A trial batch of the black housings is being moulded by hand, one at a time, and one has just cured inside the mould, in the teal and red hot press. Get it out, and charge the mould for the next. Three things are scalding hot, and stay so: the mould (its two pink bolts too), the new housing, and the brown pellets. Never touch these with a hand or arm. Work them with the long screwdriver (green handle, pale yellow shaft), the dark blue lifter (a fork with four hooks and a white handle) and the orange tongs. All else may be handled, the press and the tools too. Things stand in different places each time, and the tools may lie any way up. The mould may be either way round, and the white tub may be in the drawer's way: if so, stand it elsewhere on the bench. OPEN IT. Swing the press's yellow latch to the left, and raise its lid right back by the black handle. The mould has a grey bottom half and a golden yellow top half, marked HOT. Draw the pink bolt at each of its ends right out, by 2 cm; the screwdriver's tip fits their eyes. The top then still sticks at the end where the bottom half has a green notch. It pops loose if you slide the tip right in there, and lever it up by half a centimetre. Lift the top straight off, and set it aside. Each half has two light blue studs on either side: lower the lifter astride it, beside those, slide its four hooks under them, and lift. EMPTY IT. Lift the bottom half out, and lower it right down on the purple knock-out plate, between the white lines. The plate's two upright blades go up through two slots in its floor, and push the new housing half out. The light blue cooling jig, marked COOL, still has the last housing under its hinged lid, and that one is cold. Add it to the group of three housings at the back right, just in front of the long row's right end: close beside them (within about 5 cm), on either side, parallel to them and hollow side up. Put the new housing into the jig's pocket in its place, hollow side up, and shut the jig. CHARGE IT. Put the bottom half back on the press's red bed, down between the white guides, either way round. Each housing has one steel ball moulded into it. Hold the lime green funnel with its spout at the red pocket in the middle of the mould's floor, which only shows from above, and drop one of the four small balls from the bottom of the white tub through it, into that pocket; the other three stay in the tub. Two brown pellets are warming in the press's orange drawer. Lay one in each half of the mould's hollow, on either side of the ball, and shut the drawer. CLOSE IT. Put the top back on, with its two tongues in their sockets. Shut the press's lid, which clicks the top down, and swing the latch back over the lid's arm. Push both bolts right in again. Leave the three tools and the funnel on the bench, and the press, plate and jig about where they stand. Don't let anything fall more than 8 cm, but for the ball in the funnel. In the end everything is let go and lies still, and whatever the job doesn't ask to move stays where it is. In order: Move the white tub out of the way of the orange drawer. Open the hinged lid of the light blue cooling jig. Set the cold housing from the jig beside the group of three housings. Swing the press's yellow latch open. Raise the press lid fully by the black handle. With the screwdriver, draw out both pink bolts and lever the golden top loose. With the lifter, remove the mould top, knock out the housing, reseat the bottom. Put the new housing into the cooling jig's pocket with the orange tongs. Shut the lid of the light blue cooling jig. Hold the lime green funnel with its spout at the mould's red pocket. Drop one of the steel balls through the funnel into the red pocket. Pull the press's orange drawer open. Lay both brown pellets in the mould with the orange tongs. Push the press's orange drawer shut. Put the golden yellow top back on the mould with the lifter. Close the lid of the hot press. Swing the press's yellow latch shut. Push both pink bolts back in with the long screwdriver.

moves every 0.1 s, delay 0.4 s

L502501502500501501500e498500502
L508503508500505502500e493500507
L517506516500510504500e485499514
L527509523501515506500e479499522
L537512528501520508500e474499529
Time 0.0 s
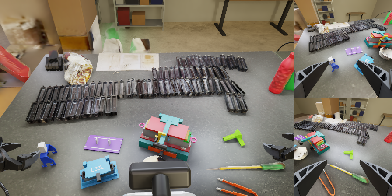C541 R608642358470558576592497539090e609636241 L399642353528558576594501465090e405634235

L547515529501524510500e470498538
L556518529501528511500e470497545
L564520526502531512500e470495552
L570523521503534513500e474494558
L574526514503536514500e478493563
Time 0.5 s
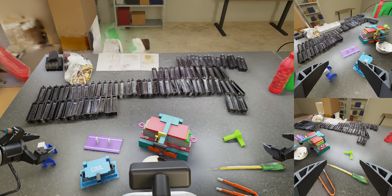C541 R608642358470558576592497539090e609636241 L412647363539561569582511443090e396633245

L576528506503538515500e483491568
L576529497504539515500e490490570
L572530488504539515500e497490569
L566531481504539514500e504489567
L558531476504538514500e510489564
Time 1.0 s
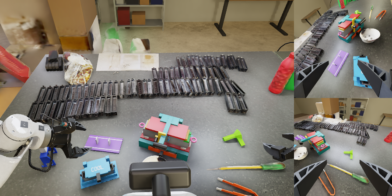C541 R608642358470558576592497539090e609636241 L445658374557570543531530410090e384631273

L550531473504536514500e515489559
L542528472505534512500e518489553
L533526472504531511500e520490545
L524523475503526510500e520492538
L518518480503521508500e518493530
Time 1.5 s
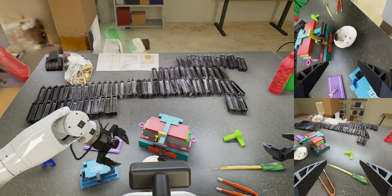C541 R608642358470558576592497539090e609636241 L478674366554584510459536416090e384625306

L512513485502516505500e513495521
L506508491501509503500e508497511
L501504496500503502500e503499504
L500501499
hold
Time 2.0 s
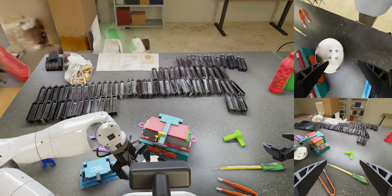C541 R608642358470558576592497539090e609636241 L492686355540592493420531448090e393621326

hold
hold
hold
L500500500501500500460
L500500500501500500460
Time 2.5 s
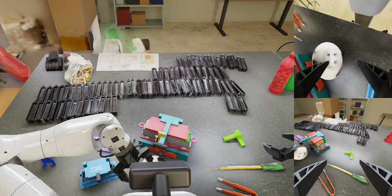C541 R608642358470558576592497539090e609636241 L493687353537592491417529453090e395621329

L500499500500500500460
L500499500500500500479
L500500500500500500491
hold
hold
hold
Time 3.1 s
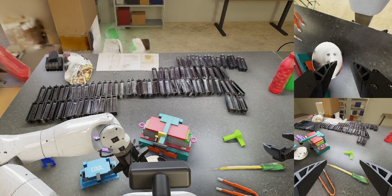C541 R608642358470558576592497539090e609636241 L493687353537593491417529453040e395621329

hold
L502505501
L504511503500502500500
L505514503
L505514500
L505514498
L503509498
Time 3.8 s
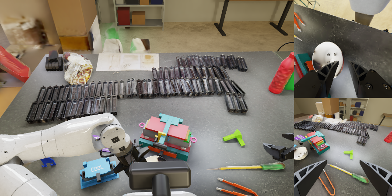C541 R608642358470558576592497539090e609636241 L493688353537593492417529453035e395621330

L501504499
L500502500500500500466
L499502500500500500466
L499501500500500500481
hold
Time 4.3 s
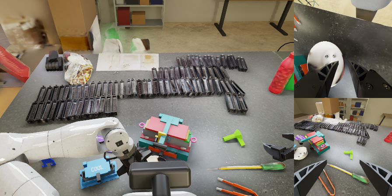C541 R608642358470558576592497539090e609636241 L495693353537593491416529454035e397622332

hold
hold
L495491501
L490482501
L477471506
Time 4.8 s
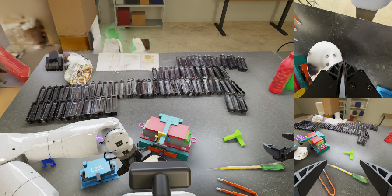C541 R608642358470558576592497539090e609636241 L495694354537592491416529454005e397622332

L464465509
L458462513
L456462514
L461465512
L466469511
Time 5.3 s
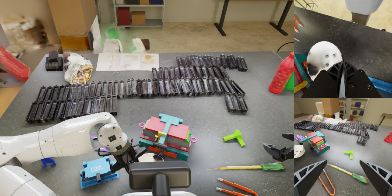C541 R608642358470558576592497539090e609636241 L488686353536593489415528455005e393621326

L481481507
L495492504e499494494
L501497501e500494498
L500497501
L501498501
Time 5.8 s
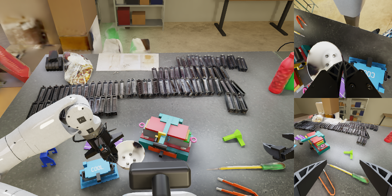C541 R608642358470558576592497539090e609636241 L468671358536593490416528455005e386620313

L501498500
hold
hold
hold
hold
hold
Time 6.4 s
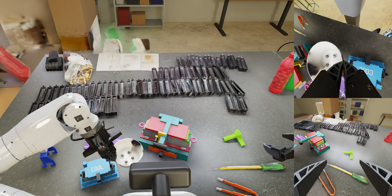C541 R608642358470558576592497539090e609636241 L468670358537593491416529454005e386619311

hold
L498500503499498500496e500500500
L494500510499494499496e500498499
L488501520499489499496e499497496
L479501529498483499496e499495495
L470501537498478499496e499494493
L461501543499474499496e498494491
L450502547499471499496e498494490
L439503547499468500496e498494489
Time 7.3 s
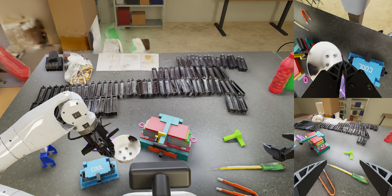C541 R608642358470558576592497539090e609636241 L465670364539592493422529444005e386618310

L429503544500467500496e498495488
L421503539501467500496e498496487
L415504533501466501496e498497488
L412505525501467502496e498498488
L413505515501469502496e498499489
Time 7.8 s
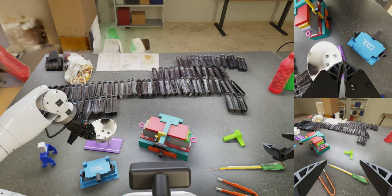C541 R608642358470558576592497539090e609636241 L440672386540591511460528412005e385615306

L417505507501472502496e498499489
L426503501501476503496e499500491
L439503497501480503496e499501493
L455502496501486502496e499501494
L473501497500492501496e500500497
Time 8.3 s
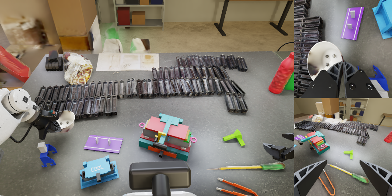C541 R608642358470558576592497539090e609636241 L397676400525592531515528405005e384614300

L488500499500496500496e500500499
L497501499
hold
hold
hold
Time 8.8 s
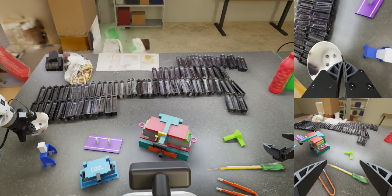C541 R608642358470558576592497539090e609636241 L373677399513592537538530413005e384614297

hold
L499506500
L499512500
L500516498500501501496
L501514498
L501513499
L500514500
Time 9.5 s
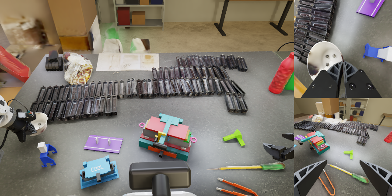C541 R608642358470558576592497539090e609636241 L373678399512592538539530413005e384614297

L500517498
L501513498
L501513499
L501514500
L500510499
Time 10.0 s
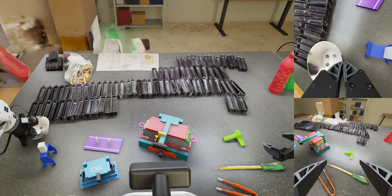C541 R608642358470558576592497539090e609636241 L372685399512592538538531413005e383617297

L500509499
L500510500
L500508499
L500505499
L501504500
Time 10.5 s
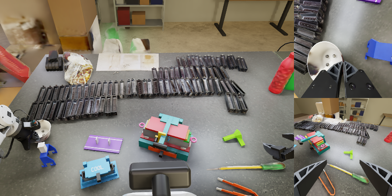C541 R608642358470558576592497539090e609636241 L372691399512592538538531413005e383618297

L500504499
L500502499500500500530
L501502499500500500530
L501501500500500500521
hold
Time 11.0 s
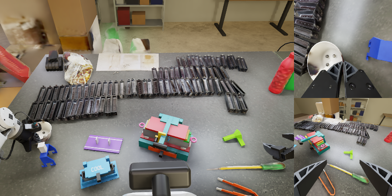C541 R608642358470558576592497539090e609636241 L372693399512592538538531413005e383618298

hold
hold
hold
L498487495
L497474490
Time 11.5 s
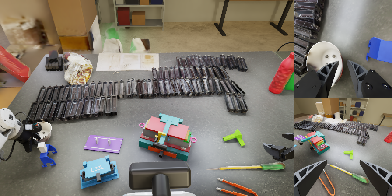C541 R608642358470558576592497539090e609636241 L373694398512592538538531413034e383618297

L499459496
L500450501
L499447503
L498447503
L499447502
L499448502
L499454502e509469505
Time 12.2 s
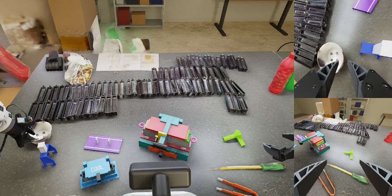C541 R608642358470558576592497539090e609636241 L372678395512592537538530413034e383619294

L499461502e510470505
L497478500
L499493500
hold
hold
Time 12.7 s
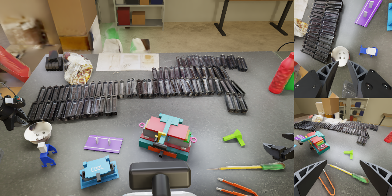C541 R608642358470558576592497539090e609636241 L372654396513592538539531413034e385607296

hold
L505504500500502500500e499502500
L518515502499508498500e497509502
L536530504500515494500e494518503
L553543502500520491500e492528502
L566547495501524489500e491536498
L573546487504526486500e491541493
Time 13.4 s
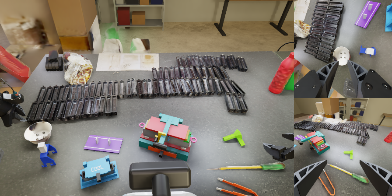C541 R608642358470558576592497539090e609636241 L374651396513592538536531412034e386605296

L575540478507526484500e492544485
L573530468509525484500e495544477
L566518460511523484500e498542469
L556509454513519485500e502536461
L547500451514516487500e506528454
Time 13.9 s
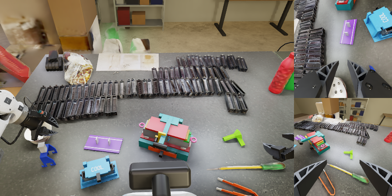C541 R608642358470558576592497539090e609636241 L405671394544584531503533406034e383620294

L537496448513514491500e509518452
L528492450512511494500e512510452
L523491453511509497500e514503454
L518492458509507499500e514497459
L514494465507506500500e513493467
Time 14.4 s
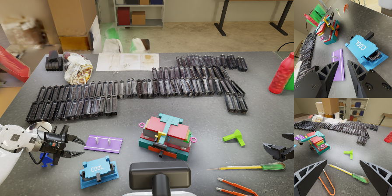C541 R608642358470558576592497539090e609636241 L436674372574562525478557421034e383638277

L510496474505505501500e510492476
L506498484502502501500e506494486
L502500494e503498494
hold
hold
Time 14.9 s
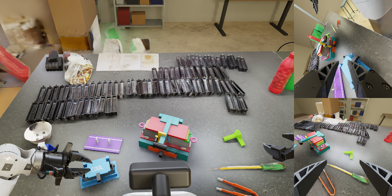C541 R608642358470558576592497539090e609636241 L447670351580555524469572437034e389639258

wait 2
L499504500e501504499
L497515500e503512498
L496527500e505522498
L498532501e507527498
L502528502e507526500
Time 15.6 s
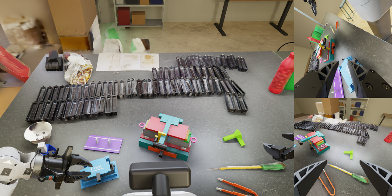C541 R608642358470558576592497539090e609636241 L448670349580555523468572438034e390639254

L504518502e505519501
L502506501e503509500
hold
hold
hold
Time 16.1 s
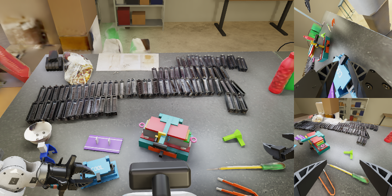C541 R608642358470558576592497539090e609636241 L447684348580556523468572438034e393648254

hold
L504503502
L507505504
L509505503
L508504503
L506503502
L506501502
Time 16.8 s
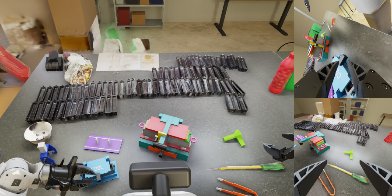C541 R608642358470558576592497539090e609636241 L448685349580555524468572438034e393650254

L507501503498499499500
L507501502
L506501501
L503490503493496498500
L500480505487491497500
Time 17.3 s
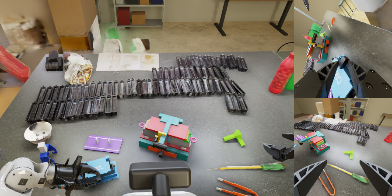C541 R608642358470558576592497539090e609636241 L452687350580555524469572438034e392651256

L499487503493495499500
L500497500
hold
hold
R500500500500500500460 L500495502496498499500
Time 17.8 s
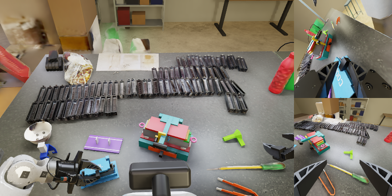C541 R608642358470558576592497539090e609636241 L453683352580555524477565428034e391649258

R500500500500500500460 L499489505492495498500
R500500500500500500460e496486494 L497487507492494498500
R500500500500500500464e494481493 L498492505495497498500
R502501499499501500477 L498493506495497498500
R500499500500500500491 L497491509492494498500
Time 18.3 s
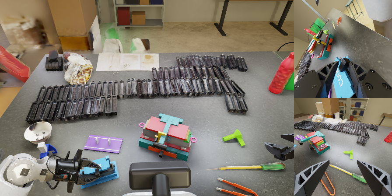C541 R608642358470558576592497539066e609635241 L453681353580555523480562424034e390648259

L496489510492494498500
Re494480494 L498493507495497499500
Re493478493 L497494508495496499500
R502502499 L496492510493495498500
L496491512492495498500e494488512
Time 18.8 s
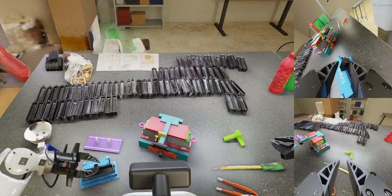C541 R608642358470558575592498539020e608632240 L452676356580555523489551415034e388645263

L497494509495496499500e495489508
Re495485496 L497497509495496499500
Re494484496 L496497511492494498500
L496495514492494497500
L497496509495497498500
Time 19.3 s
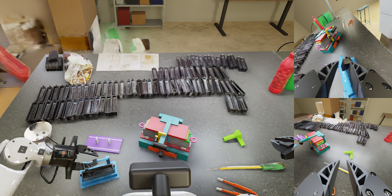C541 R608642358470558575592498539020e606627238 L450672361580555523498541409034e385642268

L497498509495497498500
L496499512492495497500
Re496490498 L495499515491494497500
Re496490498 L497500510494496499500
L497502510495498497500
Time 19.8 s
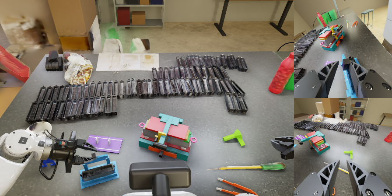C541 R608642358470558575592498539020e605624238 L449670365581555523506530405034e384638272

L496502512493498494500
L495503514491497494500
L497503510494498497500
L497505509495499497500
L496506511494499496500
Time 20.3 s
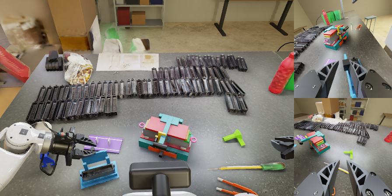C541 R608642358470558575592498539020e604622237 L447669371582552522515517403034e382635278

L495508512493498496500
L497505508495499497500
L498506507497500498500
Re498494499 L497507510498499498500
Re498495499 L498506506
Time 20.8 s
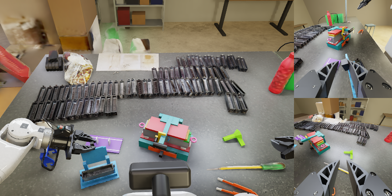C541 R608642358470558576592498539020e604621237 L445670377586548519519505402034e381632286

L499503502
L496499499
L493497497
L490495497
L491494498
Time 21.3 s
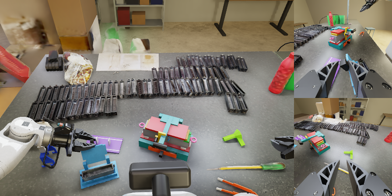C541 R608642358470558576592498539020e604620237 L445672381587545518520501402034e381630291

L492494499
L493495498
L495497499
L497496500
L497495501
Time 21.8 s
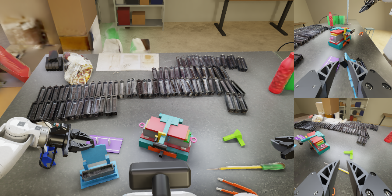C541 R608642359470558576592497539020e604620237 L442670379588545517519500402034e381630289

L497495501
L497495501
L497495500
L497496500
L498497501
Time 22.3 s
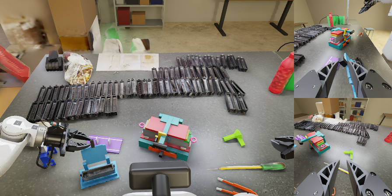C541 R608642358470558576592498539020e604620237 L440668378587545517520500402034e381631288

L498497501
L498496501
L497496501
L497496500
L498496500
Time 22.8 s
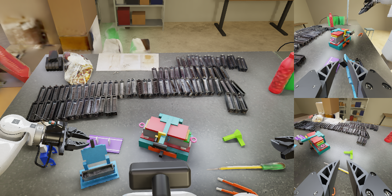C541 R608642358470558576592498539020e604620237 L439666378587545518520500402034e381631288

L498497501
L498497501
L498496500
L498496500
L498498501
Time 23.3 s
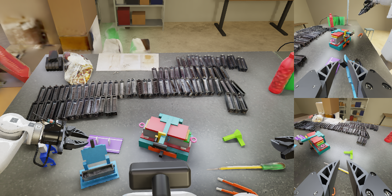C541 R608642358470558576592498539020e604620237 L439665378587545518520500402034e381631288

hold
hold
hold
hold
L494496510499496501500e500498504
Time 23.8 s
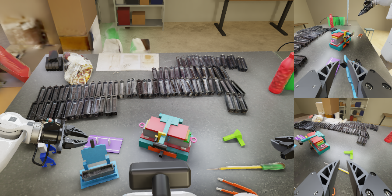C541 R608642358470558576592498539020e604620237 L438663378587545518520500402034e381631288

L478486535498487503500e500493511
L458472561498476505500e501488519
L442458573498469505500e502483523
L436448568499468504500e503479522
L443448553500472502500e504480518
L463462531501482501500e503486511
L485484511501493501500e501494504
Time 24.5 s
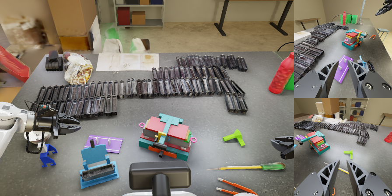C541 R608642358470558576592498539020e604620237 L425656396578551537545497411034e382628292

L497496502
hold
hold
hold
hold
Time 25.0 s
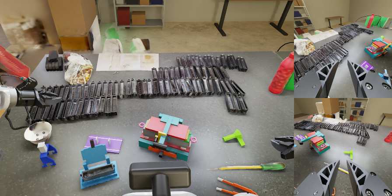C541 R608642358470558576592498539020e604620237 L406639415559553561572499431034e383621299

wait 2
R499500501e501501501
R495501505501498501500e504503503
R489501511502495503500e509505508
R483502516503493505500e514508513
R478502521504492506500e518510517
R472503524505490507500e521512522
R466502527505487508500e523513528
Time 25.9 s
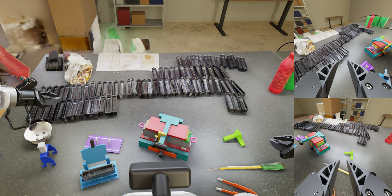C541 R606642360468557576591498541020e605621239 L405639415559553561572499431034e383621299

R460501529505486509500e525513534
R453500530505485509500e525513539
R446499529505483509500e524513545
R440498528505482509500e522511551
R434497526504482509500e519509555
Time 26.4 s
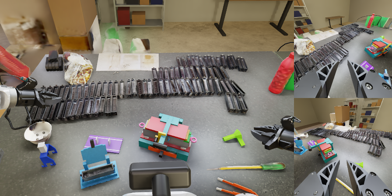C541 R592642372448546572582504557020e615626250 L405639415559553561572499431034e383621299

R428497521503481508500e515506559
R424497516503480507500e510502563
R421498511502480506500e504498565
R419500504501480505500e498495567
R417501498501480503500e491491566
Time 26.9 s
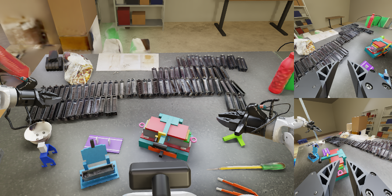C541 R562640387422529556560509579020e625631274 L405639415559553561572499431034e383621299

R418504492501480501500e485486566
R420508485500481499500e479481563
R423513480500482497500e473477558
R427517476500483496500e467475554
R433522473500485494500e462473549
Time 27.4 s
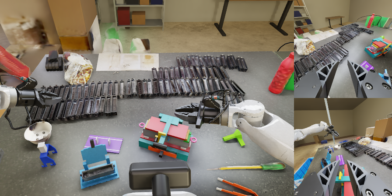C541 R521639390405518526528510595020e625629307 L405639415559553561572499431034e383621299

R440527471501486493500e459471543
R446530470502486492500e455470537
R454534471502488490500e453471531
R461535472503490489500e453472524
R468536474503491489500e453474518
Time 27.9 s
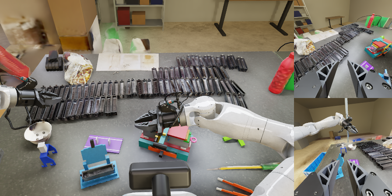C541 R484646379403523497499508600020e610617335 L405639415559553561572499431034e383621299

R475537477504491490500e454476514
R481536481504493490500e456478509
R486534485504494490500e459480505
R491531488505495491500e462483502
R494528492505496492500e467486500
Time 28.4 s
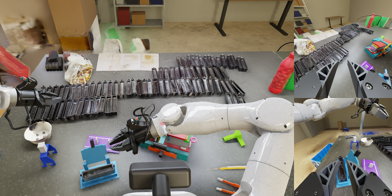C541 R462662365410539480481505598020e587603348 L405639415559553561572499431034e383621299

R496524494504496493500e472489499
R498519496503498494500e478492498
R500514498503499496500e485494498
R501508499502499498500e491496499
R501505499e496498499
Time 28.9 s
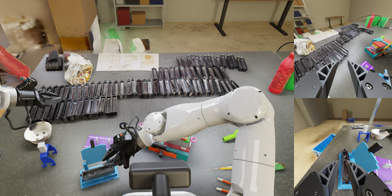C541 R456677358419553475472502596020e568595351 L405639415559553561572499431034e383621299

R501502500
hold
hold
hold
hold
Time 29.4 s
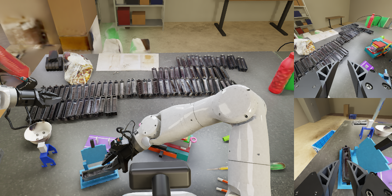C541 R455681357421557476470500596020e562593350 L405639415559553561572499431034e383621299

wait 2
R499506499
R498512498
R499516497
R499515498500501499500
R499510499
R496509497
R493511496
R493509497
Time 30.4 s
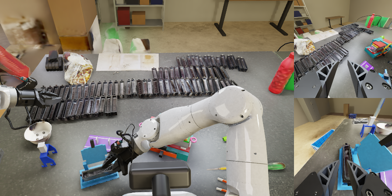C541 R455686357421557476471500596020e560594352 L405639415559553561572499431034e383621299

R493507497
R491507497
R493504497
R497500499
R499499500500500501480
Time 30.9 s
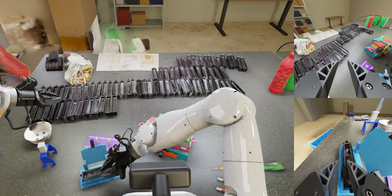C541 R452691356422558477472500596020e557597353 L405639415559553561572499431034e383621299

R499499499500500501480
R499500499500500500493
hold
hold
hold
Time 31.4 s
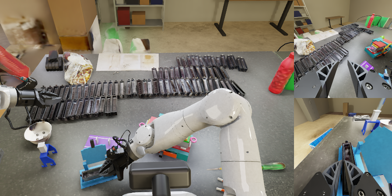C541 R451692355422558477472500596005e555598354 L405639415559553561572499431034e383621299

R500489499
R500478499
R499459500
R499449502
R498442503
R499441502
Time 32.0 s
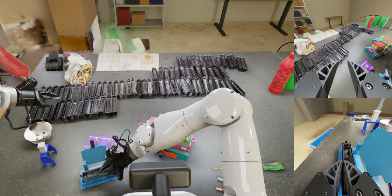C541 R451690355422558477472500596004e556596353 L405639415559553561572499431034e383621299

R499446502
R499452502
R499472503
R498489503
R499498501
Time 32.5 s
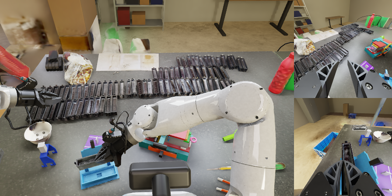C541 R451665355422558476471501596004e562585345 L405639415559553561572499431034e383621299

R499498501
R500498501
R500498501
R499498501
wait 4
R511503503502499500497e507499497
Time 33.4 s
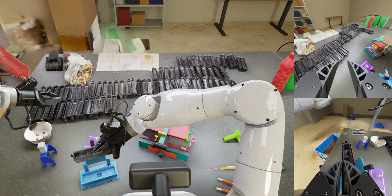C541 R451655355422558477471500596004e566581341 L405639415559553561572499431034e383621299

R538511508505497498497e521494490
R569520509508496494497e536491480
R582522502508494494497e544492474
R574519492505493496497e541495474
R550514490502496497497e527499482
R521506494e512500492
R505502498
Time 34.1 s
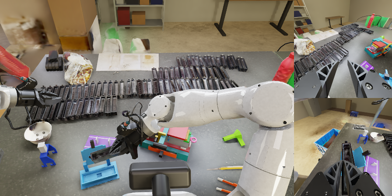C541 R469660357426563478465492593004e574579336 L405639415559553561572499431034e383621299

R501501499
R501501499
R501501499
R501502499
R501501499
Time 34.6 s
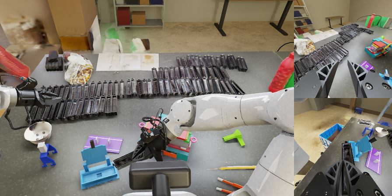C541 R486664355429567476460490591004e586578329 L405639415559553561572499431034e383621299

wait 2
R511502500498500500497e507503499
R536506499496498501497e524510494
R563511495493496503497e541519488
R575517485490495504497e549526483
R567520478490495504497e544528483
R543514481493497504497e528520487
R516505492497499502497e511508494
R503501498
hold
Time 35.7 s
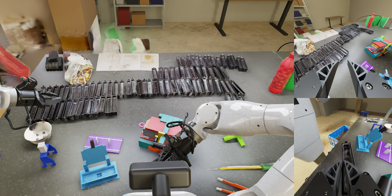C541 R512670349430561463452499588004e599585324 L405639415559553561572499431034e383621299

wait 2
R499516502e495502510
R499545502e484506528
R501551498e481508532
R503527495e489504517
R501506499
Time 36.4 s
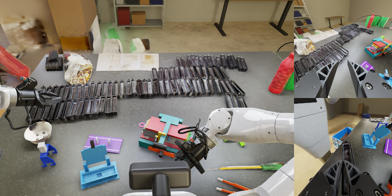C541 R520674346429557459450501587004e605590322 L405639415559553561572499431034e383621299

hold
hold
hold
hold
hold
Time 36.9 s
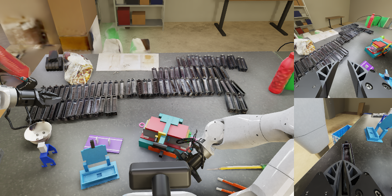C541 R520688345430557458450501586004e600592331 L405639415559553561572499431034e383621299

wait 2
R502504500499500500497
R503507500498500500497
R503509499
R503509498498499500497
R502507499
R501504500
R500503500
R500503500
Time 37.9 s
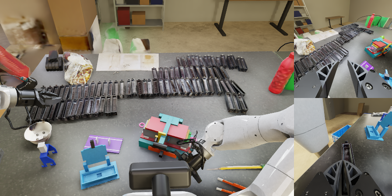C541 R520690345429556457450503587004e600593333 L405639415559553561572499431034e383621299

R499501500500500500517
R499500500500500500517
R499500500500499500512
hold
hold
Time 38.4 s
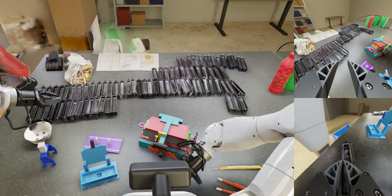C541 R521693345429556457450504587006e600595334 L405639415559553561572499431034e383621299

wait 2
R510489506
R521479512
R515464513
R505452506
R501453502
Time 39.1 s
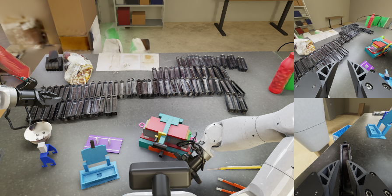C541 R522692345430556455449504586019e600594334 L405639415559553561572499431034e383621299

R501460500
R500479500
R500495500
hold
hold
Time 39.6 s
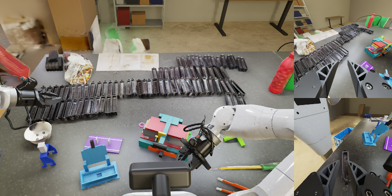C541 R526671349430556456449504586019e603587323 L405639415559553561572499431034e383621299

R502516501502501500500e501504505
R504545500504501500500e501513516
R504551495502501500500e500516520
R502526493e500509511
R501505497
hold
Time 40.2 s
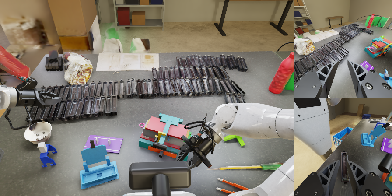C541 R527674350429558459450501586019e603587321 L405639415559553561572499431034e383621299

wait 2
R499506499500499501500
R497511497
R496514497500498500500
R495513497
R497509499500498500500
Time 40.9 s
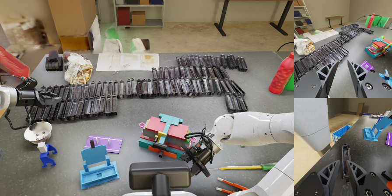C541 R527684348429557459450500587019e603590326 L405639415559553561572499431034e383621299

R495508497
R493510496
R494508495
R493506495
R491506495
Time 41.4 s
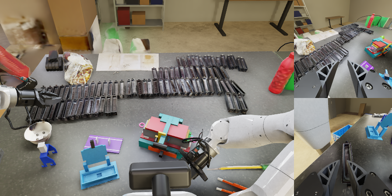C541 R526689347430557457448500585019e602593330 L405639415559553561572499431034e383621299

R495504496
R498502498
R499501499500499500480
R499500499500499500480
R500500500500500499493
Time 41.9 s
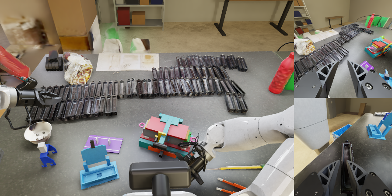C541 R522693345430557457448500585019e600594333 L405639415559553561572499431034e383621299

hold
hold
hold
R500489500
R500477500
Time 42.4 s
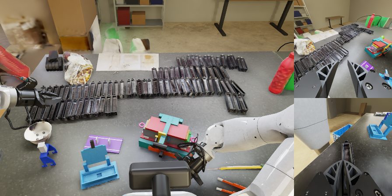C541 R522693345430557457447500585003e600594333 L405639415559553561572499431034e383621299

R499460501
R500450500
R499445501
R499444501
R499443502
R499442502
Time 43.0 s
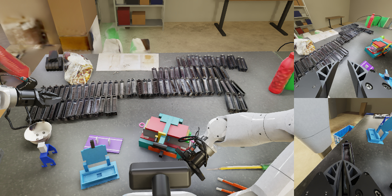C541 R522681344431558456447501585003e601589327 L405639415559553561572499431034e383621299

R499448503
R499454502
R499474502
R499492502
hold
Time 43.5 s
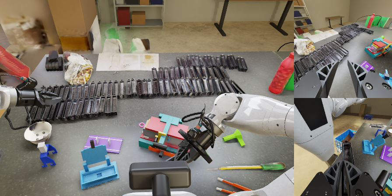C541 R522653344431558456447502585003e603580312 L405639415559553561572499431034e383621299

hold
R500502500500499501497e502503503
R500510498498497500497e507510511
R501521496497496499497e512520519
R501529496496495500497e517530524
R501535496496495501497e520540526
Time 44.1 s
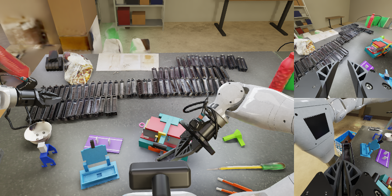C541 R522644344431558457447501585003e603580308 L405639415559553561572499431034e383621299

R503540498497497501497e522547522
R505541500e522551515
R507542502499502500497e521552508
R508541505500505499497e519549500
R510538506500506499497e516542493
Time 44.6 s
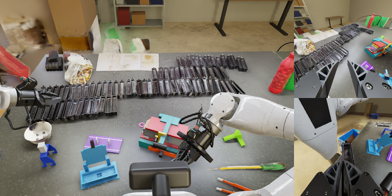C541 R524659343436557448441506580003e610593317 L405639415559553561572499431034e383621299

R512533505500507499497e513534490
R511525505501507498497e510524488
R507515503501504499497e506514492
R501504501e502506497
R499500500
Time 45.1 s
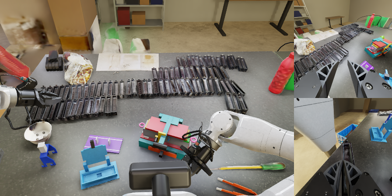C541 R529682344436559452445509583003e620616320 L405639415559553561572499431034e383621299

hold
hold
hold
R500504500
R501508500501500502497
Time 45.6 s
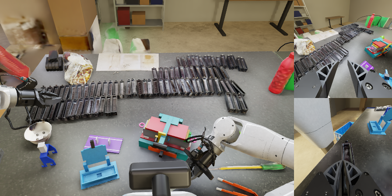C541 R531687345434561455449509586003e622622317 L405639415559553561572499431034e383621299

R502509500502500502497
R502510501
R501507500
R501505499
R500504500
R500504500
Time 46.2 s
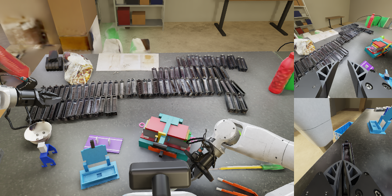C541 R532690346433560457449506586003e622623317 L405639415559553561572499431034e383621299

R500503500500500501517
R501501500500500501517
R501501500500500500512
hold
hold
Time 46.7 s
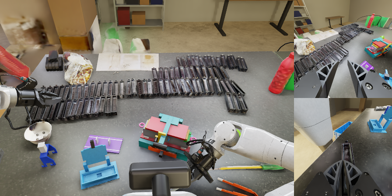C541 R532692346433560457449505586005e622624317 L405639415559553561572499431034e383621299

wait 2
R510489506
R519479512
R512463512
R504451506
R500452503
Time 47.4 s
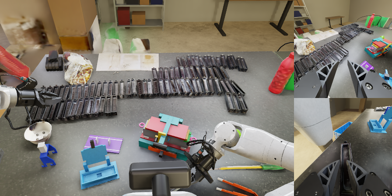C541 R533691346433560456449506586019e622624317 L405639415559553561572499431034e383621299

R499459502
R499477500
R499493500
Re499495500
Re499495500
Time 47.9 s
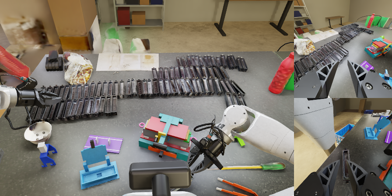C541 R537672349433560456449506586019e624622312 L405639415559553561572499431034e383621299

hold
hold
hold
hold
R500504500501500499500e500497500
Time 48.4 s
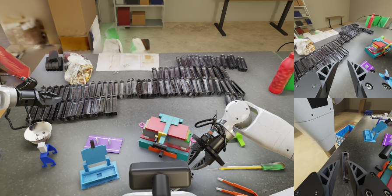C541 R537668349433560457449505586019e624620312 L405639415559553561572499431034e383621299

R500515500503500497500e499493500
R501527499506500494500e498489500
R502532497507500493500e498487498
R503528496506499495500e498488498
R504518496503499497500e498491499
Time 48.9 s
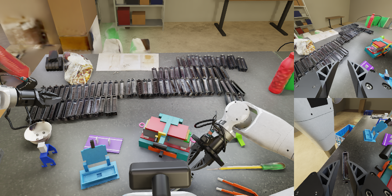C541 R537670349433561458449504586019e624619312 L405639415559553561572499431034e383621299

R503507498e499496499
R501502500
hold
hold
hold
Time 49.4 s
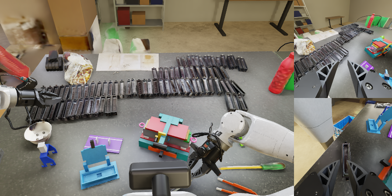C541 R538682348439570464449500586019e623614311 L405639415559553561572499431034e383621299

R499506500
R497512499501499500500
R497515497
R497514496499498499500
R498510497
R497510498
R495511497
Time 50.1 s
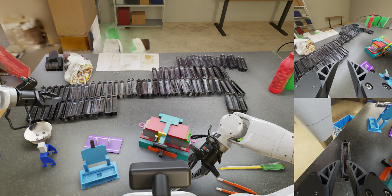C541 R537685348439571464449499586019e622614312 L405639415559553561572499431034e383621299

R495509495
R495508495
R494509495
R496506496
R499502497
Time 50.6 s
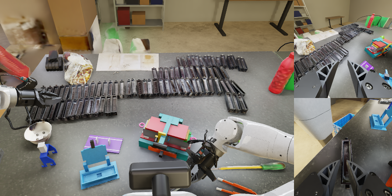C541 R535691347440571463448500585019e621613315 L405639415559553561572499431034e383621299

R500500499500499500480
R500500500500500500480
R501501500500500500493
hold
hold
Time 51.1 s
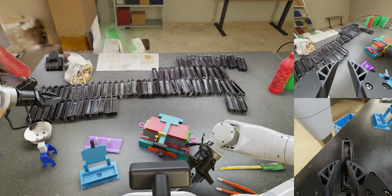C541 R533693345440571463447500585013e620613317 L405639415559553561572499431034e383621299

hold
R501489500
R501478500
R498460501
R497448501
R497442502
R498442502
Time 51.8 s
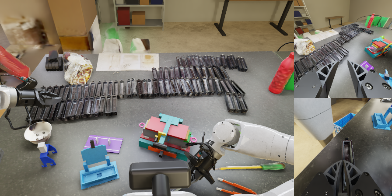C541 R534691345441571462447501585003e621613316 L405639415559553561572499431034e383621299

R498441503
R499441503
R499447503e493477493
R499453503e492476494
R500475502
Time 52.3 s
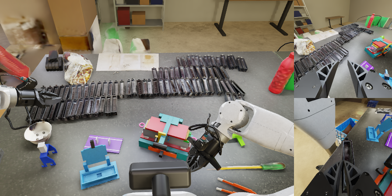C541 R533664345440570461447502585003e622609310 L405639415559553561572499431034e383621299

R499492501
R499498500
R499498500
R499498500
R499498500
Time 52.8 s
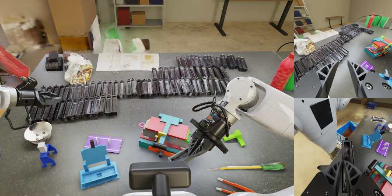C541 R533644345440571463447500585003e619601307 L405639415559553561572499431034e383621299

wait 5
R499499503500502501497e500500501
R494497513498506503497e499499503
R490495528496512505497e497498507
R488494544496518507497e495496511
R488493559495524508497e494496513
R493496573494529508497e492496516
R500500587494533508497e490497519
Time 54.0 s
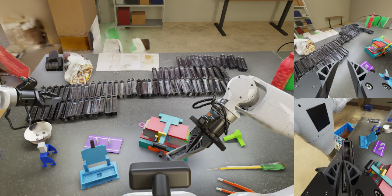C541 R531642350435568466453500588003e619600308 L405639415559553561572499431034e383621299

R512507597493537506497e489498522
R525515603493539504497e488500525
R539523604493540502497e486502526
R552531601493541499497e485504527
R564537593493541497497e485506528
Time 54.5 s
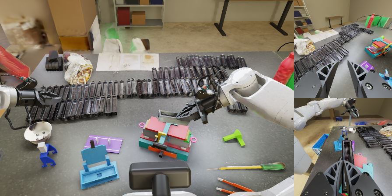C541 R527639387416554500503504600003e614599316 L405639415559553561572499431034e383621299

R572540581493539495497e484509527
R577543567492537493497e484511527
R577543553492535492497e484513525
R574541539493532492497e485514523
R568537527494528492497e486515520
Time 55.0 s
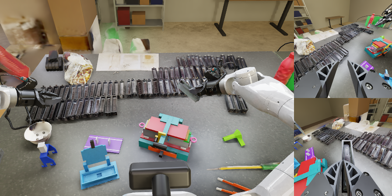C541 R553652440437556553571514569003e607600330 L405639415559553561572499431034e383621299

R560532517494524492497e487515518
R550527510494519493497e488514516
R540521505495515494497e490512513
R529516502496511495497e493509508
R516510500498506497497e496505505
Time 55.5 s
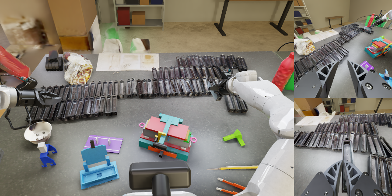C541 R591671463484569570599508515003e600607341 L405639415559553561572499431034e383621299

R505504500e499502502
R502502499
R501502499
R501503499
R501502499
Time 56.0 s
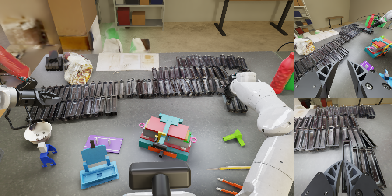C541 R606679465504574567600501494003e596611346 L405639415559553561572499431034e383621299

R501502499
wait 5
R499506499
R498512499
R498516499499500501497
R498514500
R499512501
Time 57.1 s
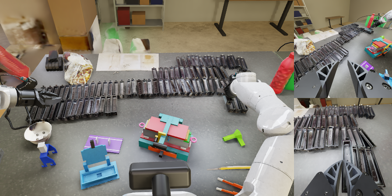C541 R607679465504574567600500493003e596612346 L405639415559553561572499431034e383621299

R498512501
R498511501
R499510501
R499510501
R499507501
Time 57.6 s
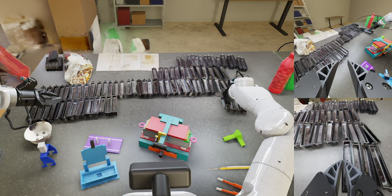C541 R606687465504575566600501493003e596615347 L405639415559553561572499431034e383621299

R499504501
R500501502
R499502501
R499501501500500501517
R499500501500500501517
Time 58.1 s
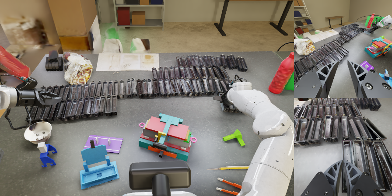C541 R606692464504575566600501493003e596617348 L405639415559553561572499431034e383621299

R500500501500500500512
hold
hold
hold
hold
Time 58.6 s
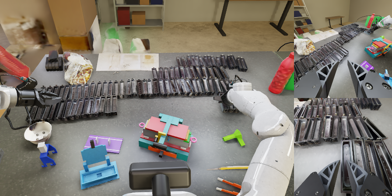C541 R606692465503575566600501493019e596617348 L405639415559553561572499431034e383621299

R499488491
R499477482
R501461486
R500454493
R501448499
R501449500
R501454501
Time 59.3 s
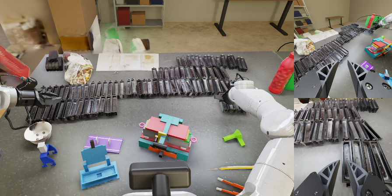C541 R605686461503575566600501493019e599612344 L405639415559553561572499431034e383621299

R500459502
R500477502
R500491502
hold
hold
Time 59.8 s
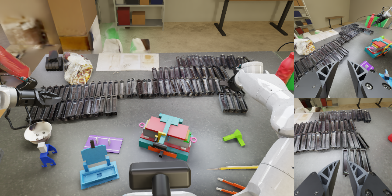C541 R606663459503576565600501493019e599603340 L405639415559553561572499431034e383621299

R500492500
R500484500
R500479501
R500479501
R500487501
R500494501
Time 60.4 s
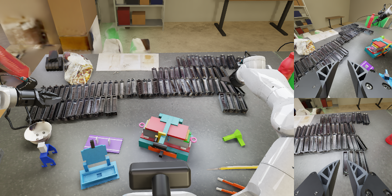C541 R606657459503575566600501494019e598601340 L405639415559553561572499431034e383621299

hold
hold
R497500500500498500500e501499499
R489501497501495501500e503496495
R479503492501490502500e506492489
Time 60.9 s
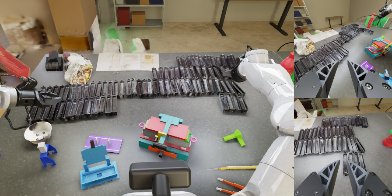C541 R605651460503575566600502493019e598599339 L405639415559553561572499431034e383621299

R469507484501486503500e509489485
R460511475501482504500e511487480
R452516464499478505500e512487477
R447519452498477507500e512488475
R442521441497475510500e513488473
R440521430496474511500e513491473
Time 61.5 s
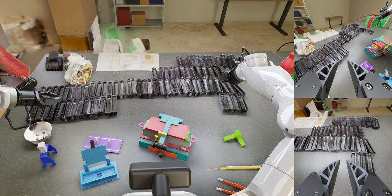C541 R594652456488573567599506512019e600596335 L405639415559553561572499431034e383621299

R442519423495474512500e512493473
R444514420495475513500e511495475
R452510423495478512500e510497477
R460506431495481511500e508499481
R471503446496486508500e506500486
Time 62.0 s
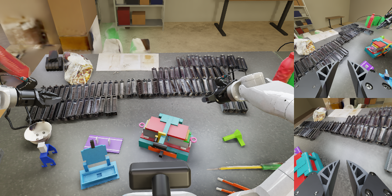C541 R563661427448569550581522554019e606590322 L405639415559553561572499431034e383621299

R484501468498492505500e504500491
R494500487499497502500e502500496
R499501497
hold
hold
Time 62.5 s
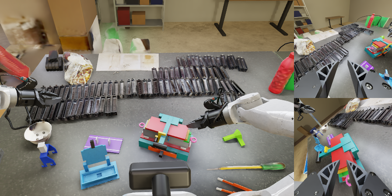C541 R542664394423560522552540575019e610589312 L405639415559553561572499431034e383621299

hold
L505499502501502502500e501498503
L517496507503506508500e502492508
L535492512507513516500e505485516
L554488516511520524500e509478523
L570486516514526529500e514472528
L586486513517532533500e519467532
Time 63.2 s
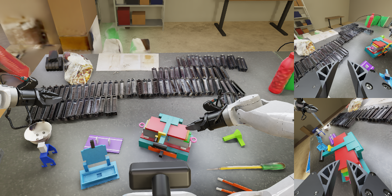C541 R541664392422559521551541576019e610589312 L407639415559554560571502430034e383619301

L596490506519537536500e525464534
L605496496520542538500e531462534
L607504485520546538500e538462533
L605514473519549538500e543463531
L597523463517549538500e547465527
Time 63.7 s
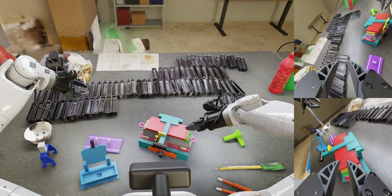C541 R541664392422559521551541576019e610589312 L439634422552569551522547414034e391607313

L585531455514548536500e549469523
L570536451511547534500e549473518
L553538451509543531500e547478514
L538536455507537527500e542482510
L525531462505530523500e536487507
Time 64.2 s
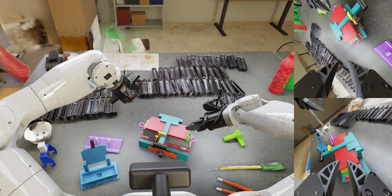C541 R541664392422559521551541576019e610589312 L491641410537585538423551461034e410589328

L515523472503522517500e528491504
L508513484501513510500e517495502
L503505494501505504500e507498501
hold
hold
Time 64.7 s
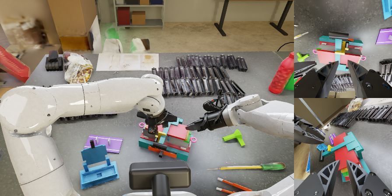C541 R541664392422559521551541576019e610589312 L512658388515593532404506528034e431580334

hold
hold
R499505499501500500480 L501501501500500500512
R497510498501500500480 L502503502500500500512
R496513497499500500493 L502505503500500500506
R497513498 L501507503
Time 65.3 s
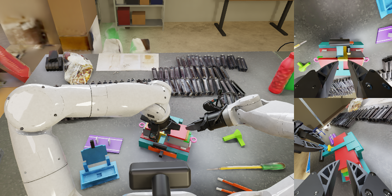C541 R541664392422559521551541576019e610589312 L513661386512594532407500536034e434578335

R498508499 L501509503
R499504500 L501510504
R500502500 L501511504
R500502500 L500511504
R501505500 L500508502
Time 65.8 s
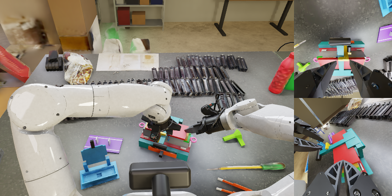C541 R539669391422559521551541576000e610590313 L514663387512594532407500536046e435579336

R501508500 L500504501
R502508500 L494501502499499498500
R503508499 L488500505498499496500
R503508498 L485500505498500496500
R503508498 L485501505498500496500
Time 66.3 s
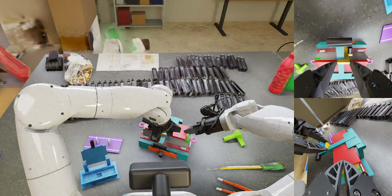C541 R539670391421558521550540576000e611591314 L515666388512594532407500536046e435581338

R503508498 L485501505498499497500
R503508498 L484503505498499497500
R503508498 L484505506498499496500
R503508498 L483507506497499495500
R503508498 L482507506497499495500
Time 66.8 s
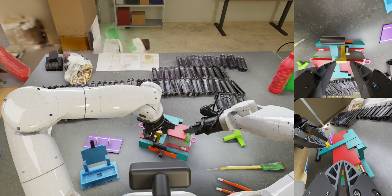C541 R538670391421558521550540577000e611591314 L510666390519594530407507536047e428583337

R503508498 L482507506497499496500
R504508498 L483507505498499496500
R504508498 L485509504498499496500
R503508498 L485511504497499496500
R503508498 L485513504497499496500
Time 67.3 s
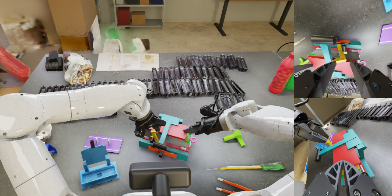C541 R538670391421558521550540577000e611591314 L504666392527592527408517536047e419588335

R503508498 L484514504497499496500
R503508498 L485513504497499496500
R503508498 L486512503497499496500
R504508498 L487514503497499496500
R504508498 L487516503497499496500
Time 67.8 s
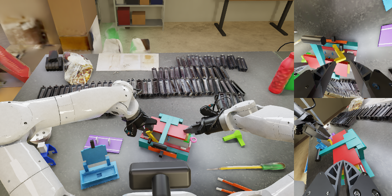C541 R538670391421558521550540577000e611591314 L498669395535590524410526535047e411594334

R503508498 L488517503497499496500
R503508498 L491512501497500498500
R503508498 L492511500497500498500
R503508498 L493512500498500497500
R504508498 L494510500
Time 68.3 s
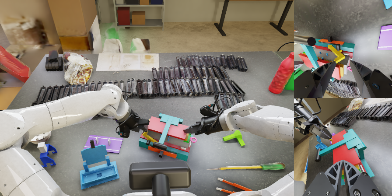C541 R538670391421558521550540577000e611591314 L493674397543588522413535534047e405600332

R504508498 L496506499
R508491497 L498495497499499503500
R513475496 L499484495500499505500
R519464496 L498470495501501503500
R525464497 L494462496
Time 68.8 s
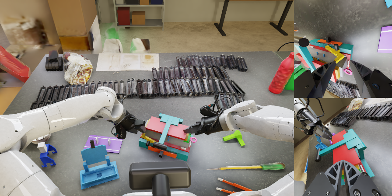C541 R538670391421558521550540577000e611591313 L491677398547586520414539534047e402603331

R517480499 L495472501
R507494502 L498486502e501490494
L499494500e502492496
L499495500
L499496500
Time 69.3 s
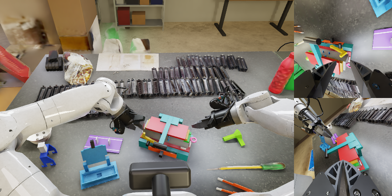C541 R546657389422559520551541576000e611587306 L490666395543588519413536534047e403598329

L499497500
L499497500
L499497500
L499497500
L499498500
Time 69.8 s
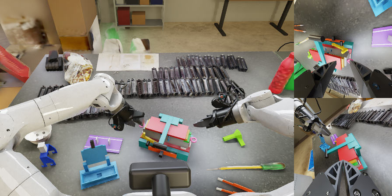C541 R547657389422559521551541576000e611587305 L489662395544588520413536534047e404595327

L499498500
L500497500
L500497500
L499497500
L499497500e502493497
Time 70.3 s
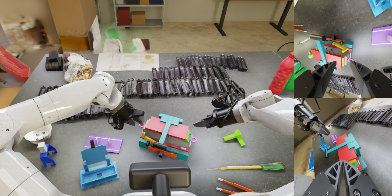C541 R547657389422559521551541576000e611587305 L489660395544588520413536534047e404595327

L499497500e503493497
hold
hold
hold
hold
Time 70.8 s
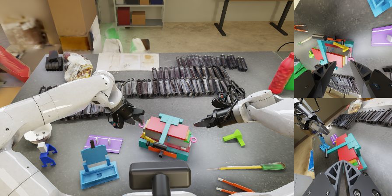C541 R547657389422559521551541576000e611587305 L489659395544588520413536534047e404593326

L500493500
L500486500
L500481502
L500481501
L500488501
L499496501
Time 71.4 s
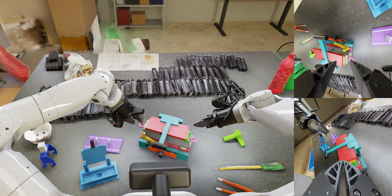C541 R547657389422559521551541576000e611587305 L489657395544588519413536533047e405592326

hold
hold
L502505496498499497500e496504500
L510518486491497488500e488515500
L518533473482493477500e479529500
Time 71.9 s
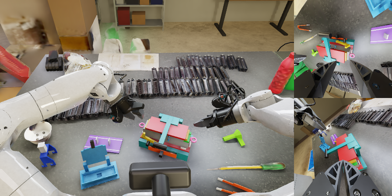C541 R547657389422559521551541576000e611587305 L489651395544588520413536533047e405590324

L521539466476489470500e473540496
L522534464473486466500e471545491
L518526468474483466500e472545485
L511519475477482470500e476541481
L505512483481484477500e482532481
L501508490488489486500e490520487
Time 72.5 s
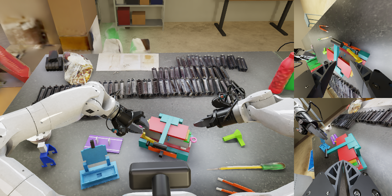C541 R547657389422559521551541576000e611587305 L498662385572569506430571510047e398601323

L500505495495496494500e496508494
L500502498
hold
hold
hold
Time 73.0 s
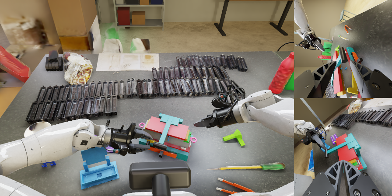C541 R547657389422559521551541576000e611587305 L503668376592537511468590471047e388617316

L505503501500500500487
L511505502500500500487
L512505502500500501493
L512505501
L513504502
L508503501
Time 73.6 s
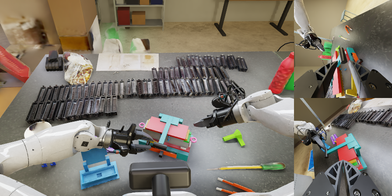C541 R547657389422559521551541576000e611587305 L504668376593536511469590470038e389617317

L504489501495498499500
L503475503491496499500
L503466506492496499500
L504463509492496498500
L502476507496498498500
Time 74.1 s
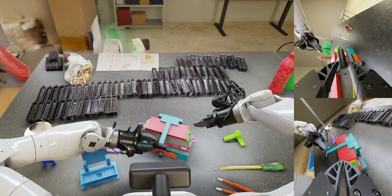C541 R547657389422559521551541576000e611587305 L509670377592537511468589468034e392615322

L500490505
L500498503
L500498501
hold
hold
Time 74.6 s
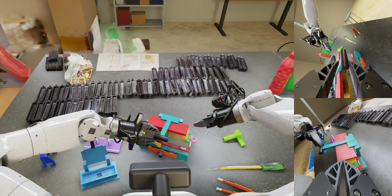C541 R547657389422559521551541576000e611587305 L510658378593536510472584454034e392611321

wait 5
L503487506494498499500
L505473512488496498500
L506470516486496497500
L506473517485496497500
L506478517484497497500
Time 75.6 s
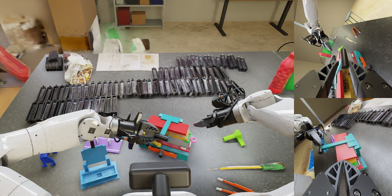C541 R547657389422559521551541576000e611587305 L510657379593536510473584452034e392610321

L506480517484497496500
L507482518484497495500
L508484518484497495500
L509484523484498496500
L511483527484500496500
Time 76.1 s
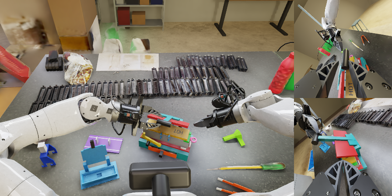C541 R547657389422559521551541576000e611587305 L513643387594533506482567428034e397605326

L510489523489500496500
L507496516493500498500
L505499512494500499500
L505497513495500498500
L505497513495501498500
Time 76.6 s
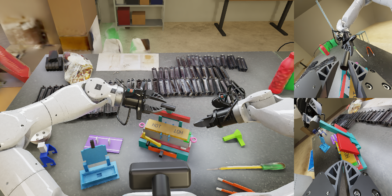C541 R547657389422559521551541576000e611587305 L518633397597525501489545411034e405603334

L506497513494500499500
L505499510496500499500
L504500510496500499500
L505500512494500498500
L506500514493500498500
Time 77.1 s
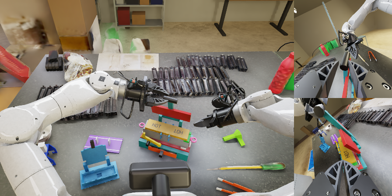C541 R547657389422559521551541576000e611587305 L520630404598522498491535407034e411604340

L506501514493500498500
L506501513493500498500
L504502508495500499500
L504502508495499499500
L505502511492499498500
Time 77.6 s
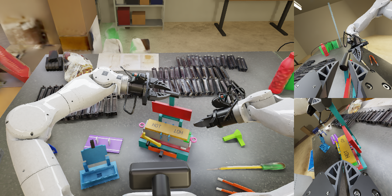C541 R547657389422559521551541576000e611587305 L522628410598518496492526404034e416606345

L506502513491499498500
L506503514492499498500
L506504513491499497500
L506505513490498497500
L506505513490498498500
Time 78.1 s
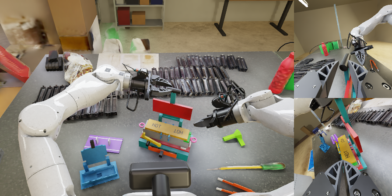C541 R547657389422559521551541576000e611587305 L525628416599514496494514401034e421609349

L505504509493499499500
L505505510493499498500
L506506512491499498500
L506507513490498498500
L504505507495499499500
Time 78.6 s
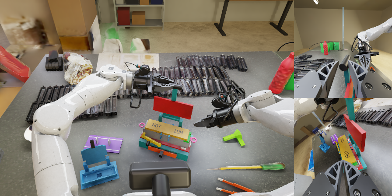C541 R547657389422559521551541576000e611587305 L527628422600509497497498400034e428614353

L504506507495499499500
L505506510493499498500
L506507511492499498500
L506507511492499498500
L504506506495499499500
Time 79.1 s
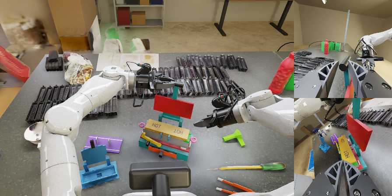C541 R547657389422559521551541576000e611587305 L529629428600506499500485401034e433618356

L502505502
L501502500
L496502499
L492501499
L490501499
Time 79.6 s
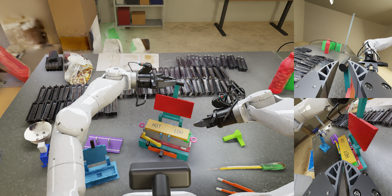C541 R547657389422559521551541576000e611587305 L531631432600503500501474403034e438621358

L491501499
L492501499
L493501499
L494502498
L493492498
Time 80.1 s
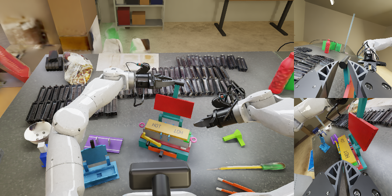C541 R547657389422559521551541576000e611587305 L528631432600503501501474404034e436621357

L491482499
L494486500
L498496500
hold
hold
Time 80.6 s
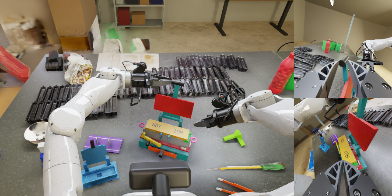C541 R547657389422559521551541576000e611587305 L525628432600503500501473404034e434620356

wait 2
L494502502e498501500
L478505506501497503500e489499496
L456509511501493505500e474497490
L433510514501490507500e462495484
L415512514501487509500e455495477
L401514509501485510500e449496469
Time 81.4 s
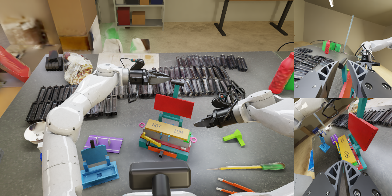C541 R547657389422559521551541576000e611587305 L522626432600504501502474403034e431619355

L391517502500484511500e446498462
L386519494499483510500e448501455
L387520485498482509500e451504449
L392523477497482508500e456507445
L401523470498484506500e463510444
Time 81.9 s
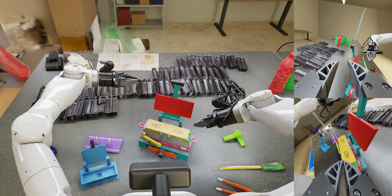C541 R547657389422559521551541576000e611587305 L482634437596520521525478406034e412617344

L412524466498485505500e471512446
L427523465497486504500e478513450
L443520469497489503500e485512458
L459515475498492502500e491510469
L477509485499495501500e495506481
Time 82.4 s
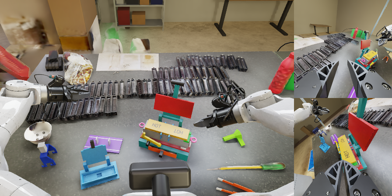C541 R547657389422559521551541576000e611587305 L428646427581535547555481419034e390620319

L492503494e498502492
L499501498
hold
hold
hold
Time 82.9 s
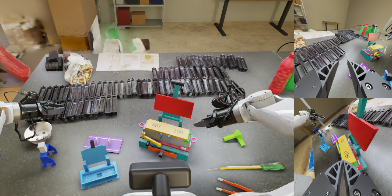C541 R547657389422559521551541576000e611587305 L406654415571541557568481429034e383625302

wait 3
R502500502501500500500e501501500
R509502506504499500500e501502501
R519505512507499499500e502503503
R530511516509499498500e502505505
R539514517511498496500e503506506
R547519514512496494500e504508506
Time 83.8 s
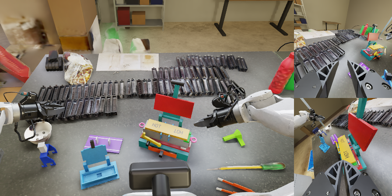C541 R548656389422559522551539577000e612588305 L406654415571541557568481429034e383625302

R553523509512494492500e504509507
R560529502511492490500e504509507
R564533493509490488500e504509508
R567536484507489486500e504510507
R567536476504487485500e504510506
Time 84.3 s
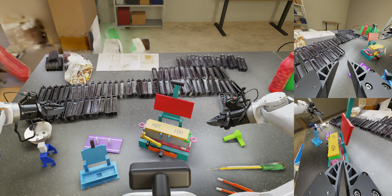C541 R566663397424559528546518587000e613590307 L406654415571541557568481429034e383625302

R567536468501485485500e504510506
R565533463499485485500e504510506
R562529460497486486500e503508504
R555522461496487488500e503507503
R546517465495490490500e502506502
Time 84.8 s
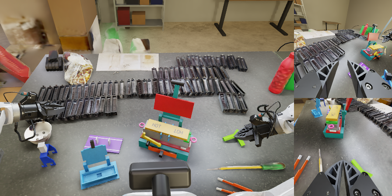C541 R599680388434572520525496597000e615595310 L406654415571541557568481429034e383625302

R534511473496492492500e501504502
R520507484497495495500e501502501
R508503494e500501501
R502501499
hold
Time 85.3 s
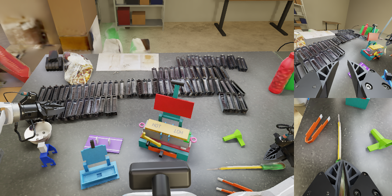C541 R626691369449586501499498600000e616599312 L406654415571541557568481429034e383625302

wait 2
R499500500500500501540
R499500500500500500540
R500500500501500500540
R500500499500500500520
R500500499500500500507
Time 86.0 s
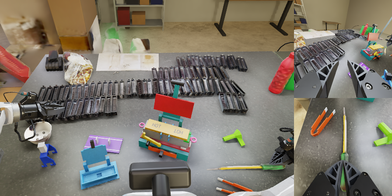C541 R630693366451587498497500600006e617599313 L406654415571541557568481429034e383625302

hold
hold
hold
R497505501
R495511502
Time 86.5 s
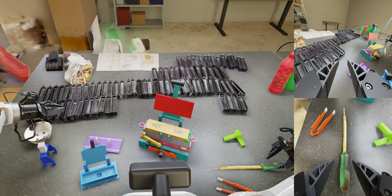C541 R630693366451587498496500600051e617599313 L406654415571541557568481429034e383625302

R493513502
R493511501
R493510500500500501500e506508496
R494509500e507509494
R493508502
R496504502
R498501500
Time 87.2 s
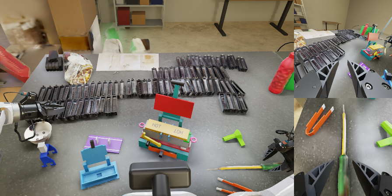C541 R628698367452587498497500600051e617600314 L406654415571541557568481429034e383625302

R499500500500500500460
R499500500500500500460
R500500500500500500463
R500500500500500500474
R500500500500500500474
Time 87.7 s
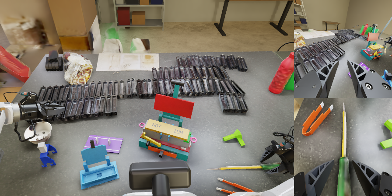C541 R626700367451587499497500600044e618603312 L406654415571541557568481429034e383625302

R500500500500500500474
R500491500
R500483500
R500474502
R500470501
R500481502
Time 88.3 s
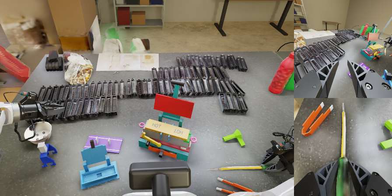C541 R626700367451587498497500600027e618602312 L406654415571541557568481429034e383625302

R500495501
hold
hold
hold
hold
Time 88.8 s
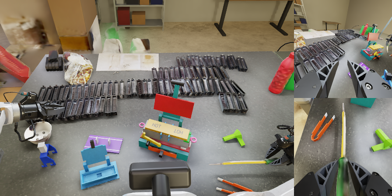C541 R626690367451587499496500600027e617597310 L406654415571541557568481429034e383625302

R496498503501499500490e500500500
R487495511503496501490e500500499
R475490522508492501490e501499497
R462484532512488501490e501498495
R450475539516483500490e501498493
R441464544521480499490e501497491
R432452545525478498490e501497490
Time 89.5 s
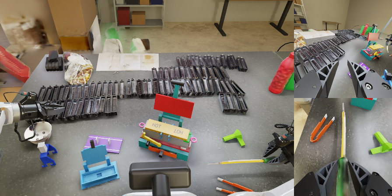C541 R623689370451587499493497600027e617597309 L406654415571541557568481429034e383625302

R426440542528476496490e501497489
R422429537532474495490e501497489
R420419528535473493490e501498488
R419412516537474492490e502498487
R420408503539475492490e502499486
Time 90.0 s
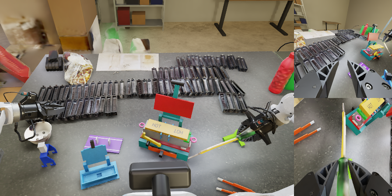C541 R595672391452587514460465585027e617596305 L406654415571541557568481429034e383625302

R425411490539476491490e502499486
R431417478538478490490e501500487
R438426470535480491490e501500488
R447437466531483492490e501501490
R459451467526487493490e501501492
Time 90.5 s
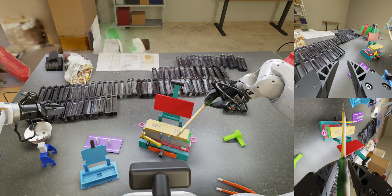C541 R555629401451574546425437522027e618595298 L406654415571541557568481429034e383625302

R470465472519490494490e501501494
R483480483511494497490e500501497
R493491493505497499490e500501498
R498497498
hold
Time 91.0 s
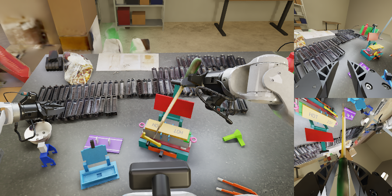C541 R528597386444551566418454466027e618595293 L406654415571541557568481429034e383625302

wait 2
R499499502501501499490e498496500
R495502509502503497490e492487501
R489505518502506494490e483474504
R483511524503507491490e474464507
R477513528506507489490e465460509
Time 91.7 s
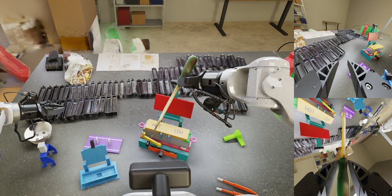C541 R525594383443547567419458460027e617594292 L406654415571541557568481429034e383625302

R471517529507506487490e457458513
R467521528507504486490e451461516
R463522524508502487490e449466518
R462524520508500488490e450473518
R463524514506498489490e454480517
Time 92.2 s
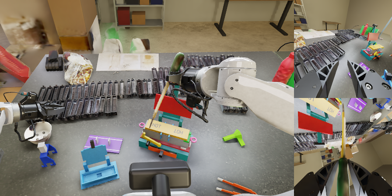C541 R517597395457548577410473466027e606580295 L406654415571541557568481429034e383625302

R471520509505498491490e464487513
R482512505503498495490e478493508
R492505502e491498504
R499500502
hold
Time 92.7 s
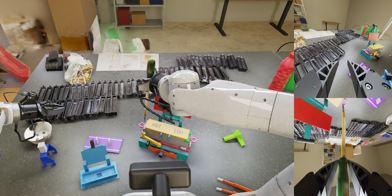C541 R499608405468545584406497466027e583565303 L406654415571541557568481429034e383625302

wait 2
R498505503
R496510504
R495514503
R497515501
R499516501
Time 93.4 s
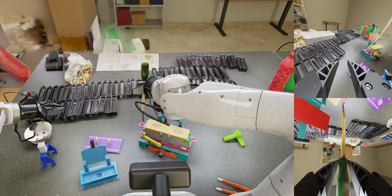C541 R496611406468544584407500464027e578564305 L406654415571541557568481429034e383625302

R501511501
R501512501
R500514501
R501513500
R497508501
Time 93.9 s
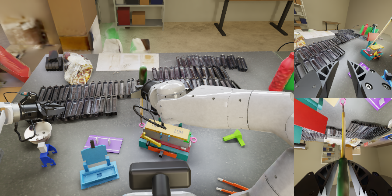C541 R494616407468544584407500464027e576564308 L406654415571541557568481429034e383625302

R493506503
R490504504
R488501505
R487500505
R487500505
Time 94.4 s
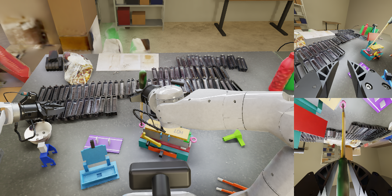C541 R493621408468544584407500464027e574564310 L406654415571541557568481429034e383625302

R492500503
R497500500
R503488497
R507476494
R506464496
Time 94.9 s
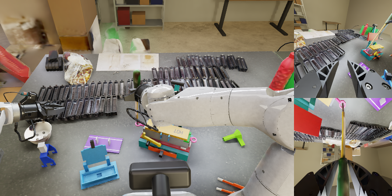C541 R488622410468544584407500464027e569564313 L406654415571541557568481429034e383625302

R502463498
R500476500
R500491500
hold
hold
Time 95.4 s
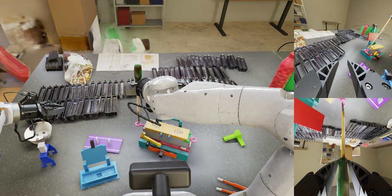C541 R490613409468545583407500464027e572563309 L406654415571541557568481429034e383625302

R517496502498504500490e507500494
R561486505496514499490e521501479
R609476503494525498490e537505463
R631476489491529500490e547512454
R623485474488525503490e547519454
R596496469489518504490e540522462
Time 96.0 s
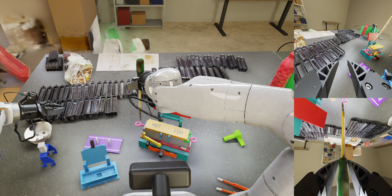C541 R496608409473547584405500469027e576564305 L406654415571541557568481429034e383625302

R558501478493510503490e525517477
R521502490497503502490e510507491
R504501498
hold
hold
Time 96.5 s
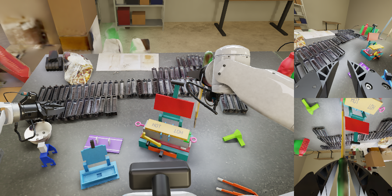C541 R552601400506562579400498510027e594570286 L406654415571541557568481429034e383625302

hold
R503507507497505500490e493494509
R507520522492515501490e478485530
R506533531489521501490e466482548
R502531524490517500490e471488542
R498514510496507499490e486496520
R498501503
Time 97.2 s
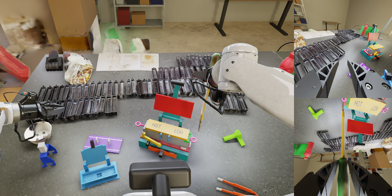C541 R556603401512566575402497518027e595570287 L406654415571541557568481429034e383625302

hold
hold
hold
R499505498
R498511497
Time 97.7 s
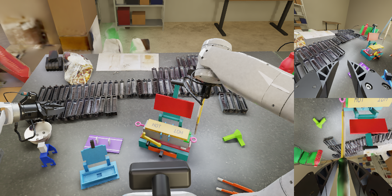C541 R557612408524572564407499536027e586566300 L406654415571541557568481429034e383625302

R497513496
R498513496
R499514496
R501509497
R501509497
R500511497
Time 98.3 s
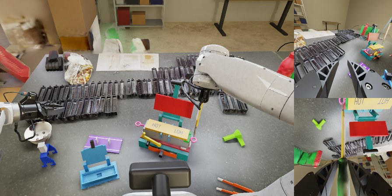C541 R556616407524572565407499536027e586566300 L406654415571541557568481429034e383625302

R500509498
R504505497
R508505496
R511504495
R512502495
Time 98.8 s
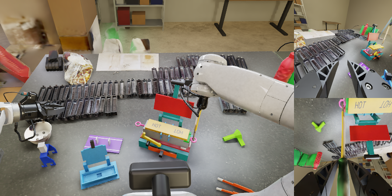C541 R556622405524572565407499536027e587567300 L406654415571541557568481429034e383625302

R513500495
R513500495
R508500497
R503501499
R500486505
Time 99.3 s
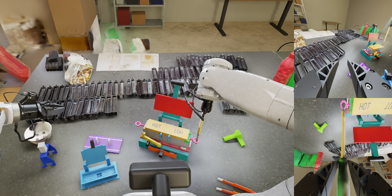C541 R560623403524572565407499536027e590568298 L406654415571541557568481429034e383625302

R497472511
R498455511
R500447507
R500441504
R499441502
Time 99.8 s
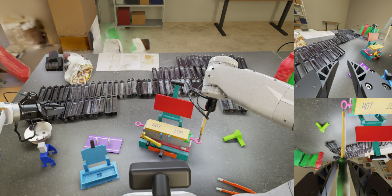C541 R562620403524573564407499536027e591568296 L406654415571541557568481429034e383625302

R499441502
R499442502
R499449502e472490502
R499454502e471491502
R502473501
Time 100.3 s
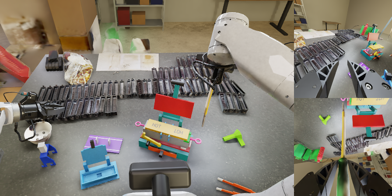C541 R562593405525573564407500536027e584565297 L406654415571541557568481429034e383625302

R502491501
hold
hold
hold
R503502500499501501490e500500500
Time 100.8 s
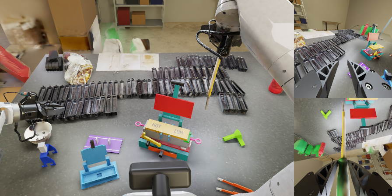C541 R561573406524572565407499536027e575562298 L406654415571541557568481429034e383625302

R510508499498503503490e502500498
R519515498498505505490e506501494
R528523495498508508490e510502490
R536531492497512512490e513503487
R542538490496514515490e514504486
R546544487496516517490e516505484
R549550483495518519490e518507482
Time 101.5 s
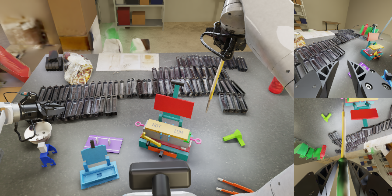C541 R567578405523575562409494541027e576562296 L406654415571541557568481429034e383625302

R548556479495519521490e519508481
R545560476496520523490e520510479
R540564472496521524490e520511479
R535566470496522525490e519512480
R527567469496522525490e519513481
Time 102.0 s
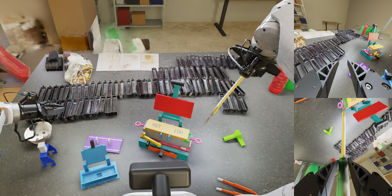C541 R589600399514585551430473566027e584565289 L406654415571541557568481429034e383625302

R520565468496522524490e518514482
R512563469495521523490e517514484
R505558471495519521490e515514486
R499552473495517518490e513513487
R495544476496515516490e511512489
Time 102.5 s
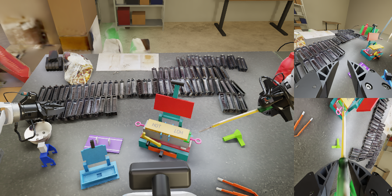C541 R606632385494590544478456587027e593570279 L406654415571541557568481429034e383625302

R493535480497511513490e509510491
R494526485497508510490e506507494
R495515492498505506490e504504497
R498506497e502502498
hold
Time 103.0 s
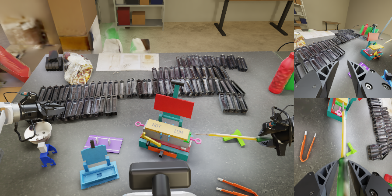C541 R608659371477588542521462590027e600577272 L406654415571541557568481429034e383625302

hold
hold
hold
R495505501
R492510501
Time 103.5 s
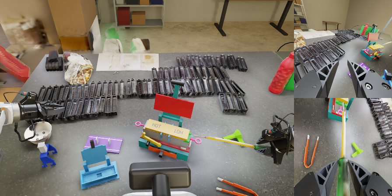C541 R607665368474587541529466590027e602578271 L406654415571541557568481429034e383625302

R491513500
R492512500
R491507501
R490503502
R488501504
R488501504
R492500503
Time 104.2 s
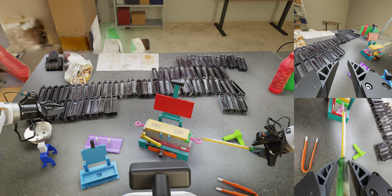C541 R603669369474587542529466589027e603579272 L406654415571541557568481429034e383625302

R497500501
R496485501497500493490
R494470502495500486490
R490461505495499483490
R488460506494499482490
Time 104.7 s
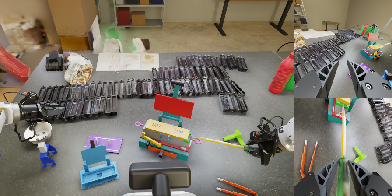C541 R599669370474587541529466589027e601578273 L406654415571541557568481429034e383625302

R485460508494498482490
R482461508494498482490
R480465509494499483490
R480467510495499483490
R488481507497499490490
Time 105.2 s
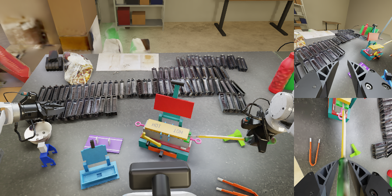C541 R595654371497595532522469593027e590569276 L406654415571541557568481429034e383625302

R495494504500499497490
R502504500501500502490
R505509498502500505490
R507512497502500506490
R508511497502500506490
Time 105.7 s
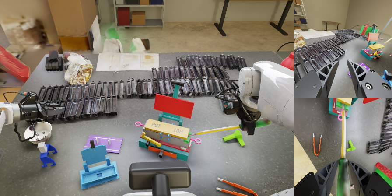C541 R588640374520595524514473595027e574562282 L406654415571541557568481429034e383625302

R509509496502500506490
R511507495502500506490
R512507496502500505490
R512507496502500505490
R508505497501500503490
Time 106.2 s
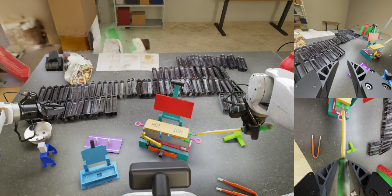C541 R591644373511596527516471594027e580564279 L406654415571541557568481429034e383625302

R515490494
R523477491
R518469496
R506469500
R501480502
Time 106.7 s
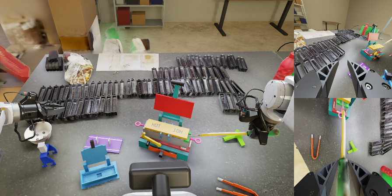C541 R596646371504596529518471594027e585566276 L406654415571541557568481429034e383625302

R500492502
hold
hold
R501500501501501501490e503502498
R506505504505506506490e512507495
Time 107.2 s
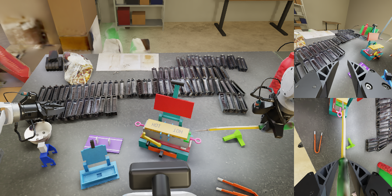C541 R602635369504595530519470594027e585567272 L406654415571541557568481429034e383625302

R514512507509512511490e524515490
R519522507510517516490e535524488
R519531509510520520490e542533488
R517542511508521522490e546541491
R510552511505521522490e547548496
R500561511502520521490e544553501
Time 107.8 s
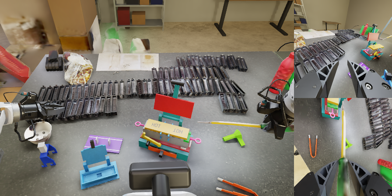C541 R606638371499592539534464587027e591572270 L406654415571541557568481429034e383625302

R487566511498516520490e540555508
R475566509494512517490e534554516
R467562507492508513490e527550520
R461554504492504510490e521543522
R463543502492501506490e514535522
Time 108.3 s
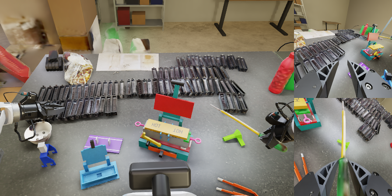C541 R613663377485584552576476561027e613594268 L406654415571541557568481429034e383625302

R469531500493499504490e509526519
R480517500496499502490e505515512
R491507500e502505504
R497501500
hold
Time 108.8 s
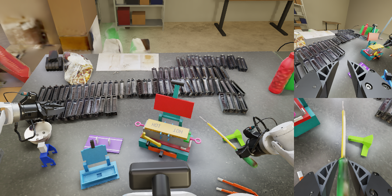C541 R598690380476587542585498552027e625616277 L406654415571541557568481429034e383625302

hold
hold
R499506499 L500500500500500500513
R499511498 L500500500500500500513
R498515496500500501490 L500500500500500500507
R497515496
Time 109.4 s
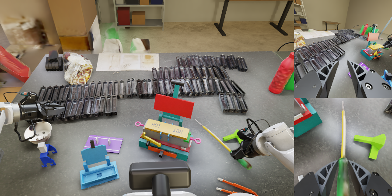C541 R594693380475588540585500553027e626619280 L406654415571541557568481429034e383625302

R499511496
R500506498
R500504500
R500505500
R501504500500500500526
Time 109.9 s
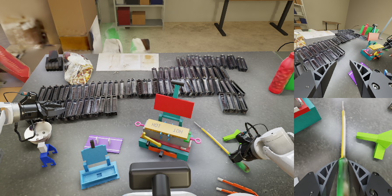C541 R594698379474587541585500553027e626619280 L406654415571541557568481429046e383625302

R501502499500500499526e499495501
R502502499500500499521
hold
hold
hold
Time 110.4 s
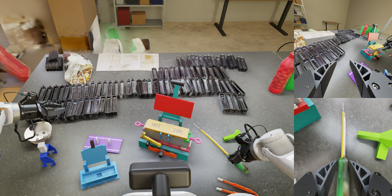C541 R593700379474587541585500553040e626619280 L406654415571541557568481429046e383625302

hold
R502495497
R503489496
R503486495
R502485495
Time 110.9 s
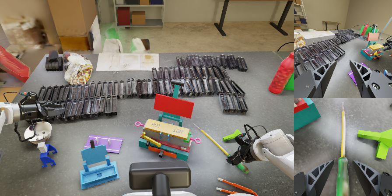C541 R594700379474588541585500553052e626618280 L406654415571541557568481429046e383625302

R502485495
R501491498
R500491500
R499487500
R500484501
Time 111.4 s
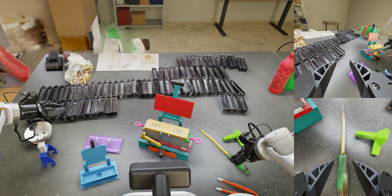C541 R595695376475588541585500553052e625615277 L406654415571541557568481429046e383625302

R499484500e497489498
R499486500e496488499
R500488499
R499490500
R499490500
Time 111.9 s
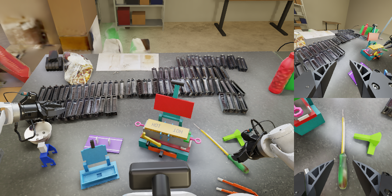C541 R596689376475588541585500553052e624614275 L406654415571541557568481429046e383625302

R500492500
R500492501e496489500
R500492501e496487501
R502493500
R500494500
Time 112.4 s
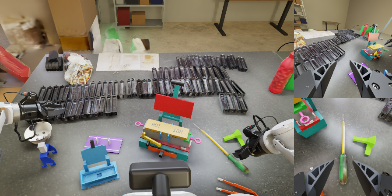C541 R596684376475588541585500553052e623610274 L406654415571541557568481429046e383625302

R500495500
R500495500
R500495501e496488501
R500495501e495486502
R502496500
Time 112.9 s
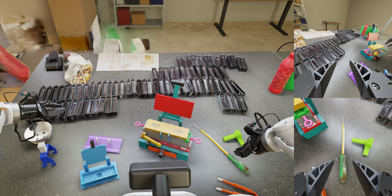C541 R596680376475588541585500553052e622607274 L406654415571541557568481429046e383625302

R500496500
R499496500
R499496500
R500496500e496489502
R500496500e495487502
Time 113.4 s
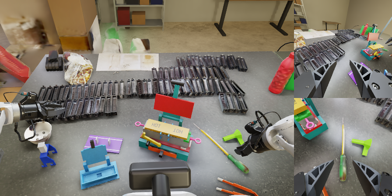C541 R596678376475588541585500553052e621603274 L406654415571541557568481429046e383625302

R501497500
R500496501
R500496500
R500497500
R500498500e497493502
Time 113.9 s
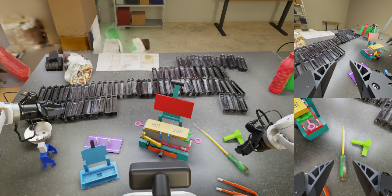C541 R596677376475588541585500553052e619600274 L406654415571541557568481429046e383625302

Re497493502
hold
hold
hold
L503501502500501501500e501499502
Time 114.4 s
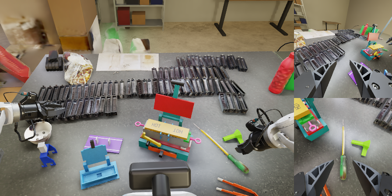C541 R596675376474588541585500553052e619599274 L406654415571541557568481429046e383625302

L513505506501503505500e502496507
L525509510502507512500e503491512
L538510513503510517500e506485518
L546509516505513522500e509479521
L550509515507516527500e512472523
L549506514510518531500e515465522
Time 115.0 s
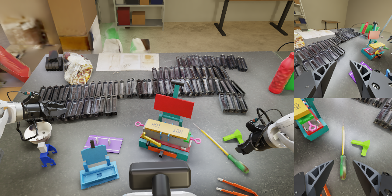C541 R596675376475588541585500553052e618598274 L409656416570545555567486427046e384623304

L545503511513519535500e519459519
L538498508516521538500e523452513
L529494504517522539500e528447507
L516489499518522539500e532443498
L504485493517522539500e536442488
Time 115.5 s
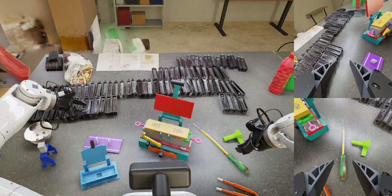C541 R596675376475588541585500553052e618598274 L430663424555569547544524413046e390610313

L490480487516521538500e540443478
L479476481514520536500e543447469
L468474473511516534500e545453460
L460472466508513531500e546460454
L456471458506510527500e546468449
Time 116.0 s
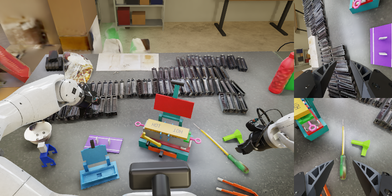C541 R596675376475588541585500553052e618598274 L439660424521580556477560423046e405584313

L454472453504506522500e545477447
L457475449503503517500e543485448
L461477448502500513500e540492451
L467481450501498509500e536498455
L475485456502498506500e531502462
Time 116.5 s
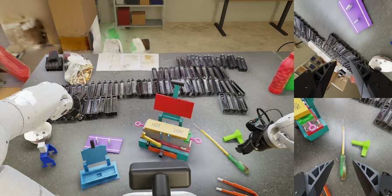C541 R596675376475588541585500553052e618598274 L422649407495575566429544445046e427563293

L482490463502498504500e526504469
L488493472501498503500e519504477
L493496483e512503487
L497498493e505501494
L499499498
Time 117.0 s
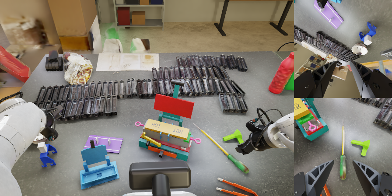C541 R596675376475588541585500553052e618598274 L406640383482571568421531447046e445560272

hold
hold
hold
L497502500e498500501
L491508502499502503500e493498507
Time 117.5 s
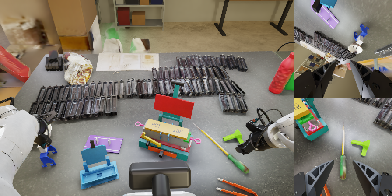C541 R596675376475588541585500553052e618598274 L403639377480570568422530446046e449561267

L484517504498504506500e486497515
L480526504496506507500e481496522
L478534503494508508500e477497527
L478540502493510509500e474499531
L482545499493512508500e473501532
L486547496493513506500e474503531
L491546493492512505500e476505529
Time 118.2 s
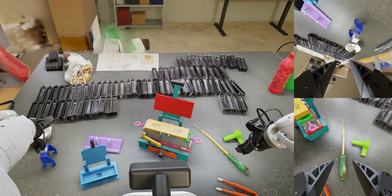C541 R596675376475588541585500553052e618598274 L396646379478570567415520451046e443560273

L494541491493511504500e479506525
L498532491495509502500e484506519
L499521493496505500500e490504512
L500509497e496502505
L499503499
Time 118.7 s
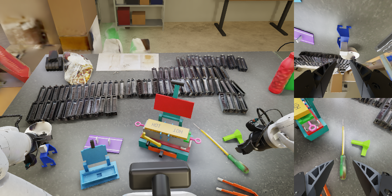C541 R596675376475588541585500553052e618598274 L389667378482575564404502471046e431561287

hold
hold
hold
hold
hold
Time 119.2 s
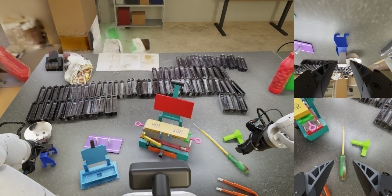C541 R596675376475588541585500553052e618598274 L388674376486577562403500478046e427563292

hold
L501504504
L501509508501501501500
L502511508
L502511507
L500510508
L500507506
L500503502
hold
L500500501500499500460
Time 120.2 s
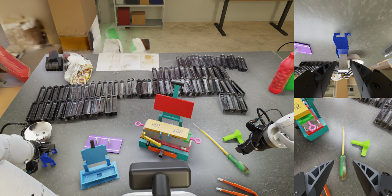C541 R596675376475588541585500553052e618598274 L388678379486577562402499479046e424564295

L501500501500499500460
L501500501500500500470
L501500500500500500477
L501500500500500500477
L500500500500500500477
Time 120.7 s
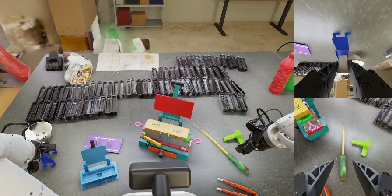C541 R596675376475588541585500553052e618598274 L388679380485577562402499478028e423565297

L500492500
L500483500
L499472501
L498467501
L497478502
L497491502
L499498500
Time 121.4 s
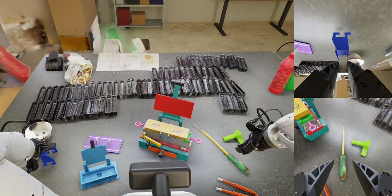C541 R596675376475588541585500553052e618598274 L389676380486578562402500478024e425564295

L499498500
hold
hold
hold
L502498503500501500490e500500500
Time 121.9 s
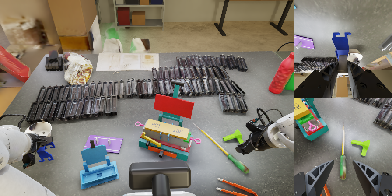C541 R596675376475588541585500553052e618598274 L389669380486577562402499478024e429562291

L512495511501504501490e501500501
L527491523502508502490e503499502
L541487531502511503490e505498503
L553485534502514503490e506498504
L564482535503517504490e507498504
L572481534503518504490e508498505
L579482529503519504490e509498505
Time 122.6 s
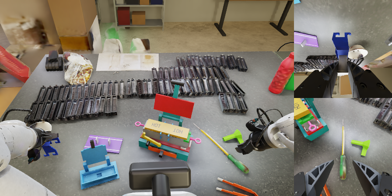C541 R596675376475588541585500553052e618598274 L396666386489575565401498485024e430561291

L582482523503519505490e509498505
L581483516503518505490e509498504
L578485509503518504490e509498503
L570488503502516504490e508498503
L558490499502513503490e506499502
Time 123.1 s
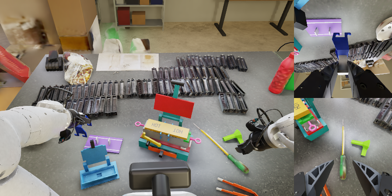C541 R596675376475588541585500553052e618598274 L431656403504571570402491515024e434560293

L544492498502510502490e504499501
L526497497501506501490e503499501
L510500499e501500501
L503501499
L502501499
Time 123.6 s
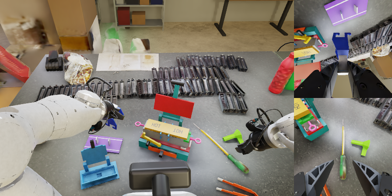C541 R596675376475588541585500553052e618598274 L466648406519569570410483541024e437560294

hold
hold
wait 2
L505499502e502500502
L516497505501499499490e504500506
L530495509503499498490e506500512
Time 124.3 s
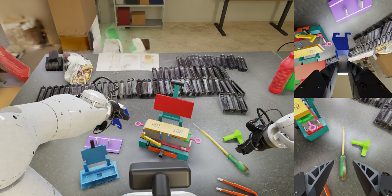C541 R596675376475588541585500553052e618598274 L470648405521569570412482544024e438559294

L545495508503499497490e508501517
L556495505502499495490e509501520
L564497499501499493490e510502522
L565500491498498493490e511503523
L564504484496498493490e511504522
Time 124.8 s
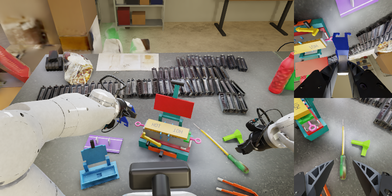C541 R596675376475588541585500553052e618598274 L479646408521566572411483542024e440560298

L558505479495498493490e510505521
L548506476494499495490e508505518
L537504479495500496490e506504513
L522503487497500497490e504503508
L509502495e502501504
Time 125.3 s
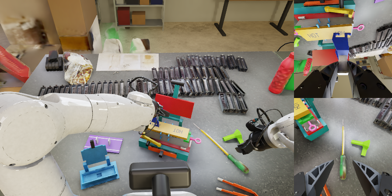C541 R596675376475588541585500553052e618598274 L510645404525564572407495537024e445561308

L502501500
hold
hold
hold
L500503501
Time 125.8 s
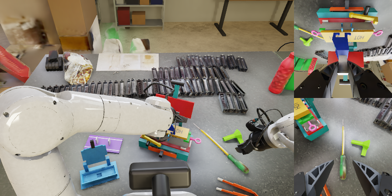C541 R596675376475588541585500553052e618598274 L523647397528567569407502536025e447562313

L500507500500499501490
L500513499
L500515499
L500510500
L500504501
L501500503
L501499504
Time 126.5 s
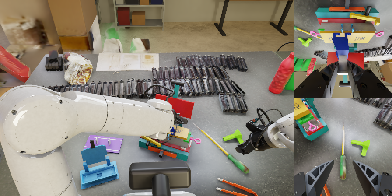C541 R596675376475588541585500553052e618598274 L523649397527567569406502535025e449562314

L500505503
L499511501
L500512502496500502490
L501511504492500504490
L502509507490500503490
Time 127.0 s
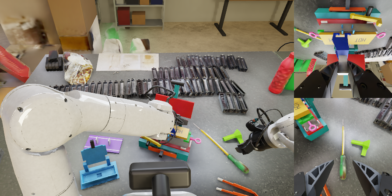C541 R596675376475588541585500553052e618598274 L524651398527567569406502535025e450563316

L502511507490500503490
L501507505494499502490
L500503502
L495501501
L492501502
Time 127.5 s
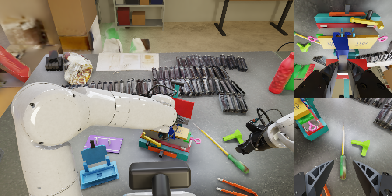C541 R596675376475588541585500553052e618598274 L524656400524576561407501536025e452565319

L490501503
L490500503
L493500502
L497500501
L499496500
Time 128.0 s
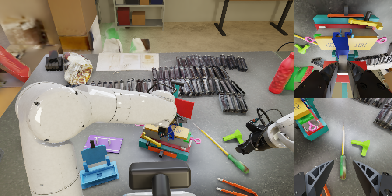C541 R596675376475588541585500553052e618598274 L523657401523578558406502535025e452566321

L499493500
L499488501
L499485500
L500479501
L500474501
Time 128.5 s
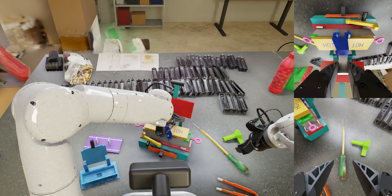C541 R596675376475588541585500553052e618598274 L521657402523578558406501535025e451566321

L500470502
L500469502
L500480501
L501492501
hold
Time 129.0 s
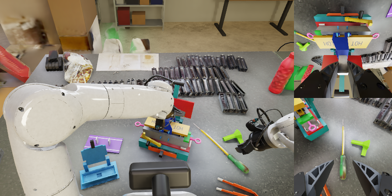C541 R596675376475588541585500553052e618598274 L520648402522579558406501535025e449564318

hold
L490497503501499501490e496498495
L462490510502494503490e489495485
L426482516504488504490e480492471
L399475515505483504490e473492458
L385473504504480503490e469494450
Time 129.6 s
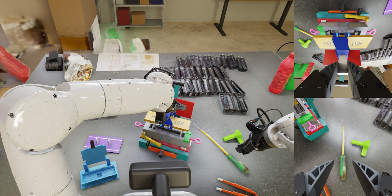C541 R596675376475588541585500553052e618598274 L520642402522578558406501534024e447563314

L384476492503479501490e468499447
L396484481501481497490e469504448
L415493474499484495490e472508454
L439498475499489495490e478509464
L466500484500494496490e486507477
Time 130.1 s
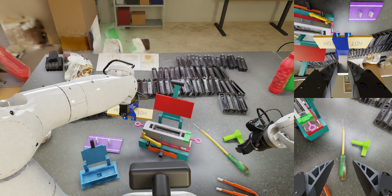C541 R596675376475588541585500553052e618598274 L475634407501576565401494509025e436561299

L488500493500497498490e494503490
L497500498
hold
hold
hold
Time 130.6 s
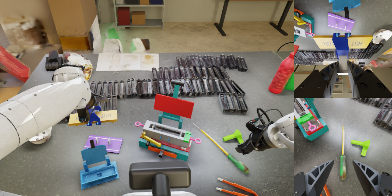C541 R596675376475588541585500553052e618598274 L443632397492577563401500487025e425563281

L495502500500499500490e498501499
L479510500501496500490e497502499
L457521499501491500490e496502498
L440531494500487500490e495503498
L430538487500485500490e494503497
L428543478500484500490e493504496
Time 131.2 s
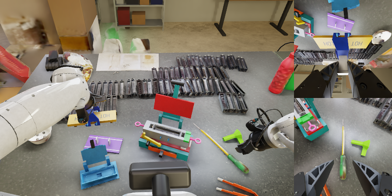C541 R596675376475588541585500553052e618598274 L440633397491577563401500486025e425564280

L430546469500484500490e493504495
L438546463499486500490e493504495
L448542461499488499490e494504495
L460536463499490499490e495503495
L472528469499493499490e496503496
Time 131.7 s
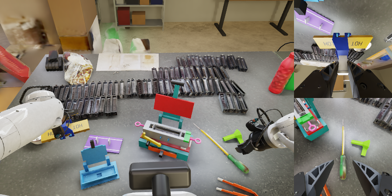C541 R596675376475588541585500553052e618598274 L407650391475575561408500462025e422565279

L485517481499496499490e497502498
L494506492e499501499
hold
hold
hold
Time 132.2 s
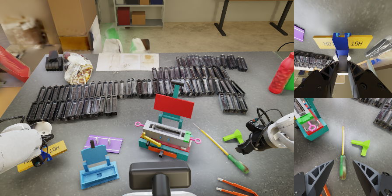C541 R596675376475588541585500553052e618598274 L386668375465576554416500446025e419567277

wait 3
L500506500
L501512500
L502515498500501500490
L502513498
L501512499
L500512500498500498490
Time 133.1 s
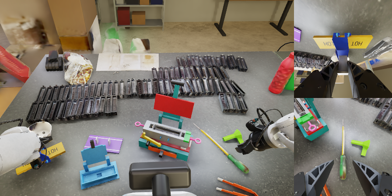C541 R596675376475588541585500553052e618598274 L385670374465576554416500445025e418567278

L499512501496501498490
L499507502
L500503501
L504501502
L507501504
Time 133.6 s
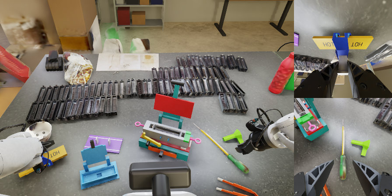C541 R596675376475588541585500553052e618598274 L385675374466577554416500446025e415569281

L509501505
L509502505
L506502503
L503502501
L501490500
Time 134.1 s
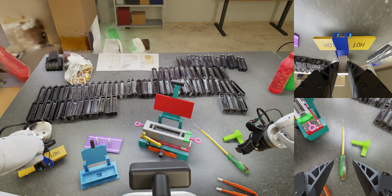C541 R596675376475588541585500553052e618598274 L386676375466578553415500447025e415569283

L501478500
L499460503
L499452503
L498451504
L499455503
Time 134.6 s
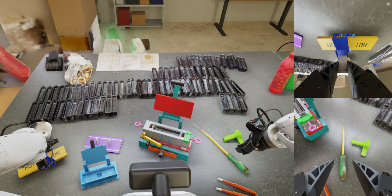C541 R596675376475588541585500553052e618598274 L388674375467579552415500447025e416568282

L500473502
L499490502
hold
hold
hold
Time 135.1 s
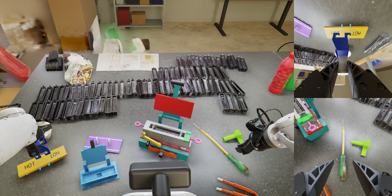C541 R596675376475588541585500553052e618598274 L388654376467578552415500447025e425565272

L503498503e500500501
L511492511501501499490e502498504
L522485522502504499490e504496508
L533480530503506500490e506495512
L545476536503507499490e507494516
L559474540503510497490e508494519
L572474539503512496490e509494520
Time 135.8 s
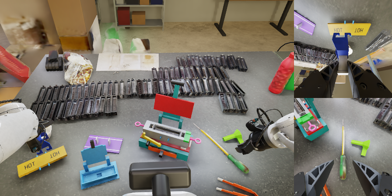C541 R596675376475588541585500553052e618598274 L391650379468578554415502448025e426565273

L582477535502513495490e510494521
L589481528500514494490e510495522
L592484520499514493490e509496522
L591487512499514493490e509497520
L584490504498513493490e508498517
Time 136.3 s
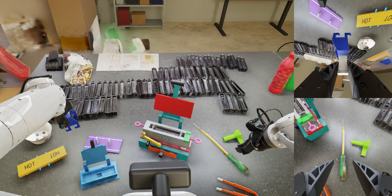C541 R596675376475588541585500553052e618598274 L421637398483576563408510463025e430562280

L572493498498511494490e507498515
L555495497498509495490e505499511
L532497497498506497490e503499507
L512499499e501500503
L503501500
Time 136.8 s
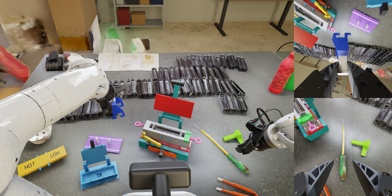C541 R596675376475588541585500553052e618598274 L466629404508577563404522485025e434560289

hold
hold
hold
hold
hold
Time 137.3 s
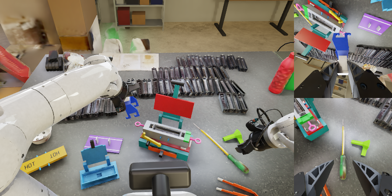C541 R596675376475588541585500553052e618598274 L477628403515578561404525492025e435560293

L504505500500501502490e501500504
L513517502501504507490e502501515
L527533502502509513490e503503530
L543543499502514516490e504506543
L557545495504517514490e505511550
L567540489506519510490e505515552
L571532482506520505490e504519550
L568520479506517499490e503520544
L555512480505513496490e503518534
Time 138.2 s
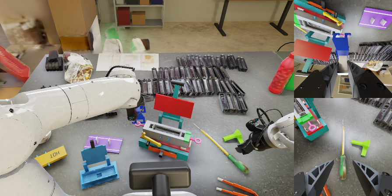C541 R596675376475588541585500553052e618598274 L491640405509576564400506506025e437562305

L535507485503508497490e502512521
L513504493501503499490e501506509
L503502498
hold
hold
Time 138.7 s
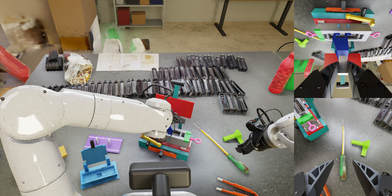C541 R596675376475588541585500553052e618598274 L522650397525567570406500534025e438570325

hold
L499503500
L498508499
L498513499
L499515500
L500509501
L500503501
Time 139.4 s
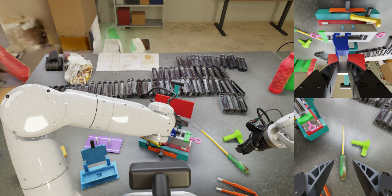C541 R596675376475588541585500553052e618598274 L524651396527567570406500535025e439571327

L501500503
L501500505
L500505503
L499510501
L500514502497500502490
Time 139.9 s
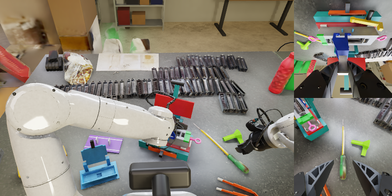C541 R596675376475588541585500553052e618598274 L524655396527567570406500535025e440572329

L501516504493500503490
L501512505493500502490
L501512505493500502490
L501514505493500503490
L501512504494499502490
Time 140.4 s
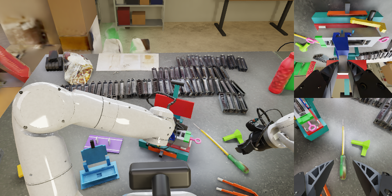C541 R596675376475588541585500553052e618598274 L524659398526569568407500536025e441573331

L500506502497499501490
L499502501
L495501502
L492501503
L490500504
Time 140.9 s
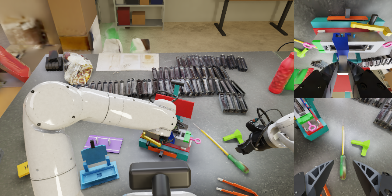C541 R596675376475588541585500553052e618598274 L525664400523577560407500536025e444576335

L490500504
L493500503
L497500501
L499496500
L499492500
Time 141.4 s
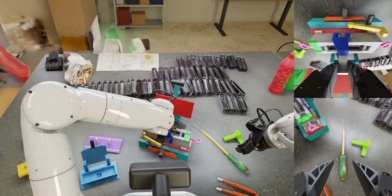C541 R596675376475588541585500553052e618598274 L522665401522577559406500535025e442576335

L500487501
L500484501
L500475501
L500466502
L502458504
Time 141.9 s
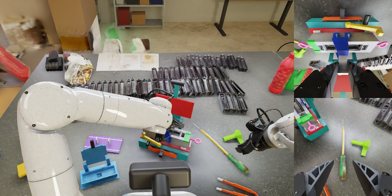C541 R596675376475588541585500553052e618598274 L521663401522578559407500535025e441575334

L501457505
L502471504
L501486504
L500495502
L500495502
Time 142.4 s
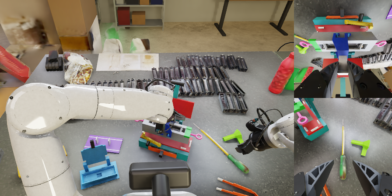C541 R596675376475588541585500553052e618598274 L521651400521579558407499536025e439573329

L500495502
L500495502
L501496502
L501498501
hold
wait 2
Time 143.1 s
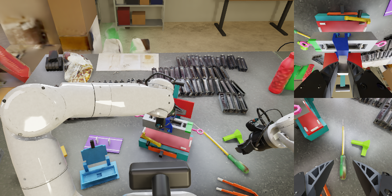C541 R596675376475588541585500553052e618598274 L521646401522578559406500535025e438571327

L484492503501501500490e488497490
L448479503501503501490e464492466
L422472498501503500490e446493447
L436476493500501498490e455498453
L471488494e479501477
L493497499
hold
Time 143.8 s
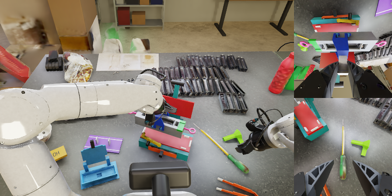C541 R596675376475588541585500553052e618598274 L508642401524578558408499540025e431570321

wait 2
L489502503501498501490e496501498
L464505510502494501490e484507493
L435511515502489501490e469515486
L416521513502487501490e459524481
L413531504501487500490e455531478
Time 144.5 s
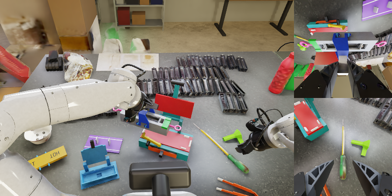C541 R596675376475588541585500553052e618598274 L496637399525578558408500540025e419570309

L423540495499488498490e456537478
L443542489498491497490e463538481
L463537487497495497490e472532485
L482524490498497497490e484521491
L494509495e493509496
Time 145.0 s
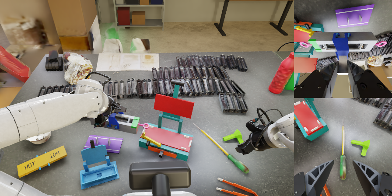C541 R596675376475588541585500553052e618598274 L460648404511576564402496522025e404580302

hold
hold
hold
hold
L500506499
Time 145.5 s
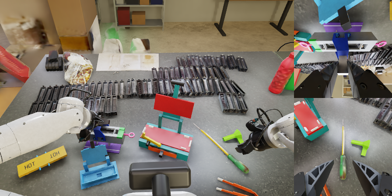C541 R596675376475588541585500553052e618598274 L446661400509578562401501514025e393592297

L501512499
L501515498
L500515498
L500516499
L501512499
L500513498
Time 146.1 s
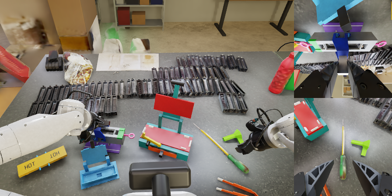C541 R596675376475588541585500553052e618598274 L446663400509577563401500514025e393592298

L500515499
L500513498
L500511498
L500511500
L500513500499501499490
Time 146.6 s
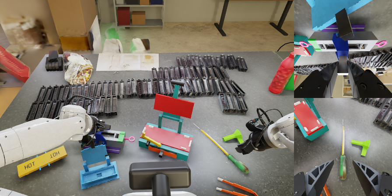C541 R596675376475588541585500553052e618598274 L446669400509577563401500514025e392594299

L500513500
L500508500
L500506498
L504504498
L508504497
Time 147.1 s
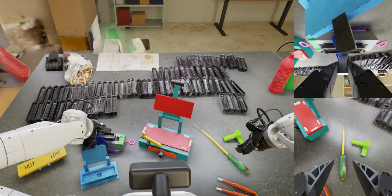C541 R596675376475588541585500553052e618598274 L446673401510577563401500515025e392595301

L510504496
L510504496
L506504496
L503504497
L502494497
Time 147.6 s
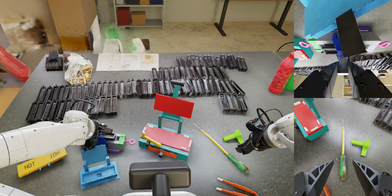C541 R596675376475588541585500553052e618598274 L448674401510577563401501515025e392594303

L501484497
L500474500
L500470500
L500463500
L500457501
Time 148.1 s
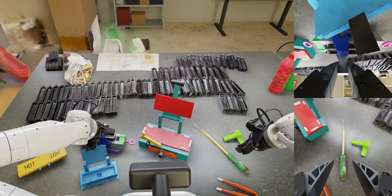C541 R596675376475588541585500553052e618598274 L450673400510577562401501515025e393593303

L500458502
L500463501
L500481500
L500494500
L501502498
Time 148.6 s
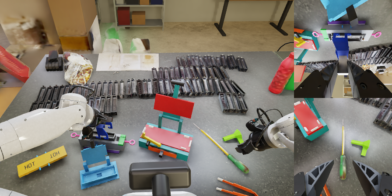C541 R596675376475588541585500553052e618598274 L450655400511578562401501515025e394589297

L501503498
L501503498
L501503499
L500502499
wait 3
L499499503499498497490e499502502
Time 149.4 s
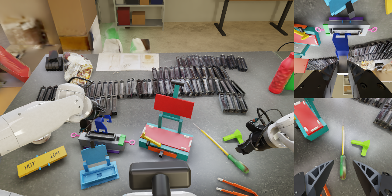C541 R596675376475588541585500553052e618598274 L450648400510577563401501515025e396587295

L493493512500493491490e495508505
L483487525500485482490e489517507
L471484533499477473490e486525510
L457487536496470468490e483532510
L442495533493466464490e483537509
L430506526490464460490e483540504
L421516515488463459490e485540499
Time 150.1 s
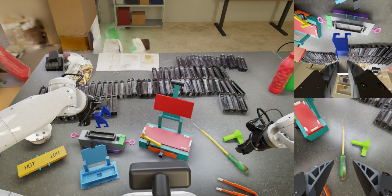C541 R596675376475588541585500553052e618598274 L445644407515575564402520499025e393592297

L420524504487464461490e488539495
L425529494487468464490e490535492
L436529488489474469490e493529490
L451524486492480476490e495522491
L471514490495488486490e497513494
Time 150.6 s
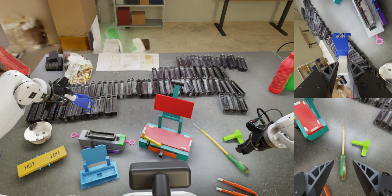C541 R596675376475588541585500553052e618598274 L412644419525572565456568442025e385609299

L488505496498495495490e499505498
L498501500
hold
hold
hold
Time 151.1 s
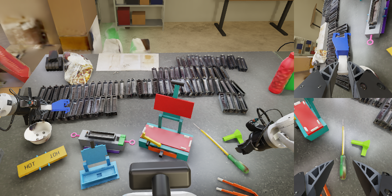C541 R596675376475588541585500553052e618598274 L388654415532569564510565425025e382621296

R500501499e500500500
R500505496501496500500e499499497
R501511491503491499500e497497494
R501516483503488499500e495495491
R500520474502485499500e494495489
R498523465500482499500e493495487
R495524457499480499500e492494487
R494523452498480500500e492495486
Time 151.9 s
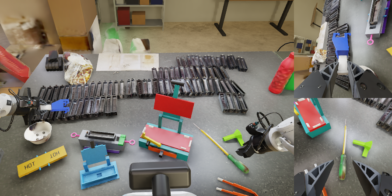C541 R596678374471586542579497561052e617597272 L388654415532569564511565425025e382621296

R494521450496481501500e492496487
R494517454496483502500e493497489
R495512462497487502500e494497491
R497507476498493501500e496498494
R498503490e498499497
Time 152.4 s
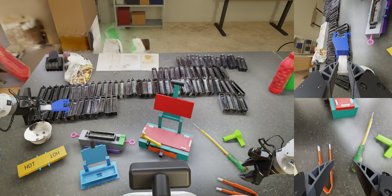C541 R593689353459587529552496586052e614595266 L388654415532569564511565425025e382621296

R499501498
hold
hold
hold
R498506501
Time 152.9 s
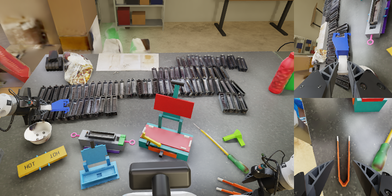C541 R591694340454587519537500593052e612594263 L388654415532569564511565425025e382621296

R496511502
R495513501
R494512501
R493511501
R495508500e501495510
R497504499e499493509
R499502499
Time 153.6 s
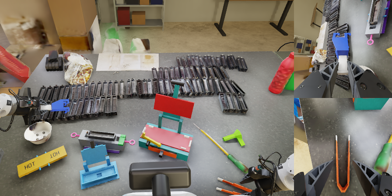C541 R590697341454587519537499593052e613595265 L388654415532569564511565425025e382621296

hold
R498501500500500500482
R498502500500500500482
R499490500500500500490
R499479500e489486496
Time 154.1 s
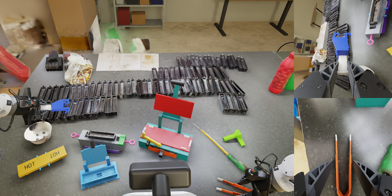C541 R589700342454587519537500593052e614594268 L388654415532569564511565425025e382621296

R500461502e482481488
R501450500
R502450502501500499507
R502455502
R503475502
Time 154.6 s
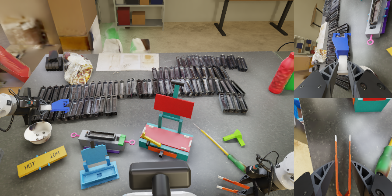C541 R588694342453586519537500593037e611591266 L388654415532569564511565425025e382621296

R503492503
hold
hold
hold
hold
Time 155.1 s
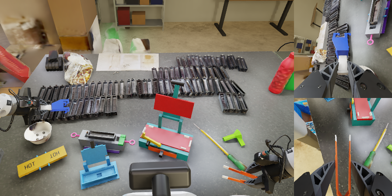C541 R588675341453586519537500593037e604586260 L388654415532569564511565425025e382621296

R496498503501496499500e501499504
R486494509503487498500e504497512
R474491515506477498500e507495521
R464489517508471498500e508494527
R461490515508471499500e508495527
R464492510506474500500e507498524
R475495505504483500500e505499516
R490498502502493500500e502500506
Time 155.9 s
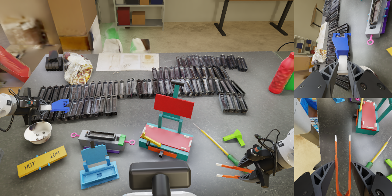C541 R581672346452587513514493599037e605584265 L388654415532569564511565425025e382621296

R497500500
hold
hold
hold
R501501501500499498500e499499501
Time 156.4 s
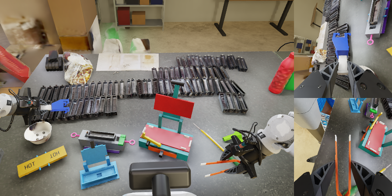C541 R569669350449586505484485597037e608583273 L388654415532569564511565425025e382621296

R504502505502497494500e498496504
R509503511505495490500e495493507
R513502518508492485500e493490510
R515499526510489480500e491487515
R513495534512486478500e489486519
R508491541515482477500e487485522
R499487548517478476500e485485525
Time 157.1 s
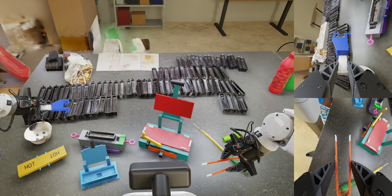C541 R572670354459591507476482595037e606581276 L388654415532569564511565425025e382621296

R487482553518475476500e484486528
R471478555520471478500e483487530
R452477555520467480500e482489532
R434477549520465483500e481491535
R418478540519462487500e481494534
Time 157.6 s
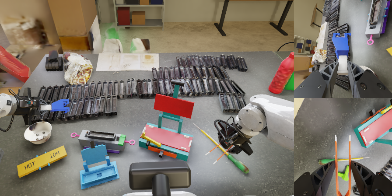C541 R576666375495596526438476575037e600574287 L388654415532569564511565425025e382621296

R406481528518461490500e482497534
R398483514516462493500e482499534
R396485499514463496500e483501532
R400486488513465498500e484503528
R410488479511468500500e486504525
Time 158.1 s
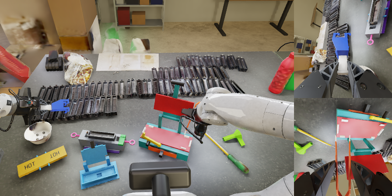C541 R544654400495580560402484513037e591570304 L388654415532569564511565425025e382621296

R422488473509472502500e488505521
R438490473507478502500e491505517
R455492478505484502500e492504513
R474495487502490502500e495502507
R490498496501496501500e498501503
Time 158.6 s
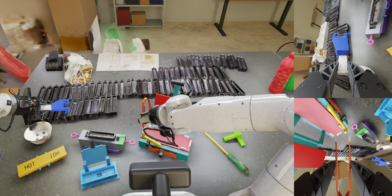C541 R494646397458565563414494449037e583571319 L388654415532569564511565425025e382621296

R498499500
hold
hold
hold
R497500503e497500502
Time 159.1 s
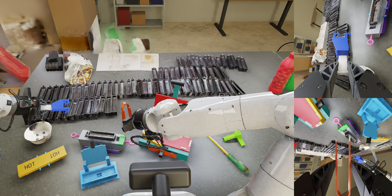C541 R478643389444560557427496432037e581572324 L388654415532569564511565425025e382621296

R487499509501496503500e493502508
R475498518502492506500e487505516
R469501525503489507500e482509523
R464505526504485508500e477513528
R464512523504483507500e475517530
R467519518504481504500e473520530
R470524510505479502500e473522528
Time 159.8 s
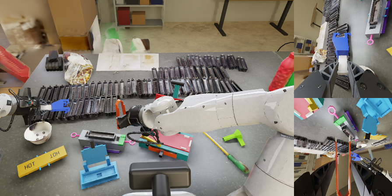C541 R469642394435555552434494425037e577574328 L388654415532569564511565425025e382621296

R476527504505480501500e475522525
R482529498504482499500e478521520
R489525496503485498500e483517515
R494516497502491499500e490511509
R499507501e496504503
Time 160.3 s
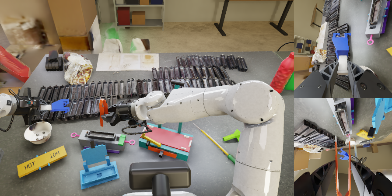C541 R451649400415544528467496406037e565583342 L388654415532569564511565425025e382621296

R501502501
hold
hold
hold
hold
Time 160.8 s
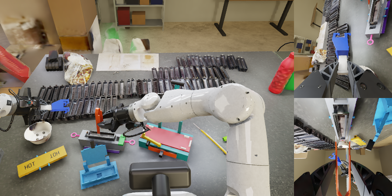C541 R446657398411544514485500401037e558589348 L388654415532569564511565425025e382621296

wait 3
R499502501499499499500
R498503501
R499508501
R500512500
R500513500
R500512500
R500513500
R501513500
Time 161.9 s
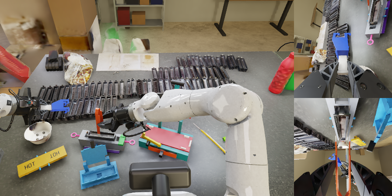C541 R446659399411545513486500401037e557590349 L388654415532569564511565425025e382621296

R501508500
R500504500
R500502499500499500490
hold
R500501500500500499465
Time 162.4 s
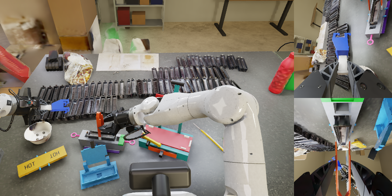C541 R446664399411545513486499401037e556592351 L388654415532569564511565425025e382621296

R500501500500500499468
R500501500500500500469
R500501500500500500469
R500501500500500500469
R500494500
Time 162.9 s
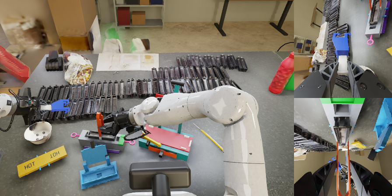C541 R446665399411545512486500401032e556593351 L388654415532569564511565425025e382621296

R500487500
R500473500
R499463499
R498454500
R498450499
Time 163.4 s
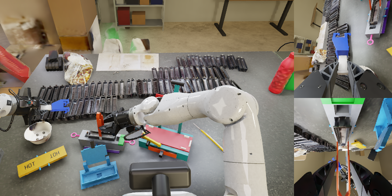C541 R446664399412546512486499401032e556592350 L388654415532569564511565425025e382621296

R498446501
R498447501
R498453501
R498458500
R499475500
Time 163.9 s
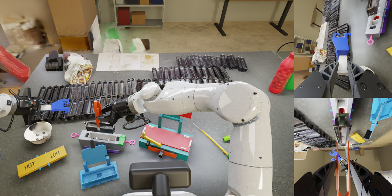C541 R447646399412546512486499401032e559585345 L388654415532569564511565425025e382621296

R498488500
R499496499
R499496499
R499496499
R499496499
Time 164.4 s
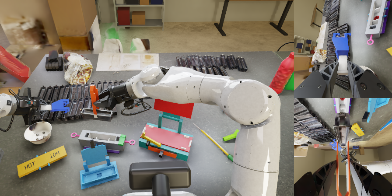C541 R446629399412546512486500401032e561579340 L388654415532569564511565425025e382621296

R499496499
R499497500
hold
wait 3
R498508476500492499490e502499498
R498525422500476499490e506496495
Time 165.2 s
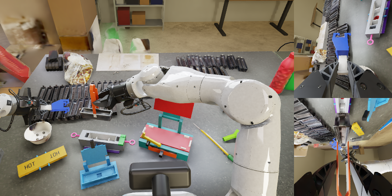C541 R446628399412545512486500401032e561579339 L388654415532569564511565425025e382621296

R507539378499463499490e509494492
R514534394498469498490e508495493
R510516454499487498490e504498497
R503503491
hold
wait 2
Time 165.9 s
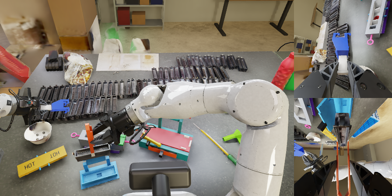C541 R448640360415546474528499404032e564578338 L388654415532569564511565425025e382621296

R501517502e500508509
R501552504e500527527
R501578500e499544539
R501565493497500499490e500539531
R500529494e500519513
R499505498
hold
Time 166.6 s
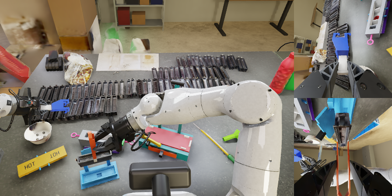C541 R448653360415546474530502404032e564583343 L388654415532569564511565425025e382621296

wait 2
R500504501497499500490
R499507501495498500490
R499506502497499499490
R500506501
R500507500
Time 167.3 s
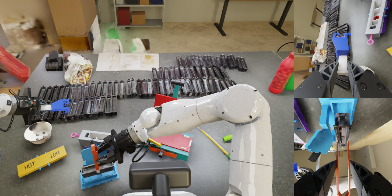C541 R449665358416546473530498405032e564592350 L388654415532569564511565425025e382621296

R501508500
R501508501
R501506501
R501505501
R501505501
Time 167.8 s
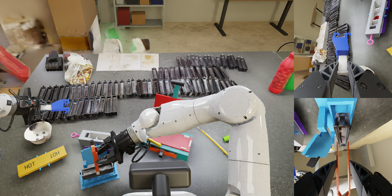C541 R448668359416545470531495405032e562594352 L388654415532569564511565425025e382621296

R501506500
R501506500
R501506500
R501506500
R500505501
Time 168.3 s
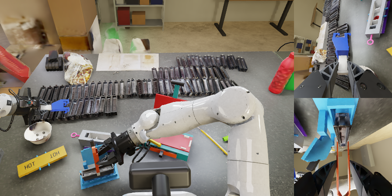C541 R448670359416545470531495405032e562595352 L388654415532569564511565425025e382621296

R500505500
R501505500
R501506500
R501506500
R501506500500500500509
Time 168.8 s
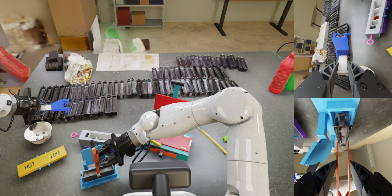C541 R448671359416545470531495405032e562596353 L388654415532569564511565425025e382621296

R501506500
R502506500
R502504500
R501503500
R501503500500500499514
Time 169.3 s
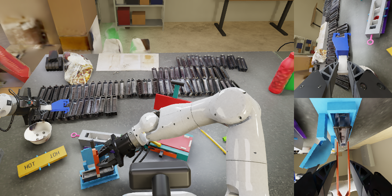C541 R448673359416545470531496405033e561597353 L388654415532569564511565425025e382621296

R501503500
R501502500500500499492
R501502500500500499487
R500501500500500500493
hold
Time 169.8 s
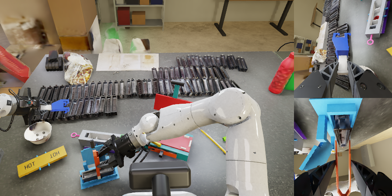C541 R448673359416545470531495405043e561598353 L388654415532569564511565425025e382621296

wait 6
R501494500
R501487500
R500476500
R498469499
R498467499
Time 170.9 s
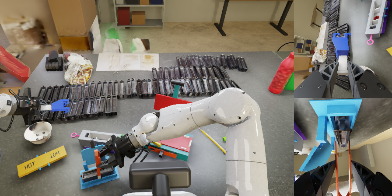C541 R448674359416545470531495405036e561597353 L388654415532569564511565425025e382621296

R499467499
R499478499
R498490499
R499497498
R499496498
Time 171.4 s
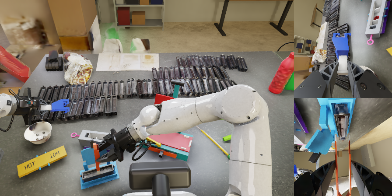C541 R449663359416546470531495405037e564592350 L388654415532569564511565425025e382621296

R499496498
R499496498
R499497499
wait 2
R500499500500500500507
hold
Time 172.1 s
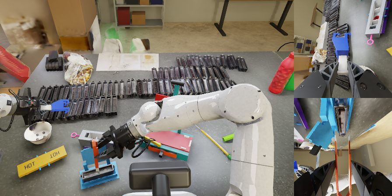C541 R448659359416545470531495405037e565591349 L388654415532569564511565425025e382621296

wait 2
R499499500498501501500e501502501
R495494501495505503500e506506503
R491487504491509505500e512512506
R488480507486513508500e517518508
R489477512481517509500e522524509
R494477516477519509500e527530508
R501477521474521508500e531534506
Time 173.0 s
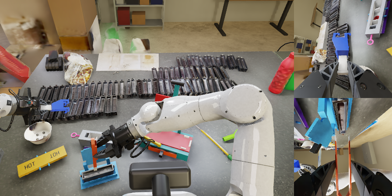C541 R447657360413542472526491404037e567593350 L388654415532569564511565425025e382621296

R509482523470521506500e534538503
R517489523468521504500e536541499
R526497521467519501500e538543494
R534504514467516499500e539543488
R540511508468514497500e539541482
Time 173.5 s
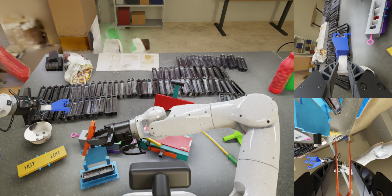C541 R444646369403522493496455411037e580606353 L388654415532569564511565425025e382621296

R544516497469511495500e537539476
R546519488471507494500e536535471
R547519479474504494500e534529467
R548520473477502492500e531523464
R546519467480499491500e527518464
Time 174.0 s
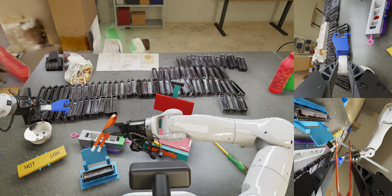C541 R460649376404527510471414458037e599627347 L388654415532569564511565425025e382621296

R543516465483498492500e524513464
R539514464486497492500e521508466
R535513465489496492500e517503469
R530511469491496493500e513500474
R524509474493496494500e510499479
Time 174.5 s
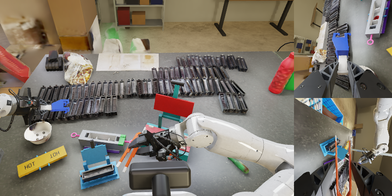C541 R485660362410544497456410499037e614640330 L388654415532569564511565425025e382621296

R517506481496497496500e507498485
R509503489498498498500e504499491
R504502495e501500497
R501501498
hold
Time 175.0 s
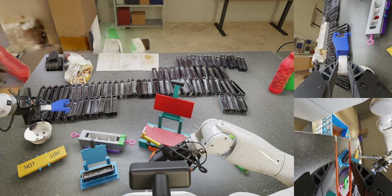C541 R500665346417553482444418510037e622641317 L388654415532569564511565425025e382621296

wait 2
R505505503497504498500e502499496
R519516512491513493500e506493484
R540529520484523487500e511486469
R560541520477531482500e513478457
R576546513472537479500e511470449
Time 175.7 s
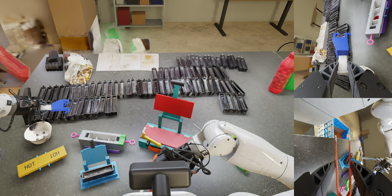C541 R502666344418555481443419512037e623640313 L388654415532569564511565425025e382621296

R585545499470539478500e506465447
R584537485470537479500e500462450
R575527475472532480500e495461459
R558516475478525485500e493469470
R534507483487515491500e494480482
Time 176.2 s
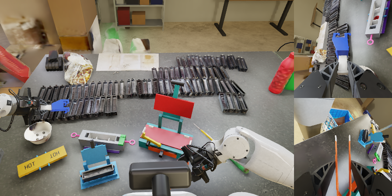C541 R530684351431573495445452569037e627631296 L388654415532569564511565425025e382621296

R514503493495506496500e497492493
R503500499
hold
hold
hold
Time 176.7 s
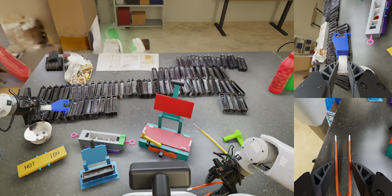C541 R558694341450586491476496597037e626616280 L388654415532569564511565425025e382621296

R501504501499500502500
R502509502498500504500
R502512502497500505500
R502511501497500504500
R502508501
R501506500
R500505500
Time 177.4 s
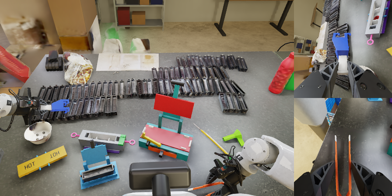C541 R559696341447584489476497597037e626617280 L388654415532569564511565425025e382621296

R500504500
R501503500500500500517
R501502500500500500517
R501502499500500500510
R501502500
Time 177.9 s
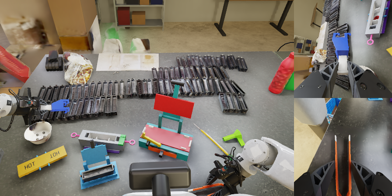C541 R559699341445582488476498597037e626618282 L388654415532569564511565425025e382621296

hold
hold
hold
R508488501
R515475503
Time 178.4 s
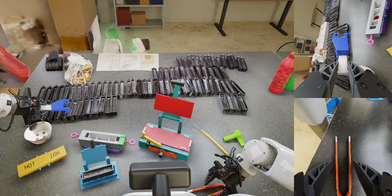C541 R559700341445582488475498597053e626618282 L388654415532569564511565425025e382621296

R512460506
R506452505
R502456504
R501462504
R501478502
R501492503e498494499
Re499494500
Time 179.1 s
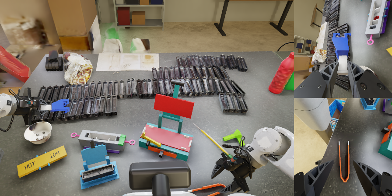C541 R563683341445582486475499597053e625615277 L388654415532569564511565425025e382621296

hold
hold
hold
L504499501501502502490e500498501
L517497505502508510490e501493504
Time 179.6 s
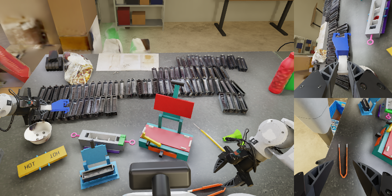C541 R564676342445582487475498597053e625614276 L388654415532569564511565425025e382621296

L535493509504517520490e503486510
L553491511505525527490e505479514
L564493508506531533490e508474516
L574496503507537536490e510471517
L577501494506540537490e512470517
L575508485505540537490e514469516
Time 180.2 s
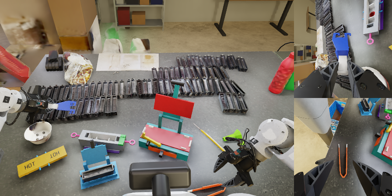C541 R564676342445582488475498597053e624614276 L397653417528573562484567428025e383617298

L568514478503539535490e516470515
L557517473501536531490e516473513
L543518473500531526490e514478510
L529515477500524520490e511483507
L516509486500514512490e507489504
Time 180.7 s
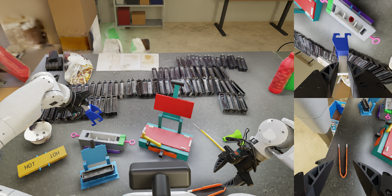C541 R564676342445582488475498597053e624614276 L434654415517582555411536474024e389603306

L506503495500505505490e503495502
hold
hold
hold
hold
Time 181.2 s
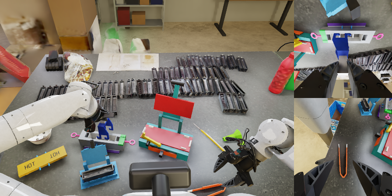C541 R564676342445582488475498597053e624614276 L450661404509586550401502515024e394595310

L501504499
L501508499
L500512499
L500514499
L500509498
L500503497
L499500497
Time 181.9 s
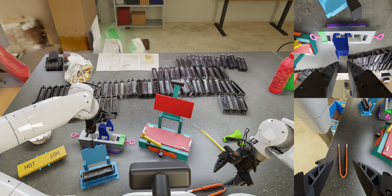C541 R564676342445582488475498597053e624614276 L451663404508586550401500516024e394595310

L499500496
L499505497
L499510499
L499514498503500500490
L499514495507500499490
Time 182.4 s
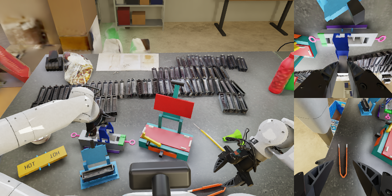C541 R564676342445582488475498597053e624614276 L451666403508586550401500516024e394596310

L500513493506500498490
L500513494506499498490
L499514494507499498490
L499513493505500498490
L500508496
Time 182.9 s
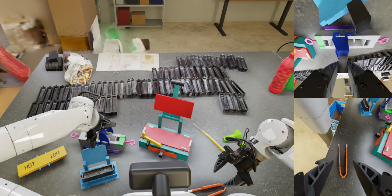C541 R564676342445582488475498597053e624614276 L450670402509582556401499516025e391600308

L500503498
L496502499
L493502500
L490501501
L489500502
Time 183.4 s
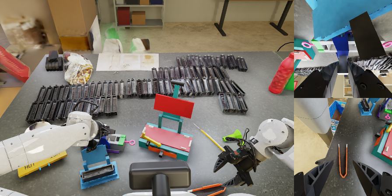C541 R564676342445582488475498597053e624614276 L450675400510577563401500516025e387608304

L493500502
L498499501
L499495500
L499492500
L500485501
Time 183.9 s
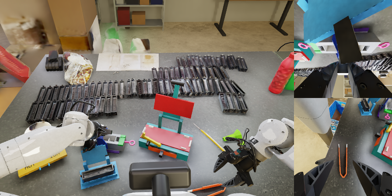C541 R564676342445582488475498597053e624614276 L447675400510577563401500516025e385610302

L500480502
L500473502
L500467503
L500464504
L500463504
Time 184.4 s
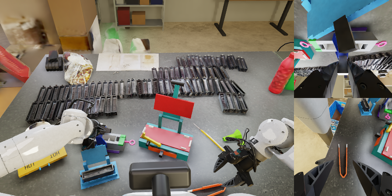C541 R564676342445582488475498597053e624614276 L446672400510578562401500516025e385610301

L499475504
L499488504
L499497502
L499497502
L499497502
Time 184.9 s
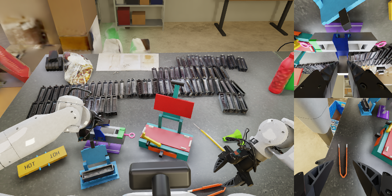C541 R564676342445582488476498597053e624614276 L446659400510578562401500516025e386606300

L500497501
L500498501
hold
hold
hold
L502495502e502495502
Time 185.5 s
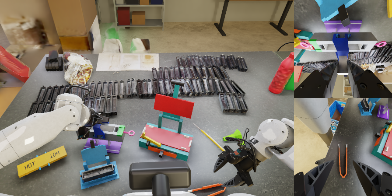C541 R564676342445582488476498597053e624614276 L446657400510577563401500516025e387605300

L509484507501501502490e508484509
L522470513502502503490e517471519
L540462516502504504490e526462528
L560460514502507503490e535459534
L579463507500510502490e542461537
L589471498498512500490e546467537
L589481489497512499490e544475533
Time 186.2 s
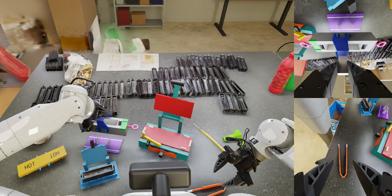C541 R564676342445582488476498597053e624614276 L453648404510576564402498517025e392598305

L574490485497510499490e537484526
L547496488498507499490e524492516
L518501495498503500490e509498507
L503502500
hold
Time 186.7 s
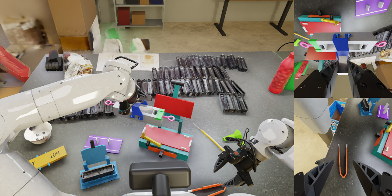C541 R564676342445582488476498597053e624614276 L493631404522577560406499535025e411582320

hold
hold
hold
hold
L507508500e505499503
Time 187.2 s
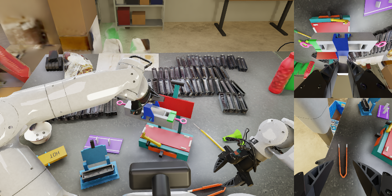C541 R564676342445582488476498597053e624614276 L502630402525578558408500539025e417579325

L523527500499499500490e520495512
L538550499499498500490e536493520
L544563495e546494524
L538560492499500503490e546497522
L523542493e533499515
L509520496e514500506
L501506499
hold
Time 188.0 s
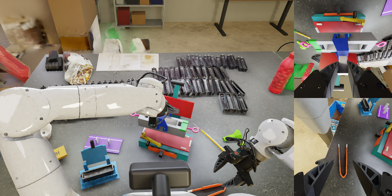C541 R564676342445582488476498597053e624614276 L517649401524577559407502536024e429577331

hold
hold
hold
hold
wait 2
L500506501
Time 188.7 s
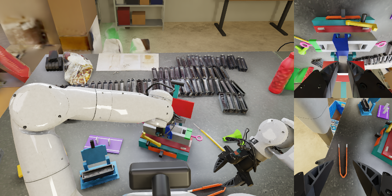C541 R564676342445582488476498597053e624614276 L521657400523578558407500536025e437577335

L500512501
L499513500
L500510500
L500509501
L500510501
L500510501499500500490
L500508500
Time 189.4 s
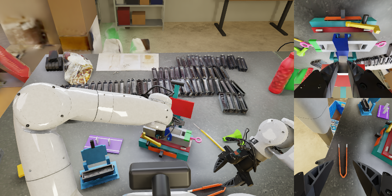C541 R564676342445582488476498597053e624614276 L521661400523578558407500536025e437578336

L500504500
L503502498
L507502497
L509502495
L509502495
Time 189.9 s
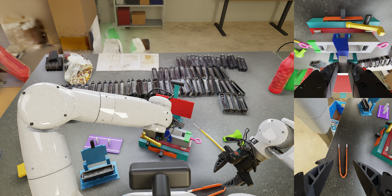C541 R564676342445582488476498597053e624614276 L521664401523578558407501536025e438580338

L505501497
L502501498
L500492498
L500482498
L500472500
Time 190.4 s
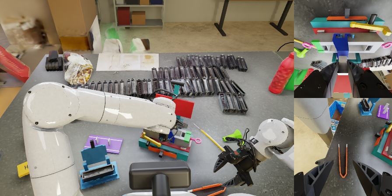C541 R564676342445582488476498597053e624614276 L525664400523578558407501536025e441579338

L500469501
L500462501
L500456500
L501457501
L500462501
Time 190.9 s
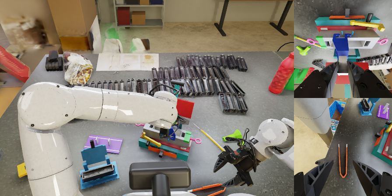C541 R564676342445582488476498597053e624614276 L525657399523579557407501536025e440577335

L500479500
L500493500
L500501498
hold
hold
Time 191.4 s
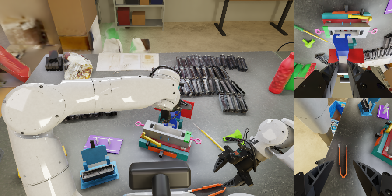C541 R564676342445582488476498597053e624614276 L525638400523578558407501536025e438573330

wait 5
L484498507503499501490e492498494
L449495520509496503490e473495480
L423493526513494503490e459495468
L436495516510495502490e464498472
L471497505504497500490e483500486
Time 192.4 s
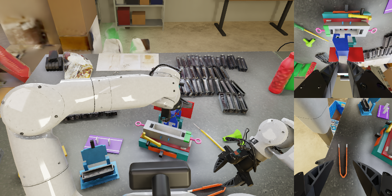C541 R564676342445582488476498597053e624614276 L524637400522578558407500536025e437573329

L494499501
hold
hold
hold
hold
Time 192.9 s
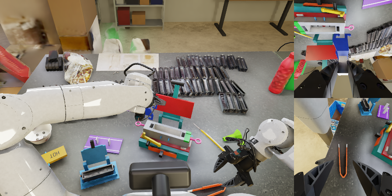C541 R564676342445582488476498597053e624614276 L501636407516570570405492530025e425571319

hold
L494501507e499501500
L478507524501500501490e496502500
L456514541e493504501
L437523545500499503490e490506501
L427529540498498505490e490506501
L432529527496498505490e492505501
L452521515497499504490e494504500
L479509505e497502500
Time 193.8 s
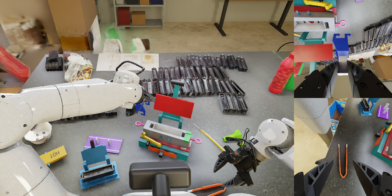C541 R564676342445582488476498597053e624614276 L489640419516569570405491531025e423572319

L495503501
hold
hold
hold
L502508504498498499490e506500507
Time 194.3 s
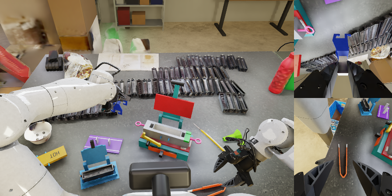C541 R564676342445582488476498597053e624614276 L466649429511572568406486530025e420574320

L508526513495495496490e521502521
L516546522492492494490e537506537
L521559525491490494490e546512545
L524556522494492495490e545517541
L519540513496496497490e531514527
L509519505e514507512
L502505502
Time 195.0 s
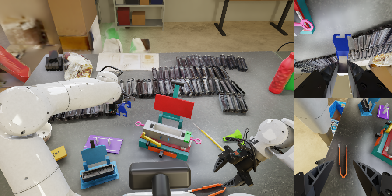C541 R564676342445582488476498597053e624614276 L471661435511576564403496522025e429576328

hold
hold
hold
R500500500500500500535 L500505500
R500500500500500500535 L500509500
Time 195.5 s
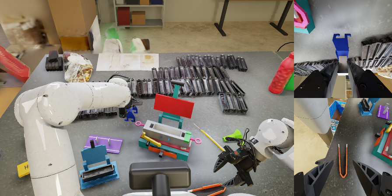C541 R564676342445582488476498597053e624614276 L477674440511579561401501517025e440580338

R500500500500500500521 L500512499
L500513498
Re497490500 L500509498
Re497488501 L500506499
L500504500
L500504500
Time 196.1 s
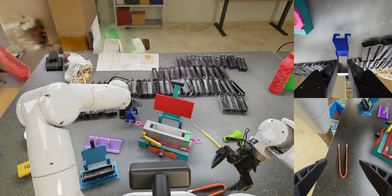C541 R564676342445582488476498597088e624613276 L477677440511579561401501516025e440581340

L500502500500500500523
L500501500500500501523
L500500500500500501518
hold
hold
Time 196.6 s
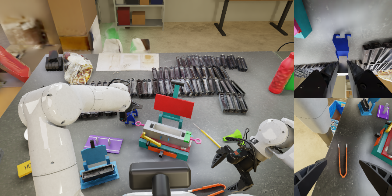C541 R564676342445583488476498597088e624611276 L477679440511579561401501516027e440582341

hold
hold
L500495496
L499490493
Re497489501 L499486492
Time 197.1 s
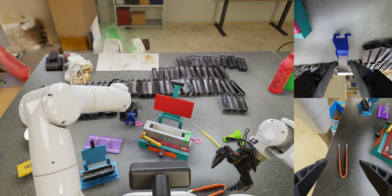C541 R564676342445582488476498597088e624610276 L477679440510579561401500516046e440582340

Re496487501 L499485493
L500486493
L500488494
L501487496
L501485499
Re495487501 L501483500
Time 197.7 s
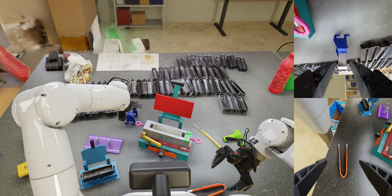C541 R564676342445583488476498597088e623608276 L476675437510579560401500516046e439579337

Re495486501 L501482501
L501483501
L501484501
L501485500
L501486500
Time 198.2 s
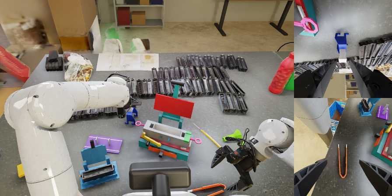C541 R564676342445582488475498597088e622606276 L476669435510579560401500516046e438576334

Re495487502 L501489501
Re495486502 L501490501
L501490500
L501490500
L501491501
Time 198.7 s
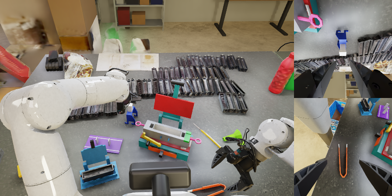C541 R564676342445582488475498597088e622604276 L476662435510579560401500516046e438574331

L501492501
Re495489502 L501492500
Re495488502 L501493500
L501493501
L501494501
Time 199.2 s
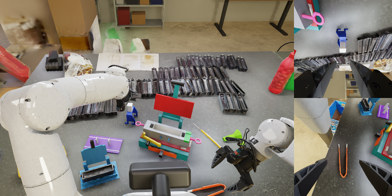C541 R564676342445582488476498597088e621602277 L476659435510579560401500516046e438573330

L501494500
L501495500
L501495500
Re495490502 L501494500
Re495490502 L501494500
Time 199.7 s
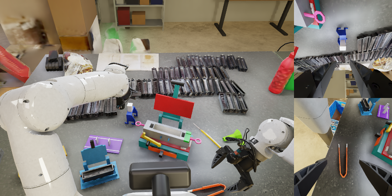C541 R564676342445583488476498597088e619599277 L476656435510579560401500516046e438572329

L501494500
L501495500
L501495501
L501495500
L501495500
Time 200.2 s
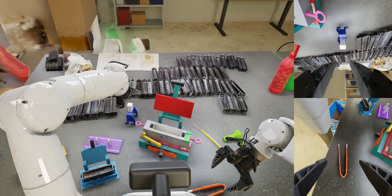C541 R564676342445583488476498597088e618597278 L476654435510579560401500516046e438572328

Re496492502 L501496500
Re496493502 L501497500
L501498500
hold
hold
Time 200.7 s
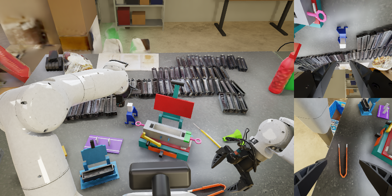C541 R564676342445582488475498597088e618596278 L476653435510579560401500516046e438571328

hold
hold
hold
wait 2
L497499500500498499500e498500499
L488497501500495497500e494500498
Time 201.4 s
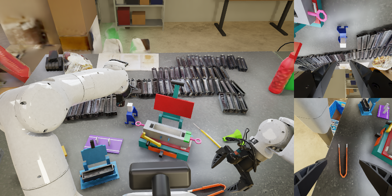C541 R564676342445583488475498597088e617595278 L476652435510579561401500516046e438571327

L477495502500490494500e489500495
L463495501499484492500e484500492
L453495499499479490500e479501490
L445496495498475487500e475502487
L441501488496473485500e472503485
L439506481494471484500e470505483
L441512473491469481500e468508481
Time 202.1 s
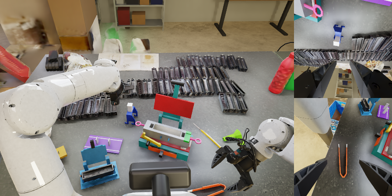C541 R564676342445582488476498597088e617595278 L465650436507579561401510497046e432572325

L447517466489469479500e467510480
L456523459487470478500e467513479
L468526454485471476500e468515479
L481527450483473474500e470517479
L494525449482476473500e472519480
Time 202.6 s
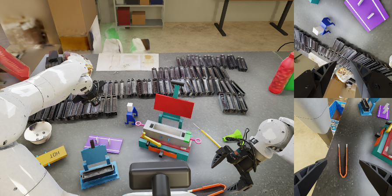C541 R564676342445582488476498597088e617595278 L435653426500585553424534445046e418574317

L506521451481480473500e474520482
L515516454481484473500e477521484
L520510459483487474500e479521485
L522504464484489476500e482520487
L522499470486492479500e486517489
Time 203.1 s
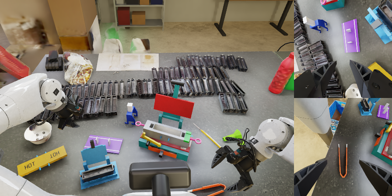C541 R564676342445582488476498597088e617595278 L425666401522593528478533408046e402582306

L519497477489495483500e489514492
L515496484492496487500e492511494
L508498491496498492500e496506496
L503500496498499497500e498502498
L500501498
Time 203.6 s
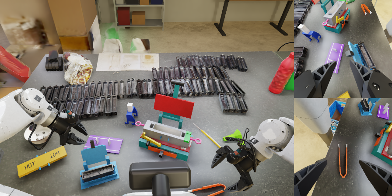C541 R564676342445582488476498597088e617595278 L436668382558581509507506400046e393592300

hold
hold
hold
hold
hold
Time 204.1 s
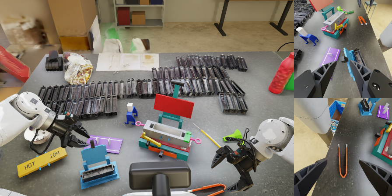C541 R564676342445582488476498597088e617595278 L439667378565575506510500400046e391594299

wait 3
L504505500500500501488
L508510500500500501488
L509512500500501500494
L506508500
L507506497502500498500
L510505495504500497500
L507503496503500498500
L505497494505500496500
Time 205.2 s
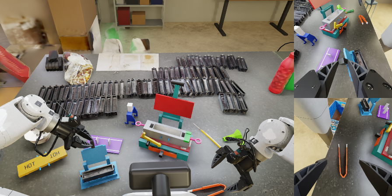C541 R564676342445582488476498597088e617595278 L442671378565576506510500400035e391595299

L505495490508500493500
L506493489510500491500
L504493493507500494500
L503494493508500495500
L504495491511500493500
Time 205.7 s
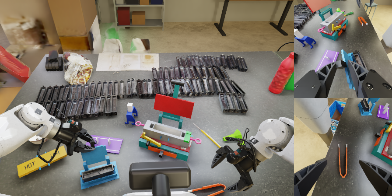C541 R564676342445582488476498597088e617595278 L445672375569571511510505401035e389598294

L503496489510500493500
L502498489512502497500
L503500488515504500500
L502500491510502501500
L502501491511503502500
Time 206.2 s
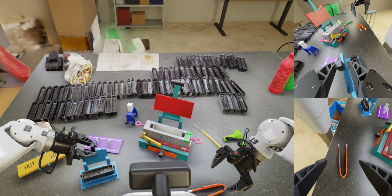C541 R564676342445582488476498597088e617595278 L448670370578559521511520403035e388600284

L503502489516505504500
L503503487516505504500
L503503487516505504500
L502502492510503502500
L503503493508504502500
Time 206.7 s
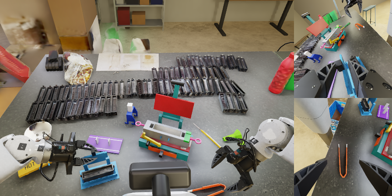C541 R564676342445582488476498597088e617595278 L449671365580553529505543410035e390596277

L503506491510505503500
L504506489511505503500
L503507490510505503500e498513486
L503508492509505503500e497514488
L505507493509505503500
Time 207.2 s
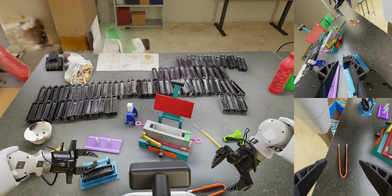C541 R564676342445582488476498597088e617595278 L451673359579551534494562422035e392596270

L504505493507504502500
L503507494509505505500
L502510495512507508500
L502506497508505505500e501497501
L502506498508505506500e502493502
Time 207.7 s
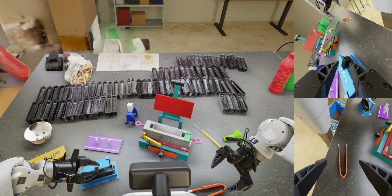C541 R564676342445582488476498597088e617595278 L452678354579550535483573434035e391601265

L500513495511507510500
L501513495512507510500
L501512497512506509500e501495502
L501507499508504506500e502490507
L501511496504504505500
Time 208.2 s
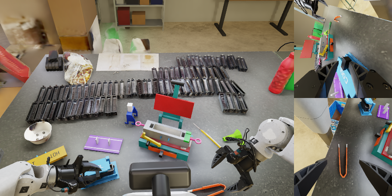C541 R564676342445582488476498597088e617595278 L453683352576554536466580451035e391602264

L500514498506504506500
L501509498504503503500
L501502499e501491508
Le502490508
L498503498
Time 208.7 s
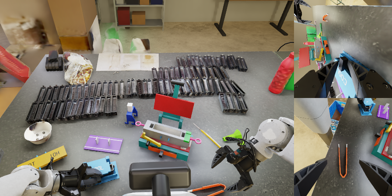C541 R564676342445582488476498597088e617595278 L453689351571558539450581469035e392601265

hold
L490488495
L481476490
L483460494
L490449499e535463482
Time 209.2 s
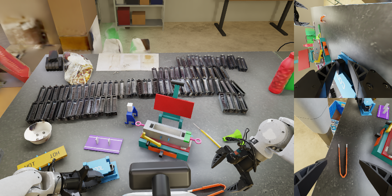C541 R564676342445582488476498597088e617595278 L454691351572558539449581472035e392599266

L496450501e535465487
L497460499
L499478500
L500494501
hold
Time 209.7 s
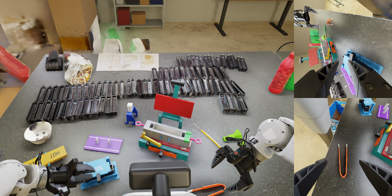C541 R564676342445582488476498597088e617595278 L448672348572557539450582472035e402588258

hold
R502501502e500500502
R508501510501500499500e500499507
R516502522504500497500e501498513
R522503533506500496500e501497518
R528504541507500496500e501498524
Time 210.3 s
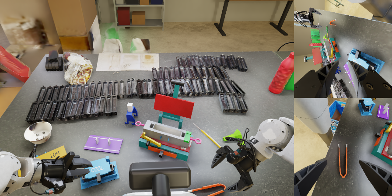C541 R564676342445582488476498597088e617595279 L448665348571558539449581472035e409583256

R533505547507500495500e501499528
R535505551508500495500e501501531
R536506554509499495500e501504532
R538508554509500495500e501508533
R538509552509500496500e501511532
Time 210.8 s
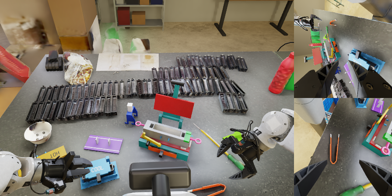C541 R575677357450586495475491596088e618594287 L448665348571558539449581472035e409583256

R538510548508500496500e501514531
R538512544507501496500e501516529
R536513538506501497500e501517525
R534513531505501497500e501517521
R531513524504501498500e501516517
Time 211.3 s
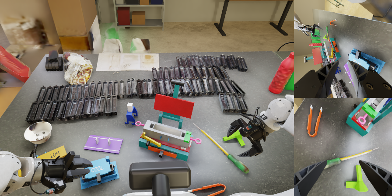C541 R594681384458590508471478593088e618597303 L448665348571558539449581472035e409583256

R526511518504501498500e501514512
R520509512503502498500e501510508
R511505506e500506505
R505502502e500503502
R502500501
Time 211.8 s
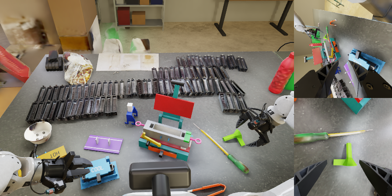C541 R611688400463591517470471591088e618605314 L448665348571558539449581472035e409583256

hold
hold
hold
R499506501 L500500500500500500491
R496511503 L500500500500500500491
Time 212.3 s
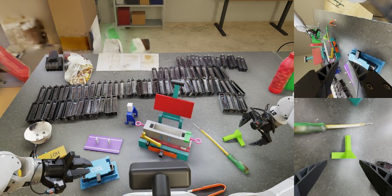C541 R615689403464591520471469591088e618607317 L448665348571558539449581472035e409583256

R495512503
R495510503 Le506491506
R496511502 Le507489507
R497507501 L498503498
R498503501
R498502501
R499502501 Le507489508
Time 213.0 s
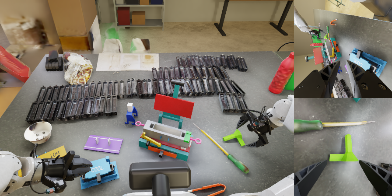C541 R614694404464591520472469591088e618608318 L448664348572558539449582472027e410581257

R499502500500500500460 Le508488509
R498502501500500500460 L499502499
R499497501500500500460
R499492500500500500460
R499489501501500500460 Le508490508
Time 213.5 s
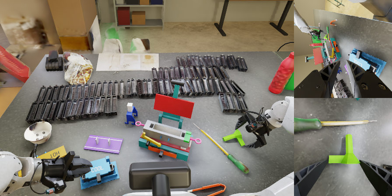C541 R613696405464591520472469591081e618608319 L448664348572558539449582472027e411579259

R499491500501500500475 Le508489510
R500494499500500500494 L500502499
R501495499 L500499500
R501494500
R501494501 Le507491508
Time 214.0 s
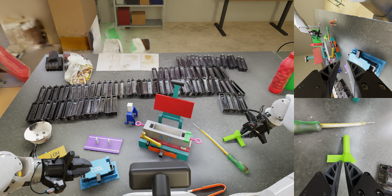C541 R612693405464591520471468590003e618608319 L448664348572558539449581472027e412577261

R500495500 Le508490510
R500495500 L499502499
R500495500
R500496500
R500496500 Le507492508
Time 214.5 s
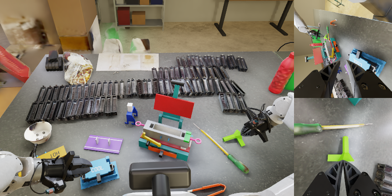C541 R613691405464591520471469590000e618607318 L448664348572558539449581472027e414575263

R501496500 Le508491509
R501497500
R501497500
R500496500
R500496500
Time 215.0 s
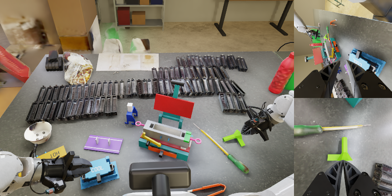C541 R612688405464591520471469590000e618606318 L448664348572558539449581472027e415573265

R500496500 Le507492508
R500497499 Le508492509
R501496500
R500498499
hold
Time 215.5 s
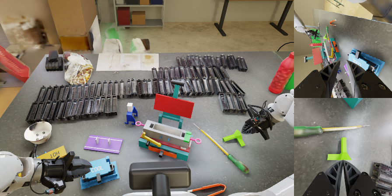C541 R612687405464591520471468590000e618606317 L448664348572558539449581472027e416572266

hold
hold
hold
hold
hold
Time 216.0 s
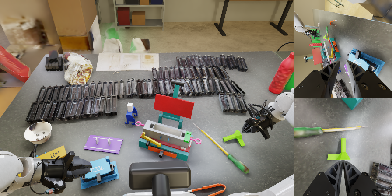C541 R612685405464591520471468590000e618605317 L448665348571558539449581472027e417570268

hold
R500500500500500500540
R500500500500500500540
R500500500500500500540
R500500500500500500540
R500500500500500500540
R500500500500500500529
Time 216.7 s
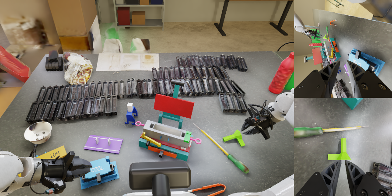C541 R612686405464591520471469590021e618605317 L448665348571558539449581472027e418570268

R500500500500500500513
hold
hold
hold
hold
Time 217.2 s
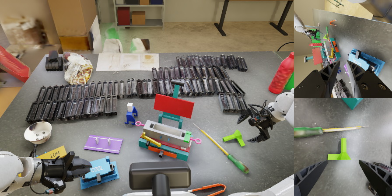C541 R612686405464591520471469590087e618605317 L448665348571558539449581472027e418570268

R502506499499499503500
R503511498498498505500
R505514498498498506500
R504509500499499504500
R503510500499499503500
R499511501500498504500
R500510500
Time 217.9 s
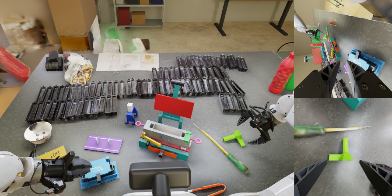C541 R613689404459589518471469590089e617607319 L448665348571558539449581472027e418570268

R497507502
R495506503e503509500
R496505501e503509499
R496502501
R498502501
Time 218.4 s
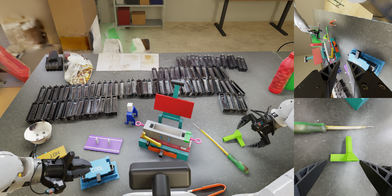C541 R614694404454587516471468590089e617611322 L448665348571558539449581472027e418570268

R498502501
R498501501500500500460
R498501501500500500460
R498492501500500500460e503504497
R499483501500500500460e503502495
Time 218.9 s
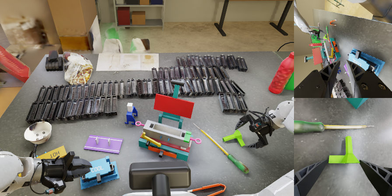C541 R612696404454587516471468590089e618613322 L448665348571558539449581472027e418570268

R498474502501500501460
R498469502501500501474
R498480503501499501493
R499493502
hold
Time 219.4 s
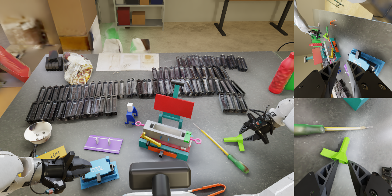C541 R612692404454587515471469591017e619613321 L448665348571558539449581472027e418570268

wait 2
R500484501
R500469501
R500461504
R500462502
R500477502
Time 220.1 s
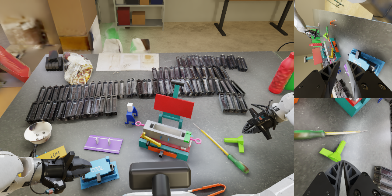C541 R612685404453587515471469590000e619611320 L448665348571558539449581472027e418570268

R499492503
hold
hold
R504502497500503500500e503502495
R514507488499508501500e511509483
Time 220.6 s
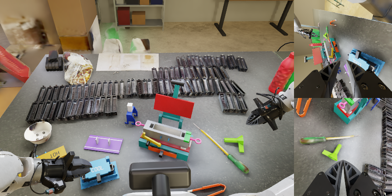C541 R612671404453587516471468590000e618608318 L448665348571558539449581472027e418570268

R522516477498513504500e518521469
R520526473498517506500e521534460
R511533475499518508500e519546458
R497534483501515509500e513553463
R485531492502512509500e506553473
R479521500502509508500e501544483
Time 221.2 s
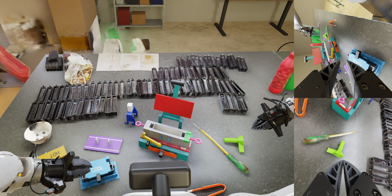C541 R619675398454586521485469594000e622614310 L448665348571558539449581472027e418570268

R485512502502505505500e499529492
R490504503502501503500e499513498
R497501501
hold
hold
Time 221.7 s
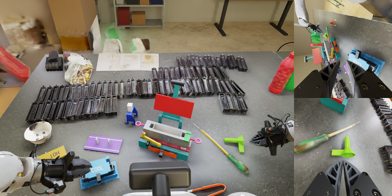C541 R617690392450580533512469594000e627636295 L448665348571558539449581472027e418570268

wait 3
R500500500500500500540
R500500500500500499540
R500500500499500499540
R500499500500499500540
R502500500500500500540
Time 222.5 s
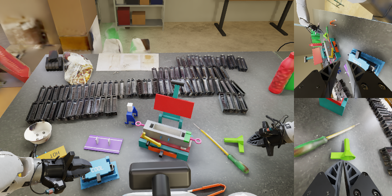C541 R615690393449579534513468594006e627639294 L448665348571558539449581472027e418570268

R501500500500500500529
R500500500500500500513
hold
hold
hold
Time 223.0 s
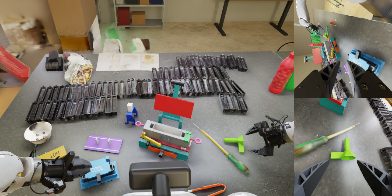C541 R615690393449579534513468594081e627639295 L448665348571558539449581472027e418570268

hold
R497505501
R493509503
R491512503499500499500
R494509501
R495508500
R494509502
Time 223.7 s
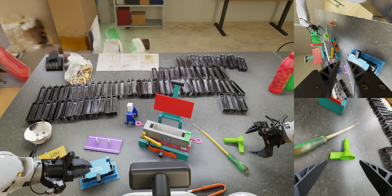C541 R614691394449579535513468594089e627638295 L448665348571558539449581472027e418570268

R495508501
R498505499
R499503499
R498503500
R498503500500500500460
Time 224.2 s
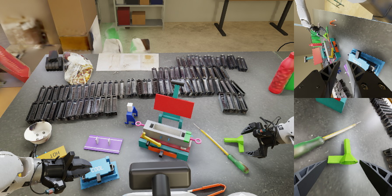C541 R612695395450579534514468594089e628635296 L448665348571558539449581472027e418570268

R499504499499500500460
R499495499499500500460
R500487498499500500460
R499472502501500501460
R499464502
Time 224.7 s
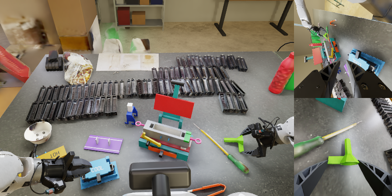C541 R611696396450579534513468594079e628633296 L448665348571558539449581472027e418570268

R499463503
R499466502
R499480501
R500493502
hold
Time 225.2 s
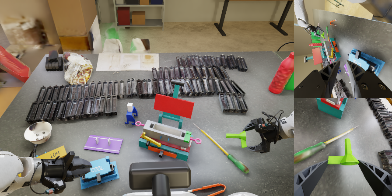C541 R611686395450580533514470594079e628634296 L448665348571558539449581472027e418570268

hold
hold
hold
R497496502502498497490e500499500
R488481509508491491490e500492502
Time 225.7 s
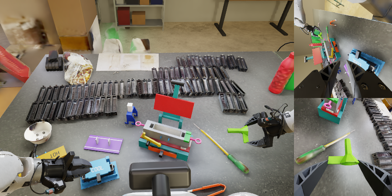C541 R611679395450580534513469594079e628632296 L448665348571558539449581472027e418570268

R474460517516482483490e500482504
R459445520523474476490e499474505
R443435517527467472490e497467504
R431436506527462468490e495463504
R422441495527460466490e493462503
R419453483524459467490e491463501
R424468473520461469490e490466500
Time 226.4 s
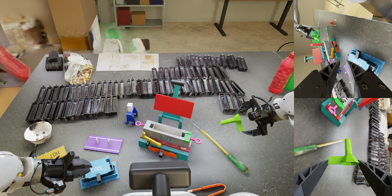C541 R598662402462582542474447581079e627625298 L448665348571558539449581472027e418570268

R437482470516467472490e490471499
R454493472511475478490e492478498
R473498482506485487490e495487499
R490499493503494495490e498495499
R498499498
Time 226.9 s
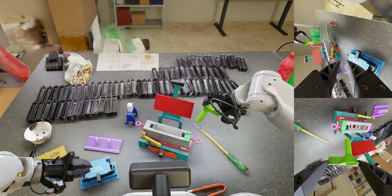C541 R561638396474580555409461513079e623607299 L448665348571558539449581472027e418570268

hold
hold
hold
R499500502e499497501
R496501509503499499490e497494503
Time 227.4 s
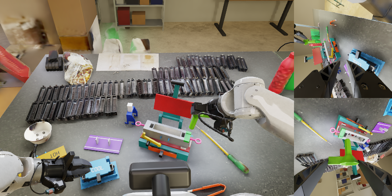C541 R551637390477579557403476493079e621602298 L448665348571558539449581472027e418570268

R491503517505497498490e494490506
R487506521507494498490e492487508
R482508523509491497490e490485510
R478513522508488495490e488484513
R474517518507484494490e487484516
R472519513507482494490e486485516
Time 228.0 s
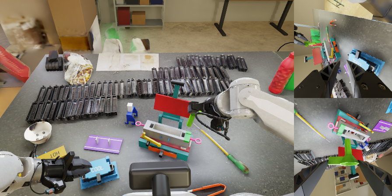C541 R548638395475576561403479487079e620599300 L448665348571558539449581472027e418570268

R471523506505481493490e486486516
R473526499503481493490e486488516
R477525495501483494490e488491514
R483521494500487495490e491494511
R490512496500492497490e494496507
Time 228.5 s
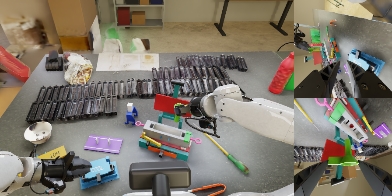C541 R534644405464568563410491458079e614592307 L448665348571558539449581472027e418570268

R497505499e497498503
hold
hold
hold
hold
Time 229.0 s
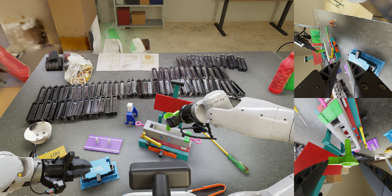C541 R525653402455570555422499437079e609588312 L448665348571558539449581472027e418570268

R498505501
R497509501
R497510500500501500490
R497509500
R498509499
R499508499
R500507499
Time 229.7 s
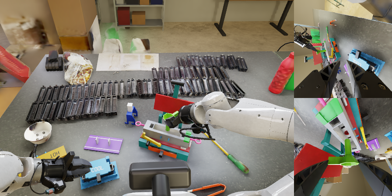C541 R524656403455570555422500437079e608588314 L448665348571558539449581472027e418570268

R500507499
R500507499
R500506498
R500505499
R500504499
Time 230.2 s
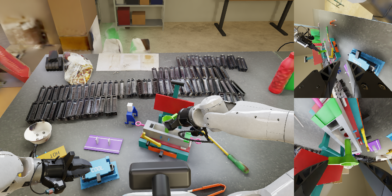C541 R524659403455570556422499438079e608588316 L448665348571558539449581472027e418570268

R500504499
R500504499
R500505499
R500504499
R500504499
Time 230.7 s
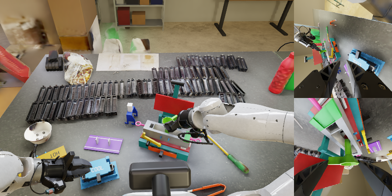C541 R524662403455570556422499438079e608589316 L448665348571558539449581472027e418570268

R500504500
R500505499
R500504499
R500504499
R500504499
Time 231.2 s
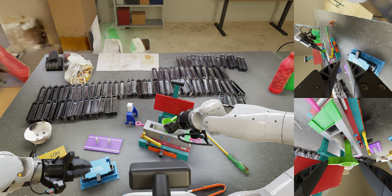C541 R524663403455570556422499438079e608589317 L448665348571558539449581472027e418570268

R500503499
R499502499
hold
hold
hold
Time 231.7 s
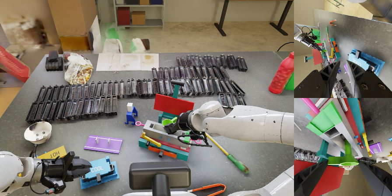C541 R524665403455570556422499438079e608590318 L448665348571558539449581472027e418570268

hold
L498500503500499501500e501499501
L492501510501498503500e500499504
L482503520503496506500e497499508
L473504530504494508500e495500512
L466504539505492510500e493500517
L459503549506490511500e491500521
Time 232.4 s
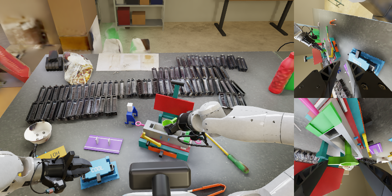C541 R524665403455570555422500438079e608590318 L447665349570559540448581472027e418570269

L452500556506488512500e490502524
L445497562507485513500e489503525
L440493566508482513500e489504527
L436489567507479511500e488506529
L432486566507476509500e487509530
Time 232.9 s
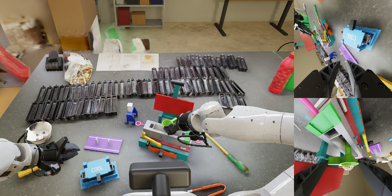C541 R524665403455570555422499438079e608590318 L429666369552565555439573470027e415570277

L430484562507473507500e487511531
L430486554506470503500e487513531
L430489544504468499500e487516530
L432495532502466494500e487518529
L437501520502465490500e487520527
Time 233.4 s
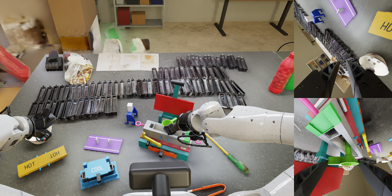C541 R524665403455570555422499438079e608590318 L394659404510563577439565455027e409573290

L445511507500465486500e487521525
L455521496498465481500e488522523
L466528489497466477500e488523521
L479533484497467474500e489524518
L492536481497469472500e490523515
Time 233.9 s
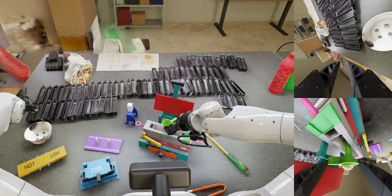C541 R524665403455570555422499438079e608590318 L357654422465560572483571432027e403581305

L504536481497472470500e491522512
L513532484498475470500e491522510
L519526487498478471500e492520508
L522520490499481472500e493518506
L521514494500484474500e494516505
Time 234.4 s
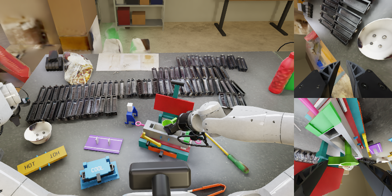C541 R524665403455570555422499438079e608590318 L346668414462582543556557440027e398592314

L520509496500487478500e495514503
L516505498501490482500e496511502
L512502500501493487500e497508501
L505501499500495493500e498505501
L503501500500498497500e499502500
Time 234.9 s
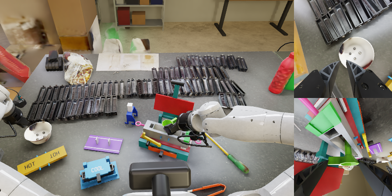C541 R524665403455570555422499438079e608590318 L357678408496595532593515467027e394601317

hold
hold
hold
hold
L502506502
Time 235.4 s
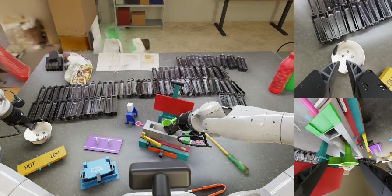C541 R523665403455570555422499438079e608590318 L361679408508594533597500476027e393604318

L505511504
L507513504
L507513504
L507514504
L506512504
L506512504
L506512505
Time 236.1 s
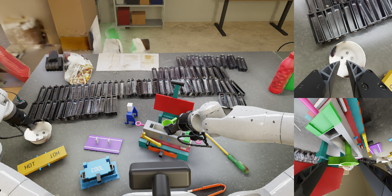C541 R523665403455570555422499438079e608590318 L362683410508594533597500476027e393605319

L507513505
L507513505
L507514505
L507511504
L505511504
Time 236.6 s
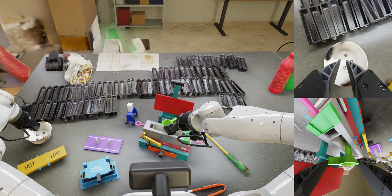C541 R523665403455570555422499438079e608590318 L365689412508594533597500477027e393608321

L504513506
L502509504
L501509503
L501510505
L501508503
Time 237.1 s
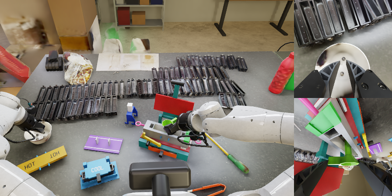C541 R523665403455570555422499438079e608590318 L367695414508594533597500476027e394610323

L501502501
L501499501501501500474
L501499501501501500474
L500499501500500500489
L500499501500500500491
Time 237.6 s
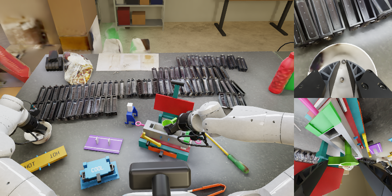C541 R523665403455570555422499438079e608590318 L368699415508594532597500476027e394612326

L501500500500500500491
L501501500500500500491
L499492498
L499484495
L499473498
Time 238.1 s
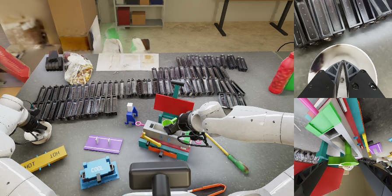C541 R523665403455570555422499438079e608590318 L368699415508594533597500476010e394612325

L500465501
L500462505
L500463506
L499479504
L498493502e504493502
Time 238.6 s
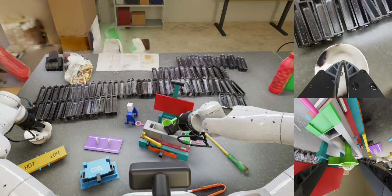C541 R523665403455570555422499438079e608590318 L368692414509594532597499476010e394609323

Le503496502
L499498500
hold
hold
hold
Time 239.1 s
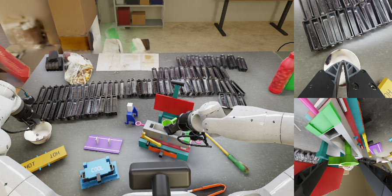C541 R523665403455570555422499438079e608590318 L368681415509594533597499476010e396604324

hold
L516496510502505499491e503498503
L561486532506518496491e511493512
L625473552511535492491e522488522
L681464550513548488491e534484530
L620478524507531492491e523490520
L634480503506535491492e528491521
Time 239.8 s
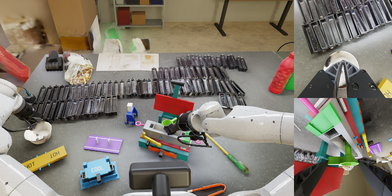C541 R523665403455570555422499438079e608590318 L374679419512593535595500470010e398603325

L689473479509553486492e539490528
L640482476505538490492e531492520
L619488455502534491492e529495517
L637483430503544487492e536496519
L597489445501531491492e528497514
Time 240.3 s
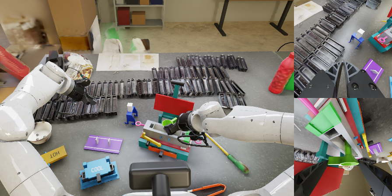C541 R523665403455570555422499438079e608590318 L449664433553580528550497414010e411598336

L560495455500521494492e519499509
L548494459500519494492e515500507
L530498473499511497492e511500505
L505501495
hold
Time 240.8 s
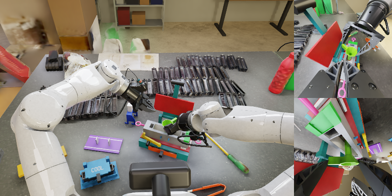C541 R523665403455570555422499438079e608590318 L509655409574567491489500401010e427594345

hold
hold
hold
L501504500
L503509500
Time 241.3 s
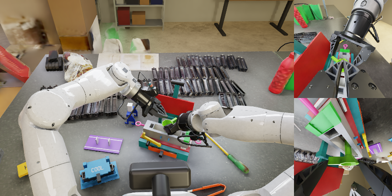C541 R523665403455570555422499438079e608590318 L519654400574564482476500403010e430594346

L504513500
L504514499
L504513499
L504513499
L502509499
L501505499
L500502500500501501514
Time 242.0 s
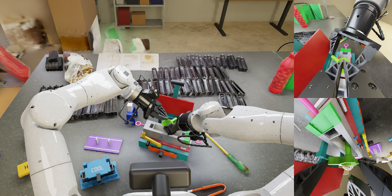C541 R523665403455570555422499438079e608590318 L520658401575564482476500403010e431596347

L500502500500501501514
L500501500500500500510
hold
hold
hold
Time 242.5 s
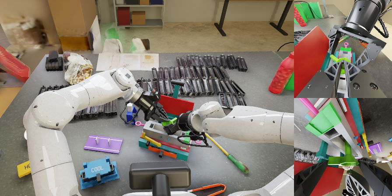C541 R523665403455570555422499438079e608590318 L521661400574564481476500403017e431597348

L493486502
L486472503
L479459508
L476454508
L478457509
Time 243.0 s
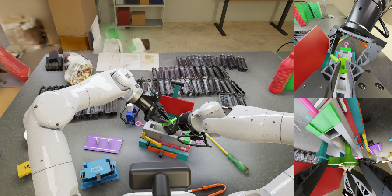C541 R523665403455570555422499438079e608590318 L521661400574564481475499403022e431596348

L481462508
L490478504
L498491502
L501498500
L501498500
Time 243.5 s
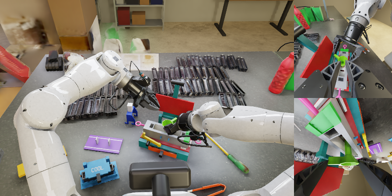C541 R523665403455570555422499438079e608590318 L510643403574565481475499403022e428592344

L501498500
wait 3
R500495500
R500489500
R500478501
R500470502
R500465502
R500465502
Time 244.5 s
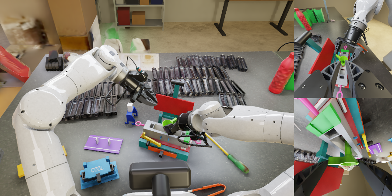C541 R524665403456571555422499438079e608589317 L508639404574564481476500403022e428591343

R500478502
R499492502
hold
hold
hold
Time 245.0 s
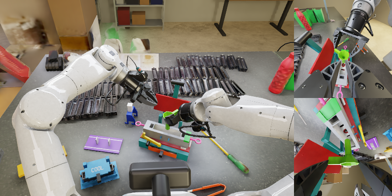C541 R524651403455571555422499438079e608586312 L508639404574564481476500403022e428591343

R500492501
R500484501
R500479501
R500480501
R500488501
R500495500
hold
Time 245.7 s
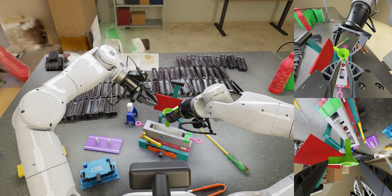C541 R524646403455571555422499438079e608585311 L508639404574564481476500403022e428591343

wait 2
R503495501501502501490e502501497
R511484506503507504490e507504490
R522469510505514509490e513508482
R533458510505519513490e518513475
R541454506505522516490e520519472
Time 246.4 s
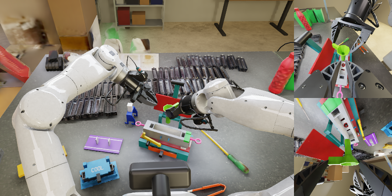C541 R524642403455570556421499438079e608585309 L508639404574564481476500403022e428591343

R545455500503524518490e521524471
R544462491500523519490e521529474
R539470484498520519490e519532478
R531481479495517518490e517533483
R522489476494513516490e513531489
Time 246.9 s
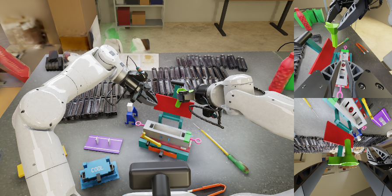C541 R539623407463557574407485466080e615591299 L508639404574564481476500403022e428591343

R513495477494508513490e510528493
R507499481494504509490e507522497
R503500488496502505490e504513499
R501500496e502506500
hold
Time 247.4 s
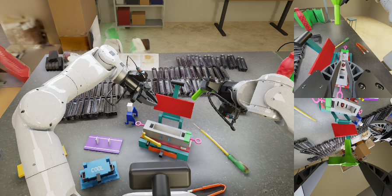C541 R556612397472553580411454499080e623606289 L508639404574564481476500403022e428591343

hold
hold
hold
R503501503500501503490e501504502
R511502510498505509490e503510504
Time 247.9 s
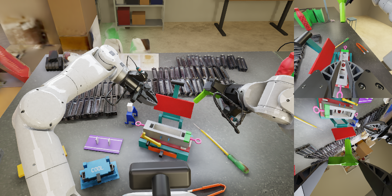C541 R558612393471555578414449504080e625611289 L508639404574564481476500403022e428591343

R522505520495511517490e504515508
R534513528491517524490e504521511
R544525533488521529490e505528512
R551540536485524533490e504534513
R555557534481526535490e502537513
R554573528477528535490e500539513
R550584520476529533490e498539510
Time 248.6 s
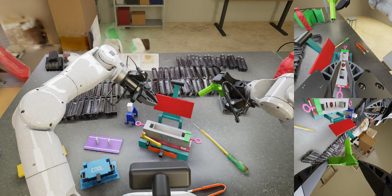C541 R569615402471553580435428524080e627619292 L508639404574564481476500403022e428591343

R541594512474528532490e496539510
R531599501473525528490e494537508
R520589494475522523490e493532506
R511577489478518518490e493527504
R505558489484513514490e494520502
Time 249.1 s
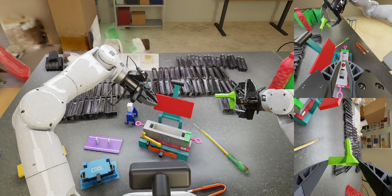C541 R596649416475565572508427568080e627637298 L508639404574564481476500403022e428591343

R502535492491508508490e496512500
R501515497496503503490e498505500
R501503500
hold
hold
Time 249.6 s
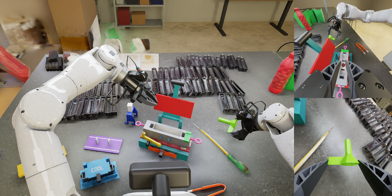C541 R604687412471579554553466578080e624651301 L508639404574564481476500403022e428591343

hold
R500506499
R500511498501499500490
R499513498
R499512498
R499508499
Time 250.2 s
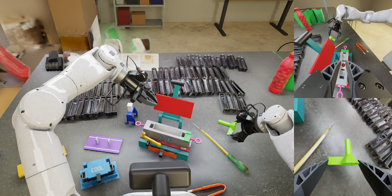C541 R604690412470580553554469578080e624652301 L508639404574564481476500403022e428591343

R500504499
R500502500
R500502501
R500502501501500500514
R500501500501500500511
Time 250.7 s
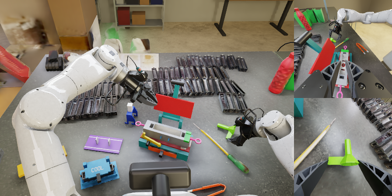C541 R604695411470579553554469578080e623654299 L508639404574564481476500403022e428591343

R500500500500500500509
hold
hold
hold
hold
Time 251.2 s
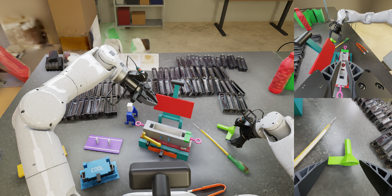C541 R604696411470579553554468578089e623655299 L508639404574564481476500403022e428591343

R505486492
R510471484
R507452491
R502444498
R501445502
R501452502
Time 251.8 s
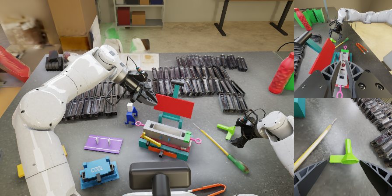C541 R605692408469579553554469578089e624652298 L508639404574564481476500403022e428591343

R501475500
R502492500
hold
hold
hold
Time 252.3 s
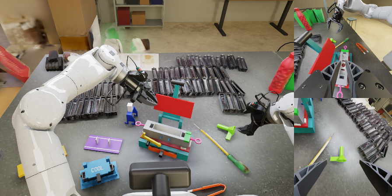C541 R606668407469579553554468578089e627640298 L508639404574564481476500403022e428591343

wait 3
L500502498501501501500e500498499
L502508495505504505500e502495497
L503517490510508510500e504491495
L505521484514512513500e506487493
L505524481517516516500e508483490
L503525479520520517500e510480488
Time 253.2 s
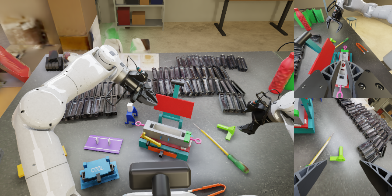C541 R606668407470579553554468578089e627639298 L508640403573566482475501403022e429590343

L501525478522523518500e511479486
L498524478523526518500e511478484
L498521477522529518500e512479483
L496519476520530517500e512480482
L496517476518530515500e512481481
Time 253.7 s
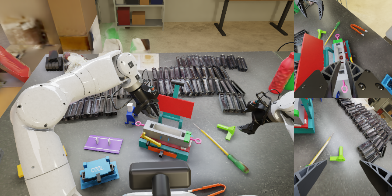C541 R606668407470579553554468578089e627639298 L509653395548587489447519418022e432583339

L493516476515528515500e511483482
L491514478511525514500e510486484
L493511481508522511500e508489486
L494508485506517508500e506491489
L496505490503510505500e503495492
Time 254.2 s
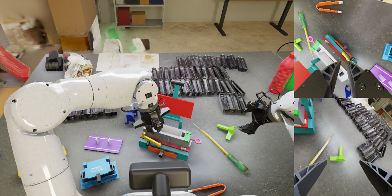C541 R606668407470579553554468578089e627639298 L507664384518598508408520466022e438574330

L498502496501503502500e501498497
hold
hold
hold
hold
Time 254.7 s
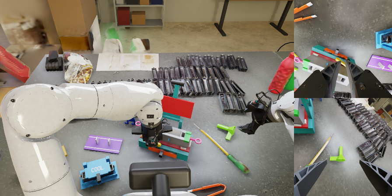C541 R606668407470579553554468578089e627639298 L504668377507599515400507496022e441569325

L501503501501502500500e499502502
L502512503502506502500e500506510
L503524504502510504500e501513520
L507533504502514504500e502519527
L512538502503517503500e502524530
L516538499503517502500e502526530
L519534496502516501500e503526527
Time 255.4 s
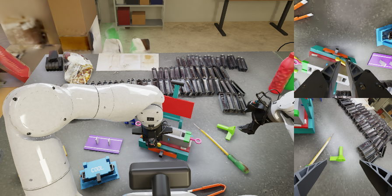C541 R606668407470579553554468578089e627639298 L504671379505598519400505503022e441571328

L518527495501513499500e503522521
L512518495500508499500e501514513
L504509497e501506506
L501503498
hold
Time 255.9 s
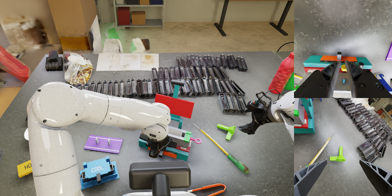C541 R606668407470579553554468578089e627639298 L511687381507597525405499531022e442581340

hold
hold
R500500500500500500465 L501505501500500500514
R500500500500500500465 L501509502500500500514
R500500500500500500479 L500510503500500500508
L500509503
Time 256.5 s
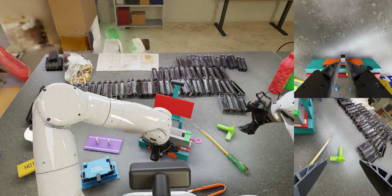C541 R606668407470579553554468578089e627639298 L513690380509597524407500536022e443584343

L501508502
L500505502
L500505502
L500506502
Re501494498 L500506501
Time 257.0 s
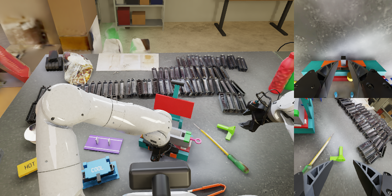C541 R606668407470579553554468578055e627639298 L514694381510596525407500536036e444586344

Re501493498 L499505502
L500505502
L500505502
L500504501
L499503501
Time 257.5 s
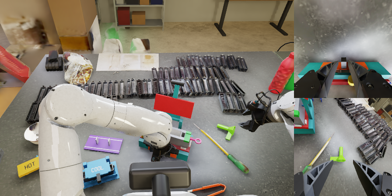C541 R606668407469579553554468578055e627638298 L514696381510596525407500536036e445587346

L499502501
hold
L500501501500500500464
L500500501500500500464
L499500501500500500480
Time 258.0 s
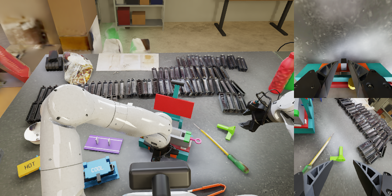C541 R606668407469579553554468578055e627637297 L515698382510596525407500536036e446588346

L501500500499500500487
L501500500499500500487
L501500500500500500487
L500500499
L500500497
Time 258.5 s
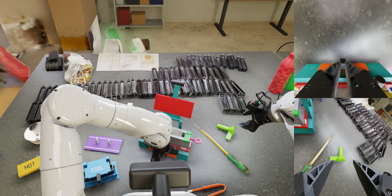C541 R606668407470579553554468578055e627637297 L514698382509597524407500536014e446588346

L499500496
L499500495
L498500494
L498500494
L498500493
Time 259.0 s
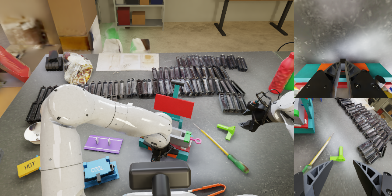C541 R606668407470579553554468578055e627637297 L514698382509596525407500536014e446588346

L498500493
L498500493
L499500495
L499500496
L499500496
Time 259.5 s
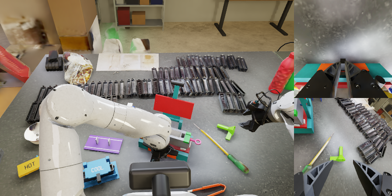C541 R606668407470579553554468578055e627637297 L514698381509596525407500536014e445588346

L499500496
L499500496
L500500496
L500500496
L499500496
L497500491
L495500486
L495500484
L495500483
L497500488
L496500488
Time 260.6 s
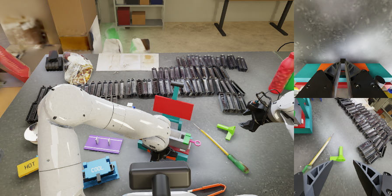C541 R606668407470579553554468578055e627637297 L513698379509596525407500536014e444587345

L495500485
L495501483
L495501483
L496501488
L496501488
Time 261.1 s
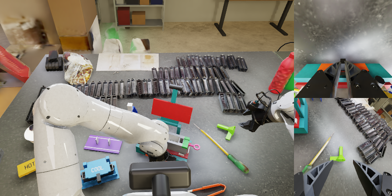C541 R606668407470579553554468578055e627637297 L511698373509596525407500536014e442586344

L495501485
L495501486
L496501489
L498501492499500500524
L499501495499500500524
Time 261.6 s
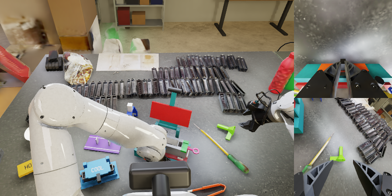C541 R606668407470579553554468578055e627637297 L509698368509596526407500536014e441585343

L500500499499500500517
hold
hold
hold
hold
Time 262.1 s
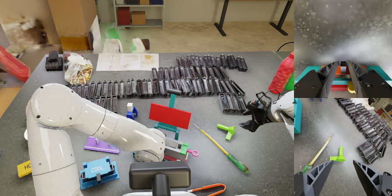C541 R606668407470579553554468578055e627637297 L507698364509597524407500536035e439584342

L499483497
L498467494
L499453499
L500447502
L501449504
L501454505
L501474504
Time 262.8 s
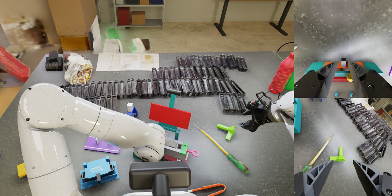C541 R606668407470579553554468578055e627637297 L507689362509597522407500536036e436581338

L501491503
hold
hold
R500500500500500500460 L500505501
R500500500500500500460 L500511501
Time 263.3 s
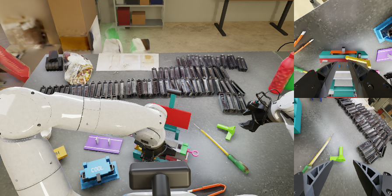C541 R606668407470579553554468578055e627637297 L507670363510597524407501536036e430575328

R500500500500500500460 L499516501
R500500500500500500479 L499517500
L499517500
L499514500
L499514500
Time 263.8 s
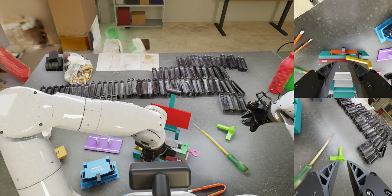C541 R606668407470579553554468578012e627637297 L507673363510597524407501536036e431575329

L499515501
L499516500
L499516500
L499517500
L499517500
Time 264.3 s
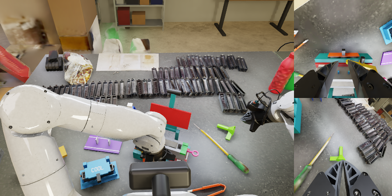C541 R606668407470579553554468578000e627637297 L508680364510597524407501536036e433577333

L499517500
L499511500
L499511500
L500514502
L500516502
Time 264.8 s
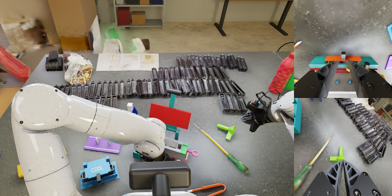C541 R606668407470579553554468578000e627637297 L508687365510597524407501536036e435580337

L500514502
L500514502
L500515503
L500511502
L500505501
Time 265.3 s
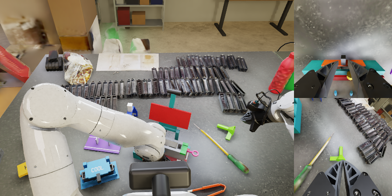C541 R606668407470579553554468578000e627637297 L508693365510597524407500536036e438582340

hold
L500501501501501500464
L499501500501501500464
L499501499500500501480
L500501499500500500487
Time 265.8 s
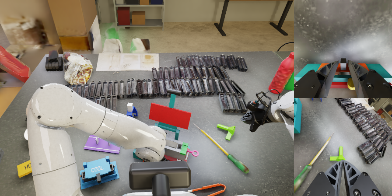C541 R606668407470579553554468578000e627637297 L508697366509597524407500536036e440584342

L500501499500500500487
L500501499500501500487
L502501505
L504501510
Re501495498 L506501515
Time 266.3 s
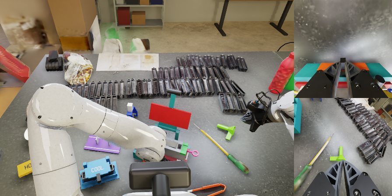C541 R606668407470579553554468578000e627637297 L508697366509596525407500536014e440584342

L500500500500500500490
R500500500 L500500500500500500490
L498500495
L498500496
L499500496
L499500498
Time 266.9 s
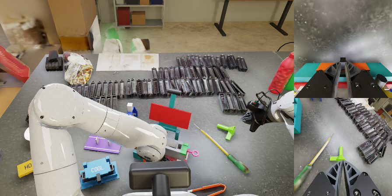C541 R606667407470579553554468578000e627636297 L508698367509597523407500537014e440585343

L499500498
L499500498
L499500498
L500498500
L501496502
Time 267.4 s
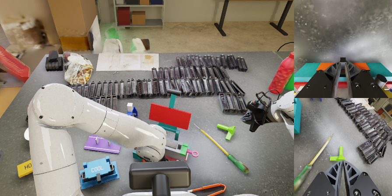C541 R606668407470579553554468578000e627636297 L508698367509597523407500537014e440585343

L503496505
L504496509
L505497512
L506497515
L507497516
L507496517
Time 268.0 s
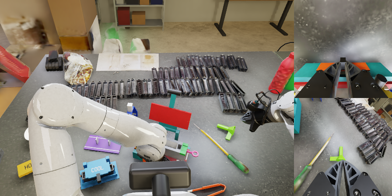C541 R606668407470579553554468578000e627636297 L508697367508597521407499538014e440585343

L506496517
L506496518
L506497518
L506497518
L506496517
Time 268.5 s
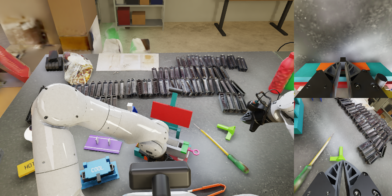C541 R606668407470579553554468578000e627636297 L510697370508598520407499538014e442586344

L505496517
L504496514
L504496514
L504496514
L504496515
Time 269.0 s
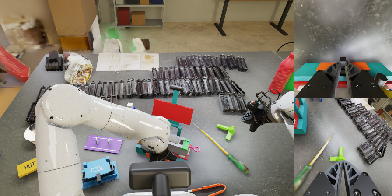C541 R606668407470579553554468578000e627636297 L512698374508598520408500538014e443587345

L504496514
L504496514
L504496513
L503496513
L503496512
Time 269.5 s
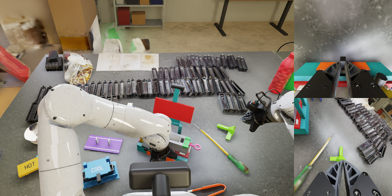C541 R606668407470579553554468578000e627636297 L513697377508598520408500538014e444587346

L503496512
L503496512
L503496512
L503496512
L503496512
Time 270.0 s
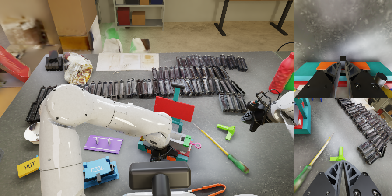C541 R606668407470579553554468578000e627636297 L513697379508598520408500538014e445588346

L503496512
L502498510
L501499508
L501499508
L501500507
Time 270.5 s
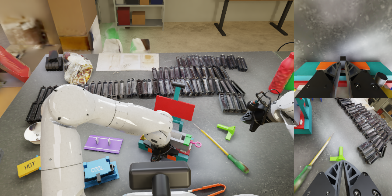C541 R606668407470579553554468578000e627636297 L514697381508598520408500538014e446588346

L500500500500500500490
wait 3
R499501499500499500500e500500500
R496504496498497501500e500494499
R491507493496494501500e501486499
R489511490495491501500e500479500
R486513488494489502500e499476503
R480513488493488504500e497470506
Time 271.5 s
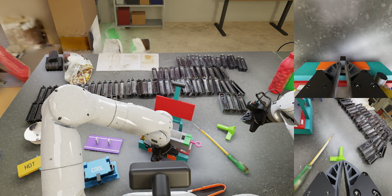C541 R605668407468579553552468579000e627634297 L514698381508598520408500538014e446589347

R476514489493487504500e495466511
R471513489493487505500e492465516
R466512491494487507500e489466522
R463514493494487509500e486469528
R461515495493489509500e483474533
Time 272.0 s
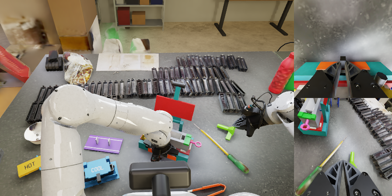C541 R595673401454580537537479591000e626622299 L514698381508598520408500538014e446589347

R459514498494490509500e481479535
R458512500496491510500e479484535
R461513501496493510500e479490534
R465514501497494508500e481495531
R471512501498496507500e483498525
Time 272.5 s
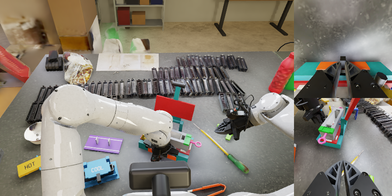C541 R573678398433573516516493598000e620607312 L514698381508598520408500538014e446589347

R478508501498497505500e487499519
R489507501498499502500e492501511
R496503501e497501504
hold
hold
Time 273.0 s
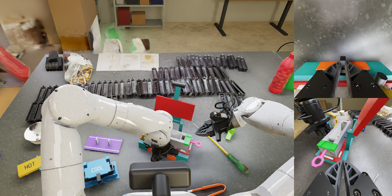C541 R554683398420560505505499600000e611603327 L514698381508598520408500538014e446589347

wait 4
R500505500
R500510500
R501512499
R501511499
R500508499
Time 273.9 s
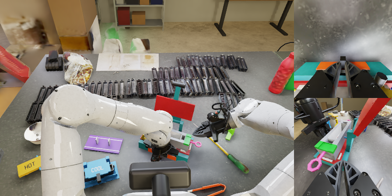C541 R552684399419559504505500600000e609603330 L514698381508598520408500538014e446589347

R500504499
R500502500
R500503500
R501503500
R501504499
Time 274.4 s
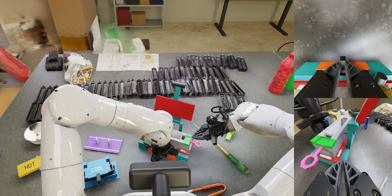C541 R552689399419559504505500600000e609605331 L514698381508598520408500538014e446589347

R501506499
R501508498
R502510498
R502510497 L499500498
R503510496 L498501496
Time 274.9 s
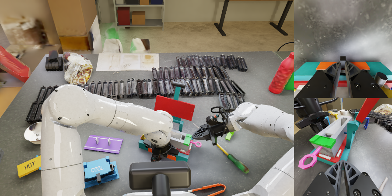C541 R552689399419558504505500600000e609605332 L514698381508598520408500538014e446589347

R504510495 L498501495
R504510495 L497501494
R504509495 L497501492
R504509495 L496501491
R504510495 L496501491
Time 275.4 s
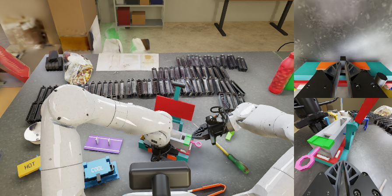C541 R551689400418557505505498600000e609606332 L514698381509597521407500538014e446589347

R504510495 L496501491
R504509495 L496502491
R504509495 L496502492
R504510495 L496502491
R504510495 L496502491
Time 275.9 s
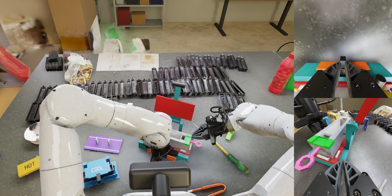C541 R551689400418557505505498600000e609606332 L514697380509597522407500537014e445588346

R504509495 L496502490
R504510495 L496502491
R504510495 L496502492
R504509495 L496502492
R504509495 L497502493
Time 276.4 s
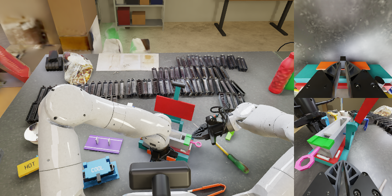C541 R551689400418557505505498600000e609606332 L513698378509597522407500538014e444588346

R504510495 L497502494
R504510495 L497502495
R504509495 L497502495
R504509495 L497502495
R504510495 L497502495
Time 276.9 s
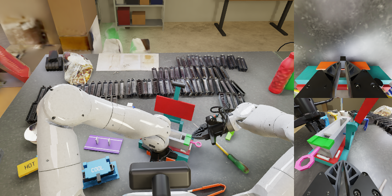C541 R551689400418557505505498600000e609606332 L513698377509597522407500538014e444587345

R504510495 L498502495
R504509495 L498502495
R504509495 L495502490
R504510495 L493503484
R504510495 L492503481
R504509495 L493503485
R504509495 L493503485
R504510495 L492503482
R504510495 L491503480
R504509495 L493504484
R504509495 L493504484
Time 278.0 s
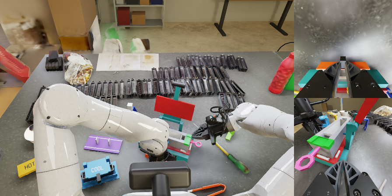C541 R551689400418557505505498600000e609606332 L511698373509597522407500538014e442586344

R504510495 L491504481
R504510495 L491504481
R504509495 L493504484
R504509495 L493504486
R504510495 L495503490
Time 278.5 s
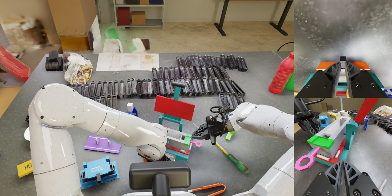C541 R551689400418557505505498600000e609606332 L509698367509597523407500538014e440585343

R504510495 L497502495
R504509495 L497502495498500501523
R504509495 L497502495499500501523
R504510495 L498502497499500501517
R504510495
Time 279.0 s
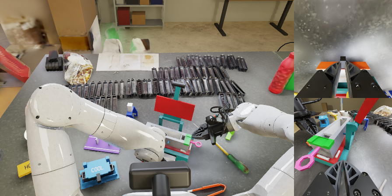C541 R551689400418557505505498600000e609606332 L507698364509597522407500538014e439584342

R504509495
R504509495
R504510495
R506498494 L498484497
R508487494 L497468495
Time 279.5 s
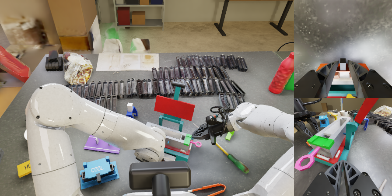C541 R551689400418557505505498600000e609606332 L507698363508598521407500538036e439584341

R516475496 L501452500
R523469499 L502445502
R525473500 L503448505
R521477500 L503454505503500498500
R512488500 L502474504
R504496501 L502490503
L501498501
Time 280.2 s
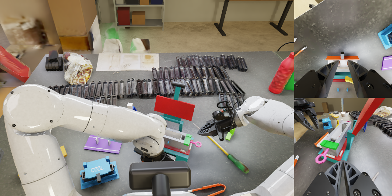C541 R558680398419559503504500600000e611603327 L505680360507598519407499538036e433577333

L501498501
L501498500
L501498500
hold
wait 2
L500485500
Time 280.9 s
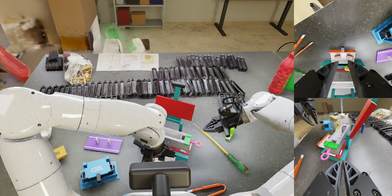C541 R562675398419559504505500600000e612602324 L506671361508597521407500538036e430574328

L500470500
L502462503
L501462503
L501478502
L501493502
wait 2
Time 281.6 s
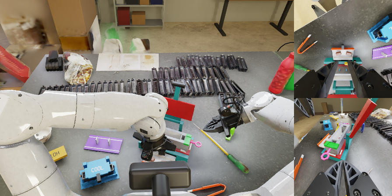C541 R562675398419559504505500600000e612602324 L506660361508598520408500538036e429572324

L500501502e501499500
L498502508501500500500e501499498
L494503517503499499500e500498496
L490505525505498499500e499497494
L485505530506498498500e499496492
L480506534506498498500e499495489
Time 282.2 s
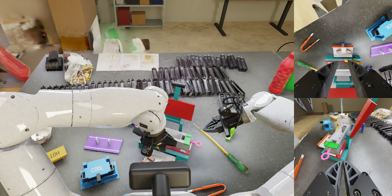C541 R562675398419559504505500600000e612602324 L506656362509597521408500538036e428571321

L474506537507498499500e499494488
L468505538507499500500e499494487
L461504536507500501500e499494485
L454504533506500501500e498494483
L449504526504500502500e497494482
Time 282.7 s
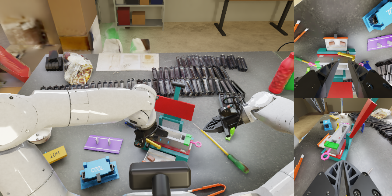C541 R562675398419559504505500600000e612602324 L500658377512594531407500536036e428569318

L444504519503500502500e497495481
L441504512502501502500e497495480
L438505503499500503500e497496480
L437505495497500503500e497497481
L439505488496500502500e497497481
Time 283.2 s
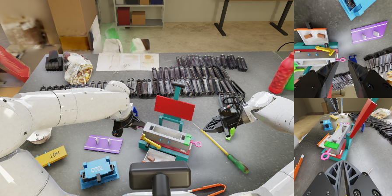C541 R562675398419559504505500600000e612602324 L478661393512591540407496538036e427566310

L441506481494499502500e497498482
L446506476493498502500e497499483
L451506474493498501500e497499484
L458505472494498500500e497499485
L465505473494498500500e498500486
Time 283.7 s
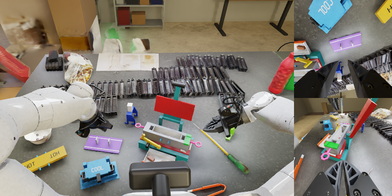C541 R562675398419559504505500600000e612602324 L448664392509593535409494541036e425564300

L473504476494498499500e498500490
L481503481496498499500e499500493
L488501489e500500495
L496501495e500500498
L499501498
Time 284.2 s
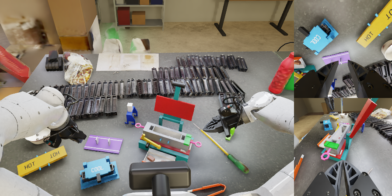C541 R562675398419559504505500600000e612602324 L426667378508597524408498539036e424564293

hold
hold
hold
R502502497500499500500e501500499
R506506487500498499500e503498494
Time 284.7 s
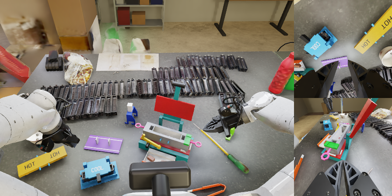C541 R562675398419559504505500600000e612602324 L422668374508597522407500538036e423564291

R512510474500496497500e505494487
R515514463500494496500e507492481
R515516453500493497500e508493476
R513517445499493499500e509494473
R508517440498492501500e509496471
R502515438498491503500e509499472
R495512440499491505500e508501473
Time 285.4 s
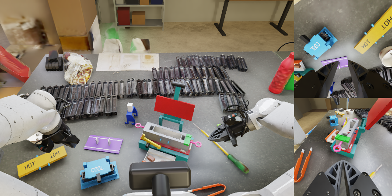C541 R567680385422562498497500600000e614600318 L422668374508597522407499538036e424564291

R491509446499492507500e507502475
R488506454499493507500e506504480
R489503465499495505500e504503484
R492501480500497504500e502502490
R497500492e501501496
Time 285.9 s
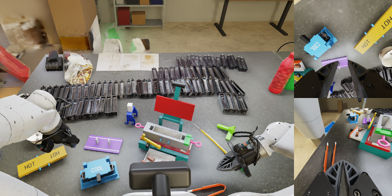C541 R569687355421559484481501598000e619598304 L422668374508597522407499538036e424564291

hold
hold
hold
hold
R500501500500500500540
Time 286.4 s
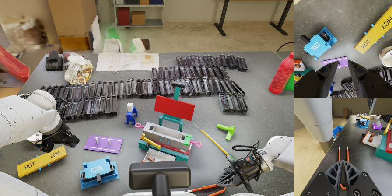C541 R565688342418553478475500597000e620599298 L422668374508597522407499538036e424564291

R500500501500500500540
R500500500500500500540
R501500500500500500522
R501500500500500500509
hold
R500500500
hold
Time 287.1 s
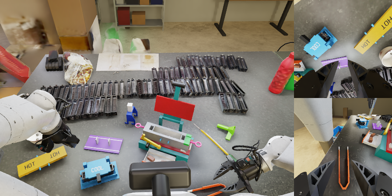C541 R565688342418553478474500597048e620600298 L422668374508597522407499538036e424564291

hold
R499506500
R498512500
R497514500
R496514500
R497509500
R496509500
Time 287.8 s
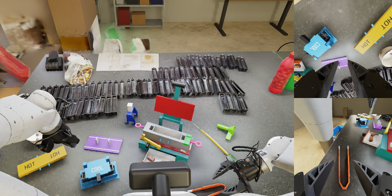C541 R565690342418553478474500597053e621601298 L422668374508597522407499538036e424564291

R495512500e506514497
R494513499e506516497
R495508501
R494505500
R491505499
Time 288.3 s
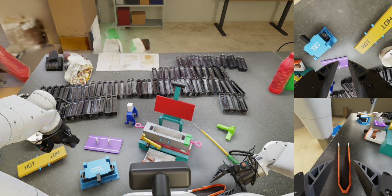C541 R563697341418553478474500597053e623606299 L422668374508597522407499538036e424564291

R492503498
R495501499
R498502499
R498502499
R498502499500500499475
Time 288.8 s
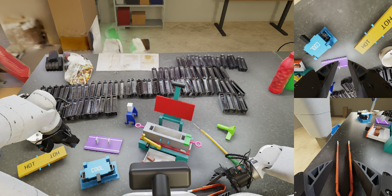C541 R560700341418553479475500597053e624610299 L422668374508597522407499538036e424564291

R498503498500500499475
R499491498500500499487
R500479498500500500495
R500461500500500500495
R500451500500500499495
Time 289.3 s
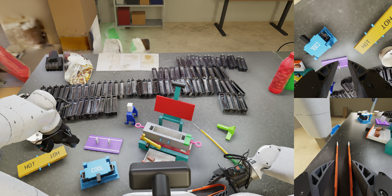C541 R559700341418553479475500597038e624609299 L422668374508597522407499538036e424564291

R501452500501499499505
R501457499
R500476500
R500494500
hold
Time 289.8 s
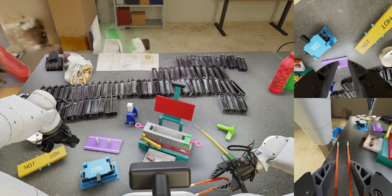C541 R559684341417552479475500597034e619597296 L422668374508597522407499538036e424564291

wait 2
R499500501501499499500e500499500
R500501504503498497500e499498501
R499503508507496495500e497496502
R499504511510493492500e496495503
R498503515513491490500e495493504
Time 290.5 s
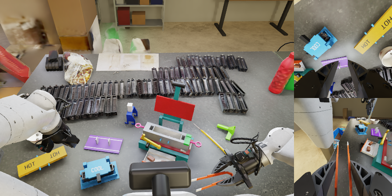C541 R559675341418553479475500597034e615590293 L422668374508597522407499538036e424564291

R497502521517489489500e493492505
R495500524519487488500e492491506
R491497528522485487500e491490506
R487493531524482487500e490489507
R482488533526480489500e489489508
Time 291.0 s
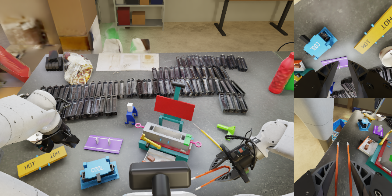C541 R559677347428567481464487592034e614588294 L422668374508597522407499538036e424564291

R475484534527478490500e489489508
R468480530527475491500e488489509
R460477527527473492500e487489509
R454475520527471493500e487489509
R449473513526470495500e487489508
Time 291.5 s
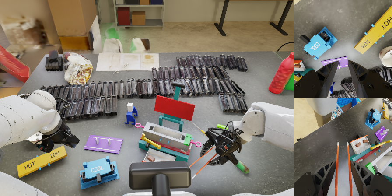C541 R553674363450587497433463565034e609582297 L422668374508597522407499538036e424564291

R445474504523469496500e487490508
R444476495521468496500e487491509
R445479487519469497500e488492508
R449482481517470497500e488493507
R454486478514472497500e489494507
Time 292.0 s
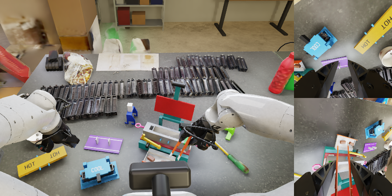C541 R531661375457588518410456501034e602577301 L422668374508597522407499538036e424564291

R461489476512475498500e490495506
R468492476510478498500e492496504
R475495478507482498500e493497504
R482497483505487498500e495498504
R490499490503493499500e497499502
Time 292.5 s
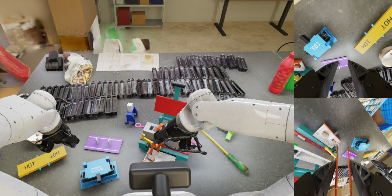C541 R505652368451585521424470443034e596573305 L422668374508597522407499538036e424564291

R495500495501497500500e499500501
R498500498
hold
hold
hold
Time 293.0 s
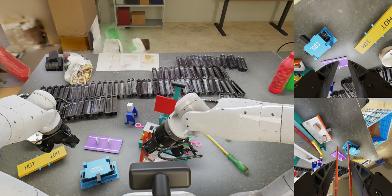C541 R496650359449584518439479424034e594572306 L422668374508597522407499538036e424564291

R499501503e498499501
R499505513503499502500e493496501
R500510526506499503500e485492501
R505515532508497502500e478488502
R511518533509494500500e473487501
R518521529509490498500e469486501
R526523520509486496500e467487500
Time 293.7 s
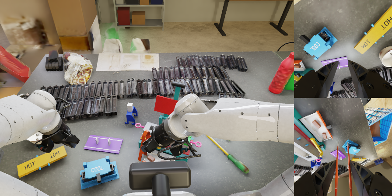C541 R495651363446582520441480422034e591570307 L422668374508597522407499538036e424564291

R534524509507483493500e467489499
R540523499504482491500e469491499
R541519493501483491500e473493498
R536514491500487491500e479496499
R524508495500493494500e487497498
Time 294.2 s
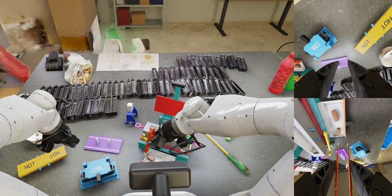C541 R502661374442579520460495408034e577564308 L422668374508597522407499538036e424564291

R510502499500498498500e495499499
R503500502
R501499502
hold
hold
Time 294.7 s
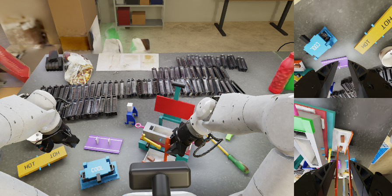C541 R517668370449585508483499401034e566562307 L422668374508597522407499538036e424564291

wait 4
R498503500
R496507500500499500500
R496511498
R498513498
R498515498
R499515498
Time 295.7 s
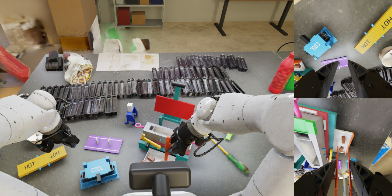C541 R517669371449586509483500401034e566562308 L422668374508597522407499538036e424564291

R499515497
R499515498
R500510498
R500504498
R500501499499500500490
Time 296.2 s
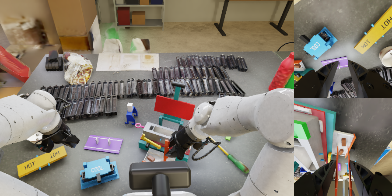C541 R516675371449585509484500401034e565563313 L422668374508597522407499538036e424564291

hold
R500501499500500500468
R500501500500500500470
R500500499500500500474
R500500499500500500474
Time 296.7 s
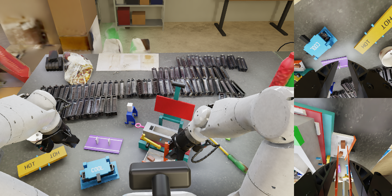C541 R516678371449586508484499401031e565564315 L422668374508597522407499538036e424564291

R500500499500500500474
R500493499
R500486499
R499473502
R499464503
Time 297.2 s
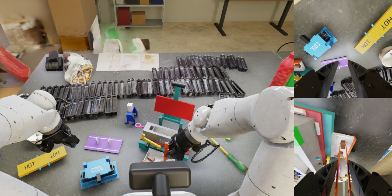C541 R516678371449586508484500401027e565564314 L422668374508597522407499538036e424564291

R498455504
R498451503
R498454504
R498460503
R498477502
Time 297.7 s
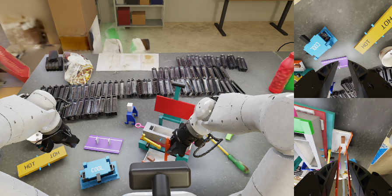C541 R517667370449586507484498401027e566561307 L422668374508597522407499538036e424564291

R498492503
R499498501
R499498501
hold
hold
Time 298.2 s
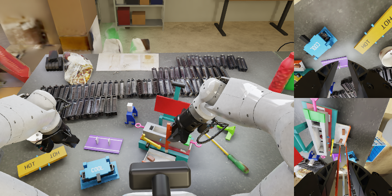C541 R517650370449586508484499401027e566560296 L422668374508597522407499538036e424564291

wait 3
R506509498e499500500
R522529491500503499490e495499500
R539550480499506498490e490498498
R542553469499508500490e487498498
R534543466499509502490e487498497
R520526474499507502490e491499497
R509510488499504501490e496500498
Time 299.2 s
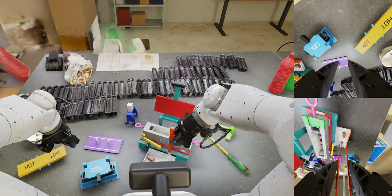C541 R522657369449585510482501402027e565560296 L422668374508597522407499538036e424564291

R503502497
hold
hold
hold
R501506499
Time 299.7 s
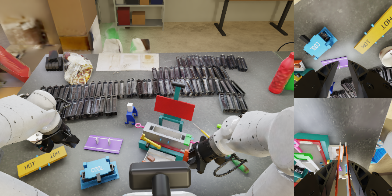C541 R533672358448584515473500404027e561559296 L422668374508597522407499538036e424564291

R501511500
R501513499
R500512499
R500508499
R500508498
R500509499
R500508499
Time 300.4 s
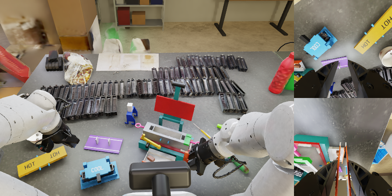C541 R533675358448584515472500404027e561560299 L422668374508597522407499538036e424564291

R501506499
R501505499
R500505499
R500505499
R500503499500500500514
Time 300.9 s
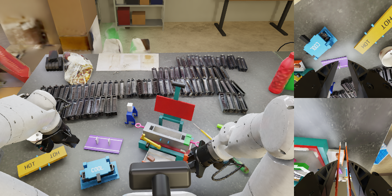C541 R533679358448584515472500404027e562560303 L422668374508597522407499538036e424564291

R500502499500500500509
R500502498499500500505
R500501498
R500501499
R501501499
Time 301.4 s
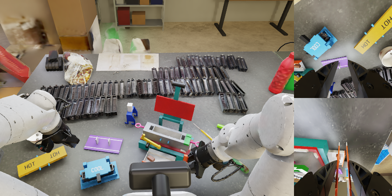C541 R533680358448584516472501404034e562561305 L422668374508597522407499538036e424564291

R500503499500500501500
R500505499501500502500
R501505498
R501505498499500502500
R501506498
R501505499500500501500
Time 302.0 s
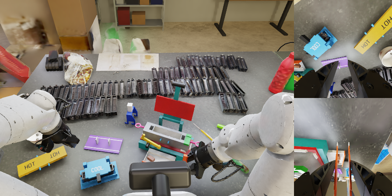C541 R533681358447583516472501404037e562561306 L422668374508597522407499538036e424564291

R501505499500500501507
R502505499500501502500
R502506499
R502505499500500501500
R502505498
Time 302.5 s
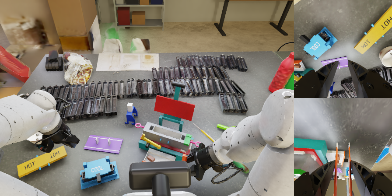C541 R533682358444581516473501404038e565562309 L422668374508597522407499538036e424564291

R502505498499500501500
R502506498499501501500
R502506498
R502505498500500501500
R502506497
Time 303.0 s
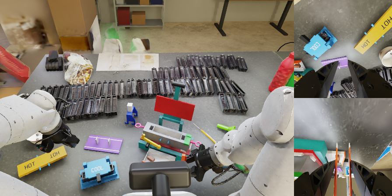C541 R532684359441579517473501404039e567563312 L422668374508597522407499538036e424564291

R502507497499501501500
R502506497
R503505497
R503504497
R502503497
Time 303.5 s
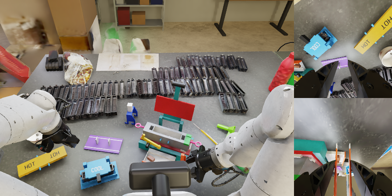C541 R532685359438577519473501404039e568564314 L422668374508597522407499538036e424564291

R502503498
R502503498
R502502498
R502502498
R502502498
R502496498499500499490
R502489498
R500477501501500500495
R500471502
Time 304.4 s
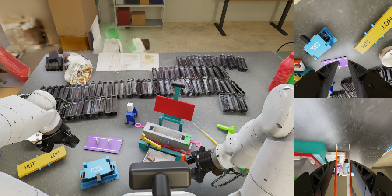C541 R532686359438576519472501404039e569564314 L422668374508597522407499538036e424564291

R490475509502498500500
R481480515503496499500
R481488514503496499500
R486495511503497499500
R489499508
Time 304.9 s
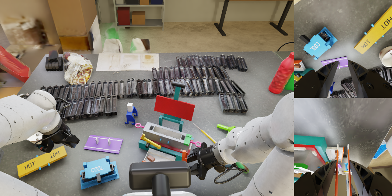C541 R532677358439577517473499404034e568561306 L422668374508597522407499538036e424564291

R490499508501498499500
R490499507
R491499506502498500500
R492499506
R494499505
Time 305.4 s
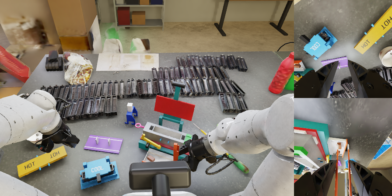C541 R525674363439578516477502403034e565561305 L422668374508597522407499538036e424564291

R495499505501499499500
R495499505
R494498505501499500500
R494498505
R495499504501499500500
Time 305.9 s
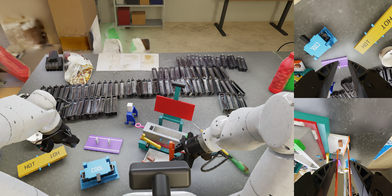C541 R521674365439578516479504402034e564561307 L422668374508597522407499538036e424564291

R496499504
R496499504
R496499504501499500500
R496499503
R496499503
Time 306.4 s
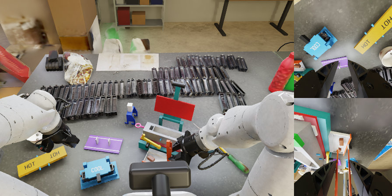C541 R519674366439578515481504402034e563561308 L422668374508597522407499538036e424564291

R496499504
R496498504501499500500
R496498504
R497499503
R497499503501499499500
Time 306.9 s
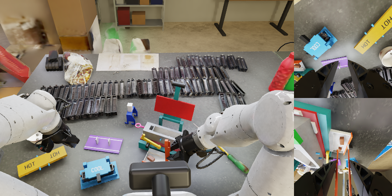C541 R517674367439578515482505402034e562562309 L422668374508597522407499538036e424564291

R496499504
R497498503
R498499502
R499499502
R499499502
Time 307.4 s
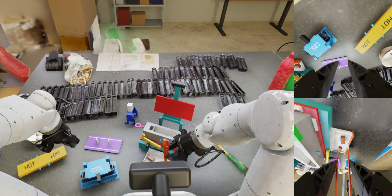C541 R516674368440578514483505402034e561562310 L422668374508597522407499538036e424564291

R499499502
R499498502
R499499501
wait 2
R501503500
R502507500499500500500
R502512499
R502513500
R502514499
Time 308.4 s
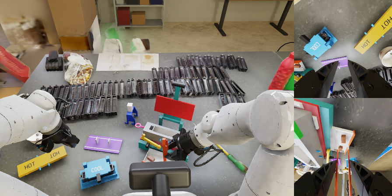C541 R515674369440578515483506402034e561562311 L422668374508597522407499538036e424564291

R501514499
R501514498
R501514498
R502509498
R502504498
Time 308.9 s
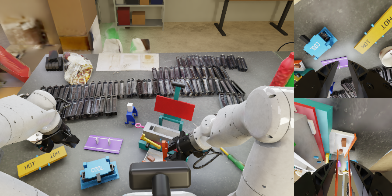C541 R516679369440578515483506402034e560564315 L422668374508597522407499538036e424564291

R501502499500500499466
R501502499500500499466
R501501498500500500475
R501501498500500500475
R501501498499500500475
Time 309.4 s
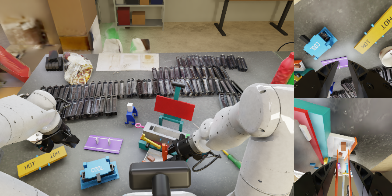C541 R516683369440578514484505402030e560565319 L422668374508597522407499538036e424564291

R501494498
R501487499
R500474502
R499467502
R498458504
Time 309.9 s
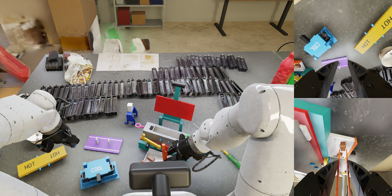C541 R516683369440579514484505401026e560565318 L422668374508597522407499538036e424564291

R498452503
R499455504
R499462504
R498478503
R498492503
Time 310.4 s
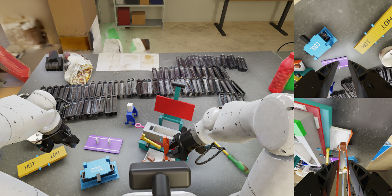C541 R516668368440579513483503401026e561561306 L422668374508597522407499538036e424564291

R499498500
hold
hold
hold
hold
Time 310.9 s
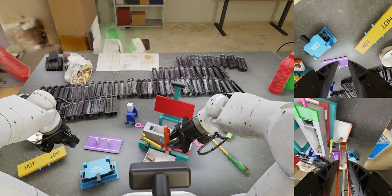C541 R516656369440579514483505401026e563559296 L422668374508597522407499538036e424564291

R502499506500503501490
R505499512500505501490
R508500515500506501490
R508500514500507502490
R508501514500507502490
R507501512500505501490
R507500513500505501490
R507500514500506501490
R508501514500507502490
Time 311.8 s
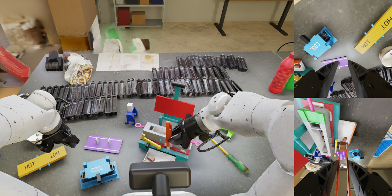C541 R518656374439577519475504403026e564560298 L422668374508597522407499538036e424564291

R508501514500506502490
R508500513500505501490
R507500512500505501490
R506500511500505501490
R505501508499504501490
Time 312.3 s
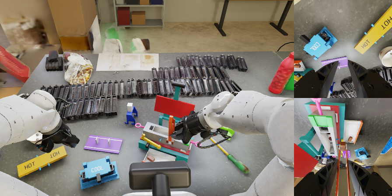C541 R521656380439575525465504406026e565560300 L422668374508597522407499538036e424564291

R505501507500503501490
R505501508500503501490
R505500508500504500490
R505500507500504500490
R504500506
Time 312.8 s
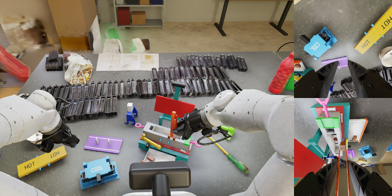C541 R524655385440574529459502409026e566561303 L422668374508597522407499538036e424564291

R504501506500502500490
R504501506500503501490
R504501505
R504501505500502500490
R504500505
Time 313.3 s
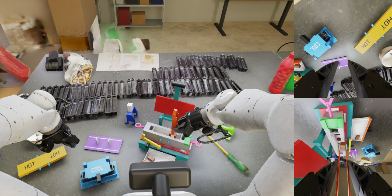C541 R525655388440574532455502411026e566561304 L422668374508597522407499538036e424564291

R503500504500502500490
R503501504499502501490
R503501504499502500490
R504501504500502500490
R503500504
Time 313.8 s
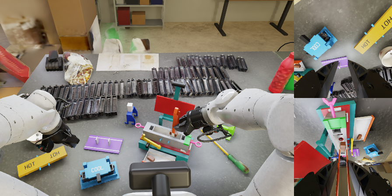C541 R526655390441573534452502412026e566561305 L422668374508597522407499538036e424564291

R503501504500502500490
R503501505
R504501504500502500490
R503500503
R502501502
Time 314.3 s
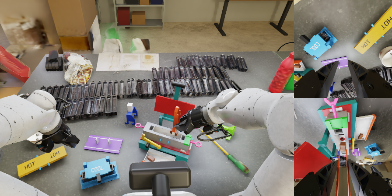C541 R527655392441573535450501414026e567561305 L422668374508597522407499538036e424564291

R502501501
R502500501
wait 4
R500505501
R501509501
R500512499
R500512498
R500512498
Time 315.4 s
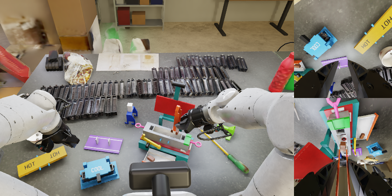C541 R528656393442572537448501415026e567561306 L422668374508597522407499538036e424564291

R500507499
R500507499
R499508499
R499509498
R499508498
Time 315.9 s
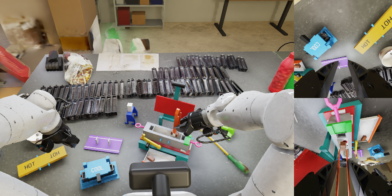C541 R528660394442572537448501415026e567562310 L422668374508597522407499538036e424564291

R500506498
R500506498
R500506499
R499506499
R499505499
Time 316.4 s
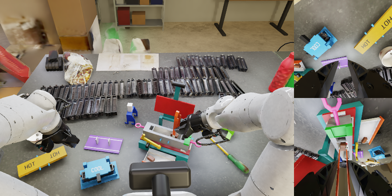C541 R528663394442572537448501415026e567563312 L422668374508597522407499538036e424564291

R499505498
R499505498
R499504498
R499504498
R499504498
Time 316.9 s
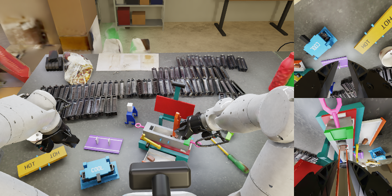C541 R528666394442572537448501415026e567564314 L422668374508597522407499538036e424564291

R500504498
R500504499
R500504499
R499504499
R499505499
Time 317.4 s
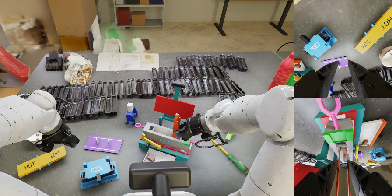C541 R528667394442572537448501415026e567564315 L422668374508597522407499538036e424564291

R499504498
R499502498
hold
R499501499499500501514
hold
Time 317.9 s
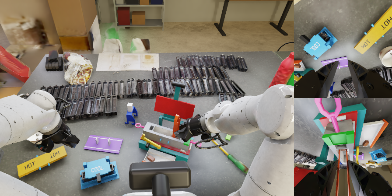C541 R528669394442572537448501415026e567565316 L422668374508597522407499538036e424564291

R500501499500500500496
R500500499500499500487
R500500499500499500493
hold
hold
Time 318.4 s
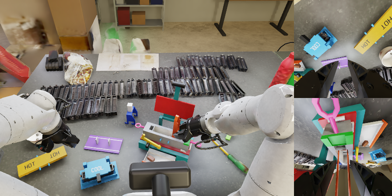C541 R528669393441572536448500415035e568565316 L422668374508597522407499538036e424564291

hold
R500500500500500500507
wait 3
R500493500
R500486500
R499475501500500500490
R499468501
R490468497501501499494
R482472492501502498500
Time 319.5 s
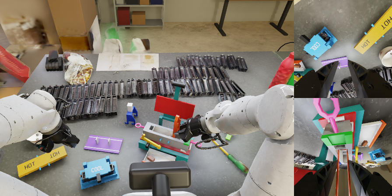C541 R528668393441573536448500415029e567564315 L422668374508597522407499538036e424564291

R480485489500501498495
R484496491500501499495
R487501492500501499505
R487500492500501498500
R486500492
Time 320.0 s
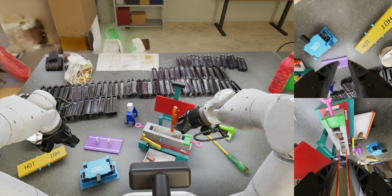C541 R524655391443574537446500416026e564561304 L422668374508597522407499538036e424564291

R486500491499501498500
R489500493
R488500494500501499500
R488501493
R487500491500501498500
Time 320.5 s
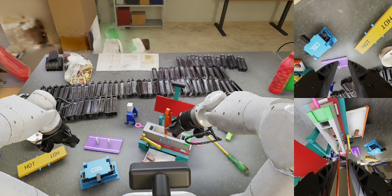C541 R518654387446575538444501417026e560559299 L422668374508597522407499538036e424564291

R487500492
R486500492500501498500
R487501491
R489500493499501499500
R490504494
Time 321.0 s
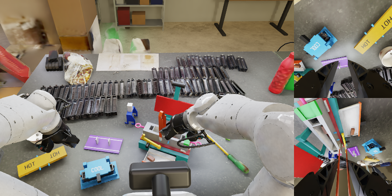C541 R512654384448576539442501419026e556559295 L422668374508597522407499538036e424564291

R489506494500501498500
R489508492
R489508492500500498500
R489508493500501498500
R491506494
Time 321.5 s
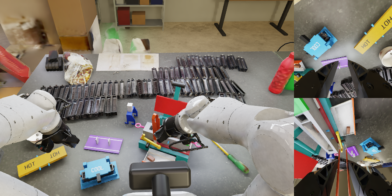C541 R506655381451578539439501420026e553559293 L422668374508597522407499538036e424564291

R496509496500500499514
R499512499500500500505
R499514498
R500513498499500500494
R500511498
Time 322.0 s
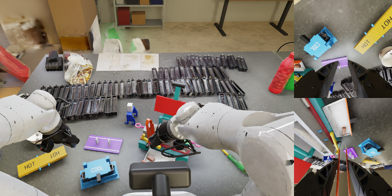C541 R501659378453579540438503421030e549559292 L422668374508597522407499538036e424564291

R500510499
R500509500
R500509499500500499506
R500508499
R500507499
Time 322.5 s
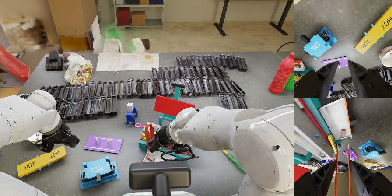C541 R501664378452579539438502421035e548559296 L422668374508597522407499538036e424564291

R500507499
R500506499
R500506499
R500505499
R500505499
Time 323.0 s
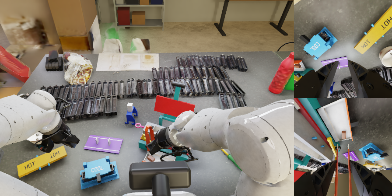C541 R501668378453579539439503421035e546560299 L422668374508597522407499538036e424564291

R500504499
R500504499
R500505499
R500505499e504500505
R500505499e504500505
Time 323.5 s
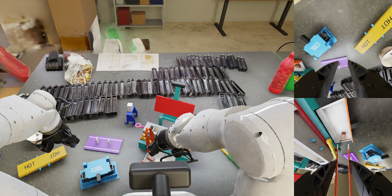C541 R501670378453579539439503421035e546560301 L422668374508597522407499538036e424564291

R499504498
R500504499
R500504499
R500504499
R500502499
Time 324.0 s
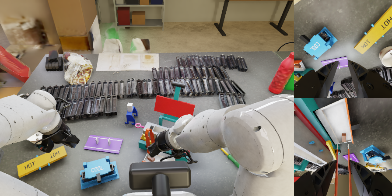C541 R501672378453579540438503421035e546561303 L422668374508597522407499538036e424564291

hold
hold
hold
R500505499
R500509499500501500500
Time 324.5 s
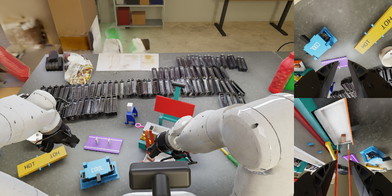C541 R501673378453579539438503421035e546561304 L422668374508597522407499538036e424564291

R500513499
R499514499
R500514499
R500514499
R501514499e503504516
R501514499e504505516
R499508499
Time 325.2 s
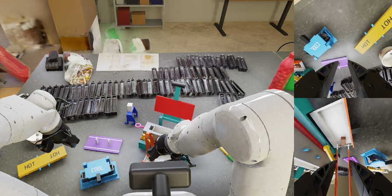C541 R500678378453579540438503422035e544562308 L422668374508597522407499538036e424564291

R499503499
R500500500500500500490
hold
R500500500500500500468
R500500500500500500470
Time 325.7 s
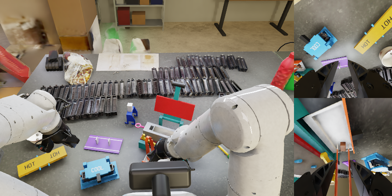C541 R501683378453579540438503422035e544564314 L422668374508597522407499538036e424564291

R500500500500500500475
R500500500500500500475
R500500500500500500475
R500492500
R500485500
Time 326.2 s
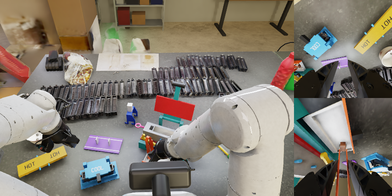C541 R501683378453579540438503422026e544564314 L422668374508597522407499538036e424564291

R498473501
R499466501
R498456503
R498451502
R497454503
R497460503
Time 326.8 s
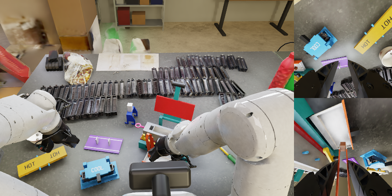C541 R501677377454580539438502422026e547562307 L422668374508597522407499538036e424564291

R498477502
R498491502
hold
hold
R502499505
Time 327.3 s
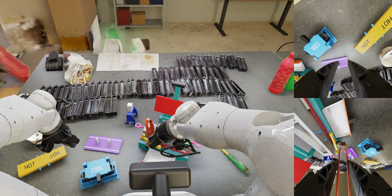C541 R501657377454580539437502422026e553559292 L422668374508597522407499538036e424564291

R505500511500499501490
R508501514500499502490
R508501514
R507500514500500502490
R505500511
R506501511500500501490
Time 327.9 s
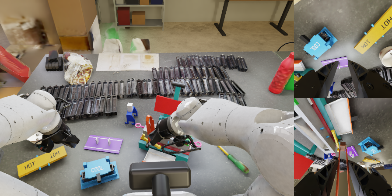C541 R502655380452579539439502421026e554559293 L422668374508597522407499538036e424564291

R507501512501499501490
R508501514
R507501513500500501490
R506500512500499502490
R506500511
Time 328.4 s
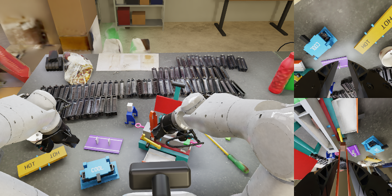C541 R504656386450577539440501420026e556559299 L422668374508597522407499538036e424564291

R506501510
R504501508
R504501507500500501490
R504500507
R505501507
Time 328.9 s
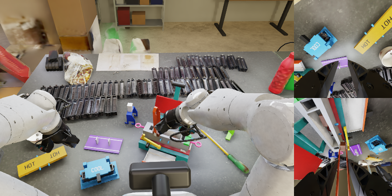C541 R507656392448576538441501419026e558560304 L422668374508597522407499538036e424564291

R504501507501500501490
R503501506
R504501505
R503500505
R503500504500500501490
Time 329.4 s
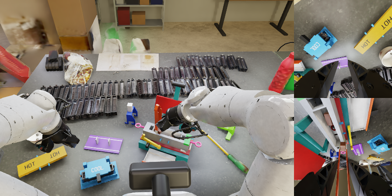C541 R509656395447576538442500419026e559561307 L422668374508597522407499538036e424564291

R503501504
R503501504
R503501504
R503501504
R503501504500499500490
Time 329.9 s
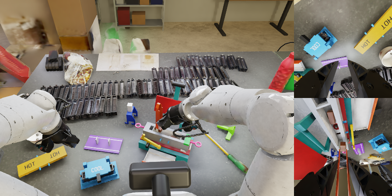C541 R510656397446575539442500419026e560561309 L422668374508597522407499538036e424564291

R503501504
R503501504
R502500504
R502500504
R503501503
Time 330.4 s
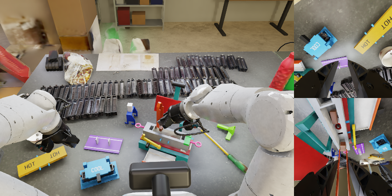C541 R511656399446575538443500418026e560562310 L422668374508597522407499538036e424564291

R503502502
R502501501
hold
hold
hold
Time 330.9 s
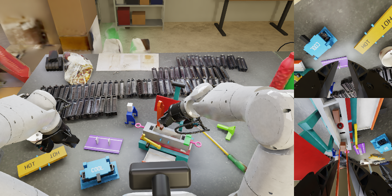C541 R511656400445575538443500418026e560562312 L422668374508597522407499538036e424564291

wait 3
R500504500501499502490
R499508500501499503490
R501512498
R500512498
R500512499
R500508499
R501507499
R501508499
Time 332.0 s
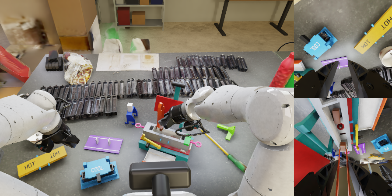C541 R511659401443573539444500417026e561563314 L422668374508597522407499538036e424564291

R500509499
R500508499
R500507499
R500506499
R500506499
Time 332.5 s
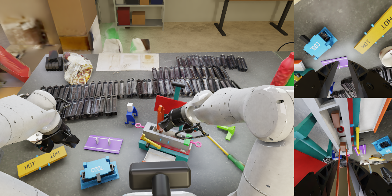C541 R512662401443573538444499417026e561564317 L422668374508597522407499538036e424564291

R501506499
R501506498
R500505499
R500505499
R500505499
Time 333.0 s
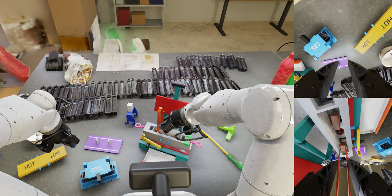C541 R511665401443573538444499417026e561565318 L422668374508597522407499538036e424564291

R500505499
R500504499
R500504499
R500504499
R500505499
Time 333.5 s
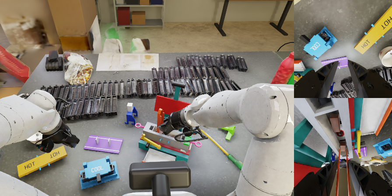C541 R511667401443573538444499417026e561565320 L422668374508597522407499538036e424564291

R500505499
R501505499
R501504499
R500503499
R500502499
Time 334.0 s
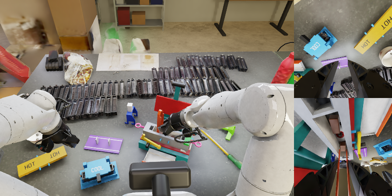C541 R511668401443573538443499417026e561566321 L422668374508597522407499538036e424564291

R500501499500500499514
hold
R500501499500500500496
R500501499500500500487
R500500499500500500493
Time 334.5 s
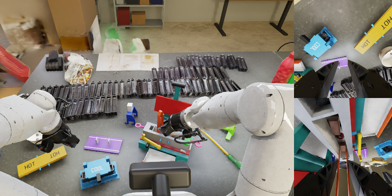C541 R512669401443573538443499418027e561566321 L422668374508597522407499538036e424564291

hold
hold
hold
R500500500500500500507
hold
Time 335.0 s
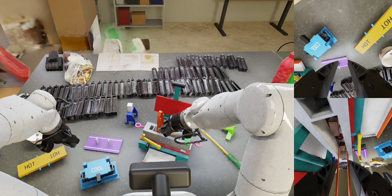C541 R512670400443573538443500418029e560566321 L422668374508597522407499538036e424564291

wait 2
R500493500
R500486500
R499474501
R498466501
R498462502
R498463502
R499477503
R498491503
hold
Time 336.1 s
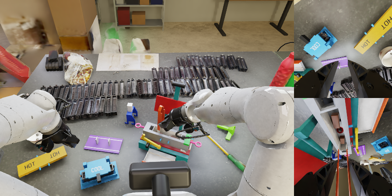C541 R512659400444574538443499418029e561563314 L422668374508597522407499538036e424564291

hold
hold
hold
hold
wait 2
R500499499499502501500e502500498
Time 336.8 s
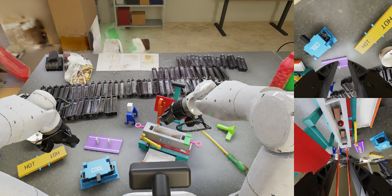C541 R512652400444573539443500418029e562562309 L422668374508597522407499538036e424564291

R500497497496507502500e506499494
R500495492491514504500e511498488
R499495483487517505500e515498484
R497496473484516504500e518498481
R495498464482514504500e518499481
R493498461483510503500e517500482
R494499464485506502500e514501486
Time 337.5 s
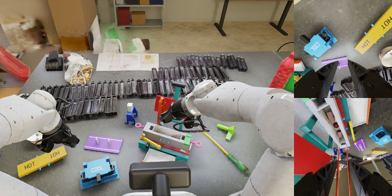C541 R512651398447575539432489428029e564561307 L422668374508597522407499538036e424564291

R495498476491503501500e509501491
R498499490497501500500e504500495
R500500496
hold
hold
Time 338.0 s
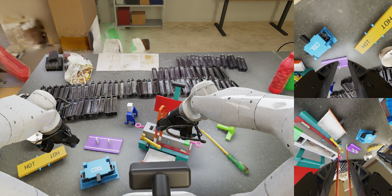C541 R510650381450582527420467449029e572561299 L422668374508597522407499538036e424564291

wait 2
R504501501499503501500e503501499
R515502504497510502500e510502497
R529504506494519504500e518504493
R539508502490525505500e524507491
R543515493485527506500e528509489
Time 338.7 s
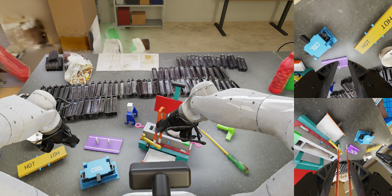C541 R510650380450583526420466451029e574561298 L422668374508597522407499538036e424564291

R541519483482526507500e530511489
R534522475480523507500e529513490
R524521471481518507500e525512491
R515516473484513506500e519510493
R507509482490507504500e512507496
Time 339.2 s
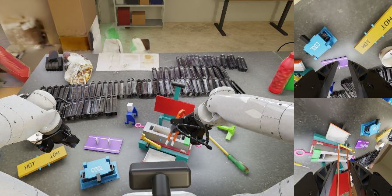C541 R527655379455584530411455493029e583564294 L422668374508597522407499538036e424564291

R502504493496502501500e505503499
R500501498
hold
hold
hold
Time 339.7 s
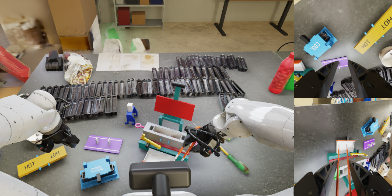C541 R537663368453587518418450527029e594569290 L422668374508597522407499538036e424564291

R505503500498503501500e504502502
R518511501491511504500e511507506
R533523499481520507500e520514512
R543535491472527510500e527521517
R546543479466529512500e531527517
R543547466462528513500e531531516
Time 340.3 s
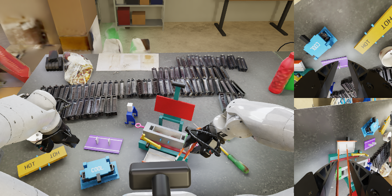C541 R538664367453587517420450533029e595571291 L422668374508597522407499538036e424564291

R535544457462526514500e529533513
R525537455465521514500e524531510
R516527462472516512500e518526507
R509516476483510507500e511516503
R504507490494504502500e504506501
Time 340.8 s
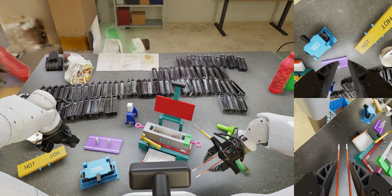C541 R559683356439579493457474586029e608582298 L422668374508597522407499538036e424564291

R502502498
hold
hold
hold
R501505499
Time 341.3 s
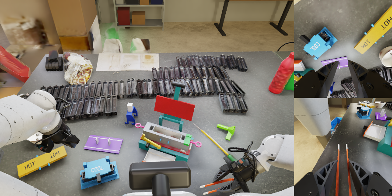C541 R564693342426565481477501597029e615592301 L422668374508597522407499538036e424564291

R502511499
R502513498499499501500
R502513499
R501509500
R500505501
R500503501
R500503501
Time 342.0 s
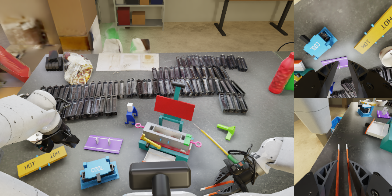C541 R565697342426565480476502597029e617594302 L422668374508597522407499538036e424564291

R500502501500500500525
R500501501500500500525
R500501500500500500512
hold
hold
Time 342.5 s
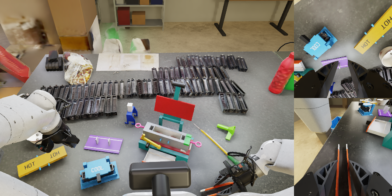C541 R566699342426564480476502597035e618597303 L422668374508597522407499538036e424564291

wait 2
R510489503
R520478506
R517464506
R508454503e487475479
R503456501e488479477
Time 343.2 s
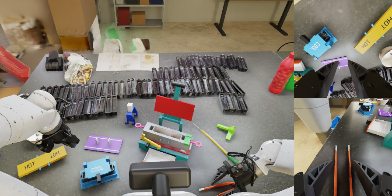C541 R566698342426564480475502597054e618596302 L422668374508597522407499538036e424564291

R501462500
R500480499
R500495500
hold
hold
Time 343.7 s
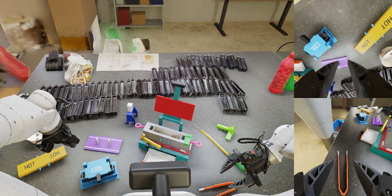C541 R571679343426564480476502597054e613587296 L422668374508597522407499538036e424564291

hold
L511495504501502500500e502499500
L539484512506506499500e507497494
L569473515510509500500e512495486
L582470508511512501500e514494481
L573475498510512502500e514495481
L546485494506508502500e510497486
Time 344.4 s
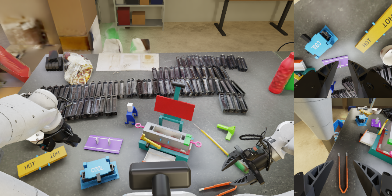C541 R571676343426564480476502597054e611585294 L426666375509597523408499540036e424564290

L519494496503503501500e504499493
L504498499
hold
hold
hold
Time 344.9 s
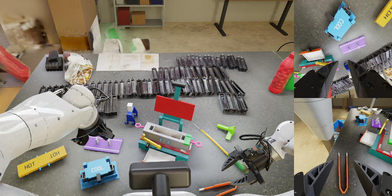C541 R571676343426564480476502597054e611585294 L457655377512593536415491552036e430562283

L504501501e500500503
L512506505501501500500e501499511
L523514510501502500500e503498522
L534522511501503500500e506498533
L543528509e507500540
L550534504499501498500e508503546
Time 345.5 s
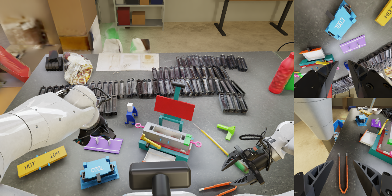C541 R571676343426564480476502597054e611585294 L459655378512592537415490552036e430562285

L554538497498499497500e509507550
L552541487495497498500e509511552
L549542477493496498500e509515552
L544540470492495498500e509519549
L537536463490494499500e508521544
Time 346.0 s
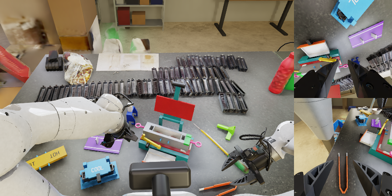C541 R571676343426564480476502597054e611585294 L480666384515590541416490553036e433562302

L529531460490494500500e507521538
L521524463491495501500e506520531
L514517468492496501500e504516523
L508510480494498501500e503510514
L503505491e502505506
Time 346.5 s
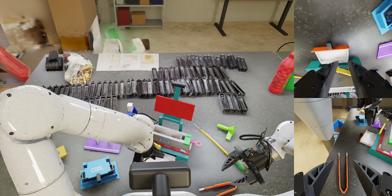C541 R571676343426564480476502597054e611585294 L501684371513594532410497543036e437570324

L501502498
hold
hold
hold
L501505501
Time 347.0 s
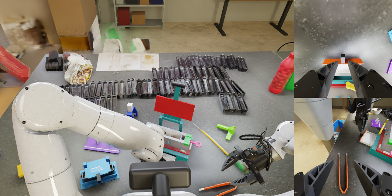C541 R571676343426564480476502597054e611585294 L506690361510597524408500538036e439575333

L502509502
L501510502
L500510502
L500508502
L500507502
L500507502
L500507502
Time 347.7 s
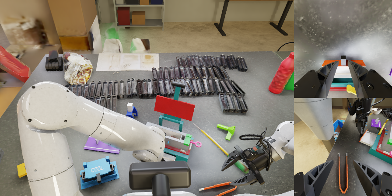C541 R571676343426564480476502597054e611585294 L507693361510597524408500538036e441577335

L500506502
L500505502
L500505501
L500504501
L500502501
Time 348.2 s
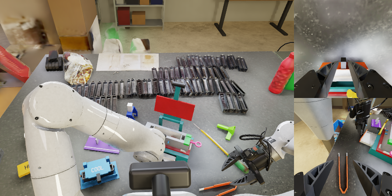C541 R571676343426564480476502597054e611585294 L507696362510597524408500538036e442578337

hold
L500500501501500500465
L500500501501500500465
L499501500500500500480
L500500499500500499487
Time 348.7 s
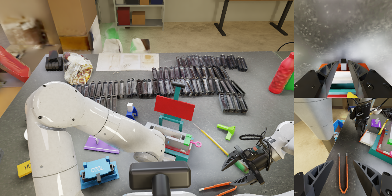C541 R571676343426564480476502597054e611585294 L507698362509597523408500538036e443579338

L500500499500500500487
L500500499500500500487
L501500501
L501500502
L502500503
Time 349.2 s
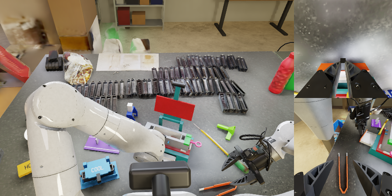C541 R571676343426564480476502597054e611585294 L507698363510597524408500538014e443579338

L502500504
L502500505
L502500504
L502500505
L503500505
L503500506
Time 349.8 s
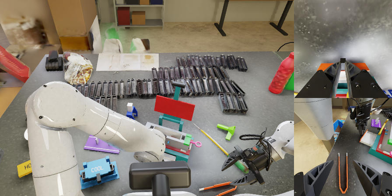C541 R571676343426564480476502597054e611585294 L507698363509597524408500538014e443579338

L503500506
L503500505
L502500504
L502500503
L502500503
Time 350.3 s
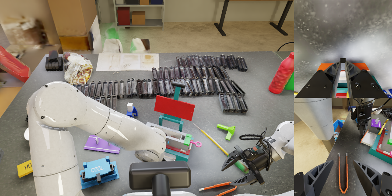C541 R571676343426564480476502597054e611585294 L508698365509597524408499538014e444579339

L502500503
L501500502
L501500502
L501500502
L501500502
L501500502
L504500508
L506500513
L507500516
L505500511
L505500511
L506500514
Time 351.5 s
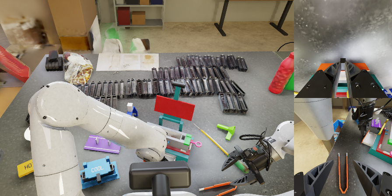C541 R571676343426564480476502597054e611585294 L509698367509597524408499538014e445580339

L507500516
L505500511
L505500511
L506500514
L506500514
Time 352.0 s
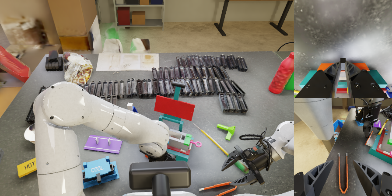C541 R571676343426564480476502597054e611585294 L511698373509597524408500538014e446582341

L505500511
L505500510
L505500510
L505500510
L504500508
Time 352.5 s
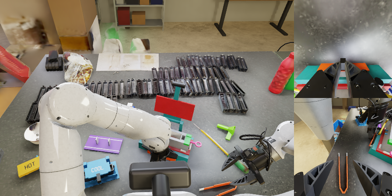C541 R571676343426564480476502597054e611585294 L513698378509597523408499538014e448583343

L503500506
L502499504
L502498502
L502498502501499499523
L501498502501500499523
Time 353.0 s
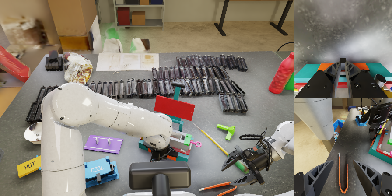C541 R571676343426564480476502597054e611585294 L514698379509597523408499539014e449584343

L501498501501500499517
L500498501
L500498501
L500499501
L500499501
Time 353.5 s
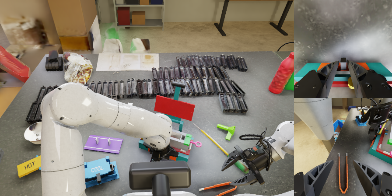C541 R571676343426564480476502597054e611585294 L514698380510597524408500538035e449583343

L499487498
L498474494
L498461493
L497455493
L497454494
L497457494
L499474498
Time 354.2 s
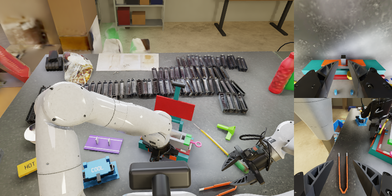C541 R571676343426564480476502597054e611585294 L513691378510597523408500538036e446580340

L500491501
hold
hold
hold
L496496513502498499500e498500499
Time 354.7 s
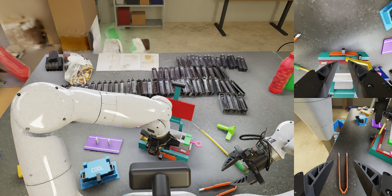C541 R571676343426564480476502597054e611585294 L512673375510596524408500538036e440573330

L484484546508495497500e492499496
L465470581514491495500e484498492
L447461594517489495500e480498489
L440462582516490497500e480499489
L453474551511493498500e486499492
L479489520504497499500e494499496
L495497505
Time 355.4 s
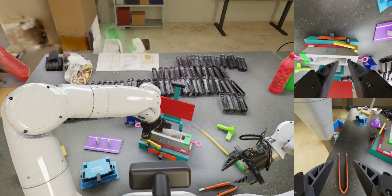C541 R571676343426564480476502597054e611585294 L503665398513591538405500531036e437572329

hold
hold
hold
L493510515502498499500e498507509
L477534544508495498500e492524527
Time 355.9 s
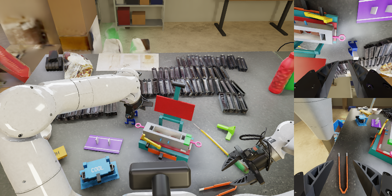C541 R571676343426564480476502597054e611585294 L488656416511586550403499524036e431573326

L463557559510493497500e486539539
L466558541506494498500e487537532
L483533515501497499500e494519515
L497510501
hold
hold
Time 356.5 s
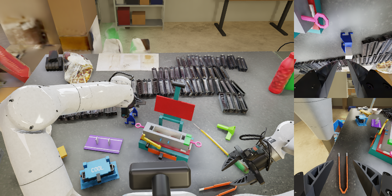C541 R571676343426564480476502597054e611585294 L479668434510578562402499517036e429581335

hold
L500506504500500500511
L500510507501500500511
L501514508501500501506
L501510504
L501509505
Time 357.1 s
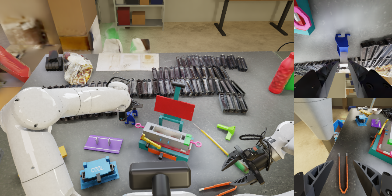C541 R571676343426564480476502597054e611585294 L477673436510578562401500516038e428585338

L501510508
L500508505
L500504501
hold
L500501501500500500460
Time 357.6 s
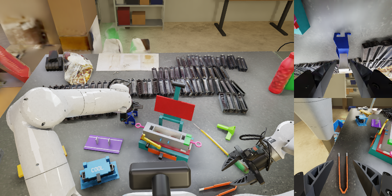C541 R571676343426564480476502597054e611585294 L477678440509577563401499516046e429588341

L500501501500500500460
L500501500500500500469
L500500500500500500477
L500500500500500500477
L500500500500500500477
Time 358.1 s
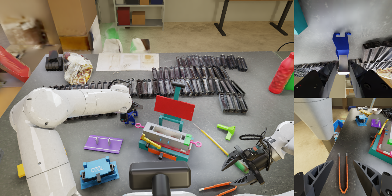C541 R571676343426564480476502597054e611585294 L477679440509577563401499516028e430589342

L500492500
L500485500
L501470501
L501461501
L501458503
L500462503
L500476502
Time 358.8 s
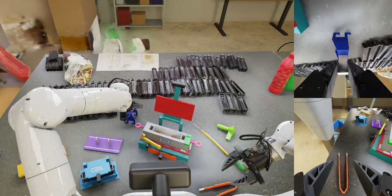C541 R571676343426564480476502597054e611585294 L477676440509578562401499516025e430587341

L500489502
L500498500
L500498500
L500498500
L500498500
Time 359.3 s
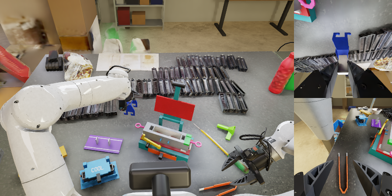C541 R571676343426564480476502597054e611585294 L477662440509577563401499516025e430582337

L501498500
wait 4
L494499500500499500490e498499498
L479495499501497502490e496495492
L457492496501494505490e492489484
L438487492501490507490e488485477
L421483486501487507490e485483469
L411480478501486506490e482482462
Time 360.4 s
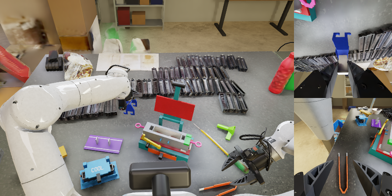C541 R571676343426564480476502597054e611585294 L475661440508577563401498515025e429581335

L404480469500483506490e481484456
L404483459500482504490e480487453
L409489450499482501490e479491449
L417496442498482498490e479496448
L430504439498483495490e479501448
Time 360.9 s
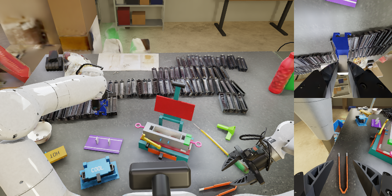C541 R571676343426564480476502597054e611585294 L438654433486576563401487494025e422574321

L445512438498484493490e480506451
L460519442497486491490e482509456
L474522448497489490490e485512461
L484523456498491491490e487513467
L493521465498494492490e489512473
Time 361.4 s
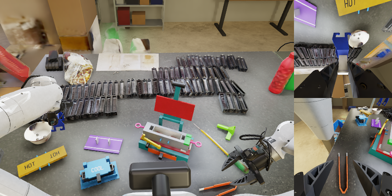C541 R571676343426564480476502597054e611585294 L396653405468579552408487464025e412572297

L499517476499496493490e492510481
L500510486500498496490e495506489
L500504494e498503495
hold
hold
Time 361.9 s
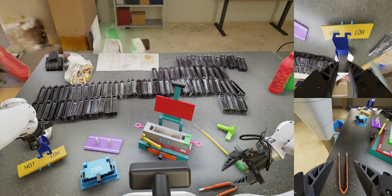C541 R571676343426564480476502597054e611585294 L385664382473586543414498449025e405577280

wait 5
L502503500
L504507499501499501490
L503512498
L502515497
L501509498
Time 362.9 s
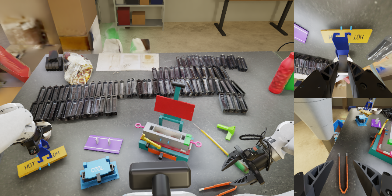C541 R571676343426564480476502597054e611585294 L385666380475587543414500448025e404578278

L501503497
L501500497
L502499496
L501504498
L500509499
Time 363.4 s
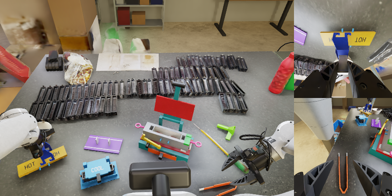C541 R571676343426564480476502597054e611585294 L386670379474586543415500448025e403579278

L501511497503500502490
L503511495507501504490
L505509493508501505490
L505508492508500505490
L503505494504500503490
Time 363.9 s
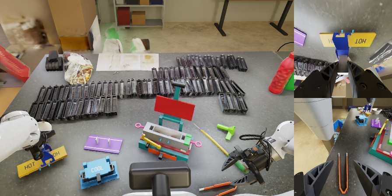C541 R571676343426564480476502597054e611585294 L386672378473585544415500447025e403579277

L502503497
L496499498
L493499496
L491499495
L490499495
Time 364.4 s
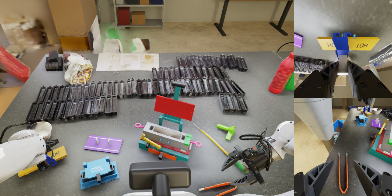C541 R571676343426564480476502597054e611585294 L388676376467578554415500448025e402580274

L493499496
L496499498
L498495500
L499492500
L499487501
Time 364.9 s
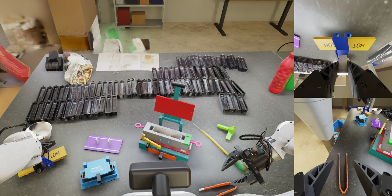C541 R571676343426564480476502597054e611585294 L386676374467578554414500448025e403580272

L499484501
L498475501
L498468501
L497462503
L498460503
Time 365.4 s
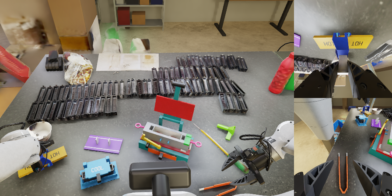C541 R571676343426564480476502597054e611585294 L385673373467578553414500448025e405579270

L498474502
L498489502
hold
hold
L500497502e501499501
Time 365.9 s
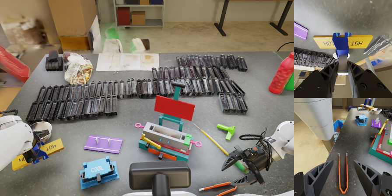C541 R571676343426564480476502597054e611585294 L385659373467578553414500448025e411576265

L502491507501501502490e503496503
L506484513502502504490e507492507
L511476520502504505490e510489511
L518471527502506506490e512486515
L527469533503507507490e515484519
L538469537503509507490e518483523
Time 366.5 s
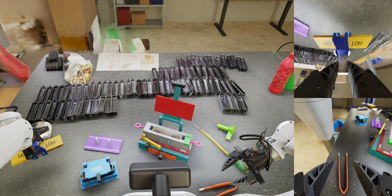C541 R571676343426564480476502597054e611585294 L386655376467576555414499449025e413575265

L549470539502512507490e520483526
L562474541502514507490e521484529
L575481540501516506490e523485532
L587489537500517504490e524487535
L597497531499518503490e524490536
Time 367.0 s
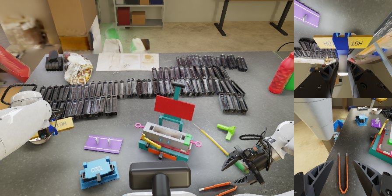C541 R571676343426564480476502597054e611585294 L400639392467570564408492461025e420568274

L604505522498520502490e525493536
L608512513496520499490e525495536
L609518503495519498490e524498535
L605522492494519497490e522501533
L598523483493518496490e520502530
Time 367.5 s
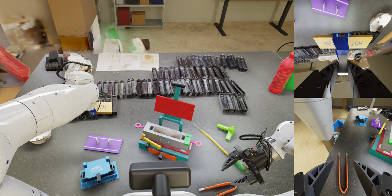C541 R571676343426564480476502597054e611585294 L444631410483566573402486490025e431561290

L588521478494516495490e518504526
L576519475494514495490e516504523
L561516476494511496490e513504519
L544511481495508497490e510504514
L525507488497505498490e506502509
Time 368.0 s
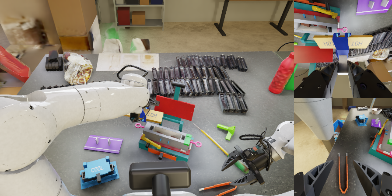C541 R571676343426564480476502597054e611585294 L497640407511573568403492524025e442561305

L510503495e502501504
L503501499
hold
hold
hold
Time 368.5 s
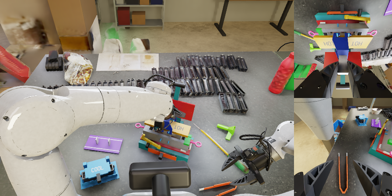C541 R571676343426564480476502597054e611585294 L521645397525576559408500539025e447562312

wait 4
L499506500
L499512500
L498516499500499501490
L497516500
L498517499
L498512499
L498511500
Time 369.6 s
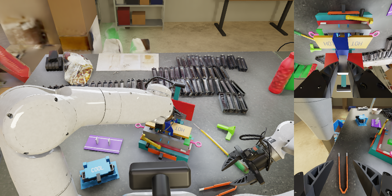C541 R571676343426564480476502597054e611585294 L522648397525576560408501538025e448563314

L499510501
L499512501498501501490
L500512502497501501490
L499508502
L499504500
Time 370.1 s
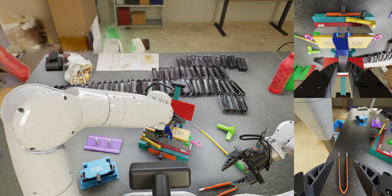C541 R571676343426564480476502597054e611585294 L521654398525576560407500538025e450563316

L503501499
L506501497
L508501496
L509500496
L505500498
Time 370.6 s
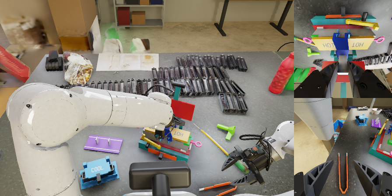C541 R571676343426564480476502597054e611585294 L522657398524578558408501538025e451564318

hold
L500491500
L500482500
L500471501
L500466501
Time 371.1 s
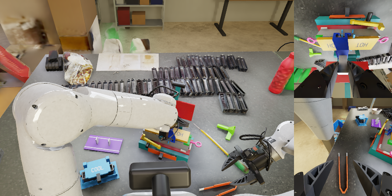C541 R571676343426564480476502597054e611585294 L525657396524578558408500538025e453564318

L500465502
L500467502
L500480501
L501492501
hold
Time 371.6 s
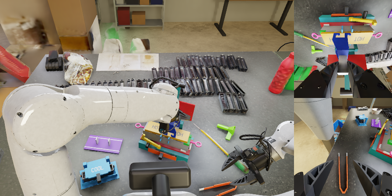C541 R571676343426564480476502597054e611585294 L525647396524579557408500539025e451563315

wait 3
L488500503501499501490e496499496
L461500513502495502490e489497488
L428501520502491502490e480495479
L408502518501488501490e474496472
L407505509500487499490e473497470
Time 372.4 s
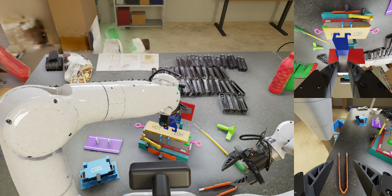C541 R571676343426564480476502597054e611585294 L524640397524578558408500538025e449562311

L423506500499489498490e476499473
L451505497499493498490e484501482
L480502498499497499490e493500492
L495500499
hold
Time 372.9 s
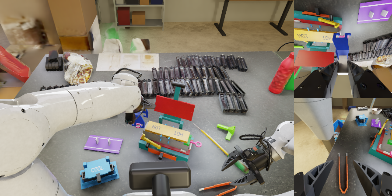C541 R571676343426564480476502597054e611585294 L487642403513578562403499522025e439560301

hold
hold
hold
L493499502501499499490e496501499
L475499508502496499490e490502497
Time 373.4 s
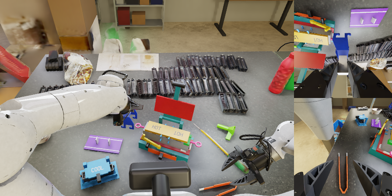C541 R571676343426564480476502597054e611585294 L479643403511578561402500518025e435560297

L450499513504493500490e482505495
L429502514504490500490e474508493
L415509510503488500490e469511491
L407518504502487499490e466514490
L407529494501487499490e464517489
L413539484499488499490e464519489
L425546476497490498490e467521489
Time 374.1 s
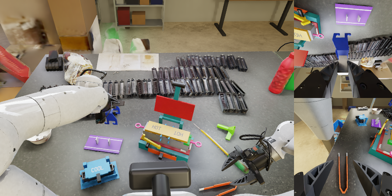C541 R571676343426564480476502597054e611585294 L455643408504575566400499507025e427563295

L439548473496492498490e471521490
L456546473496495498490e476519492
L472537478497497497490e483515494
L485523486498498498490e490509497
L495509494e496504499
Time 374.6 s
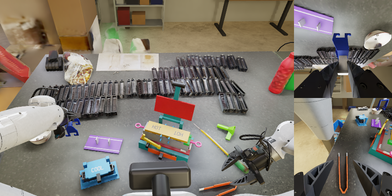C541 R571676343426564480476502597054e611585294 L410661402490575565401499486025e411571290

L500502499
hold
hold
hold
R500500500500500500479 L501504500
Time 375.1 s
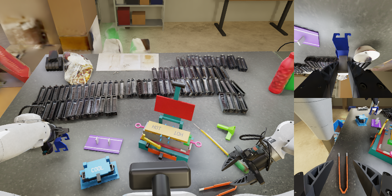C541 R571676343426564480476502597054e611585294 L399674395489578561402501481024e404577288

R500500500500500500479 L502508499
R500500500500500500489 L503512498
L502513498499501500490
L501510498
L501507498
L501505499
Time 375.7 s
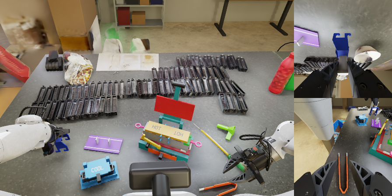C541 R571676343426564480476502597034e611585294 L399675395489578562402501482025e403578289

L501505499
L500503499499500500523
L500502499499500500523
L500501500500500500518
hold
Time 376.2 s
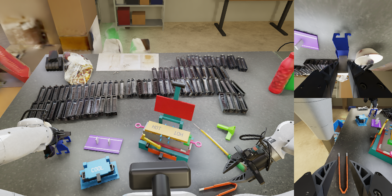C541 R571676343426564480476502597033e611585294 L400678395489578562402500482025e402579290

hold
hold
hold
L501495496
L502490493
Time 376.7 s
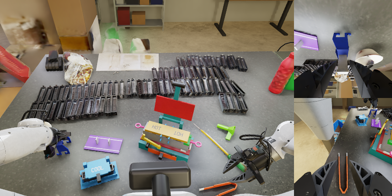C541 R571676343426564480476502597033e611585294 L400679395489578561402500482046e402579290

L502486493
L501486493
L501486493
L501488494
L501487497
L500485498
L500483500
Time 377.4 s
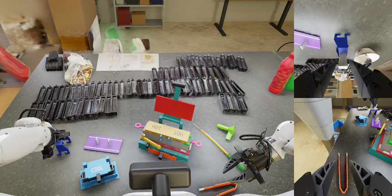C541 R571676343426564480476502597033e611585294 L400674391489578561402500482046e405576286

L499483501
L500483502
L500484501
L500485501
L500486501
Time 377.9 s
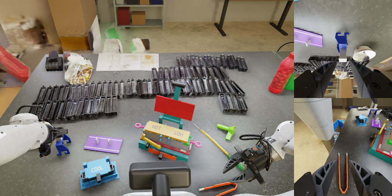C541 R571676343426564480476502597033e611585294 L400668389489579561402500482046e408574281

L500488501
L500489501
L500490501
L500490502
L500491501
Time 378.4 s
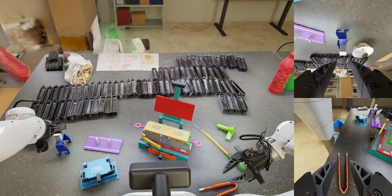C541 R571676343426564480476502597033e611585294 L400662389489579561402500482046e410572279

L501492501
L501492501
L500493501
L500493501
L500494501
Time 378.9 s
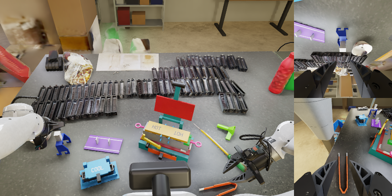C541 R571676343426564480476502597033e611585294 L400658390489578561402500482046e412572277

L500494501
L501494500
L501494500
L501494501
L500494501
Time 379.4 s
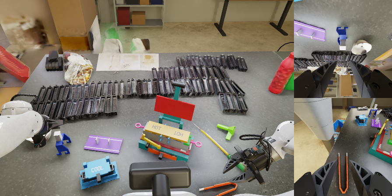C541 R571676343426564480476502597033e611585294 L400656390489578561402500482046e412571277

L500495501
L500495501
L501494500
L501494500
L501495501
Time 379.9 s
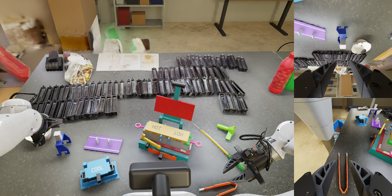C541 R571676343426564480476502597033e611585294 L400654390489578561402500482046e413571276

L500496501
L500497501
L500498500
hold
hold
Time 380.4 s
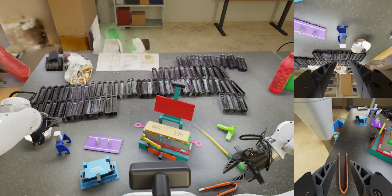C541 R571676343426564480476502597033e611585294 L400653390489578561402500482046e414571275

hold
hold
hold
R500499502500502500500e500500498
R500497509502505501500e504504493
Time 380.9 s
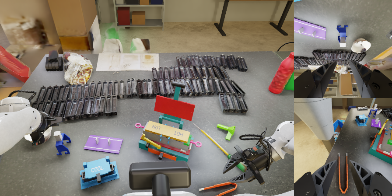C541 R571676343426564480476502597033e611585294 L400652390489578561402500482046e414571275

R499495519504510504500e509511488
R499492530506514506500e514518484
R500488538507518508500e517524481
R500484544508520510500e519531480
R500482549508521512500e520538483
R499479553507521514500e519543488
R497476554506519516500e518547495
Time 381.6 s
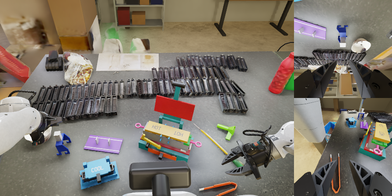C541 R571673353420561497493495600033e615591289 L400652390489578561402500482046e414571275

R494474555505517516500e515548503
R490473555503515516500e512547512
R485471553502512515500e509544520
R479470551501509513500e505539527
R474468547499507511500e501532534
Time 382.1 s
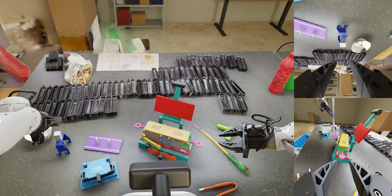C541 R571663380415539535533487594033e624610283 L400652390489578561402500482046e414571275

R469468542499504508500e498524537
R466468536499502505500e495516539
R465469530498501503500e493508538
R467471524e492502535
R470475519499499500500e492498530
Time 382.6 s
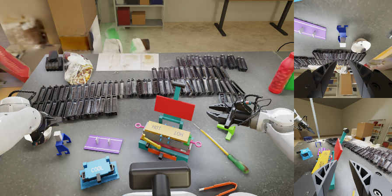C541 R562648407417521552553496585033e627630295 L400652390489578561402500482046e414571275

R475480514499500499500e492496524
R482484509500500498500e494495517
R489491505e496496510
R496497503e498499505
hold
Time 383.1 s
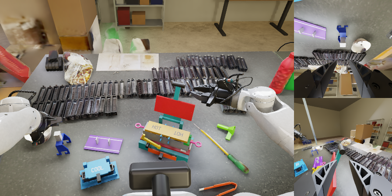C541 R546634420418520553554501584033e624633312 L400652390489578561402500482046e414571275

hold
hold
hold
R495502503
R490503505
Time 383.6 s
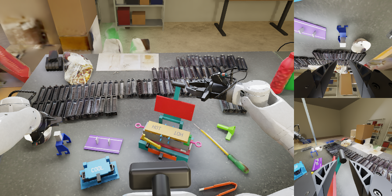C541 R542631422418521553554500584033e623632316 L400652390489578561402500482046e414571275

R486504504
R491504503
R489503500501499499500
R487502498502499499500
R489501497
R493501493502499498500
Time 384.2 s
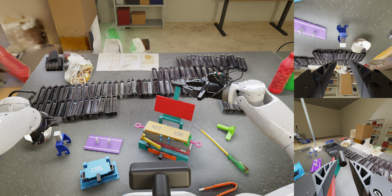C541 R538632424418521553555500584033e622632318 L400652390489578561402500482046e414571275

R493499488503499497500
R493497484504498497500
R493496484504498498500
R493496485504498498500
R494497485504498497500
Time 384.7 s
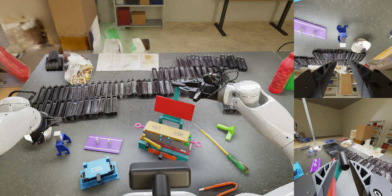C541 R534632423418521554554496584033e622633319 L400652390489578561402500482046e414571275

R494496487504499497500
R494496487505498498500
R494498485506498498500
R494499484506498497500
R493500484505497497500
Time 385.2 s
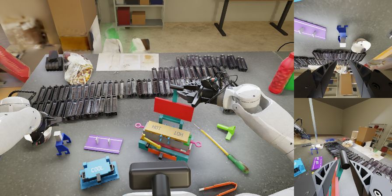C541 R531631416418522553552487585033e623632315 L400652390489578561402500482046e414571275

R493500485505497497500
R494500486505498497500
R494501486506498497500
R494502485507497497500
R494503485507496496500
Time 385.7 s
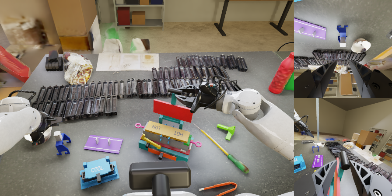C541 R529630409417520553548476584033e625632311 L400652390489578561402500482046e414571275

R494504485507496496500
R495504489505497498500
R495505489505497498500
R495506488508496496500
R494507486509495496500
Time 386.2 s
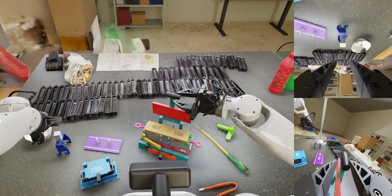C541 R526630403416519551542463583033e626631307 L400652390489578561402500482046e414571275

R495506488506496497500
R495507488506496497500
R495507487508496496500
R494509486508496496500
R495507488506496497500
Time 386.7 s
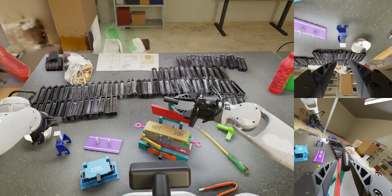C541 R523632397414517548534449579033e627631303 L400652390489578561402500482046e414571275

R496508489505496498500
R495509488507496498500
R495511487507496497500
R495511487506496497500
R497507491504497498500
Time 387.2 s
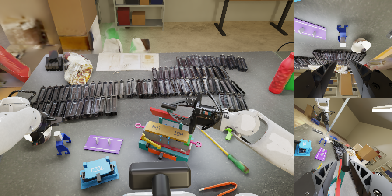C541 R521634391412515544526436573033e627631300 L400652390489578561402500482046e414571275

R496508492503497499500
R496510490504497499500
R495512488504497499500
R496512488504497499500
R496512489504496499500
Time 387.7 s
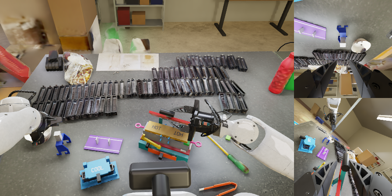C541 R519638386410514541518427566033e627631298 L400652390489578561402500482046e414571275

R496512489505496499500
R497508493503498500500
R497509493502498500500
R497511492503497499500
R496514490503497498500
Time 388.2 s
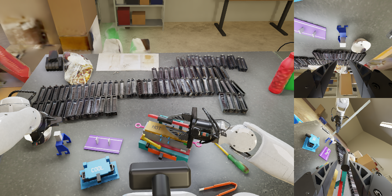C541 R517643381408512536513421559033e628631296 L400652390489578561402500482046e414571275

R496513491504497499500
R496513490504496499500
R497514491504497499500
R497510494503498499500
R497511493502497498500
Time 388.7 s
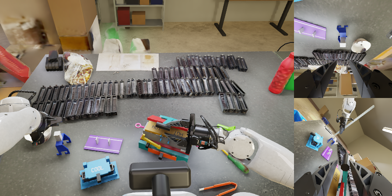C541 R515648378406511533509416554033e628632296 L400652390489578561402500482046e414571275

R497513493504497498500
R498515494504498498500
R498515494503497497500
R498515494503497497500
R498514495504498498500
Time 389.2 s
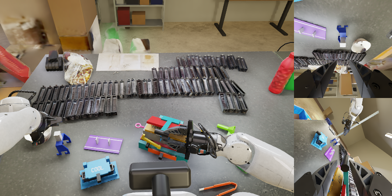C541 R514653375405511529504412547033e628632296 L400652390489578561402500482046e414571275

R498512496503498498500
R498513496502498498500
R499514497503498498500
R499516496503497498500
R499515497503498497500
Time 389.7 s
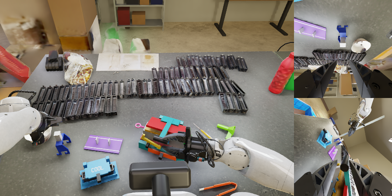C541 R513660372405514526498408540033e627633297 L400652390489578561402500482046e414571275

R499511498
R499511498501499499500
R500514498502498498500
R500516498503498498500
R500518498502498497500
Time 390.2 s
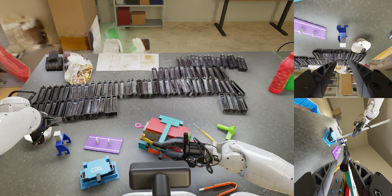C541 R513667371404517524492406534033e627634299 L400652390489578561402500482046e414571275

R500512498
R500509498
R501509498
R501509498
R501509498
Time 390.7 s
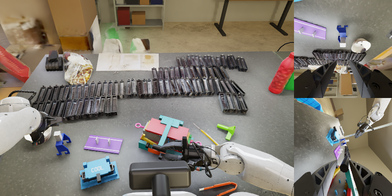C541 R512671371404517522490405529034e627635300 L400652390489578561402500482046e414571275

R510502496
R520495494
R521484496
R515474498
R506482498
R502494499
hold
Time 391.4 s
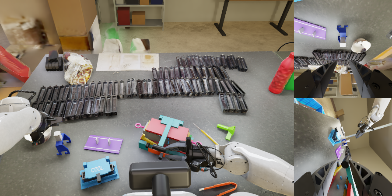C541 R517670369404519521488405530034e627633297 L400652390489578561402500482046e414571275

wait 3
R499491500
R499484500
R500481500
R500482500
R500489500
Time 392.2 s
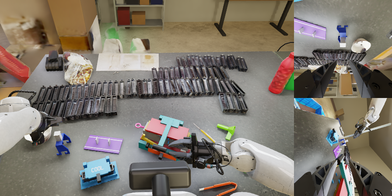C541 R520664368404519522488405530033e628631292 L400652390489578561402500482046e414571275

R500497500
hold
hold
R502501505500502499500e500500501
R506505517498506495500e500501503
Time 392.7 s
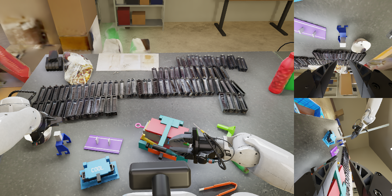C541 R519657368404519522488405530033e628630290 L400652390489578561402500482046e414571275

R513509530495510491500e500503507
R519509538493514489500e500503509
R523510538490516488500e499503511
R525508531486515489500e499502512
R524506523484513490500e499501513
R520503514485511492500e499500512
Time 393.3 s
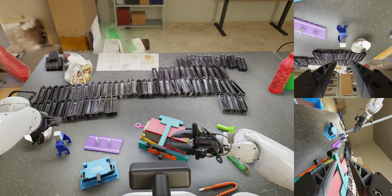C541 R524660377410530531482409537033e628631292 L400652390489578561402500482046e414571275

R514500506488508494500e499499509
R508499502493504497500e499498505
R503498501e500499502
hold
hold
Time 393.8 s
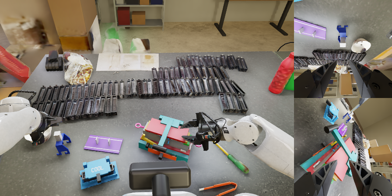C541 R536665389427556539479427565033e627631297 L400652390489578561402500482046e414571275

hold
hold
L505501503499501499500e501499504
L519506509497505497500e502496514
L538512515495511495500e503494527
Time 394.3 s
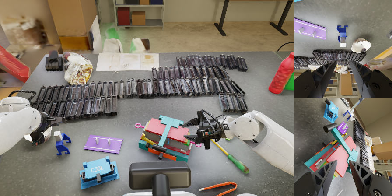C541 R537664389429558539479429568033e627631298 L400652390489578561402500482046e414570276

L557520518493515492500e505493538
L573527518490518488500e506495549
L587533514488520485500e506499557
L596535507487520482500e507505560
L600534497485520480500e507511561
L597530490485519479500e507517558
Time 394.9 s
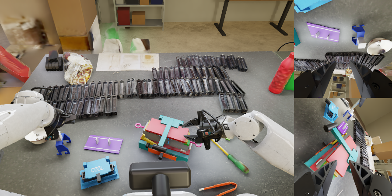C541 R537664389429558539479430568033e627631298 L420657396509583556401511500046e415569287

L589524485485516478500e506520552
L575517482487513481500e506521543
L556510485490509485500e504518532
L533505490493505491500e503512519
L512503496497502497500e501505508
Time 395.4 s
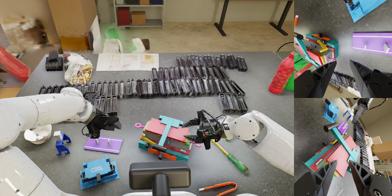C541 R537664389429558539479430568033e627631298 L471671396554580525417548527046e419572315

L503501499
hold
hold
hold
R500505501500500500466 L502502501
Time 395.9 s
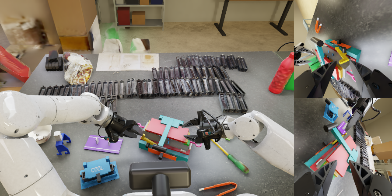C541 R537664389429558539479430568033e627631298 L490674391570571508430566528046e420579327

R501509501500500500466 L503504502
R501512500499500500482 L505505502
R501513500 L506506502
R500509500 L507507501
R500505500 L508508501
R499503500 L508509501
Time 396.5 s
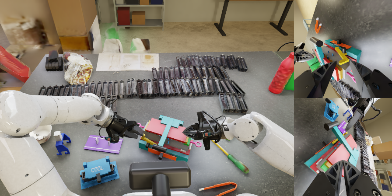C541 R537667389429559539479430568000e627631298 L491675391570571508431566529046e421579328

R499504500 L508509501
R499506499 L508509501
R499509498 L509509501
R500509498 L505506501
R500509497 L501502501
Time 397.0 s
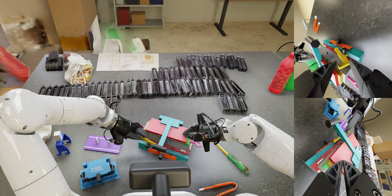C541 R538669390429558539480430568000e627631298 L495679391570571508431566529046e423580331

R500509497 L502494501501500501500
R501509497 L504489499502500503500
R501509497 L506486498502500503500
R501509497 L507484497502500503500
R501509497 L507486498
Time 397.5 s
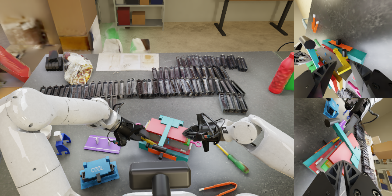C541 R537669390428557540480429567000e627632298 L498681392570571508430566528046e425581333

R501509497 L509487497501501502500
R501509497 L510487496502500504500
R501509497 L512486495503501504500
R501509497 L513486495502501503500
R501509497 L513487495502500503500
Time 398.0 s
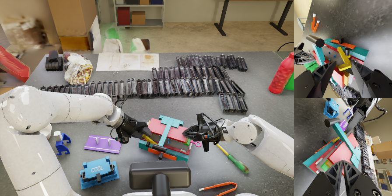C541 R537669390428557540480429567000e627632298 L499676391566575510426561530047e428576329

R501509497 L513487495502501504500
R501509497 L510490496502501503500
R501509497 L511492496502501503500
R501509497 L513492495502500504500
R501509497 L515492494502501504500
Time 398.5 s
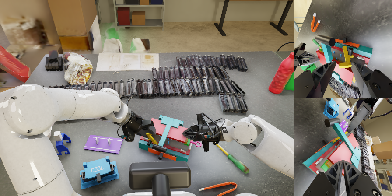C541 R537669390428557540480429567000e627632298 L504671389560579513422554531047e434571325

R501509497 L515493494502501504500
R501509497 L515493494502500504500
R501509497 L512494495502501503500
R501509497 L512496495503501504500
R501509497 L514497494503500506500
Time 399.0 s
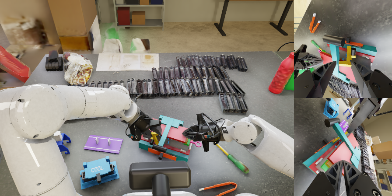C541 R537669390428557540480429567000e627632298 L509668387554583515418547533047e441567321

R501509497 L512498495502501505500
R501509497 L510499496503501506500
R501509497 L510500496503500508500
R501509497 L508499496502501505500
R501509497 L507498497
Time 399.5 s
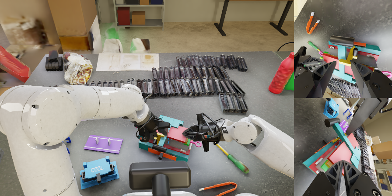C541 R537669390428557540480429567000e627632298 L514666385546587518414538535047e449564317

R502503496 L505497498499501496500
R504497495 L503497499498501494500
R505492495 L500497500498500493500
R504487497 L499497501498500494500
R503484498 L497498502498500495500
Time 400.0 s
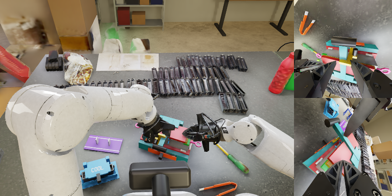C541 R537669390428557540480429567000e627631298 L515667385538590521411529536048e455563314

R502486498 L496499502498500496500
R510478494 L489488500499500497500
R519469490 L484476497
R513477495 L489478500
R504492501 L496488501
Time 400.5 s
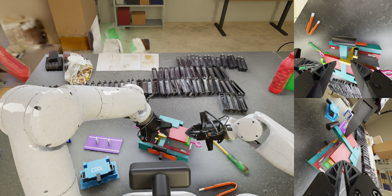C541 R540665388429559538480431569000e628631296 L515666385546587518415538535048e450563316

L498494501
L499495501
L499495502
L499495501
L499495501
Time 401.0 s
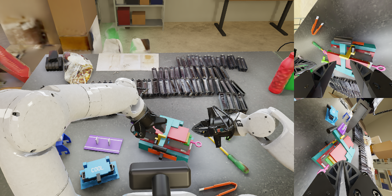C541 R545657386429559538480430569000e628631292 L511659384548586517415540535048e445562312

L499495501
L499495501
L499495501
L499495502
L499495502
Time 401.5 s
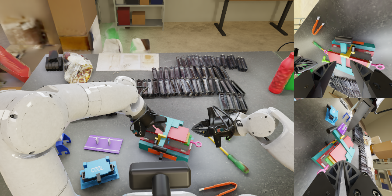C541 R545657386429559538480430569000e628631292 L511657384548586517415540535048e444562311

L499495501
L499495501
L499496501
L499497501
L499498501
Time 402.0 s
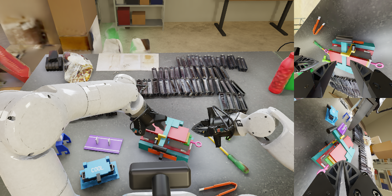C541 R545657386429559538480430569000e628631292 L511655384548586517415540535048e444562311

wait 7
L493498503500497499500e495500498
L474493510500492498500e484500492
L450488516501485496500e471501484
L430486517501479494500e458504475
L419489511499476491500e449510469
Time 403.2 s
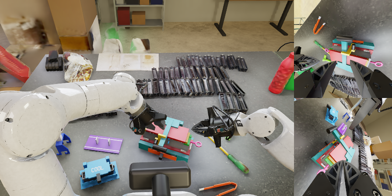C541 R545657386429559538479430569000e628631292 L510654384548586518415540535048e442562309

L417497501496475487500e444517466
L426509489493476484500e443525465
L442520479491480483500e445533467
L462528473490484482500e450538472
L482530471489488481500e457539477
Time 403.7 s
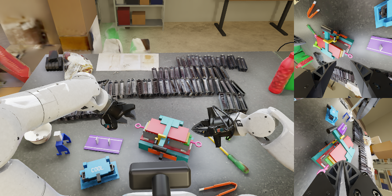C541 R545657386429559538479430569000e628631292 L478650391548582533413549505048e425565299

L497527473490492483500e466537483
L505521478492496487500e476530489
L506512486495499492500e486518494
L504504494498500497500e495507498
L502501499
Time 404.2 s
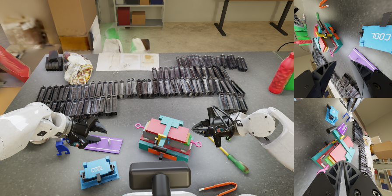C541 R545657386429559538479430569000e628631292 L454662379560572535435569469048e400581285

hold
hold
hold
R502501500499502501500e500500497
R509505503493509506500e500499492
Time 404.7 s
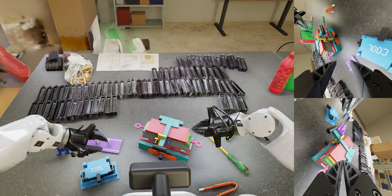C541 R545657386429559538479430569000e628630291 L456667374566568532442573463048e394588283

R519511507486519512500e500498484
R533520511481527515500e499496478
R546530510477534515500e498492474
R558540506473538513500e497488472
R566548496472539510500e495483473
R570551486472539506500e494480474
R567549475473535503500e493479478
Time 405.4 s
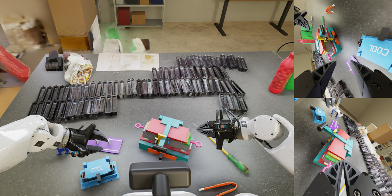C541 R554663389432555548516447583000e628629285 L456667374566568532442573463048e394588283

R558542470477529500500e493479483
R546531471482522499500e494483488
R527518480489513499500e496489493
R512506492496505499500e498495497
R503501498
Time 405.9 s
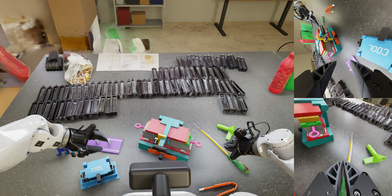C541 R586687383460574554575493566000e625621273 L456667374565569532442573463048e394588283

hold
hold
hold
R501500500500500500540
R501500500500500500540
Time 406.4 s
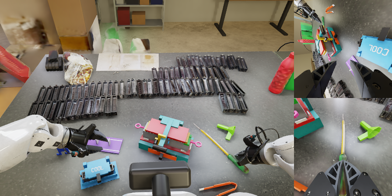C541 R596693376469581550585500553000e624616270 L456667374565569532442573463048e394588283

R501500500500500500540
R501500500500500500520
R501500500500500500507
hold
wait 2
R497505502
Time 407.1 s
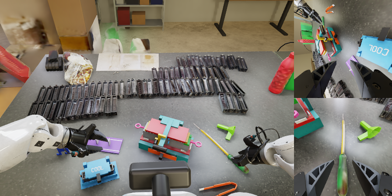C541 R596693376469581549584500554051e624616270 L456667374565569532442573463048e394588283

R495510503
R492514503
R494509502
R494509503
R495511506
R496508503
R498503500
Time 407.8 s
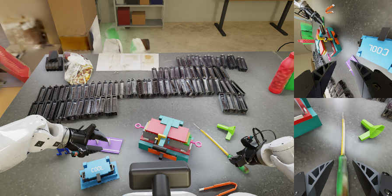C541 R594697377469581550584499553051e625618272 L456667374565569532442573463048e394588283

hold
R499501500499501500460
R499501500499501500460
R498500500500500500463
R499499500500500500474
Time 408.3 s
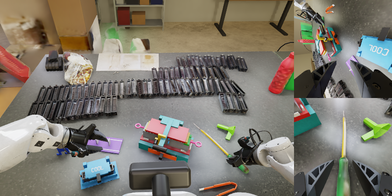C541 R593700379469581550584499554051e625619275 L456667374565569532442573463048e394588283

R500500500500500500474
R500500500500500500474
R500489500
R500478500
R500461502
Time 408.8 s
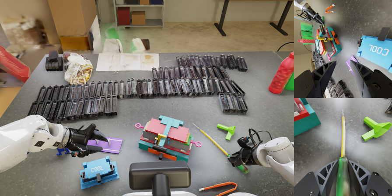C541 R593700379469581549585500553027e625619275 L456667374565569532442573463048e394588283

R500451502
R501444504
R501443503
R502448503
R502454503e497488499
R501474503e497488500
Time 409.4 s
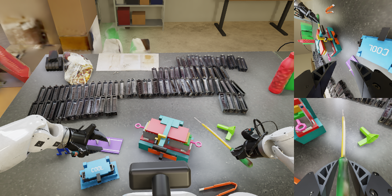C541 R593684378469582548585501553027e624617271 L456667374565569532442573463048e394588283

R503492502
hold
hold
hold
hold
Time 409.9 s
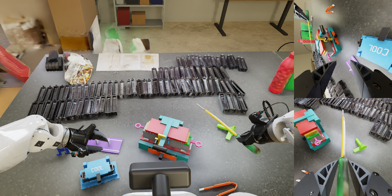C541 R593664379469581549585500553027e623615270 L456667374565569532442573463048e394588283

R500484500
R500468500
R500454502
R500449502e495478504
R501446503e488462502
R503447502
R502453502
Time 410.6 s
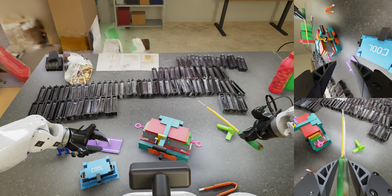C541 R593656378469582548585501553027e623613271 L456667374565569532442573463048e394588283

R502459502e482465500
R501477501e486475498
R503493501
hold
hold
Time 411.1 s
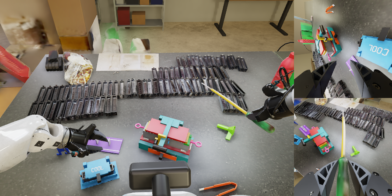C541 R592630379468581549584501554027e619600273 L456667374565569532442573463048e394588283

hold
R500499500500500499490e499498500
R501497501501499493490e496494501
R501493504502497486490e492487502
R497489506503495480490e487480505
R493485509503492474490e483475508
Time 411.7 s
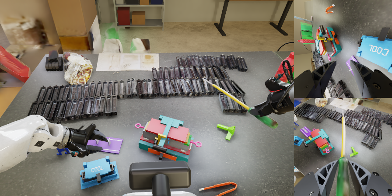C541 R593627379470582549585500553027e615593273 L456667374565569532442573463048e394588283

R488482512503490469490e479471512
R480480516504487466490e476469516
R470479520504484464490e472469520
R458481523504481463490e469470526
R445485524503478463490e468473529
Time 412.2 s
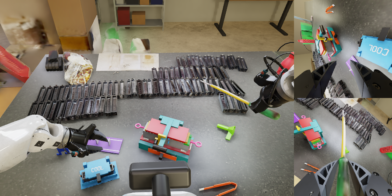C541 R593621382494585552575469559027e609585276 L456667374565569532442573463048e394588283

R435490523503475465490e467477532
R426497520503474468490e467481532
R422503515503474471490e467485532
R422508509502474475490e470490531
R428512504502476480490e474494527
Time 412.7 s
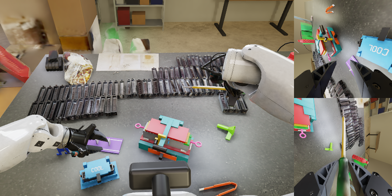C541 R573611394529572563517431571027e595570288 L456667374565569532442573463048e394588283

R438513500501480485490e478496523
R452511497501485489490e483498517
R471507497501490494490e490499510
R489503498500496497490e497500503
R498500500
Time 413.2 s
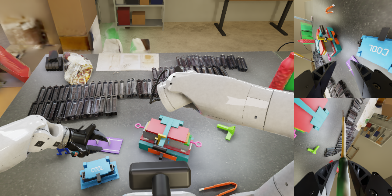C541 R536613400527555579456434561027e580564302 L456667374565569532442573463048e394588283

hold
hold
hold
R497499501500498500490e500500501
R490498503500495497490e499501503
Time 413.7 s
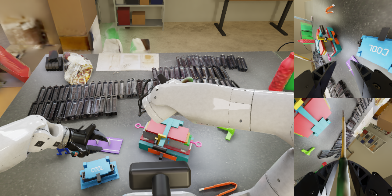C541 R526615400522553582444438555027e576564307 L456667374565569532442573463048e394588283

R482497505499490494490e497501506
R473497506499485491490e496501507
R468495506499483489490e494501509
R465495505498481486490e493501511
R464495504499480484490e493502512
R464496503500479483490e492502512
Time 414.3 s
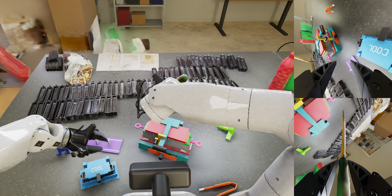C541 R520614401516552584433443548027e575564308 L456667374565569532442573463048e394588283

R466497501499480482490e492503512
R471497501500482482490e492503512
R475497500501484483490e493503511
R479497500501487485490e494503510
R483497500501489488490e494503508
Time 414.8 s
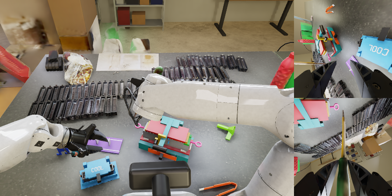C541 R501612403499552586407468518027e572565314 L456667374565569532442573463048e394588283

R489498500500492490490e496502506
R494499500500496494490e498501504
R498499500e499500501
hold
hold
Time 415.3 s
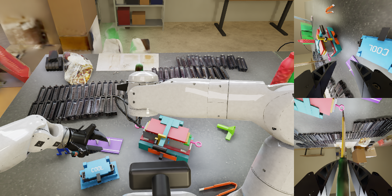C541 R490611404491552585400496492027e568566319 L456667374565569532442573463048e394588283

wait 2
R500505502
R499511504
R499514505
R500515503
R501515502
R501511501
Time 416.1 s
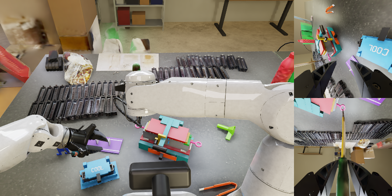C541 R489611404491552585401499490027e567566320 L456667374565569532442573463048e394588283

R501511501
R500514502
R501512501
R505508499
R509506498
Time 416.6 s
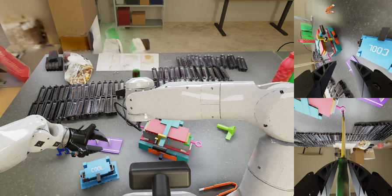C541 R488617405491552585401499490027e566567322 L456667374565569532442573463048e394588283

R512504497
R513501496
R513500496
R513500496
R508500498
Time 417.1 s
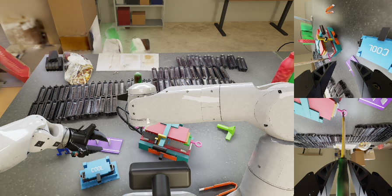C541 R490622405491553584401500490027e568568323 L456667374565569532442573463048e394588283

R504501499
R498487500
R494472501
R495454501
R498446500
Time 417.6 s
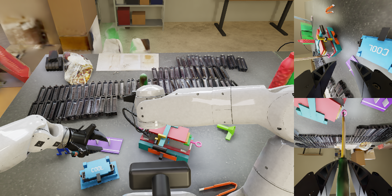C541 R495621403491553585401499489027e572568320 L456667374565569532442573463048e394588283

R499442500
R500442500
R499449500
R499455501
R499475500
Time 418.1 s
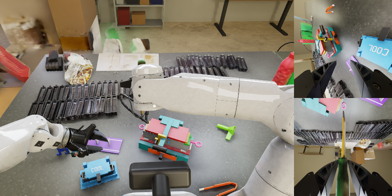C541 R494603403491553584401501490027e572566317 L456667374565569532442573463048e394588283

R500491500e498497494
Re499498495
hold
hold
hold
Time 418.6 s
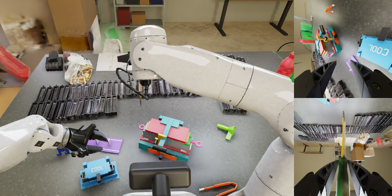C541 R493583403491553585401499490027e570564314 L456667374565569532442573463048e394588283

R511499500499500501490e508500494
R536495498496500504490e524500480
R561490492491500509490e542503465
R569489484489499513490e549509458
R558492480490497515490e545513462
R536497483493497512490e530512474
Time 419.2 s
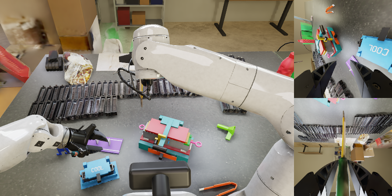C541 R497583402490554583401498489027e572564310 L456667374565569532442573463048e394588283

R516499493497499506490e513506490
R504500499
hold
hold
hold
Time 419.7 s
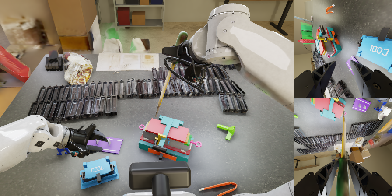C541 R521580394474563573404477486027e591568294 L456667374565569532442573463048e394588283

R510506500500501498490e505503498
R535521500500503494490e519511492
R560540498500505489490e534522486
R568554493499504487490e542532485
R557560488499501488490e542538486
R539554486499499490490e534536490
R519536489499498494490e521524495
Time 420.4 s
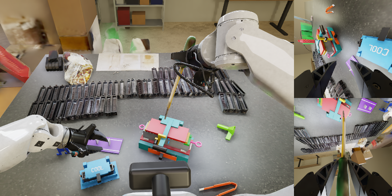C541 R532586394480564574402483489027e596572292 L456667374565569532442573463048e394588283

R506514495e508510498
R501503499
hold
hold
hold
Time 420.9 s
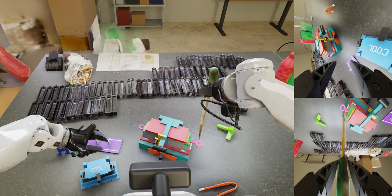C541 R553609390493568573400500490027e612586287 L456667374565569532442573463048e394588283

R500506500
R500512500
R500514500
R500514499
R500515499
R500510499
R500510499
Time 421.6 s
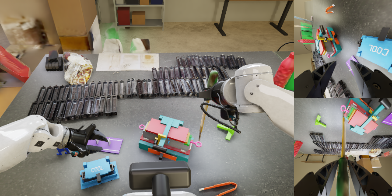C541 R554613390493567574400500490027e614588287 L456667374565569532442573463048e394588283

R500513499
R500510499
R496506501
R493505503
R490504503
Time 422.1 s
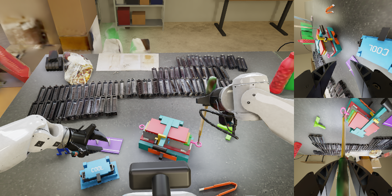C541 R553618389492567574401500490027e615590288 L456667374565569532442573463048e394588283

R488501504
R487500505
R487499505
R493499503
R497498501
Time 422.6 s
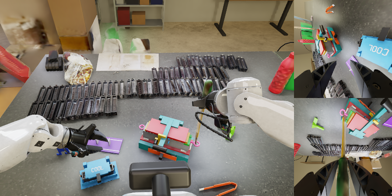C541 R550622390493567573400500490027e614588289 L456667374565569532442573463048e394588283

R502489499
R506480498
R505467501
R501460503
R499461503
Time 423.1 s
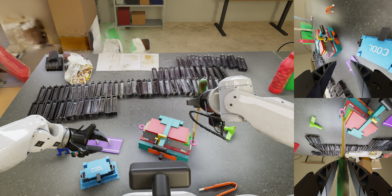C541 R547621391493568573401500490027e611584291 L456667374565569532442573463048e394588283

R500466501
R500480500
R500492501
hold
hold
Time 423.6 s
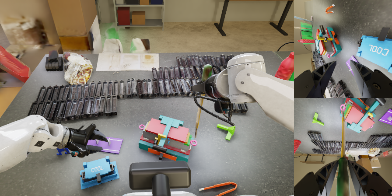C541 R548606392492568573401500490027e608581289 L456667374565569532442573463048e394588283

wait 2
R500484500
R500470500
R499456501
R500450501
R500454501
R500461501
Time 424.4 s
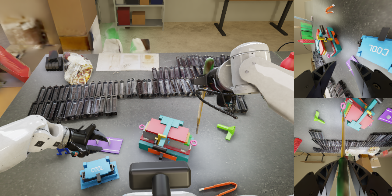C541 R549599392492568573401500490027e605578288 L456667374565569532442573463048e394588283

R500479501
R500493501e500500504
hold
hold
hold
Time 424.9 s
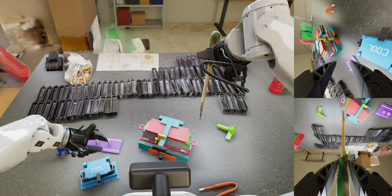C541 R549579392492567573401500490027e597572287 L456667374565569532442573463048e394588283

hold
R500502500499500502490e501500500
R501509502497501505490e502501500
R504519504494504510490e504503499
R505529504491506515490e506504498
R507536505489508520490e507505498
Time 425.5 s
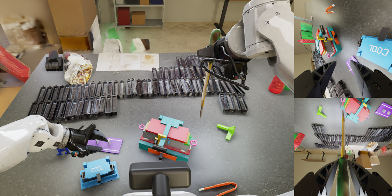C541 R548578392492568573401500490027e597572288 L456667374565569532442573463048e394588283

R509540507487510524490e509507497
R512544508485513527490e510508498
R514546509485517530490e511509497
R518547509484520533490e511510495
R522549510483523534490e512511495
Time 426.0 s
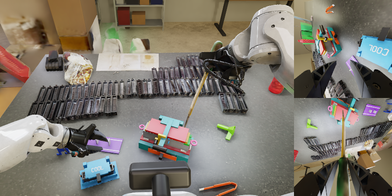C541 R549590394479573565404471501027e599573287 L456667374565569532442573463048e394588283

R528551511483527534490e512512496
R532555510483530534490e513512495
R538559507482532532490e512513495
R541565501480534530490e512513496
R542570495479535528490e511513496
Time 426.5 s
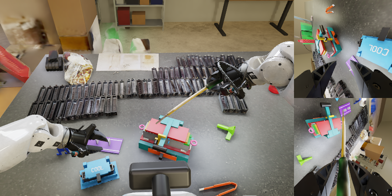C541 R558613400456569557446429545027e605578286 L456667374565569532442573463048e394588283

R541574487479534525490e511513496
R538576479478532521490e510513496
R532575471478530518490e509512497
R525570465478527516490e508511497
R517564461479523514490e507510497
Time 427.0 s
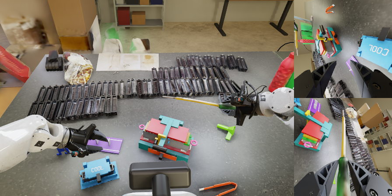C541 R579645402457564564528442577027e611585284 L456667374565569532442573463048e394588283

R511554463482519511490e506509498
R505543466485515508490e504507498
R502531473488511506490e503505498
R499518484493506504490e502503499
R499506494e501501500
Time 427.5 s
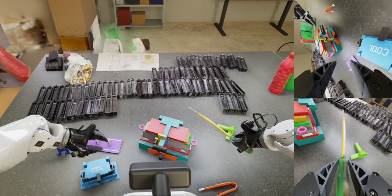C541 R594681386468576556577486563027e615590282 L456667374565569532442573463048e394588283

R498501498
R498500499
R498500499
R498500499
R498500500
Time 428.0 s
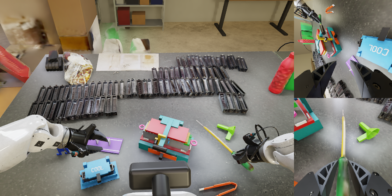C541 R595692377470582549585500552027e616592282 L456667374565569532442573463048e394588283

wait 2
R499505499 L500500500500500500540
R499511497 L500500500500500500540
R500516495 L500500500500500500526
R499516495 L500500500500500500507
R499511497
R500507498
R501505500
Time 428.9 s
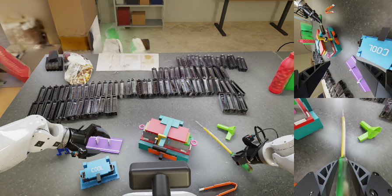C541 R595694376469581550585500552027e617593282 L456667374565569532442573463084e394588283

R501505500
R501503500500500499526
R502501500500500499526
R501501499499500499520
hold
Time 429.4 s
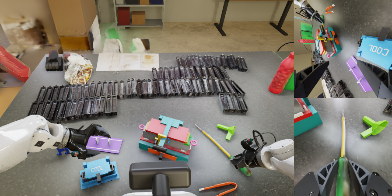C541 R594699376469581549585501552027e618595284 L456667374565569532442573463088e394588283

hold
hold
hold
R502495497
R503490495
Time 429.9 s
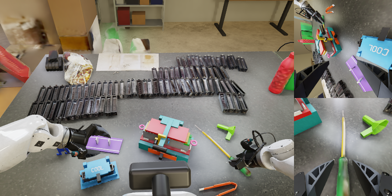C541 R595699376470582549585500552051e618594284 L456667374565569532442573463088e394588283

R504487494
R504488494
R504488494
R503491495
R502490497 Le497504497
R501487499 Le497505497
R501485500
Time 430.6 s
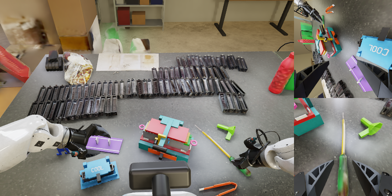C541 R596694373470582549585500553051e615591281 L456667374565569532442573463088e394588283

R500484501
R500484501
R500484501
R500484500
R500488500
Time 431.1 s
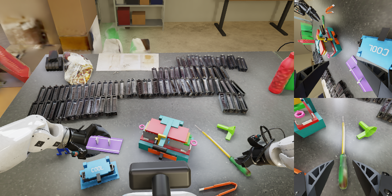C541 R597688372470582549585500552051e612587278 L456667374566568532442573463088e394589283

R500489501
R499487501
R500484501
R501483501
R502484501
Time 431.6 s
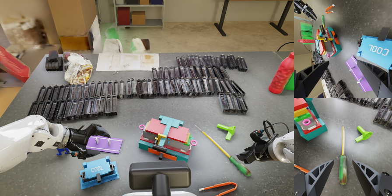C541 R597681372470582549585500552051e609584275 L456667374565569532442573463088e394589283

R502486502
R501487502
R501488501
R501491501
R501491501
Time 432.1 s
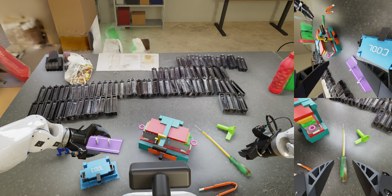C541 R597674371470582548585500553051e606582272 L456667374565569532442573463088e394590283

R500491501
R501491502
R501492501
R501493501
R501493501 Le497504498
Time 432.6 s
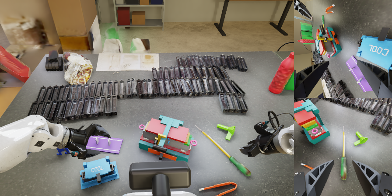C541 R597670372470582548585500553051e605581271 L456667374565569532442573463088e394590283

R501494501 Le497505497
R501494501
R500495501
R500495501
R500495501
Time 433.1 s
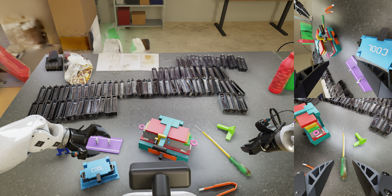C541 R597667372470582548585500553051e604580270 L456667374565569532442572463088e393590283

R501494501
R501494501
R501495501
R500495501
R500495501
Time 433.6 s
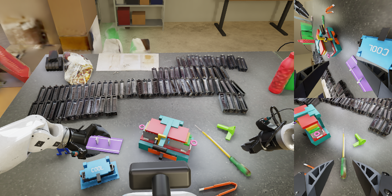C541 R597665372470582548585500553051e603580270 L456667374565569532442573463088e393591282

R501495501
R501495500
R500496501
R500497501
R501498501
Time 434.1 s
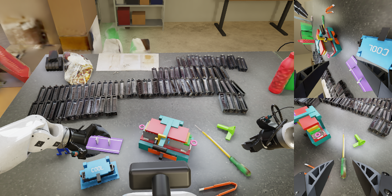C541 R597663372470582548585500553051e602580269 L456667374565569532442573463088e393591282

hold
hold
hold
hold
hold
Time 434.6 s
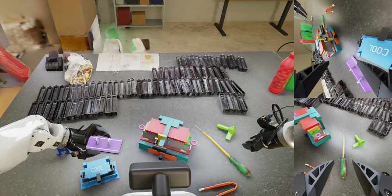C541 R597662372470582549585500552051e602580269 L456667374565569532442573463088e393591282

hold
hold
hold
hold
hold
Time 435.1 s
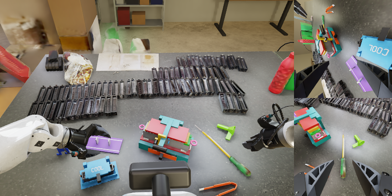C541 R597662372470582549585500552051e602580269 L456667374565569532442573463088e393591282

hold
hold
hold
hold
hold
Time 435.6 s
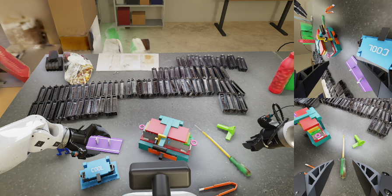C541 R597662372470582549585500552051e602580269 L456667374565569532442573463088e393591282

done
